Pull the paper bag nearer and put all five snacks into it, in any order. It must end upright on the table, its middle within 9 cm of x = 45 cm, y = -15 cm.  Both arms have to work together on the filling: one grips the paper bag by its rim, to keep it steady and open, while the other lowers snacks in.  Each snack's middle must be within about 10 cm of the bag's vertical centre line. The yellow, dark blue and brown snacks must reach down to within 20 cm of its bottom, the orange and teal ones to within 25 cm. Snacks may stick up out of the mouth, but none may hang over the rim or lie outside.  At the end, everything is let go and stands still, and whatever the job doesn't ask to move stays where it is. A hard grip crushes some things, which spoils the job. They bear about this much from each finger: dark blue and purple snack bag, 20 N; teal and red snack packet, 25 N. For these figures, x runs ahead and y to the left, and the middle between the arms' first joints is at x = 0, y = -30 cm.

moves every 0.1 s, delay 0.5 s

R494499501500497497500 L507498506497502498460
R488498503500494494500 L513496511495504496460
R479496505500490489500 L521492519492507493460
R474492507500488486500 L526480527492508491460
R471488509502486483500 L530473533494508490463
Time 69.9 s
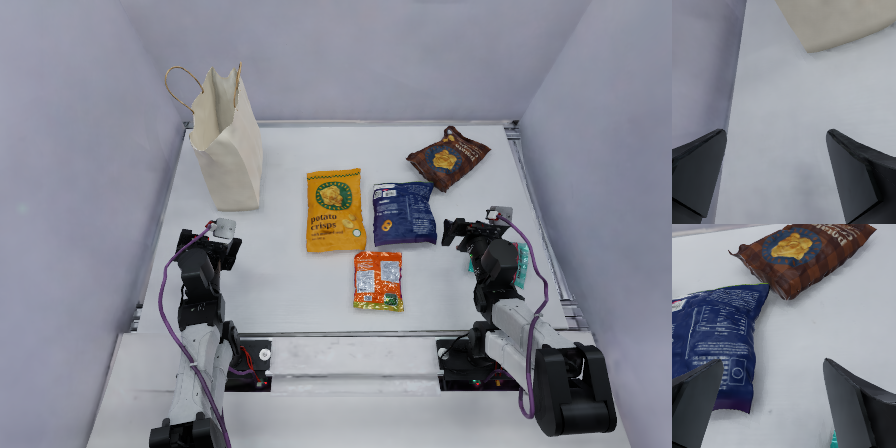C560 R583706372497514599599514502081 L417706359478527594587548506080

R471484510504486482500 L533475535493507490481
R475484509504488484500 L531481530493506491500
R476485508504488484500 L531485529492505492500
R476485508505488484500 L531484530493504492500
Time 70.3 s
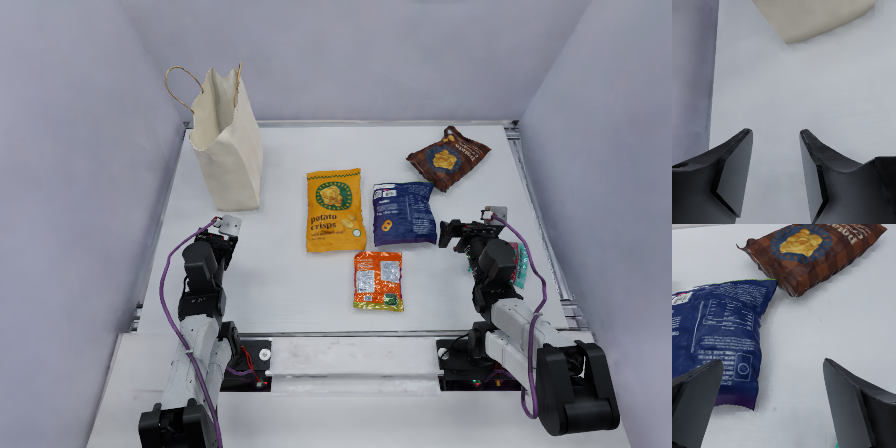C560 R579707372492516598599510507081 L421710361484538591589545496028

R475485507505488484500 L534484532493505492500
R473486506505487484500 L534487533493504492500
R473485506505487484500 L535488533493503492500
R473485506505488484500 L536489533493503493500
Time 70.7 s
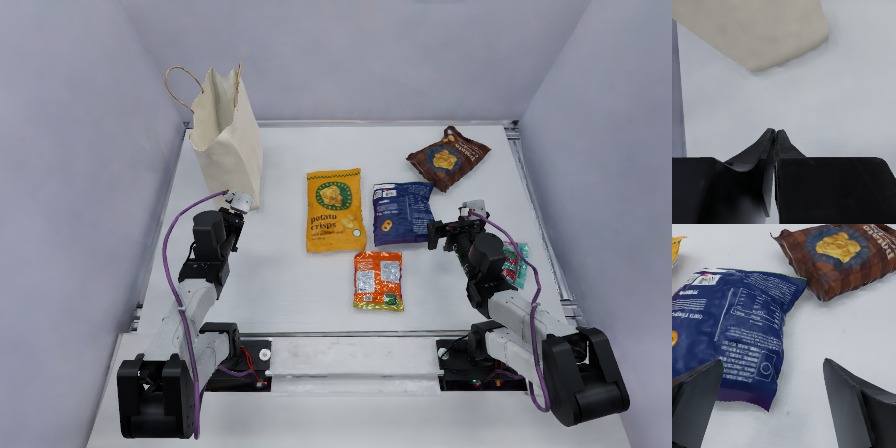C560 R571707373480519596598496521081 L431707370496550587592536483000

R480487506505491488500 L526489524496502494500
R480488505505491488500 L526489523496501495500
R480489504505491487500 L528490524496501495500
R474487504506488486500 L536490532495502494500
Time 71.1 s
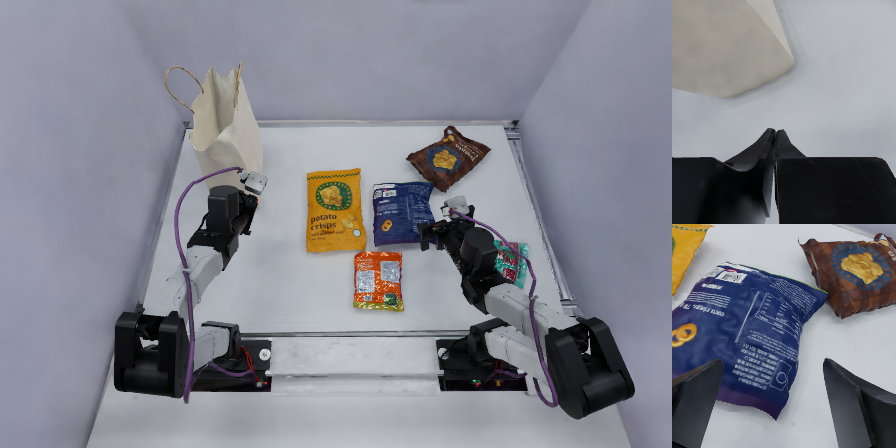C560 R563705374471521593593482533081 L441706380504559581592529474000

R480486505506491489500 L528491525497502495500
R481487505506491489500 L526493523497501495500
R479488504506491488500 L528493524496501495500
R473487503506489486500 L537493531496502494500
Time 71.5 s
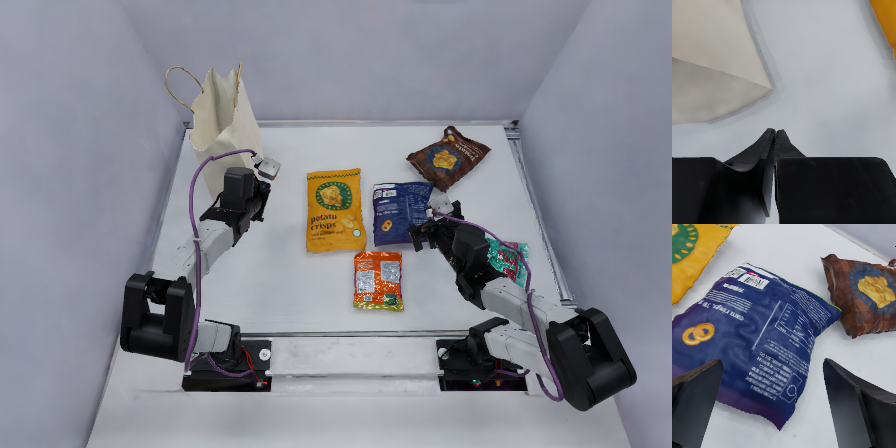C560 R558705374465523591587473541081 L448707386509564576593523470000

R479487503506491489500 L531493525497502495500
R480488503506491489500 L530495521497501495500
R480490503506491489500 L530495522496501495500
R474490502506489487500 L538495530496502494500
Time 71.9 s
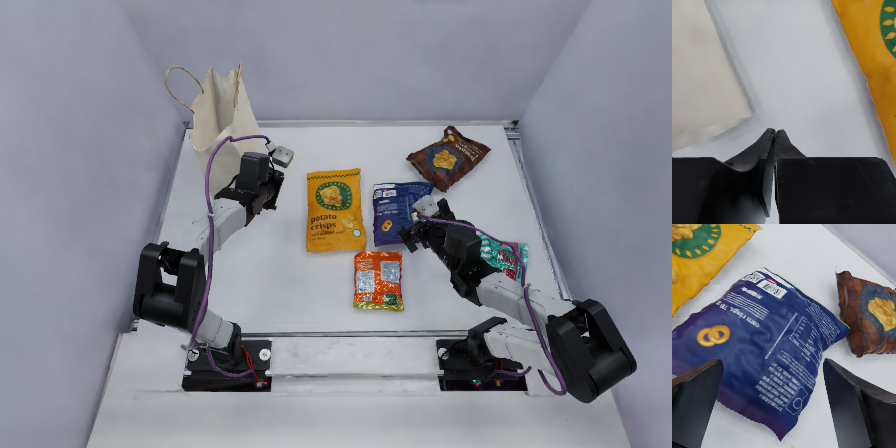C560 R551704374458526587578461549081 L457708395513569571592518466000

R479489503506491490500 L530495523498501495500
R480488502507491490500 L530498519497501495500
R479489502507491489500 L531498519497501495500
R473489500507489487500 L539496528497501494500
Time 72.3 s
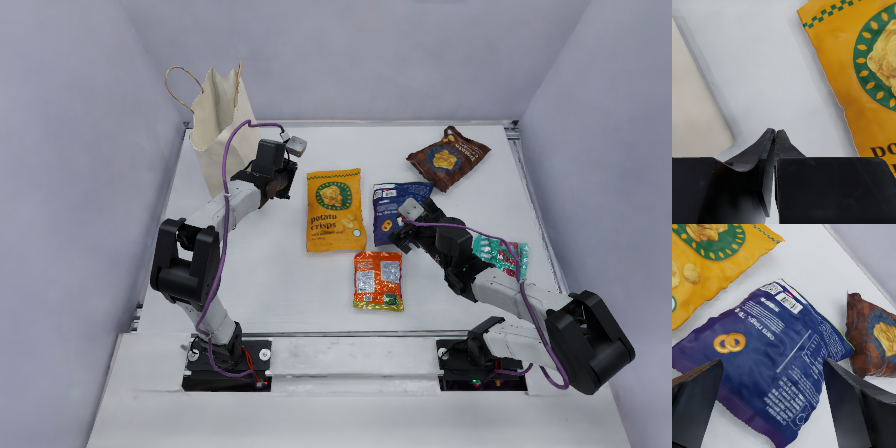C560 R544704374452529583568452556081 L466709402516572567592514464000

R478489502506491490500 L532496522498501494500
R480489501507492490500 L532500517497501494500
R480491501507491489500 L532502516497501494500
R474491499508489487500 L539501524497501494500
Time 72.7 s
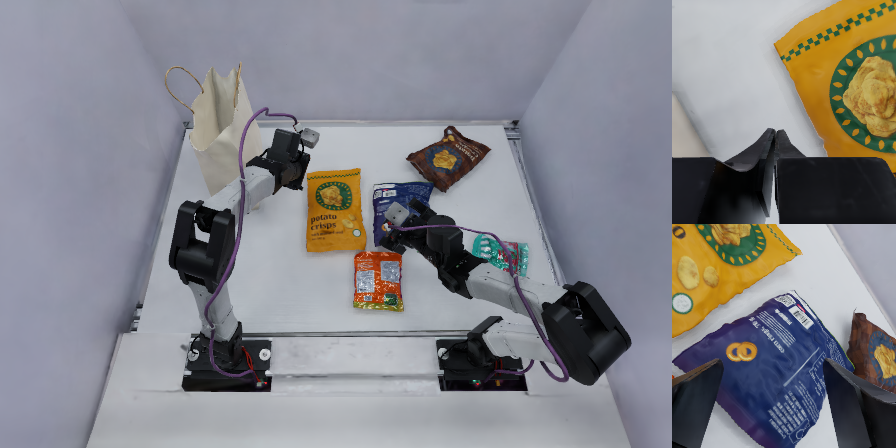C560 R539704373447532579557444561081 L474712409518575564592509462000

R467492498509486485500 L532499518498501495500
R463492496510485483500 L520497508498501496500
R461495494511483481500 L508493499
R461496493512483480500 L504488501
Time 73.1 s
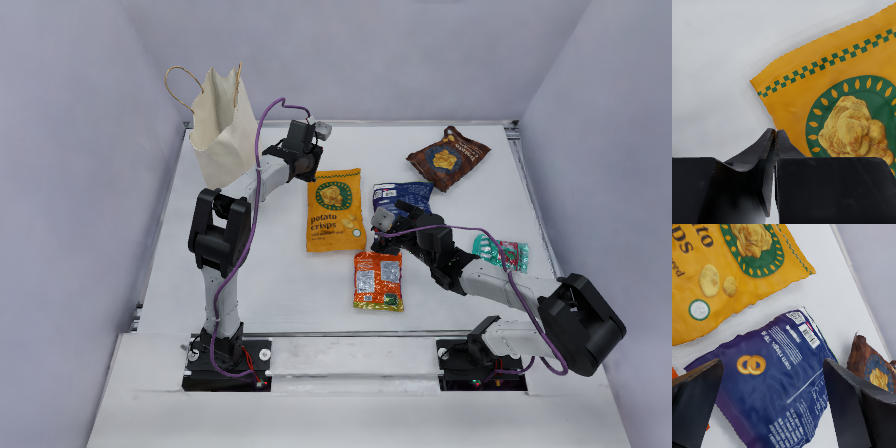C560 R532704372443535574544437564081 L483714417521576561592505462000

R463498493513483481500 L504487503502500497500
R467498494512485483500 L504486503502500498500
R472497495511487486500 L503487503502500498500
R476495497510489490500 L503488503
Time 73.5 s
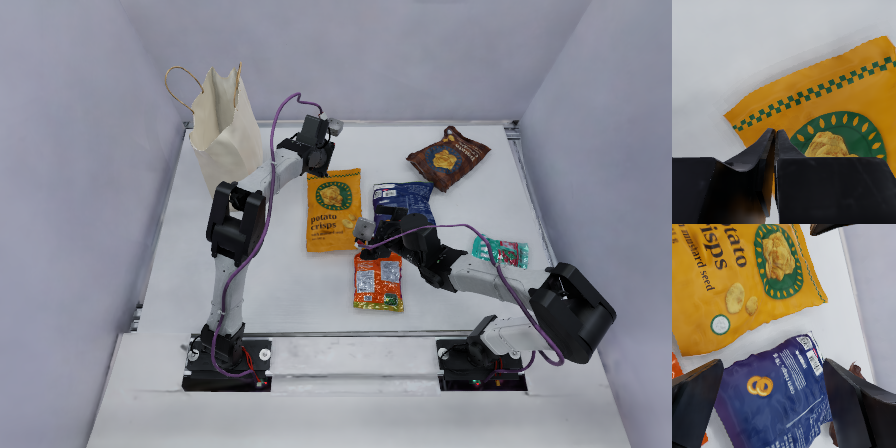C560 R522705369437540567525429566081 L491718421524577559592501461000

R480494498509491492500 L502492501
R482494499508493494500 L501496500
R484493499507494496500 L500496500
R485491500507495497500 L500496500
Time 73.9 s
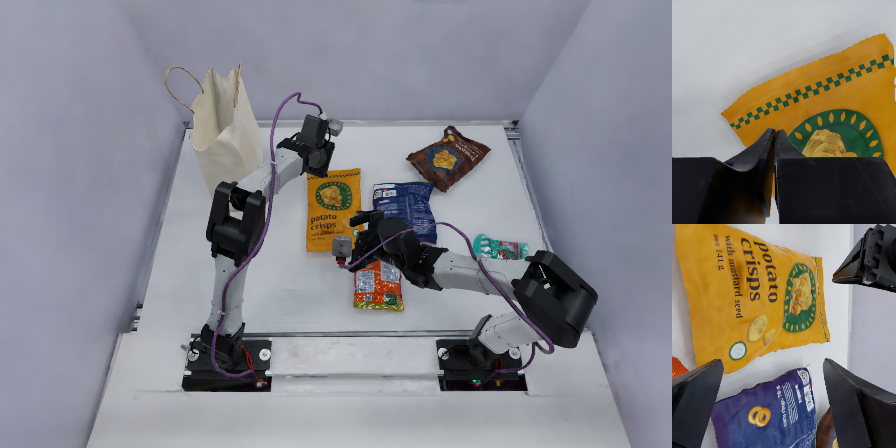C560 R511708366433546558500422562081 L491717421525577558592500461000

R486490501506496497500 L500497500
R485490501506496498500 L500497500
R485490501506496498500 L500497500
R489491501505497498500 L500497500
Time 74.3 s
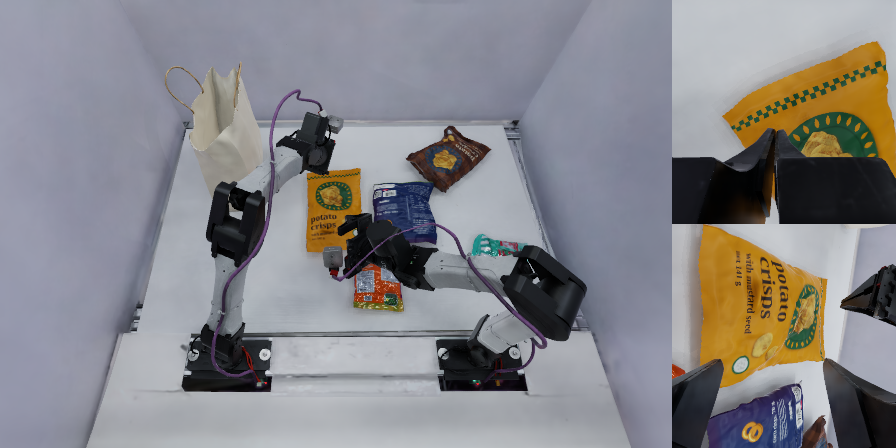C560 R507710364432549554487419558081 L492715422525577559592500461000

R491491502505498499500 L500497500
R493489503504499500500 L500497500
R494489504504499501500 L500497500
R494489504503499501500 L500497500
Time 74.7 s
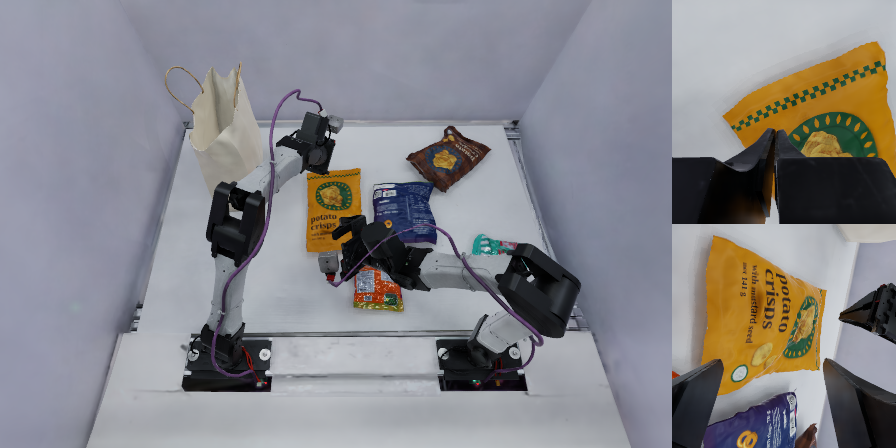C560 R504710363431550552482418555081 L492715422525577559592500461000

R494489504503500501500 L500497500
R494490503503500501500 L500497500
R496494502 L500497500
L500498500
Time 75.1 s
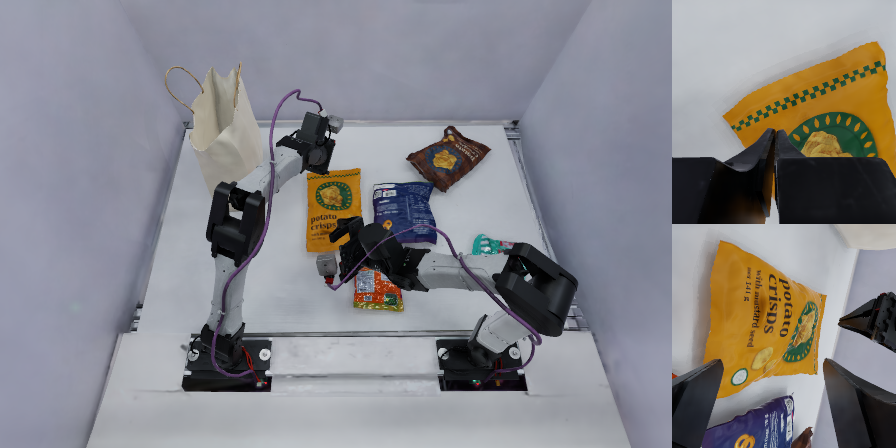C560 R503711362431551552479418553081 L492715422525577559592500461000

hold
hold
hold
hold
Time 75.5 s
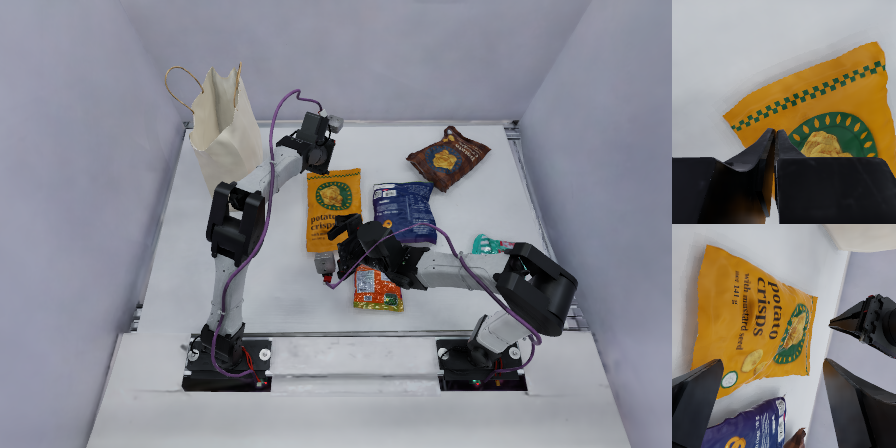C560 R501708363431549553480416551081 L492715422525577559592500461000

hold
hold
hold
hold
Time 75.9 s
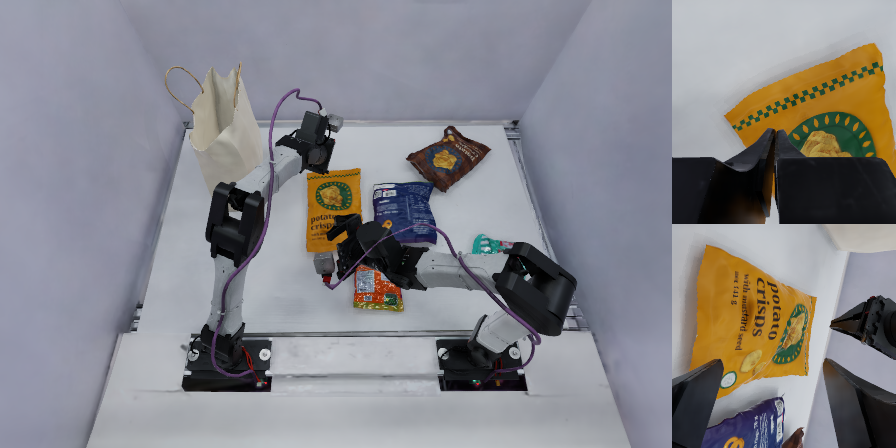C560 R501708363431549553479416550081 L492714422526576559592500461000

R499505500 L500504500
R499511500 L501507500
R497523501 L501518500
R496532501500501501500 L502530500
R495537502 L502542499
R495537502500502501500 L503547500
R491524507501502503500 L503537502
R488512510502502504500 L502529503
R485504513502502504500 L501524503
R481497517502502505500 L500525501
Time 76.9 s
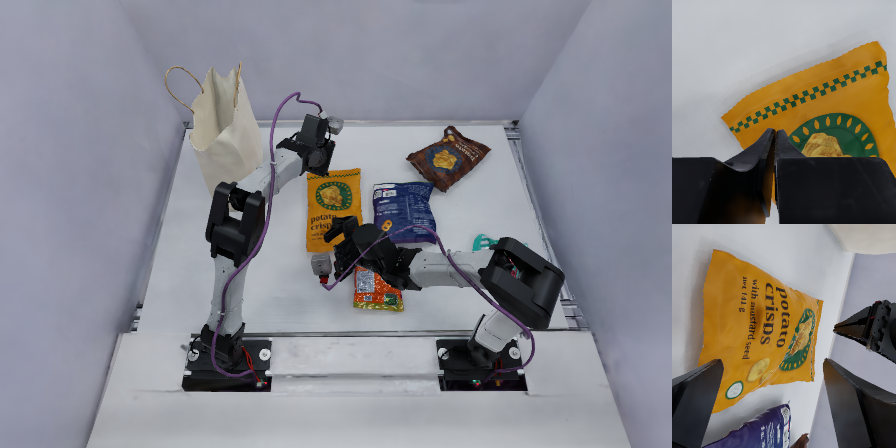C560 R499714364432550553478417551081 L492717421526576560592500461000

R479496518502501505500 L499527499497500502500
R481499517501501504500 L498527498496500502500
R482501517500501503500 L498526497496500502500
R483502517 L498520497497500502500
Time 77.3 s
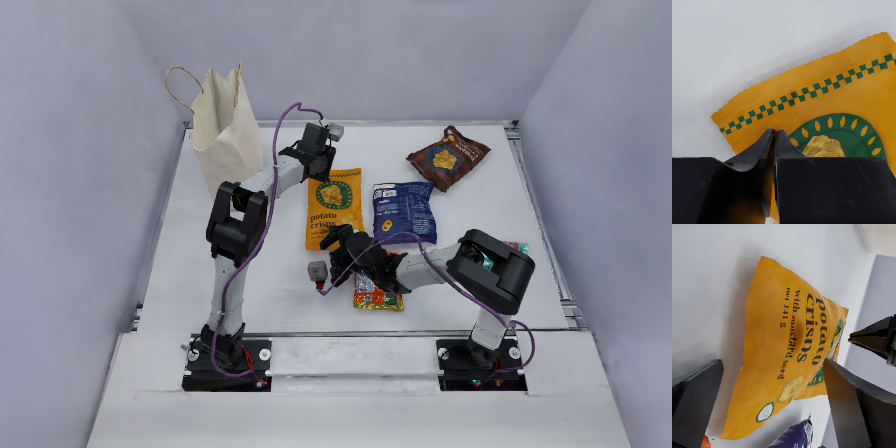C560 R497725365433553553476418552081 L493721422527574561592500460000

R490502512500501502460 L496516495496500502500
R496502507499501501460 L496514492495500502500
R502501504499501501460 L496512491495500502500
R501495505501501502460 L496512490494501502500
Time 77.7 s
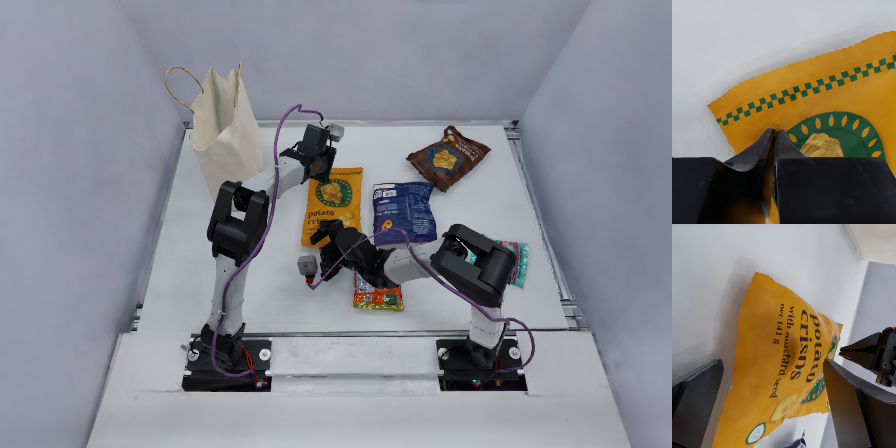C560 R490725370432550554478416551081 L493723423527574562592500460000

R501495505501501502460 L496511490494501502500
R501495505501501502461 L496511490494501502500
R502496505501501501463 L497511491495501502500
R502497504500501501463 L497510491495501501500
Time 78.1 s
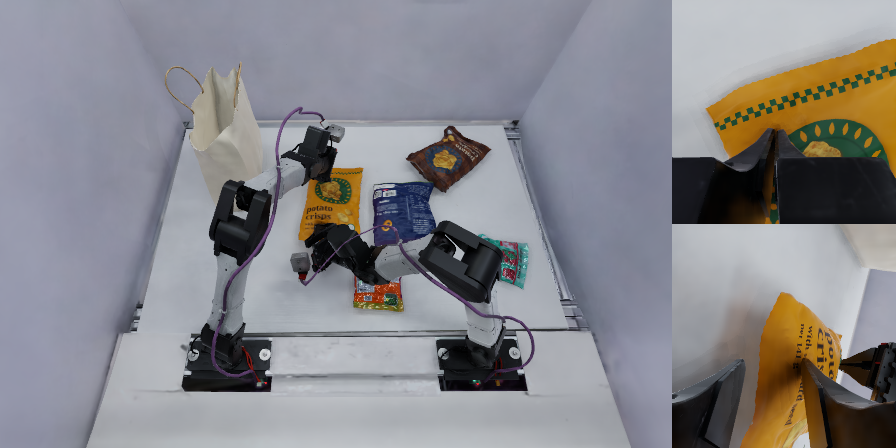C560 R486727372432550553479417551044 L494725424527572564592500461000

R502497504500501501464 L497510492495501501500
R502497504 L497510492495501501500
R502498504 L497499492495501501500
R502498503 L498489492496501501500
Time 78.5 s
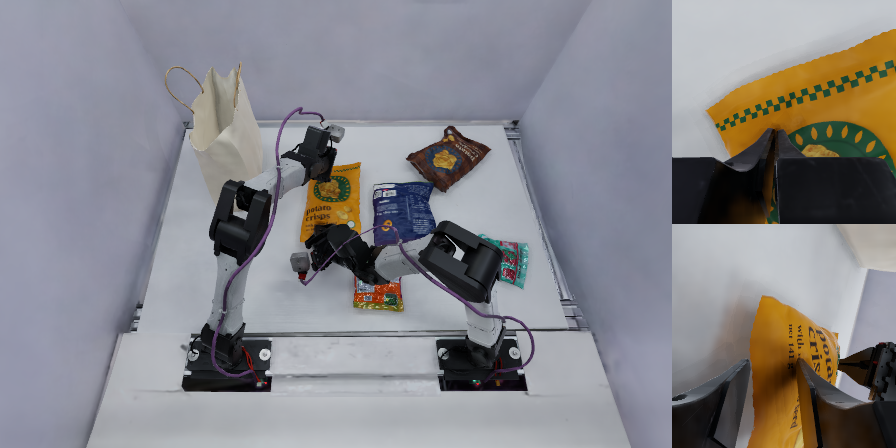C560 R486727372432550553479417551037 L494725424527572564592500461000

R502498503 L498474494497500501540
R502498503 L497460495498500500540
R503498503 L495461498500499500532
R503500502 L500450498503500497500
R500501498 L504431507510500494500
R500500498 L504419509513500493500
R501501498 L505421510513500493500
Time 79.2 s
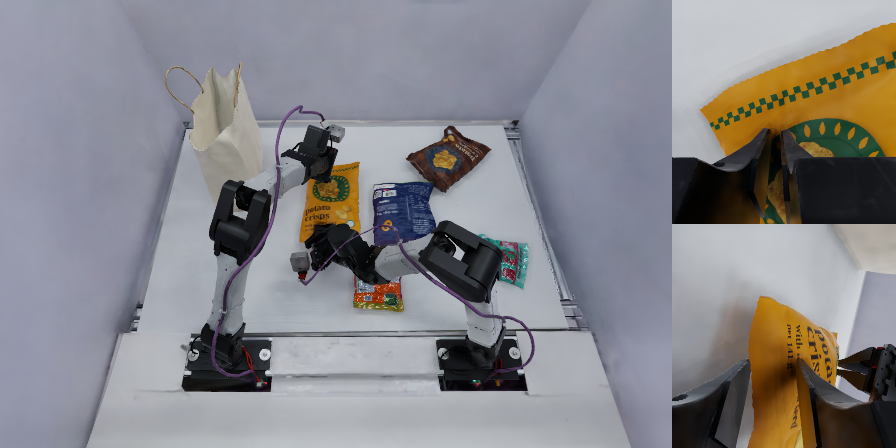C560 R486726372431549553479416551036 L494724423528574562592499460007

R501501498 L506425512514500493500
R501501498 L505418515517499492500
R500501497 L506423518518499492500
R499501497 L507423522520499491500
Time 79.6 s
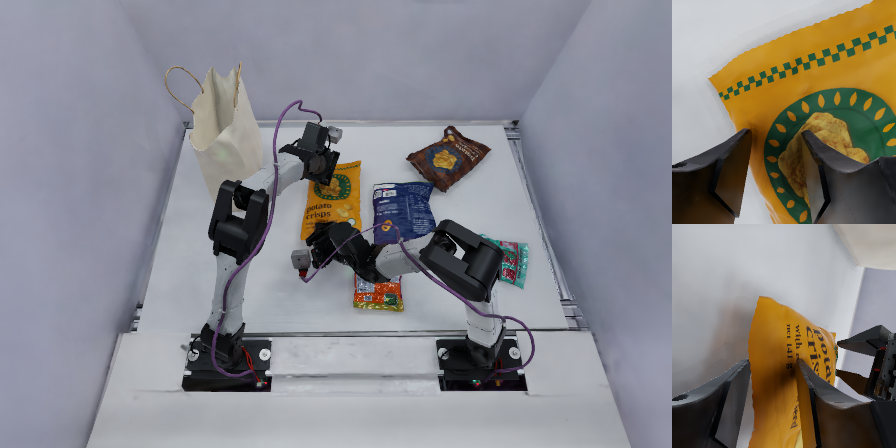C560 R486726373431549554480416551036 L490724420523580556592501461039

R499501496 L509423525521499490500
R498501496 L509427526521499490500
R499501496 L510429526521499491500
R499501497 L510430526521499491500
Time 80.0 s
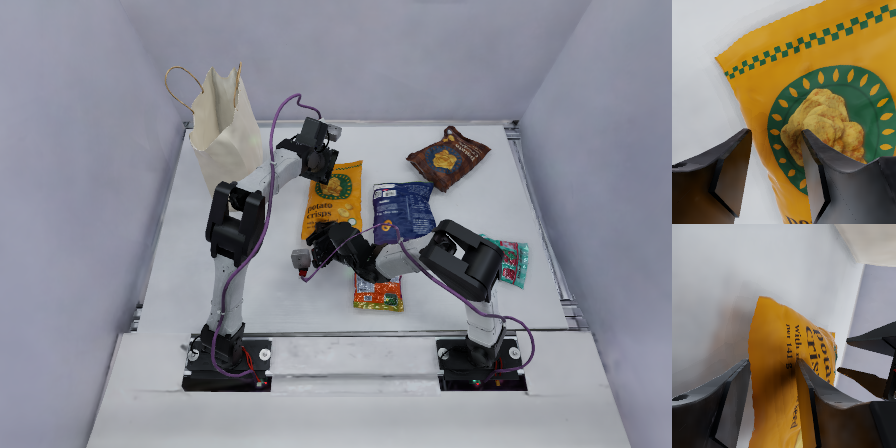C560 R487726374432548555481416551036 L489720416522582552592500461039

R500501498 L509433525520499491500
R500501498 L505430520519499492500
R500501498 L502436514516498493500
R500501498 L501460508510499496500
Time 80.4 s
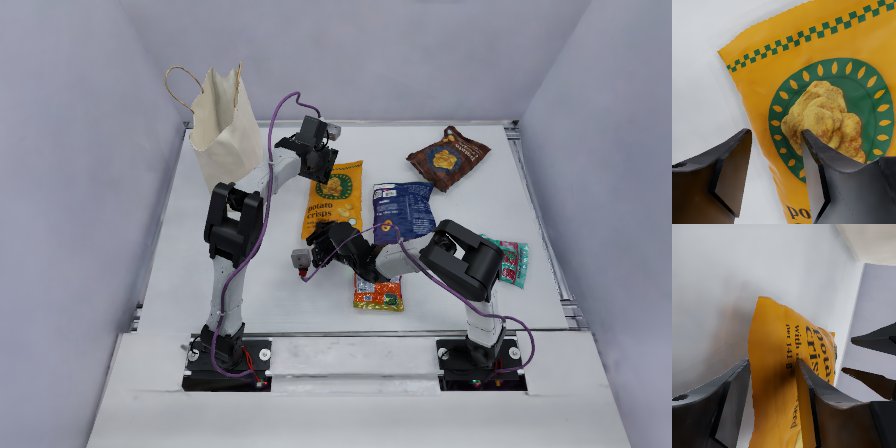C560 R487726374432548555481416551036 L489718416523582552592500461039

R500494498 L498468502507499497500
R500487498 L496473497505499498500
R500480499 L494467494505499498500
R498482500 L495472494504499499500
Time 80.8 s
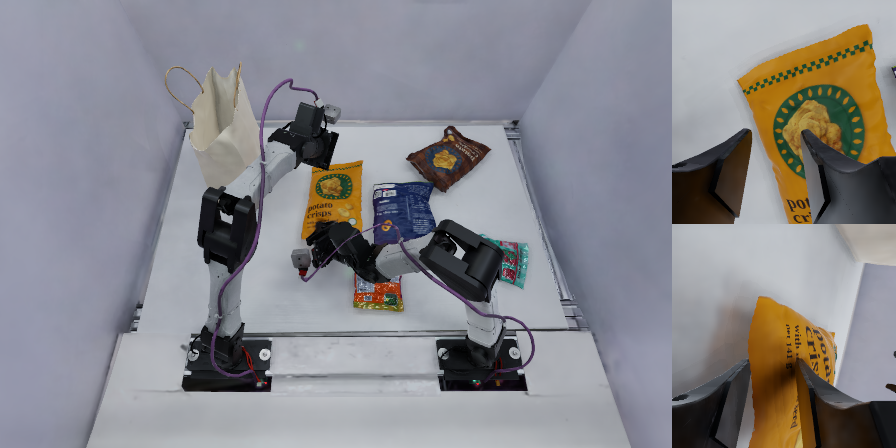C560 R487726374432548555481416551036 L491701420528572564592500461039

R496467501 L492461489506499499500
R494451503503498501490 L488455483506499499500
R494434503503498501490 L482450475506499499500
R493422503504498502490 L477444471507499499500
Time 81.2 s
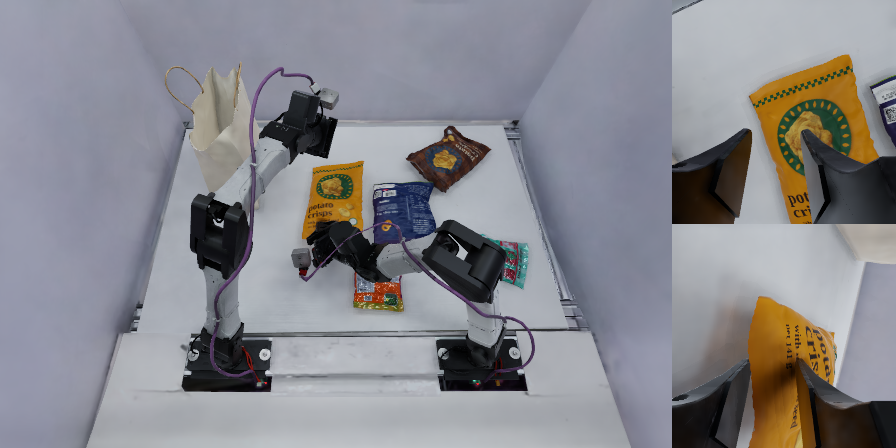C560 R488725373433550555481417552036 L491688421530565570592500461039

R495445502503498501468 L474450473507498500500
R499479498500498497473 L472463477505497500500
R501511497498498493479 L472475481503497502500
R499512499500498495479 L480495490500498503500
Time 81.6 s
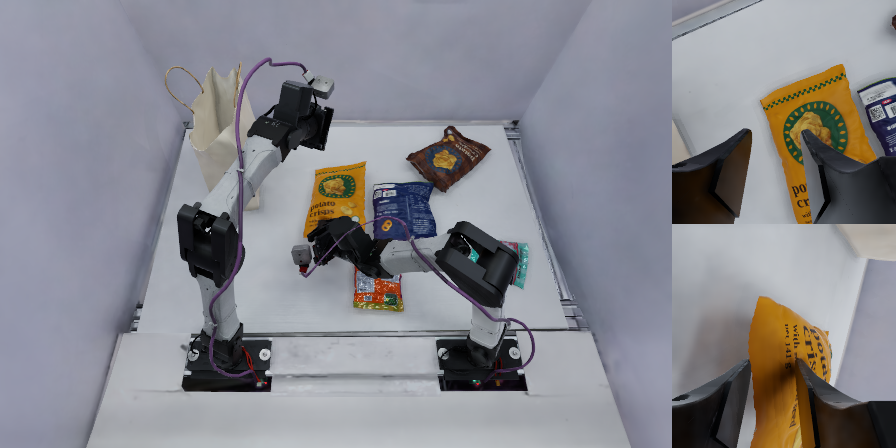C560 R489718373434552554480418554034 L489674417532559574592499461039

R497509500500498496479 L479499491499497503500
R497509500500498496490 L476499490499497503500
R497509500500498496490 L469495486499496503500
R497509500500498497490 L475499489499497503500
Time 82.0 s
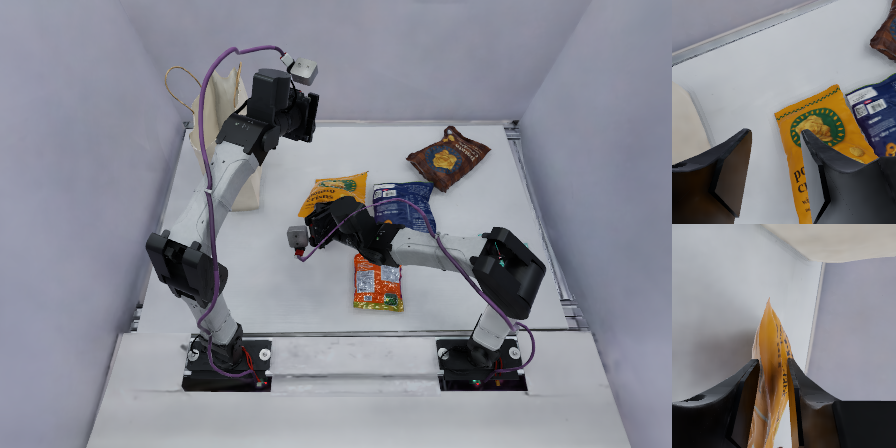C560 R487698374431546556485415551022 L482653407533549581593499462039

R498508500 L474501488499497503500
R499506499 L474504489498497503500
R499505499 L467507489497496504500
R500504499 L475512494496497504500
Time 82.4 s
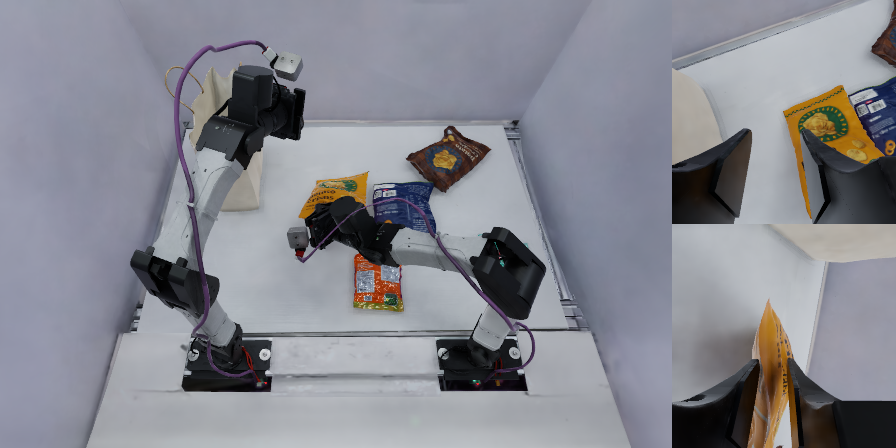C560 R487699374432547555483416551022 L476646403531545584594500465039

R500504499 L474512493497496504500
R500504499 L472514492496496504500
R500504499 L464514491496494504500
R500503499 L472514495496495503500
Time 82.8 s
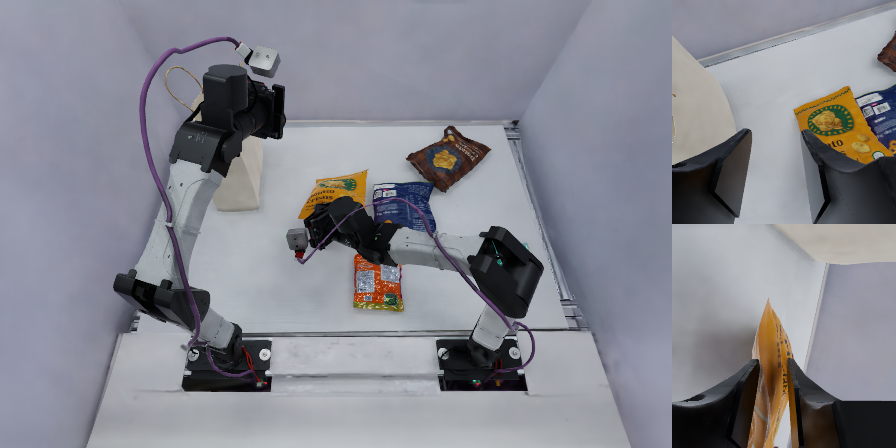C560 R487700374432548555480416550022 L467638397527541587595500470039

R501503499 L472514495496495503500
R501503498 L471517496495494503500
R501502498 L461520496494492504500
R501503498 L471521499494494504500
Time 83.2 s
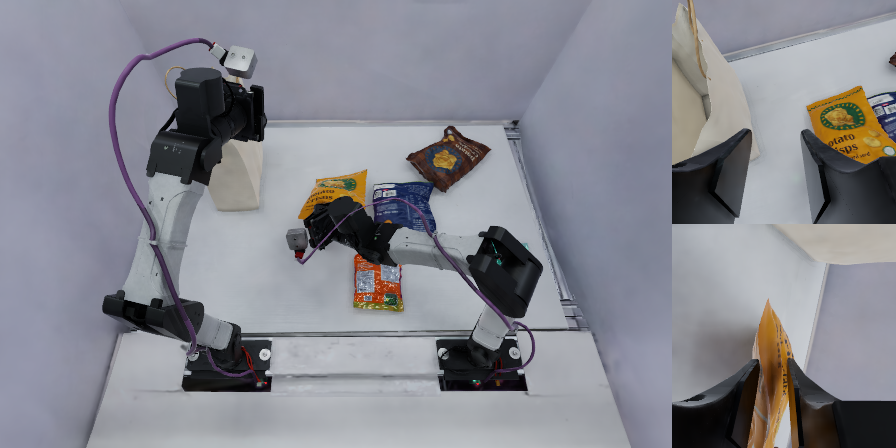C560 R487700374432548555480415550022 L458633392522538590597501476039

R501503498 L471522499494494504500
R501502498 L469523499493493503500
R501503499 L459525499492490503500
R501503499 L454527500491488503500
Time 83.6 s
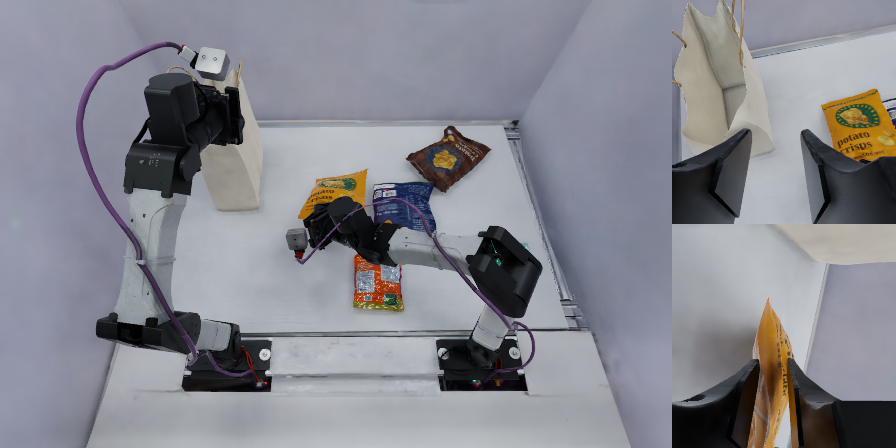C560 R487700374432548555480415550022 L447630387515536592599502484039

R501503499 L455530501491488503500
R501502499 L460532504490490503500
R501502499 L461536511489490502500
R501503499 L461538518488490502500
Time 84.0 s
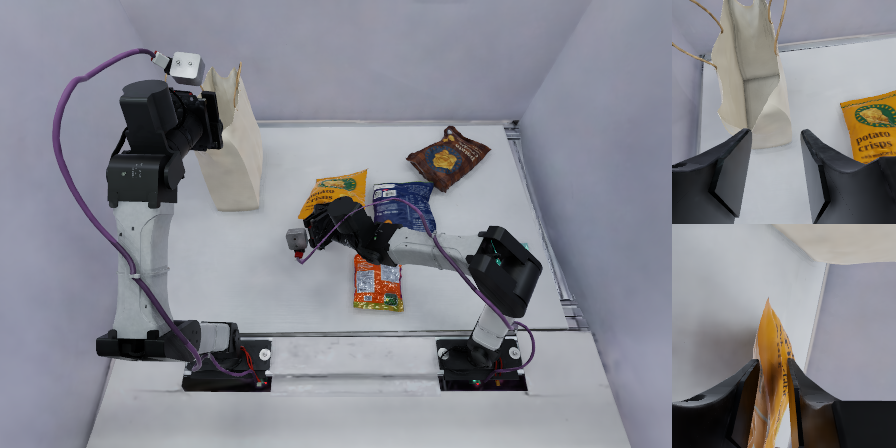C560 R487700374432548555481416550022 L437629383505535593600503493039

R501502499 L466542532487491501500
R501503499 L469548545486492501500
R501502499 L479546555487495501500
R501502499 L485535554491496501500
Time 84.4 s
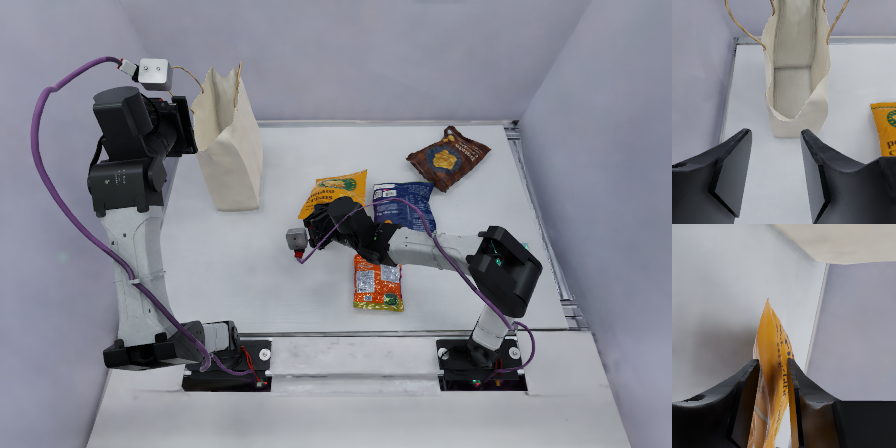C560 R487700374432548555481416550022 L423630380491537592600505507039

R501502499 L490522550496497502500
R501502499 L493512536499498502500
R501502499 L496512533
R501502499 L497513532
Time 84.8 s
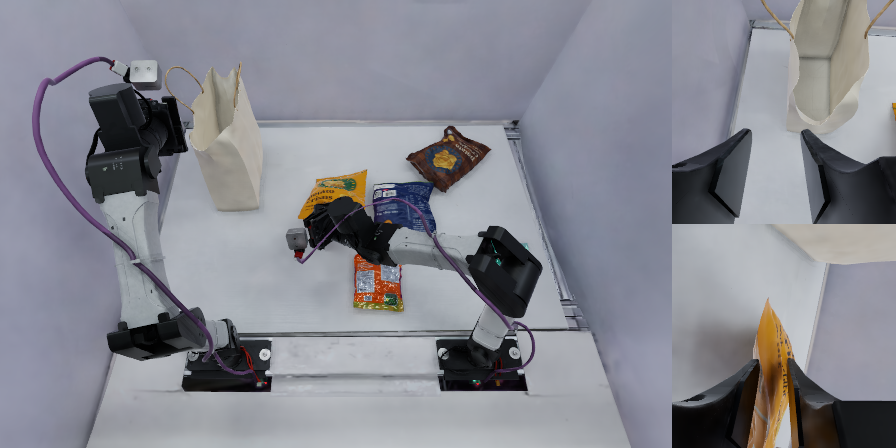C560 R487700374432548555481416550022 L416636383485543589599505514039

R501502499 L497515534
R501502499 L497518534
R501502499 L497519530498498500500
R501502499 L497517528
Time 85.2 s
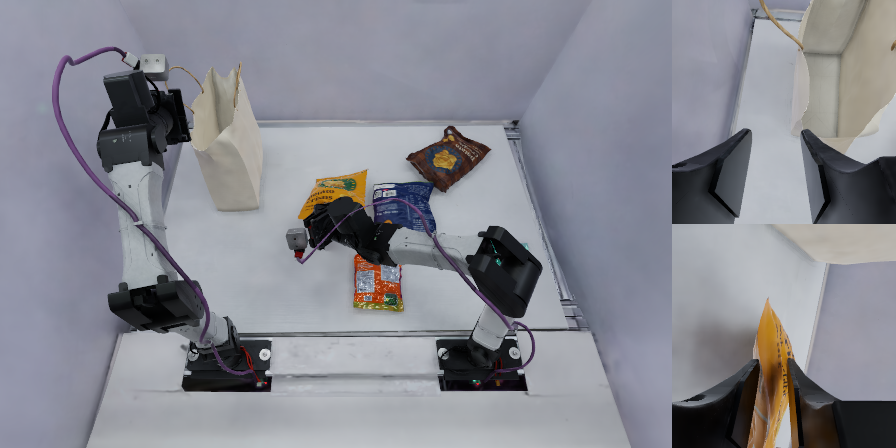C560 R487700374432548555481416550022 L412644395482550585598507516039

R501502499 L498515526
L498515526
L498516526498499501500
L497516525
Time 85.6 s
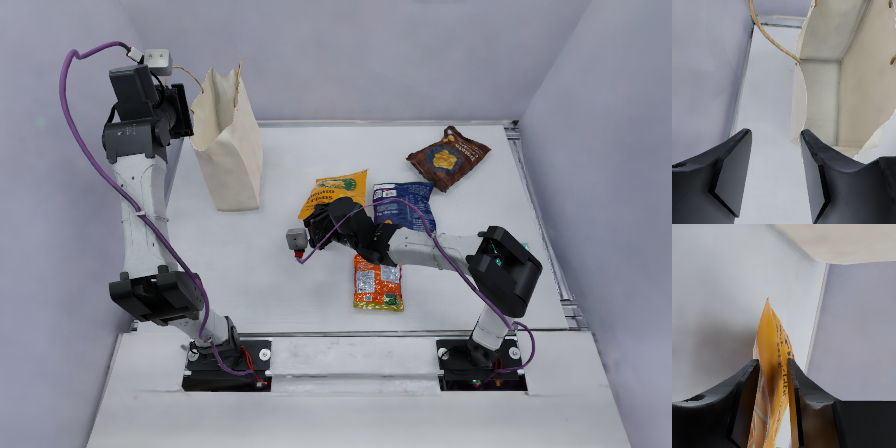C560 R487700374432548555481416550022 L413645400482550585598507516039

L497515522
L497516518
L497515517
L497515516
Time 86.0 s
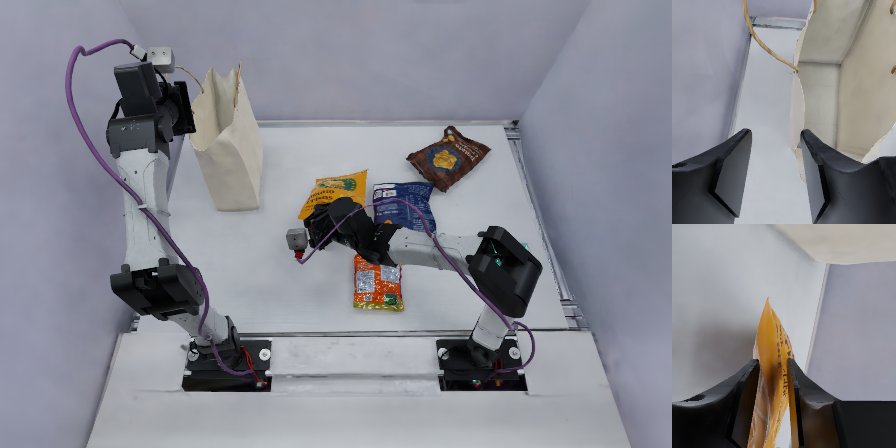C560 R487700374432548555481416550022 L413645402482550585598507517039

L497515516
L498514515
L499510510
L499503504
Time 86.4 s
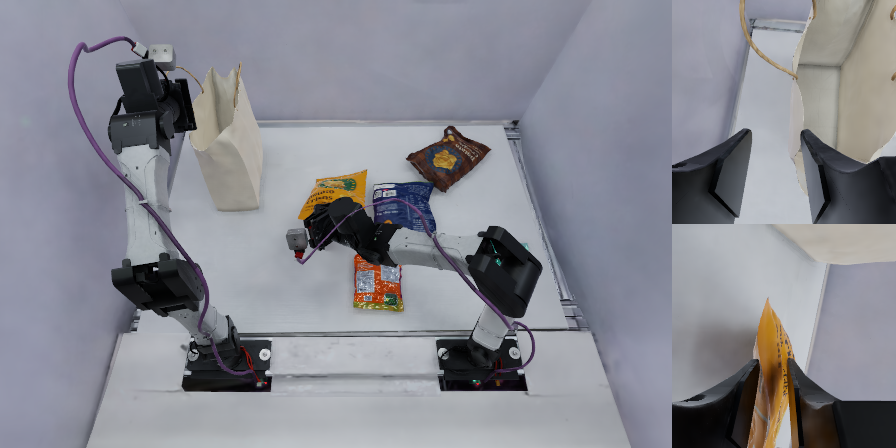C560 R487700374432548555481416550022 L413646404482550585598507517039

hold
L500498499
L500499498
L500500498
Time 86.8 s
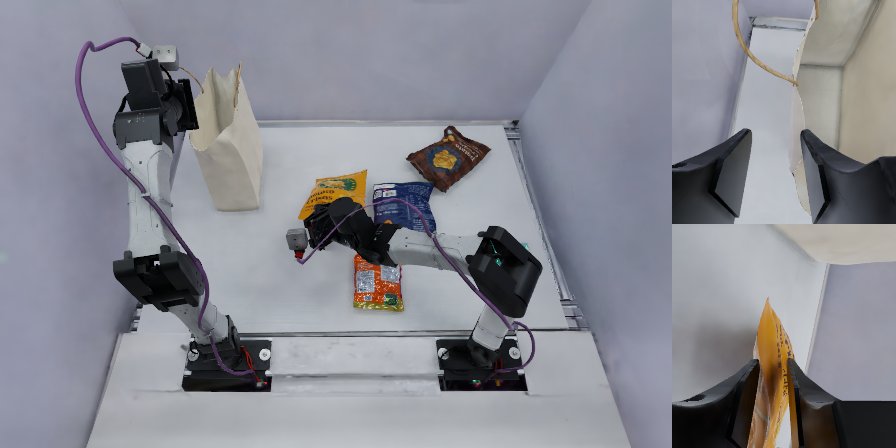C560 R487700374432548555481416550022 L412649408481552583598508517039

L500500498
L500500498
L500500498
L500500498
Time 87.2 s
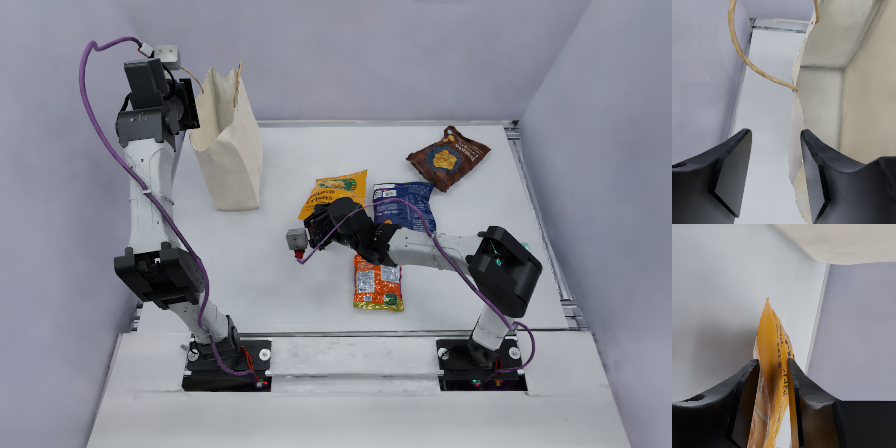C560 R487700374432548555481416550022 L412650409481551584598508517039

L500500498
L500500498
L500500498
L500500498
L501500498
L501500498
L501500498
L500500498
hold
hold
L501502499
L500503500
L500502500
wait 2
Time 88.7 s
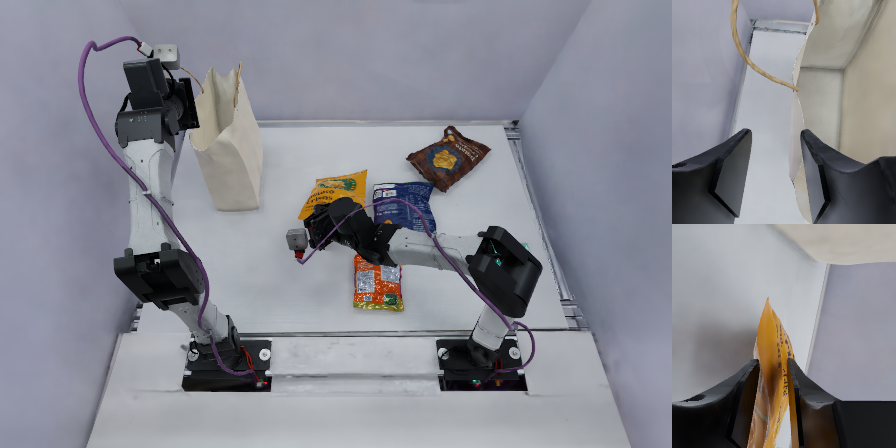C560 R487700374432548555481416550022 L412649408481551584598508517039

hold
R500491500 L501504503498499499500
R500483500 L502507506496499499500
R499475500 L503513512493499498500
R498469501 L504518519491499498500
R497471502 L504519518492499498500
R497468503503501502490 L503524514491499498500
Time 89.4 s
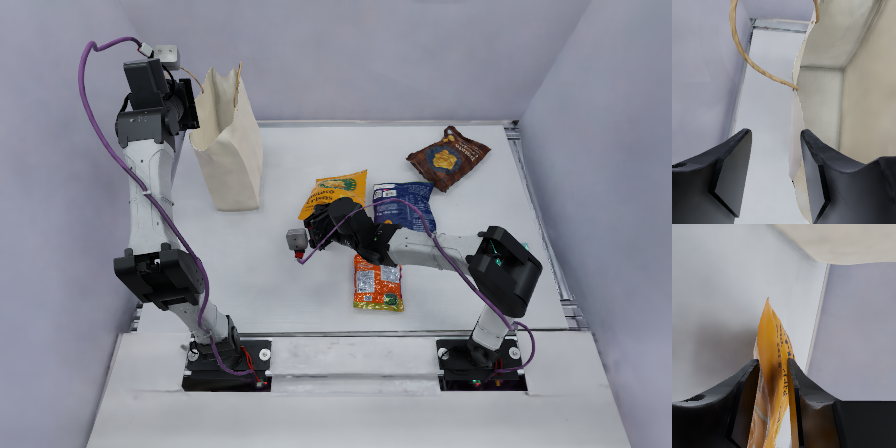C560 R487700374432548555481416550022 L412649408481551584598508517039

R496464504504501504490 L503522510491498498500
R495461505505501504490 L502516510493498499500
R494462506505501505490 L502512510495498499500
R493460507506500506490 L501514508495498499500
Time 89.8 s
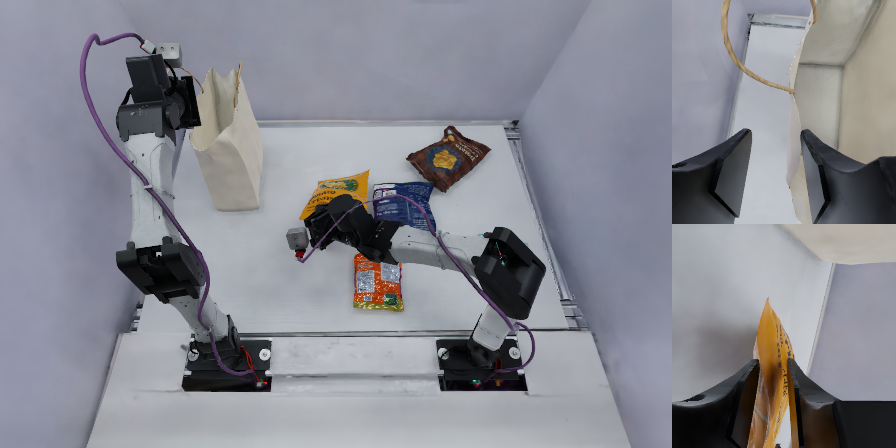C560 R488699373433552553478418553022 L413651411481555582598508517039

R493458507507500506490 L500513507496498499500
R492456507508500507490 L500512508496499499500
R492454508509500507490 L501512508496499499500
R491452509509500508490 L501513509496499499500
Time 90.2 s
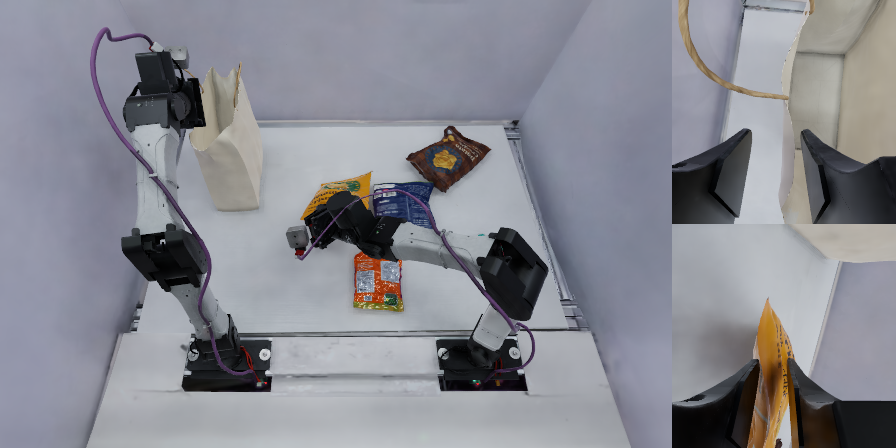C560 R489698372435556552476420556022 L414656413482561577598508517039

R491452509510500508490 L501512508496499499500
R490453510510500509490 L501509507
R490453510511500509490 L501506507
R489454511511500510490 L501504506499499499461
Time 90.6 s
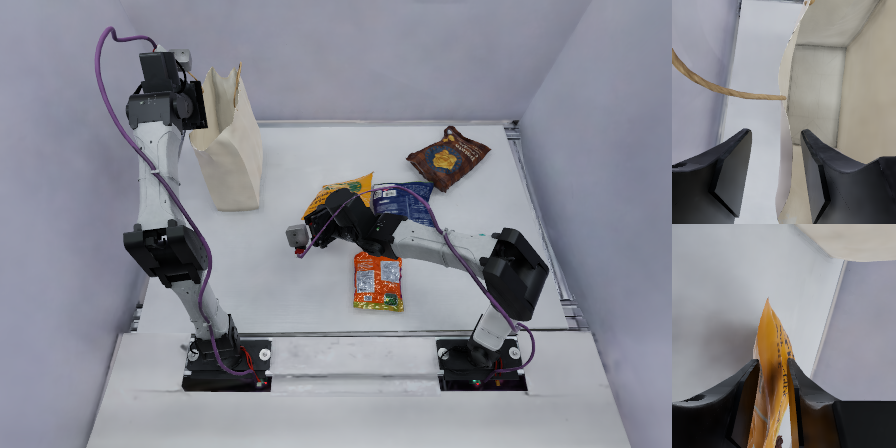C560 R489697372436558550475422557022 L414659413482564574598508517039

R489454511511500510490 L501504506500499499461
R489454511511500510490 L501504507500499500475
R489455511511500510490 L501505506
R490457511512500509490 L501505506
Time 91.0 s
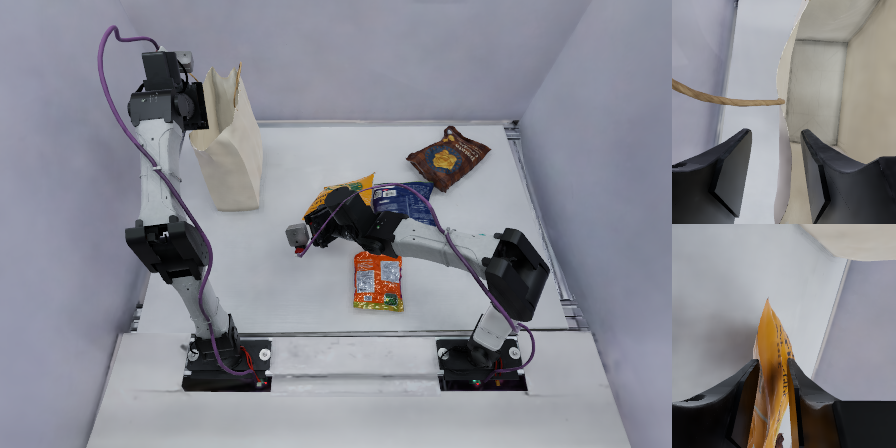C560 R490696371437559550474423558022 L414661414482566573598508517039

R491462510511500508490 L501505505
R493471509510500506490 L501504504
R494480508508500505490 L501504503
R496490506506500503490 L501504503
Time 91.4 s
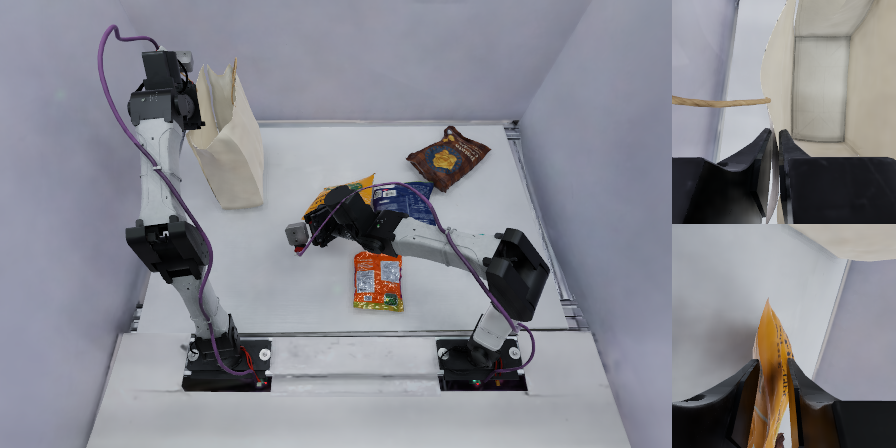C560 R489695371436559549474424559022 L414661414481566572598509517004

R497495504504501502490 L501504502
R498499502 L501504502
R500502501 L501504502
R500505499 L501504501
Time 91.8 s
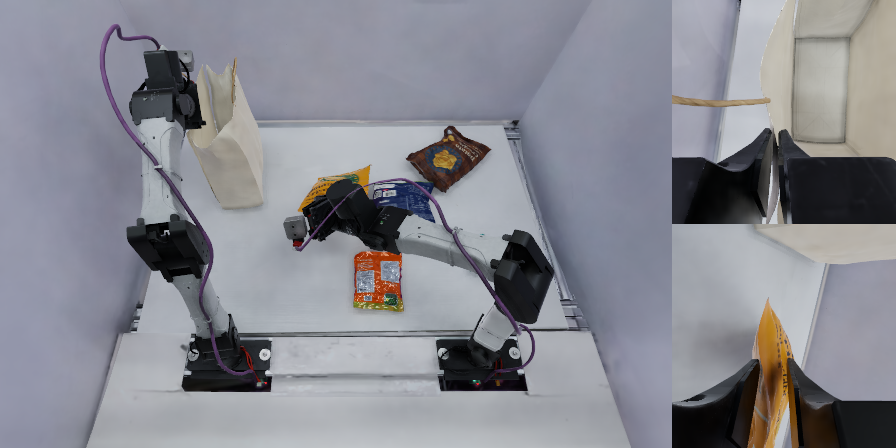C560 R487687373433553552479419555022 L413661414480566572598509518004

R500507498 L501504501
R500507498 L501504501
R501507498 L501504501
R501507498 L501504500
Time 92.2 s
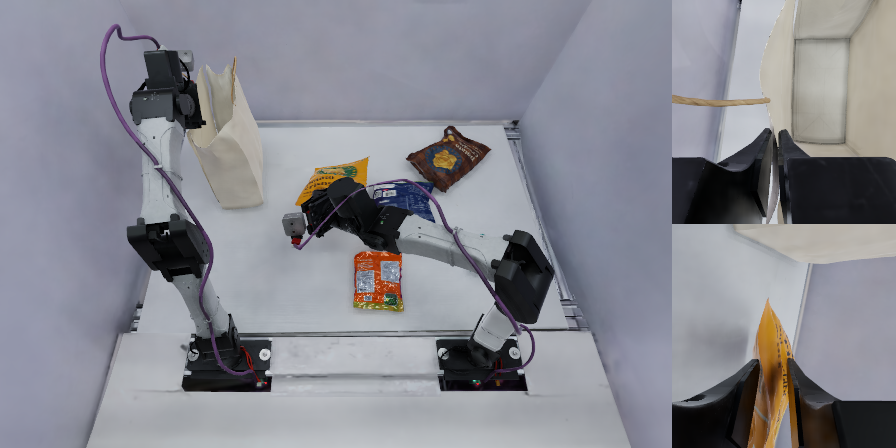C560 R487684374432548555481416551022 L413661415480566572598509518004

R501507499 L501504500
R501507499 L501503500
R501506499 L501502499
R501506499 L501502499
R501504499 L501502498
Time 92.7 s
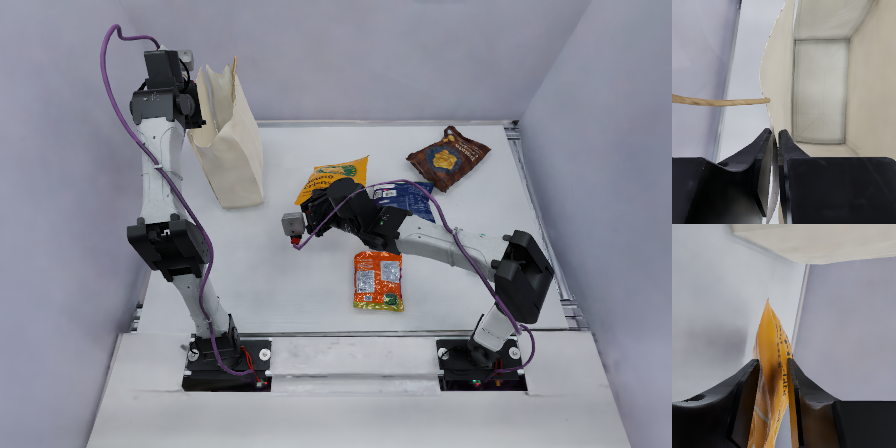C560 R486683374431547555482415550022 L413661415480566573598509518004

R500503500 L501502498
R500502500 L501502499
R500502500 L501501499
R500502500 L501501498
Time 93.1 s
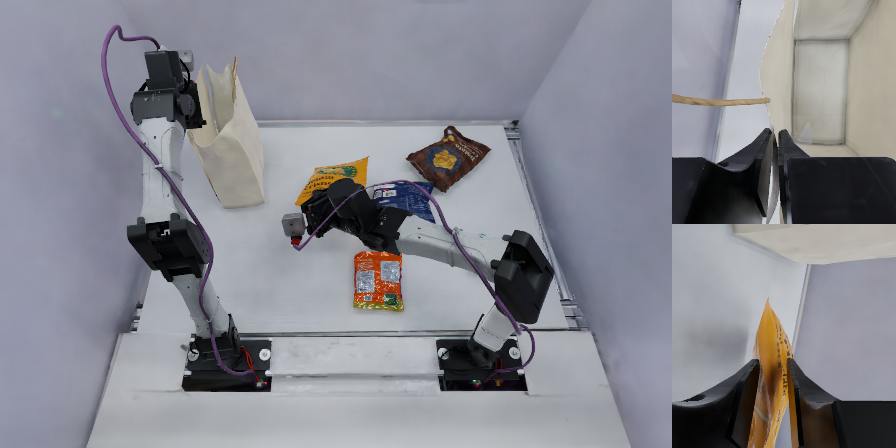C560 R486684374432548555482416550022 L413661415480566573598509519004

R502491504498501502490 L501496498
R505480508498502506490 L501490498
R508466512497504510490 L501490498
R510451516498505514490 L501490496
R510449516499505514490 L501490491
R512442515500505516490 L501486490499500502497
R513440512499504517490 L500482490
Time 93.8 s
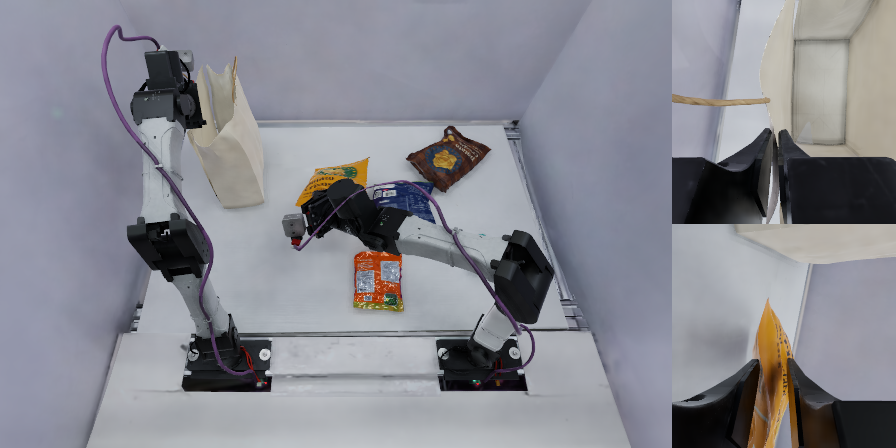C560 R487685374432549555481416551022 L413661416480566573598509519004

R515437513498504519490 L500478490499501503497
R517434514498504520490 L503479487
R518433513499505521490 L505480484500500503497
R518433512499504521490 L507480482
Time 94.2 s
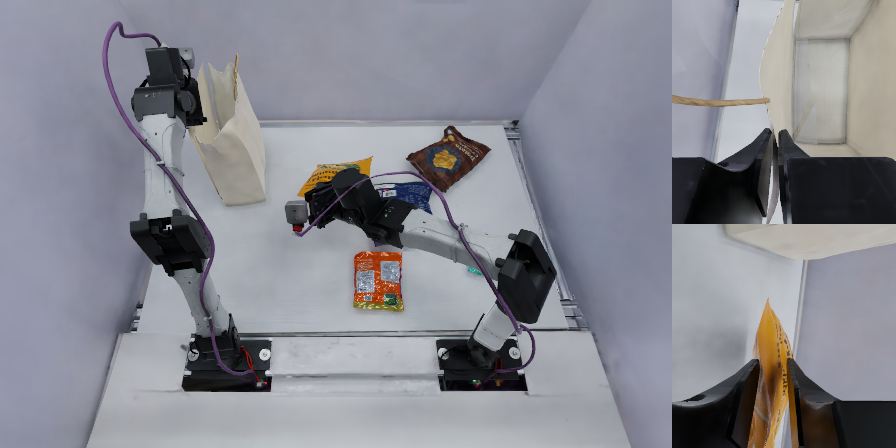C560 R489679378431545557490417555022 L413661418481566572598508518004

R518434510499504521490 L513480478500499502497
R519434510499503522490 L518479473
R520434510499503522490 L522479470499499501497
R521434508499503522490 L527478464499498501497
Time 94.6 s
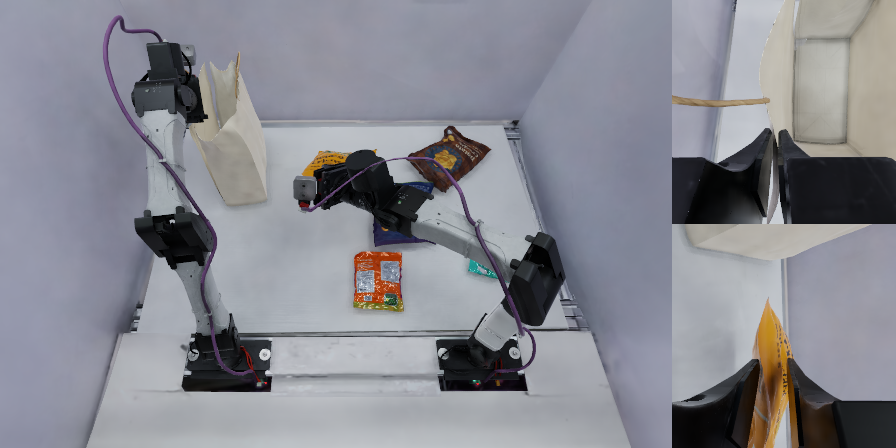C560 R492666382429537560505418557022 L414661419482568571598508517004

R521432508500503523490 L530477461
R521433506500502522490 L528477460500496501497
R522433505501502523490 L528476458501496501497
R522431505502502523490 L527476459502495502497
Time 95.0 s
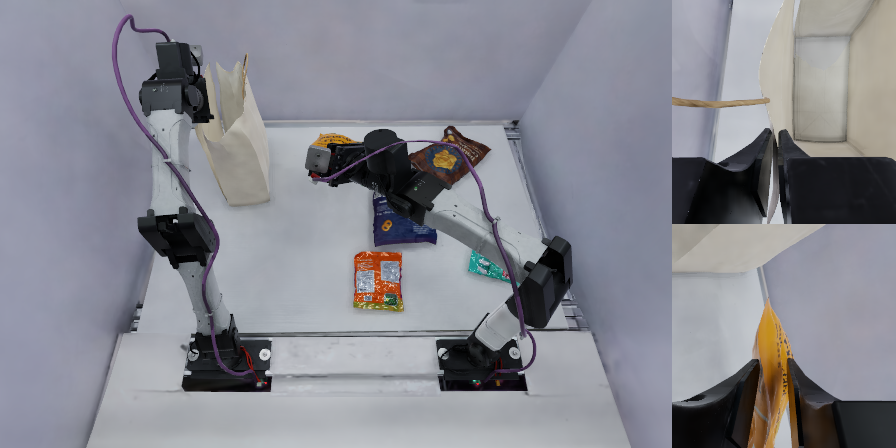C560 R497653387428526564522421558022 L418661418481568570598510517004

R522434504502502523490 L523477460502495503497
R522430504503502524490 L525476460503495502497
R522428504503502525490 L525476461504494502497
R520431503504502524490 L519476463504493503497
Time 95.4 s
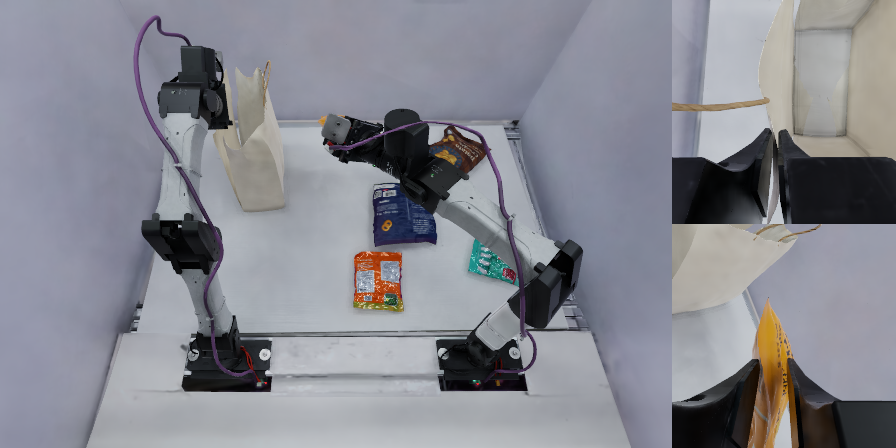C560 R502640391428516567538428558022 L431661412483571568598509515004

R519431503505502524490 L520475462505493503497
R518436504504502524490 L519476462505493503497
R517443505504502522490 L515476464505493503497
R517443507503502524490 L516475463505493503497
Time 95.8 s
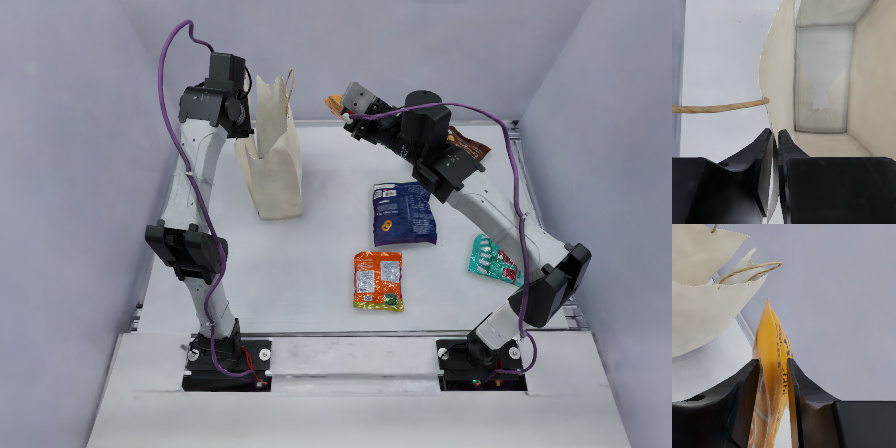C560 R507629395430506571553437557022 L444661405483573566598509515004

R516445509502502525490 L515475463506493503497
R514454509502502522490 L508475467506493503497
R515453509501503523490 L509475467506493502497
R517451508501503526490 L508475468506493502497
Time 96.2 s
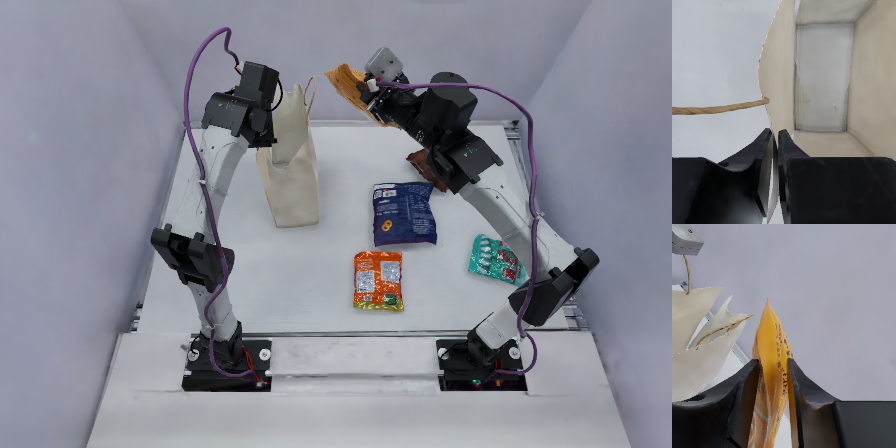C560 R512613396433491574566448554022 L456661398482573566598510515004

R516448508500504529490 L509476468506493502497
R517449508499504531490 L511477470506494502497
R514456506496504531490 L499480481507493502497
R511464505494503530490 L487485491507492503497
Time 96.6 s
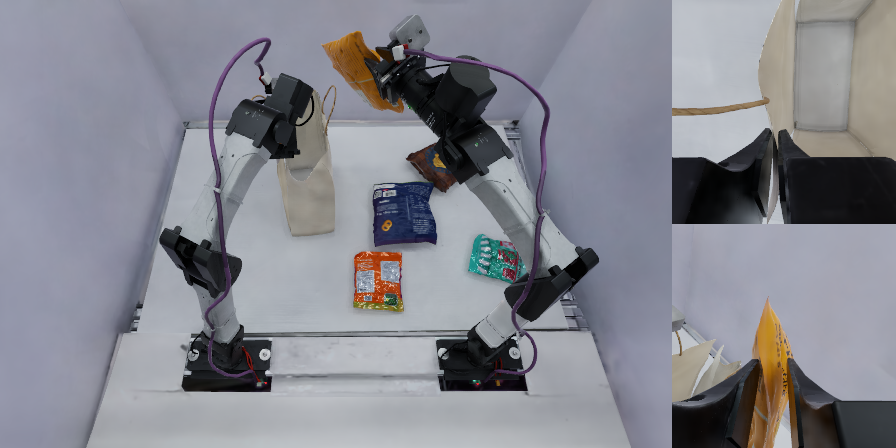C560 R515601398437479575576461553022 L468662391481573566598511516004

R505476504491503529490 L480489497506493504497
R501485503488503528490 L478493498506494504497
R494497502485502525490 L479490498506495504497
R492505502483501522490 L480490498505495504497
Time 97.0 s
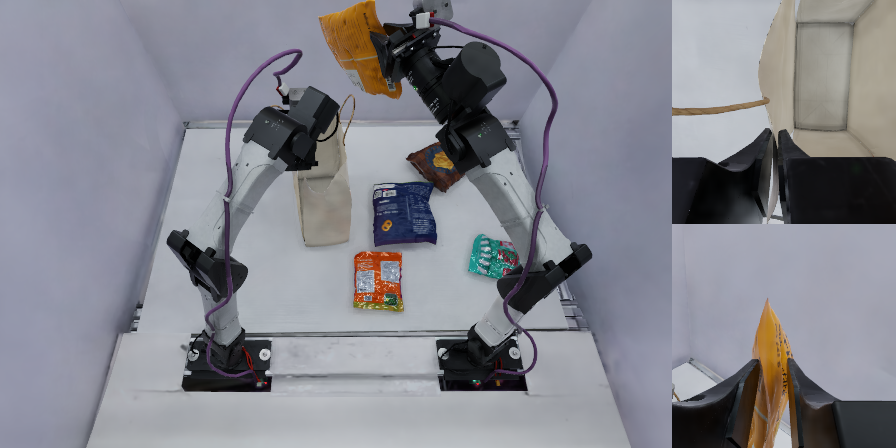C560 R518590400446468578584481550022 L478661383482573565598510516004

R495509503485501517490 L482490499504496505497
R497510503487502514490 L482490499504496505497
R497509503490502511490 L482490499503496505497
R496507501491501510490 L482490499503496505497
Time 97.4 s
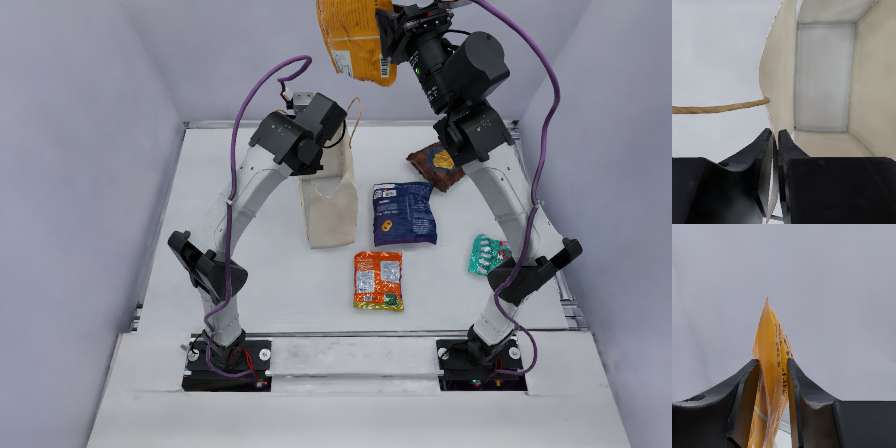C560 R520584402458462583588503547022 L479662381481573566598509518004

R495505500492501509490 L482490499503496505497
R495504499493501509490 L482490499503496505497
R496503499493501509490 L482490499503496505497
R497502499495500507490 L482490499503496505497
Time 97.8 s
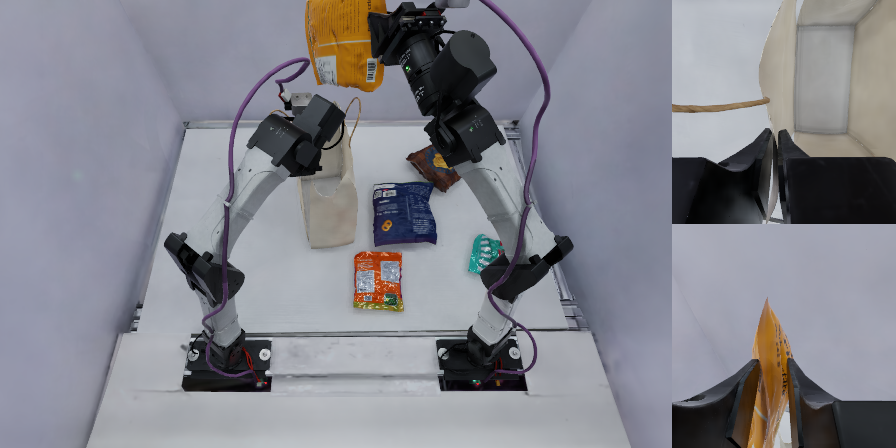C560 R517586402466469589587525542022 L478662381481572567598508519004

R499499500497500506490 L482490499503496505497
R499498500499499504490 L482490499503496505497
R499496500500499504490 L482490499503496505497
R498496499500498503490 L482490499503496505497
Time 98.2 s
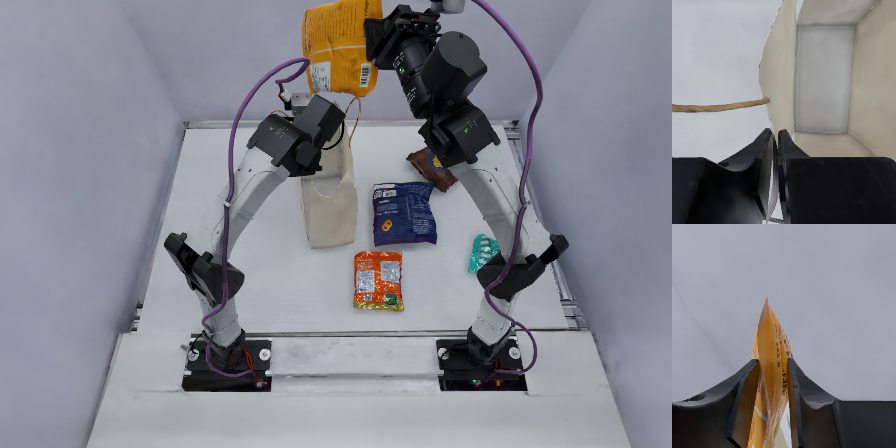C560 R516589402470474592586533538022 L478662381481572567598508519004

R498496499500498503490 L483490499503496505497
R498496499500498503490 L483491499503496505497
R499496500 L485491499503497504497
R499498500 L489491498503499503497
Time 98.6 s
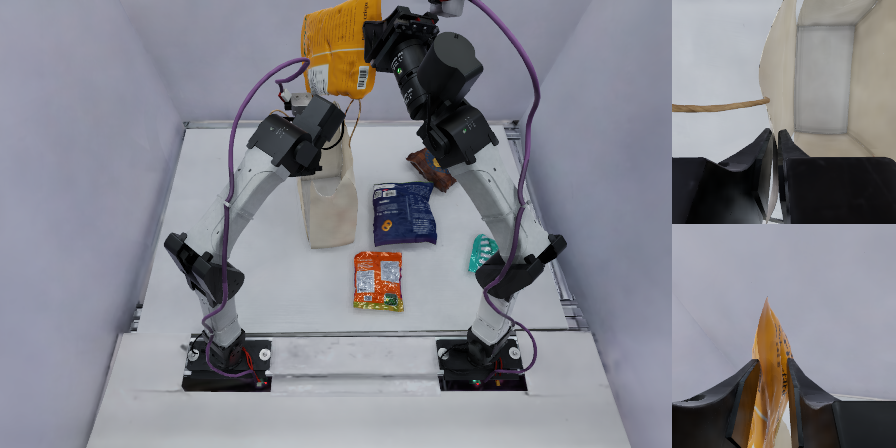C560 R516590402472477593586537535022 L478662381481572567598508519004

L495492498
L500493497
L502494497
L504497498
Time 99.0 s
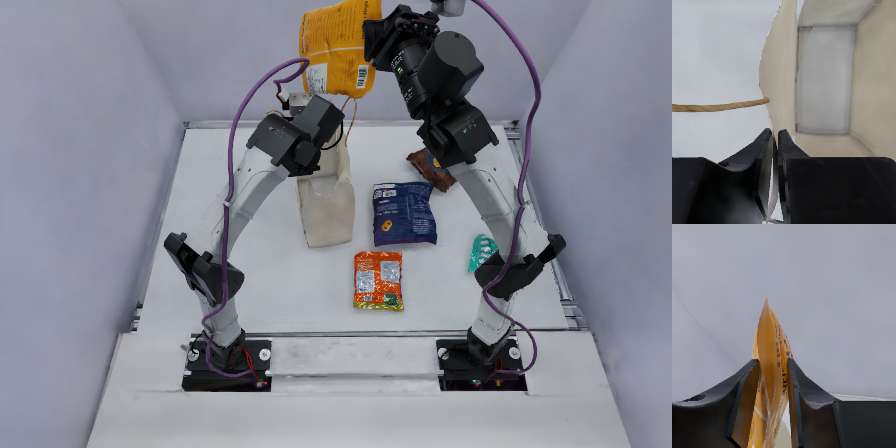C560 R516590402472476593585539535022 L476662381477571567597511522004

L505499499
L505502500
L506502501
L505502501
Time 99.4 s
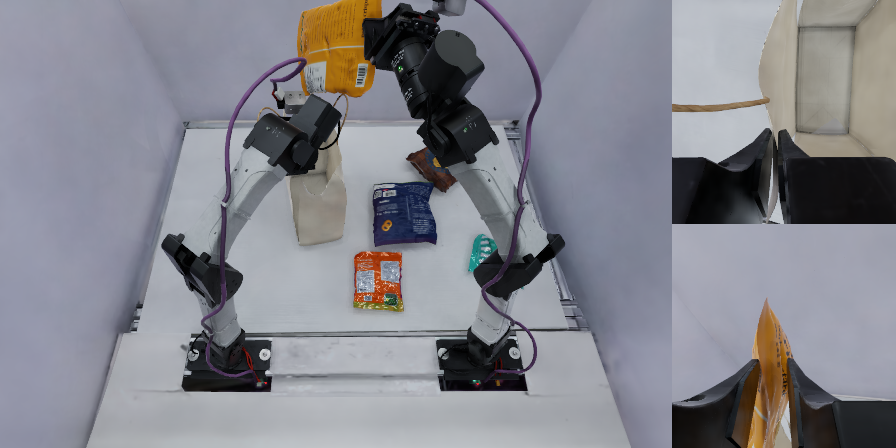C560 R516589402472476593584540536022 L473660381473569568596514524004

L505501501
L504501501
L504501502
L503501502
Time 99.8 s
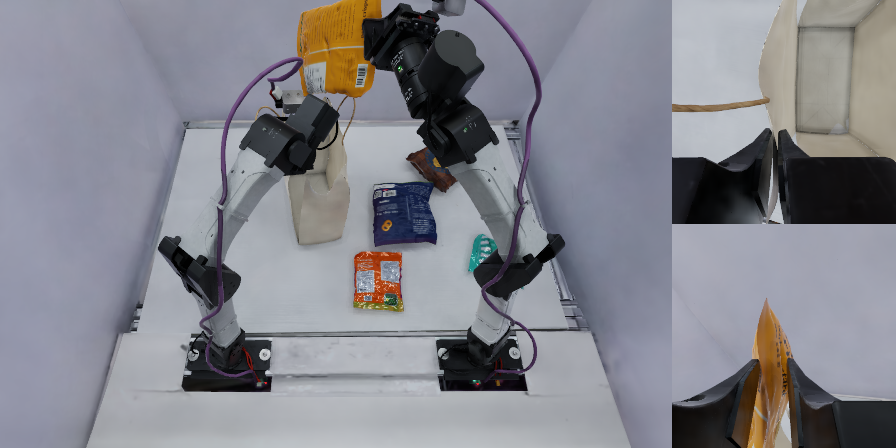C560 R515589402472476593584540536022 L473659381474568568596513524004

L502501502
L501500501
hold
hold
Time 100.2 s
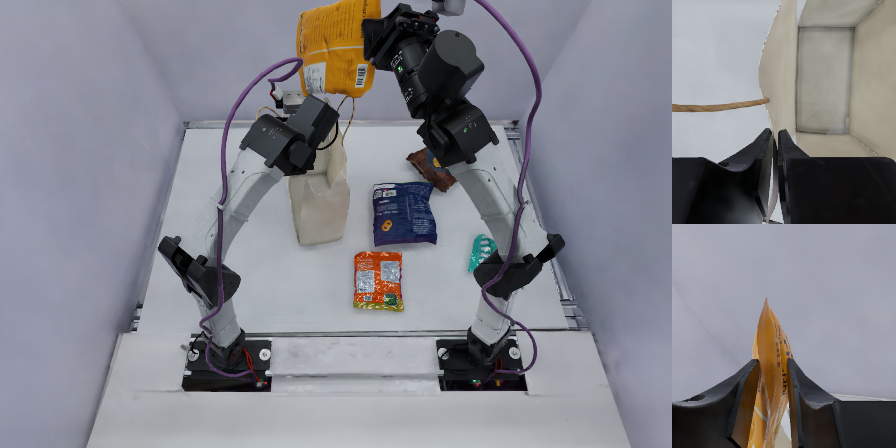C560 R515589402471476593584540536022 L473659381474569568596513523004

hold
R498509496497495496490
R497518492493490492490 L500499500
R494527487490486489490
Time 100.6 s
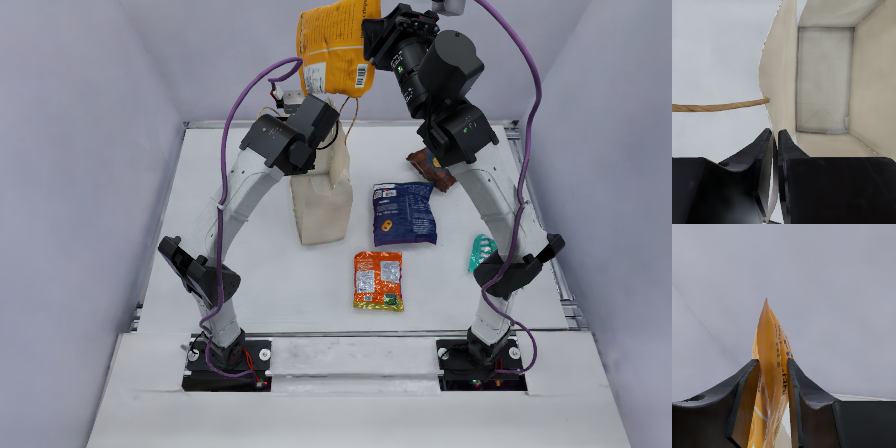C560 R515589402471476593584540536022 L474659381476569568597512523004

R496532483488485487490
R498531479487485488490 L498499500
R499528475487485489490 L497499500
R500526474488487490490 L492499499500499497497
R501526475488488489490 L488500498500500495497
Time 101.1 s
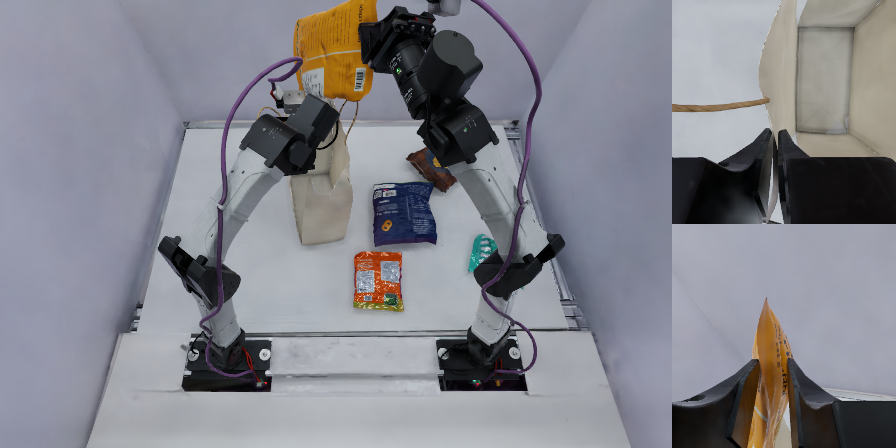C560 R514591402468478592584538539022 L474659381476569568597512523004

R501526477489491489490 L480501497500500492497
R501528480489493488490 L475499496501500490497
R501527487491497488490 L475497496502501489497
R500528492493499487490 L478496498503502489497
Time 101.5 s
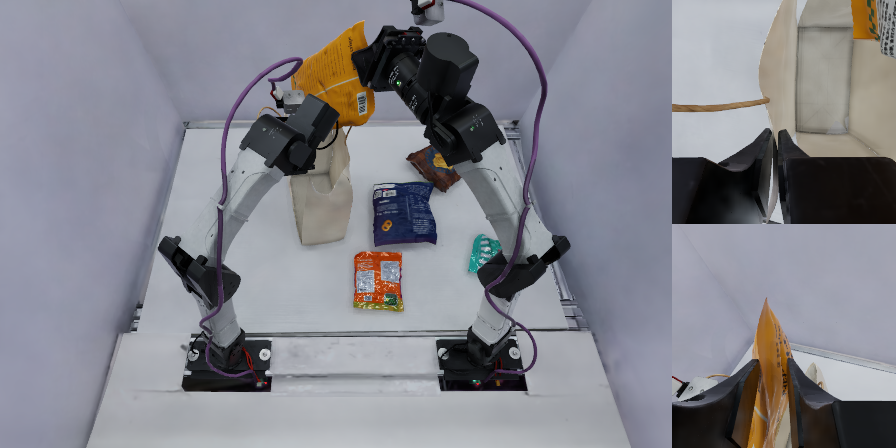C560 R510604399451498587582532547022 L474659381476569568597512523004

R498534501493502486490 L485498500503502490497
R494544508492503485490 L490500502502502492497
R492550513491505485490 L498499503502503494497
R494551516492507485490 L502498503502503496497
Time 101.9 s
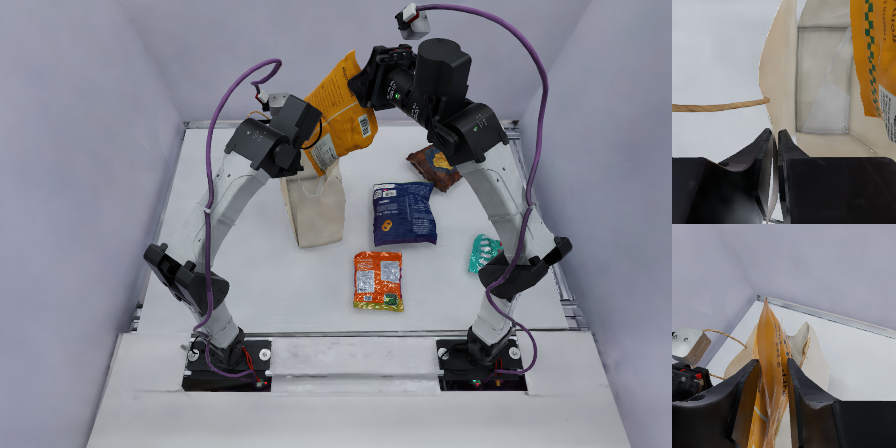C560 R509614394444515582581529550022 L467661380478571567597506525004

R494548516493508486490 L503498502502502497497
R492547516493509487490 L503497501502501497497
R495542514494508488490 L504496501502501497497
R491554515492509487490 L504496501502501497497
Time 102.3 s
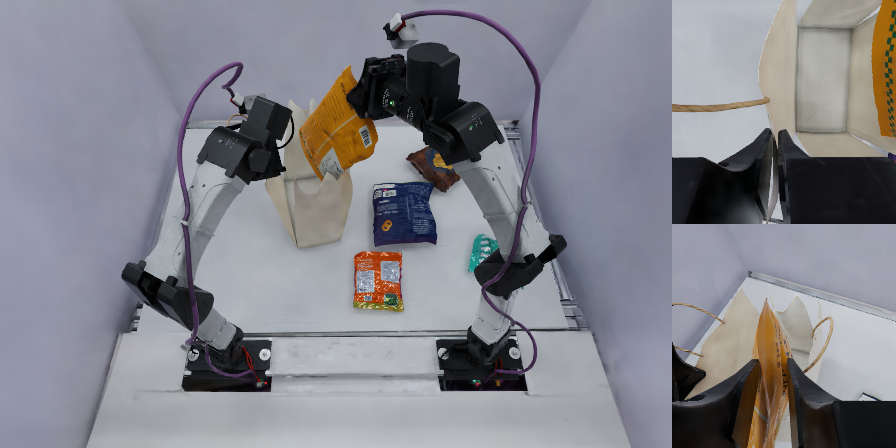C560 R508622393445526579583525550022 L461661379483572567597498525004

R489564515490509486490 L504496501502501497497
R490567515489509485490 L503496501502501497497
R485579517487510484490 L503495501502501497497
R489577513486508484490 L503495501502501497497
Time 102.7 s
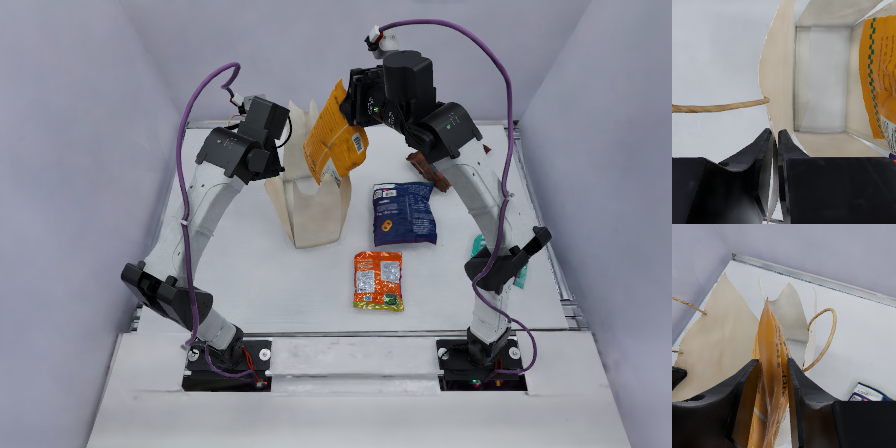C560 R504630396450532580586521546022 L460662379484572567597499524004

R492572505485505484490 L503495501502501498497
R488582503483505483490 L503495501502501498497
R488582503482504483490 L503495501502501498497
R489582502482504484490 L502495501
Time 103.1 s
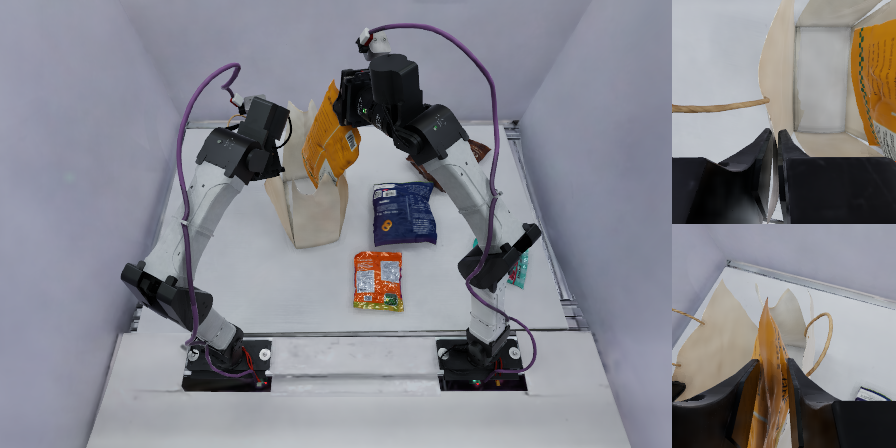C560 R501632399454531583589520541022 L460662380484572567597499524004

R491582502482503484490 L502495501
R493581502482503484490 L502495501
R494581501482502483490 L501495500
R494581501481502483490 L501495500
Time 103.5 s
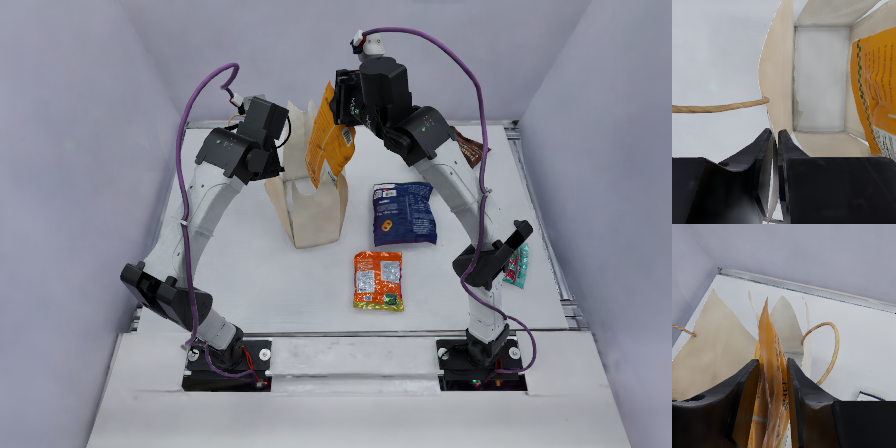C560 R500633401458530586591519538022 L460662380485572567597498524004

R494581501481502483490 L501495500
R494581501481502483490 L501496500
R494581501481502483490 L501496501
R494581501481502483490 L501497501
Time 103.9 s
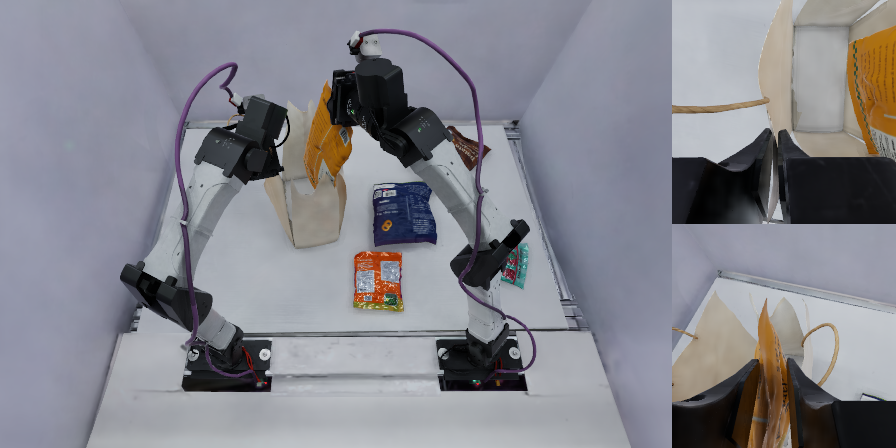C560 R499633401459529586591520537022 L460662380485573567597498524004

R494581501481502483490 L501497501
R494580500482502483490 L501497501
R494581500482502483490 L501498501
R500500500500500500490 L500500500500500500497
hold
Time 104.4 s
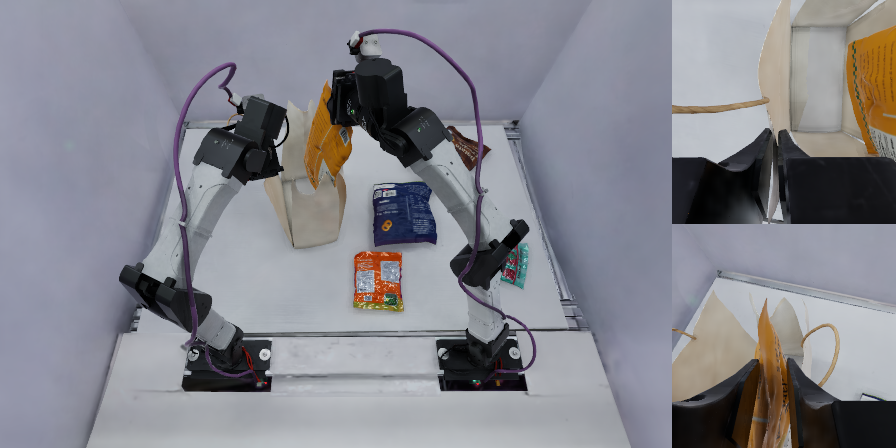C560 R499633402459529586591520537022 L460662380486572568597497524004

R499503500
R499506501 L501502500
R499508501 L502505501
R500509501 L502506502
R500509501 L502506502
R499509501 L502506501
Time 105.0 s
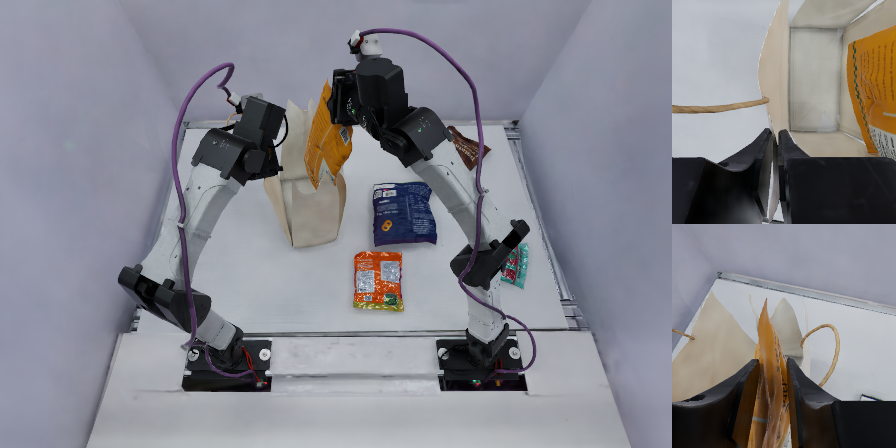C560 R499633402459529587591520537022 L460661379486572568597497524004

R499509501 L502505501
R499509501 L501505501
R496508503499501499490 L501505501
R493508504500501500490 L501505501
R487508507502501501490 L501504501
R480509510503502502490 L501503500
R476516510503502501490
R476525513501503501490
R475537514499504500490 L500499498
R478549515496505499490 L500498497
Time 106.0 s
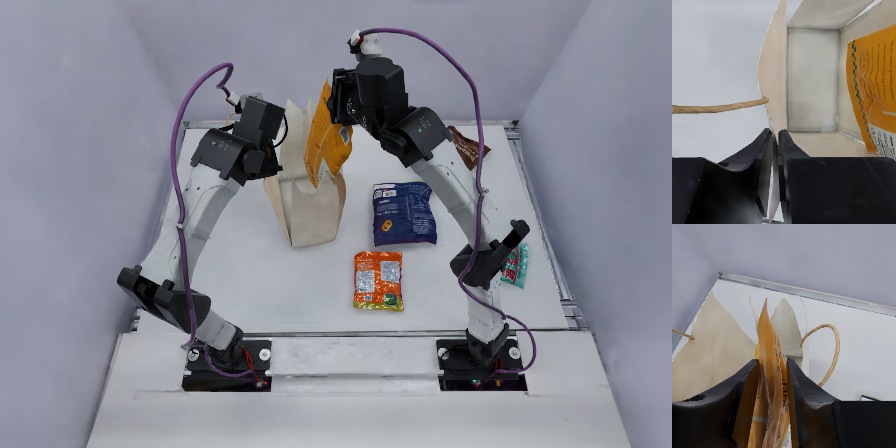C560 R499632402459528587591520537022 L460661380486571569597497524004

R479562515493506496490 L501498497
R476574515490507494490 L502498496
R478574514489506492490 L503498496
R481574513488505490490 L503498496
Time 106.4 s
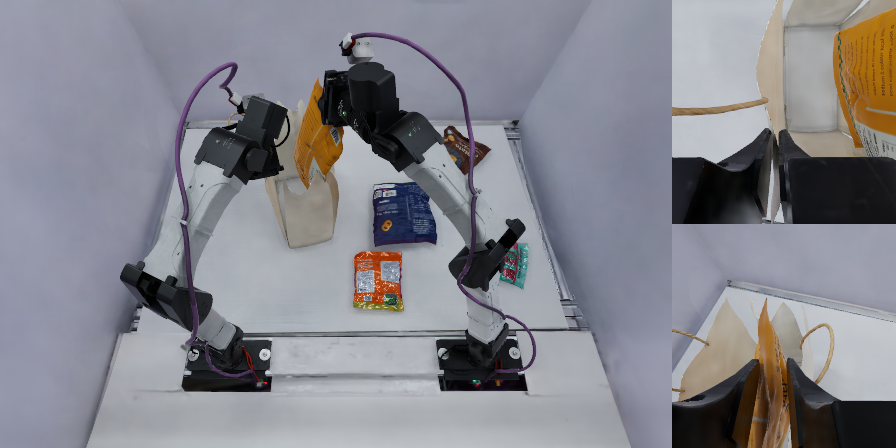C560 R494632402457524587590521539022 L460662380485572568597498524004

R484575512487503489490 L504498496
R488576510487502485490 L504498496
R497575510487502481490 L504498496
R502573510488502478490 L504499496
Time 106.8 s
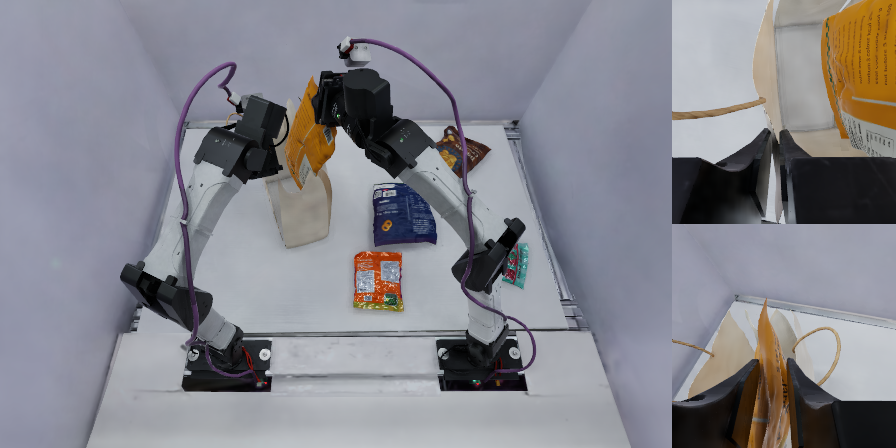C560 R490631403458517589589526537022 L459662381484572568597498525005

R505572511489502476490 L504499496
R506572511489502476490 L503500496
R506572511489502475490 L503500496
R498562507491502482490 L495501500
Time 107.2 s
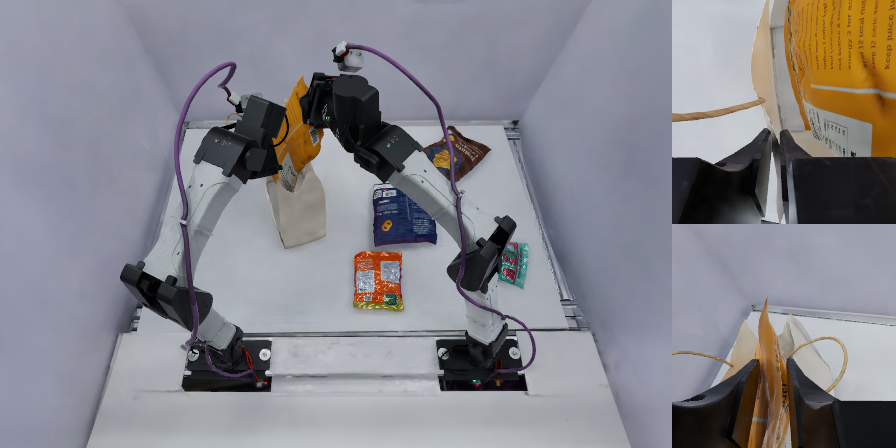C560 R484632403457513589586536537021 L459662381483572568597498525006

R491531498497502493490 L488504504500496505496
R488507494502503500490 L486504506500495506496
R485505494503504502490 L488503507501495505496
R484513496502504501490 L490503507501496505496
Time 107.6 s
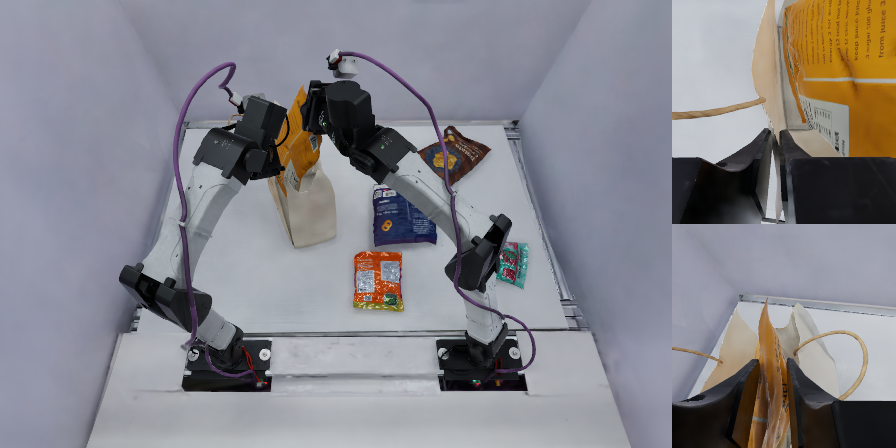C560 R485638404459518589589531534021 L461661380488572568597495523005

R484520498501504500490 L492503506501496504496
R488522500499503500490 L493503506501496503496
R489528500497503499490 L494503505500496503496
R489532500496502499490 L495503505500497502496
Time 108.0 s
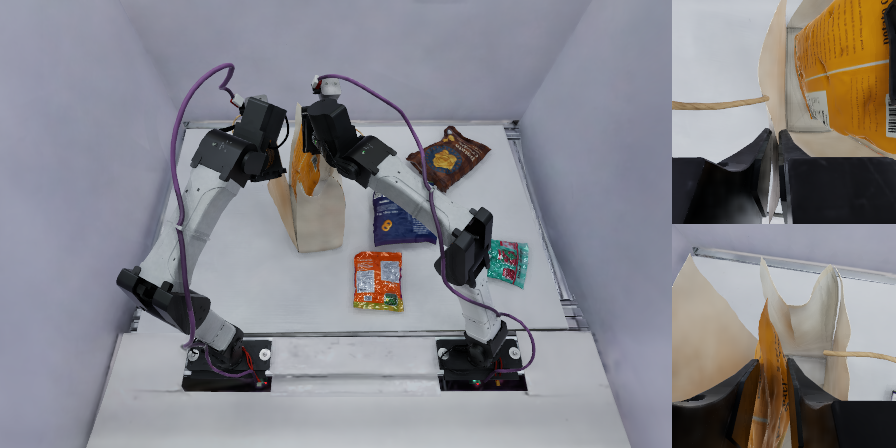C560 R484661406467536587594516529021 L463661378492573568598493519004

R489536499495502498490 L496502504
R490537498494501498490 L496502503
R490540498493501497490 L496502503
R490543498492501497490 L497502503
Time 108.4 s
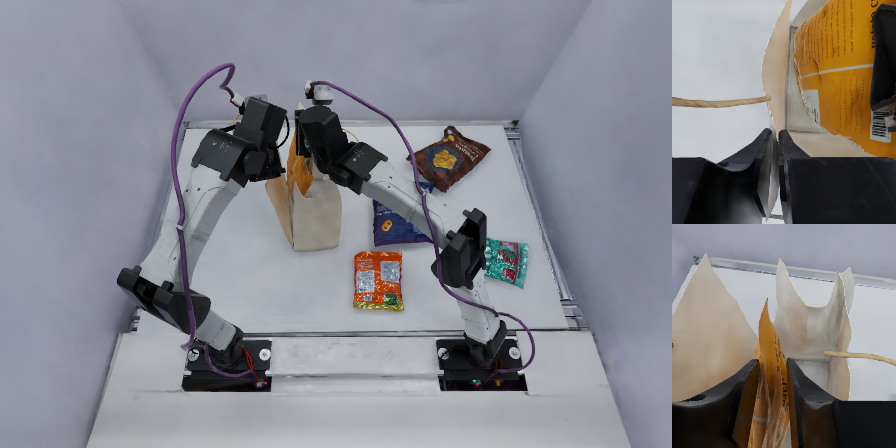C560 R481661406469532590595515527021 L462661378490573568598495520004

R489546498491501496490 L497501502
R488549497491501496490 L497501502
R488552497490500495490 L497500501
R489553496489500496490 L498500501
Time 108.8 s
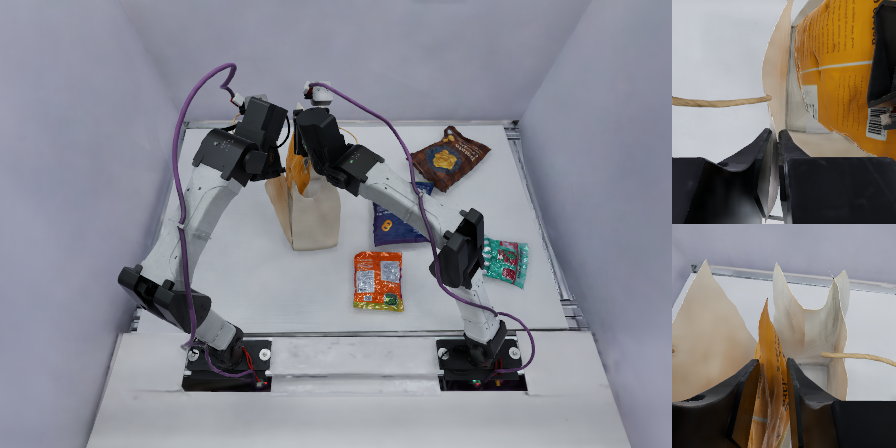C560 R480660406472529591596515525021 L462661379489572568598496520004

R489553496489499496490 L498500501
R489553495489499496490
R489553495488499495490
R489553495488499495490
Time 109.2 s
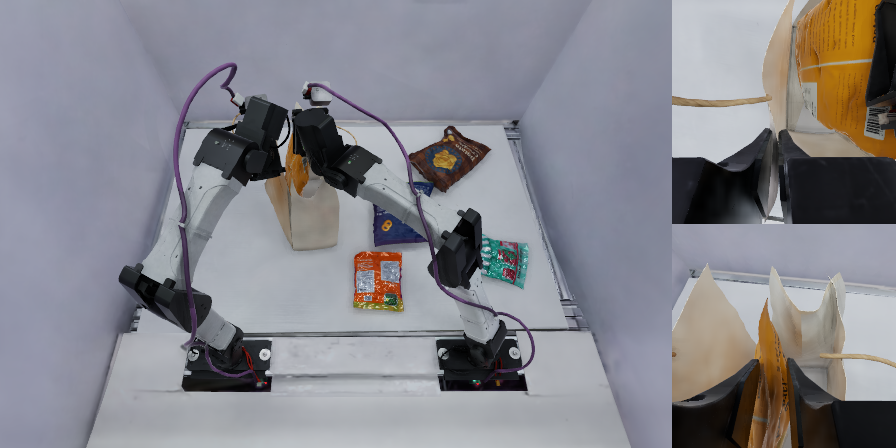C560 R480660407473528592596515524021 L462661379488573568598496521004

R489553495488499495490
R490553494488499496490
R490553494488499496490
R490553494488499496490
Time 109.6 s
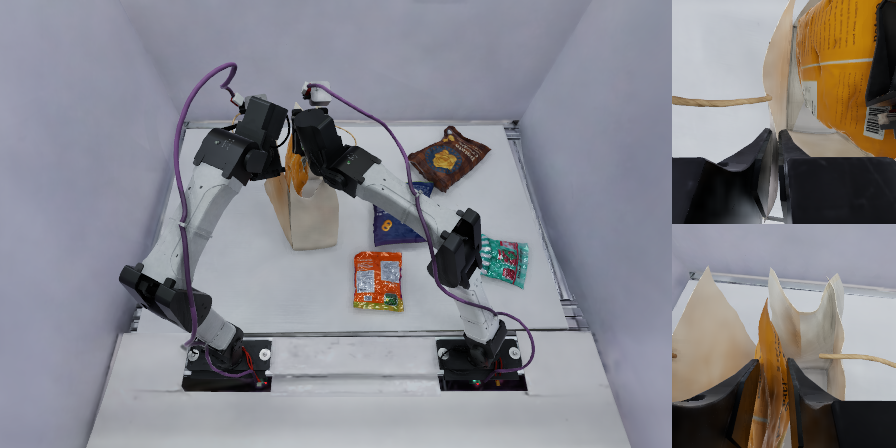C560 R480660407474527593596515523021 L462661379488573568598496521004

R492544495490499496490
R494536496491499497490
R496527497493500497490
R498519498495500498490
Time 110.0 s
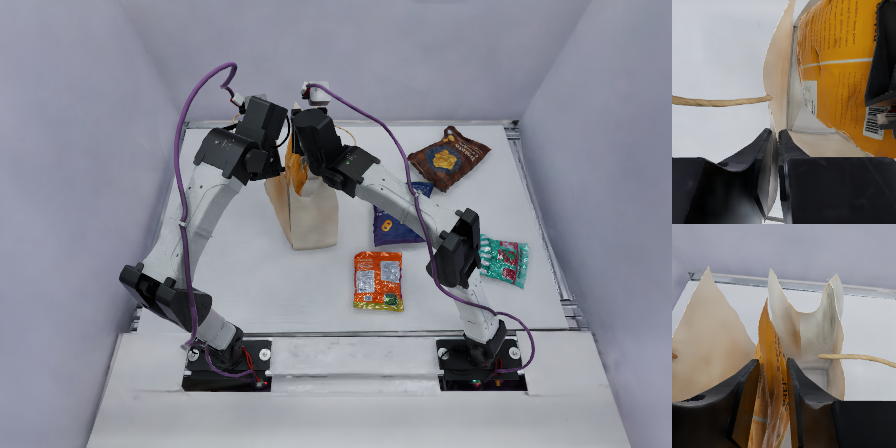C560 R480660408474527593596514523021 L462662379488573568598496521004

R500510498496500498490
R502502499498500499490
R501503499
R501503499
R500503498
R500503498
R499504498
R499503498
R500503498
R500503498
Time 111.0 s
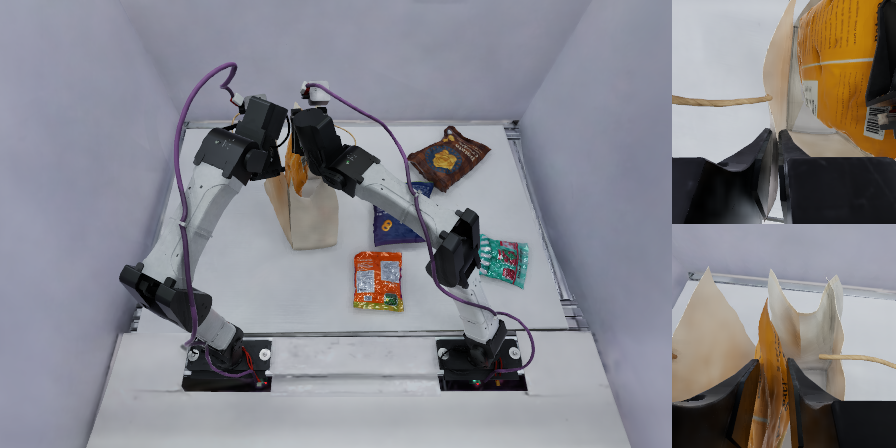C560 R480660408474527593596514523021 L462662379488573568598496522004

R500503498
R500502498
R501502499
R502496499
R504490499
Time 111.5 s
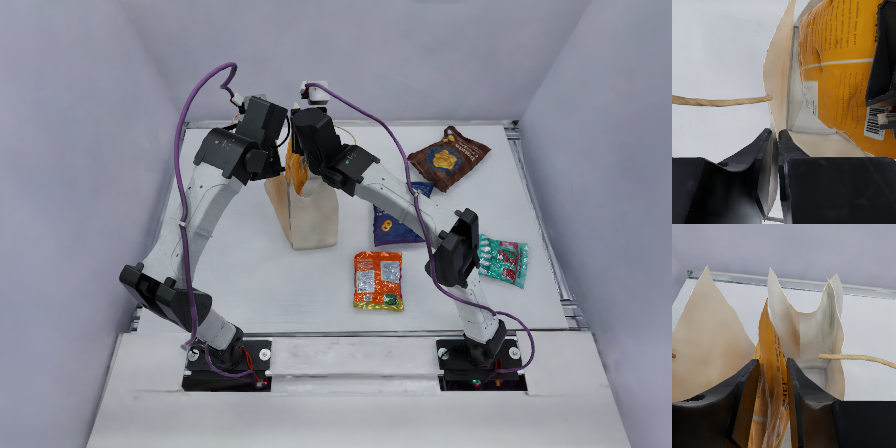C560 R480660408474527593596513523021 L462662379488573568597496522004

R503490499
R502490499
R502489499
R501488499501501503490
R501488500501501503490
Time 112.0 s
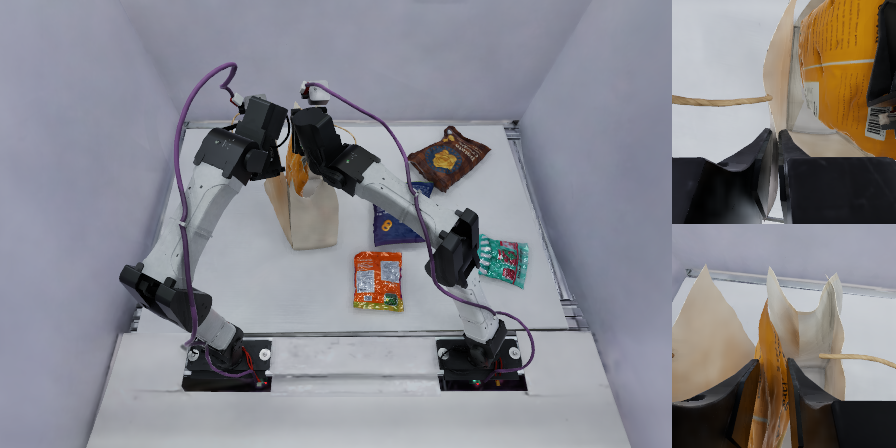C560 R480660408474529592596513523021 L461661379487573568597496522004

R501487500502501504490
R501487500502501504490
R500487500503501503490 L502500498
R500485501504500503490 L508505493496506499497
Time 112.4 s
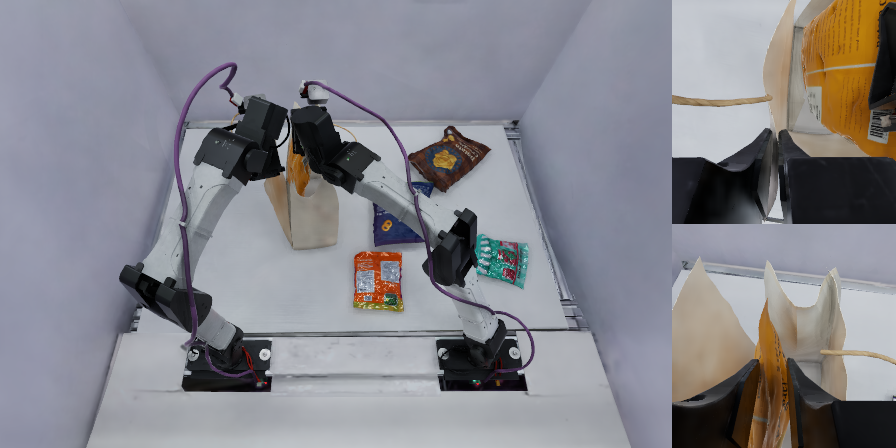C560 R480661407474531591597511523021 L461661379487572568597496523004

R500484502504500503490 L510506490495507499497
R500484502504500503490 L510507490495507499497
R500485502504500503490 L509506491495507499497
R500485502504500503490 L506506491495505499497
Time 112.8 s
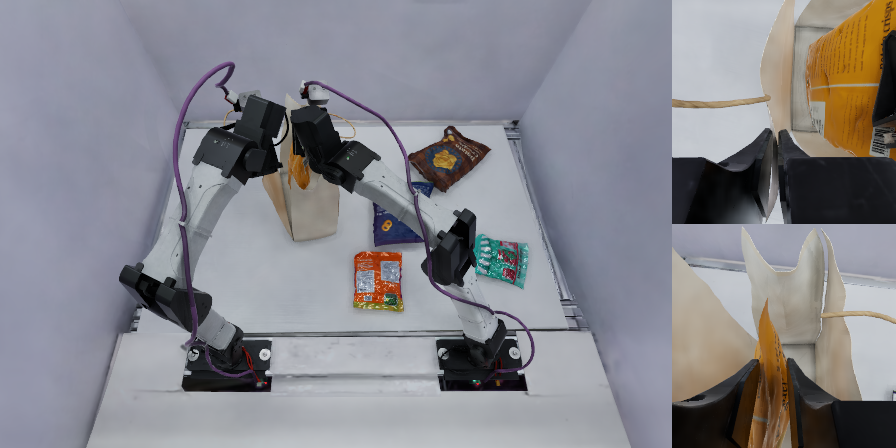C560 R481662407475533591597511523021 L459660382482569570596496528004

R500487501504500503490 L504505492496504500497
R501489500503500502490 L502504494497503500497
R502492499 L501502496
R503495499 L500501498
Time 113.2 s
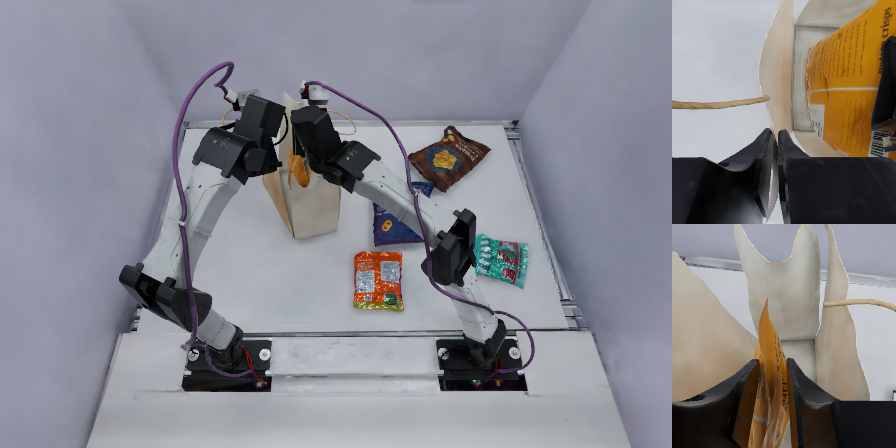C560 R480662407475533591597512523021 L459660382483569570596496527003

R504496498
R504496498
R503496498
R503494498
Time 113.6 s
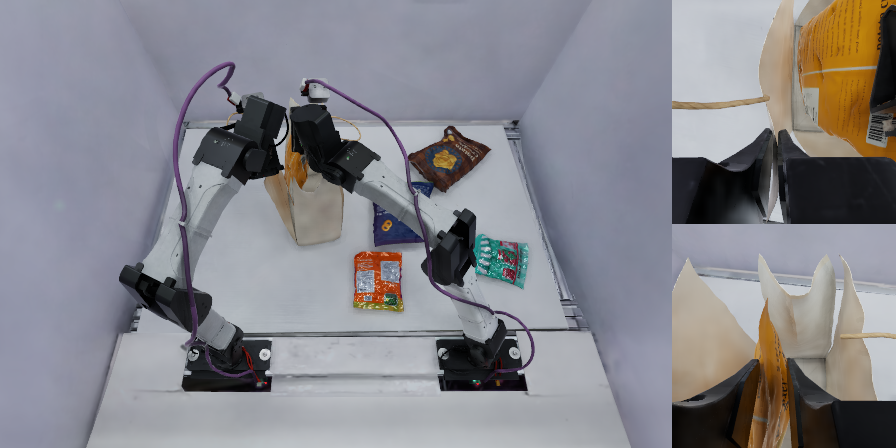C560 R479660408474530592596514523021 L461661380487572568597496524003

R502494499
R502497499
hold
R500502500
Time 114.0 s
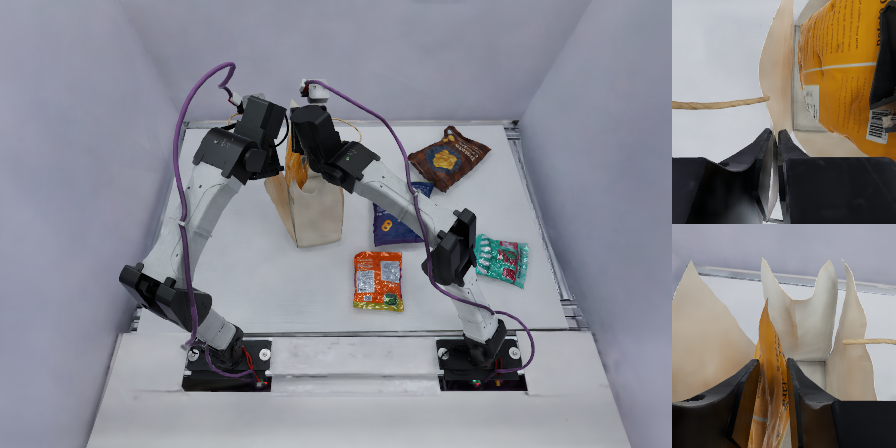C560 R480660408474530592596513523021 L461662380487572568597496523003

R500503501
R500503500
R500504501
R499506501
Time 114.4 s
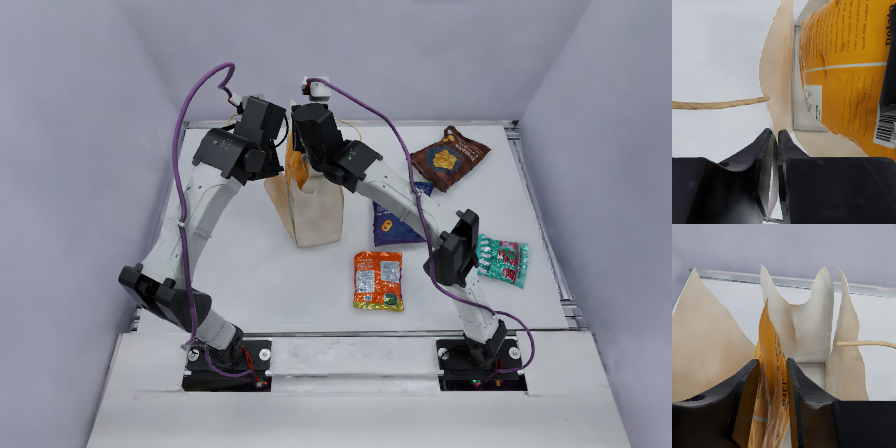C560 R480658407473529592596514523021 L461661379487572568597496523003

R498513502498500499490
R497519502497500499490
R497522503496500499490
R496524503495500499490
R495523503495499500490
R495521503495499500490
R495524503495499500490
R495527503494499499490
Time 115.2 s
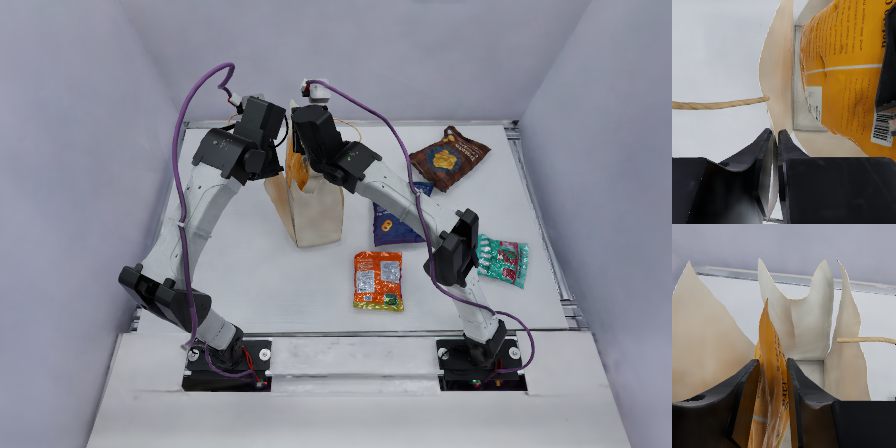C560 R480660407474531592596513523021 L461661379487572568597496523003

R495530503493499499490
R495529504493498499490
R495531504493498498490
R496531504493498498490
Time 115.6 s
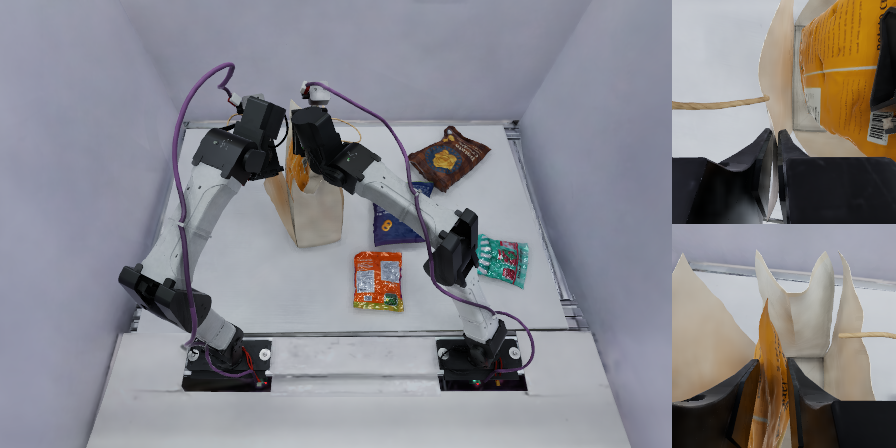C560 R480662407474531591596513523021 L461661379487572568597496523003

R495531503493499498490
R495530503494499498490
R495529503494499498490
R495529503494499497490
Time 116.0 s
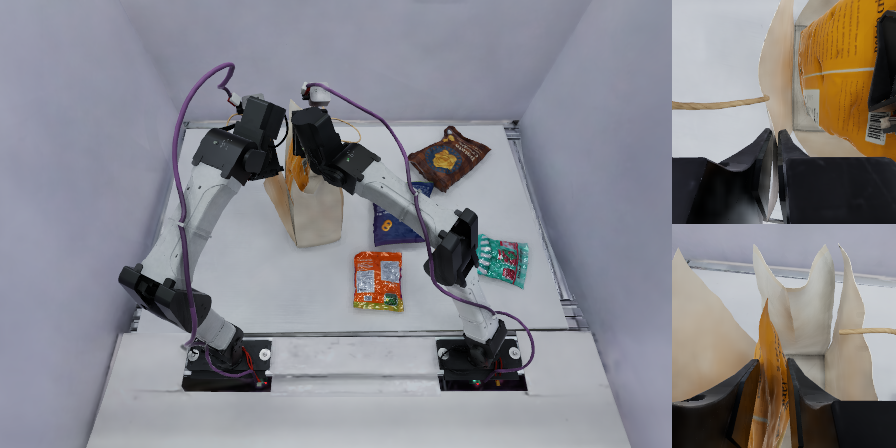C560 R480663407474532591596514523021 L461661379487572568597496523003

R495527503494499498490
R495526503495499498490
R496522503496499498490
R497512501
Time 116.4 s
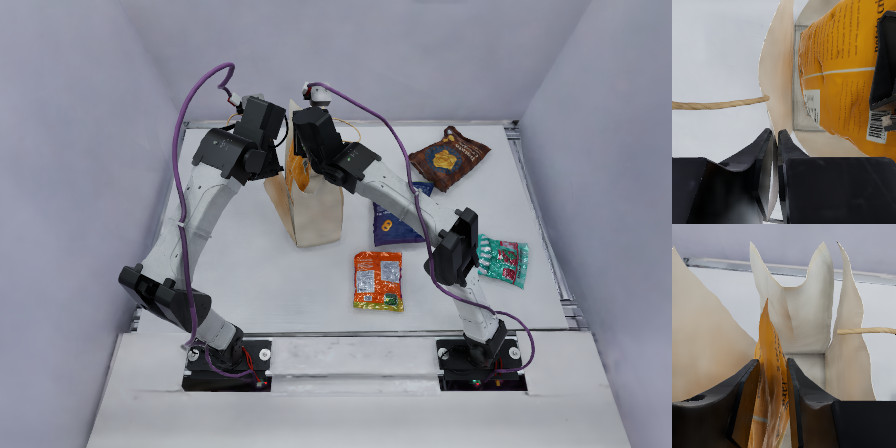C560 R480664407474533590596514523021 L461661379487572568597496523003

R498503499
hold
hold
hold
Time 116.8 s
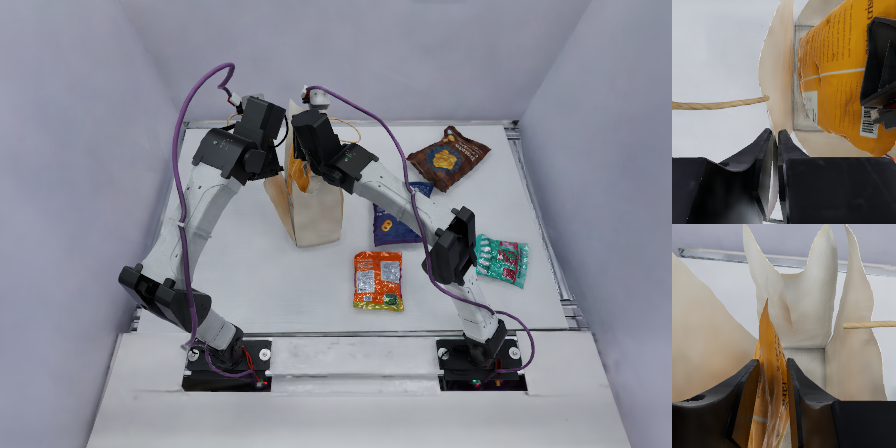C560 R480669408474537589596514523021 L460661379486572568597496523003

hold
hold
hold
R499501499500500500519
R500501500500500500519
R500501500500500499518
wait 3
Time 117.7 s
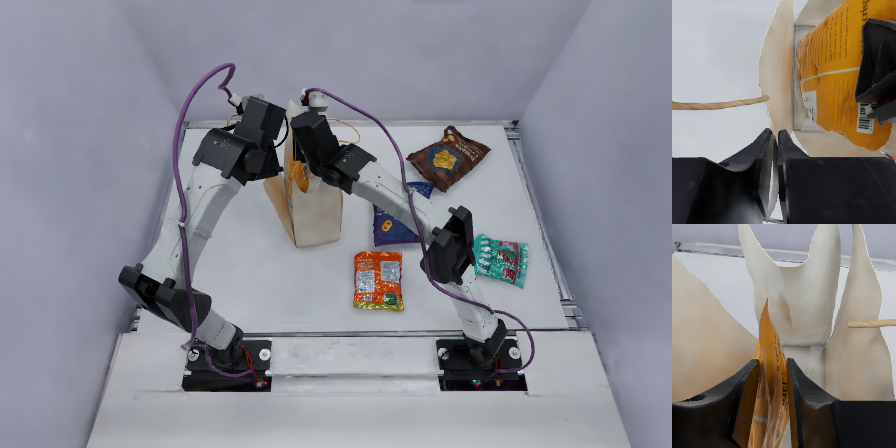C560 R479670408473538589596514523021 L460662379486572568597497523003

hold
R503494496
R505488490
R509480482500499499500
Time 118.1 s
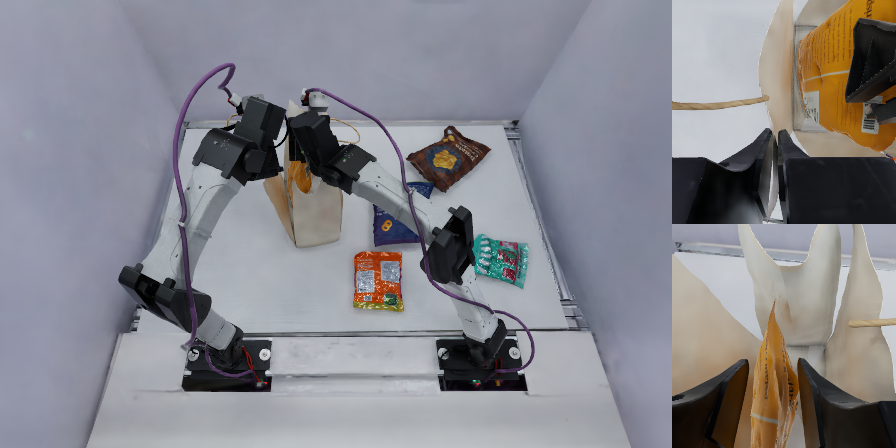C560 R479670408473538588596514523039 L460662379486572568597497523003

R513472475
R518460462500498500500
R521448452501497501500
R524441443501497502500
R527441439501497502500
R526452442
R526465447
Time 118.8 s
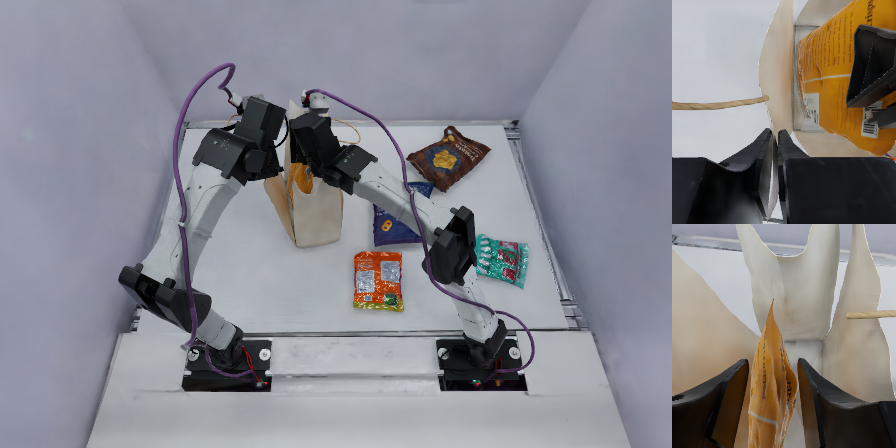C560 R481671406474541588596513523039 L461662379487572568597496523003

R524476453499501498500 L499498501
R520488467499502497500 L499499501
R521490467499501496500 L499499501
R523488463499501495500
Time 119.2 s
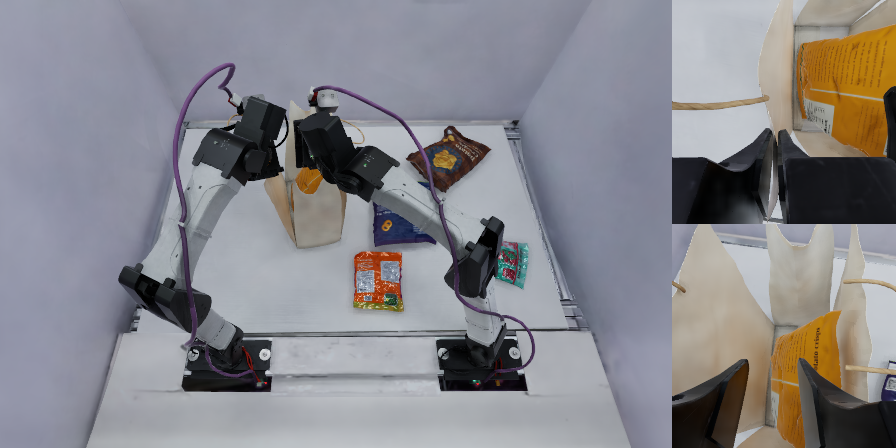C560 R485655391468539586595514529039 L461662379487573568597496523003

R524486460500501495500 L499499501
R525487455501499493500 L499499501
R528492454502499490500
R525497467502500491500
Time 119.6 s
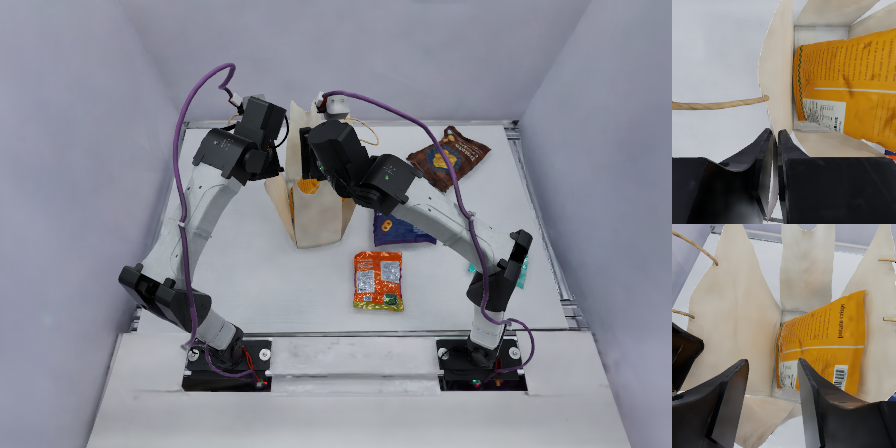C560 R488648378466539585594515531039 L461662379487573568597496522003

R523506469503499486540
R523515471504498482540
R523524468506496476529
R523527467508493474500
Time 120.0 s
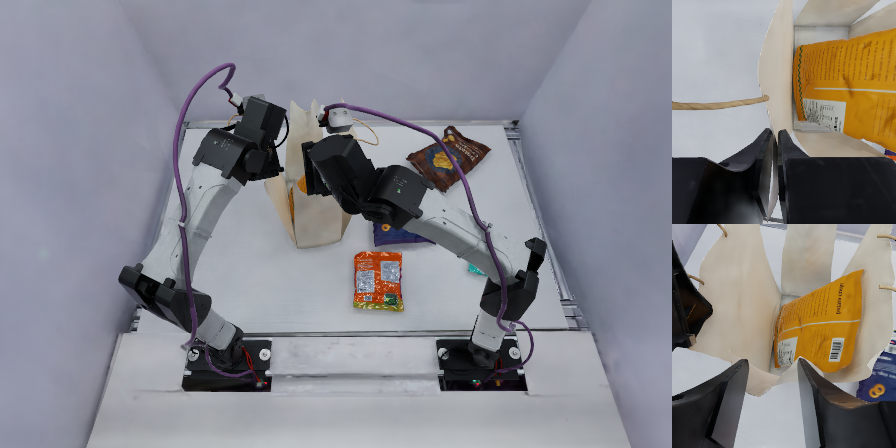C560 R491646366464541584593510534039 L461662379487573568597496522003

R524525471511493474500
R525524475512492474500
R522520478514492476500
R520518479514491477500
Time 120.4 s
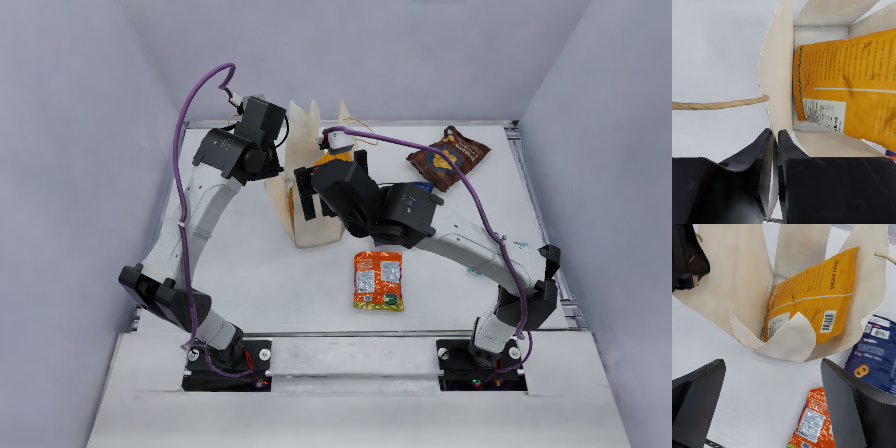C560 R494649356466545583592500539078 L461662379487572568597497523003

R520518480515491478500
R520518480515491479500
R520519481515490479500
R520519482516490480500
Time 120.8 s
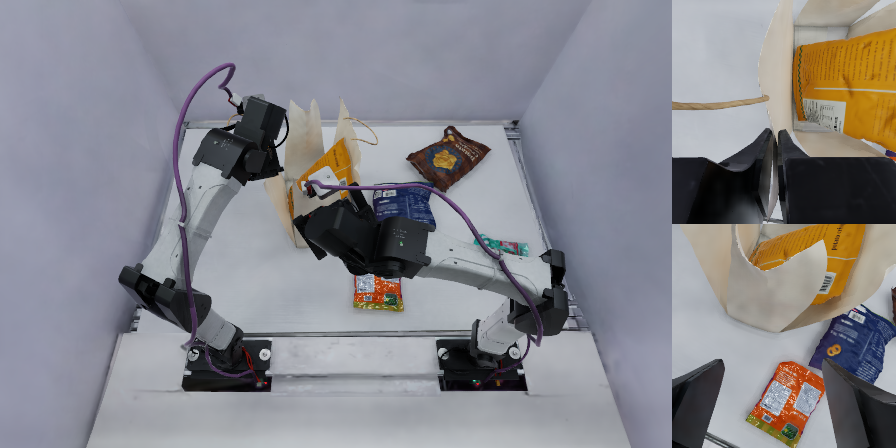C560 R499662345469549581583473548079 L461662379487572568597496523003

R520519483516490480500
R520519483516490480500
R519518484516490480500
R520519484516490480500
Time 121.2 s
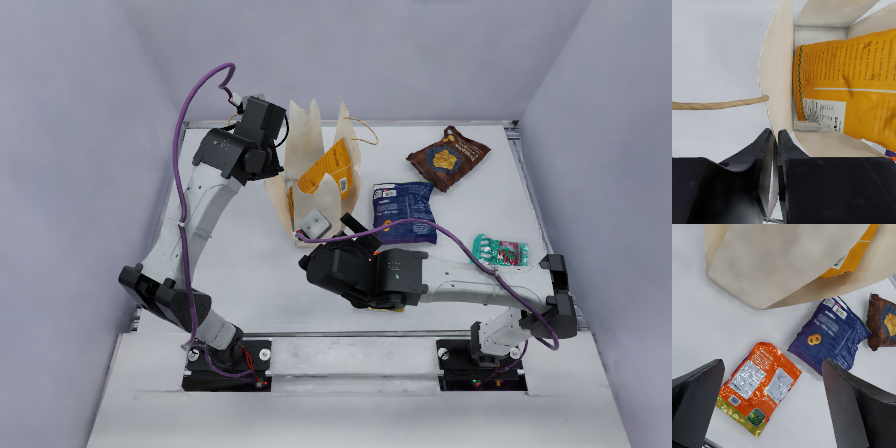C560 R503673337470549582567450555079 L461661379487572568597496523003

R521521485517489480500
R521521486517489481500
R520519488516490483500
R517514491515491486500
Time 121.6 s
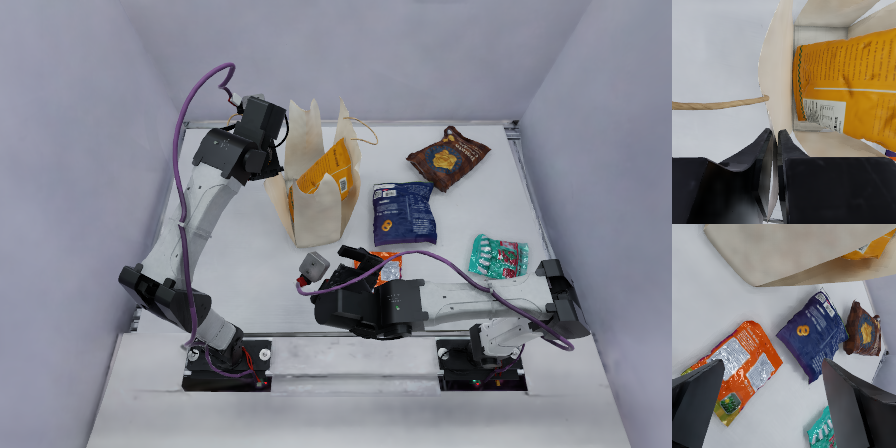C560 R508684330469547583545431556079 L461661379487572568597496523003

R514509493513493488500
R510501497511496493500
R509499498510497494500
R509500499509497495500
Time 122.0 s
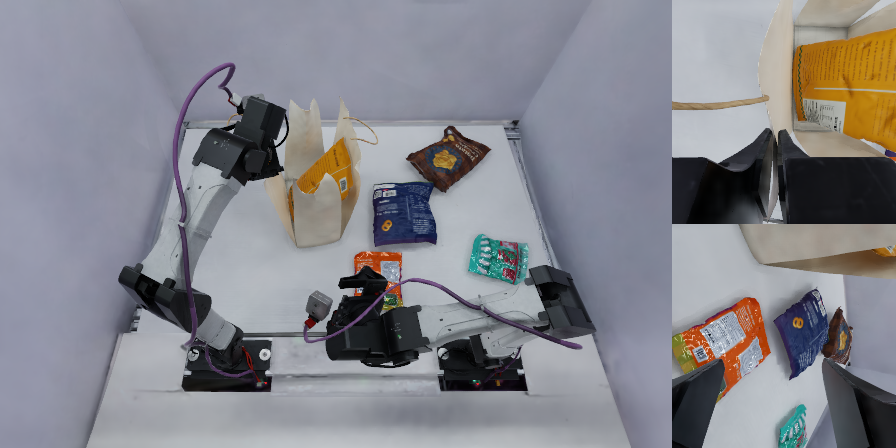C560 R513696323467545583520417553079 L461661379487572568597496523003

R511503499509497493500
R510502500509498494500
R508500500509498495500
R508500500509498495500
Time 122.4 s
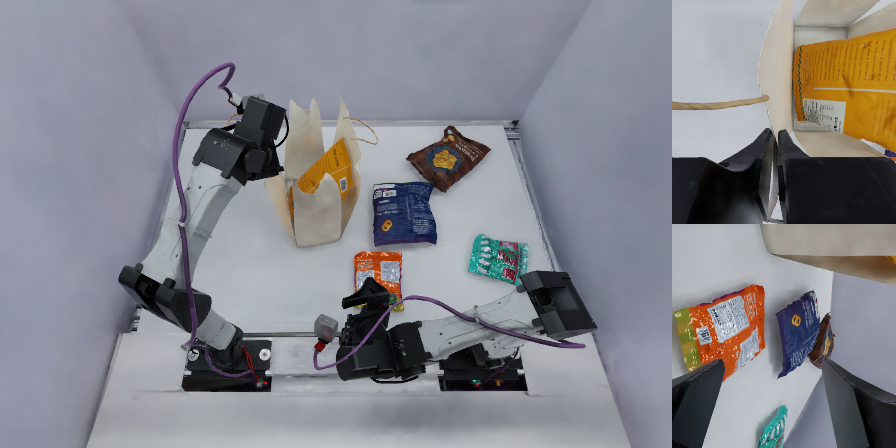C560 R517702320465543583505412548079 L461661379487572568597496523003

R509501500509498494500
R509501500508498494500
R507499501508499496500
R506497502507500497500
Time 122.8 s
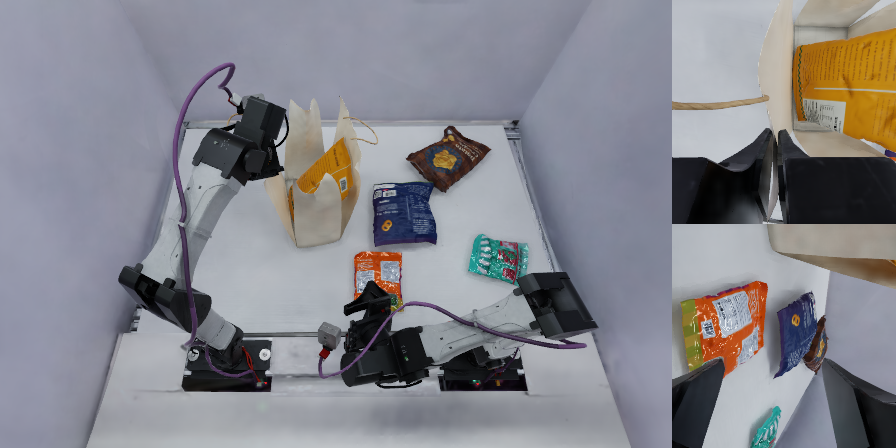C560 R518705319464542583498411545079 L461661380487572568597496523003

R505495502507501498500
R505495502506501498500
R505495502506501498500
R505494502506501498500
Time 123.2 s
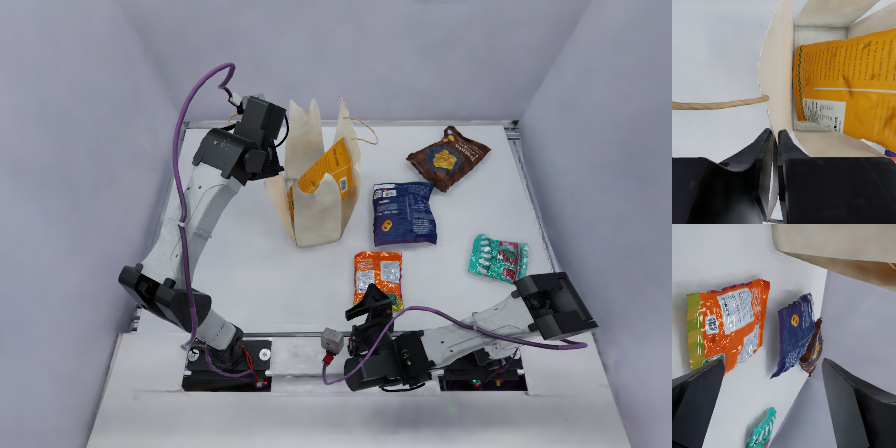C560 R519707318463542583494410543079 L461661380487572568597496523003

R505495502505501498500
R505497502504501498500
R504499502503501497500
R503500502
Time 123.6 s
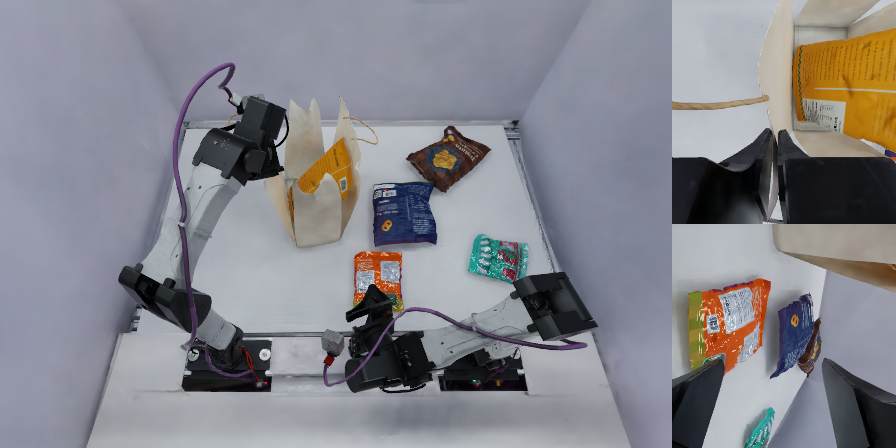C560 R520707318462541583493409542079 L461661380487572568597496523003

R502501501
hold
hold
hold
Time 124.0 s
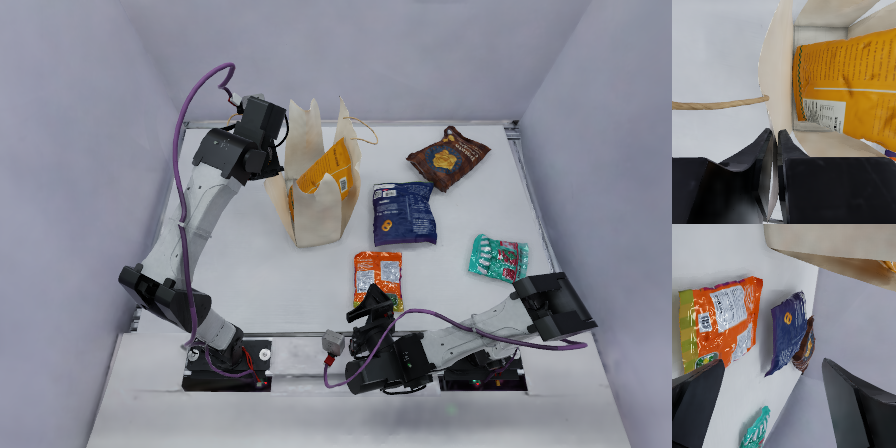C560 R520705319463538585493408538079 L461661380487572568597496523003

hold
hold
R498503499 L500501500
R498507499 L500503499
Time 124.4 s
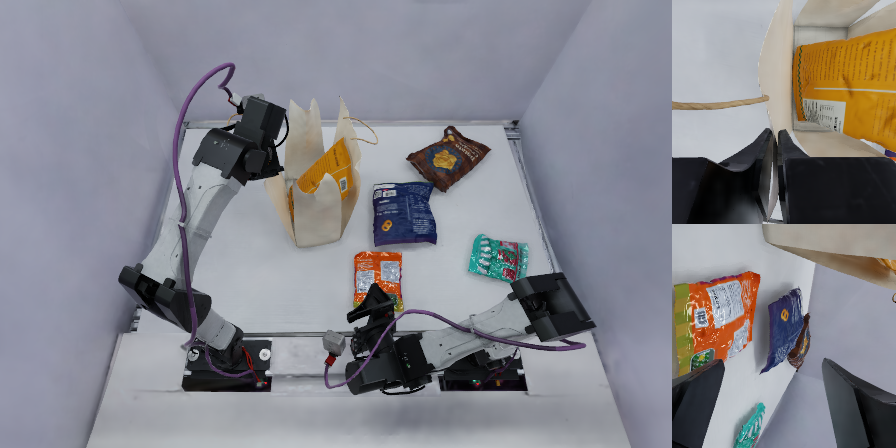C560 R521706319464537586491407536079 L461661380487572568597496523003

R497521499 L500503500
R496535499 L500503499
R495545499 L499503499
R493546498498501504500 L499504498
R491537498498501507500 L499504498
R490529498497501508500 L499504498
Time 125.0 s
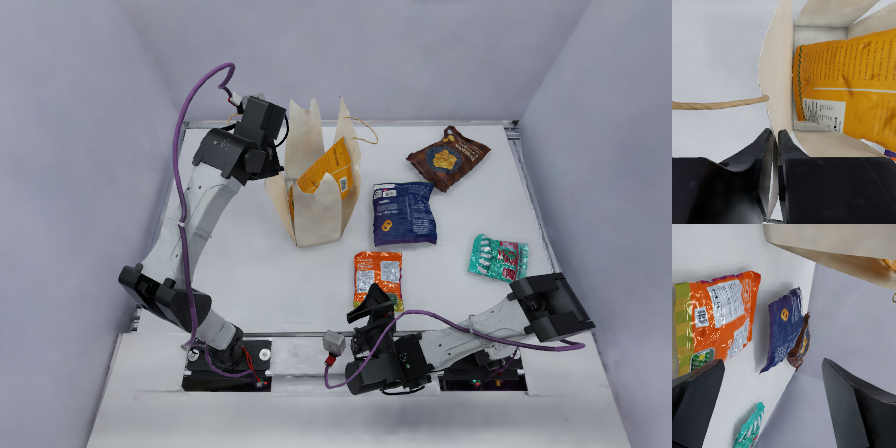C560 R521706319464537586490407536079 L461661380487572568597496523003

R492517498497501509500 L499504498
R493508499497501508500 L499504498
R491503506498501507500 L499504497
R490502513498501506500 L499502498
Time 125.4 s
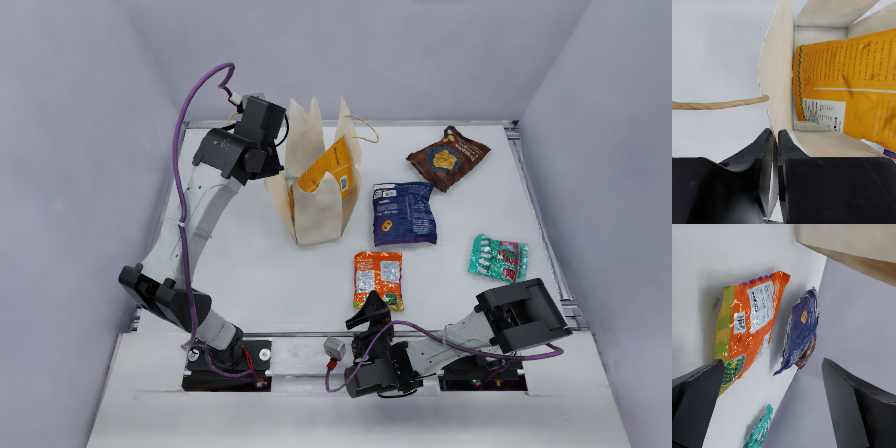C560 R522720319467538586485407535079 L461661380487572569597496523003

R489502518498500504500 L499500498
R488502522498500503500 L499499498
R485502521498499502500 L499500498
R482502520497497502500 L499500498
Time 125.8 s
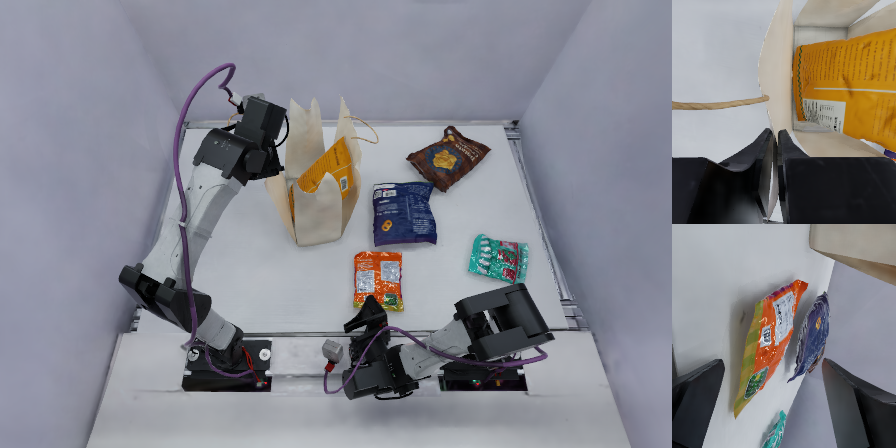C560 R520725319466538586488407536079 L461662380487572568597496523003

R484503513497497502460
R488503507497496502460
R491503501498496502460
R493503500498497502460
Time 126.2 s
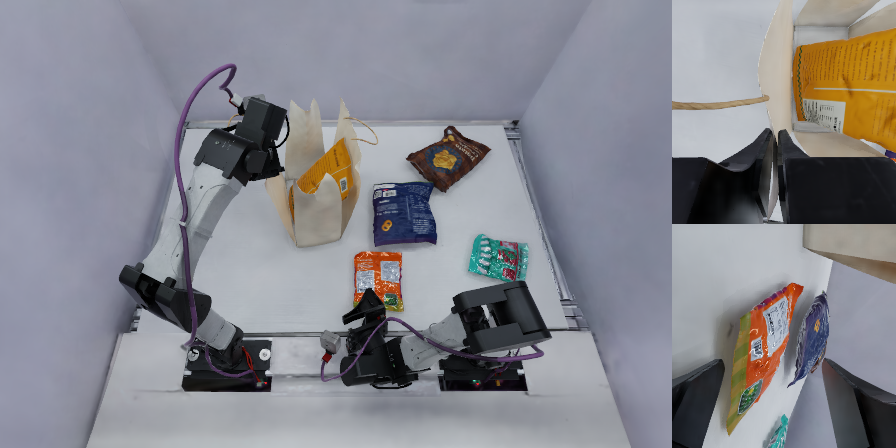C560 R520725324467536587491407535079 L461662380487572568597496523003

R494502500498498502463
R494502500497498502481
R495503500497498502489
R496503500497498501489
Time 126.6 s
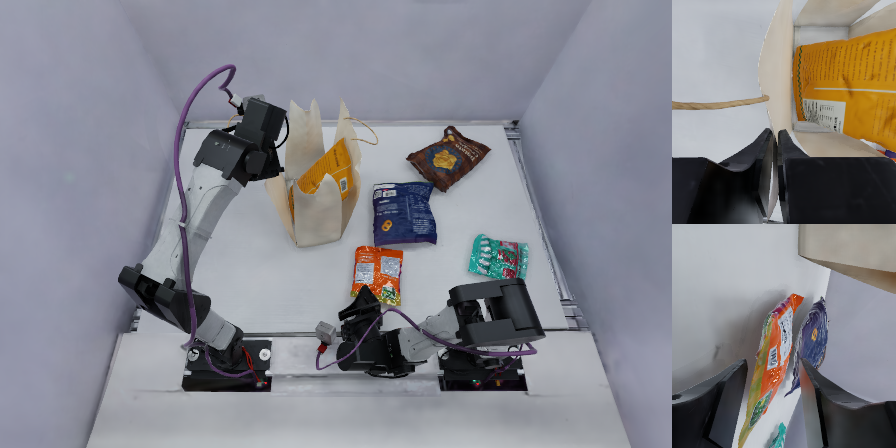C560 R517725328467536587491407535039 L461662380487572568597496523003

R497503499497498501490
R498493499
R498482499
R499466499
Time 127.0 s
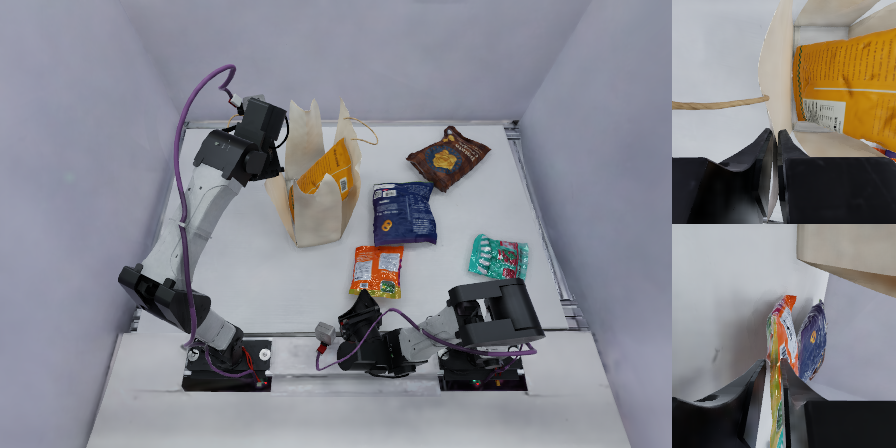C560 R516725328466536587492407535011 L461662380487572568597496523003

R498457499
R498452500
R500462501503503500490
R504468502504503498490
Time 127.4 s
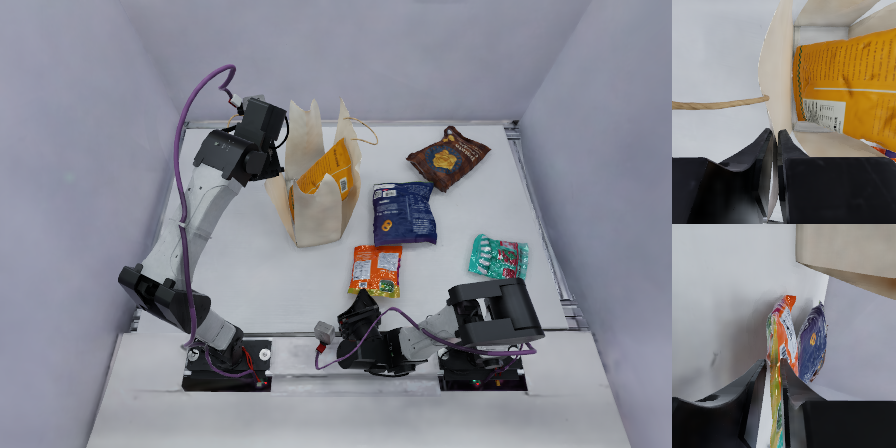C560 R516724329465536586492407536011 L461662380487572568597496523003

R506472503504504497490
R505468503504503499491
R502465503504504502491
R502467503504503503491
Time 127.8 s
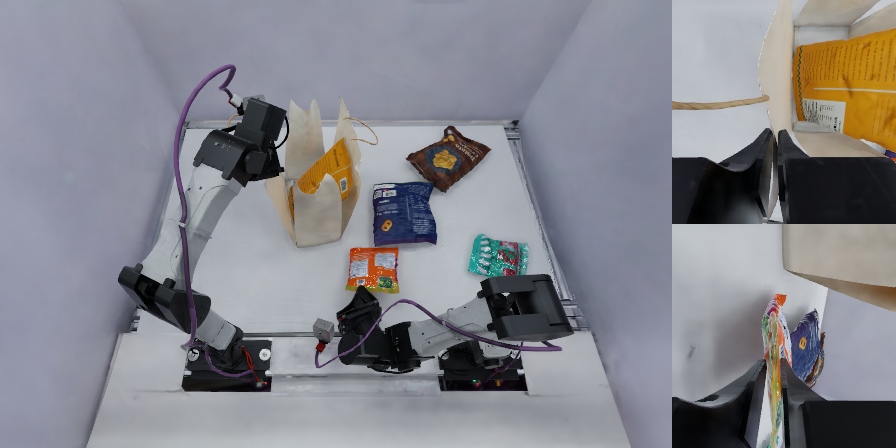C560 R514716328461540583492409540010 L461662380487572568597496523003

R503470503504504502491
R503472503504504501491
R503471503504504502491
R502471503504503503491
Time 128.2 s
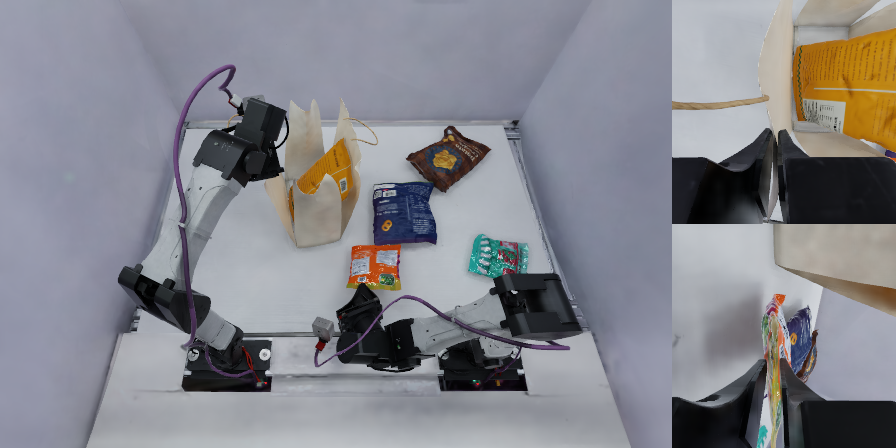C560 R514712328462541583489409540010 L461662380487572568597496523003

R503473503504503503491
R503475503504503503491
R502478503504504503491
R502479503504504502491
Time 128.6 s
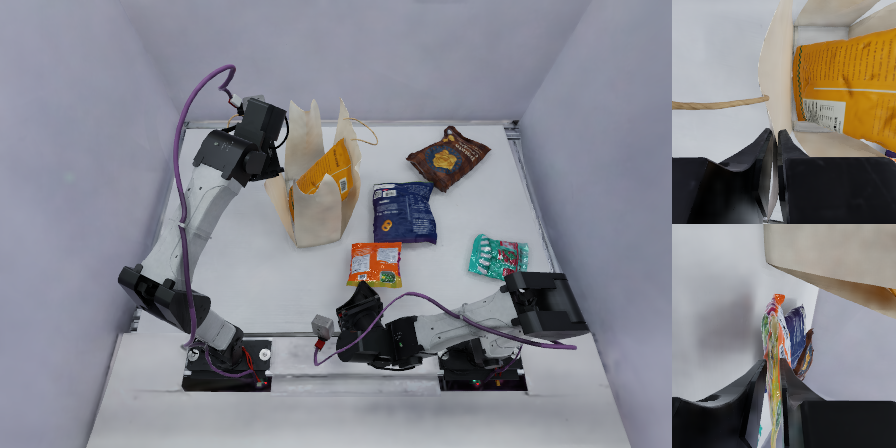C560 R514708328463541583488409540010 L461662380487572568597496523003

R501480503504504503491
R501480503504504503491
R502482503504503503491
R504486503504503502491
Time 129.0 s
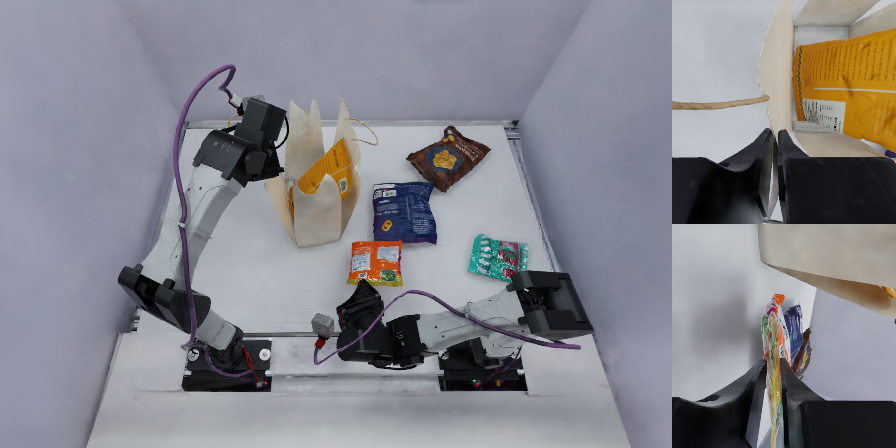C560 R515706328462541583489409540010 L461662380487572568597496523003

R505491503504503501491
R503495502503502500491
hold
hold
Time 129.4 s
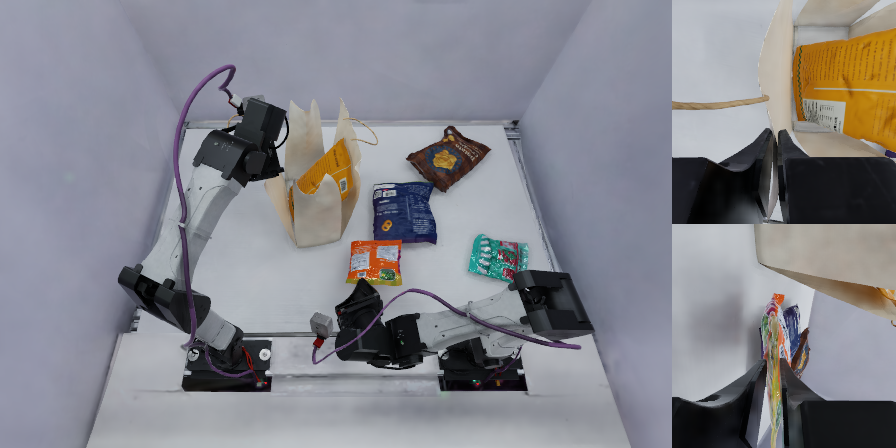C560 R514704328463541583489409540010 L461662380487572568597496523003

hold
R499501499
R499501499
R502491504499502503491
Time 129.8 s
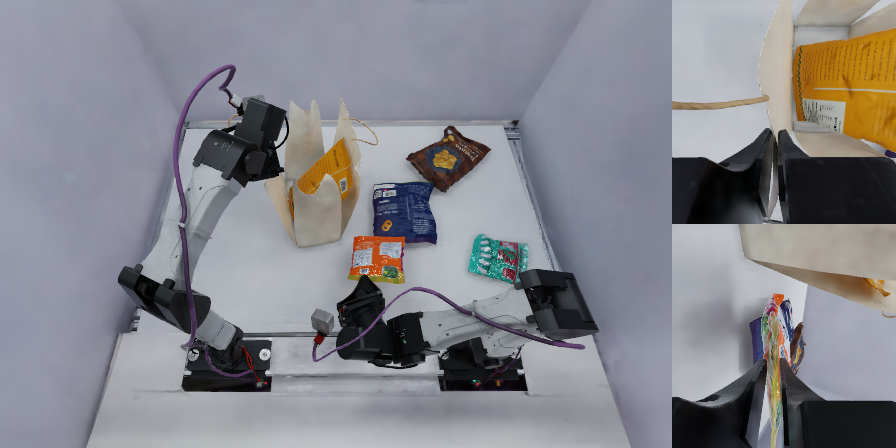C560 R515701328464538585491408537010 L461662380487572568597496523003

R505480510498504506491
R509466515497507510491
R514456519496508513491
R518448521495509516491
R521445522495509518491
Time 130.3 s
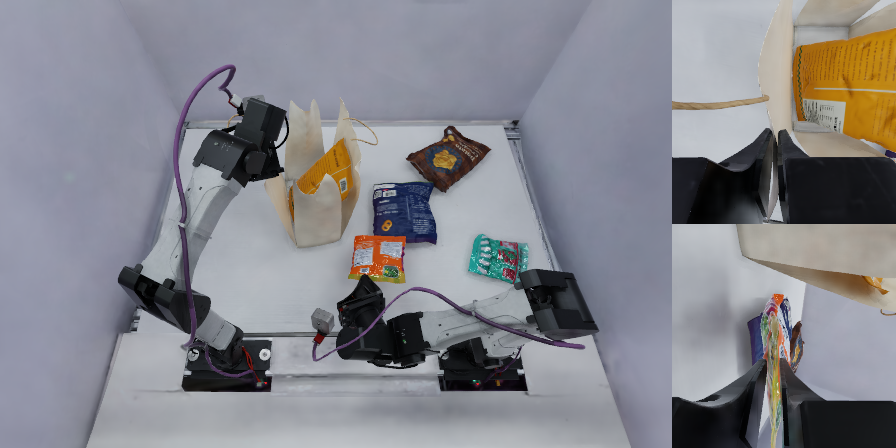C560 R515701329465537586492407537010 L461662380487572568597496523003

R521443522494508519491
R519443520493507520491
R515444517493504521491
R511446514493502522491
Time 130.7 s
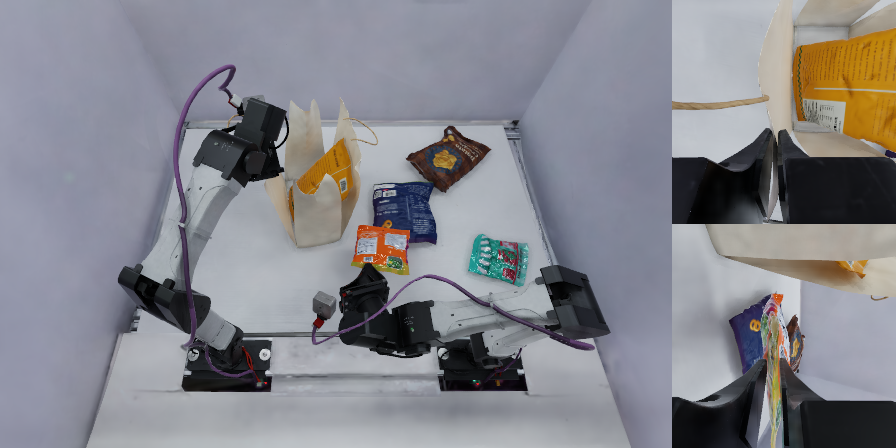C560 R516692332466535587502408538010 L461662380487572568597496523003

R507447511493499523491
R503447510494498524491
R497447508495496525491
R492447507495495526491
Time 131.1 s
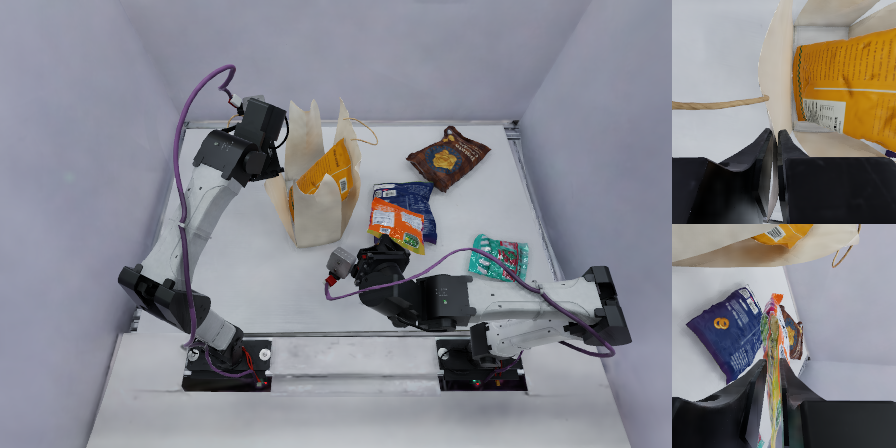C560 R524668341471529591531413537010 L461662379487572568597496523003

R485448507496493527491
R480447507496493527491
R472451509496492527491
R465454510497492526491
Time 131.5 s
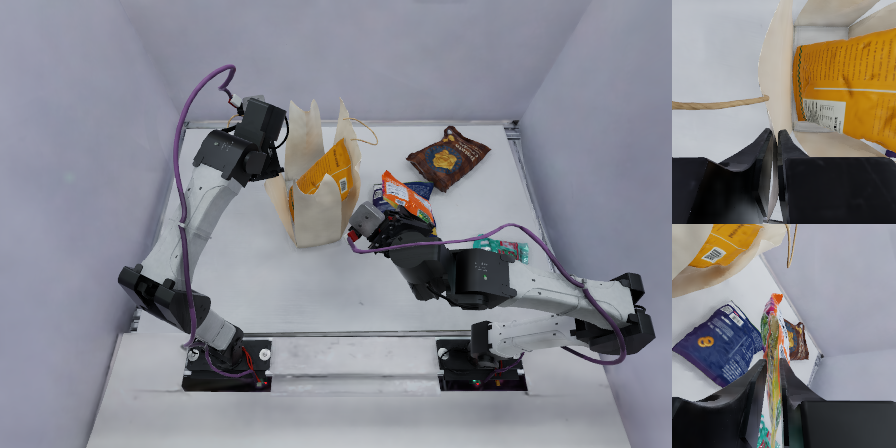C560 R529647346471523593554424536010 L461662379487572568597496523003

R460457514497492527491
R457458516498492528491
R453461521498493529491
R450463523498494530491
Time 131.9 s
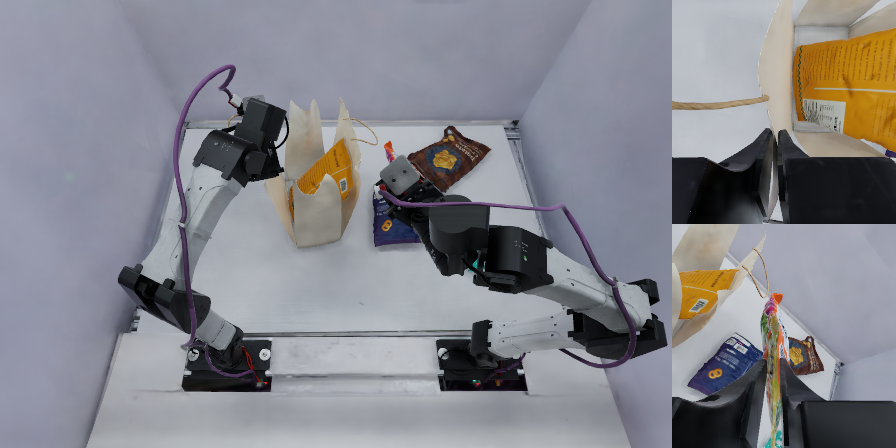C560 R531627349467515593574443535010 L461662379487572568597496523003

R447469526498494530491
R447474528498494530491
R453481524499494526491
R454485525499494525491
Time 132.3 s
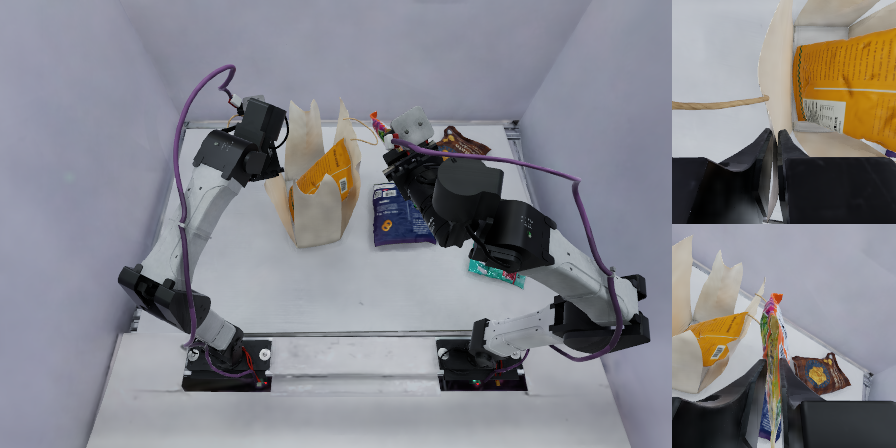C560 R524613354466508594586462534010 L461662379487572568597496523003

R454488526498494526491
R456488526499494525491
R456497528497494524491
R456506528496493522491
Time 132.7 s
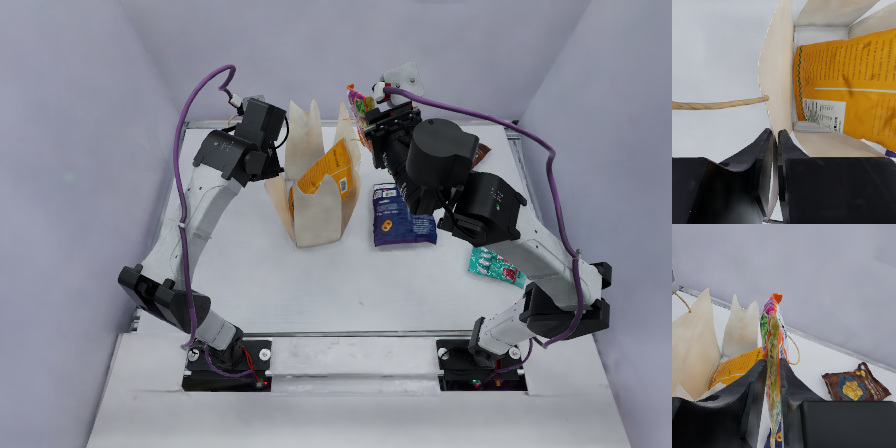C560 R514606363469503595594483531010 L461662379487572568597496523003

R460506525496492520491
R463514523494492517491
R465519522492491516491
R469521518491491513491
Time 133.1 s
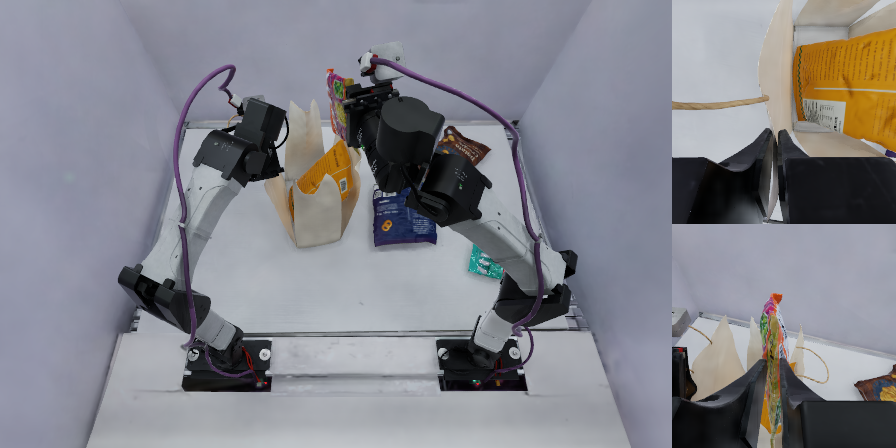C560 R505605372473501596596501527010 L461662379487572568597496523003

R472529516489491510491
R474537514487491507491
R476538511486490505491
R477542510485490504491
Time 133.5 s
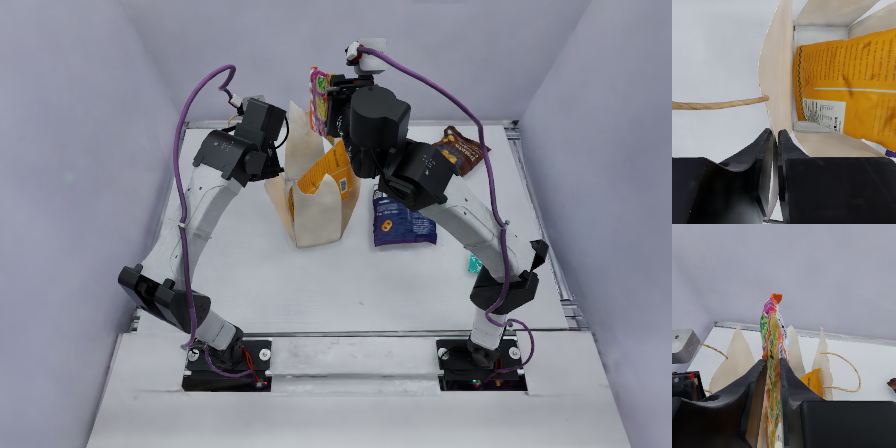C560 R499610380475503597596513524010 L461662379487572568597496523003

R477545510484490504491
R479543508485491504491
R478545508485491504491
R477548508484492503491
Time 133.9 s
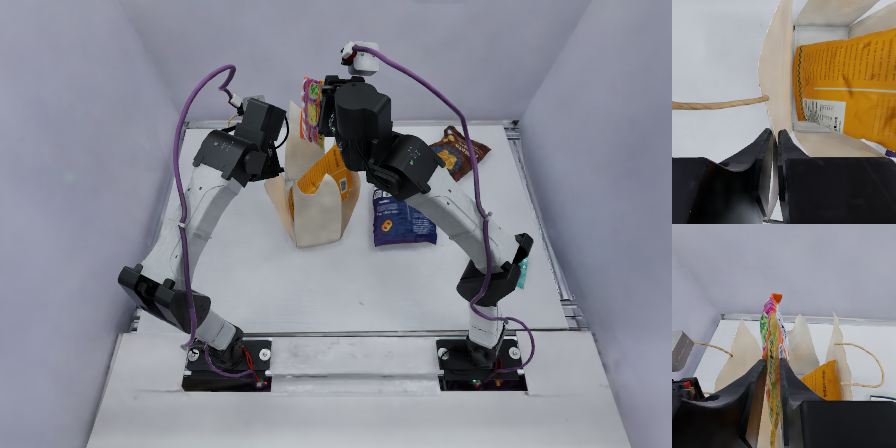C560 R495618386475511596595522522010 L461662379487572568597496523003

R477545508485492503491
R477550508484492503491
R477550508485492504491
R480539505487493505491
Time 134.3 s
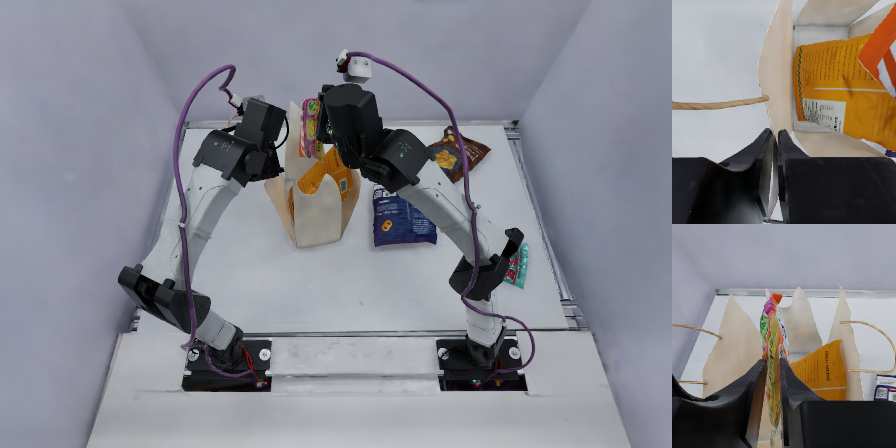C560 R493631390473526593595525520010 L461662379487572568597496523003

R479542506487493505491
R477548506486493504491
R478543505488493504491
R478548505487494503491
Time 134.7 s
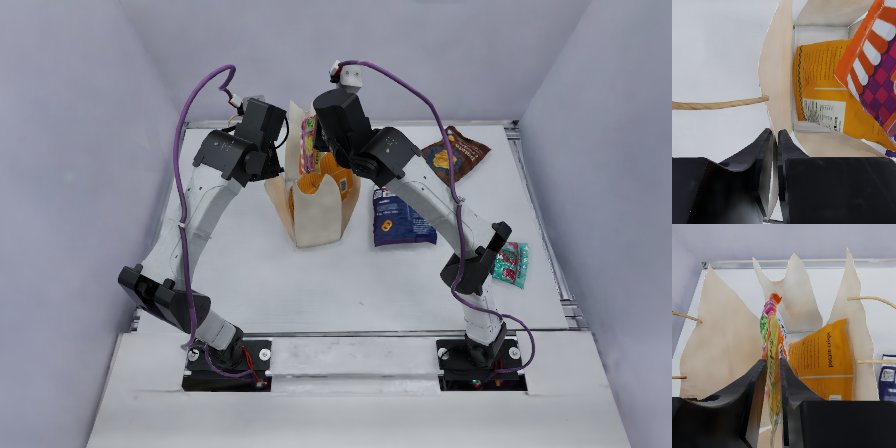C560 R491643392474537589595525518010 L461662379487572568597496523003

R477551505486494503491
R476552505486494503491
R477553505486494503491
R481539502489494504491
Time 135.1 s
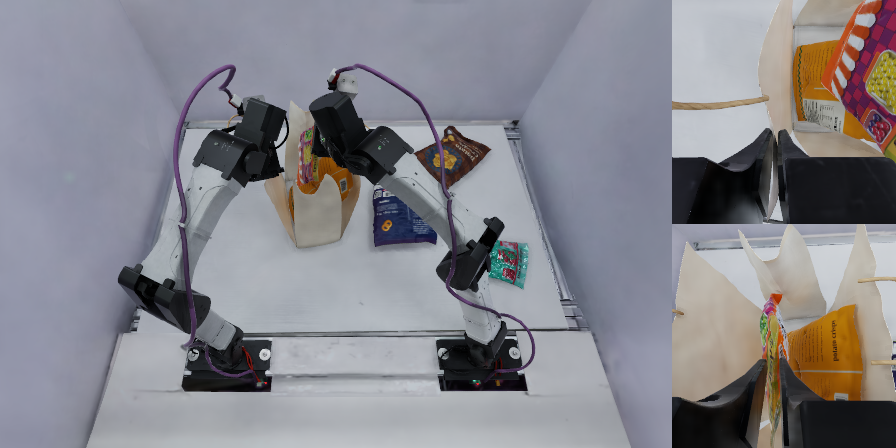C560 R490652395473545585595527516010 L461662379487572568597496523003

R482532501490494505491
R483528500491494505491
R482529501491495504491
R483527501492495504491
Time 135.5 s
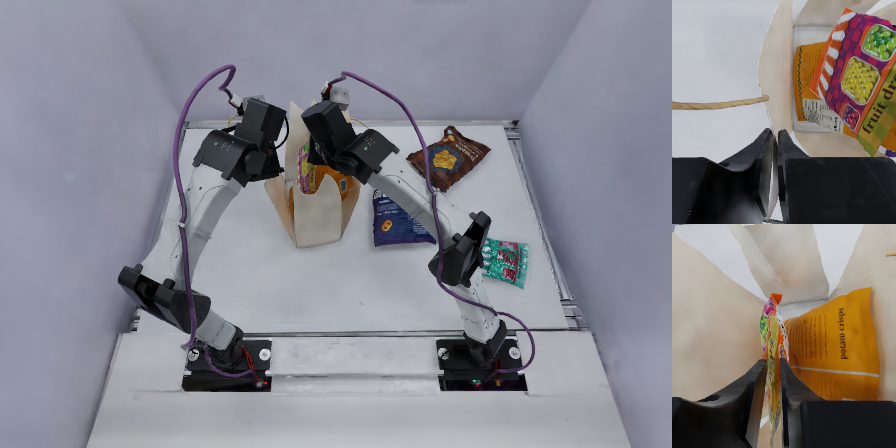C560 R487667397474556579596526514010 L461662379487572568597496523003

R484525500492495504491
R487522499493495503491
R488520500493495503491
R489519501493495503491
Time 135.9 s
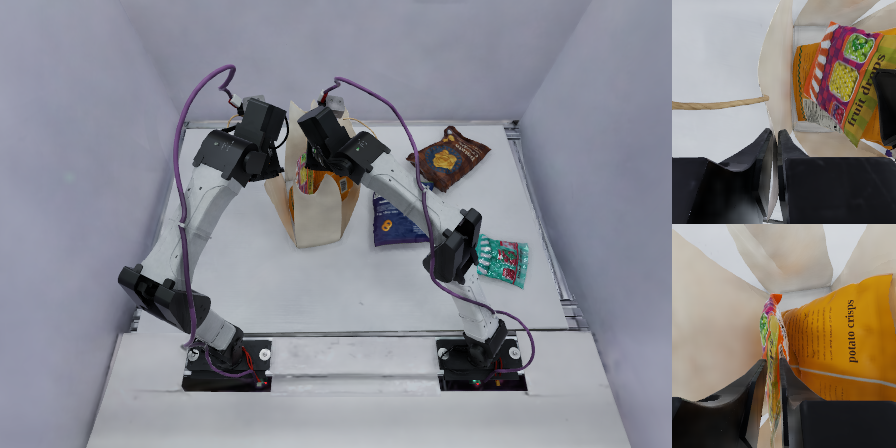C560 R485674398473560575596526513010 L461662379487572568597496523003

R489519500493496503491
R490518500494496503491
R491517499494496503491
R491514499495496503491
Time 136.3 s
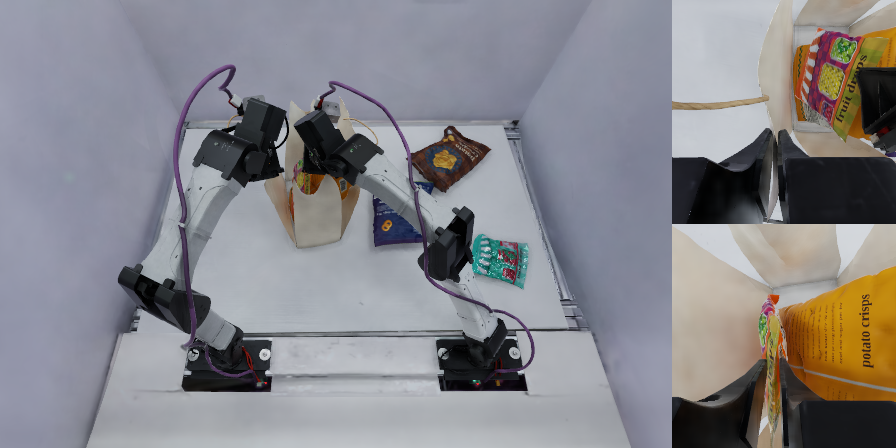C560 R483679398473564572595527513009 L461662379487572568597496523003

R491513499495496503491
R492513499495496503491
R492513499495496503491
R492512499495496503491
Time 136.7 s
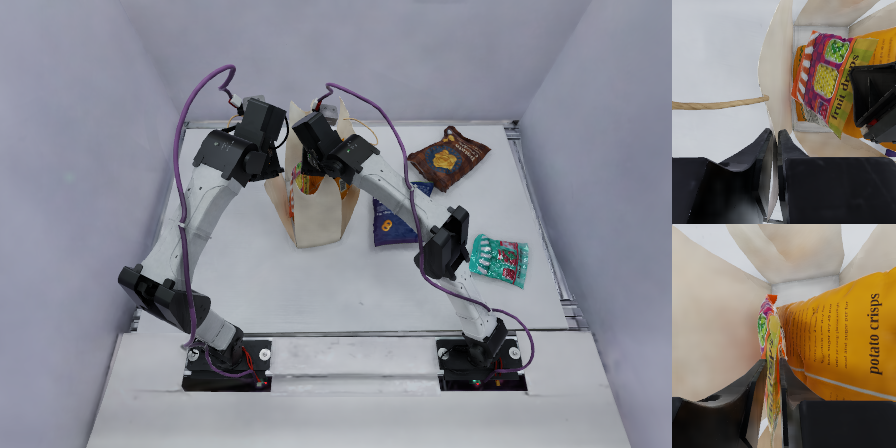C560 R482682399473565571596527512009 L461662379487572568597496523003

R492512499495496503491
R492511498495496503491
R492510497496496503491
R492508496497497502491
R494507495498497501491
R496505497
R498504498
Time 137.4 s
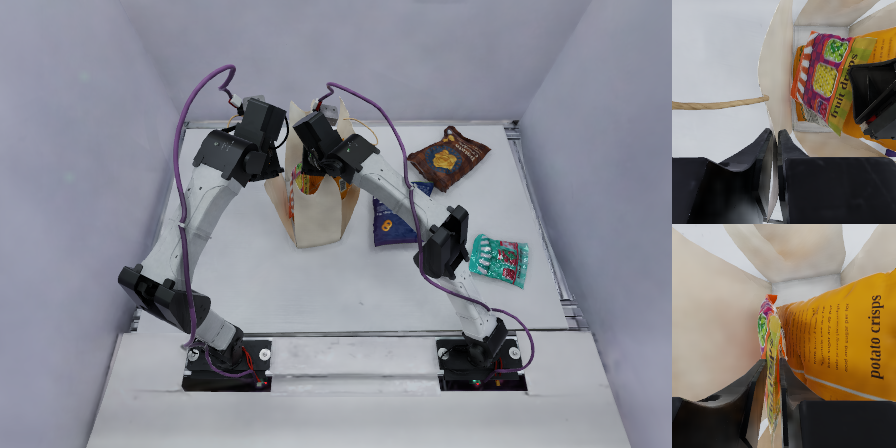C560 R482683399472566569595528512009 L461662379487572568597496523003

R499502498
R499501498
R500500497
R500498497
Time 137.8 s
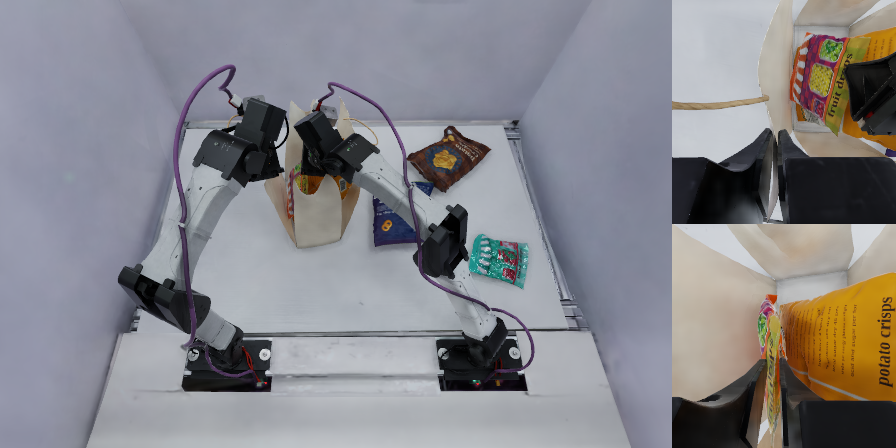C560 R481685399469567567594530513009 L461662379487572568597496523003

R500498497
R500498496
R500498496
R501500498499500499532
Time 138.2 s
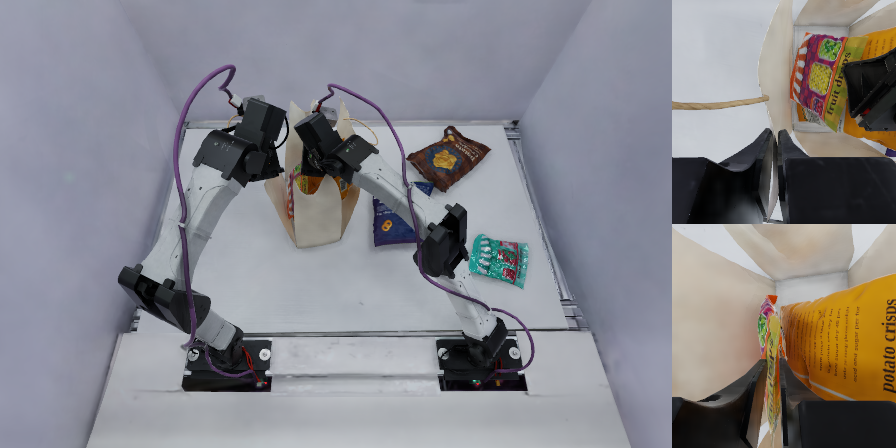C560 R481686400469567567594530513009 L461662379487572568597496523003

R501502500499501499532
R503496496499501499528
R505487496
R508475492503503500500
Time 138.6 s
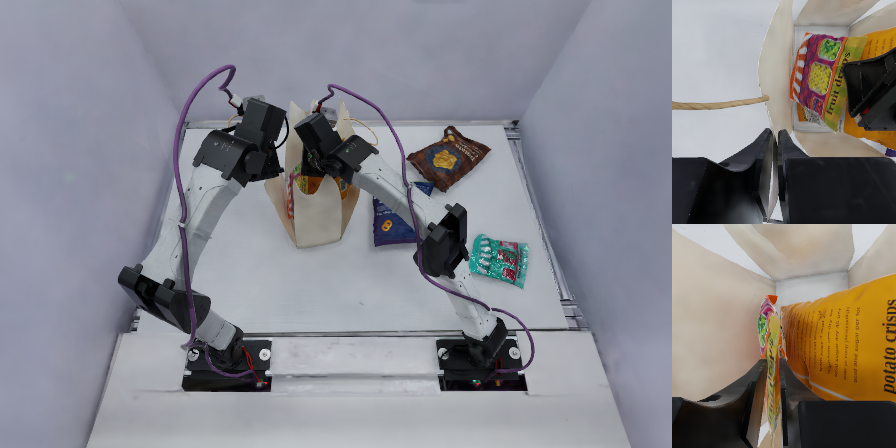C560 R481686400469567568594530513009 L461662379487572568597496523003

R509464488505503501500
R512449481507503502500
R516435473509503503500
R520424468511503503500
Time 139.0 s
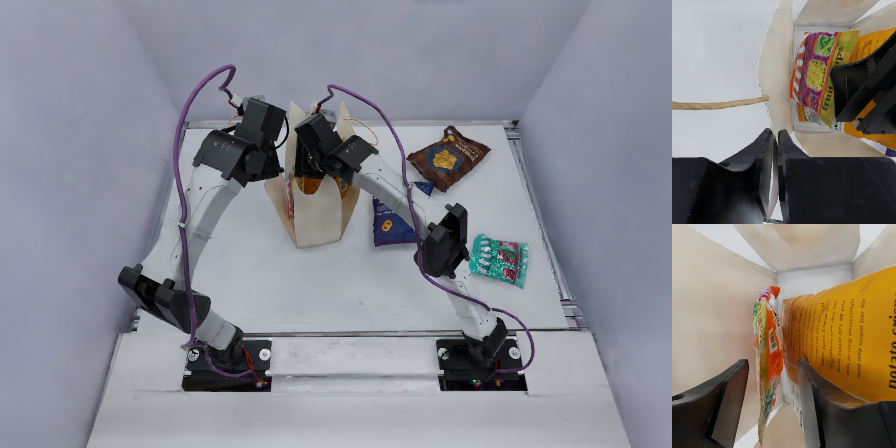C560 R481688398468569565594530514039 L461662379487572568597496523003

R525421469512505504500
R529424468512506503500
R531430464511506502500 L499499502
R532434454511504502500 L497500504501497500497
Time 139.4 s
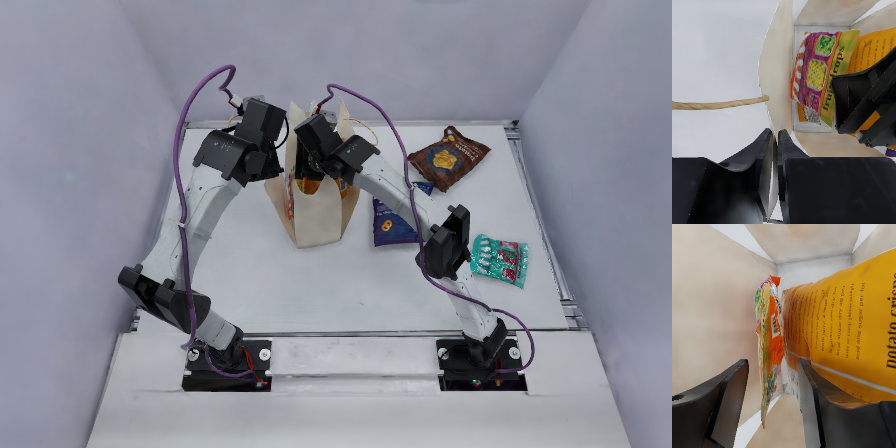C560 R481684394467570564594530515040 L461662379487572568597496523003

R534437455513505502500 L498500504
R540451464513505500500 L498500504
R541460472513505499500 L498500504
R533474486511505498500 L499500503
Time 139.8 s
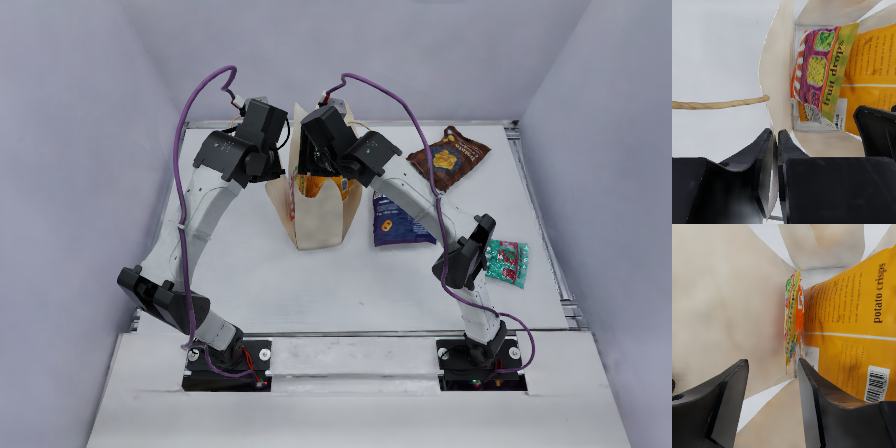C560 R485665385463563569592534519040 L462662378489573568598496520003

R532481494512503496500 L500499503
R533486497514500494500 L500499503
R539495500514496489540 L501499502
R543493503516493488540 L500499502
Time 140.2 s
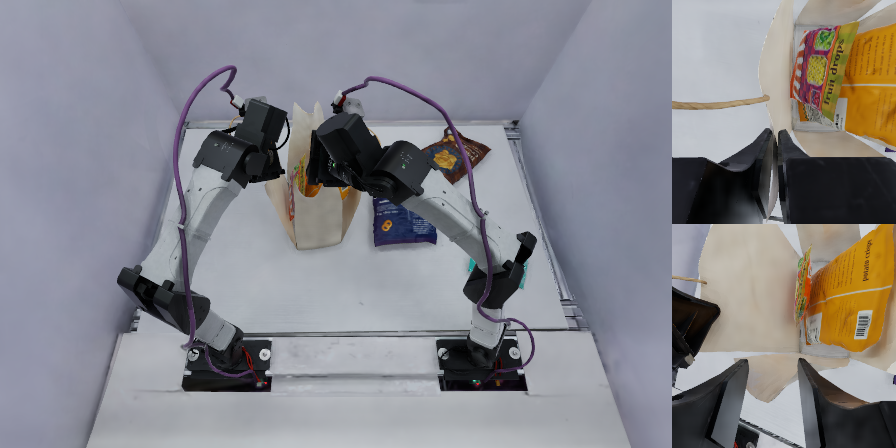C560 R492649368459556572591534524040 L461662378488573568598496521003

R543493510517490487528
R543498515517487486500
R540503518517485484500
R536505517516483484500
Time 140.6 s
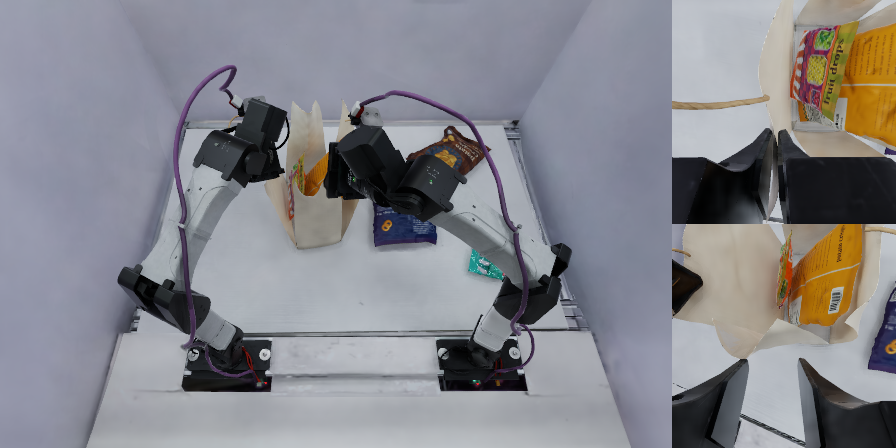C560 R501650361461556573592527528045 L461662379487573568597496522003

R533505516517482484500
R533505516518481484500
R533506515519481485500
R532505516519480485500
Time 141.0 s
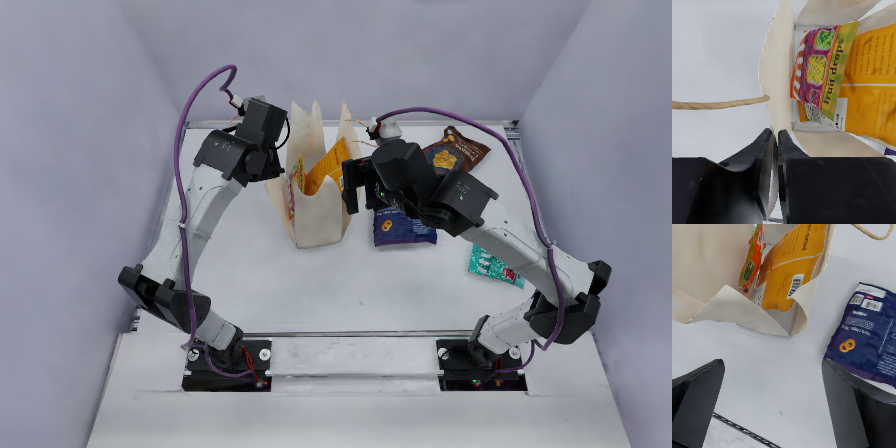C560 R515654360460555573591511541079 L461662379487573568597496523003

R531505515520480485500
R530506516520480485500
R529509514521480485500
R528509514522480485500
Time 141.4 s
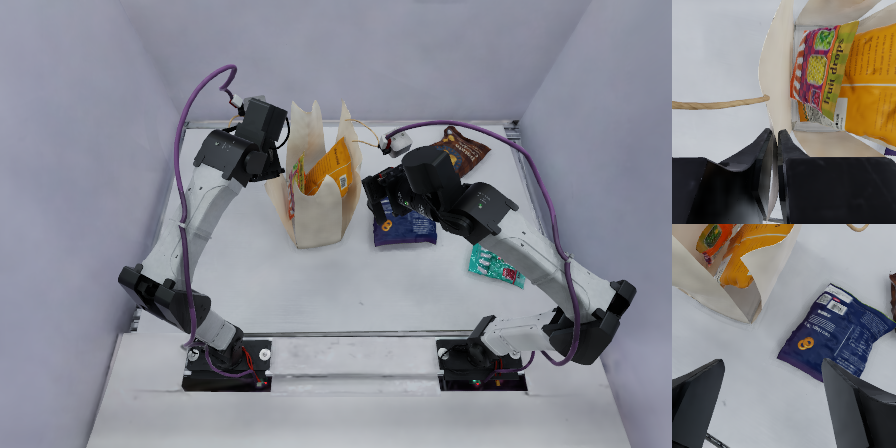C560 R527662362457557570582493557079 L461662379487573568597496523003

R527510513523480484500
R526509513523480484500
R526510513524481484500
R525511512524481484500
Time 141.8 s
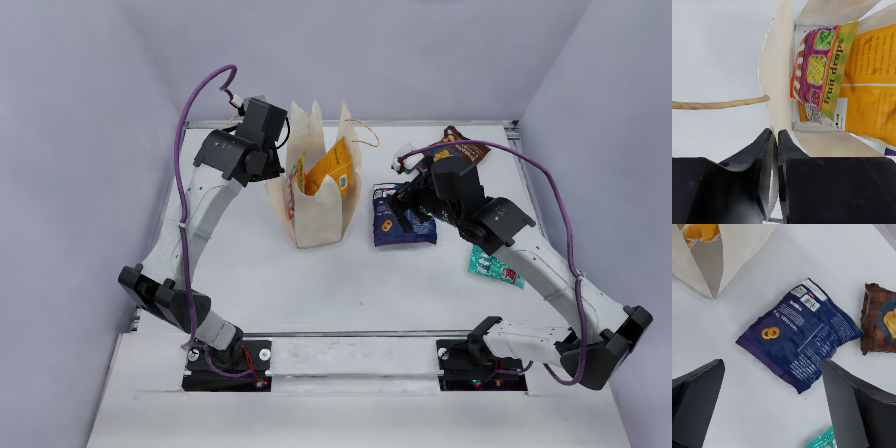C560 R539670364453556568568475569079 L461662379487572568597496523003

R524513511525481484500
R523513511525481484500
R522514510526481484500
R521515510526482484500
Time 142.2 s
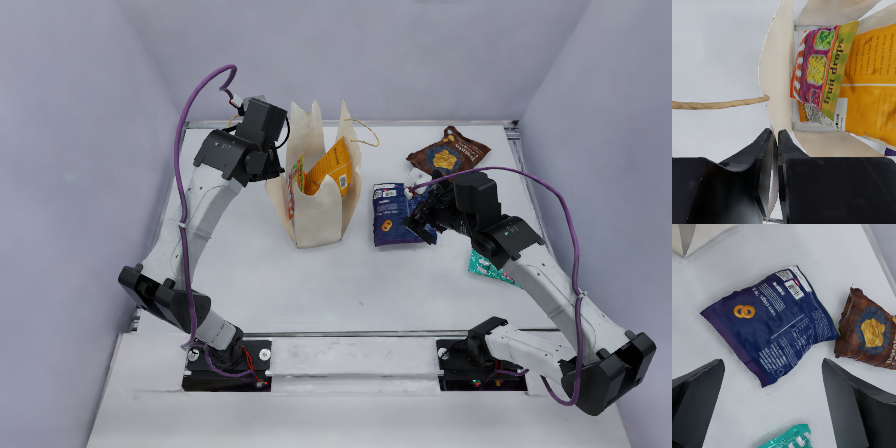C560 R548679365449556566553459575079 L461662379487572568597496523003

R518514509526483484500
R515511509524485485500
R512506510523487487500
R507496510518490491500
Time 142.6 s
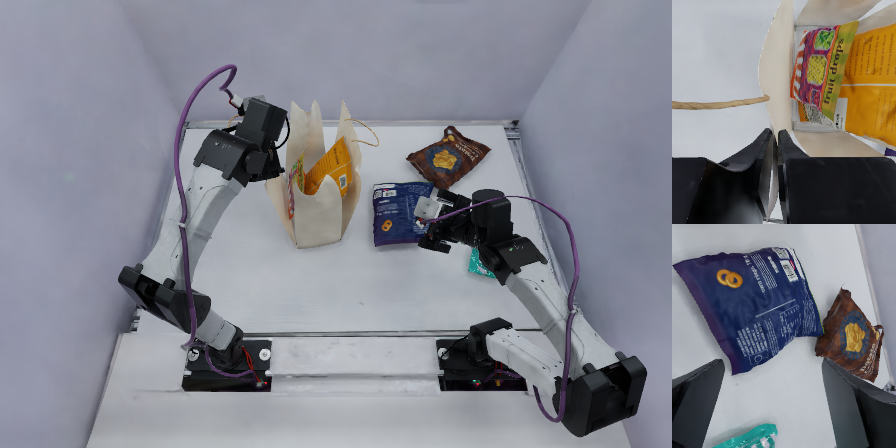C560 R558691365446553565531440574079 L461662379487572568597496523003

R506494509516492492500
R506493508515494493500
R507498507513495493500
R508500506511497494500
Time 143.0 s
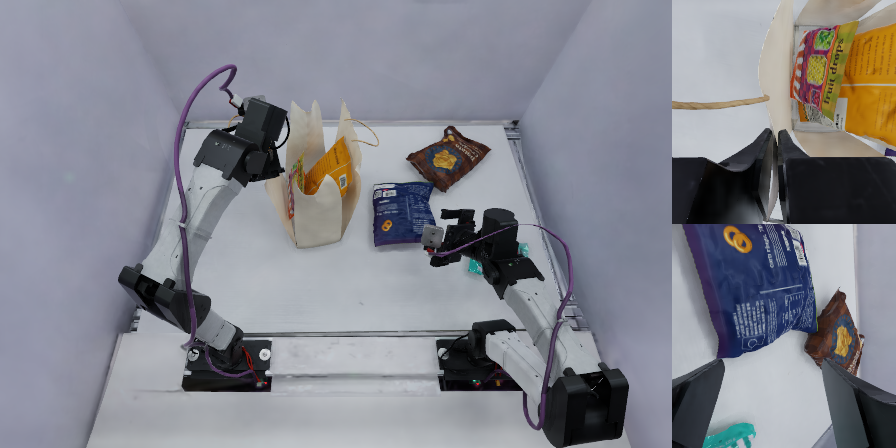C560 R565701364443550565512427567079 L461662379487572568597496523003

R507498507510497495500
R507498506510498495500
R507498506509498495500
R507498506509498495500
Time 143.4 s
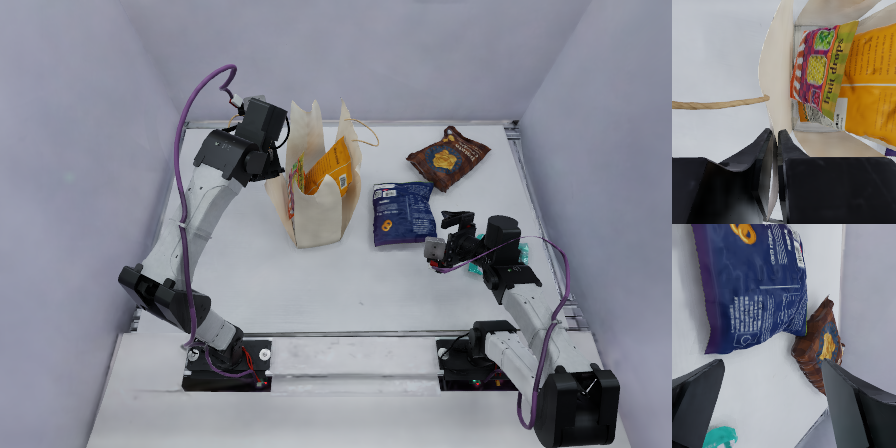C560 R566704364441547566502419559079 L461662379487572568597496523003

R507495507508499496500
R506494507507500497500
R504492507505500498500
R504492507504501498500
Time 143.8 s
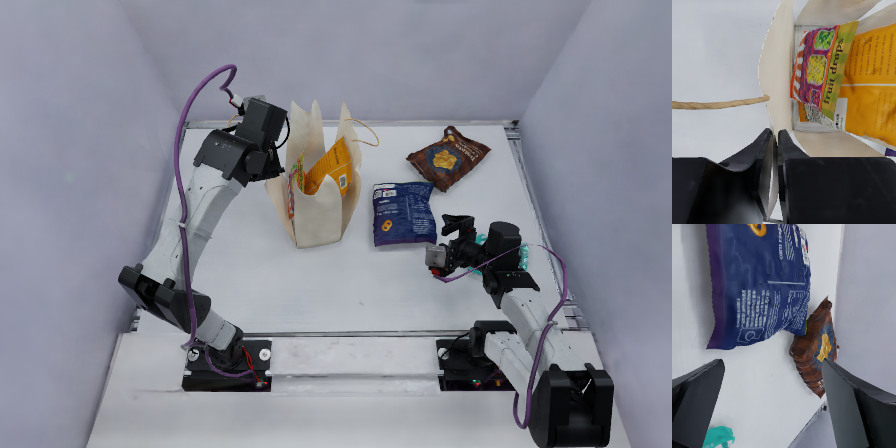C560 R568707364440546566496416555079 L461662379487572568597496523003

R504492506504501498500
R505492506503501499500
R505493506503501499500
R503494505
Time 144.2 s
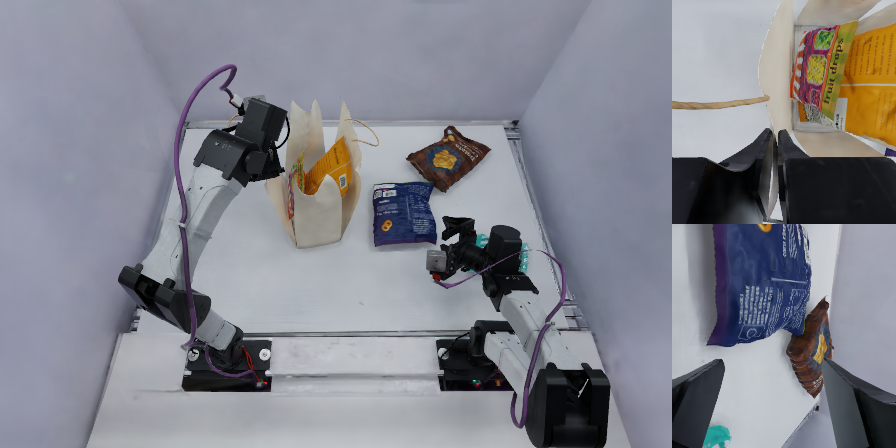C560 R568708364440544567493414551079 L461662379487572568597496523003

R500493504
R499494503
R499495503
R499496502
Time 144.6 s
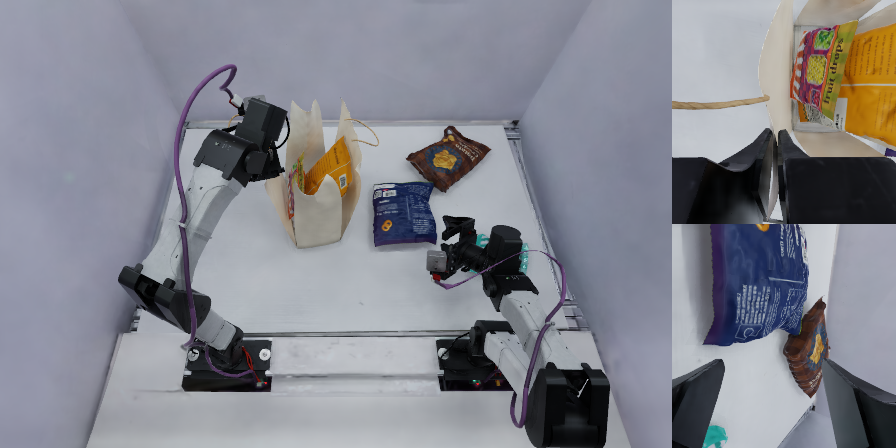C560 R569708364440544567493413550079 L461662379487572568597496523003

R499497501
hold
hold
hold
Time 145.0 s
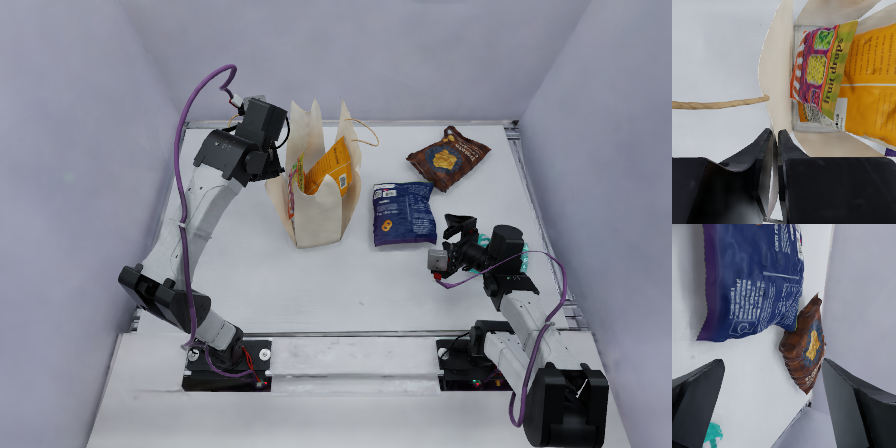C560 R570707365441543568493413548079 L461662379487572568597496523003

hold
R500507500
R500512501
R499524502
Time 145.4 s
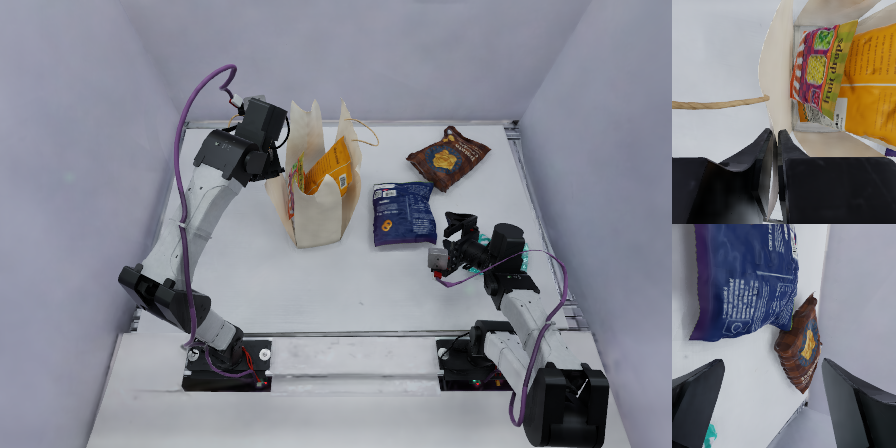C560 R570706365441542569492412547079 L461662379487572568597496523003

R498535502
R496542501
R495538502
R493524508503501500500
R492513513504502500500
R490504517505503500500
R490502518505503500500
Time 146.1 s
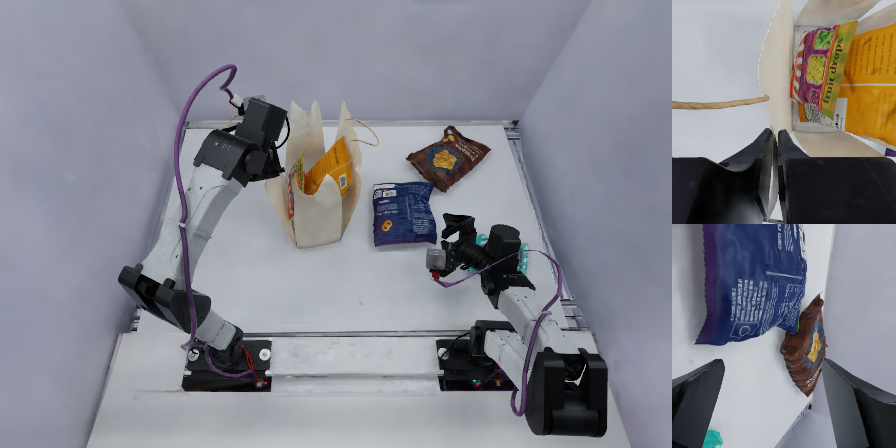C560 R570709367441542569492412547079 L461662379487572568597496523003

R490501519504504500500
R490499522504504500500
R489495524504505501500
R489495524504505501500
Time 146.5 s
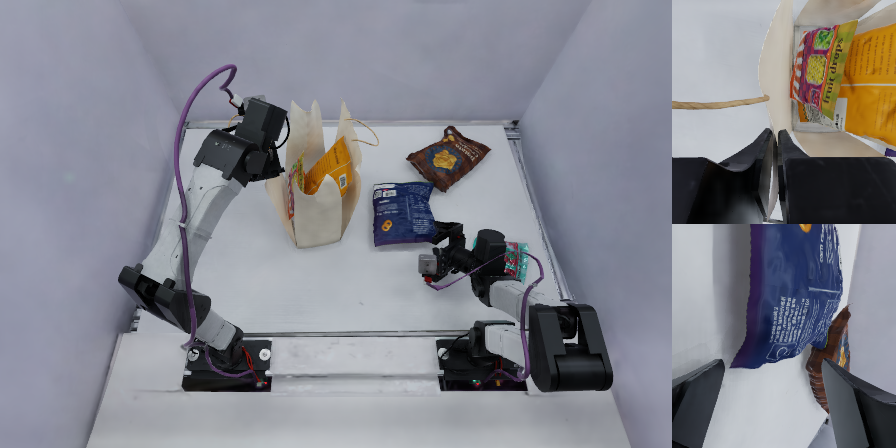C560 R566722368439545565491415551079 L461662379487572568597496523003

R489497522503505501500
R489499521503504501500
R494499516502504501495
R499499509502504501495
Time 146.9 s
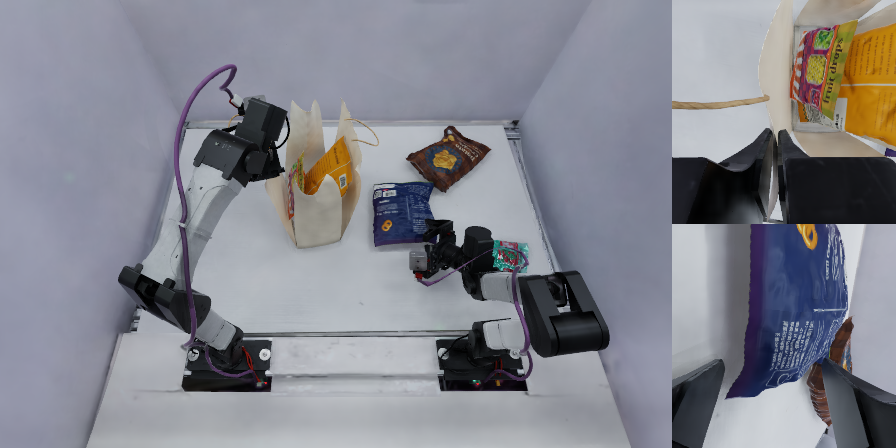C560 R561725372439546564489414551079 L461662379487572568597496523003

R503499503501504500490
R503498501501503500490
R502499500500503500490
R502499500500503500490
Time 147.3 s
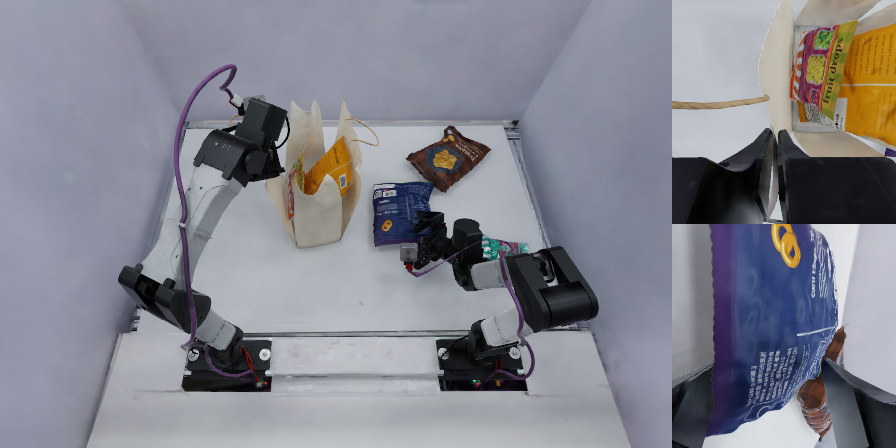C560 R557725379439544566490413549079 L461662379487572568597496523003

R501499500500502500490
R501499500501502501490
R501499500501501501490
R501499499500500500490
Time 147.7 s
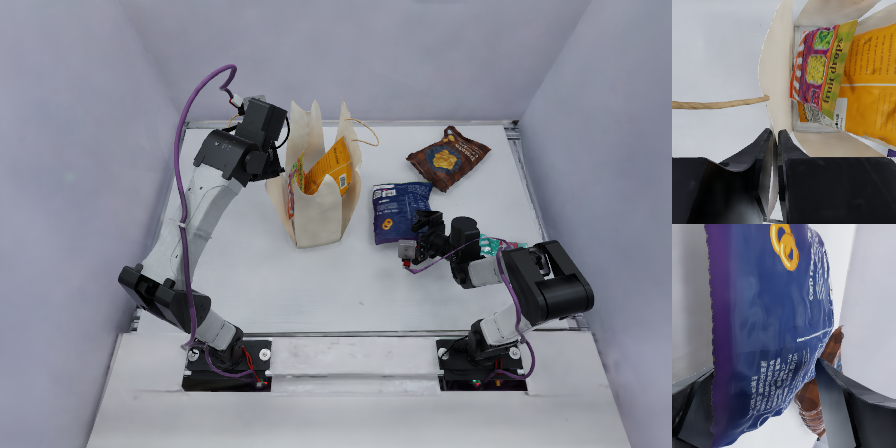C560 R556725380440544567490413548067 L461662379487572568597496523003

R500502497500500500490
R500503497499500500490
R500502497499500500490
R500501498499500500490
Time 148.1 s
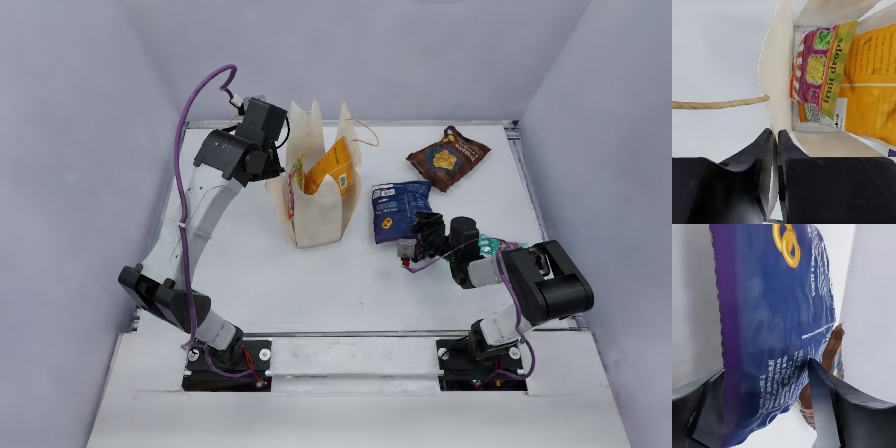C560 R557725381441543568492413548054 L461662379487572568597496523003

R500501499500500500490
R500501499500500500490
R500501499500500500490
R500501499500500500495
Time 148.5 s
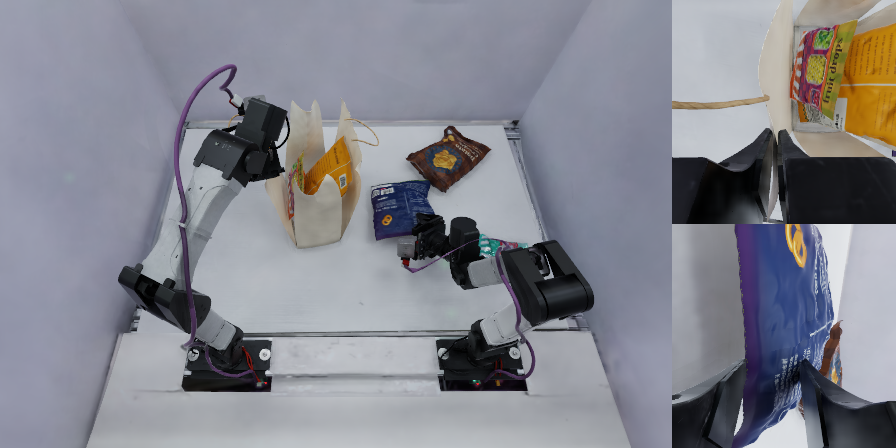C560 R557724381441543569492413548041 L461662379487572568597496523003

R500501499500499500495
R500490500500499500495
R500478500499500500505
R500460500
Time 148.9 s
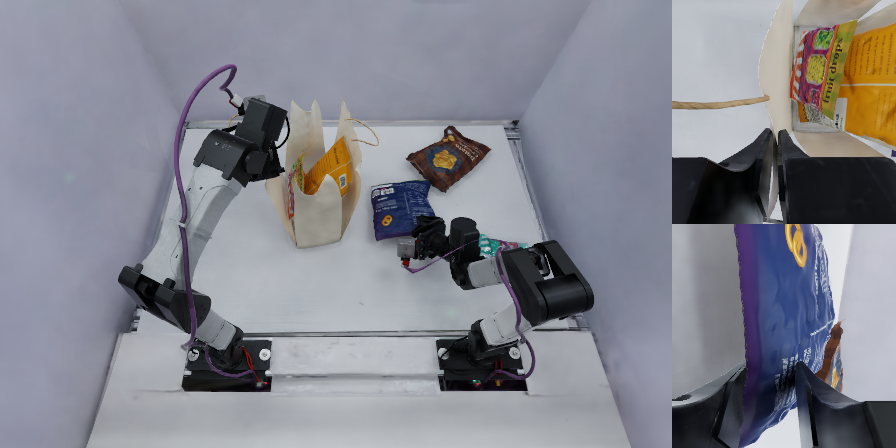C560 R557724380441543569492413548033 L461662379487572568597496523003

R499445503
R498437505
R499441502497499499500
R500468498494499498500
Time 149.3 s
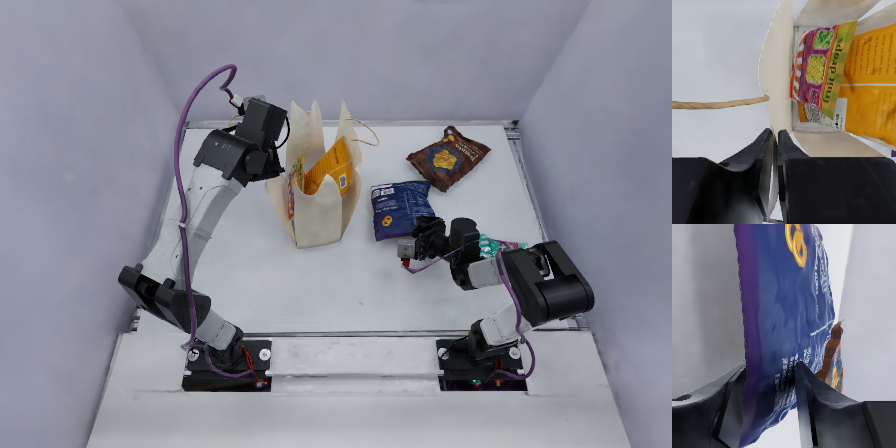C560 R557724380441543569492413548033 L461662379487572568597496523003

R500492496492499498500
R500508496492499498500
R500508498494499498500
hold
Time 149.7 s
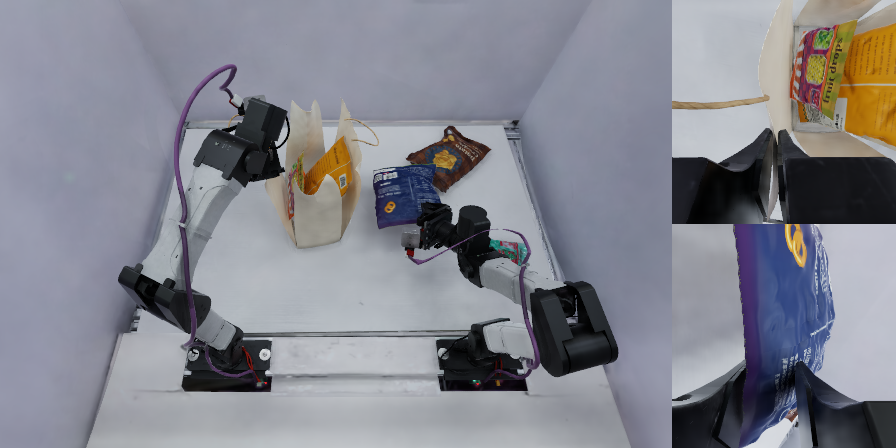C560 R557705381441538571494410543033 L461662379487572568597496523003

R499497503
R499494505
R499492505
R499494503
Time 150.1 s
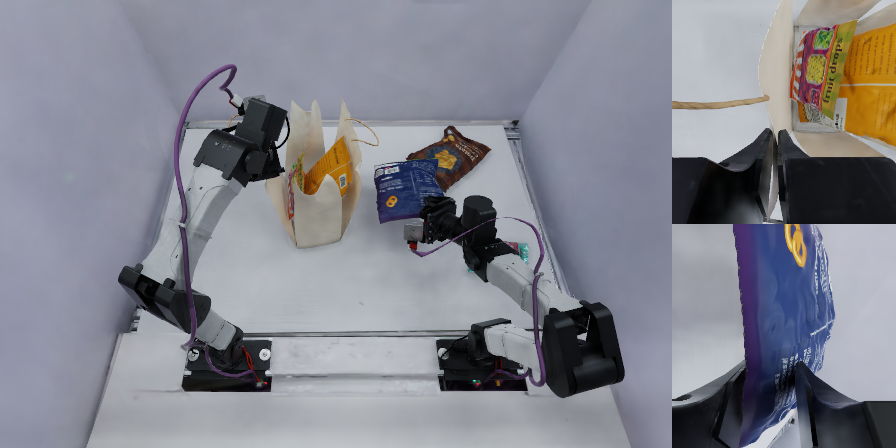C560 R557700380441542569493412547033 L461662379487572568597496523003

R499497501
hold
hold
R500487500500502503500 L500503500
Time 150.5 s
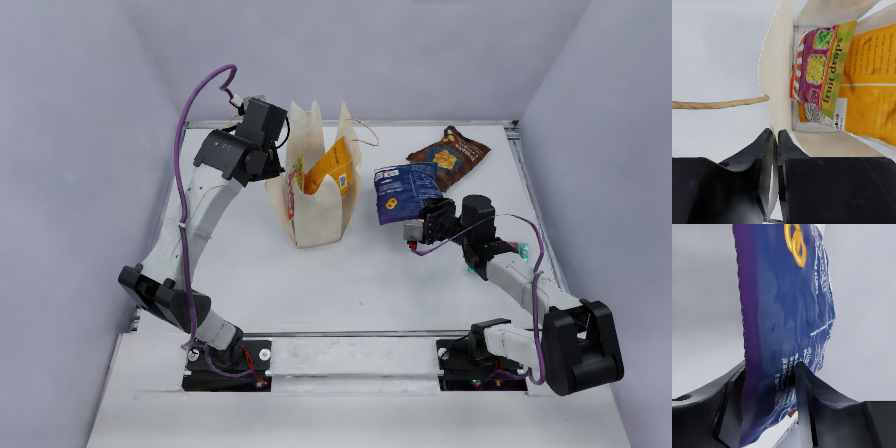C560 R557701380442544568492414550033 L461662379487572568597496523003

R501475500499505506500 L500506500
R501461499498507509500 L501506500
R503450498498510512500 L500506500
R503460496497510510500 L500506500
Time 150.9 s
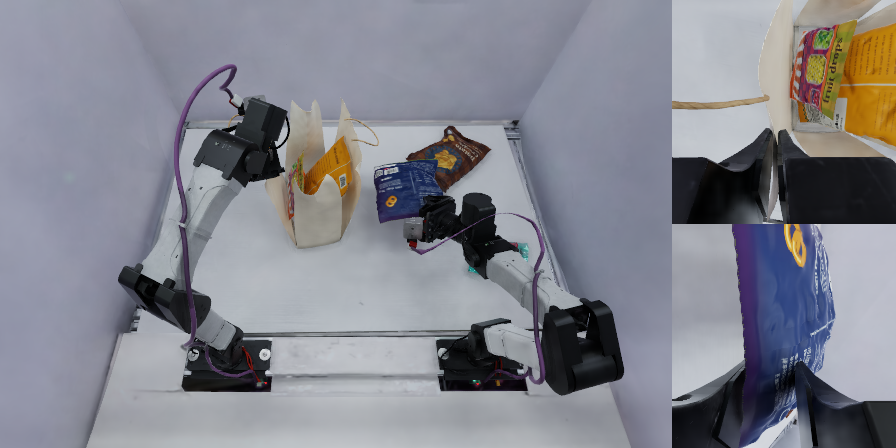C560 R557700381441544568492413549033 L461662379487572568597496523003

R504466492495511511500 L500506499
R505470490493511512500 L500506499
R506466488492513513500 L500506499
R506471491494511511500 L500506500
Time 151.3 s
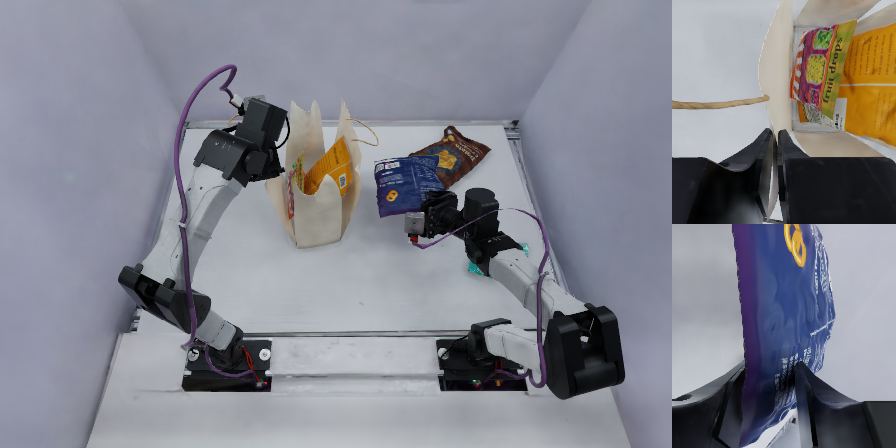C560 R556693381441541570497413549033 L461662379487572568597496523003

R505469490495511512500 L501506500
R506470488493511513500 L501506500
R505465486492512515500 L501505500
R505470489495510512500 L501505500
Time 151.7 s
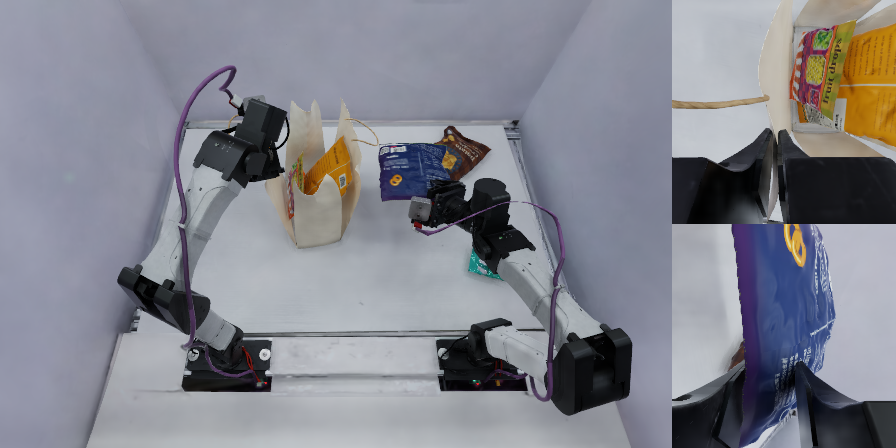C560 R556680380442536573509413549033 L461662379487572569597496523003

R504469486496510513500 L501505500
R503471485494510514500 L501505500
R502466483493511516500 L501505500
R500457482494511518500 L501505500
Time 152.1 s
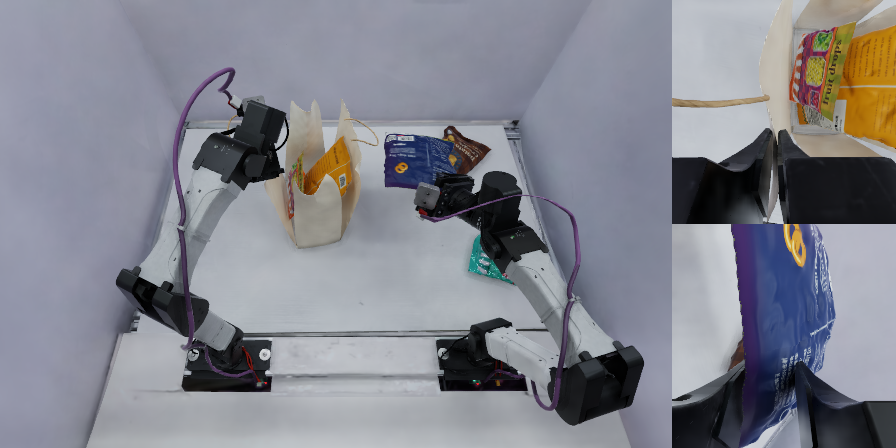C560 R556671378444533576520416551033 L461662379487571569597495523003

R499457481494511519500 L501505500
R499461481494510519500 L501505500
R497464481493509520500 L501505500
R495465482492508520500 L501505499
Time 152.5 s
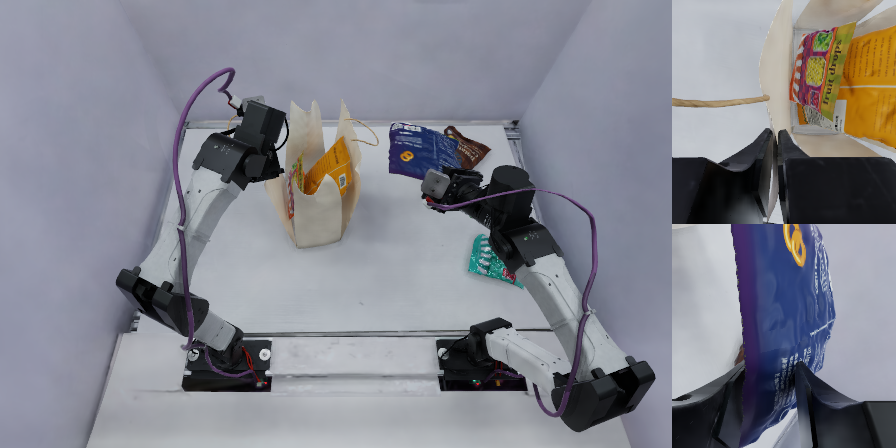C560 R556659374445528578534422552033 L461662379487571569597495523003

R494465482492507520500 L501505500
R491464484492506521500 L501505499
R489467486491505521500 L501504500
R488471488491505519500 L501504499
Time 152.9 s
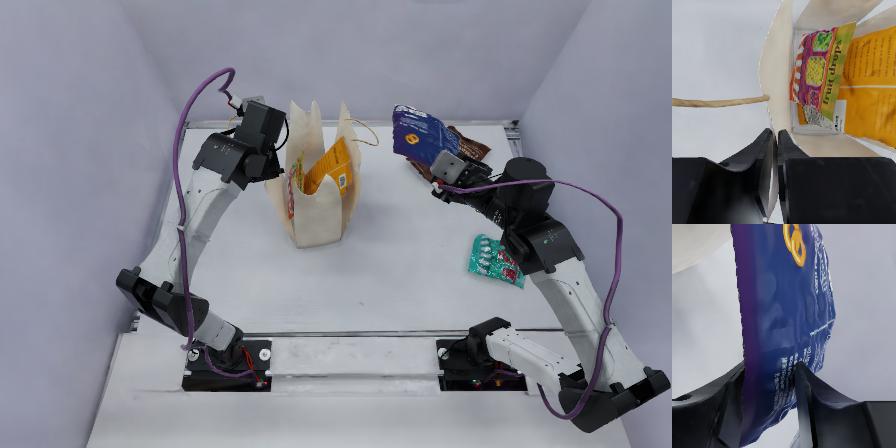C560 R553644369444521580548430552033 L461662379487571569597495523003

R486470490491504520500 L501504499
R484471492490503520500 L501504499
R485474494490503519500 L501504499
R481473495490503520500 L501504499
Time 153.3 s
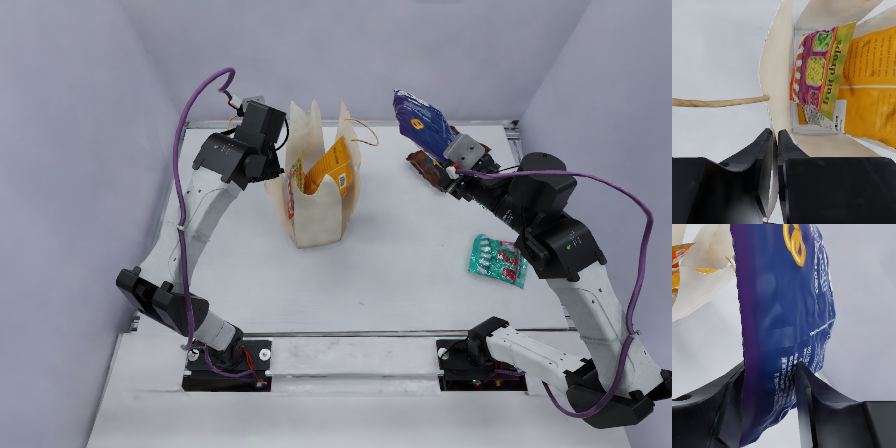C560 R549630362442514580561442554033 L461662379487571569597495523003

R478472496489503520500 L501504499
R480476498490503518500 L501504499
R478475503490504519500 L501504499
R476477506489505520500 L501504499
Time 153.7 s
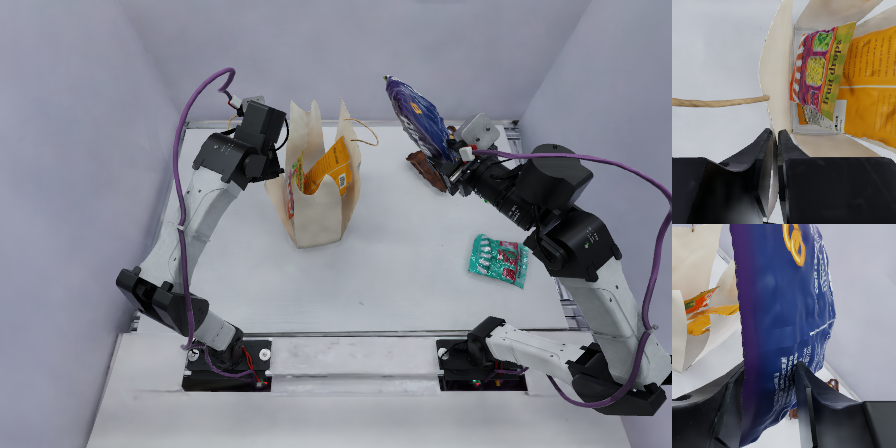C560 R542619357438508578568457559033 L461662379487571569597495523003

R475480508489505518500 L501504499
R471484513488506518500 L501504499
R470488517488507518500 L501504499
R471489518488507518500 L501504499
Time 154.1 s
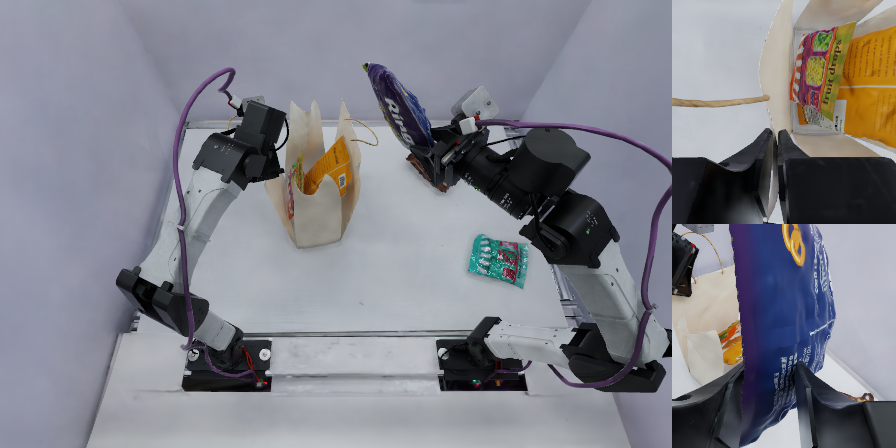C560 R534611356434505575571471564033 L461662379487571569597495523003

R469494521488508517500 L501504499
R468495524488509517500 L501504499
R470496524489509517500 L501504499
R472503525488509515500 L501504499
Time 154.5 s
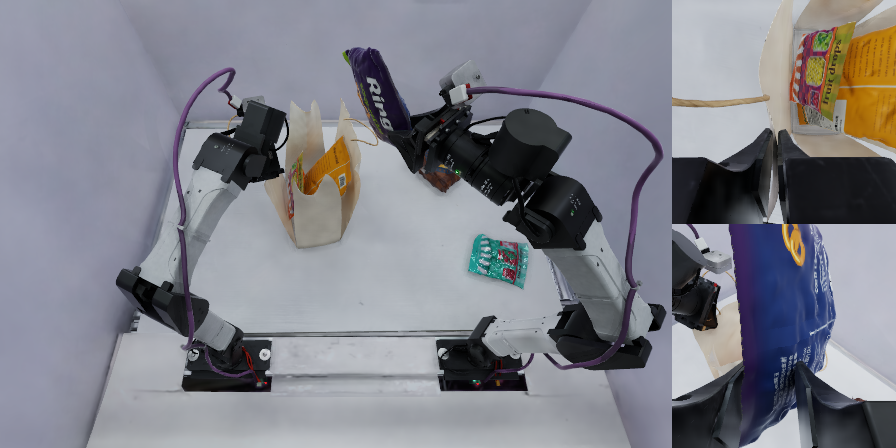C560 R523605357434502575575490566033 L461662379487571569597495523003

R475511525486508513500 L501504499
R481510521488508512500 L501504499
R486519519486507508500 L501504499
R491528519483506505500 L501504499
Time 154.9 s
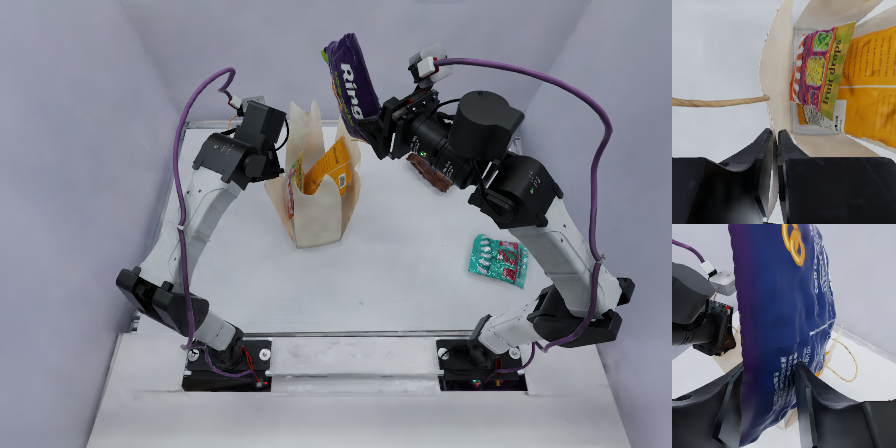C560 R513605362436505577577504564033 L461662379487571569597495523003

R495526517485506504500 L501504499
R497534516482505502500 L501504499
R499541515480503500500 L501504499
R500537512482502499500 L501504499
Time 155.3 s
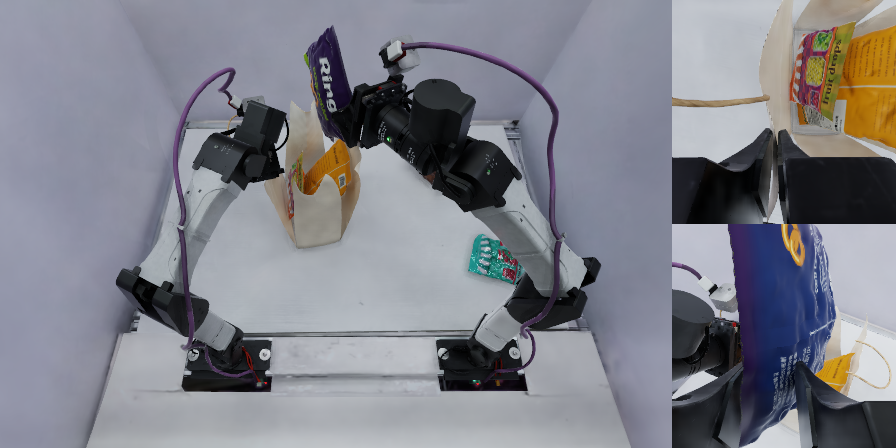C560 R501610370439510579579520559033 L461662379487571569597495523003

R499541513481502499500 L501504499
R497543512480502498500 L501504499
R497537511482502499500 L501504499
R496539512481502499500 L501504499
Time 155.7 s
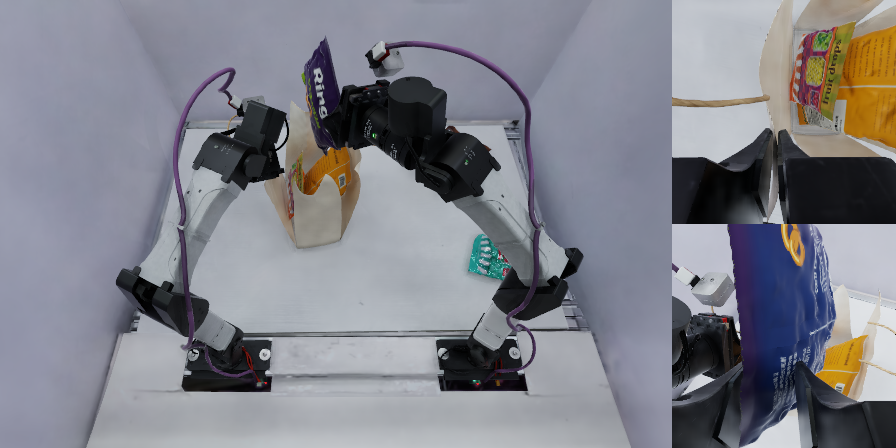C560 R498619375441521578580529552033 L461662379487571569597495523003

R496542512481503499500 L501504499
R497535511483503500500 L501504499
R495538512484504501500 L501504499
R493539512485504501500 L501504499
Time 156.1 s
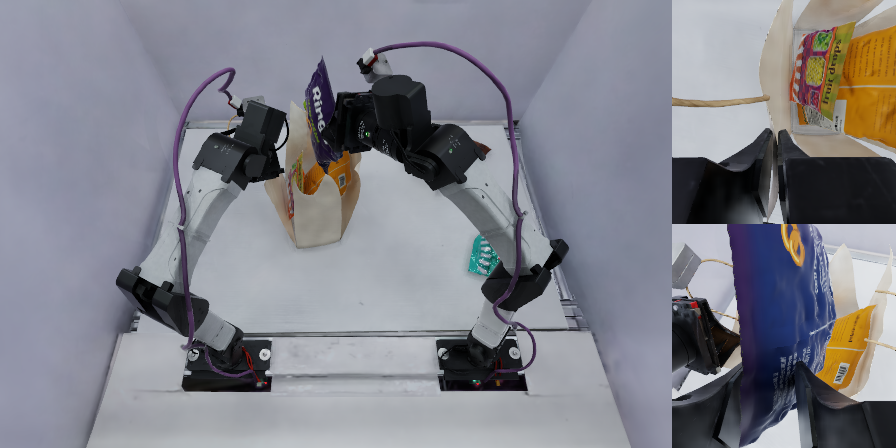C560 R497631378442536573581536547033 L461662379487571569597495523003

R494532510488505502500 L501504499
R491539510488505502500 L501504499
R488546510487505501500 L501504499
R487539508490504502500 L501504499
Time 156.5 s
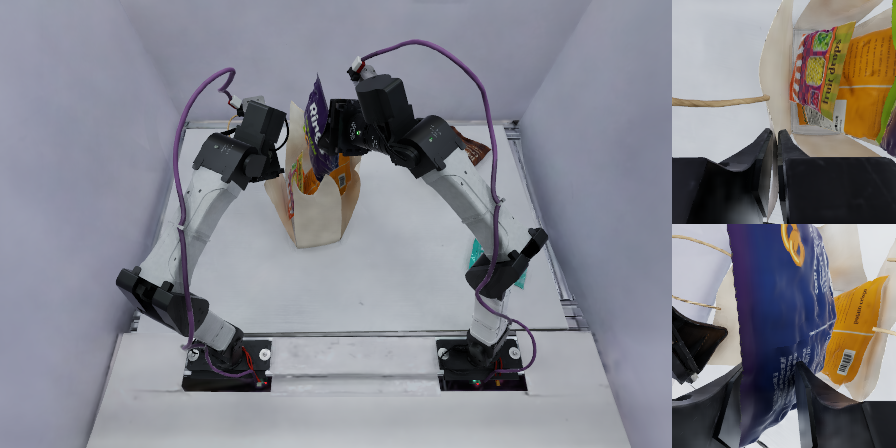C560 R495643382443550566582541540033 L461662379487571569597495523003

R484539507491505503500 L501504499
R484538506493505503500 L501504499
R489530506495505503500 L501504499
R489529505496505502500 L501504499
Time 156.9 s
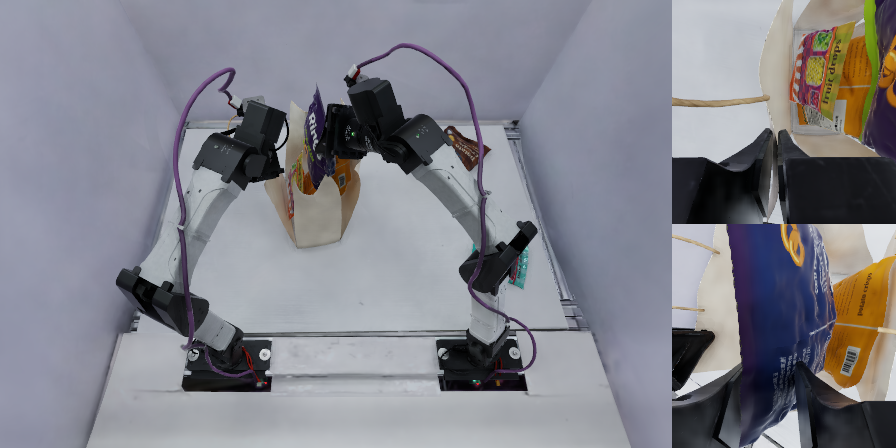C560 R493651385445556562583545533033 L461662380487571569597495523003

R490529504497505501500 L501504499
R491530503497505501500 L501504499
R493525503498505500500 L501504499
R496527500497505499500 L501504499
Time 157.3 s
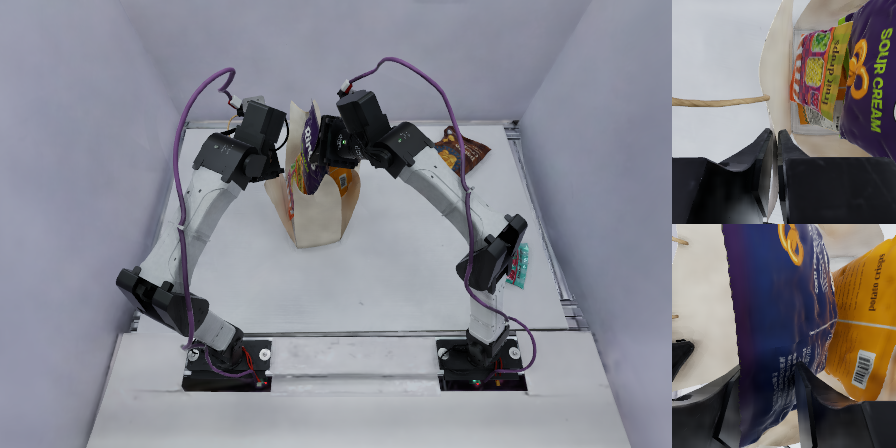C560 R489662386445560558583550527033 L461662380487571569597495523003

R498523500498504498500 L501504499
R498523501498504498500 L501504499
R498523499497503497500 L501504499
R499522499497504497500 L501504499
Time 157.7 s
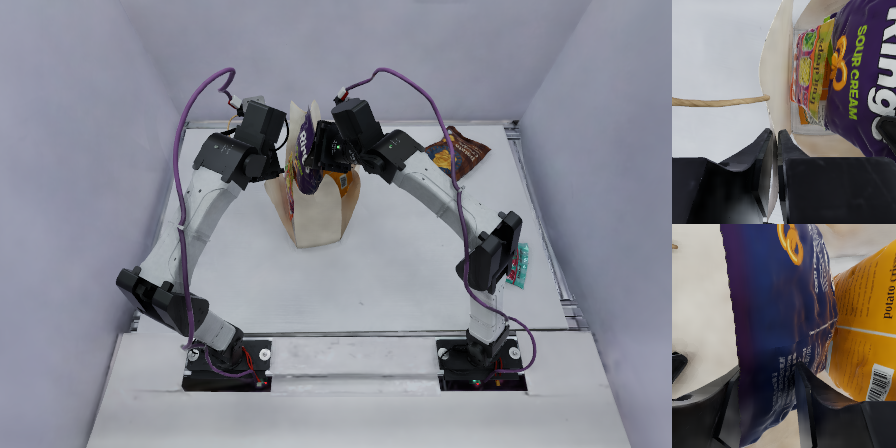C560 R486666387444559558581553525033 L461662380487571569597495523003

R498524499497504497500 L501504499
R498526499497504497500 L501504499
R498524499497503497500 L501504499
R499523498497503497500 L501504499
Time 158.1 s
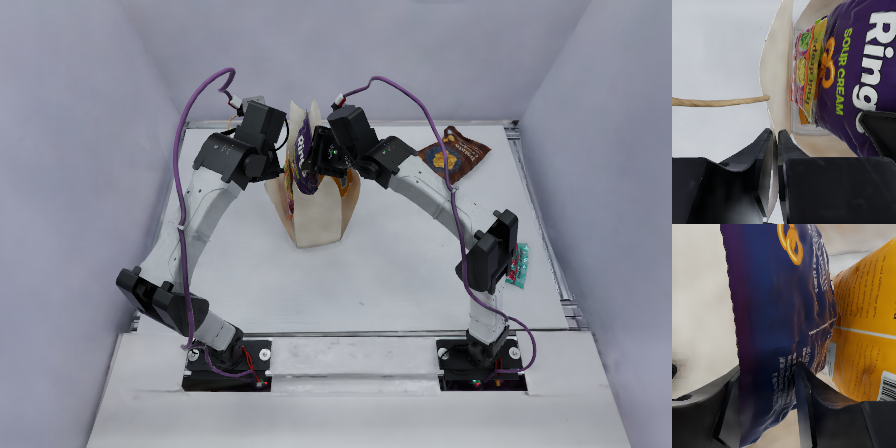C560 R484670388444559558581555523033 L461662380487571569597495523003

R501521498497503496500 L501504499
R501520498497503496500 L501504499
R502518499498503496500 L501504499
R503518499498503496500 L501504499
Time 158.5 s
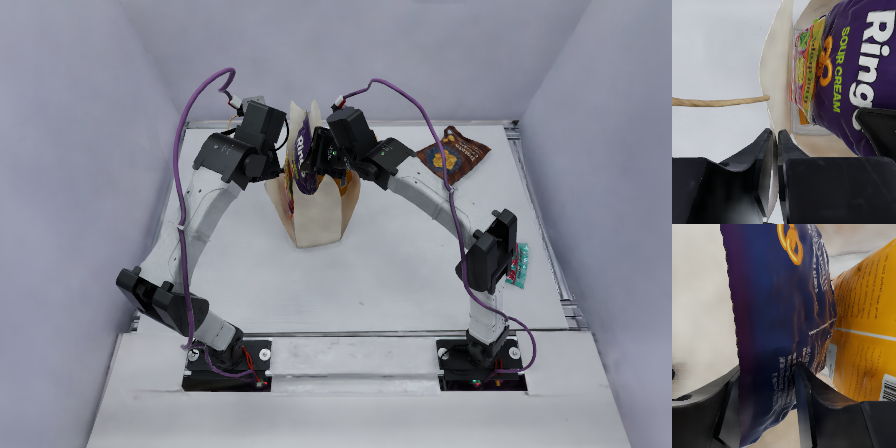C560 R483672388443558558580556522033 L461662380487571569597495523003

R503516500498503496500 L501504499
R504513501498503497500 L501504499
R505509502499503497500 L501504499
R505505503500502498500 L501504499
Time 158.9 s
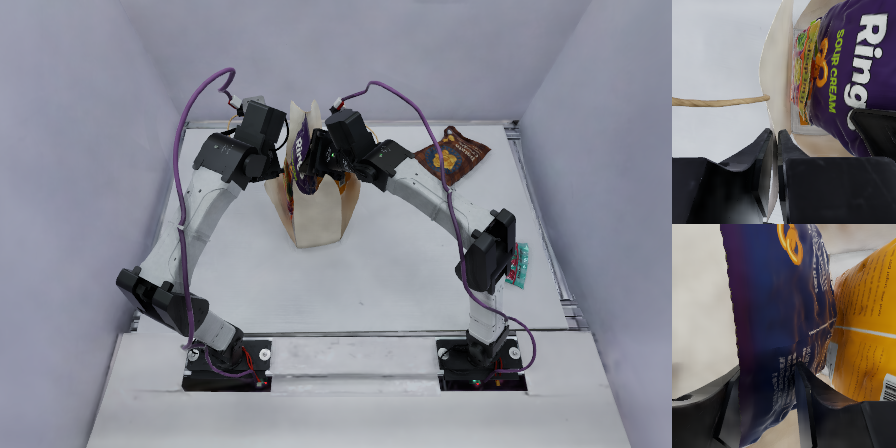C560 R483673388443558558580556522033 L461662380487571569597495523003

R504504503 L501504499
R504503503 L501504499
R504503502 L501504499
R504503502 L501504499
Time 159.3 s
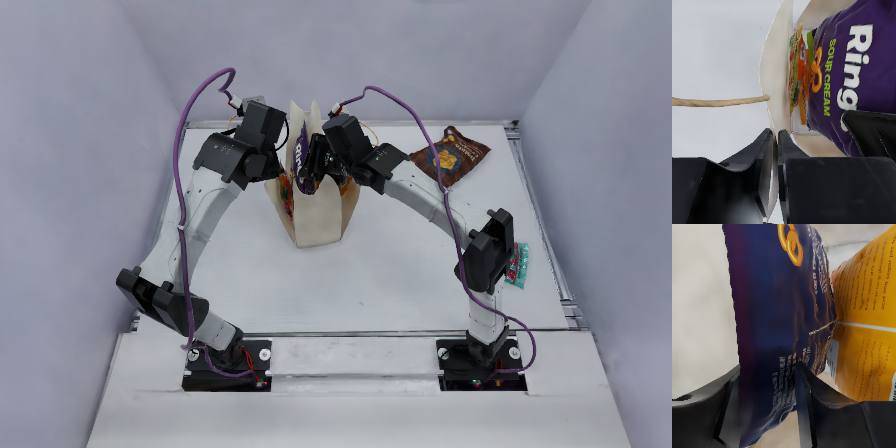C560 R482676387444560557581555520033 L461662380487571569597495523003

R503503501 L501504499
R503502501 L501504499
R503502500 L501504499
R502502500 L501504499
R502502500 L501504499
R502502500 L501504499
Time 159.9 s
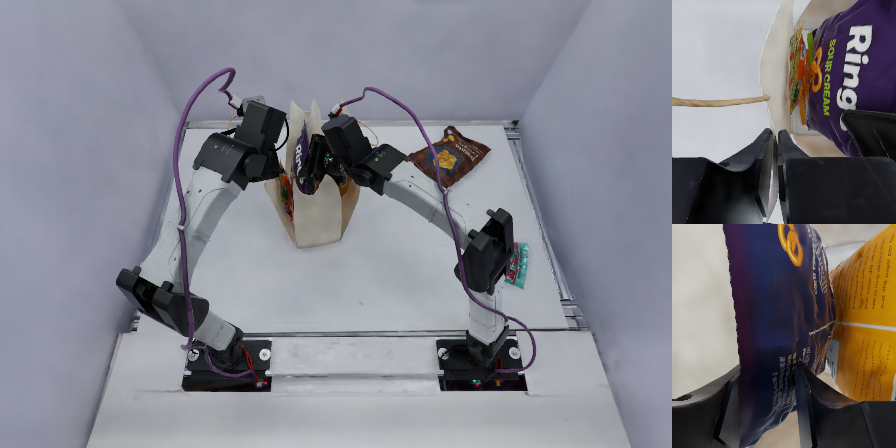C560 R482676387445560558581555520033 L461662380487571569597495523003

R502502500 L501504499
R502502500 L501504499
R502502500 L501504499
R502502500 L501504499
R502502500 L501504499
R502502500500500499527 L501504499
R502502500500500499527 L501504499
R500500499499500500521 L501504499
R493489499500498505500 L501504499
R490485500501498507500 L501504499
R490486499501498507500 L501504499
R490486500501498507500 L501504499
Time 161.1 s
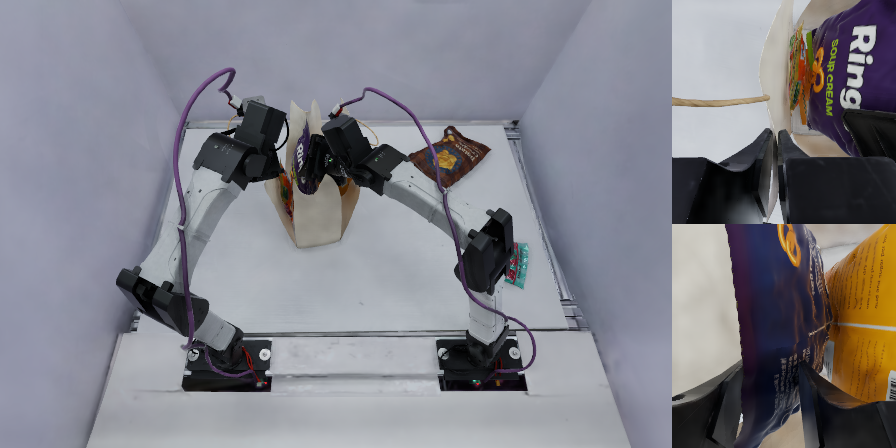C560 R484678387448562559583552519048 L461662380487571569597495523003

R494480497501498506500 L501504499
R498474494501499506500 L501504499
R504465489501500505500 L501504499
R510461483501500504500 L501504499
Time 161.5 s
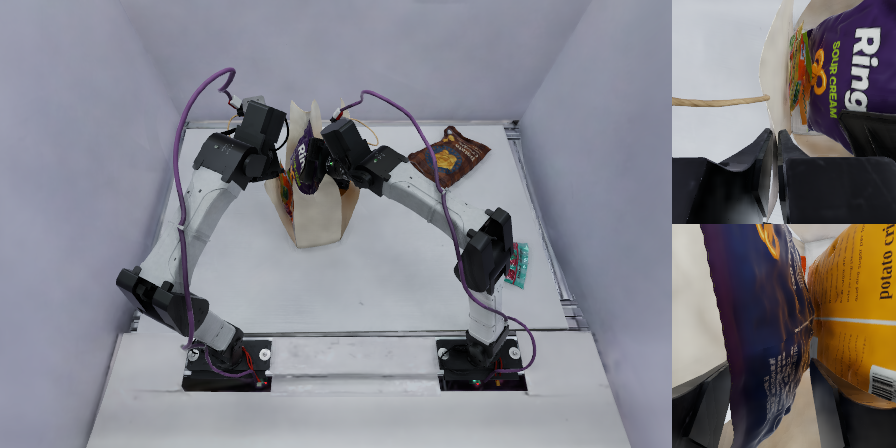C560 R485681387451565559586549517059 L461662380487571569597495523003

R518449475502500504500 L501504499
R524437467503500505500 L501504499
R522441467503499505500 L501504499
R527430458504498507500 L498504500
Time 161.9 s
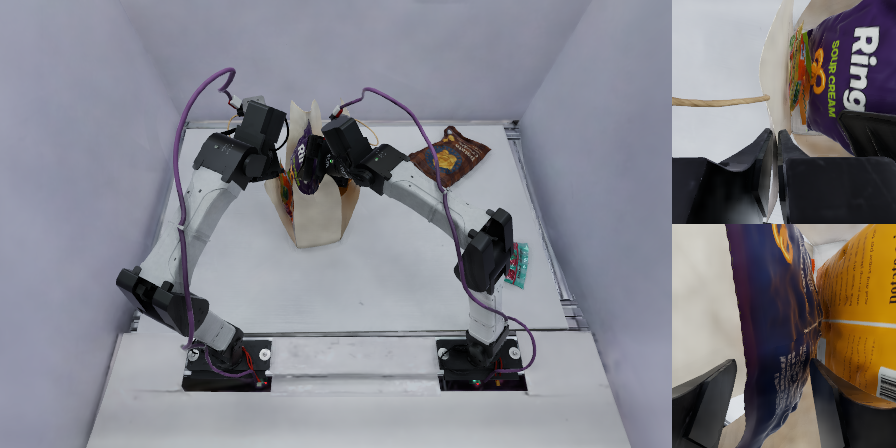C560 R484678387449563558584551519059 L461662380487571569597495523003

R520443463504497506500 L495504500499498502497
R523448462504498505500 L495504500499498502497
R534455462504500502500 L493504500498497503497
R540454459506501503500 L493504500498497503497
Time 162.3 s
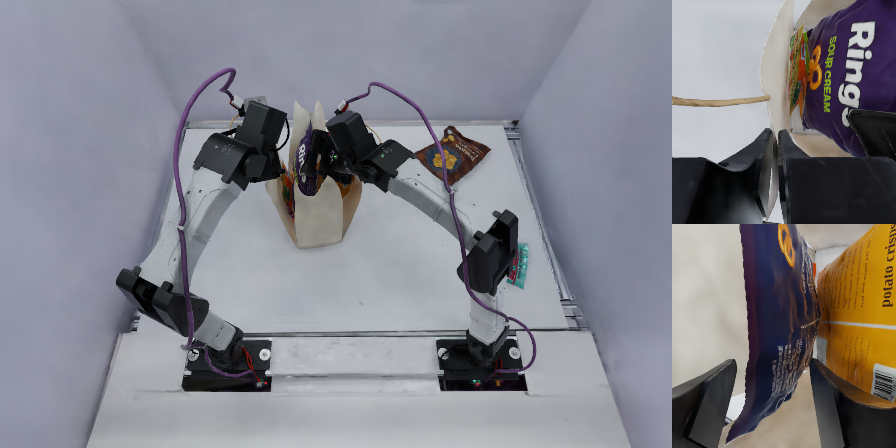C560 R487672387450562560584552516059 L462662379489571569598495521004

R546462462508501501500 L493504500498497503497
R549475467510502497500 L493504500498497503497
R535491479507502495500 L493504500498497503497
R534507493508502490500 L493504500498497503497
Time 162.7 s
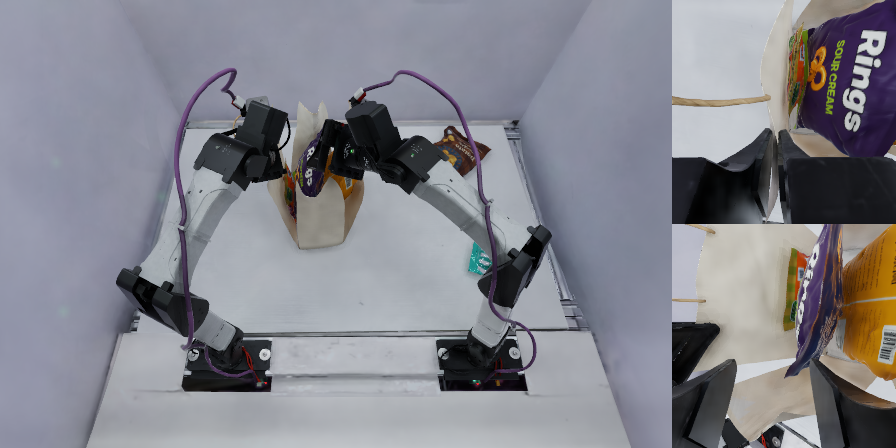C560 R492656378444556561579557521059 L463662379491571569598494520004

R536518503509503486500 L493504500498497503497
R541528511511504481521 L493504500498497503497
R544522518515504481521 L493504500498497503497
R535510518516503485515 L493503500499497503497
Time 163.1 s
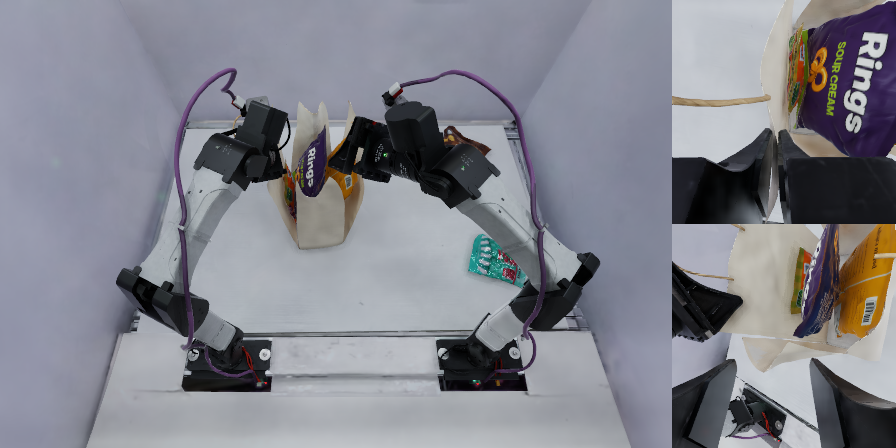C560 R503643368441548565576559525059 L463662379491571569598494520004

R532510521516502484500 L493504500498497503497
R532512523516502482500 L493504500498497503497
R528512521514502484500 L493504500498497503497
R530515522513502482500 L493504500498497503497
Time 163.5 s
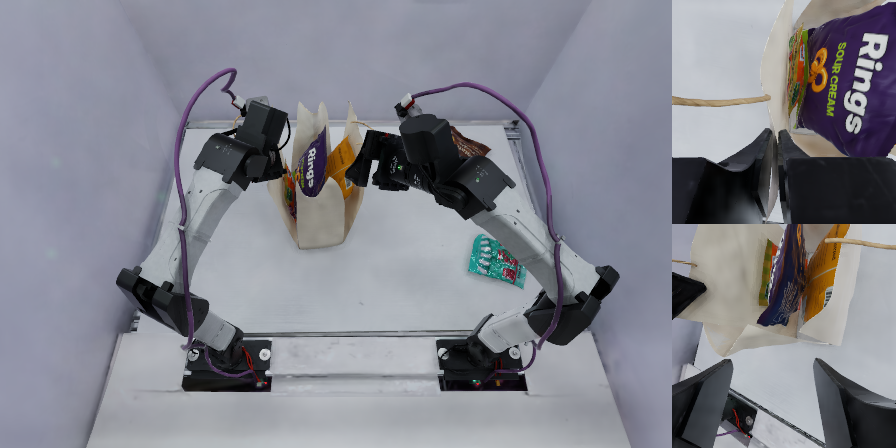C560 R513648366447552567583550527065 L463662379490571569598494520004

R531515522514501481500 L493504500498497503497
R527511519513501483500 L493504500498497503497
R529514520513501481500 L493504499498497503497
R530514521513501480500 L493504500498497503497
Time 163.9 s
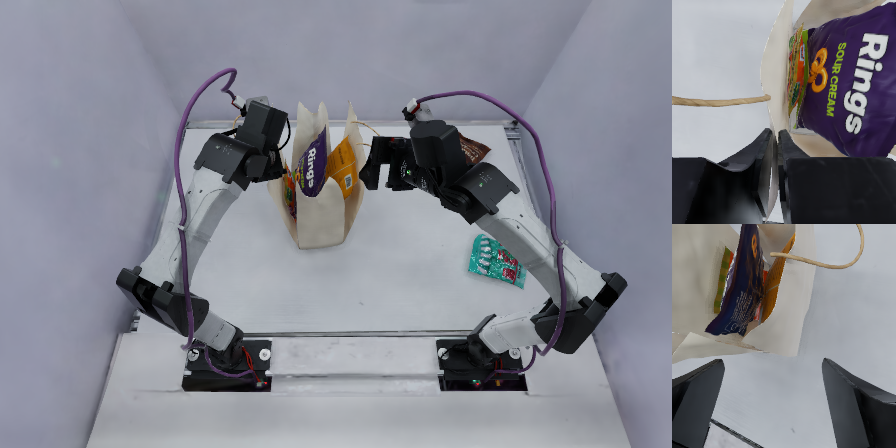C560 R523655372457552574590531530079 L463662379490571569598494520004

R527512519511501483500 L493504500498497503497
R530515520511501481500 L493504500498497503497
R530514521512500480500 L493504500498497503497
R525513518510501482500 L493504499498497503497
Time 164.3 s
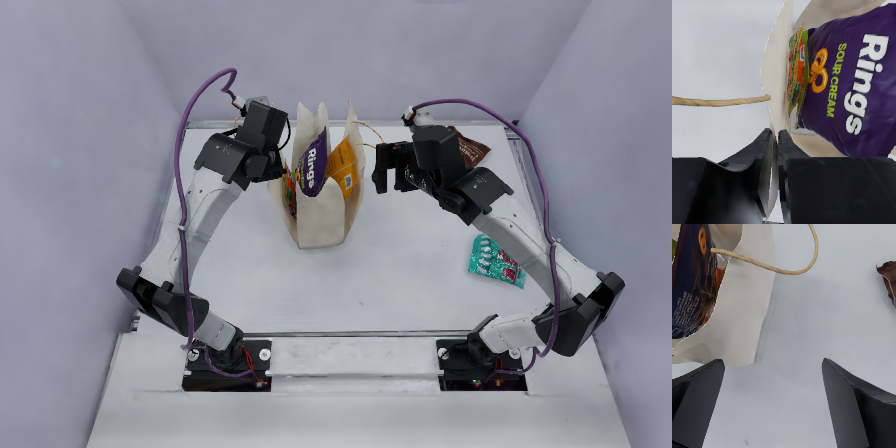C560 R531662378466552578594512532079 L463662379490571569598494520004

R528515518510501480500 L493504499498497503497
R529515520510500479500 L493504500498497503497
R526516517508501481500 L493504500498497503497
R529520518507501479500 L493504499498497503497
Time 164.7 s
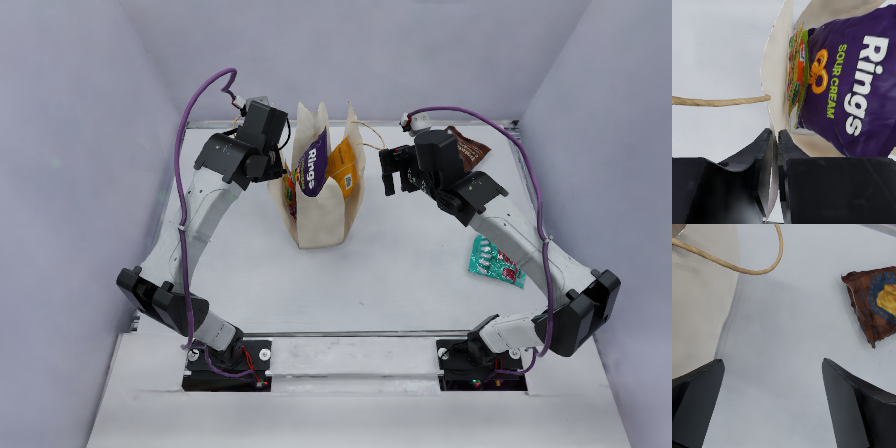C560 R538668384474552582594494533079 L463662379490571569598494520004

R529521520508501477500 L493504499498497503497
R525519517506501481500 L493504499498497503497
R529523517505501478500 L493504499498497503497
R530522518506501477500 L493504499498497503497
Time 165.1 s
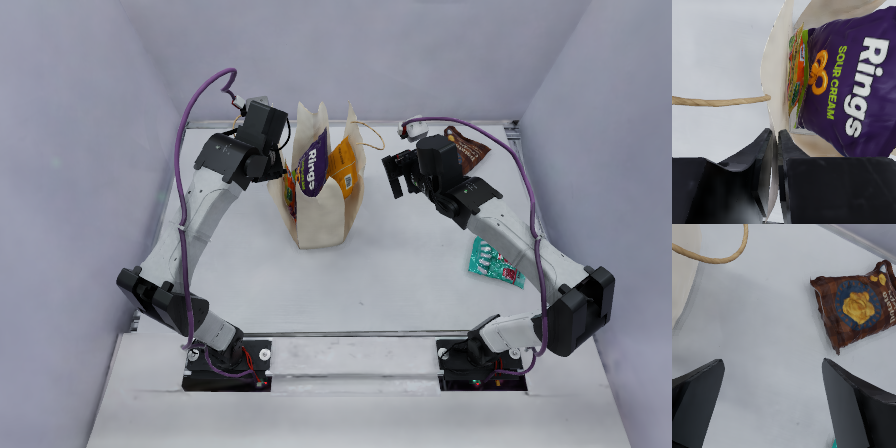C560 R544673388481550584591478534079 L463662379490571569598494520004

R526517514506501481500 L493504499498497503497
R529521514505501478500 L493504499498497503497
R531520514505501477500 L493504499498497503497
R526515512505501481500 L493504499498497503497
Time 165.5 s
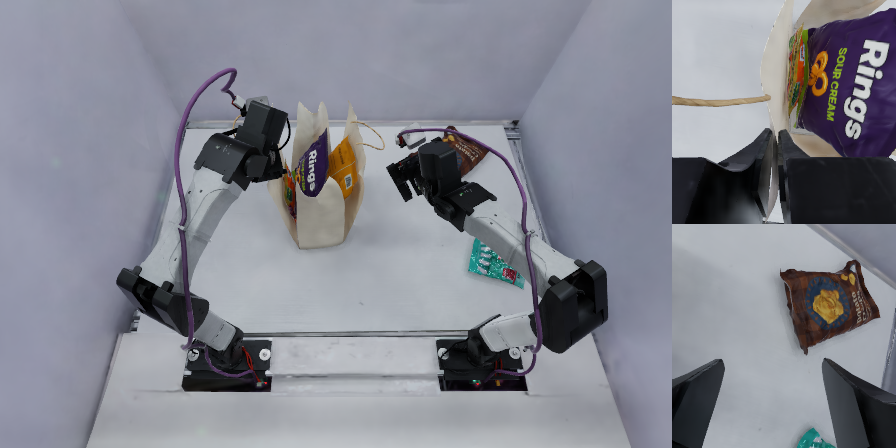C560 R552681393491550586584458533079 L463662379490571569598494520004

R530519511504502479500 L493504499498497503497
R532520512504502477500 L493504499498497503497
R527515509503502481500 L493504499498497503497
R529519508502502480500 L493504499498497503497
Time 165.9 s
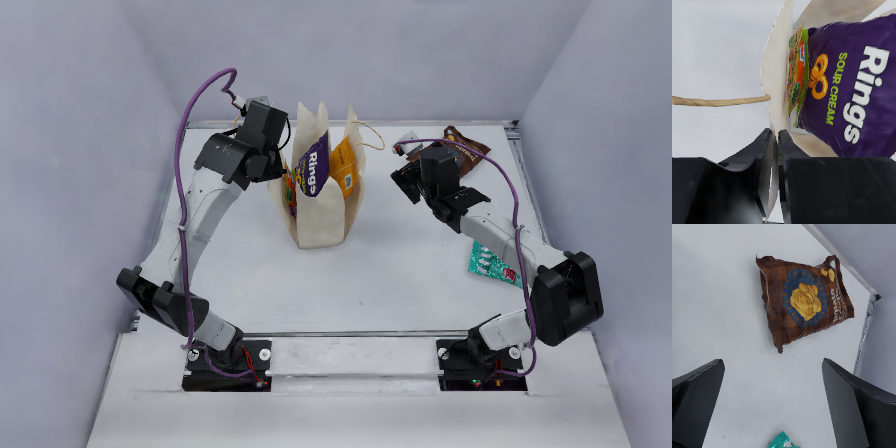C560 R559688397499548588575442533079 L463662379490571569598494520004

R527515507502502480500 L493504499498497503497
R528516506503502480500 L493504499498497503497
R522513503502503485500 L493504499498497503497
R520510501502502487500 L493504499498497503497
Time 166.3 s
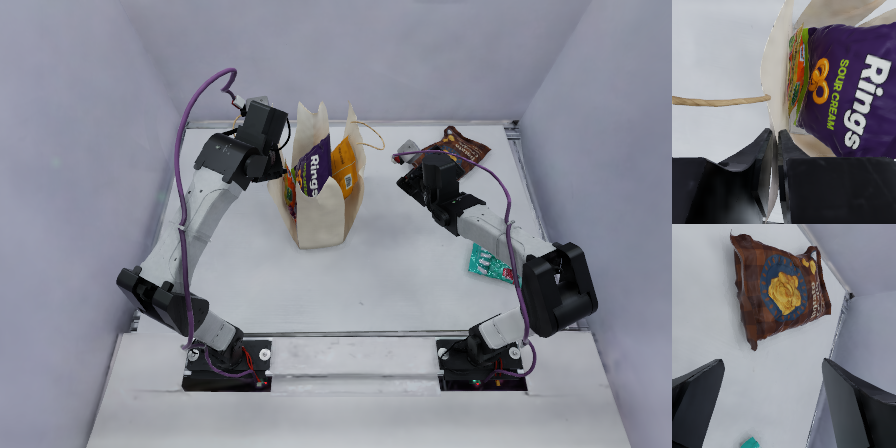C560 R567695401508546588562429532079 L463662379490571569598494520004

R517505500502502489500 L493504499498497503497
R518507500502503490500 L493504499498497503497
R517510499501503490500 L493504499498497503497
R515510498500503491500 L493504499498497503497
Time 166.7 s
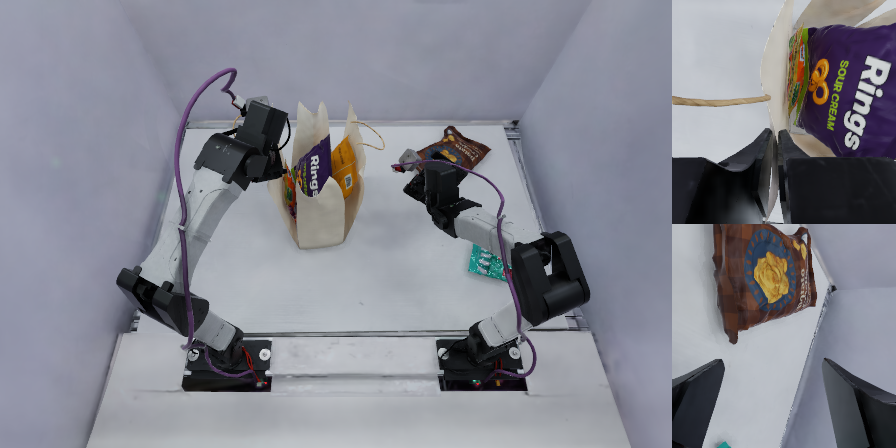C560 R574701403516545588549419532079 L463662379490571570598494520004

R514509497501503492500 L493504499498497503497
R514507497501503493500 L493504499498497503497
R514508496501503493500 L493504499498497503497
R513508496500503494500 L493504499498497503497
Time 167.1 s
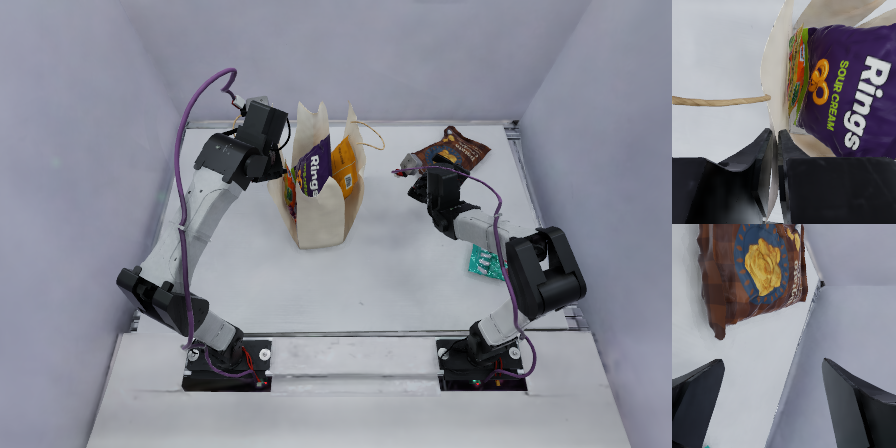C560 R578703404519542589541415532079 L463662379490571570598494520004

R510506496500503495500 L493504499498497503497
R508504496500503496500 L493504499498497503497
R507503495501503497500 L493504499498497503497
R506503495501503498500 L493504499498497503497
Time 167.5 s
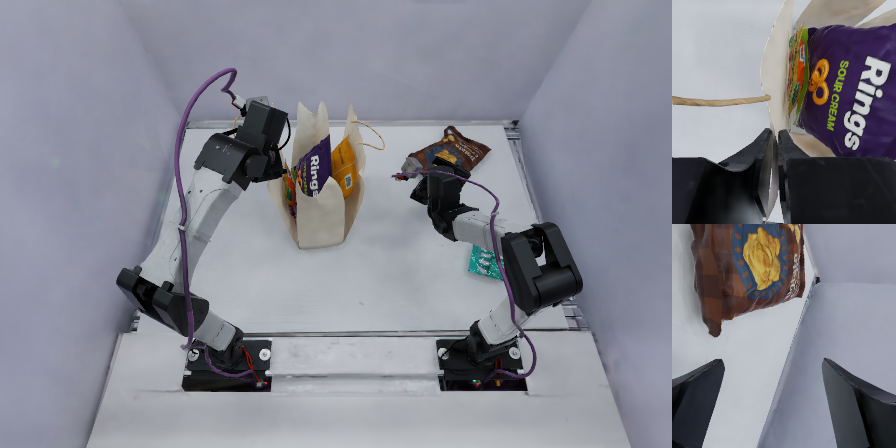C560 R581705405522541588536412532079 L463662379490571570598494520004

R506503495500502498500 L493504499498497503497
R506504494500502498500 L493504499498497503497
R505504495 L493504499498497503497
R504502497 L493504499498497503497
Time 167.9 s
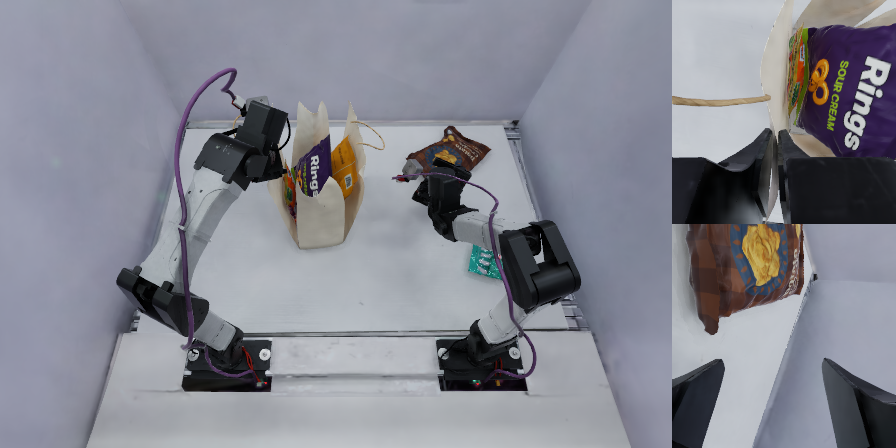C560 R582706405524541588534411532079 L463662379490571570598494520004

R502499499 L493504499498497503497
R501498500 L493504499498497503497
L493504499498497503497
L493504499498497503497
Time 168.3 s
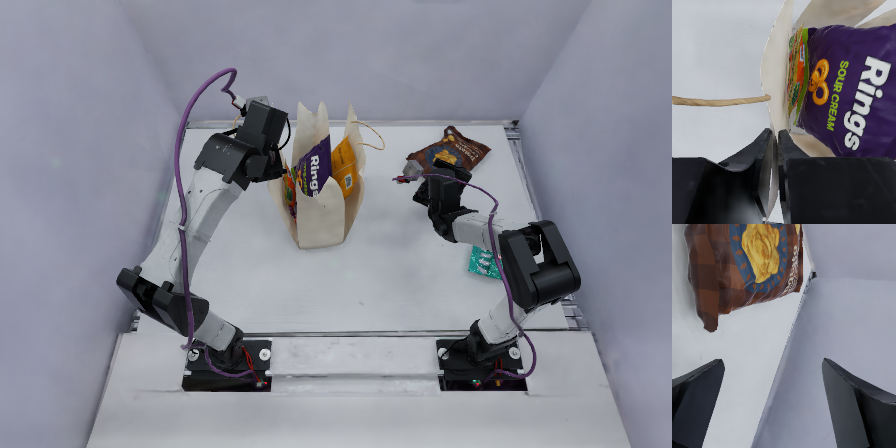C560 R583706405525540588533411531079 L463662379490571570598494520004

L493504499498497503497
R500505500 L493502499498497503497
R500511501 L493500499498497503497
R499524502 L493500499498497503497
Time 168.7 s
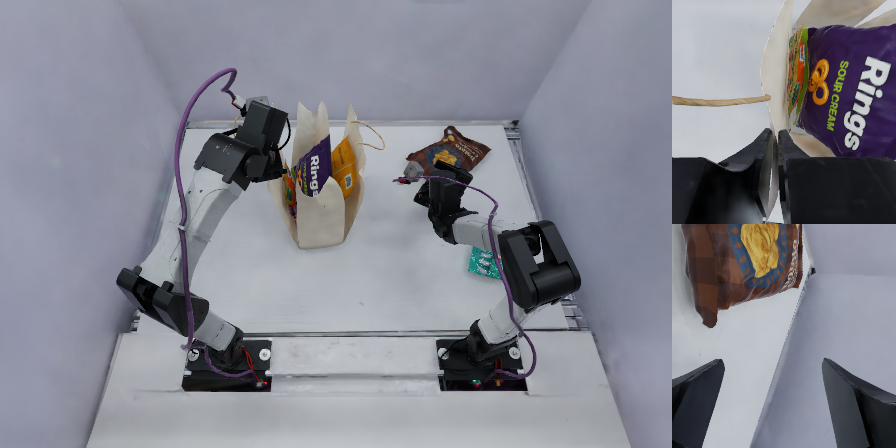C560 R584707404526539588532410530079 L463662379490571570598494520004

R499535503 L493500499498497503497
R499539505 L492500498498498503497
R500535508 L492500497498498503497
R501520516503500501500 L492500497498498503497
R502509522504499502500 L492500497498498503497
R502501526504499502500 L492500497498498503497
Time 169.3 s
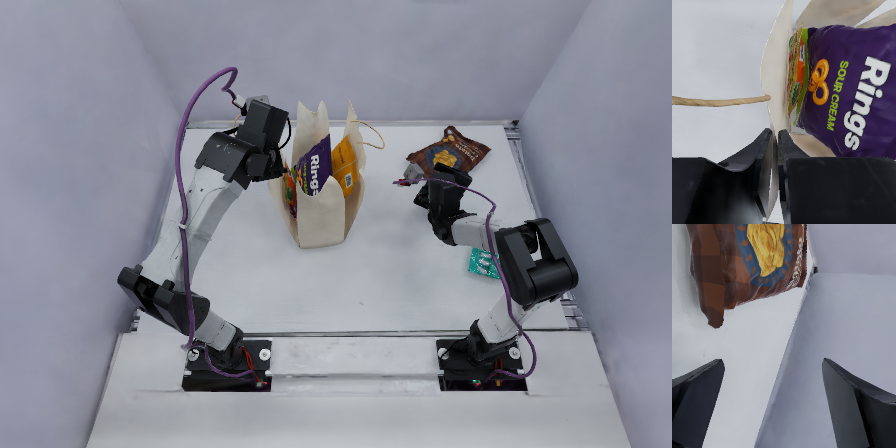C560 R584711404527540588532411531079 L463662380490571569598494520004

R500495532505498502500 L492500497498498503497
R499497533504497502500 L492500497498498503497
R498498533503496502500 L492500497498498503497
R499499532502496502500 L492500497498498503497
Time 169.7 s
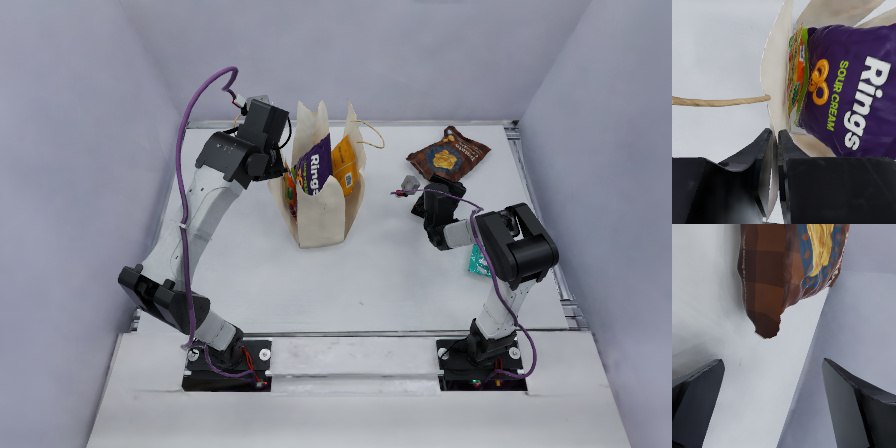C560 R585724404529543586531411534079 L463662380490571569598494520004

R499501531501496502500 L492500497498498503497
R497501523500496502460 L492500497498498503497
R495502515499496501460 L492500497498498503497
R493501509499496501460 L492500497498498503497
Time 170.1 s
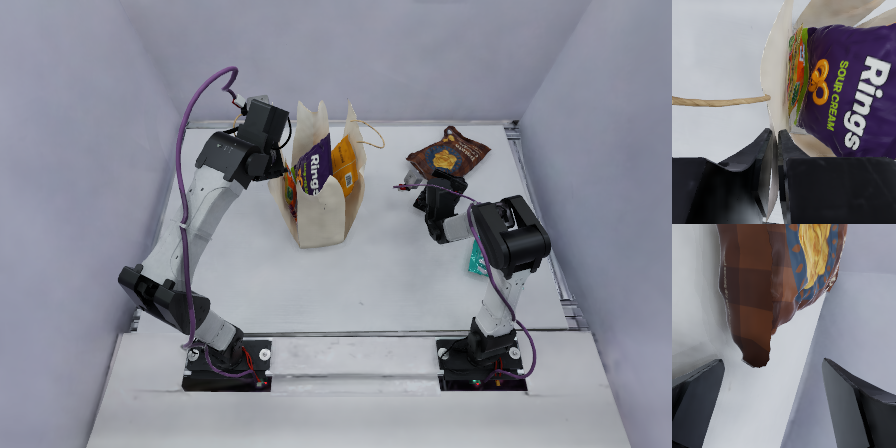C560 R588725411530540587532410530079 L463662380490571569598494520004

R492500508499497501460 L492500497498498503497
R493500507499497501463 L492500497498498503497
R493500507499497501481 L492500497498498503497
R493501505499497501483 L492500497498498503497
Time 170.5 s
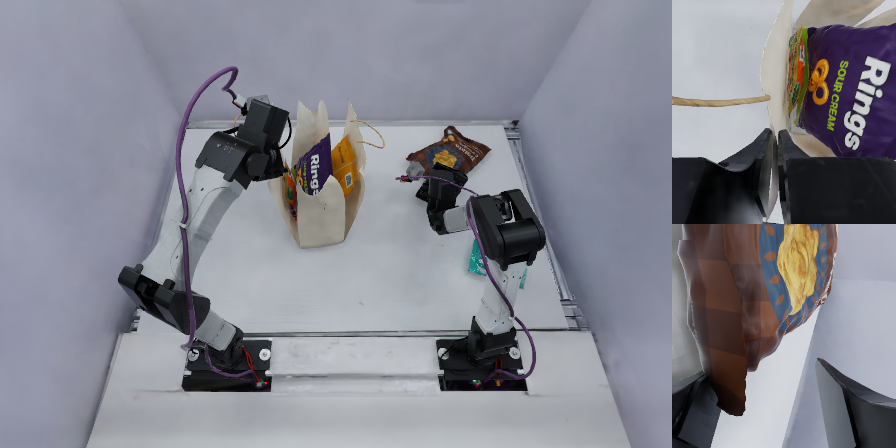C560 R590725418530539587533410529055 L463662380490571569598494520004

R495501504499498501484 L492500497498498503497
R496501502499499501484 L492500497498498503497
R498491501 L492500497498498503497
R498480499 L492500497498498503497
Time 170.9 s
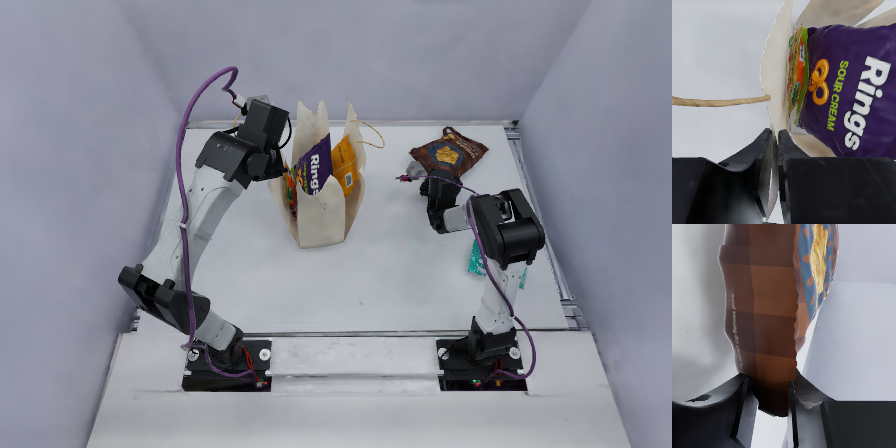C560 R590725419529539588533410529017 L463662380490571569598494521004

R499465499 L492500497498498503497
R500454498 L492500497498498503497
R500447499 L492500497498498503497
R501454500504501501490 L492500497498498503497
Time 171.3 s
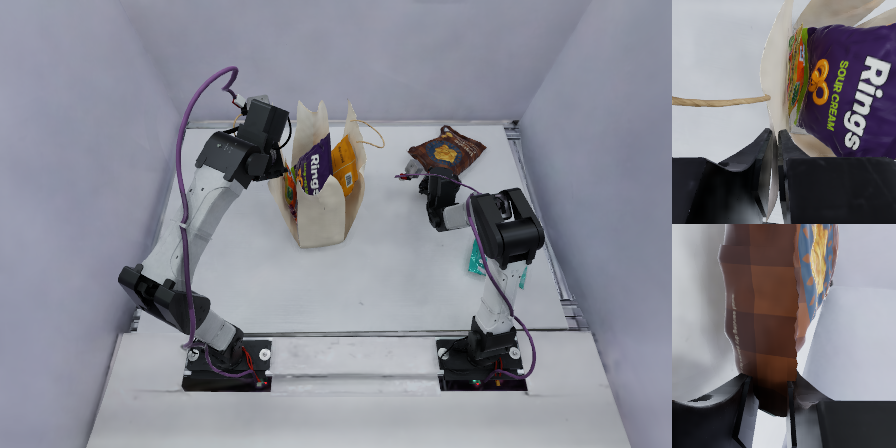C560 R589724420528539588533410530016 L463662380490571569598494521004

R501459500505501501490 L492500497498498503497
R501466499504501501490 L492500497499498503497
R501466499503501500490 L492500496498498503497
R501461501505501501490 L492500497498498503497
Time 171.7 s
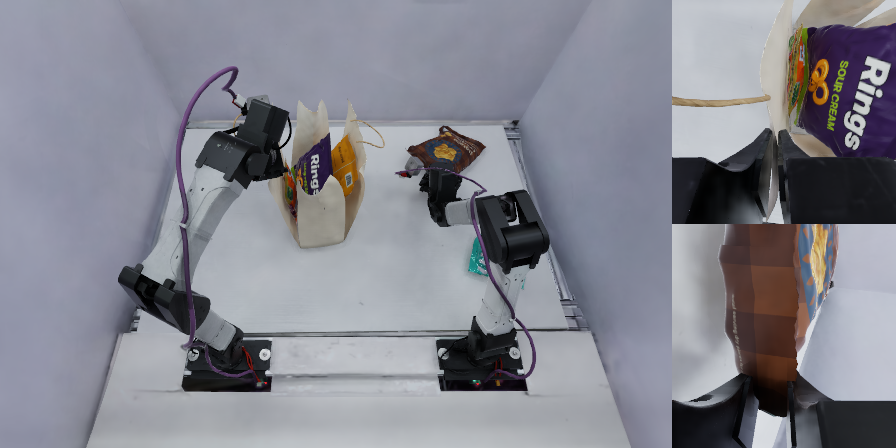C560 R588722420527543586532412534016 L463662380490571569598494521004

R501459501507501501490 L492500496498498503497
R501461501507501501490 L492500496498498503497
R501465500507501501490 L492500496498498503497
R501466501506501501490 L492500496499498503497
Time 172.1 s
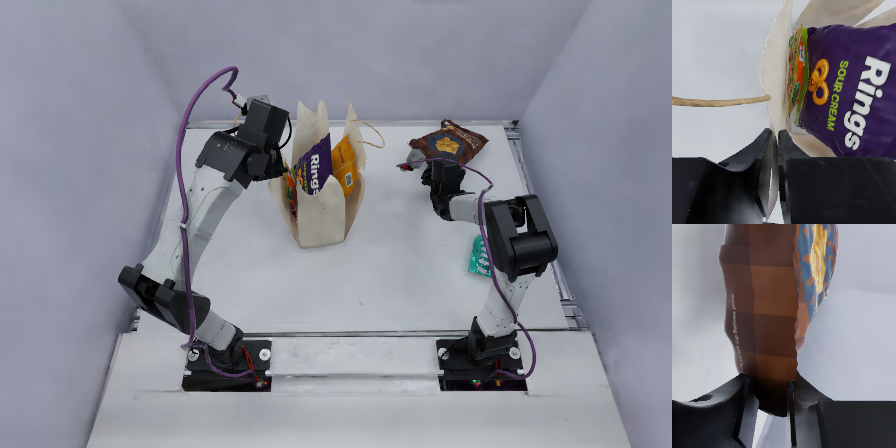C560 R588714420527544586532412536016 L463662380490571569598494521004

R501466501507501501490 L492500496498498503497
R501465501507501501490 L492500497498498503497
R501467501508501501490 L492500496498498503497
R501470501507501501490 L492500496498498503497
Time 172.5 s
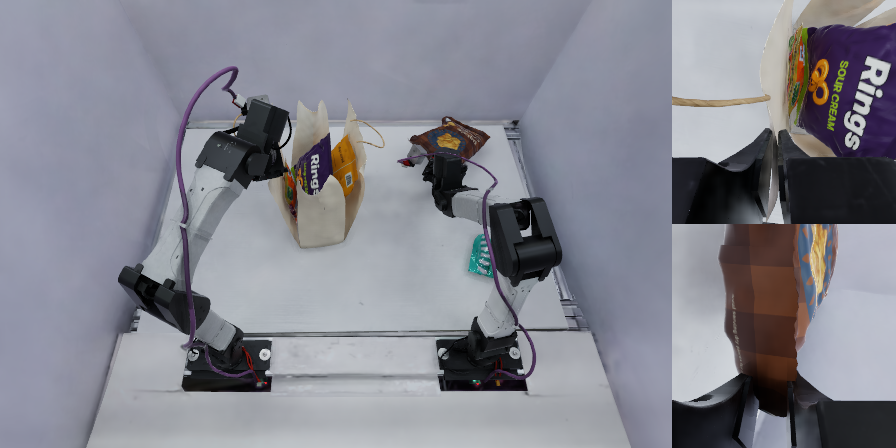C560 R588709420526545586532412536016 L463662380490571569598494521004

R501472501507501501490 L492500496498498503497
R501473501507501501490 L492500496498498503497
R501472502508501501490 L492500496498498503497
R501474502508501501490 L492500496498498503497
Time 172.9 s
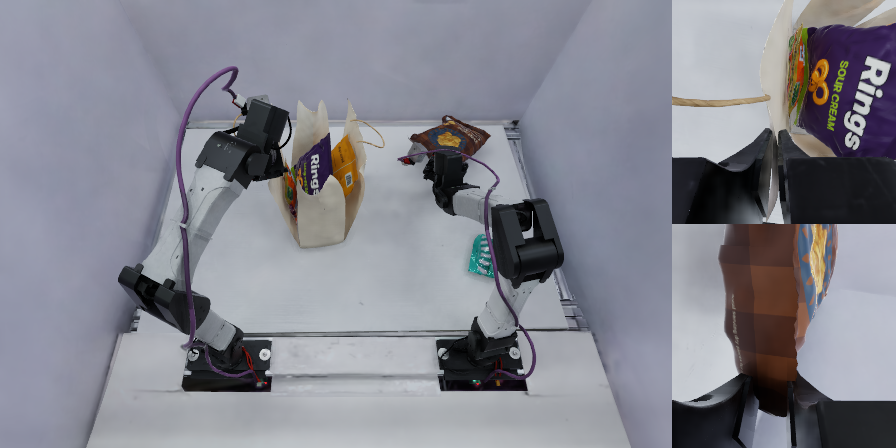C560 R588708420526545585531413537016 L463662380490571569598494521004

R501481502506501501490 L492500496498498503497
R501490502504502501490 L492500496498498503497
R501497502 L492500496498498503497
L492500496498498503497
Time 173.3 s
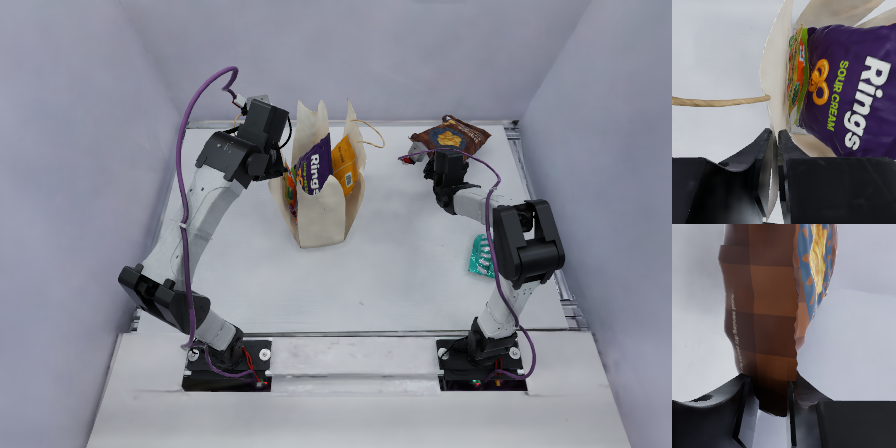C560 R588706420526545585531412537016 L463662380490571569598494521004

R501502501 L492500496498498503497
R501502500 L492500496498498503497
R500503500 L492500496498498503497
R500504500 L492500496498498503497
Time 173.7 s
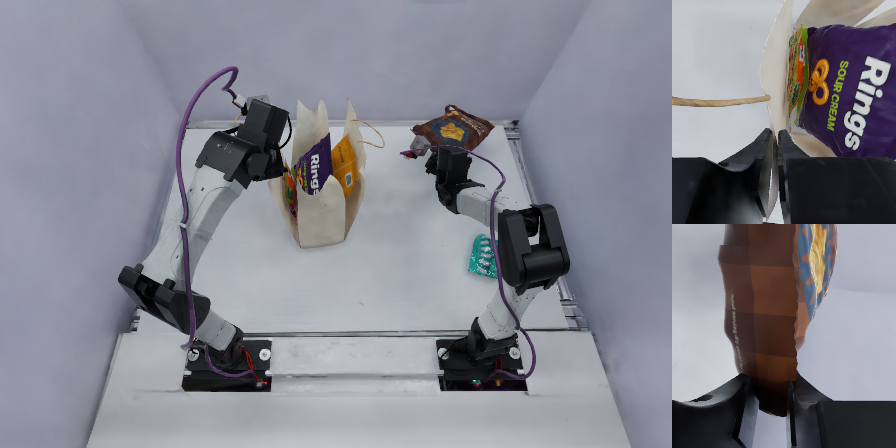C560 R588700420526541588532411532016 L463662380490571569598494521004

R499504500 L492500496498498503497
R499505500 L492500496498498503497
R499505500 L492500496498498503497
R497493500500500502490 L492500496498498503497
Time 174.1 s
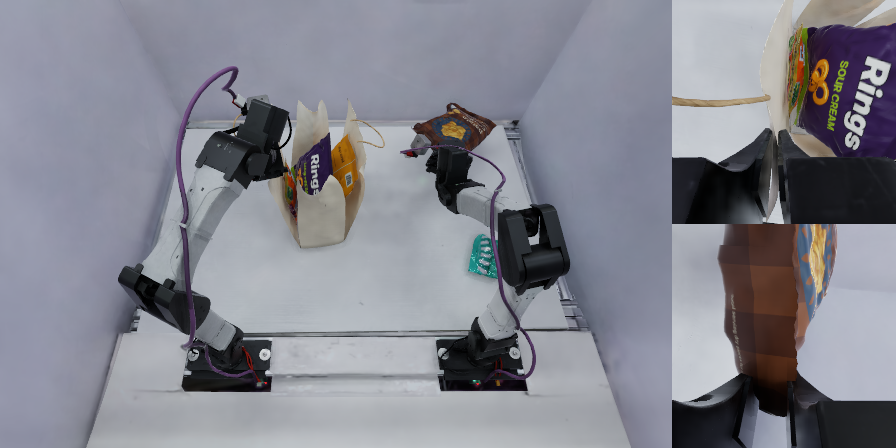C560 R589699420527539588533410530016 L463662380490571569598494521004

R494480500501500504490 L492500496498498503497
R491464499502501507490 L492500496498498503497
R488453496502501509490 L492500496498498503497
R486439489503501512490 L492500496498498503497
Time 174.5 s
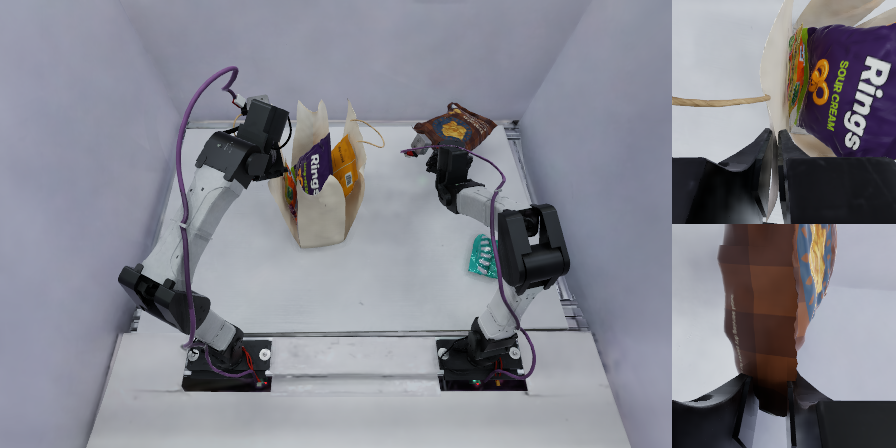C560 R589699420527539588533410530016 L463662380490571569598494521004

R484431483504502515490 L492500496498498503497
R482429478504501517490 L492500496498498503497
R479433474503501518490 L492500496498498503497
R476441471501500518490 L492500496498498503497
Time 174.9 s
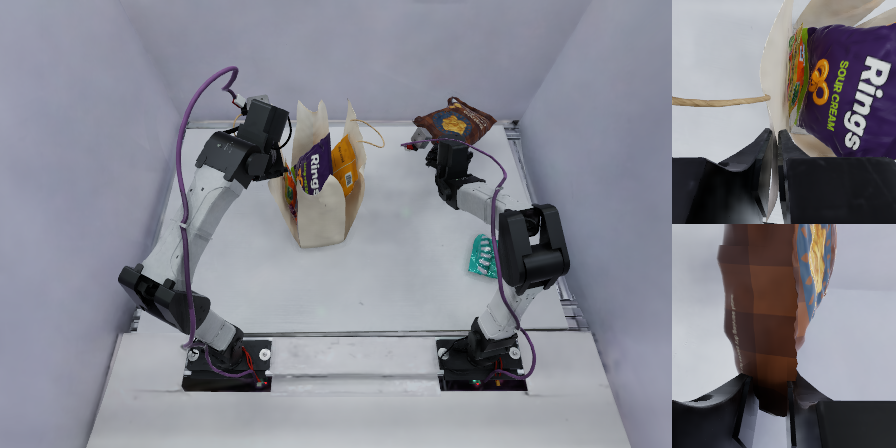C560 R587694422526538589537411527016 L463662380490571569598494521004

R473447469500499518490 L492500496498498503497
R470451466499498518490 L492500496498498503497
R468453464500498518490 L492500496498498503497
R466453462500497518490 L492500496498498503497
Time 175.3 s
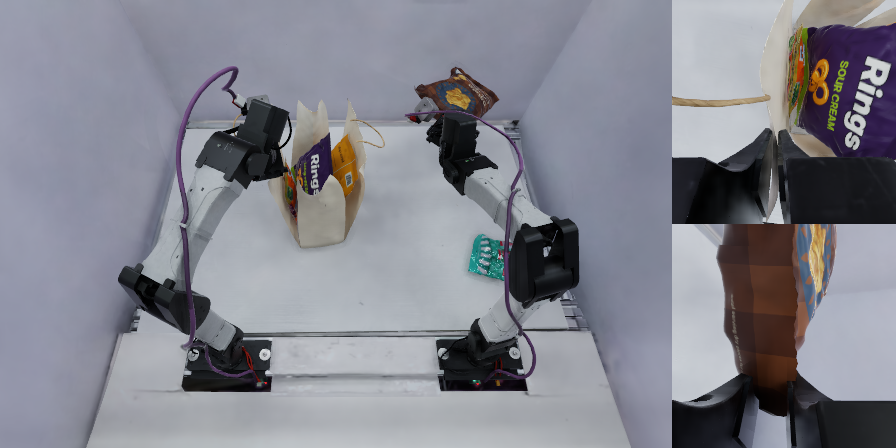C560 R581670421522532592550415517016 L463662380490571569598494521004

R465454460501496518490 L492500496498498503497
R464456459502495519490 L492500496498498503497
R464458458502494519490 L492500496498498503497
R463459458502493520490 L492500496498498503497
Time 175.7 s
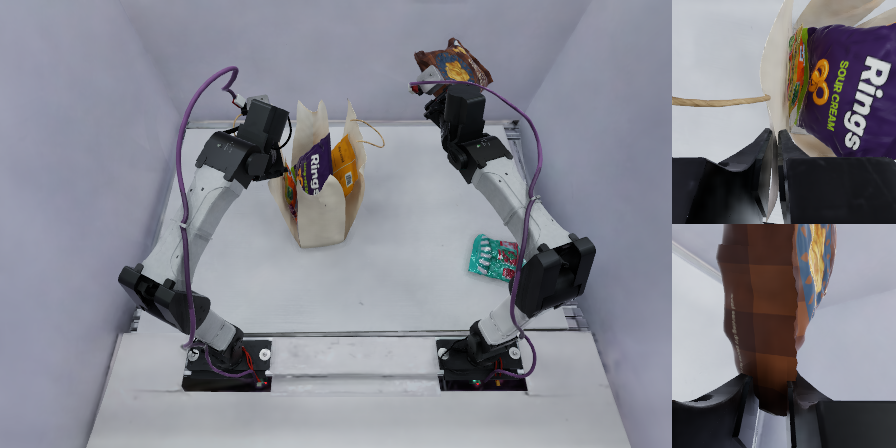C560 R571649416514528595566425512016 L463662380490571569598494521004

R462460458502493520490 L492500496498498503497
R461464459502492521490 L492500496498498503497
R460469461500492521490 L492500496498498503497
R463480466498492519490 L492500496498498503497
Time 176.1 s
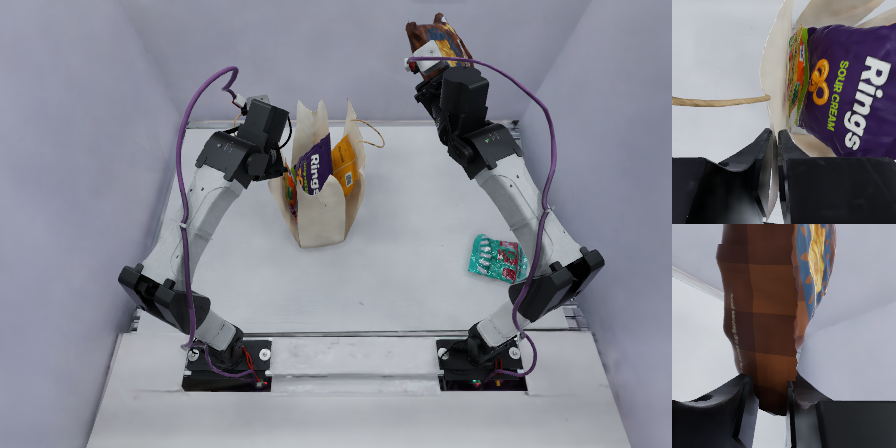C560 R557632407503523597578439512016 L463662380490571569598494521004

R466488471497492517490 L492500496498498503497
R470499479495493513490 L492500496498498503497
R468505480493492511490 L492500496498498503497
R466503478493491512490 L492500496498498503497
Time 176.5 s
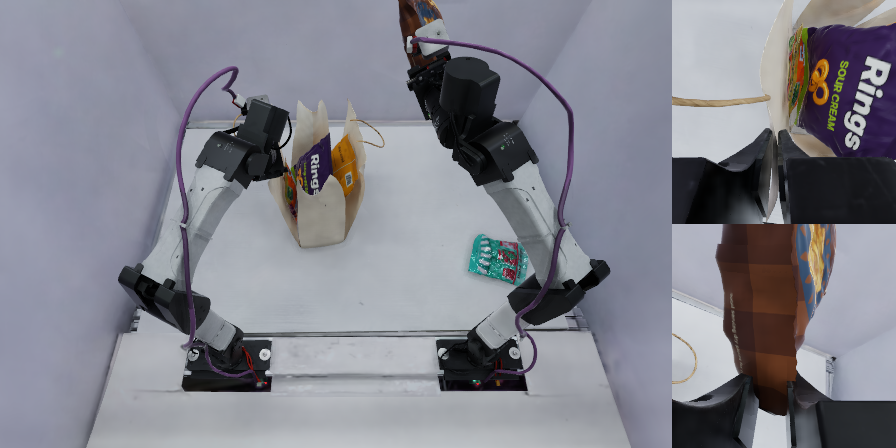C560 R543614395489514598590458515016 L463662380490571569598494521004

R469504479493492511490 L492500496498498503497
R467508478492491511490 L492500496498498503497
R465511477490490511490 L492500496498498503497
R468515481490491508490 L492500496498498503497
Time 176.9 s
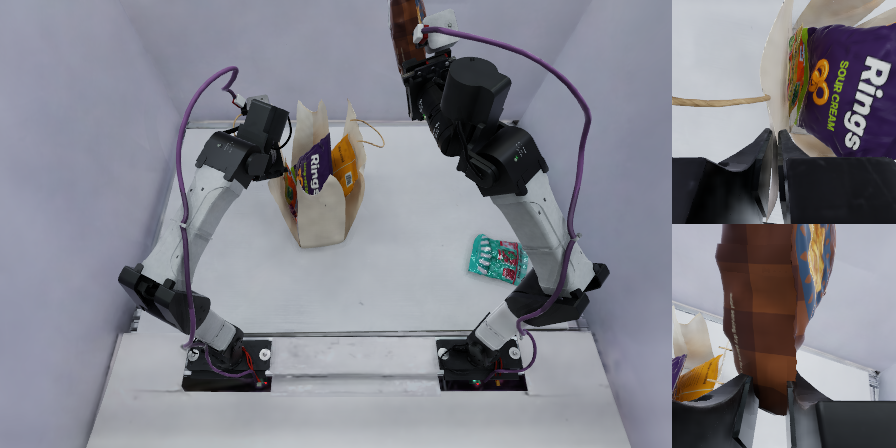C560 R534605386479507598595476522016 L463662380490571569598494521004

R466519479488490508490 L492500496498498503497
R464523478487490507490 L492500496498498503497
R469522481488491505490 L492500496498498503497
R468526479486490505490 L492500496498498503497
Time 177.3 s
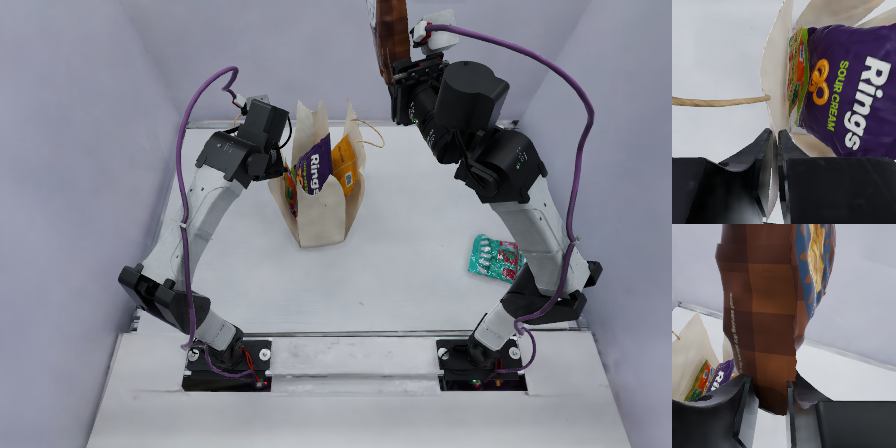C560 R523601377469505595595494532016 L463662380490571569598494521004

R467530479484489504490 L492500496498498503497
R468536478481488504490 L492500496498498503497
R469541479479487502490 L492500496498498503497
R475549485477488500490 L492500496498498503497
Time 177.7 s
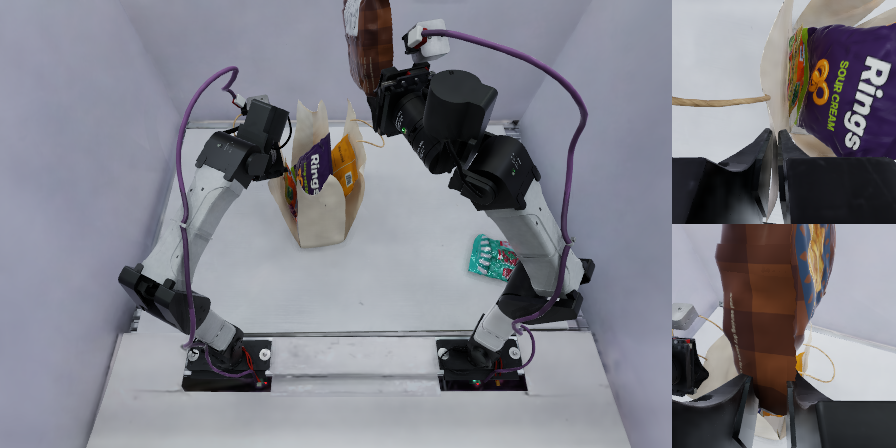C560 R514601371460508591592509539016 L463662380490571569598494521004

R479553489475488498490 L492500496498498503497
R483558495473489497490 L492500496498498503497
R487563501471490496490 L492500496498498503497
R488566506469492496490 L492500496498498503497
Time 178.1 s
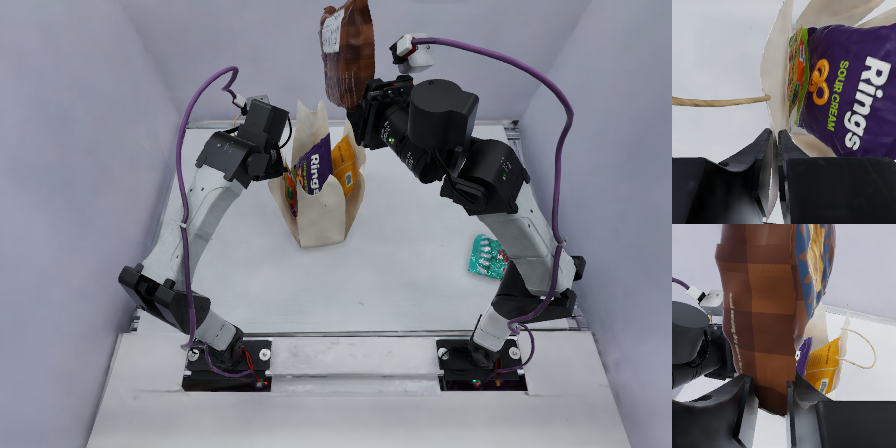C560 R506605365452514587587522544016 L463662380490571569598494521004

R487565507469492497490 L492500496498498503497
R489551502476493497490 L492500496498498503497
R488548502477494498490 L492500496498498503497
R489545503478496499490 L492500496498498503497
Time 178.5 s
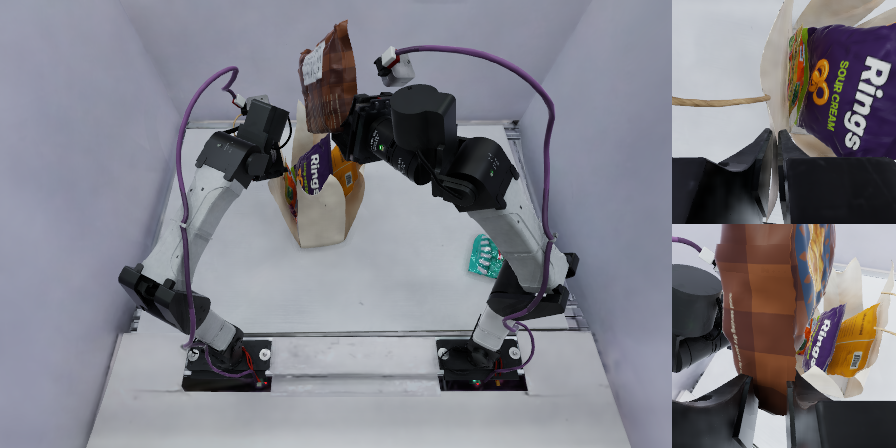C560 R500616363444528578582534546016 L463662380490571569598494521004

R492537502481497499490 L492500496498498503497
R492539505482499498490 L492500496498498503497
R493537504483499498490 L492500496498498503497
R494532503485500498490 L492500496498498503497
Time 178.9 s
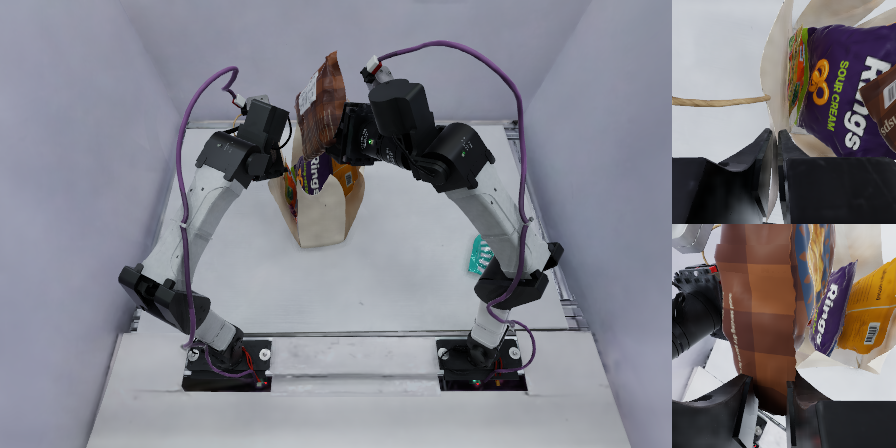C560 R497630367442546567581545539016 L463662380490571569598494521004

R497527502488500498490 L492500496498498503497
R498524502489500498490 L492500496498498503497
R500522500490500498490 L492500496498498503497
R501523501490500497490 L492500496498498503497
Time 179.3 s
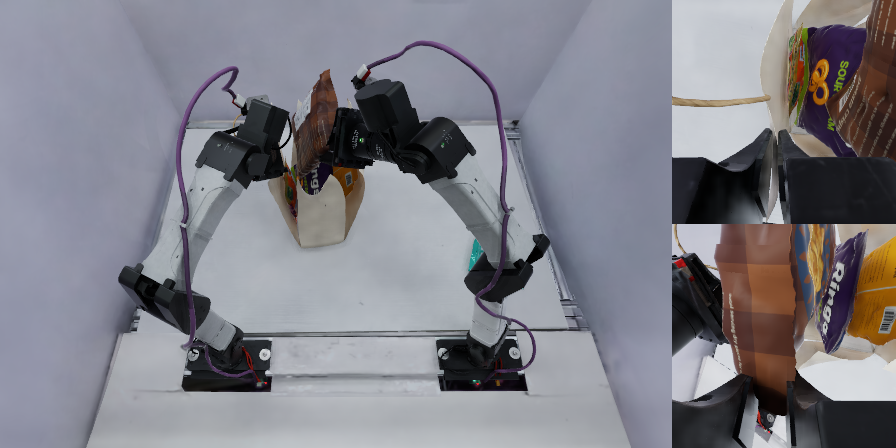C560 R494639370441555559580551532016 L463662380490571569598494521004

R501524502490500497490 L492500496498498503497
R501525501491500496490 L492500496498498503497
R501525501491500496490 L492500496498498503497
R502525502491500495490 L492500496498498503497
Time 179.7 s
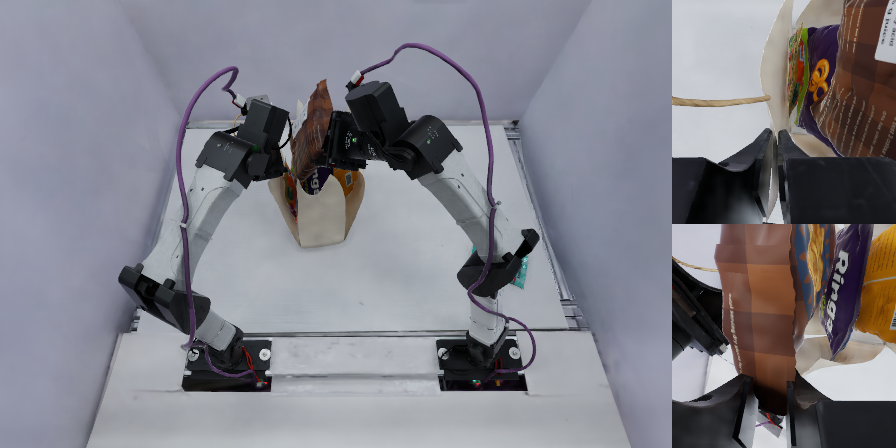C560 R491644371442559556580555526016 L463662380490571569598494521004

R503524501492499495490 L492500496498498503497
R504522501493499495490 L492500496498498503497
R507519499494499495490 L492500496498498503497
R507517498494499495490 L492500496498498503497
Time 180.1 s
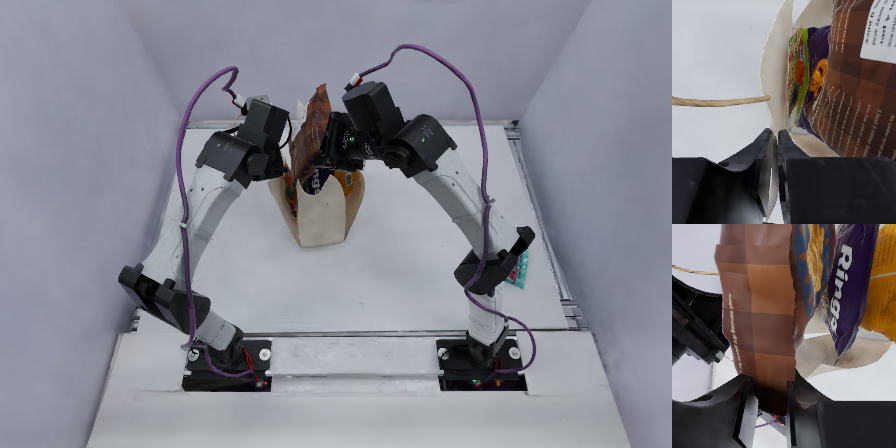C560 R490646372442561554579557522015 L463662380490571569598494521004

R507517498494499495490 L492500496498498503497
R507517498495499495490 L492500496498498503497
R506515499495499495490 L492500496498498503497
R505514499496499496490 L492500496498498503497
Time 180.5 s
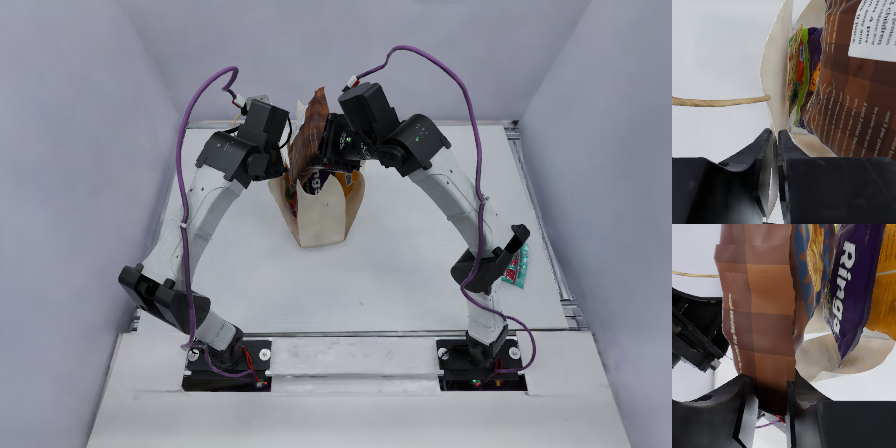C560 R489648373442562553579557520015 L463662380490571569598494521004

R504511499497499496490 L492500496498498503497
R504509499498500496490 L492500496498498503497
R504508498499500496490 L492500496498498503497
R503506499499500497490 L492500496498498503497
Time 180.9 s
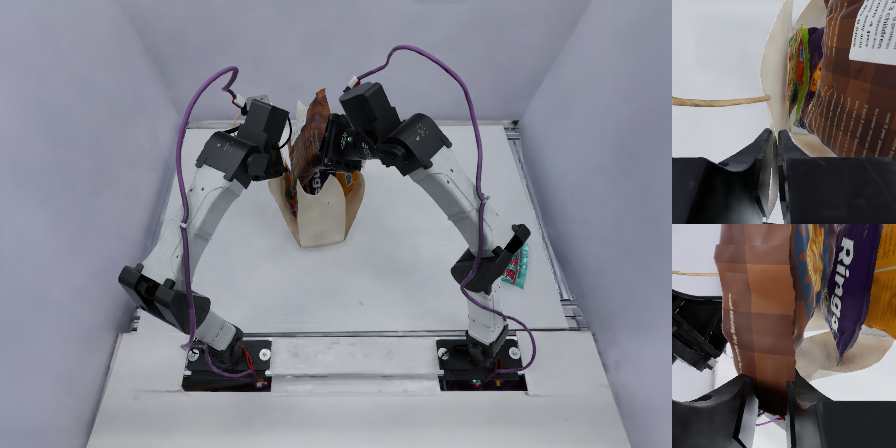C560 R490649373442563551580557519015 L463662380490571569598494521004

R502504499 L492500496498498503497
R502504500 L492500496498498503497
R501503500 L492500496498498503497
R501503500 L492500496498498503497
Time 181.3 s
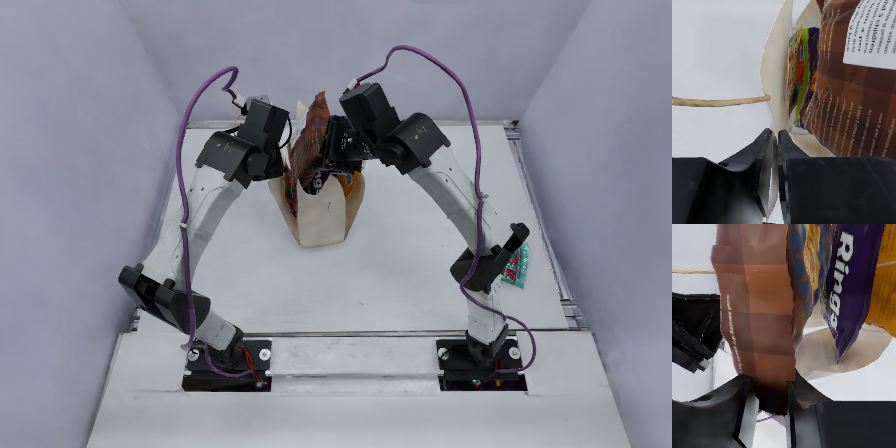C560 R490651373443565549580557518015 L463662380490571569598493521004

R501502500 L492500496498498503497
R501502500 L492500496498498503497
R501502501 L492500496498498503497
R501502501 L492500496498498503497
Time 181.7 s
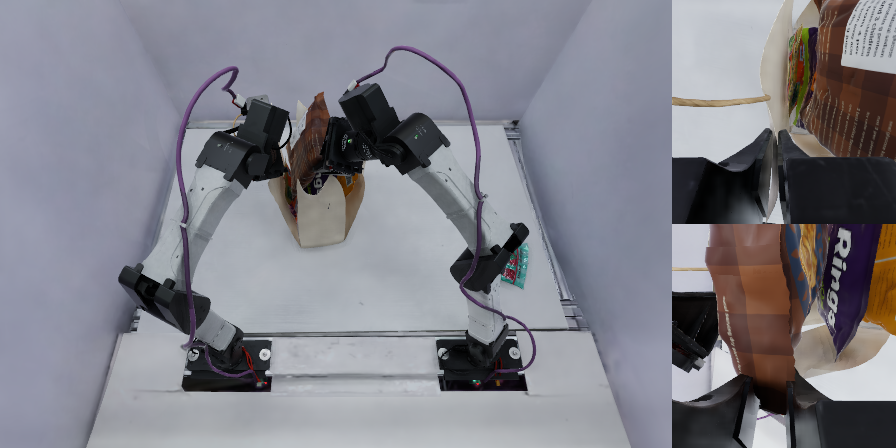C560 R491652372443566549581556518015 L463662380490571569598493521004

L492500496498498503497
R501502501 L492500496498498503497
L492500496498498503497
L492500496498498503497
L492500496498498503497
L492500496498498503497
L492500496498498503497
R499502502500500500525 L492500496498498503497
R497504503499501500525 L492500496498498503497
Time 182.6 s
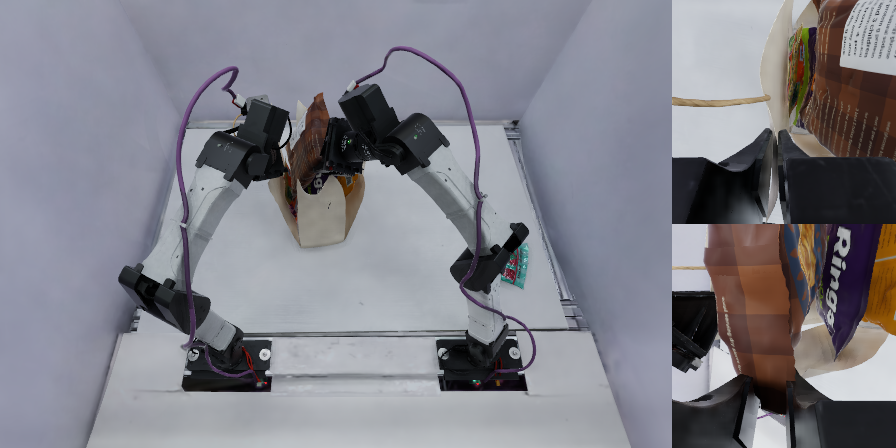C560 R491652372444567549581556518015 L463662380490571569598493521004

R500499500500500501523 L492500496498498503497
R503491494501499503500 L491500496498498503497
R508487489502499504500 L491500496498498503497
R514482484503499505500 L491500496498498503497
R520476478505499507500 L491500496498498503497
R525472474507499509500 L490500496498498503497
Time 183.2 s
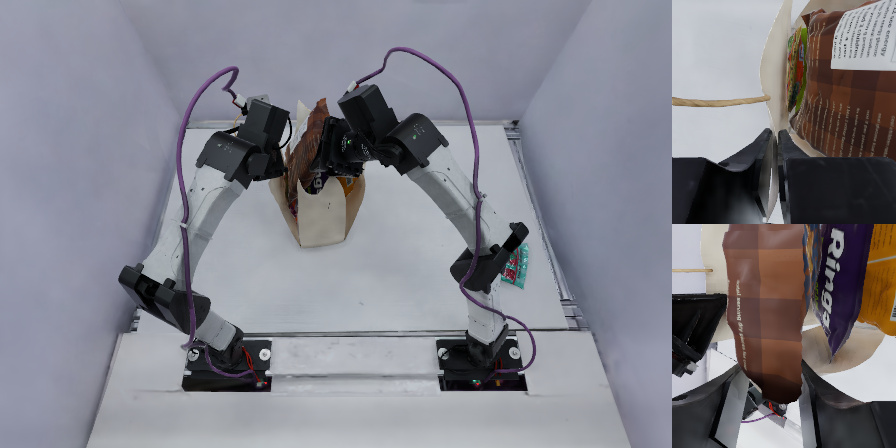C560 R491653373445567549582555517037 L464662380490571569598493521004

R529476473507500510500 L490500496498498503497
R523472478511499513500 L490500496498498503497
R519470484513500514500 L490500496498498503497
R517472488514501513500 L490500496498498503497
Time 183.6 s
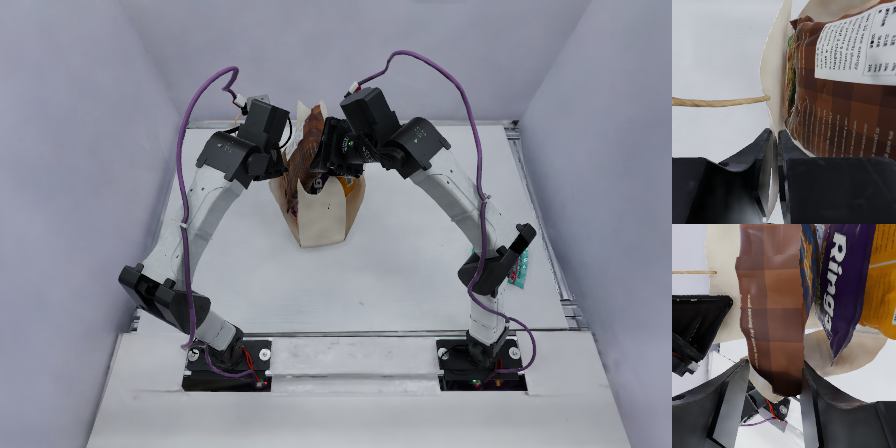C560 R491653373444565551581556518038 L464662380490571570598493521004

R518482492512502508540 L490500496498498503497
R519492495510504503540 L490500496498498503497
R512490499509503503529 L491500496498498503497
R512496501507503499500 L491500496498498503497
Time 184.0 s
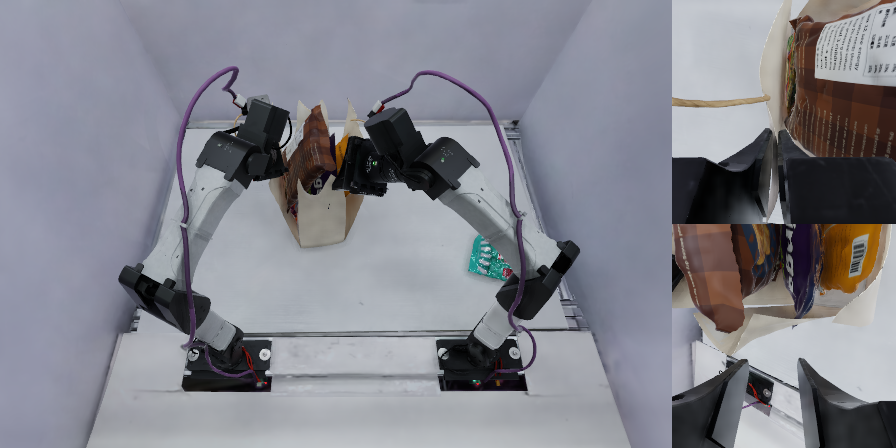C560 R504657363448568552584552516039 L464662380490571569598493521004

R514500500505503496500 L491500496498498503497
R514501499504503496500 L491500496498498503497
R520507496502504493500 L491500496498498503497
R523509495501504491500 L491500496498498503497
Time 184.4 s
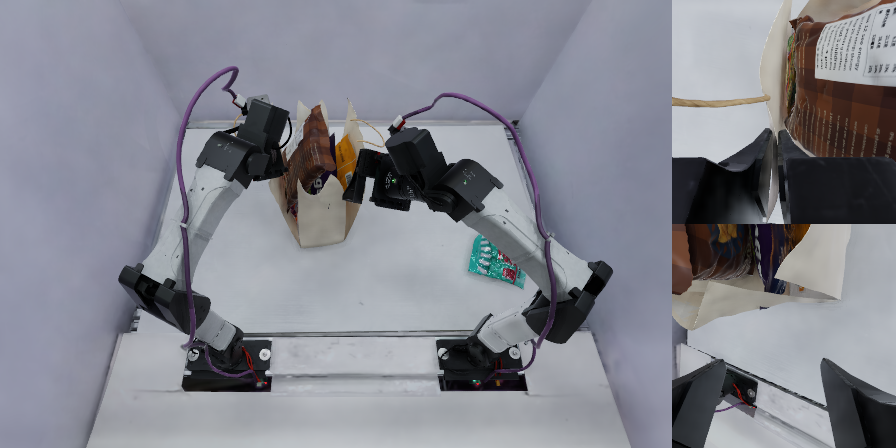C560 R513660359451567556586549515077 L464662380490571569598493521004

R519505496501504493500 L491500496498498503497
R521508496501504491500 L491500496498498503497
R523511496500505489500 L491500496498498503497
R518508497501503492500 L491500496498498503497
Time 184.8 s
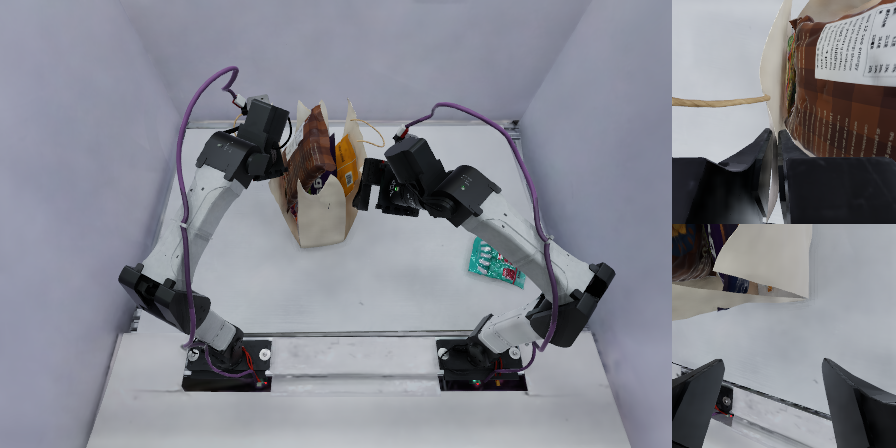C560 R519666359462571559591539511079 L464662380490571569598493521004

R520511497500504490500 L491500496498498503497
R522514498500504488500 L491500496498498503497
R516509499500504491500 L491500496498498503497
R519513499499504489500 L491500496498498503497
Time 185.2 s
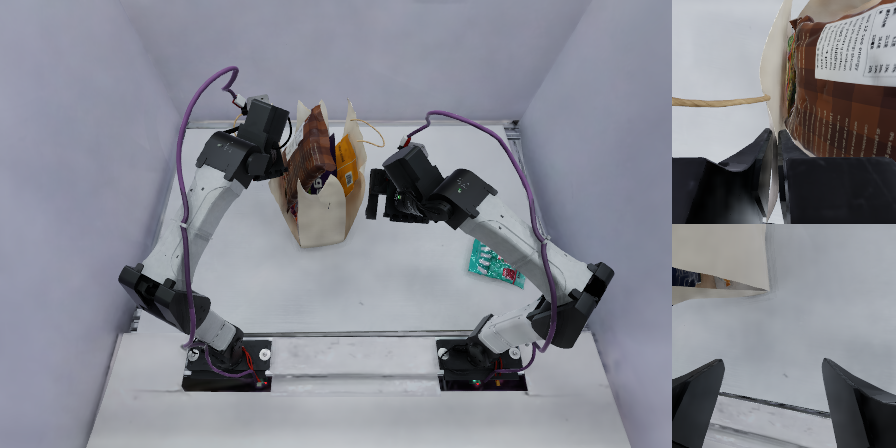C560 R528674358479579558597522505079 L464662380490571569598493521004

R522516499498505486500 L491500496498498503497
R528522498497506482500 L491500496498498503497
R531524498496506480500 L491500496498498503497
R533522498497506479500 L491500496498498503497
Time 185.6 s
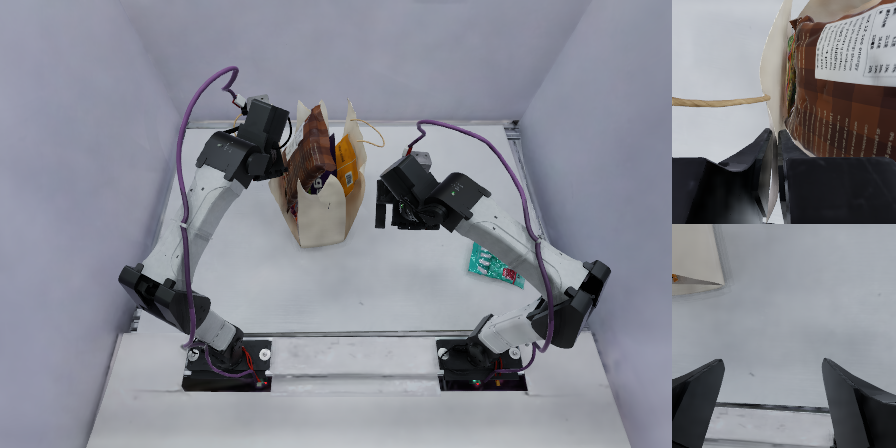C560 R537681356495582556600505500079 L464662380490571569598493521004

R533520498497506479500 L491500496498498503497
R534518498497506479500 L491500496498498503497
R534517498497506478500 L491500496498498503497
R534516498497507478500 L491500496498498503497
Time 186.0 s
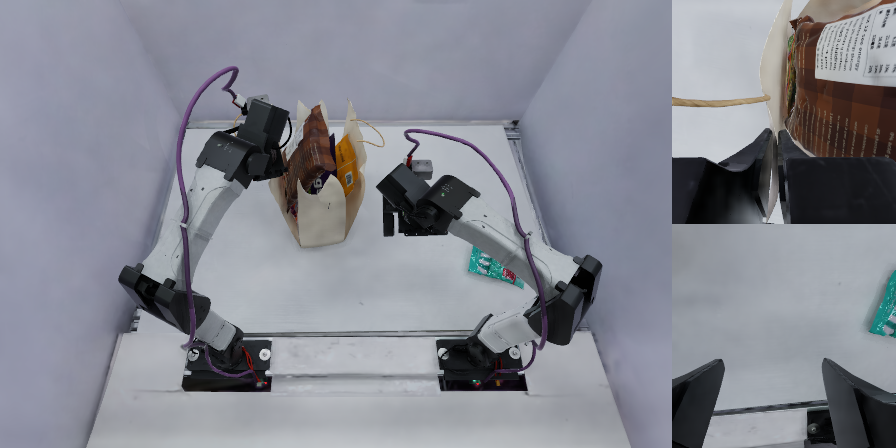C560 R544686355511584554599489497079 L464662380490571569598493521004

R533515498497506478500 L491500496498498503497
R533514497497506478500 L491500496498498503497
R534513497497506478500 L491500496498498503497
R534512497497506478500 L491500496498498503497
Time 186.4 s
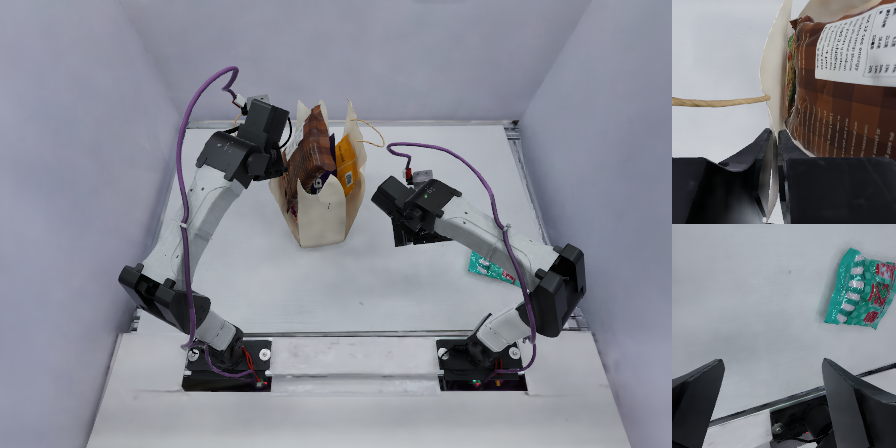C560 R557695353537580546592461494079 L464662380490571569598493521004

R533511497497506478500 L491500496498498503497
R522506498500505486500 L491500496498498503497
R519505498500504487500 L491500496498498503497
R518504498501503489500 L491500496498498503497
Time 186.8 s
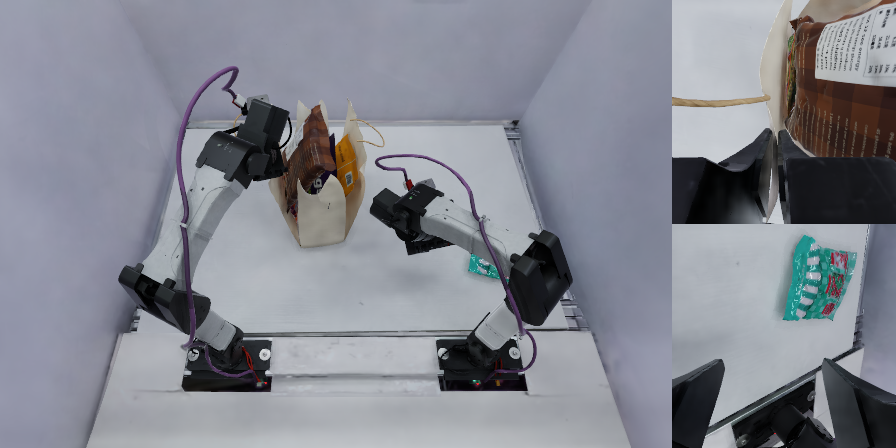C560 R567701352556572540580440495079 L464662380490571569598493521004

R519505497499503488500 L491500496498498503497
R514505498500503491500 L491500496498498503497
R510503499501503493500 L491500496498498503497
R508502499502502495500 L491500496498498503497
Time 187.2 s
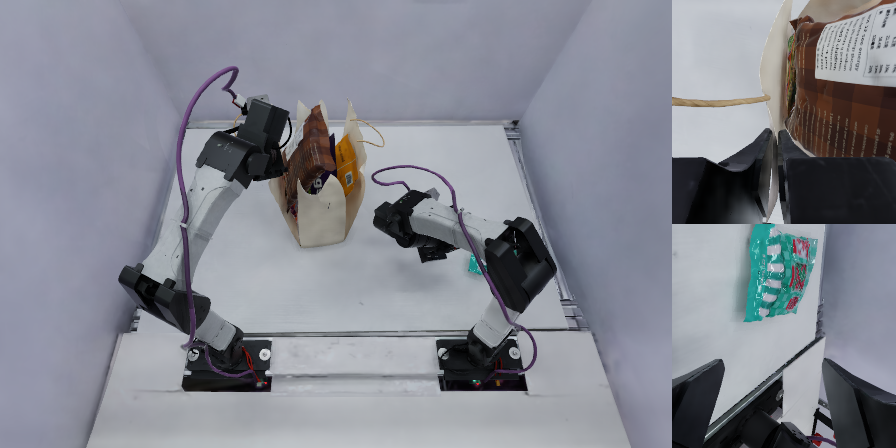C560 R578705351575558531562421498079 L464662380490571569598493521004

R509502498501503495500 L491500496498498503497
R509502497501503495500 L491500496498498503497
R508502498501503495500 L491500496498498503497
R508503497500502495500 L491500496498498503497
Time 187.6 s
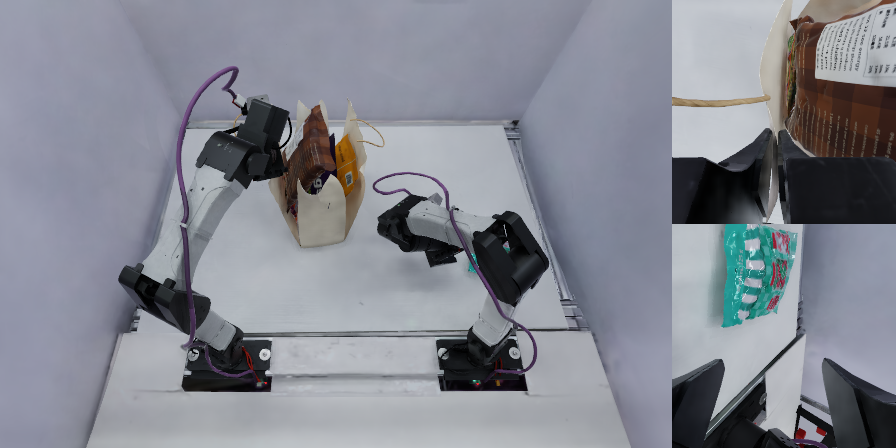C560 R584707350582549528551414502079 L464662380490571569598493521004

R507502497500502495500 L491500496498498503497
R505501498501502497500 L491500496498498503497
R502500499503502499500 L491500496498498503497
R500499499504502501500 L491500496498498503497
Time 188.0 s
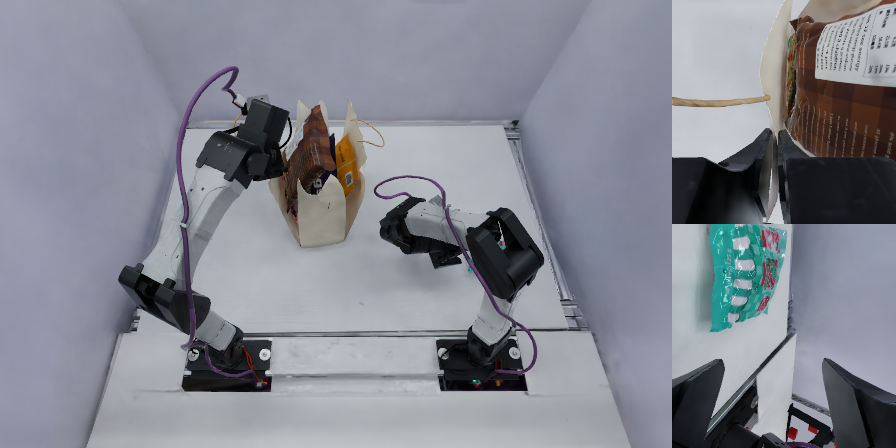C560 R586708349585545527546411503079 L464662380490571569598493521004

R499500499504502501500 L491500496498498503497
R499500498503502502500 L491500496498498503497
R499500498503502502500 L491500496498498503497
R499500498503502502500 L491500496498498503497
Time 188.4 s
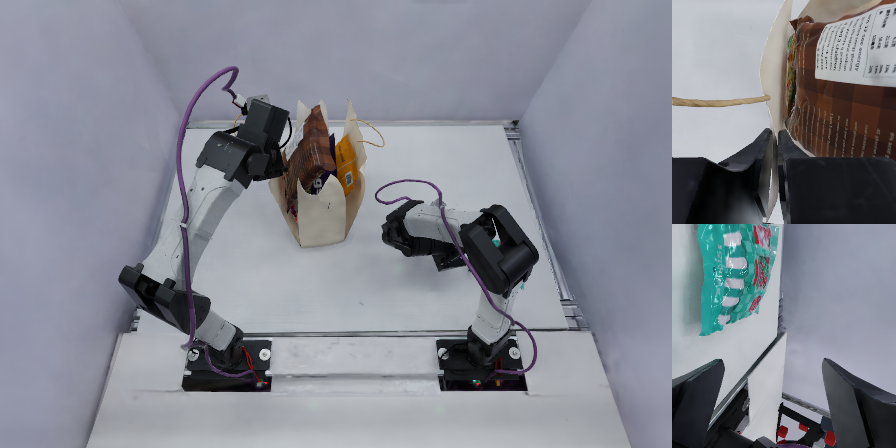C560 R589709349588540526540408506079 L463662380490571569598493521004

R499500498502502501500 L491500496498498503497
L491500496498498503497
L491500496498498503497
L491500496498498503497
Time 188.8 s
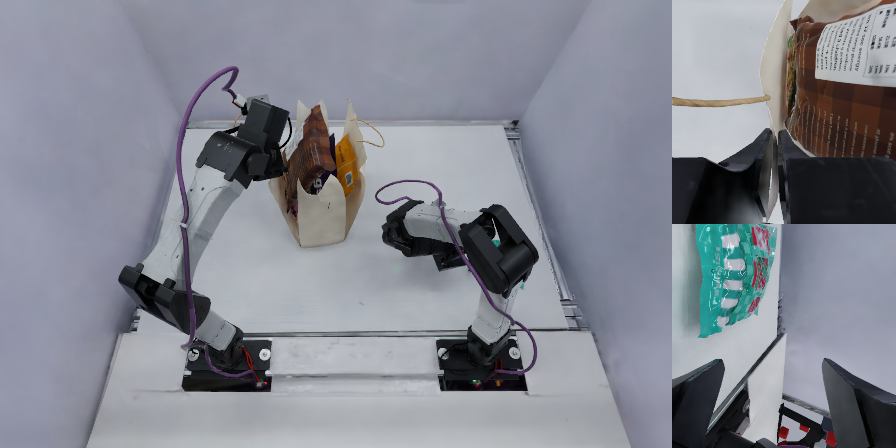C560 R589709349588539526539408505079 L463662380490571569598493521004

L491500496498498503497
L491500496498498503497
R499503500 L491500496498498503497
R499506501 L491500496498498503497
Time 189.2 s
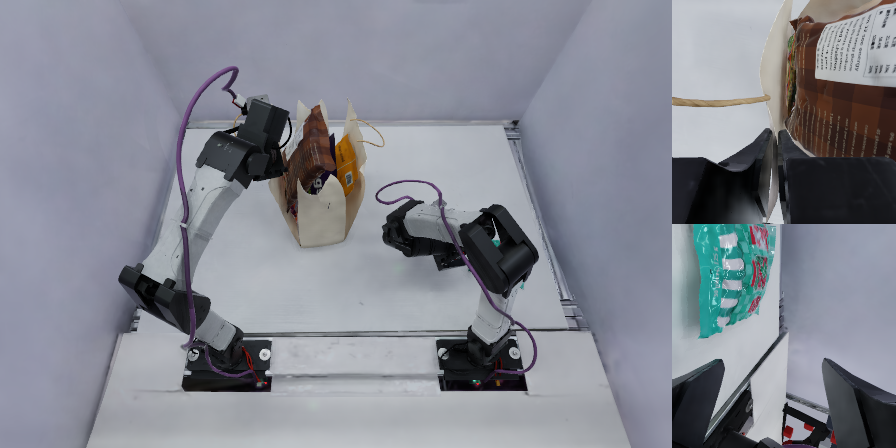C560 R589709349589539526540408502079 L463662380490571569598493521004

R500518502499502499500 L491500496498498503497
R501530503499503497500 L491500496498498503497
R501541504500504496500 L491500496498498503497
R502546505502504496500 L491500496498498503497
R502540504504503498500 L491500496498498503497
R501534504505501500500 L491500496498498503497
R501521504505500501500 L491500496498498503497
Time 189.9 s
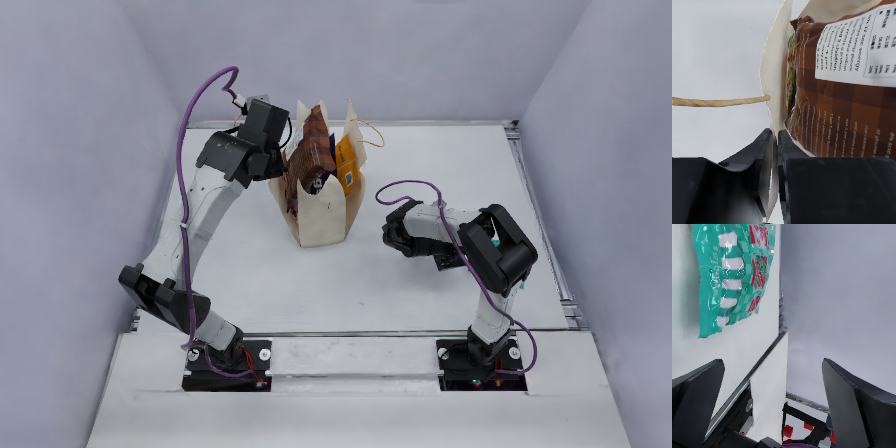C560 R589710349589538525538408503079 L463662380490571569598493521004

R501513505505500501500 L491500496498498503497
R509507507504499501500 L491500496498498503497
R517506508503499500500 L491500496498498503497
R525504510 L491500496498498503497
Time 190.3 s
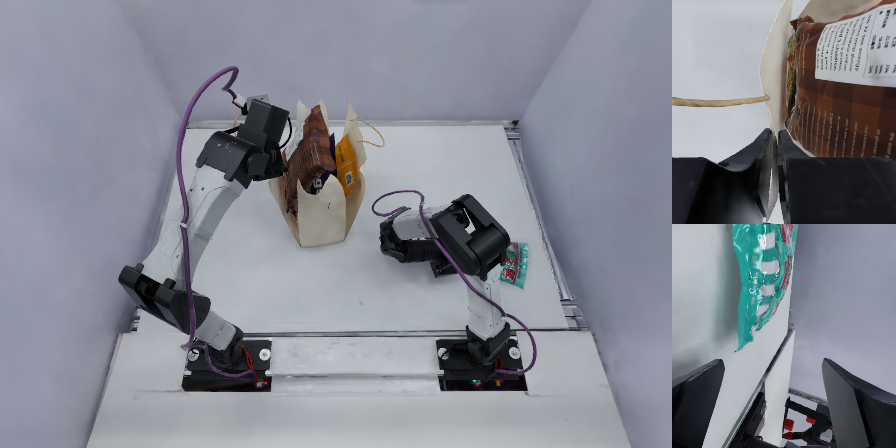C560 R590722348592533520533406505079 L463662380490571569598493521004

R525504513504499502500 L491500496498498503497
R523504516506499504500 L491500496498498503497
R522504517507498504500 L491500496498498503497
R514504515506497503494 L491500496498498503497
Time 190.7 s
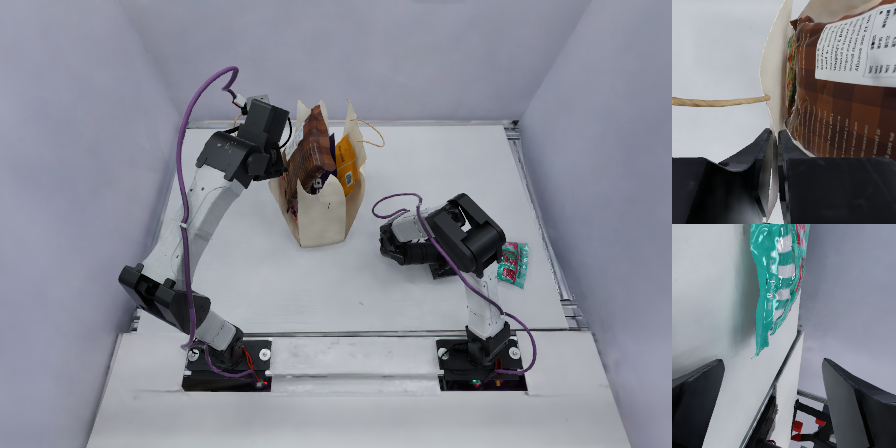C560 R591725349592533520533406504079 L463662380490571569598493521004

R506504514506497502494 L491500496498498503497
R499504513506497502487 L491500496498498503497
R498502511505497501487 L491500496498498503497
R499501509505498501487 L491500496498498503497
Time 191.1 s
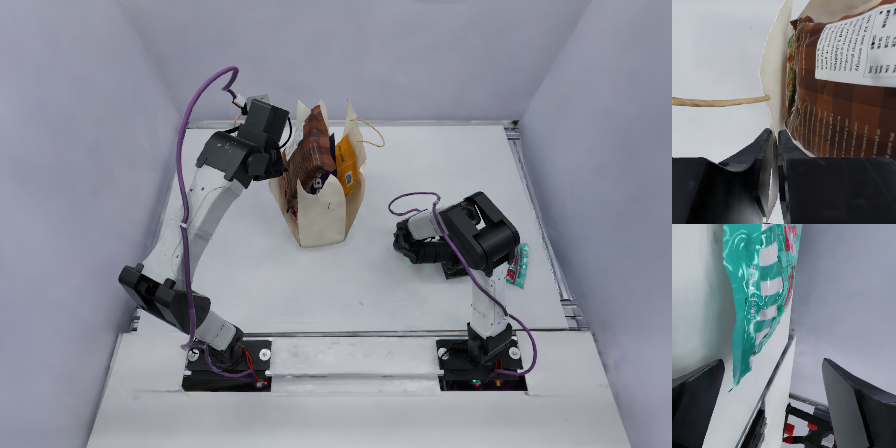C560 R600725349593533517532405505079 L463662380490571569598493521004

R499499508504498500487 L491500496498498503497
R500498506503498500487 L491500496498498503497
R501497504503498499487 L491500496498498503497
R501496503502499499487 L491500496498498503497
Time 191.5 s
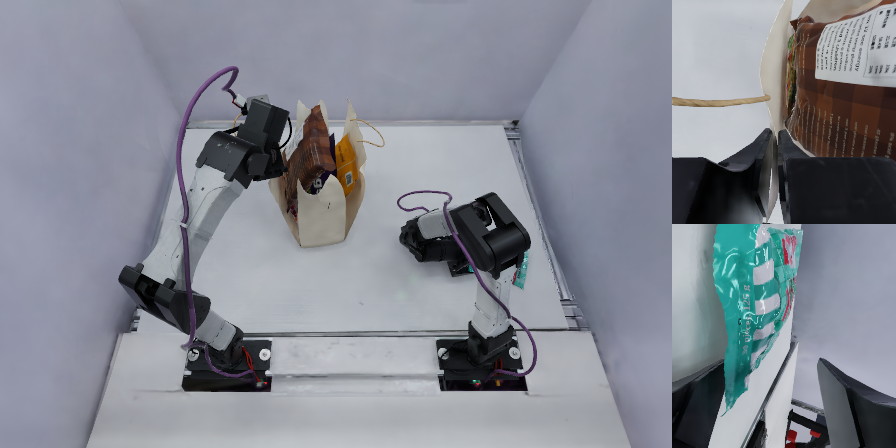C560 R602726351592534518534406504068 L463662380490571569598493521004

R501496501501499499487 L491500496498498503497
R501498501500500499487 L491500496498498503497
R501498500500500500487 L491500496498498503497
R501499500500500500487 L491500496498498503497
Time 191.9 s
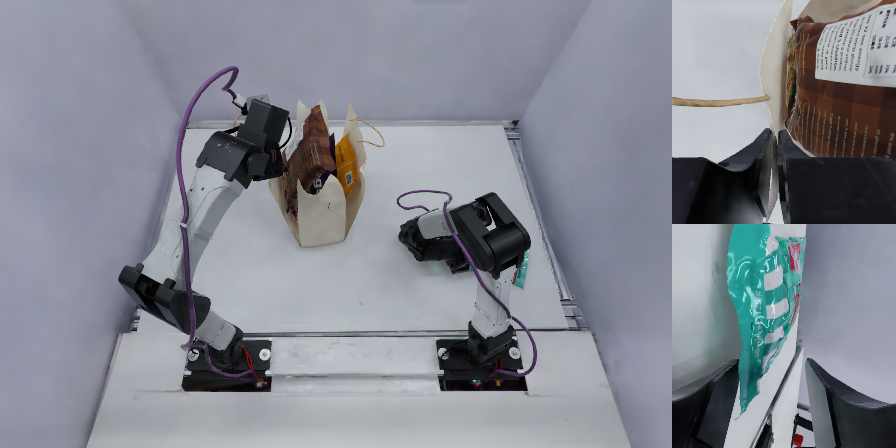C560 R602727352591535520535406502050 L463662380490571569598493521004

R500499500500500500487 L491500496498498503497
R500500499500500500487 L491500496498498503497
R500501499499500500488 L491500496498498503497
R500501499499500500492 L491500496498498503497
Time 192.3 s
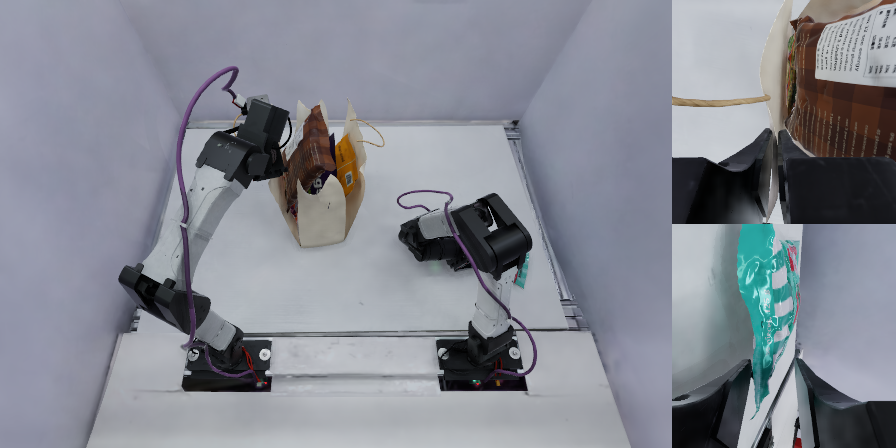C560 R602726353591534522535406501032 L463662380490571569598493521004

R500501499499500500494 L491500496498498503497
R500501499499500500495 L491500496498498503497
R500501499499500500495 L491500496498498503497
R500490499499500500504 L491500496498498503497
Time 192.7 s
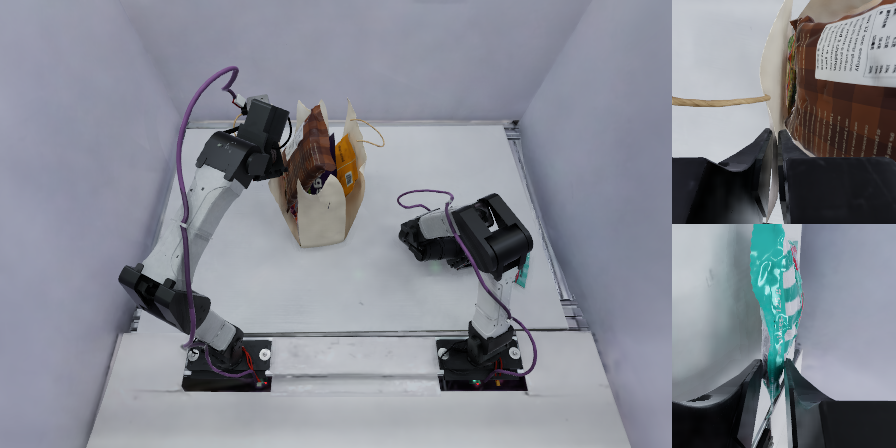C560 R602726353591534522535406501016 L463662380490571569598493521004

R500479499 L491500496498498503497
R500460500 L491500496498498503497
R500445500 L491500496498498503497
R499434501 L491500496498498503497
R500430500497500499500 L491500496498498503497
R501449496495500498500 L491500496498498503497
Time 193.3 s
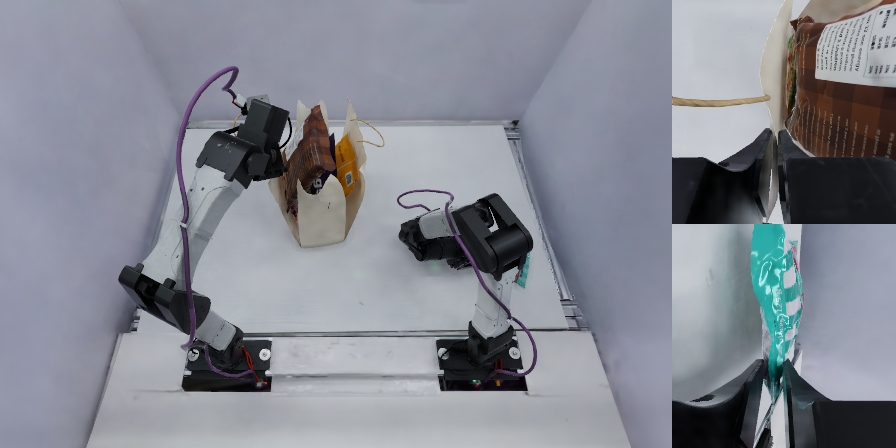C560 R602725353591534522535406501014 L463662380490571569598493521004

R502469494494500497500 L491500496498498503497
R502487494493500497500 L491500496498498503497
R500494497495501498500 L491500496498498503497
R499496499497500498500 L491500496498498503497
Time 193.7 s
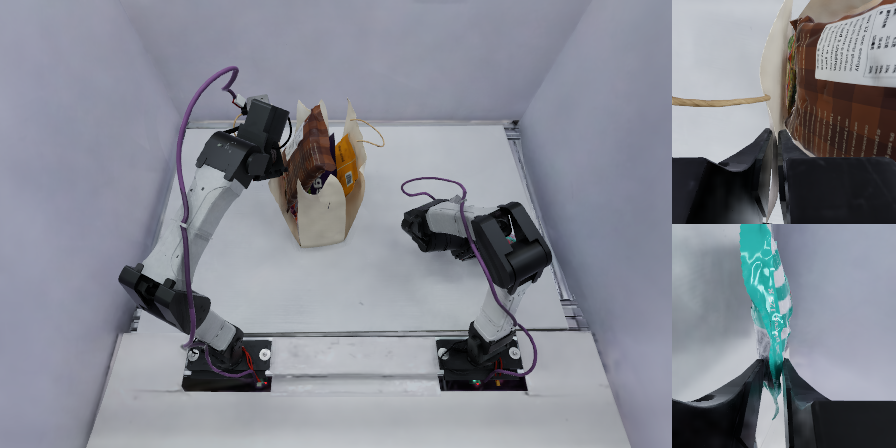C560 R601714354591535524537407497014 L463662380490571569598493521004

R499496500 L491500496498498503497
R499498501 L491500496498498503497
R498499502 L491500495498498503497
R498501502 L491500496498498503497
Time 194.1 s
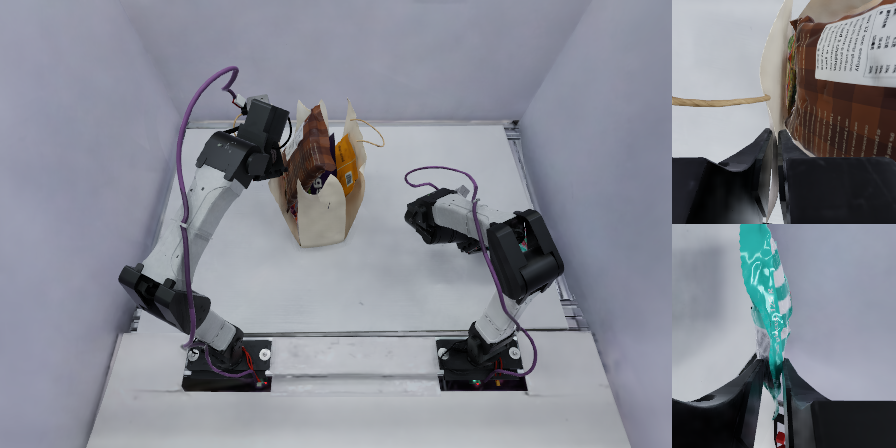C560 R602702353591535523536407499014 L463662380490571569598493521004

L491500496498498503497
L491500496498498503497
L491500496498498503497
L491500496498498503497
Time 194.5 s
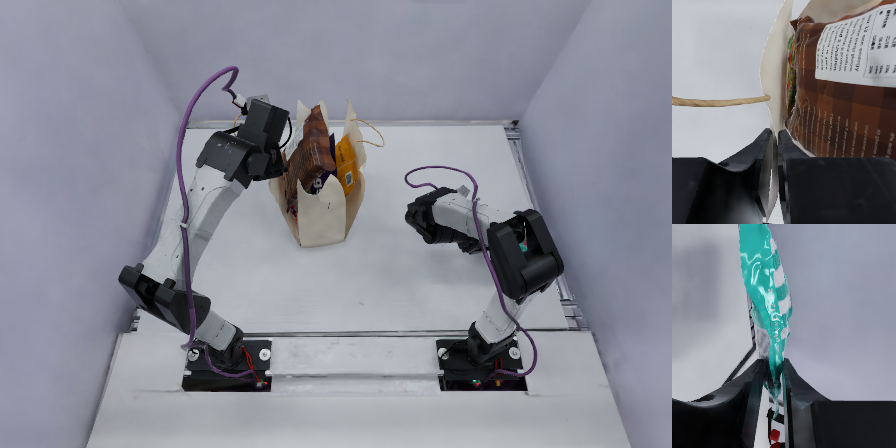C560 R602701353591534522535406501014 L463662380490571569598493521004

R495493504502500504500 L491500496498498503497
R490485507505499506500 L491500495498498503497
R484476511508497511500 L491500496498498503497
R481470510509496514500 L491500496498498503497
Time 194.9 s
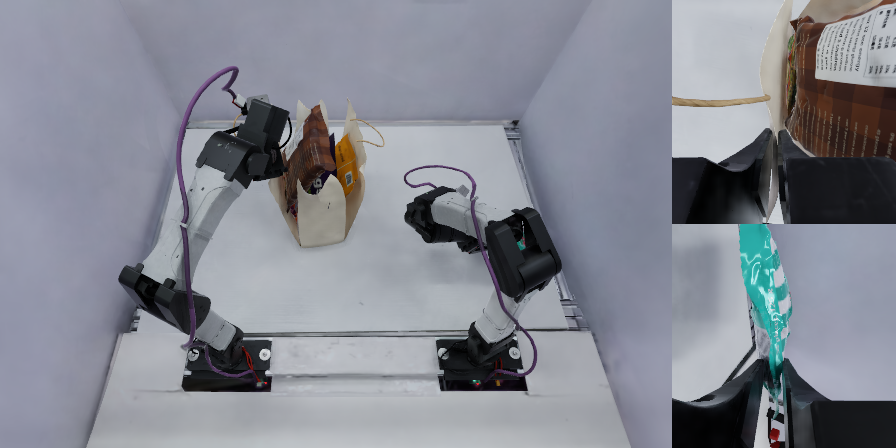C560 R602701353592534522534406501014 L463662380490571569598493521004

R477462508511494518500 L491500496498498503497
R475457508512493520500 L491500495498498503497
R473456506511492521500 L491500496498498503497
R473457505511491522500 L491500496498498503497
R473458503510489522500 L491500496498498503497
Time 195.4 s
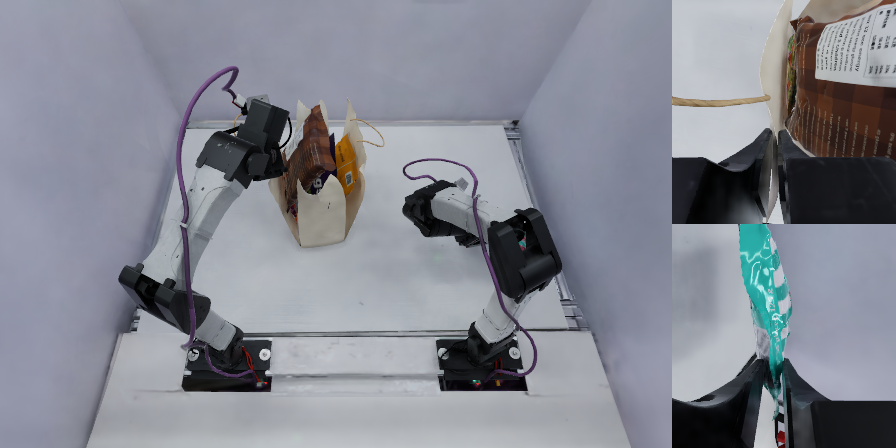C560 R599698357590536525539408496014 L463662380490571569598493521004

R473458502510488522500 L492500495498498503497
R473457502510487522500 L491500496498498503497
R472457502511487522500 L491500496498498503497
R472458501511486523500 L491500495498498503497
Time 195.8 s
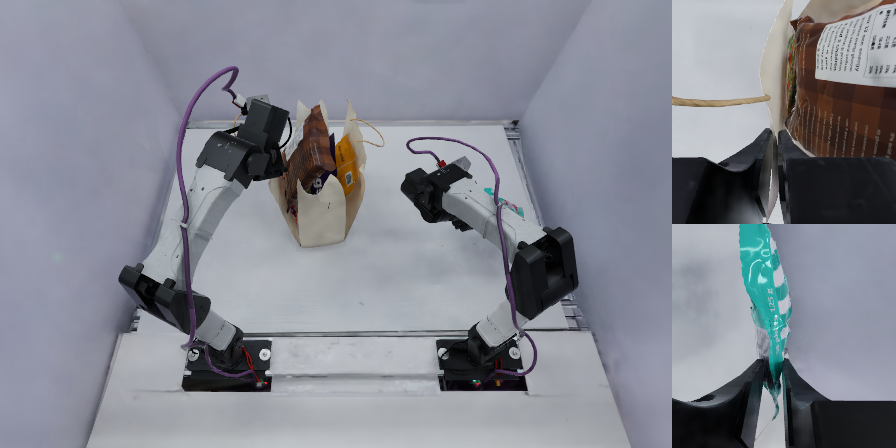C560 R592684361580547536555418484014 L463662380490571569598493521004

R471458501512485523500 L491500495498498503497
R471457500513484523500 L491500496498498503497
R469455500514483523500 L491500496498498503497
R468454501515482524500 L491500495498498503497
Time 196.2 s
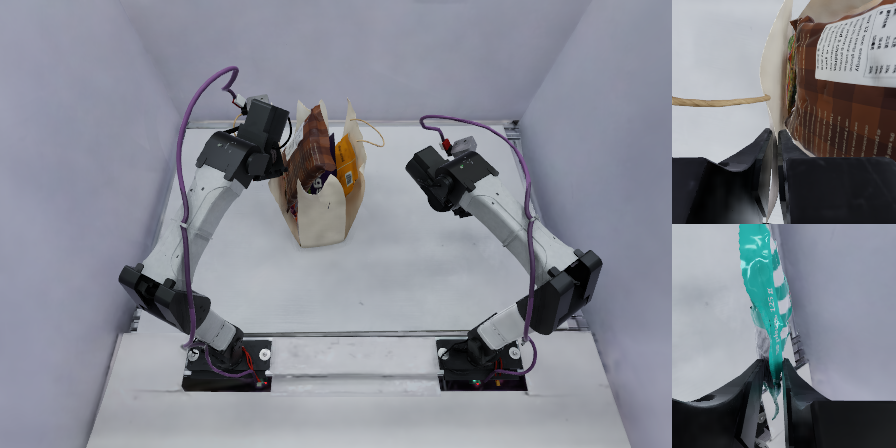C560 R585671362566556549572433481014 L463662380490571569598493521004

R466453502515482524500 L491500495498498503497
R465451503516482524500 L491500495498498503497
R462449504518481525500 L491500496498498503497
R461448504518481525500 L491500496498498503497
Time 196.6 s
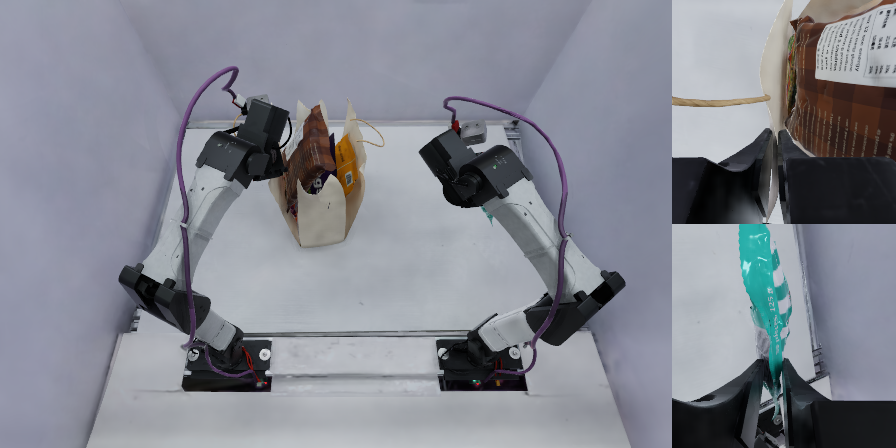C560 R579658361549561562585449484014 L463662380490571569598493521004

R460445504519480526500 L491500495498498503497
R457441505520480527500 L491500495498498503497
R455439506521479528500 L491500495498498503497
R451438507521478528500 L491500496498498503497
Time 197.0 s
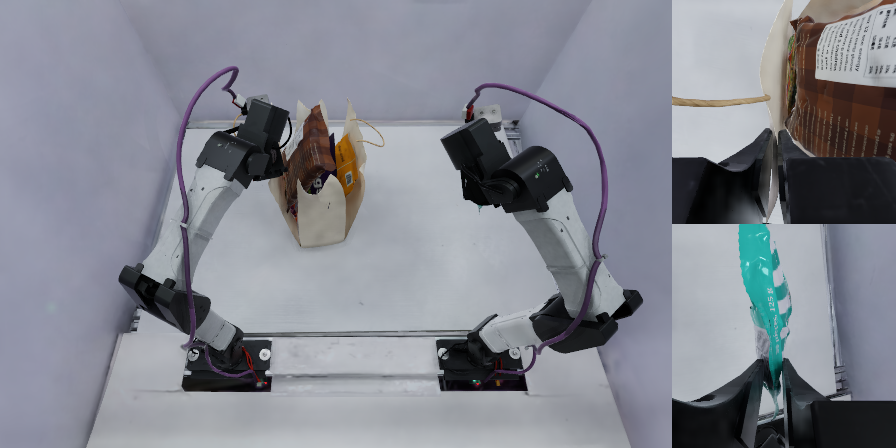C560 R573646360530561573594466490014 L463662380490571569598493521004

R449436508521478528500 L491500496498498503497
R444435512521477528500 L491500495498498503497
R438436517520477527500 L491500495498498503497
R447450517517481521500 L491500496498498503497
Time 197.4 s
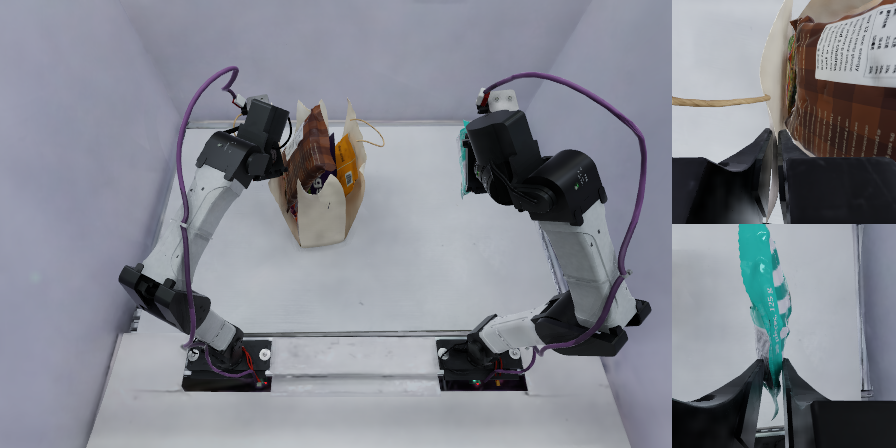C560 R566635359509556582599484500014 L463662380490571569598493521004

R446456521515482519500 L491500495498498503497
R446458522514482519500 L492500495498498503497
R451456521515484519500 L491500495498498503497
R450458526514484519500 L491500495498498503497
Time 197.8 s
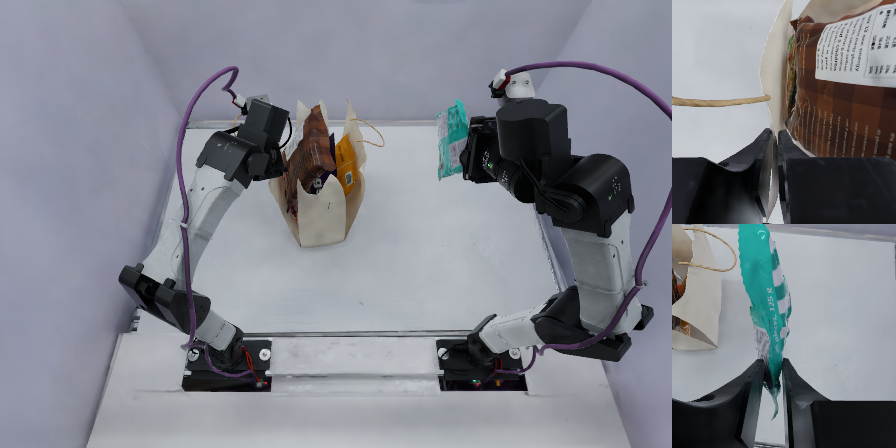C560 R557623359487546588599502513014 L463662380490571569598493521004

R450461529514485518500 L491500495498498503497
R458461526513487518500 L491500495498498503497
R459467530512488517500 L491500495498498503497
R461471533511489516500 L491500495498498503497
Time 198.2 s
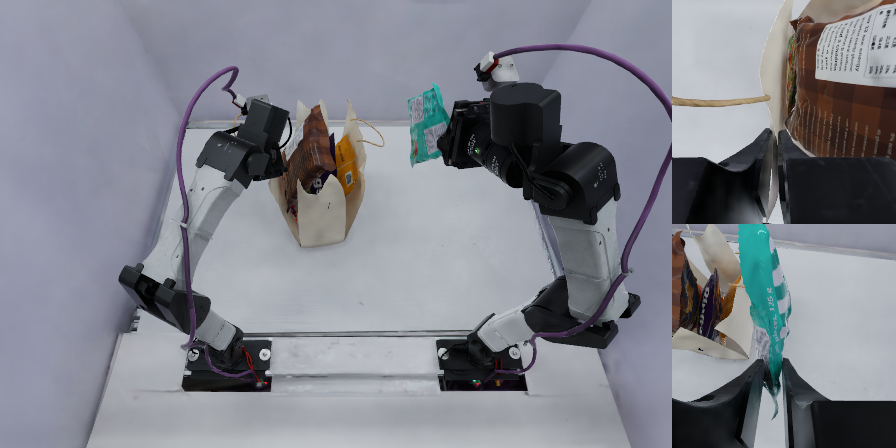C560 R546619364474542587596512524014 L463662380490571569598493521004

R468467526512491516500 L491500495498498503497
R468471527511491515500 L491500496498498503497
R470475527510492514500 L491500495498498503497
R475470522511493514500 L491500495498498503497
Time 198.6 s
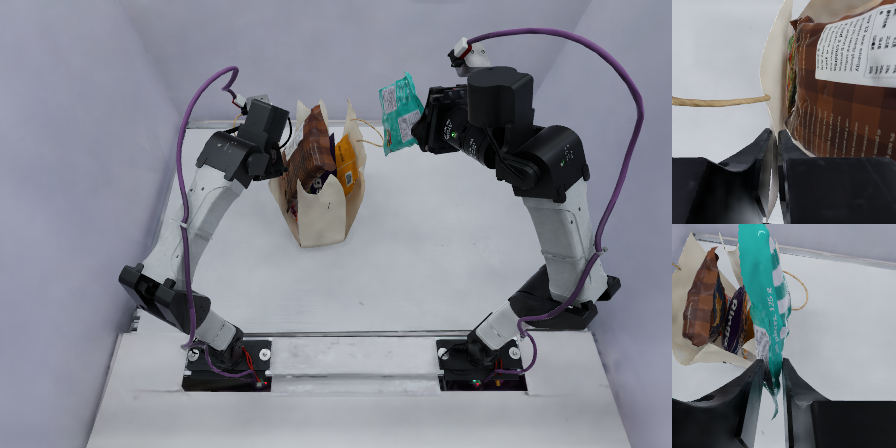C560 R536620371465541584594517531014 L463662380490571569598493521004

R476475522509493514500 L491500495498498503497
R477477518508493514500 L491500496498498503497
R478476517508493514500 L491500495498498503497
R479473514509493514500 L492500495498498503497
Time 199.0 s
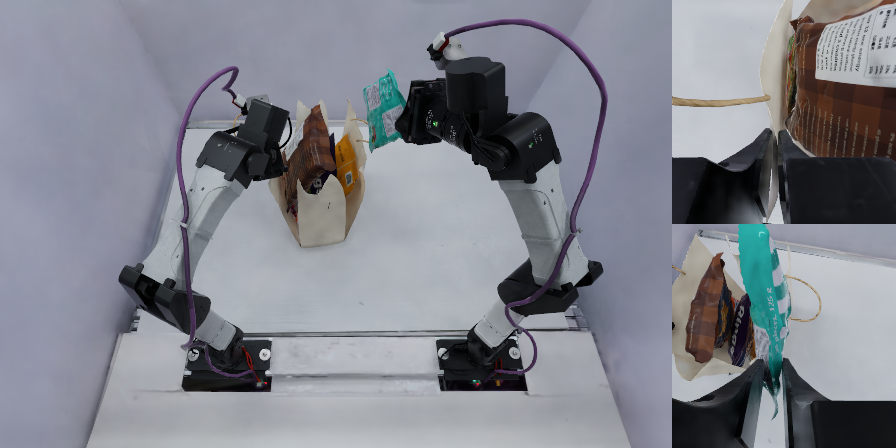C560 R530624378461543581592520533014 L463662380490571569598493521004

R479475513508493513500 L491500495498498503497
R479476511508493513500 L491500495498498503497
R481475510508494512500 L491500495498498503497
R482475509508494512500 L491500495498498503497
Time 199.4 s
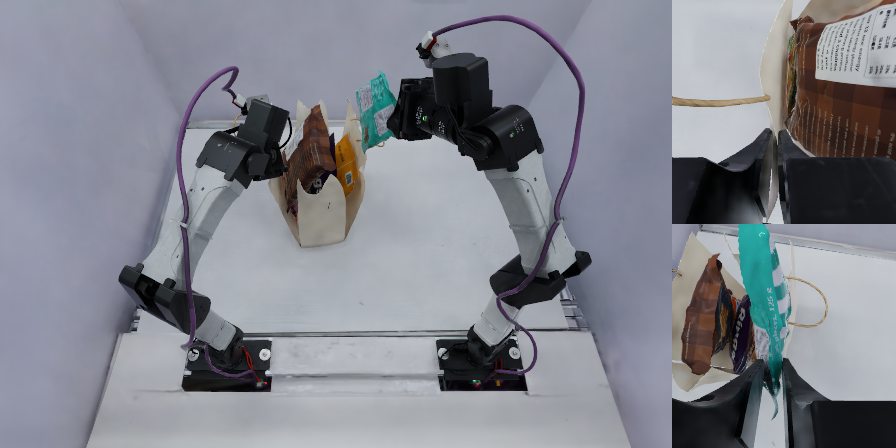C560 R527628383460546579592522533014 L463662380490571569598493521004

R482476510507494512500 L492500495498498503497
R482478510507494512500 L491500495498498503497
R483478509506494511500 L491500495498498503497
R485476507507494511500 L491500495498498503497
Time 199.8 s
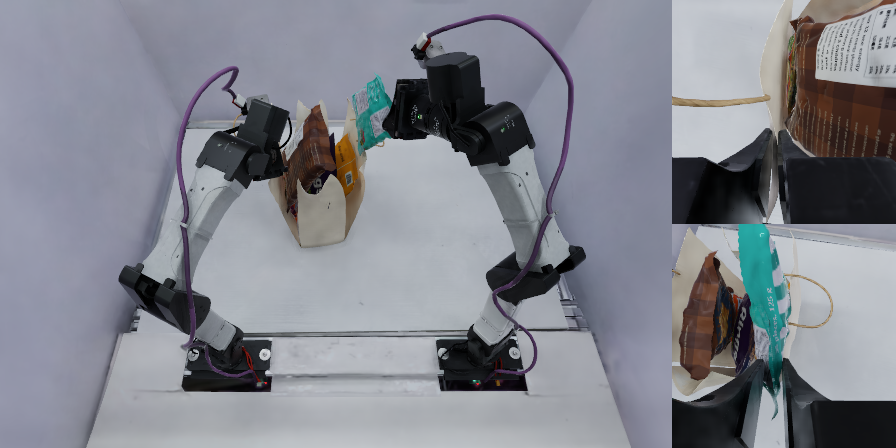C560 R526631385459549577591525532014 L463662380490571569598493521004

R485475506508494510500 L491500495498498503497
R487473506509494510500 L492500495498498503497
R487472505510494510500 L492500495498498503497
R487472505510494510500 L491500495498498503497
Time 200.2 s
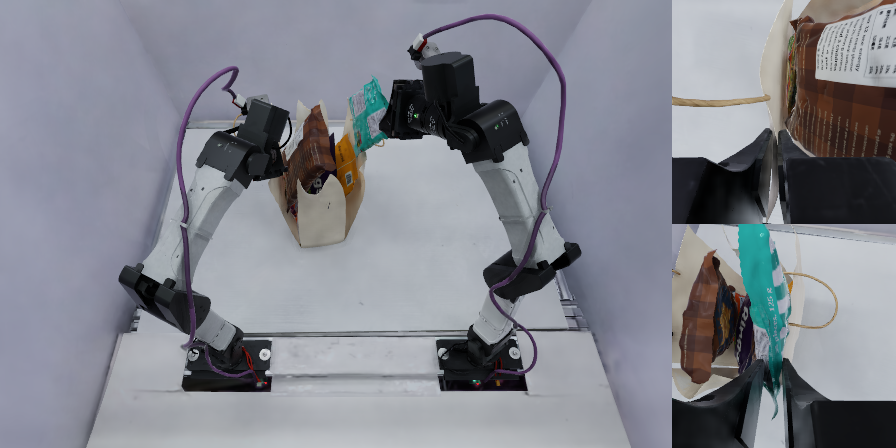C560 R524633386458551576591528531014 L463662380490571569598493521004

R487472506510494510500 L491500495498498503497
R488472506510495510500 L491500495498498503497
R489473506510496509500 L492500495498498503497
R491476506509498508500 L491500495498498503497
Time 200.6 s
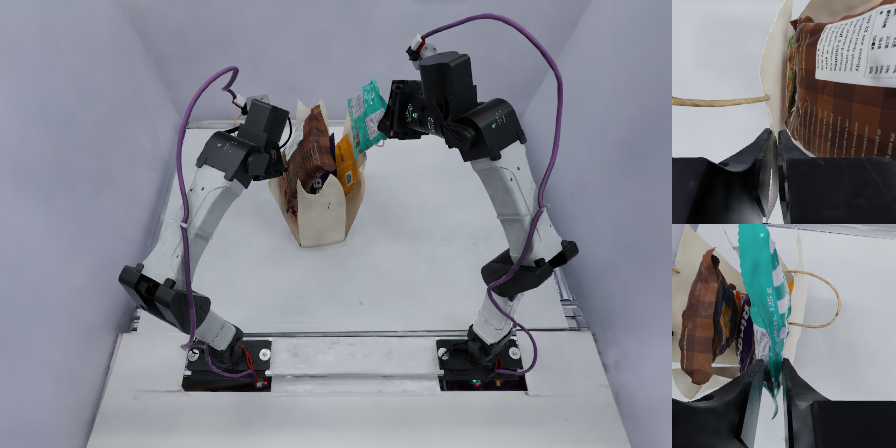C560 R524634386458552575591529531014 L463662380490571569598493521004

R494479505508499506500 L491500495498498503497
R497481504507500505500 L491500495498498503497
R499484502506500504500 L491500495498498503497
R501488501504500502500 L491500495498498503497
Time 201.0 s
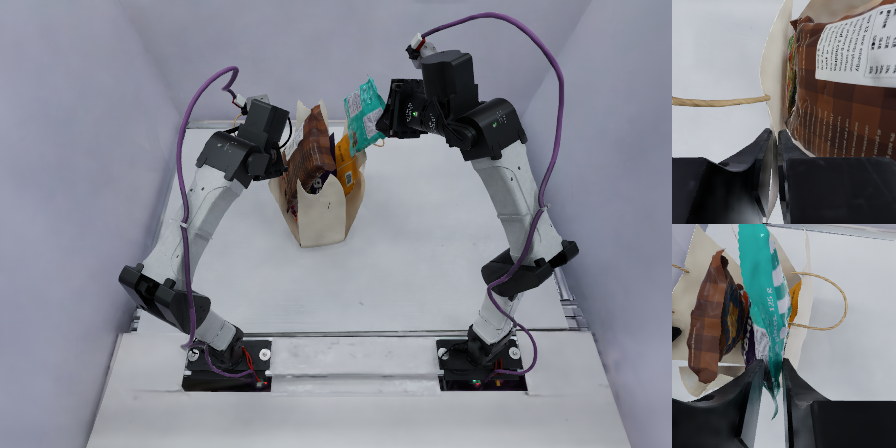C560 R522633386454550574589531534014 L463662380490571569598493521004

R501493500 L491500495498498503497
R501498500 L491500495498498503497
L491500495498498503497
L492500495498498503497
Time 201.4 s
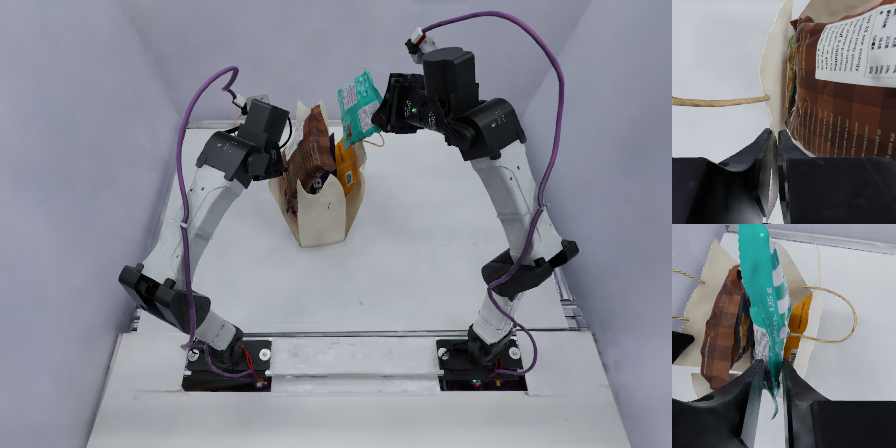C560 R520630388451544575587533537014 L463662380490571569598493521004

R500502501 L492500495498498503497
R500504501 L491500495498498503497
R500506502 L491500495498498503497
R500507502 L492500495498499503497
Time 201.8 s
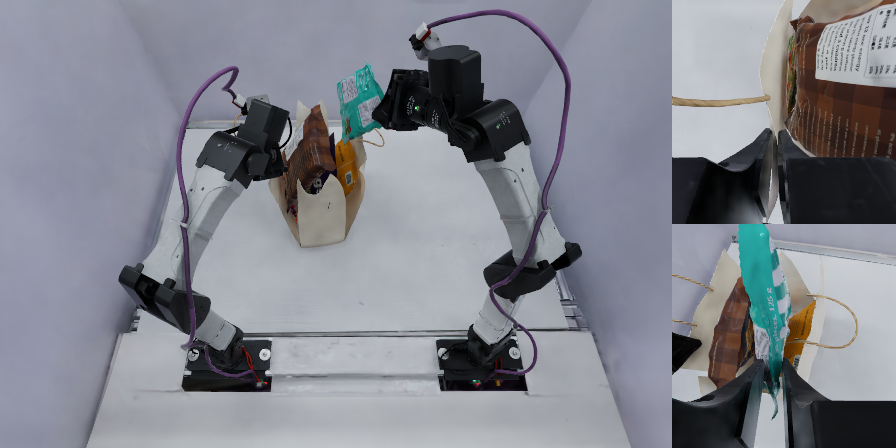C560 R520627388450541576586534538014 L463662380490571569598493521004

R499507502 L491500495498498503497
R499509502 L491500495498498503497
R499509502 L491500495498498503497
R499506501 L492500495498499503497
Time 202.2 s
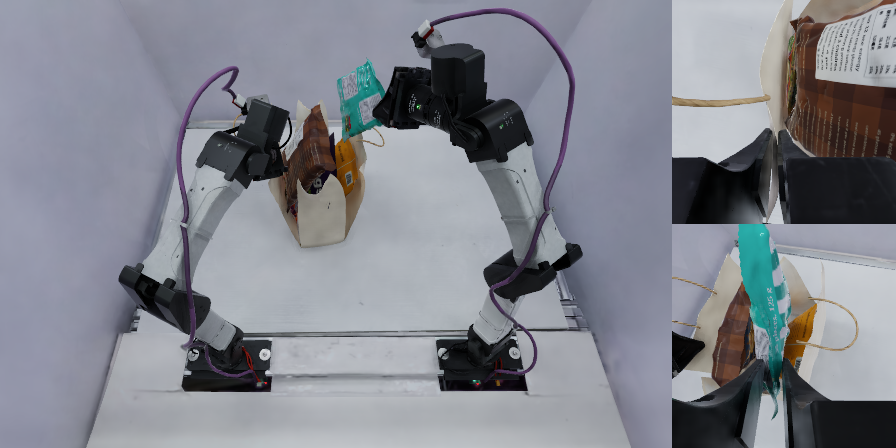C560 R520625387449539577585534539014 L463662380490571569598493521004

R500505501 L492500495498498503497
R499504501 L492500495498498503497
R499503501 L491500495498498503497
R500503500 L491500495498498503497
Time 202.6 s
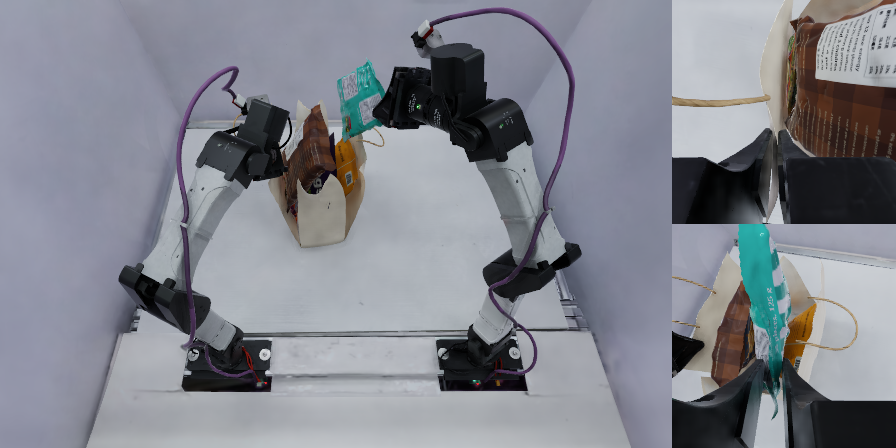C560 R520626388449540576586534539014 L463662380490571569598493521004

R500502500 L492500495498499503497
L492500495498498503497
R500498499 L491500495498498503497
R500497499 L491500495498498503497
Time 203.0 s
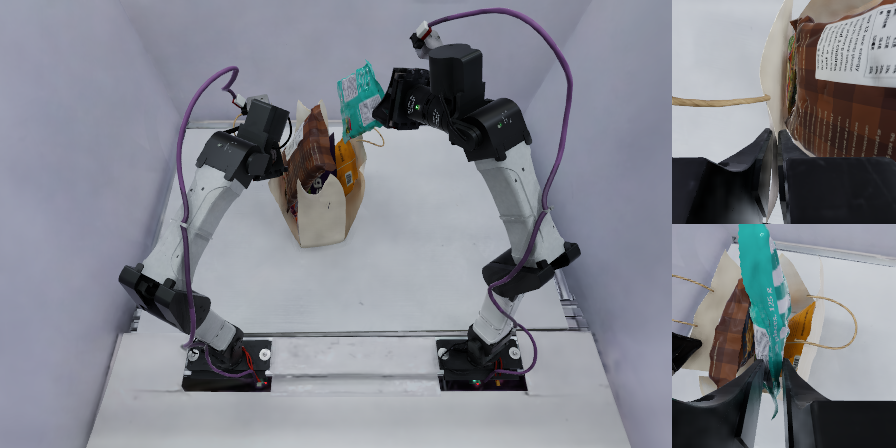C560 R520626388450541576586534539014 L463662380490571569598493521004

R500497499 L491500495498499503497
R497501498498500502500 L492500495498498503497
R494504497496499503500 L492500495498499503497
R486513495491497505500 L491500495498498503497
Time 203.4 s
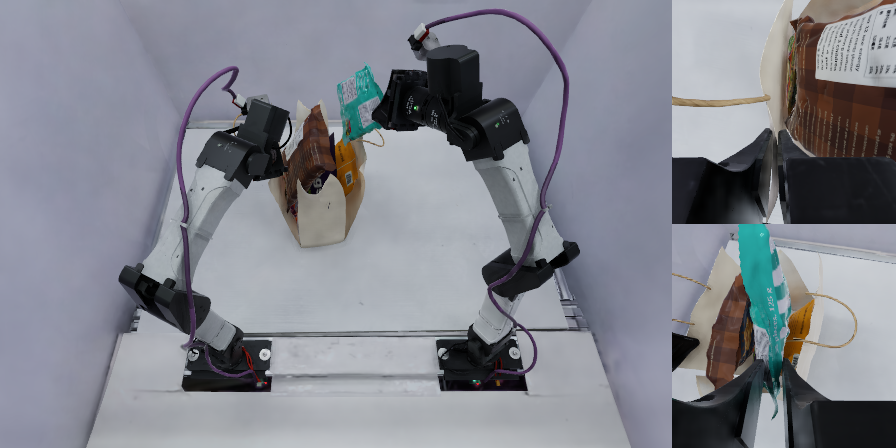C560 R520628388450542576586534538014 L463662380490571569598493521004

R480522493485496507500 L491500495498498503497
R474533495481495507500 L491500495498498503497
R471541496478496506500 L492500495498499503497
R470544499479497505500 L492500495498499503497
R471541499481498504500 L491500495498498503497
R473537500483500504500 L491500495498498503497
R473532500486500503500 L492500495498499503497
R473530500487500503500 L492500495498498503497
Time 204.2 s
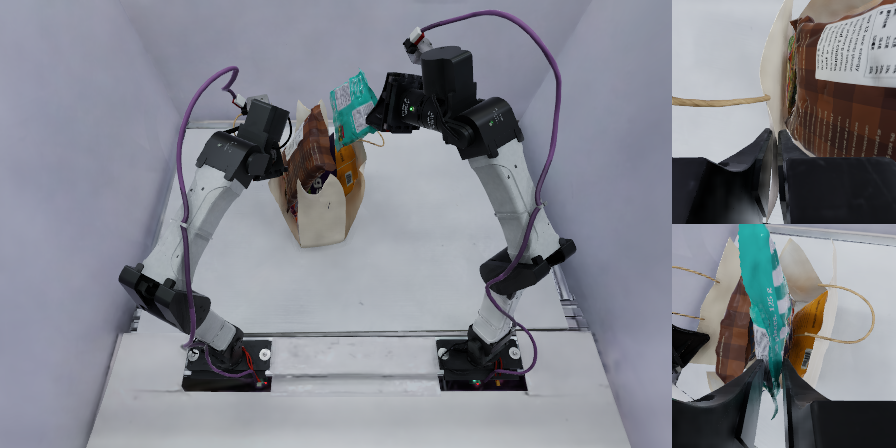C560 R516632387446546570583541537014 L463662380490571569598493521003

R474528500489500502500 L492500495498498503497
R480521499491500502500 L491500495498498503497
R483518499493500501500 L492500495498499503497
R485515498494500501500 L492500495498499503497
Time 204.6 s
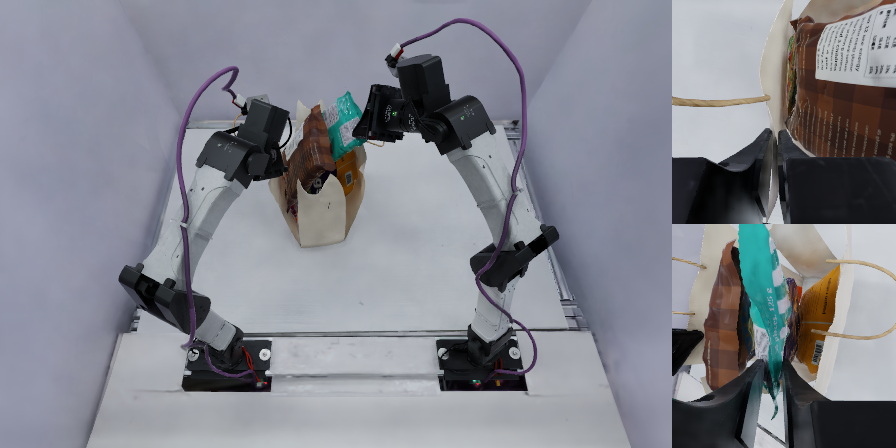C560 R510644390445556562582548530014 L463662380490571569598493521003

R484517497494499501500 L492500495498499503497
R484517497494499500500 L492500495498499503497
R484519495494499500500 L492500495498499503497
R484521494494499499500 L492500495498499503497
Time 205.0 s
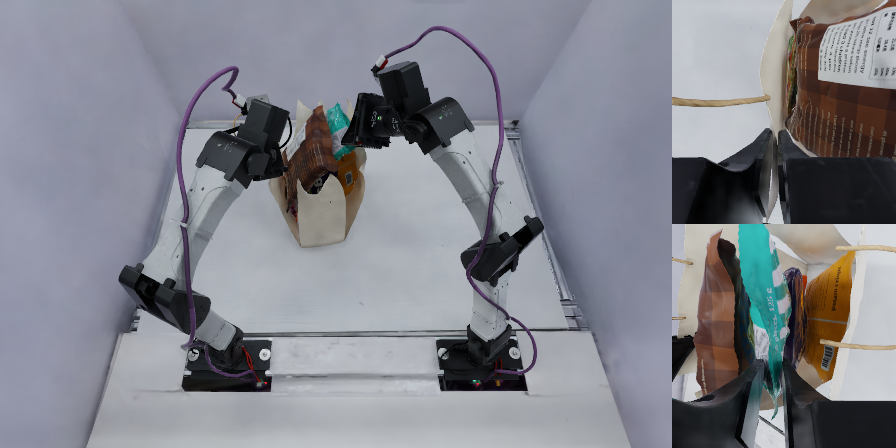C560 R505651391445561557582551525014 L463662380490571569598493521003

R485523493494499499500 L492500495498499503497
R486524491493498498500 L492500496498499503497
R486525490493498498500 L492500495498499503497
R489524486492498497500 L492500495498499503497
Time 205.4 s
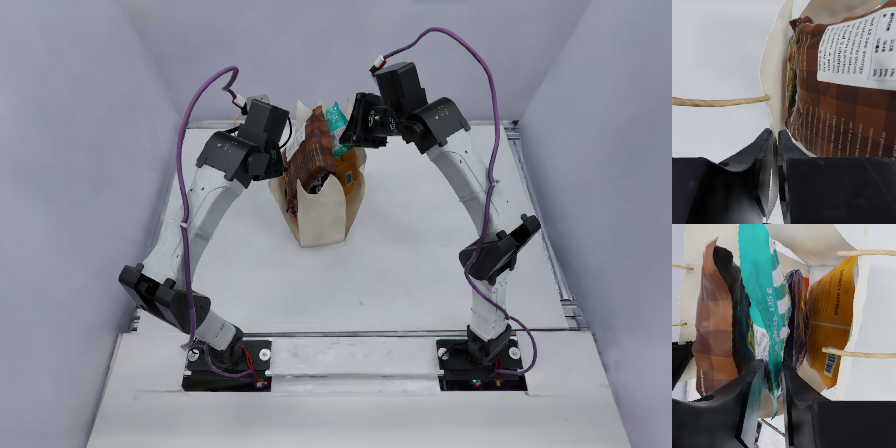C560 R504652392445560558582552524014 L463662380490571569598493521003

R490523485492498497500 L492500496498499503497
R493522483491498496500 L492500495498499503497
R495522482490498496500 L492500496498499503497
R496522482490498495500 L493500496499499503497
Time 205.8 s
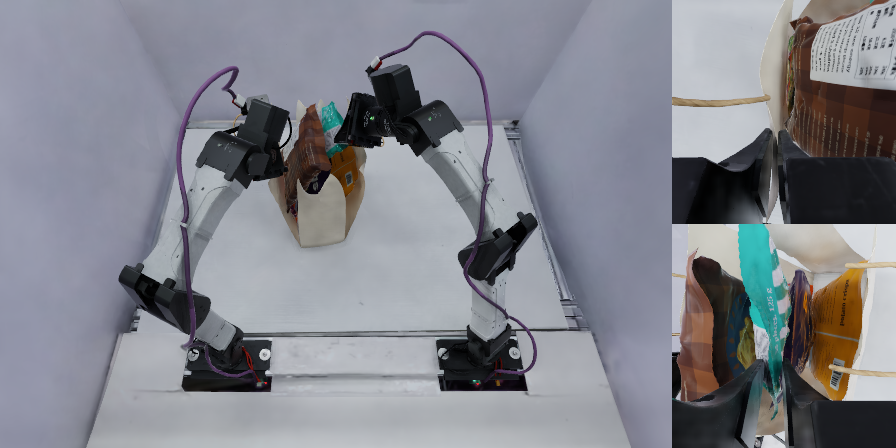C560 R502653394444558559581554524014 L463662380490571569598493521003

R497522482490498495500 L493499496499499503497
R498521483490498495500 L494499496
R499521484491498495500 L495499496
R501520487492498495500 L495499497
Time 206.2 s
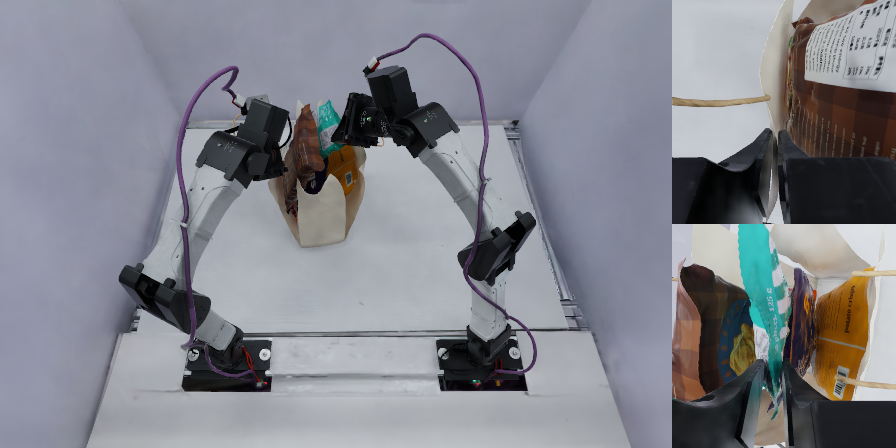C560 R500654395443556560580554525014 L463662380490571569598494521003

R503517491493499496500 L496499498
R504513494495499497500 L497499498
R503509496496499498500 L498499498
R502506498 L498499498
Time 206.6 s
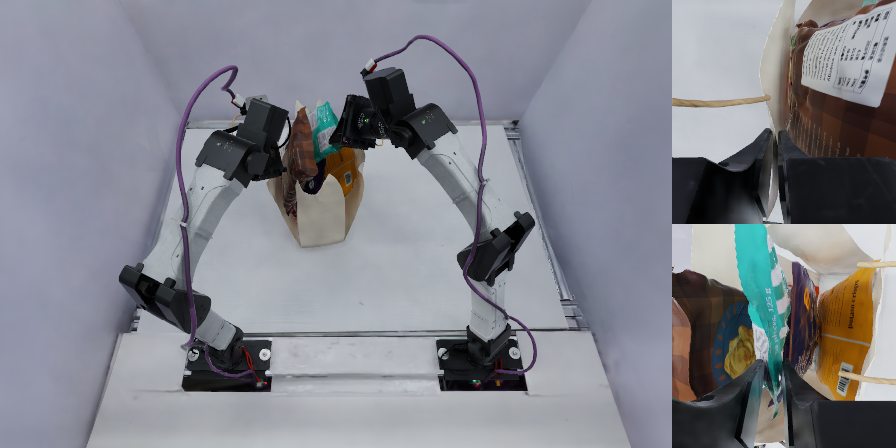C560 R498654394443558558580555524014 L462663380489572569597494522004

R502503499 L498499499
R501501501 L498499499
L498499499
R501499503 L498499499
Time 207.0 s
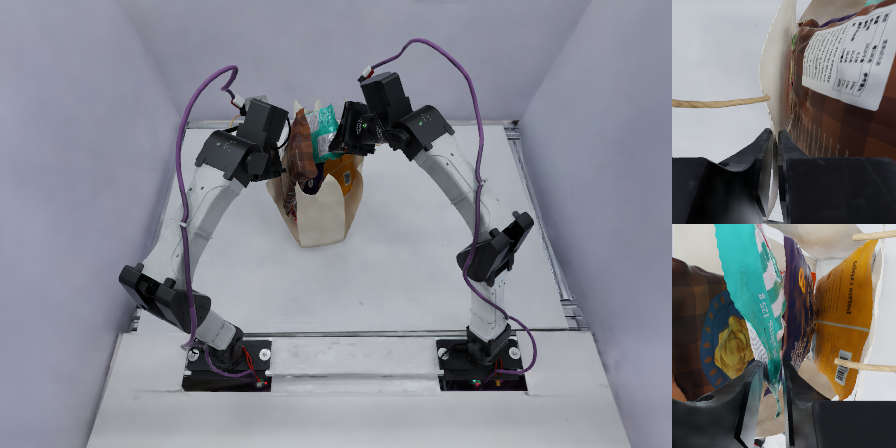C560 R498658391444562555581554522014 L462663380488572568597495522003

R500498503 L498499499
R500498504 L499499499
R500498504 L499499499
R500498504
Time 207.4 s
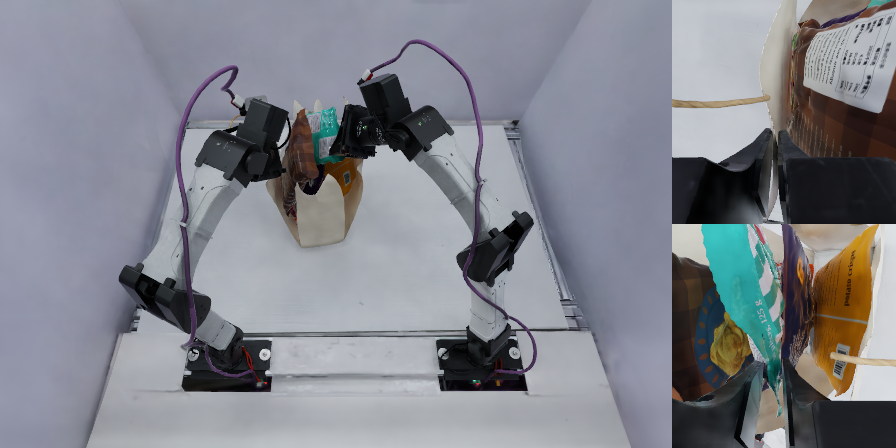C560 R499659390444564553582554521014 L462663380488572568597495522003

R500498504
R500498504
R500498504
R500498504
R501498504
R501498503
R501498503
R500498502
R501498501502500499500
R502498500
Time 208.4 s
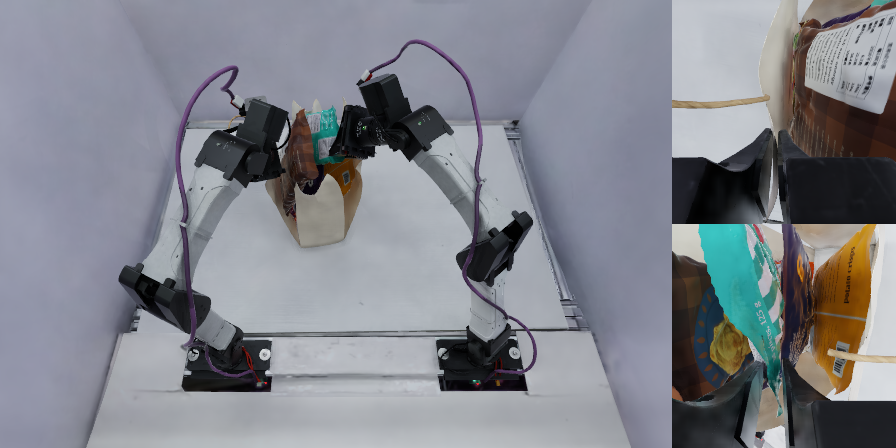C560 R498659390444564552581554522014 L461663379487572568597496522003

R505499496504500498500
R507499492506499497500
R509500490507499495500
R509501489506498492500
R507503489505498489500
R505506490503497486500
R504506490502497487500
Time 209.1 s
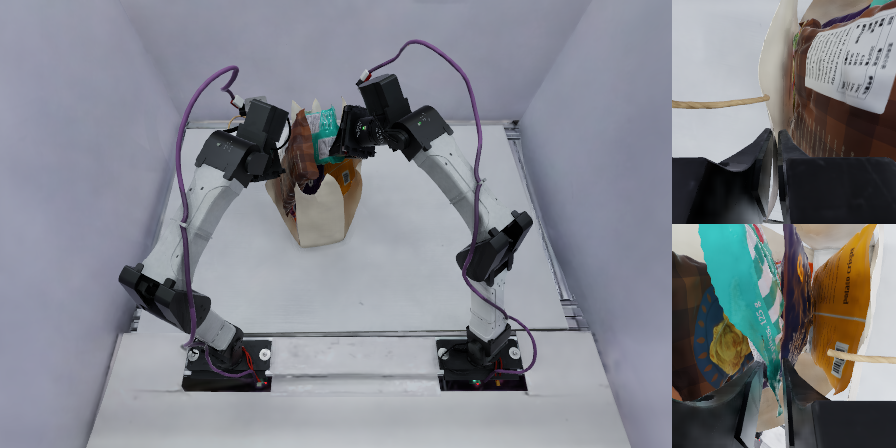C560 R498660390443564552581553523014 L461663379487572568597497522003

R503509492500497486500
R503510495501498486500
R503511496501499486500
R504508496501500489500
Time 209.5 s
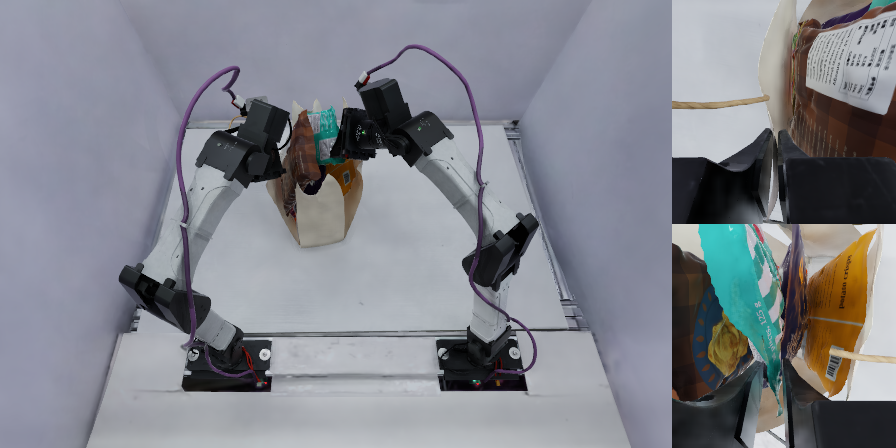C560 R499660389445563556583548528014 L462663379487572568597497522003

R507505496501501492500
R509504496500501494500
R510503496500501495500
R510503496500501495500
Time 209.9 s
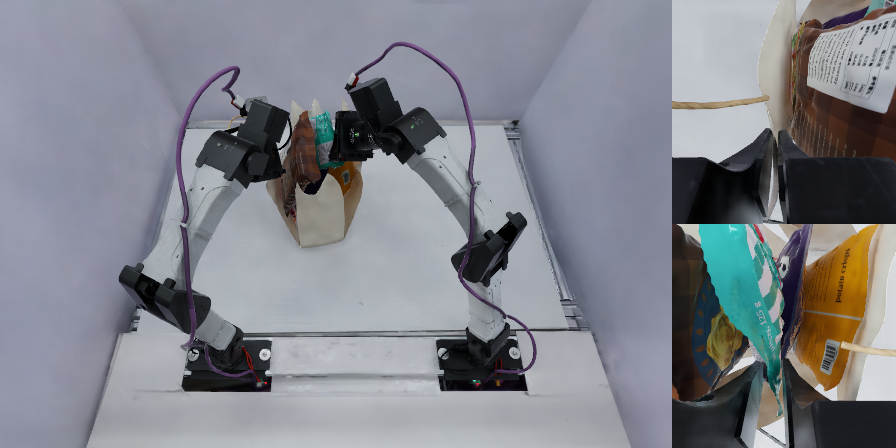C560 R498661388449567554586539533014 L462663379487572568597497523003

R510503496500502495500
R509503496500502495500
R508502497500502496500
R508501498500501497500
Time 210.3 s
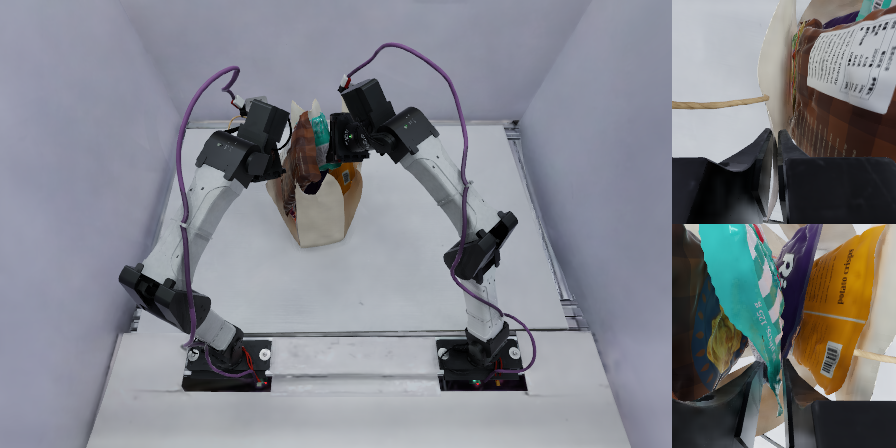C560 R497662388451569554587535534014 L462663379487572568597497523003

R508501498499501497500
R507501498
R507501498
R502498499500501500526
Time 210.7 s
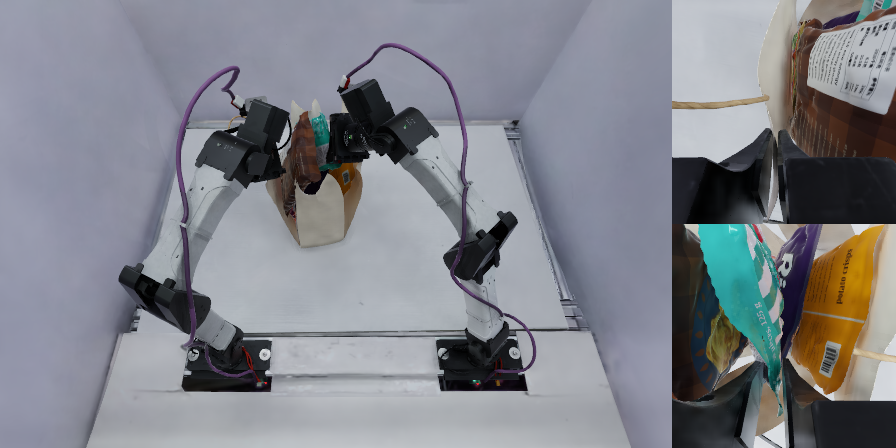C560 R497663388452569554588534534014 L462663379487572568597497523003

R498496501501500502526
R501492497501500502522
R508489496 L497500499
R513484492501502503500 L497500499
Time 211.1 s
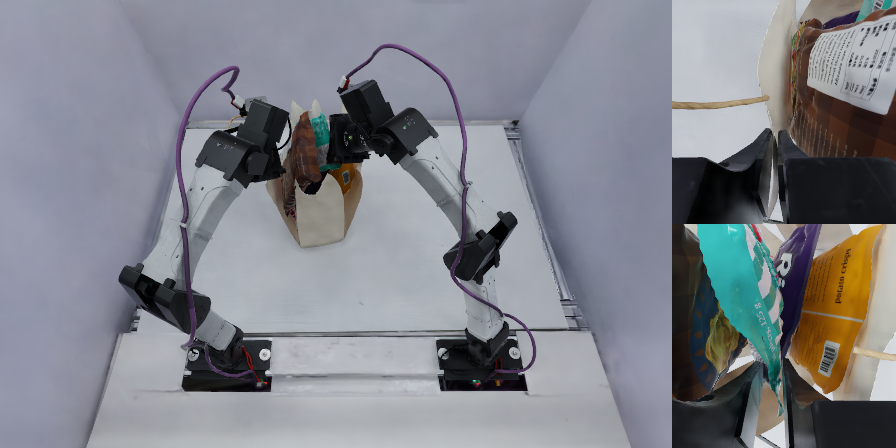C560 R497663388453569555588533534014 L462663379487572568597497522003

R517479488502502503500 L497500499
R523471481503502505500 L496500499
R526464478505502506500 L494500499500497501497
R528460473507501509500 L495500499500497501497
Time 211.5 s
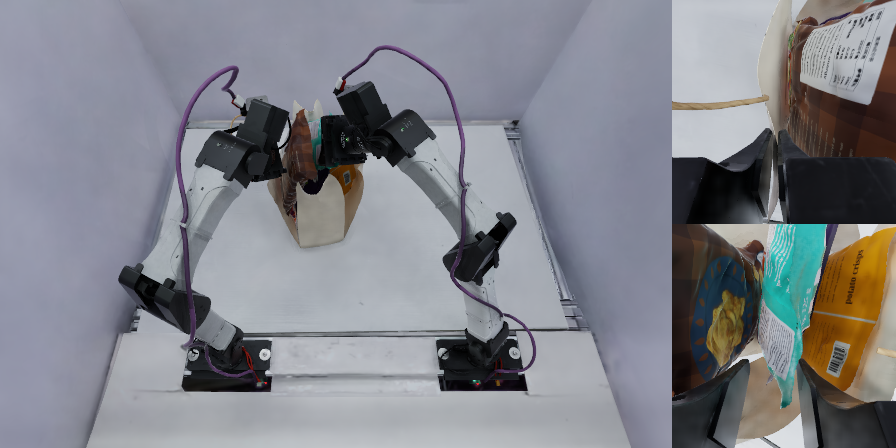C560 R495662387452568555587533536038 L462662380489572568598495521003

R528457471509501511500 L495500499500497501497
R527459470510501513500 L495500500500497501497
R523461473510500513500 L495500500500497501497
R518466477508500512500 L496500500500497501497
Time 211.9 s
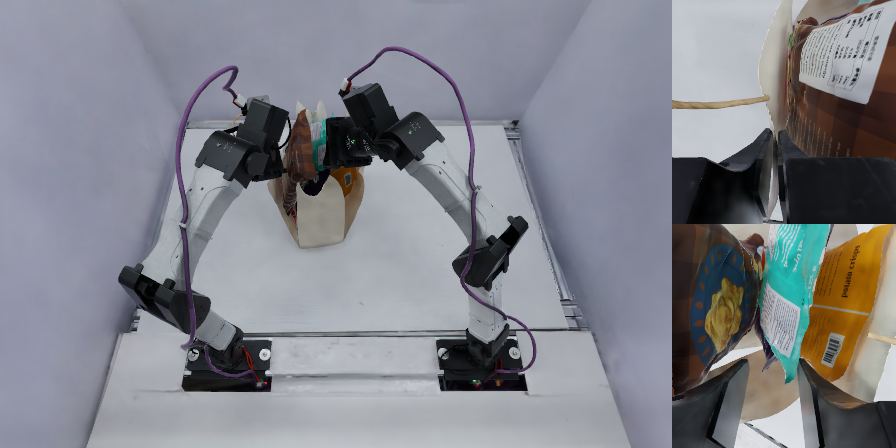C560 R499660383452568556588532536039 L463662380490572569598495520003

R506460488511499515500
R500459493512499516500 L504500502
R497461495512499517500 L504500502
R493458498512499518500 L505500503
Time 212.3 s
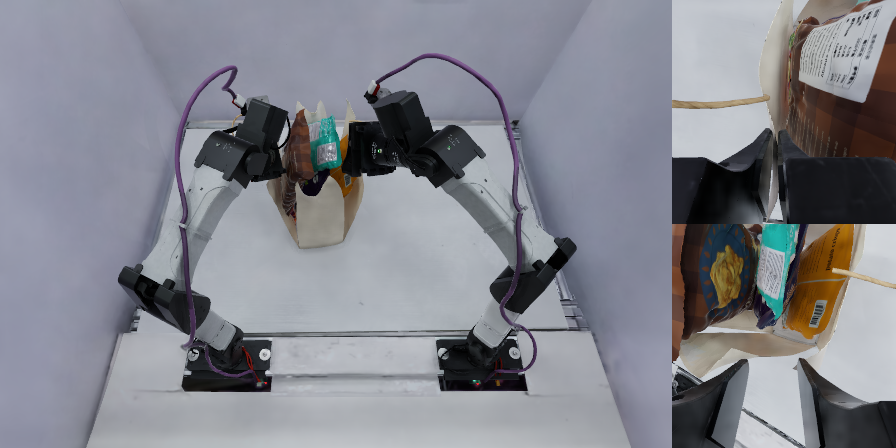C560 R508652374450563560587533537039 L463662379490572568598495520003

R491457501513499518500 L505500503
R489457503512499518500 L505499503
R489459503512498517500 L504500503
R489459503512498517500 L504500503
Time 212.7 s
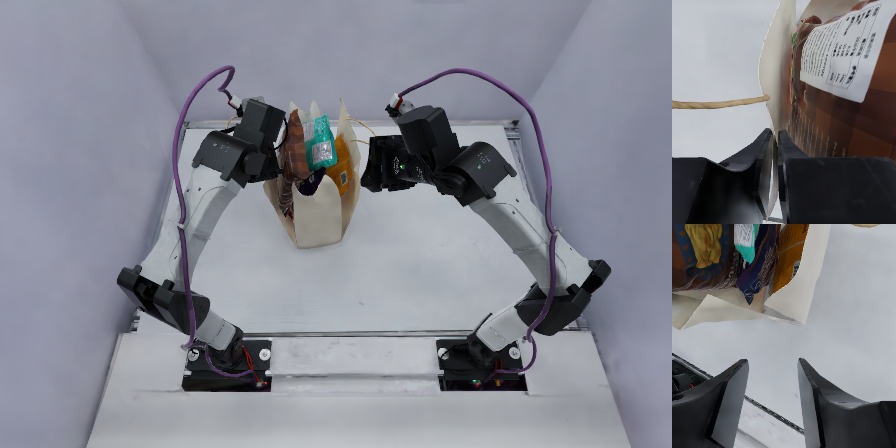C560 R518651365452563561588532537039 L460663379487573567597497523003

R489459502512498517500 L504500503
R488459503511498517500 L504500503
R486460505511498517500 L504500503
R484461507510498516500 L504500503
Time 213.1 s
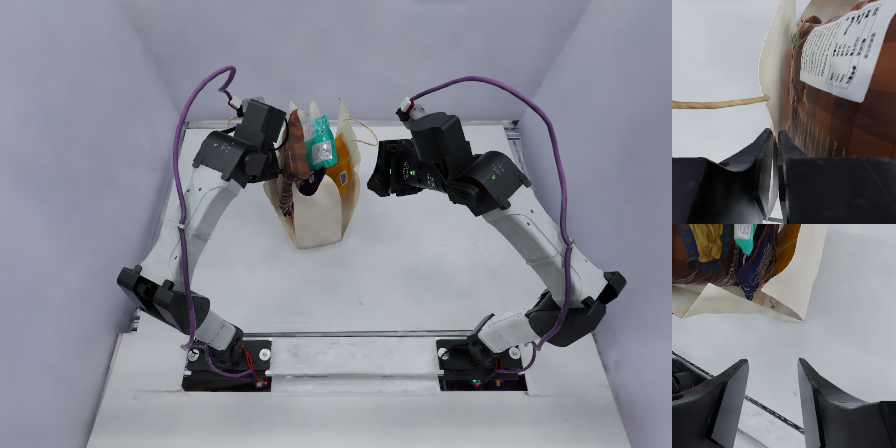C560 R521650362451560563587532537039 L460662379486572567597497523003

R484464508510498516500 L503500503
R484464508509498515500 L503500503
R484464508509498515500 L503500503
R484465507509498515500 L503500503
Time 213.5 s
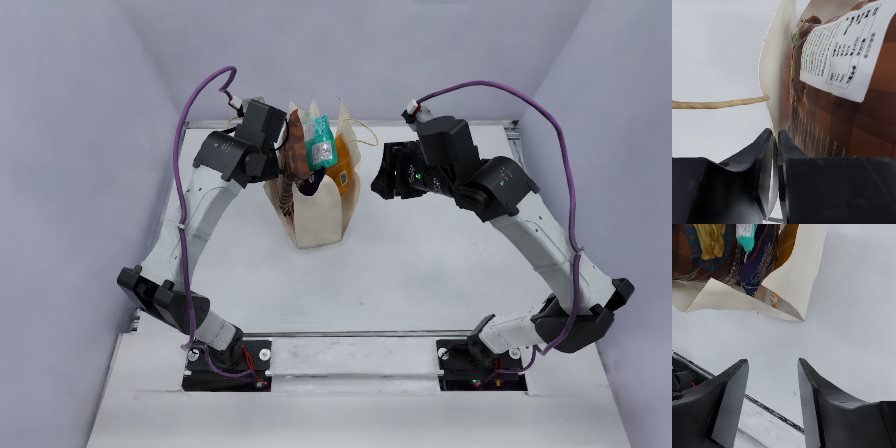C560 R523649360450559564587533538039 L460662379486572568597497523003

R485466506508498514500 L503500503
R488470505508499512500 L503500503
R491475505506499509500 L503500503
R494482504505500507500 L503500503
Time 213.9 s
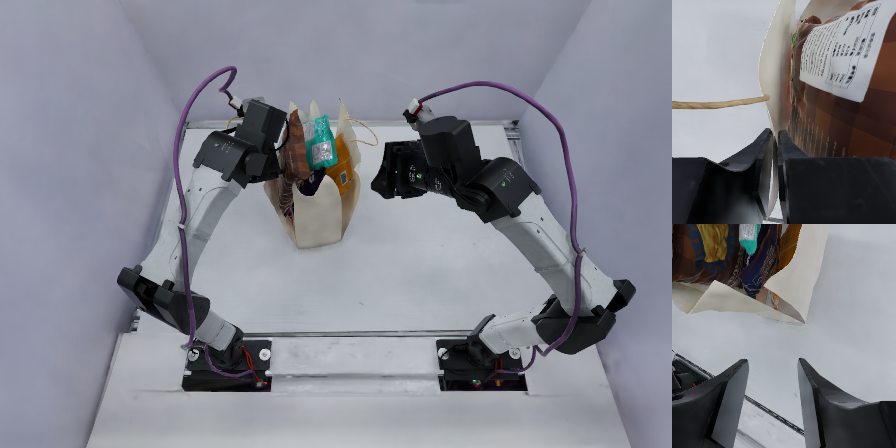C560 R523648361449558564586533538039 L460662379486572568597497523003

R496489504503500504500 L502500502
R498497502 L502500502
R499502501 L502500502
R500504501 L502500502
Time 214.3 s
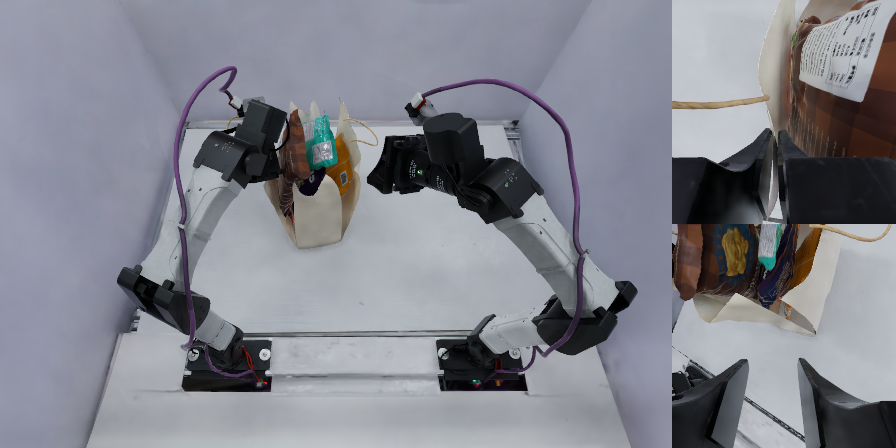C560 R520643361444550566583538541039 L461662379486572568597497523003

R501504501 L502500501
R501504501
R500504500
R500504500
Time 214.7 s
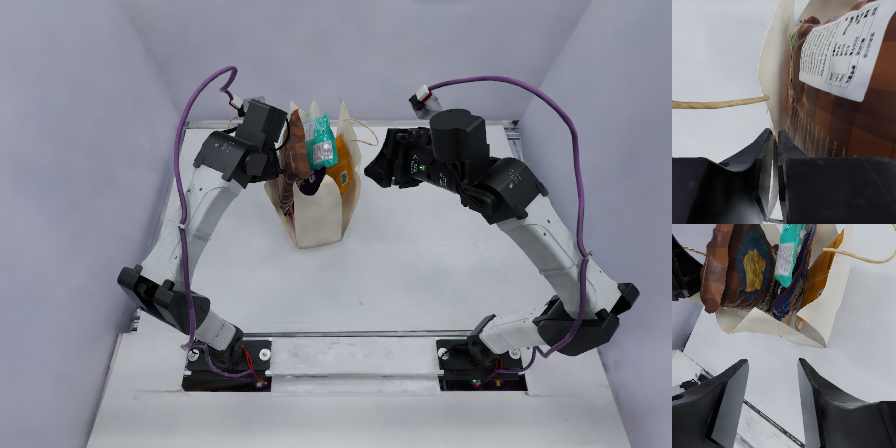C560 R518638362441544568580542543039 L461662379486572568597497523003

R500504500
R500504500
R500504500
R500504500
R500504500
R500504500
R500504500
R500504500 L501500500500500499517
R500503500 L501500500500500499517
R500504500 L501500500500500500515
R500503500 L498500495
R500503500 L497499493
R500503500 L497499493
R500502500 L497499493
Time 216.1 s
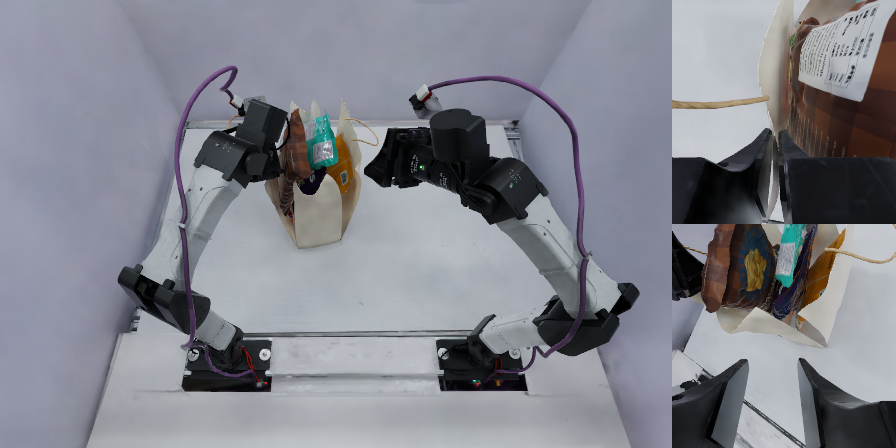C560 R518638362441544568580542543039 L461662380487571569597496523011

L498496491
L498493489
L499487486
L499482484
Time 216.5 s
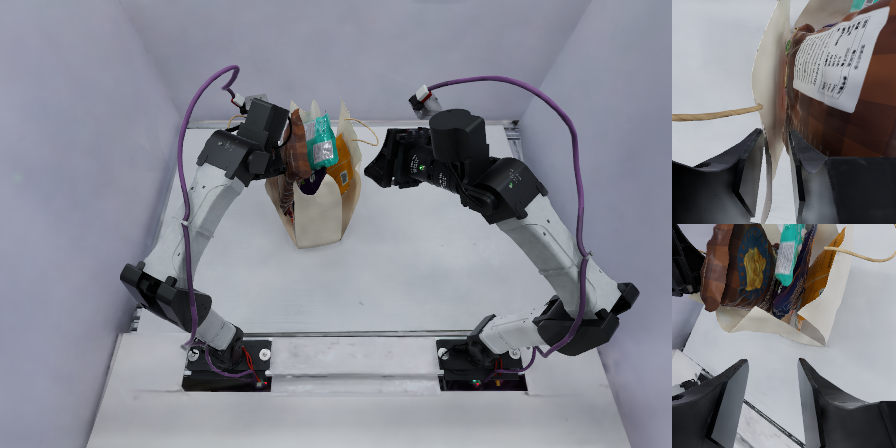C560 R518639362441545567580541543039 L462663381487571569597496523019

L499477478501500501500
L498474473502500502500
L495472468504499504500
L490467463507498505500
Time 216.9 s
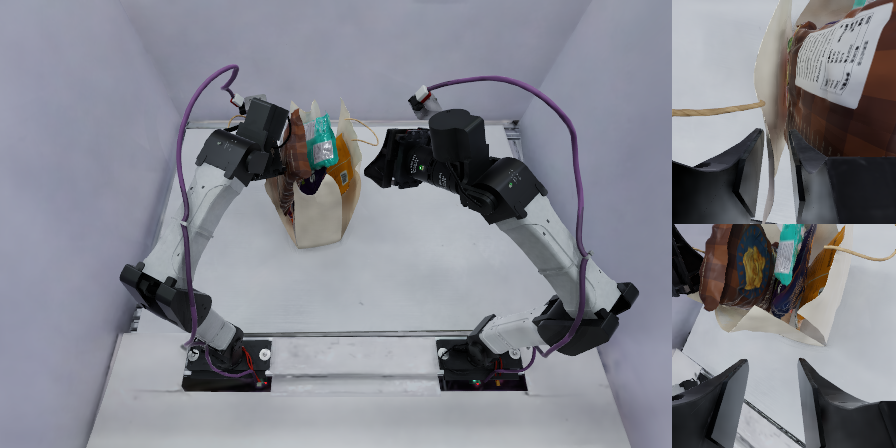C560 R518639362441545567581541542039 L461662380487571569597496523019

L485461459511498505500
L480458457513497505500
L481470469510496504500
L483483482506496504500
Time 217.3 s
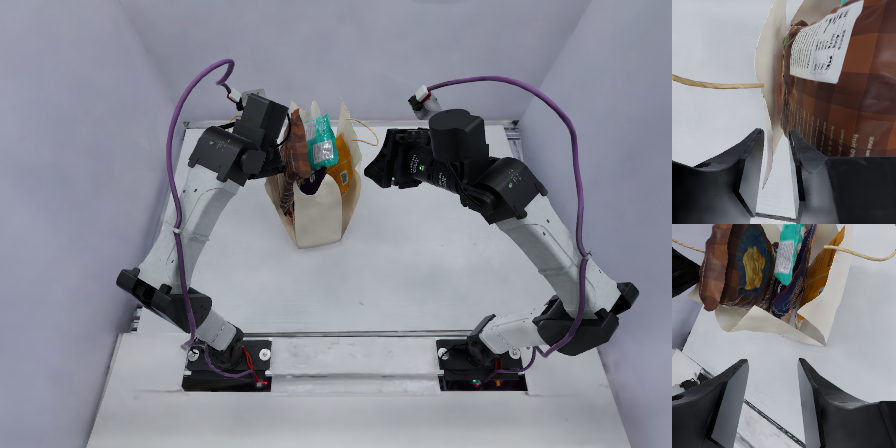C560 R518639362441545567581541542039 L463655376488570570597494522019

L487497493501496505500
L493503498499497505500
L494503498499498504500
L495503499499498504500
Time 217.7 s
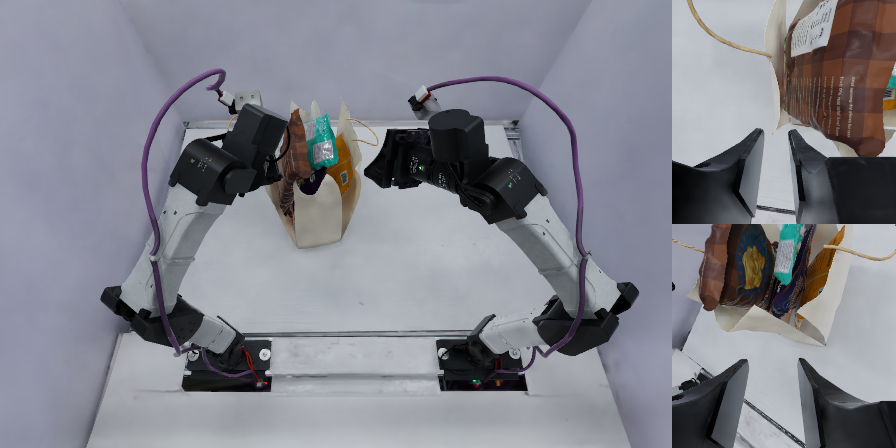C560 R518639362441545567581541542039 L463644366489562578598493520019

L496503499499498503500
L498503500
L500502500
hold
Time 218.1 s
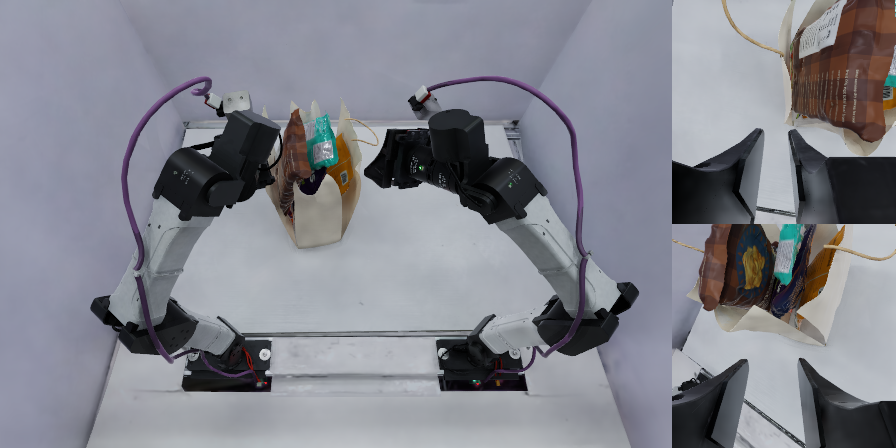C560 R518639362441545567581541542039 L460640363486558580597493521019

hold
hold
hold
hold
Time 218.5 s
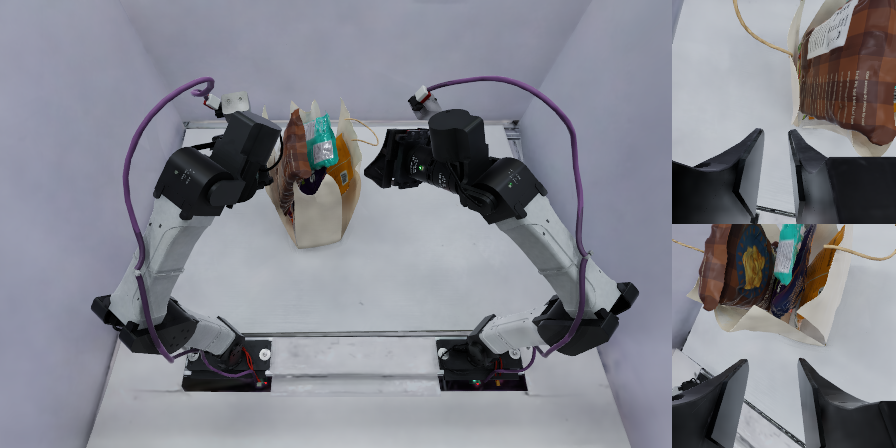C560 R518639362441545567581541542039 L459641362483558579597496524019

hold
hold
hold
hold
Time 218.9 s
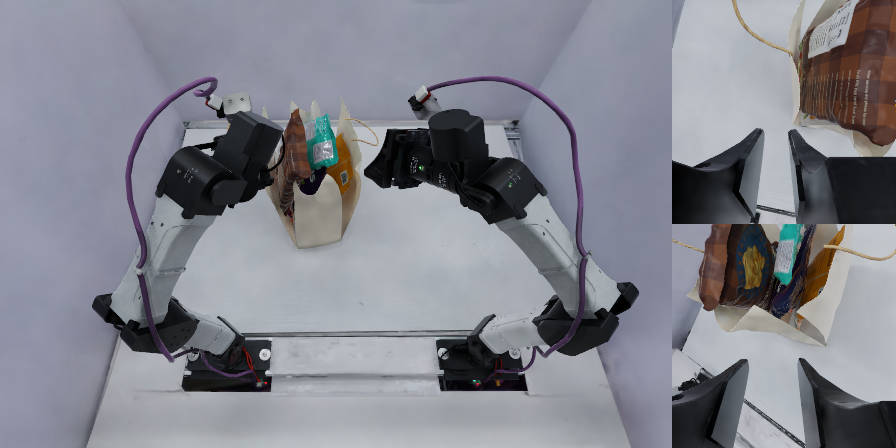C560 R518639362441545567581541542039 L459641362483559579597497524019

hold
hold
hold
hold
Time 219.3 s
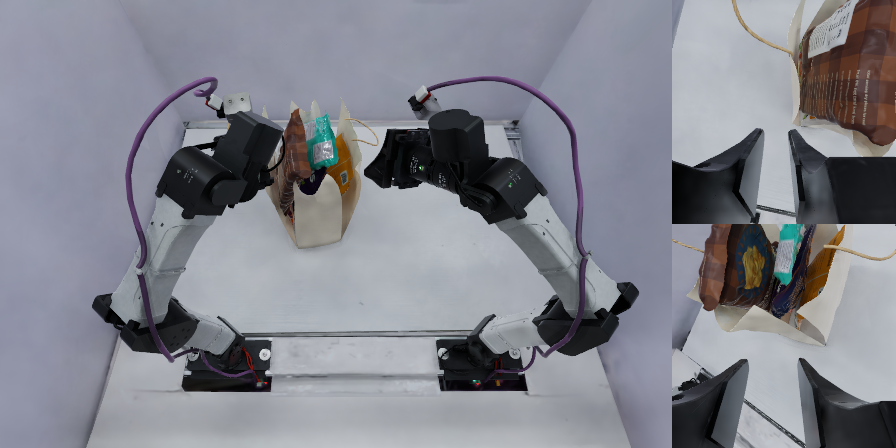C560 R518639362441545567581541542039 L459641362483559579597497524019

hold
hold
hold
hold
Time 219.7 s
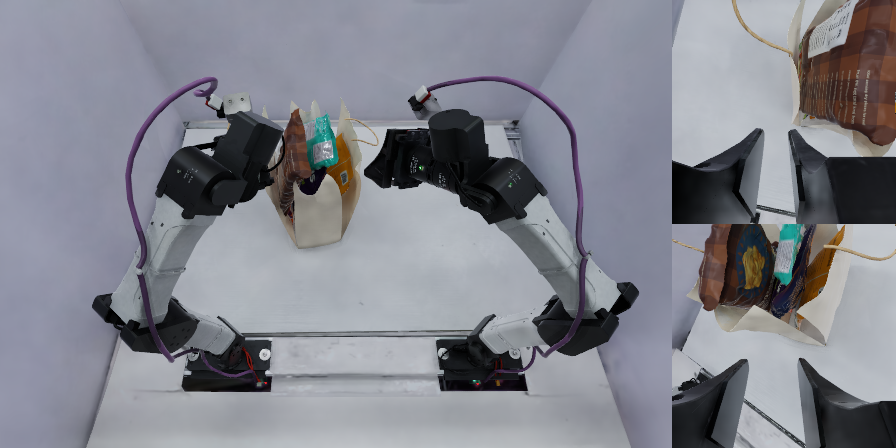C560 R518639362441545567581541542039 L459641362483559579597497524019

done
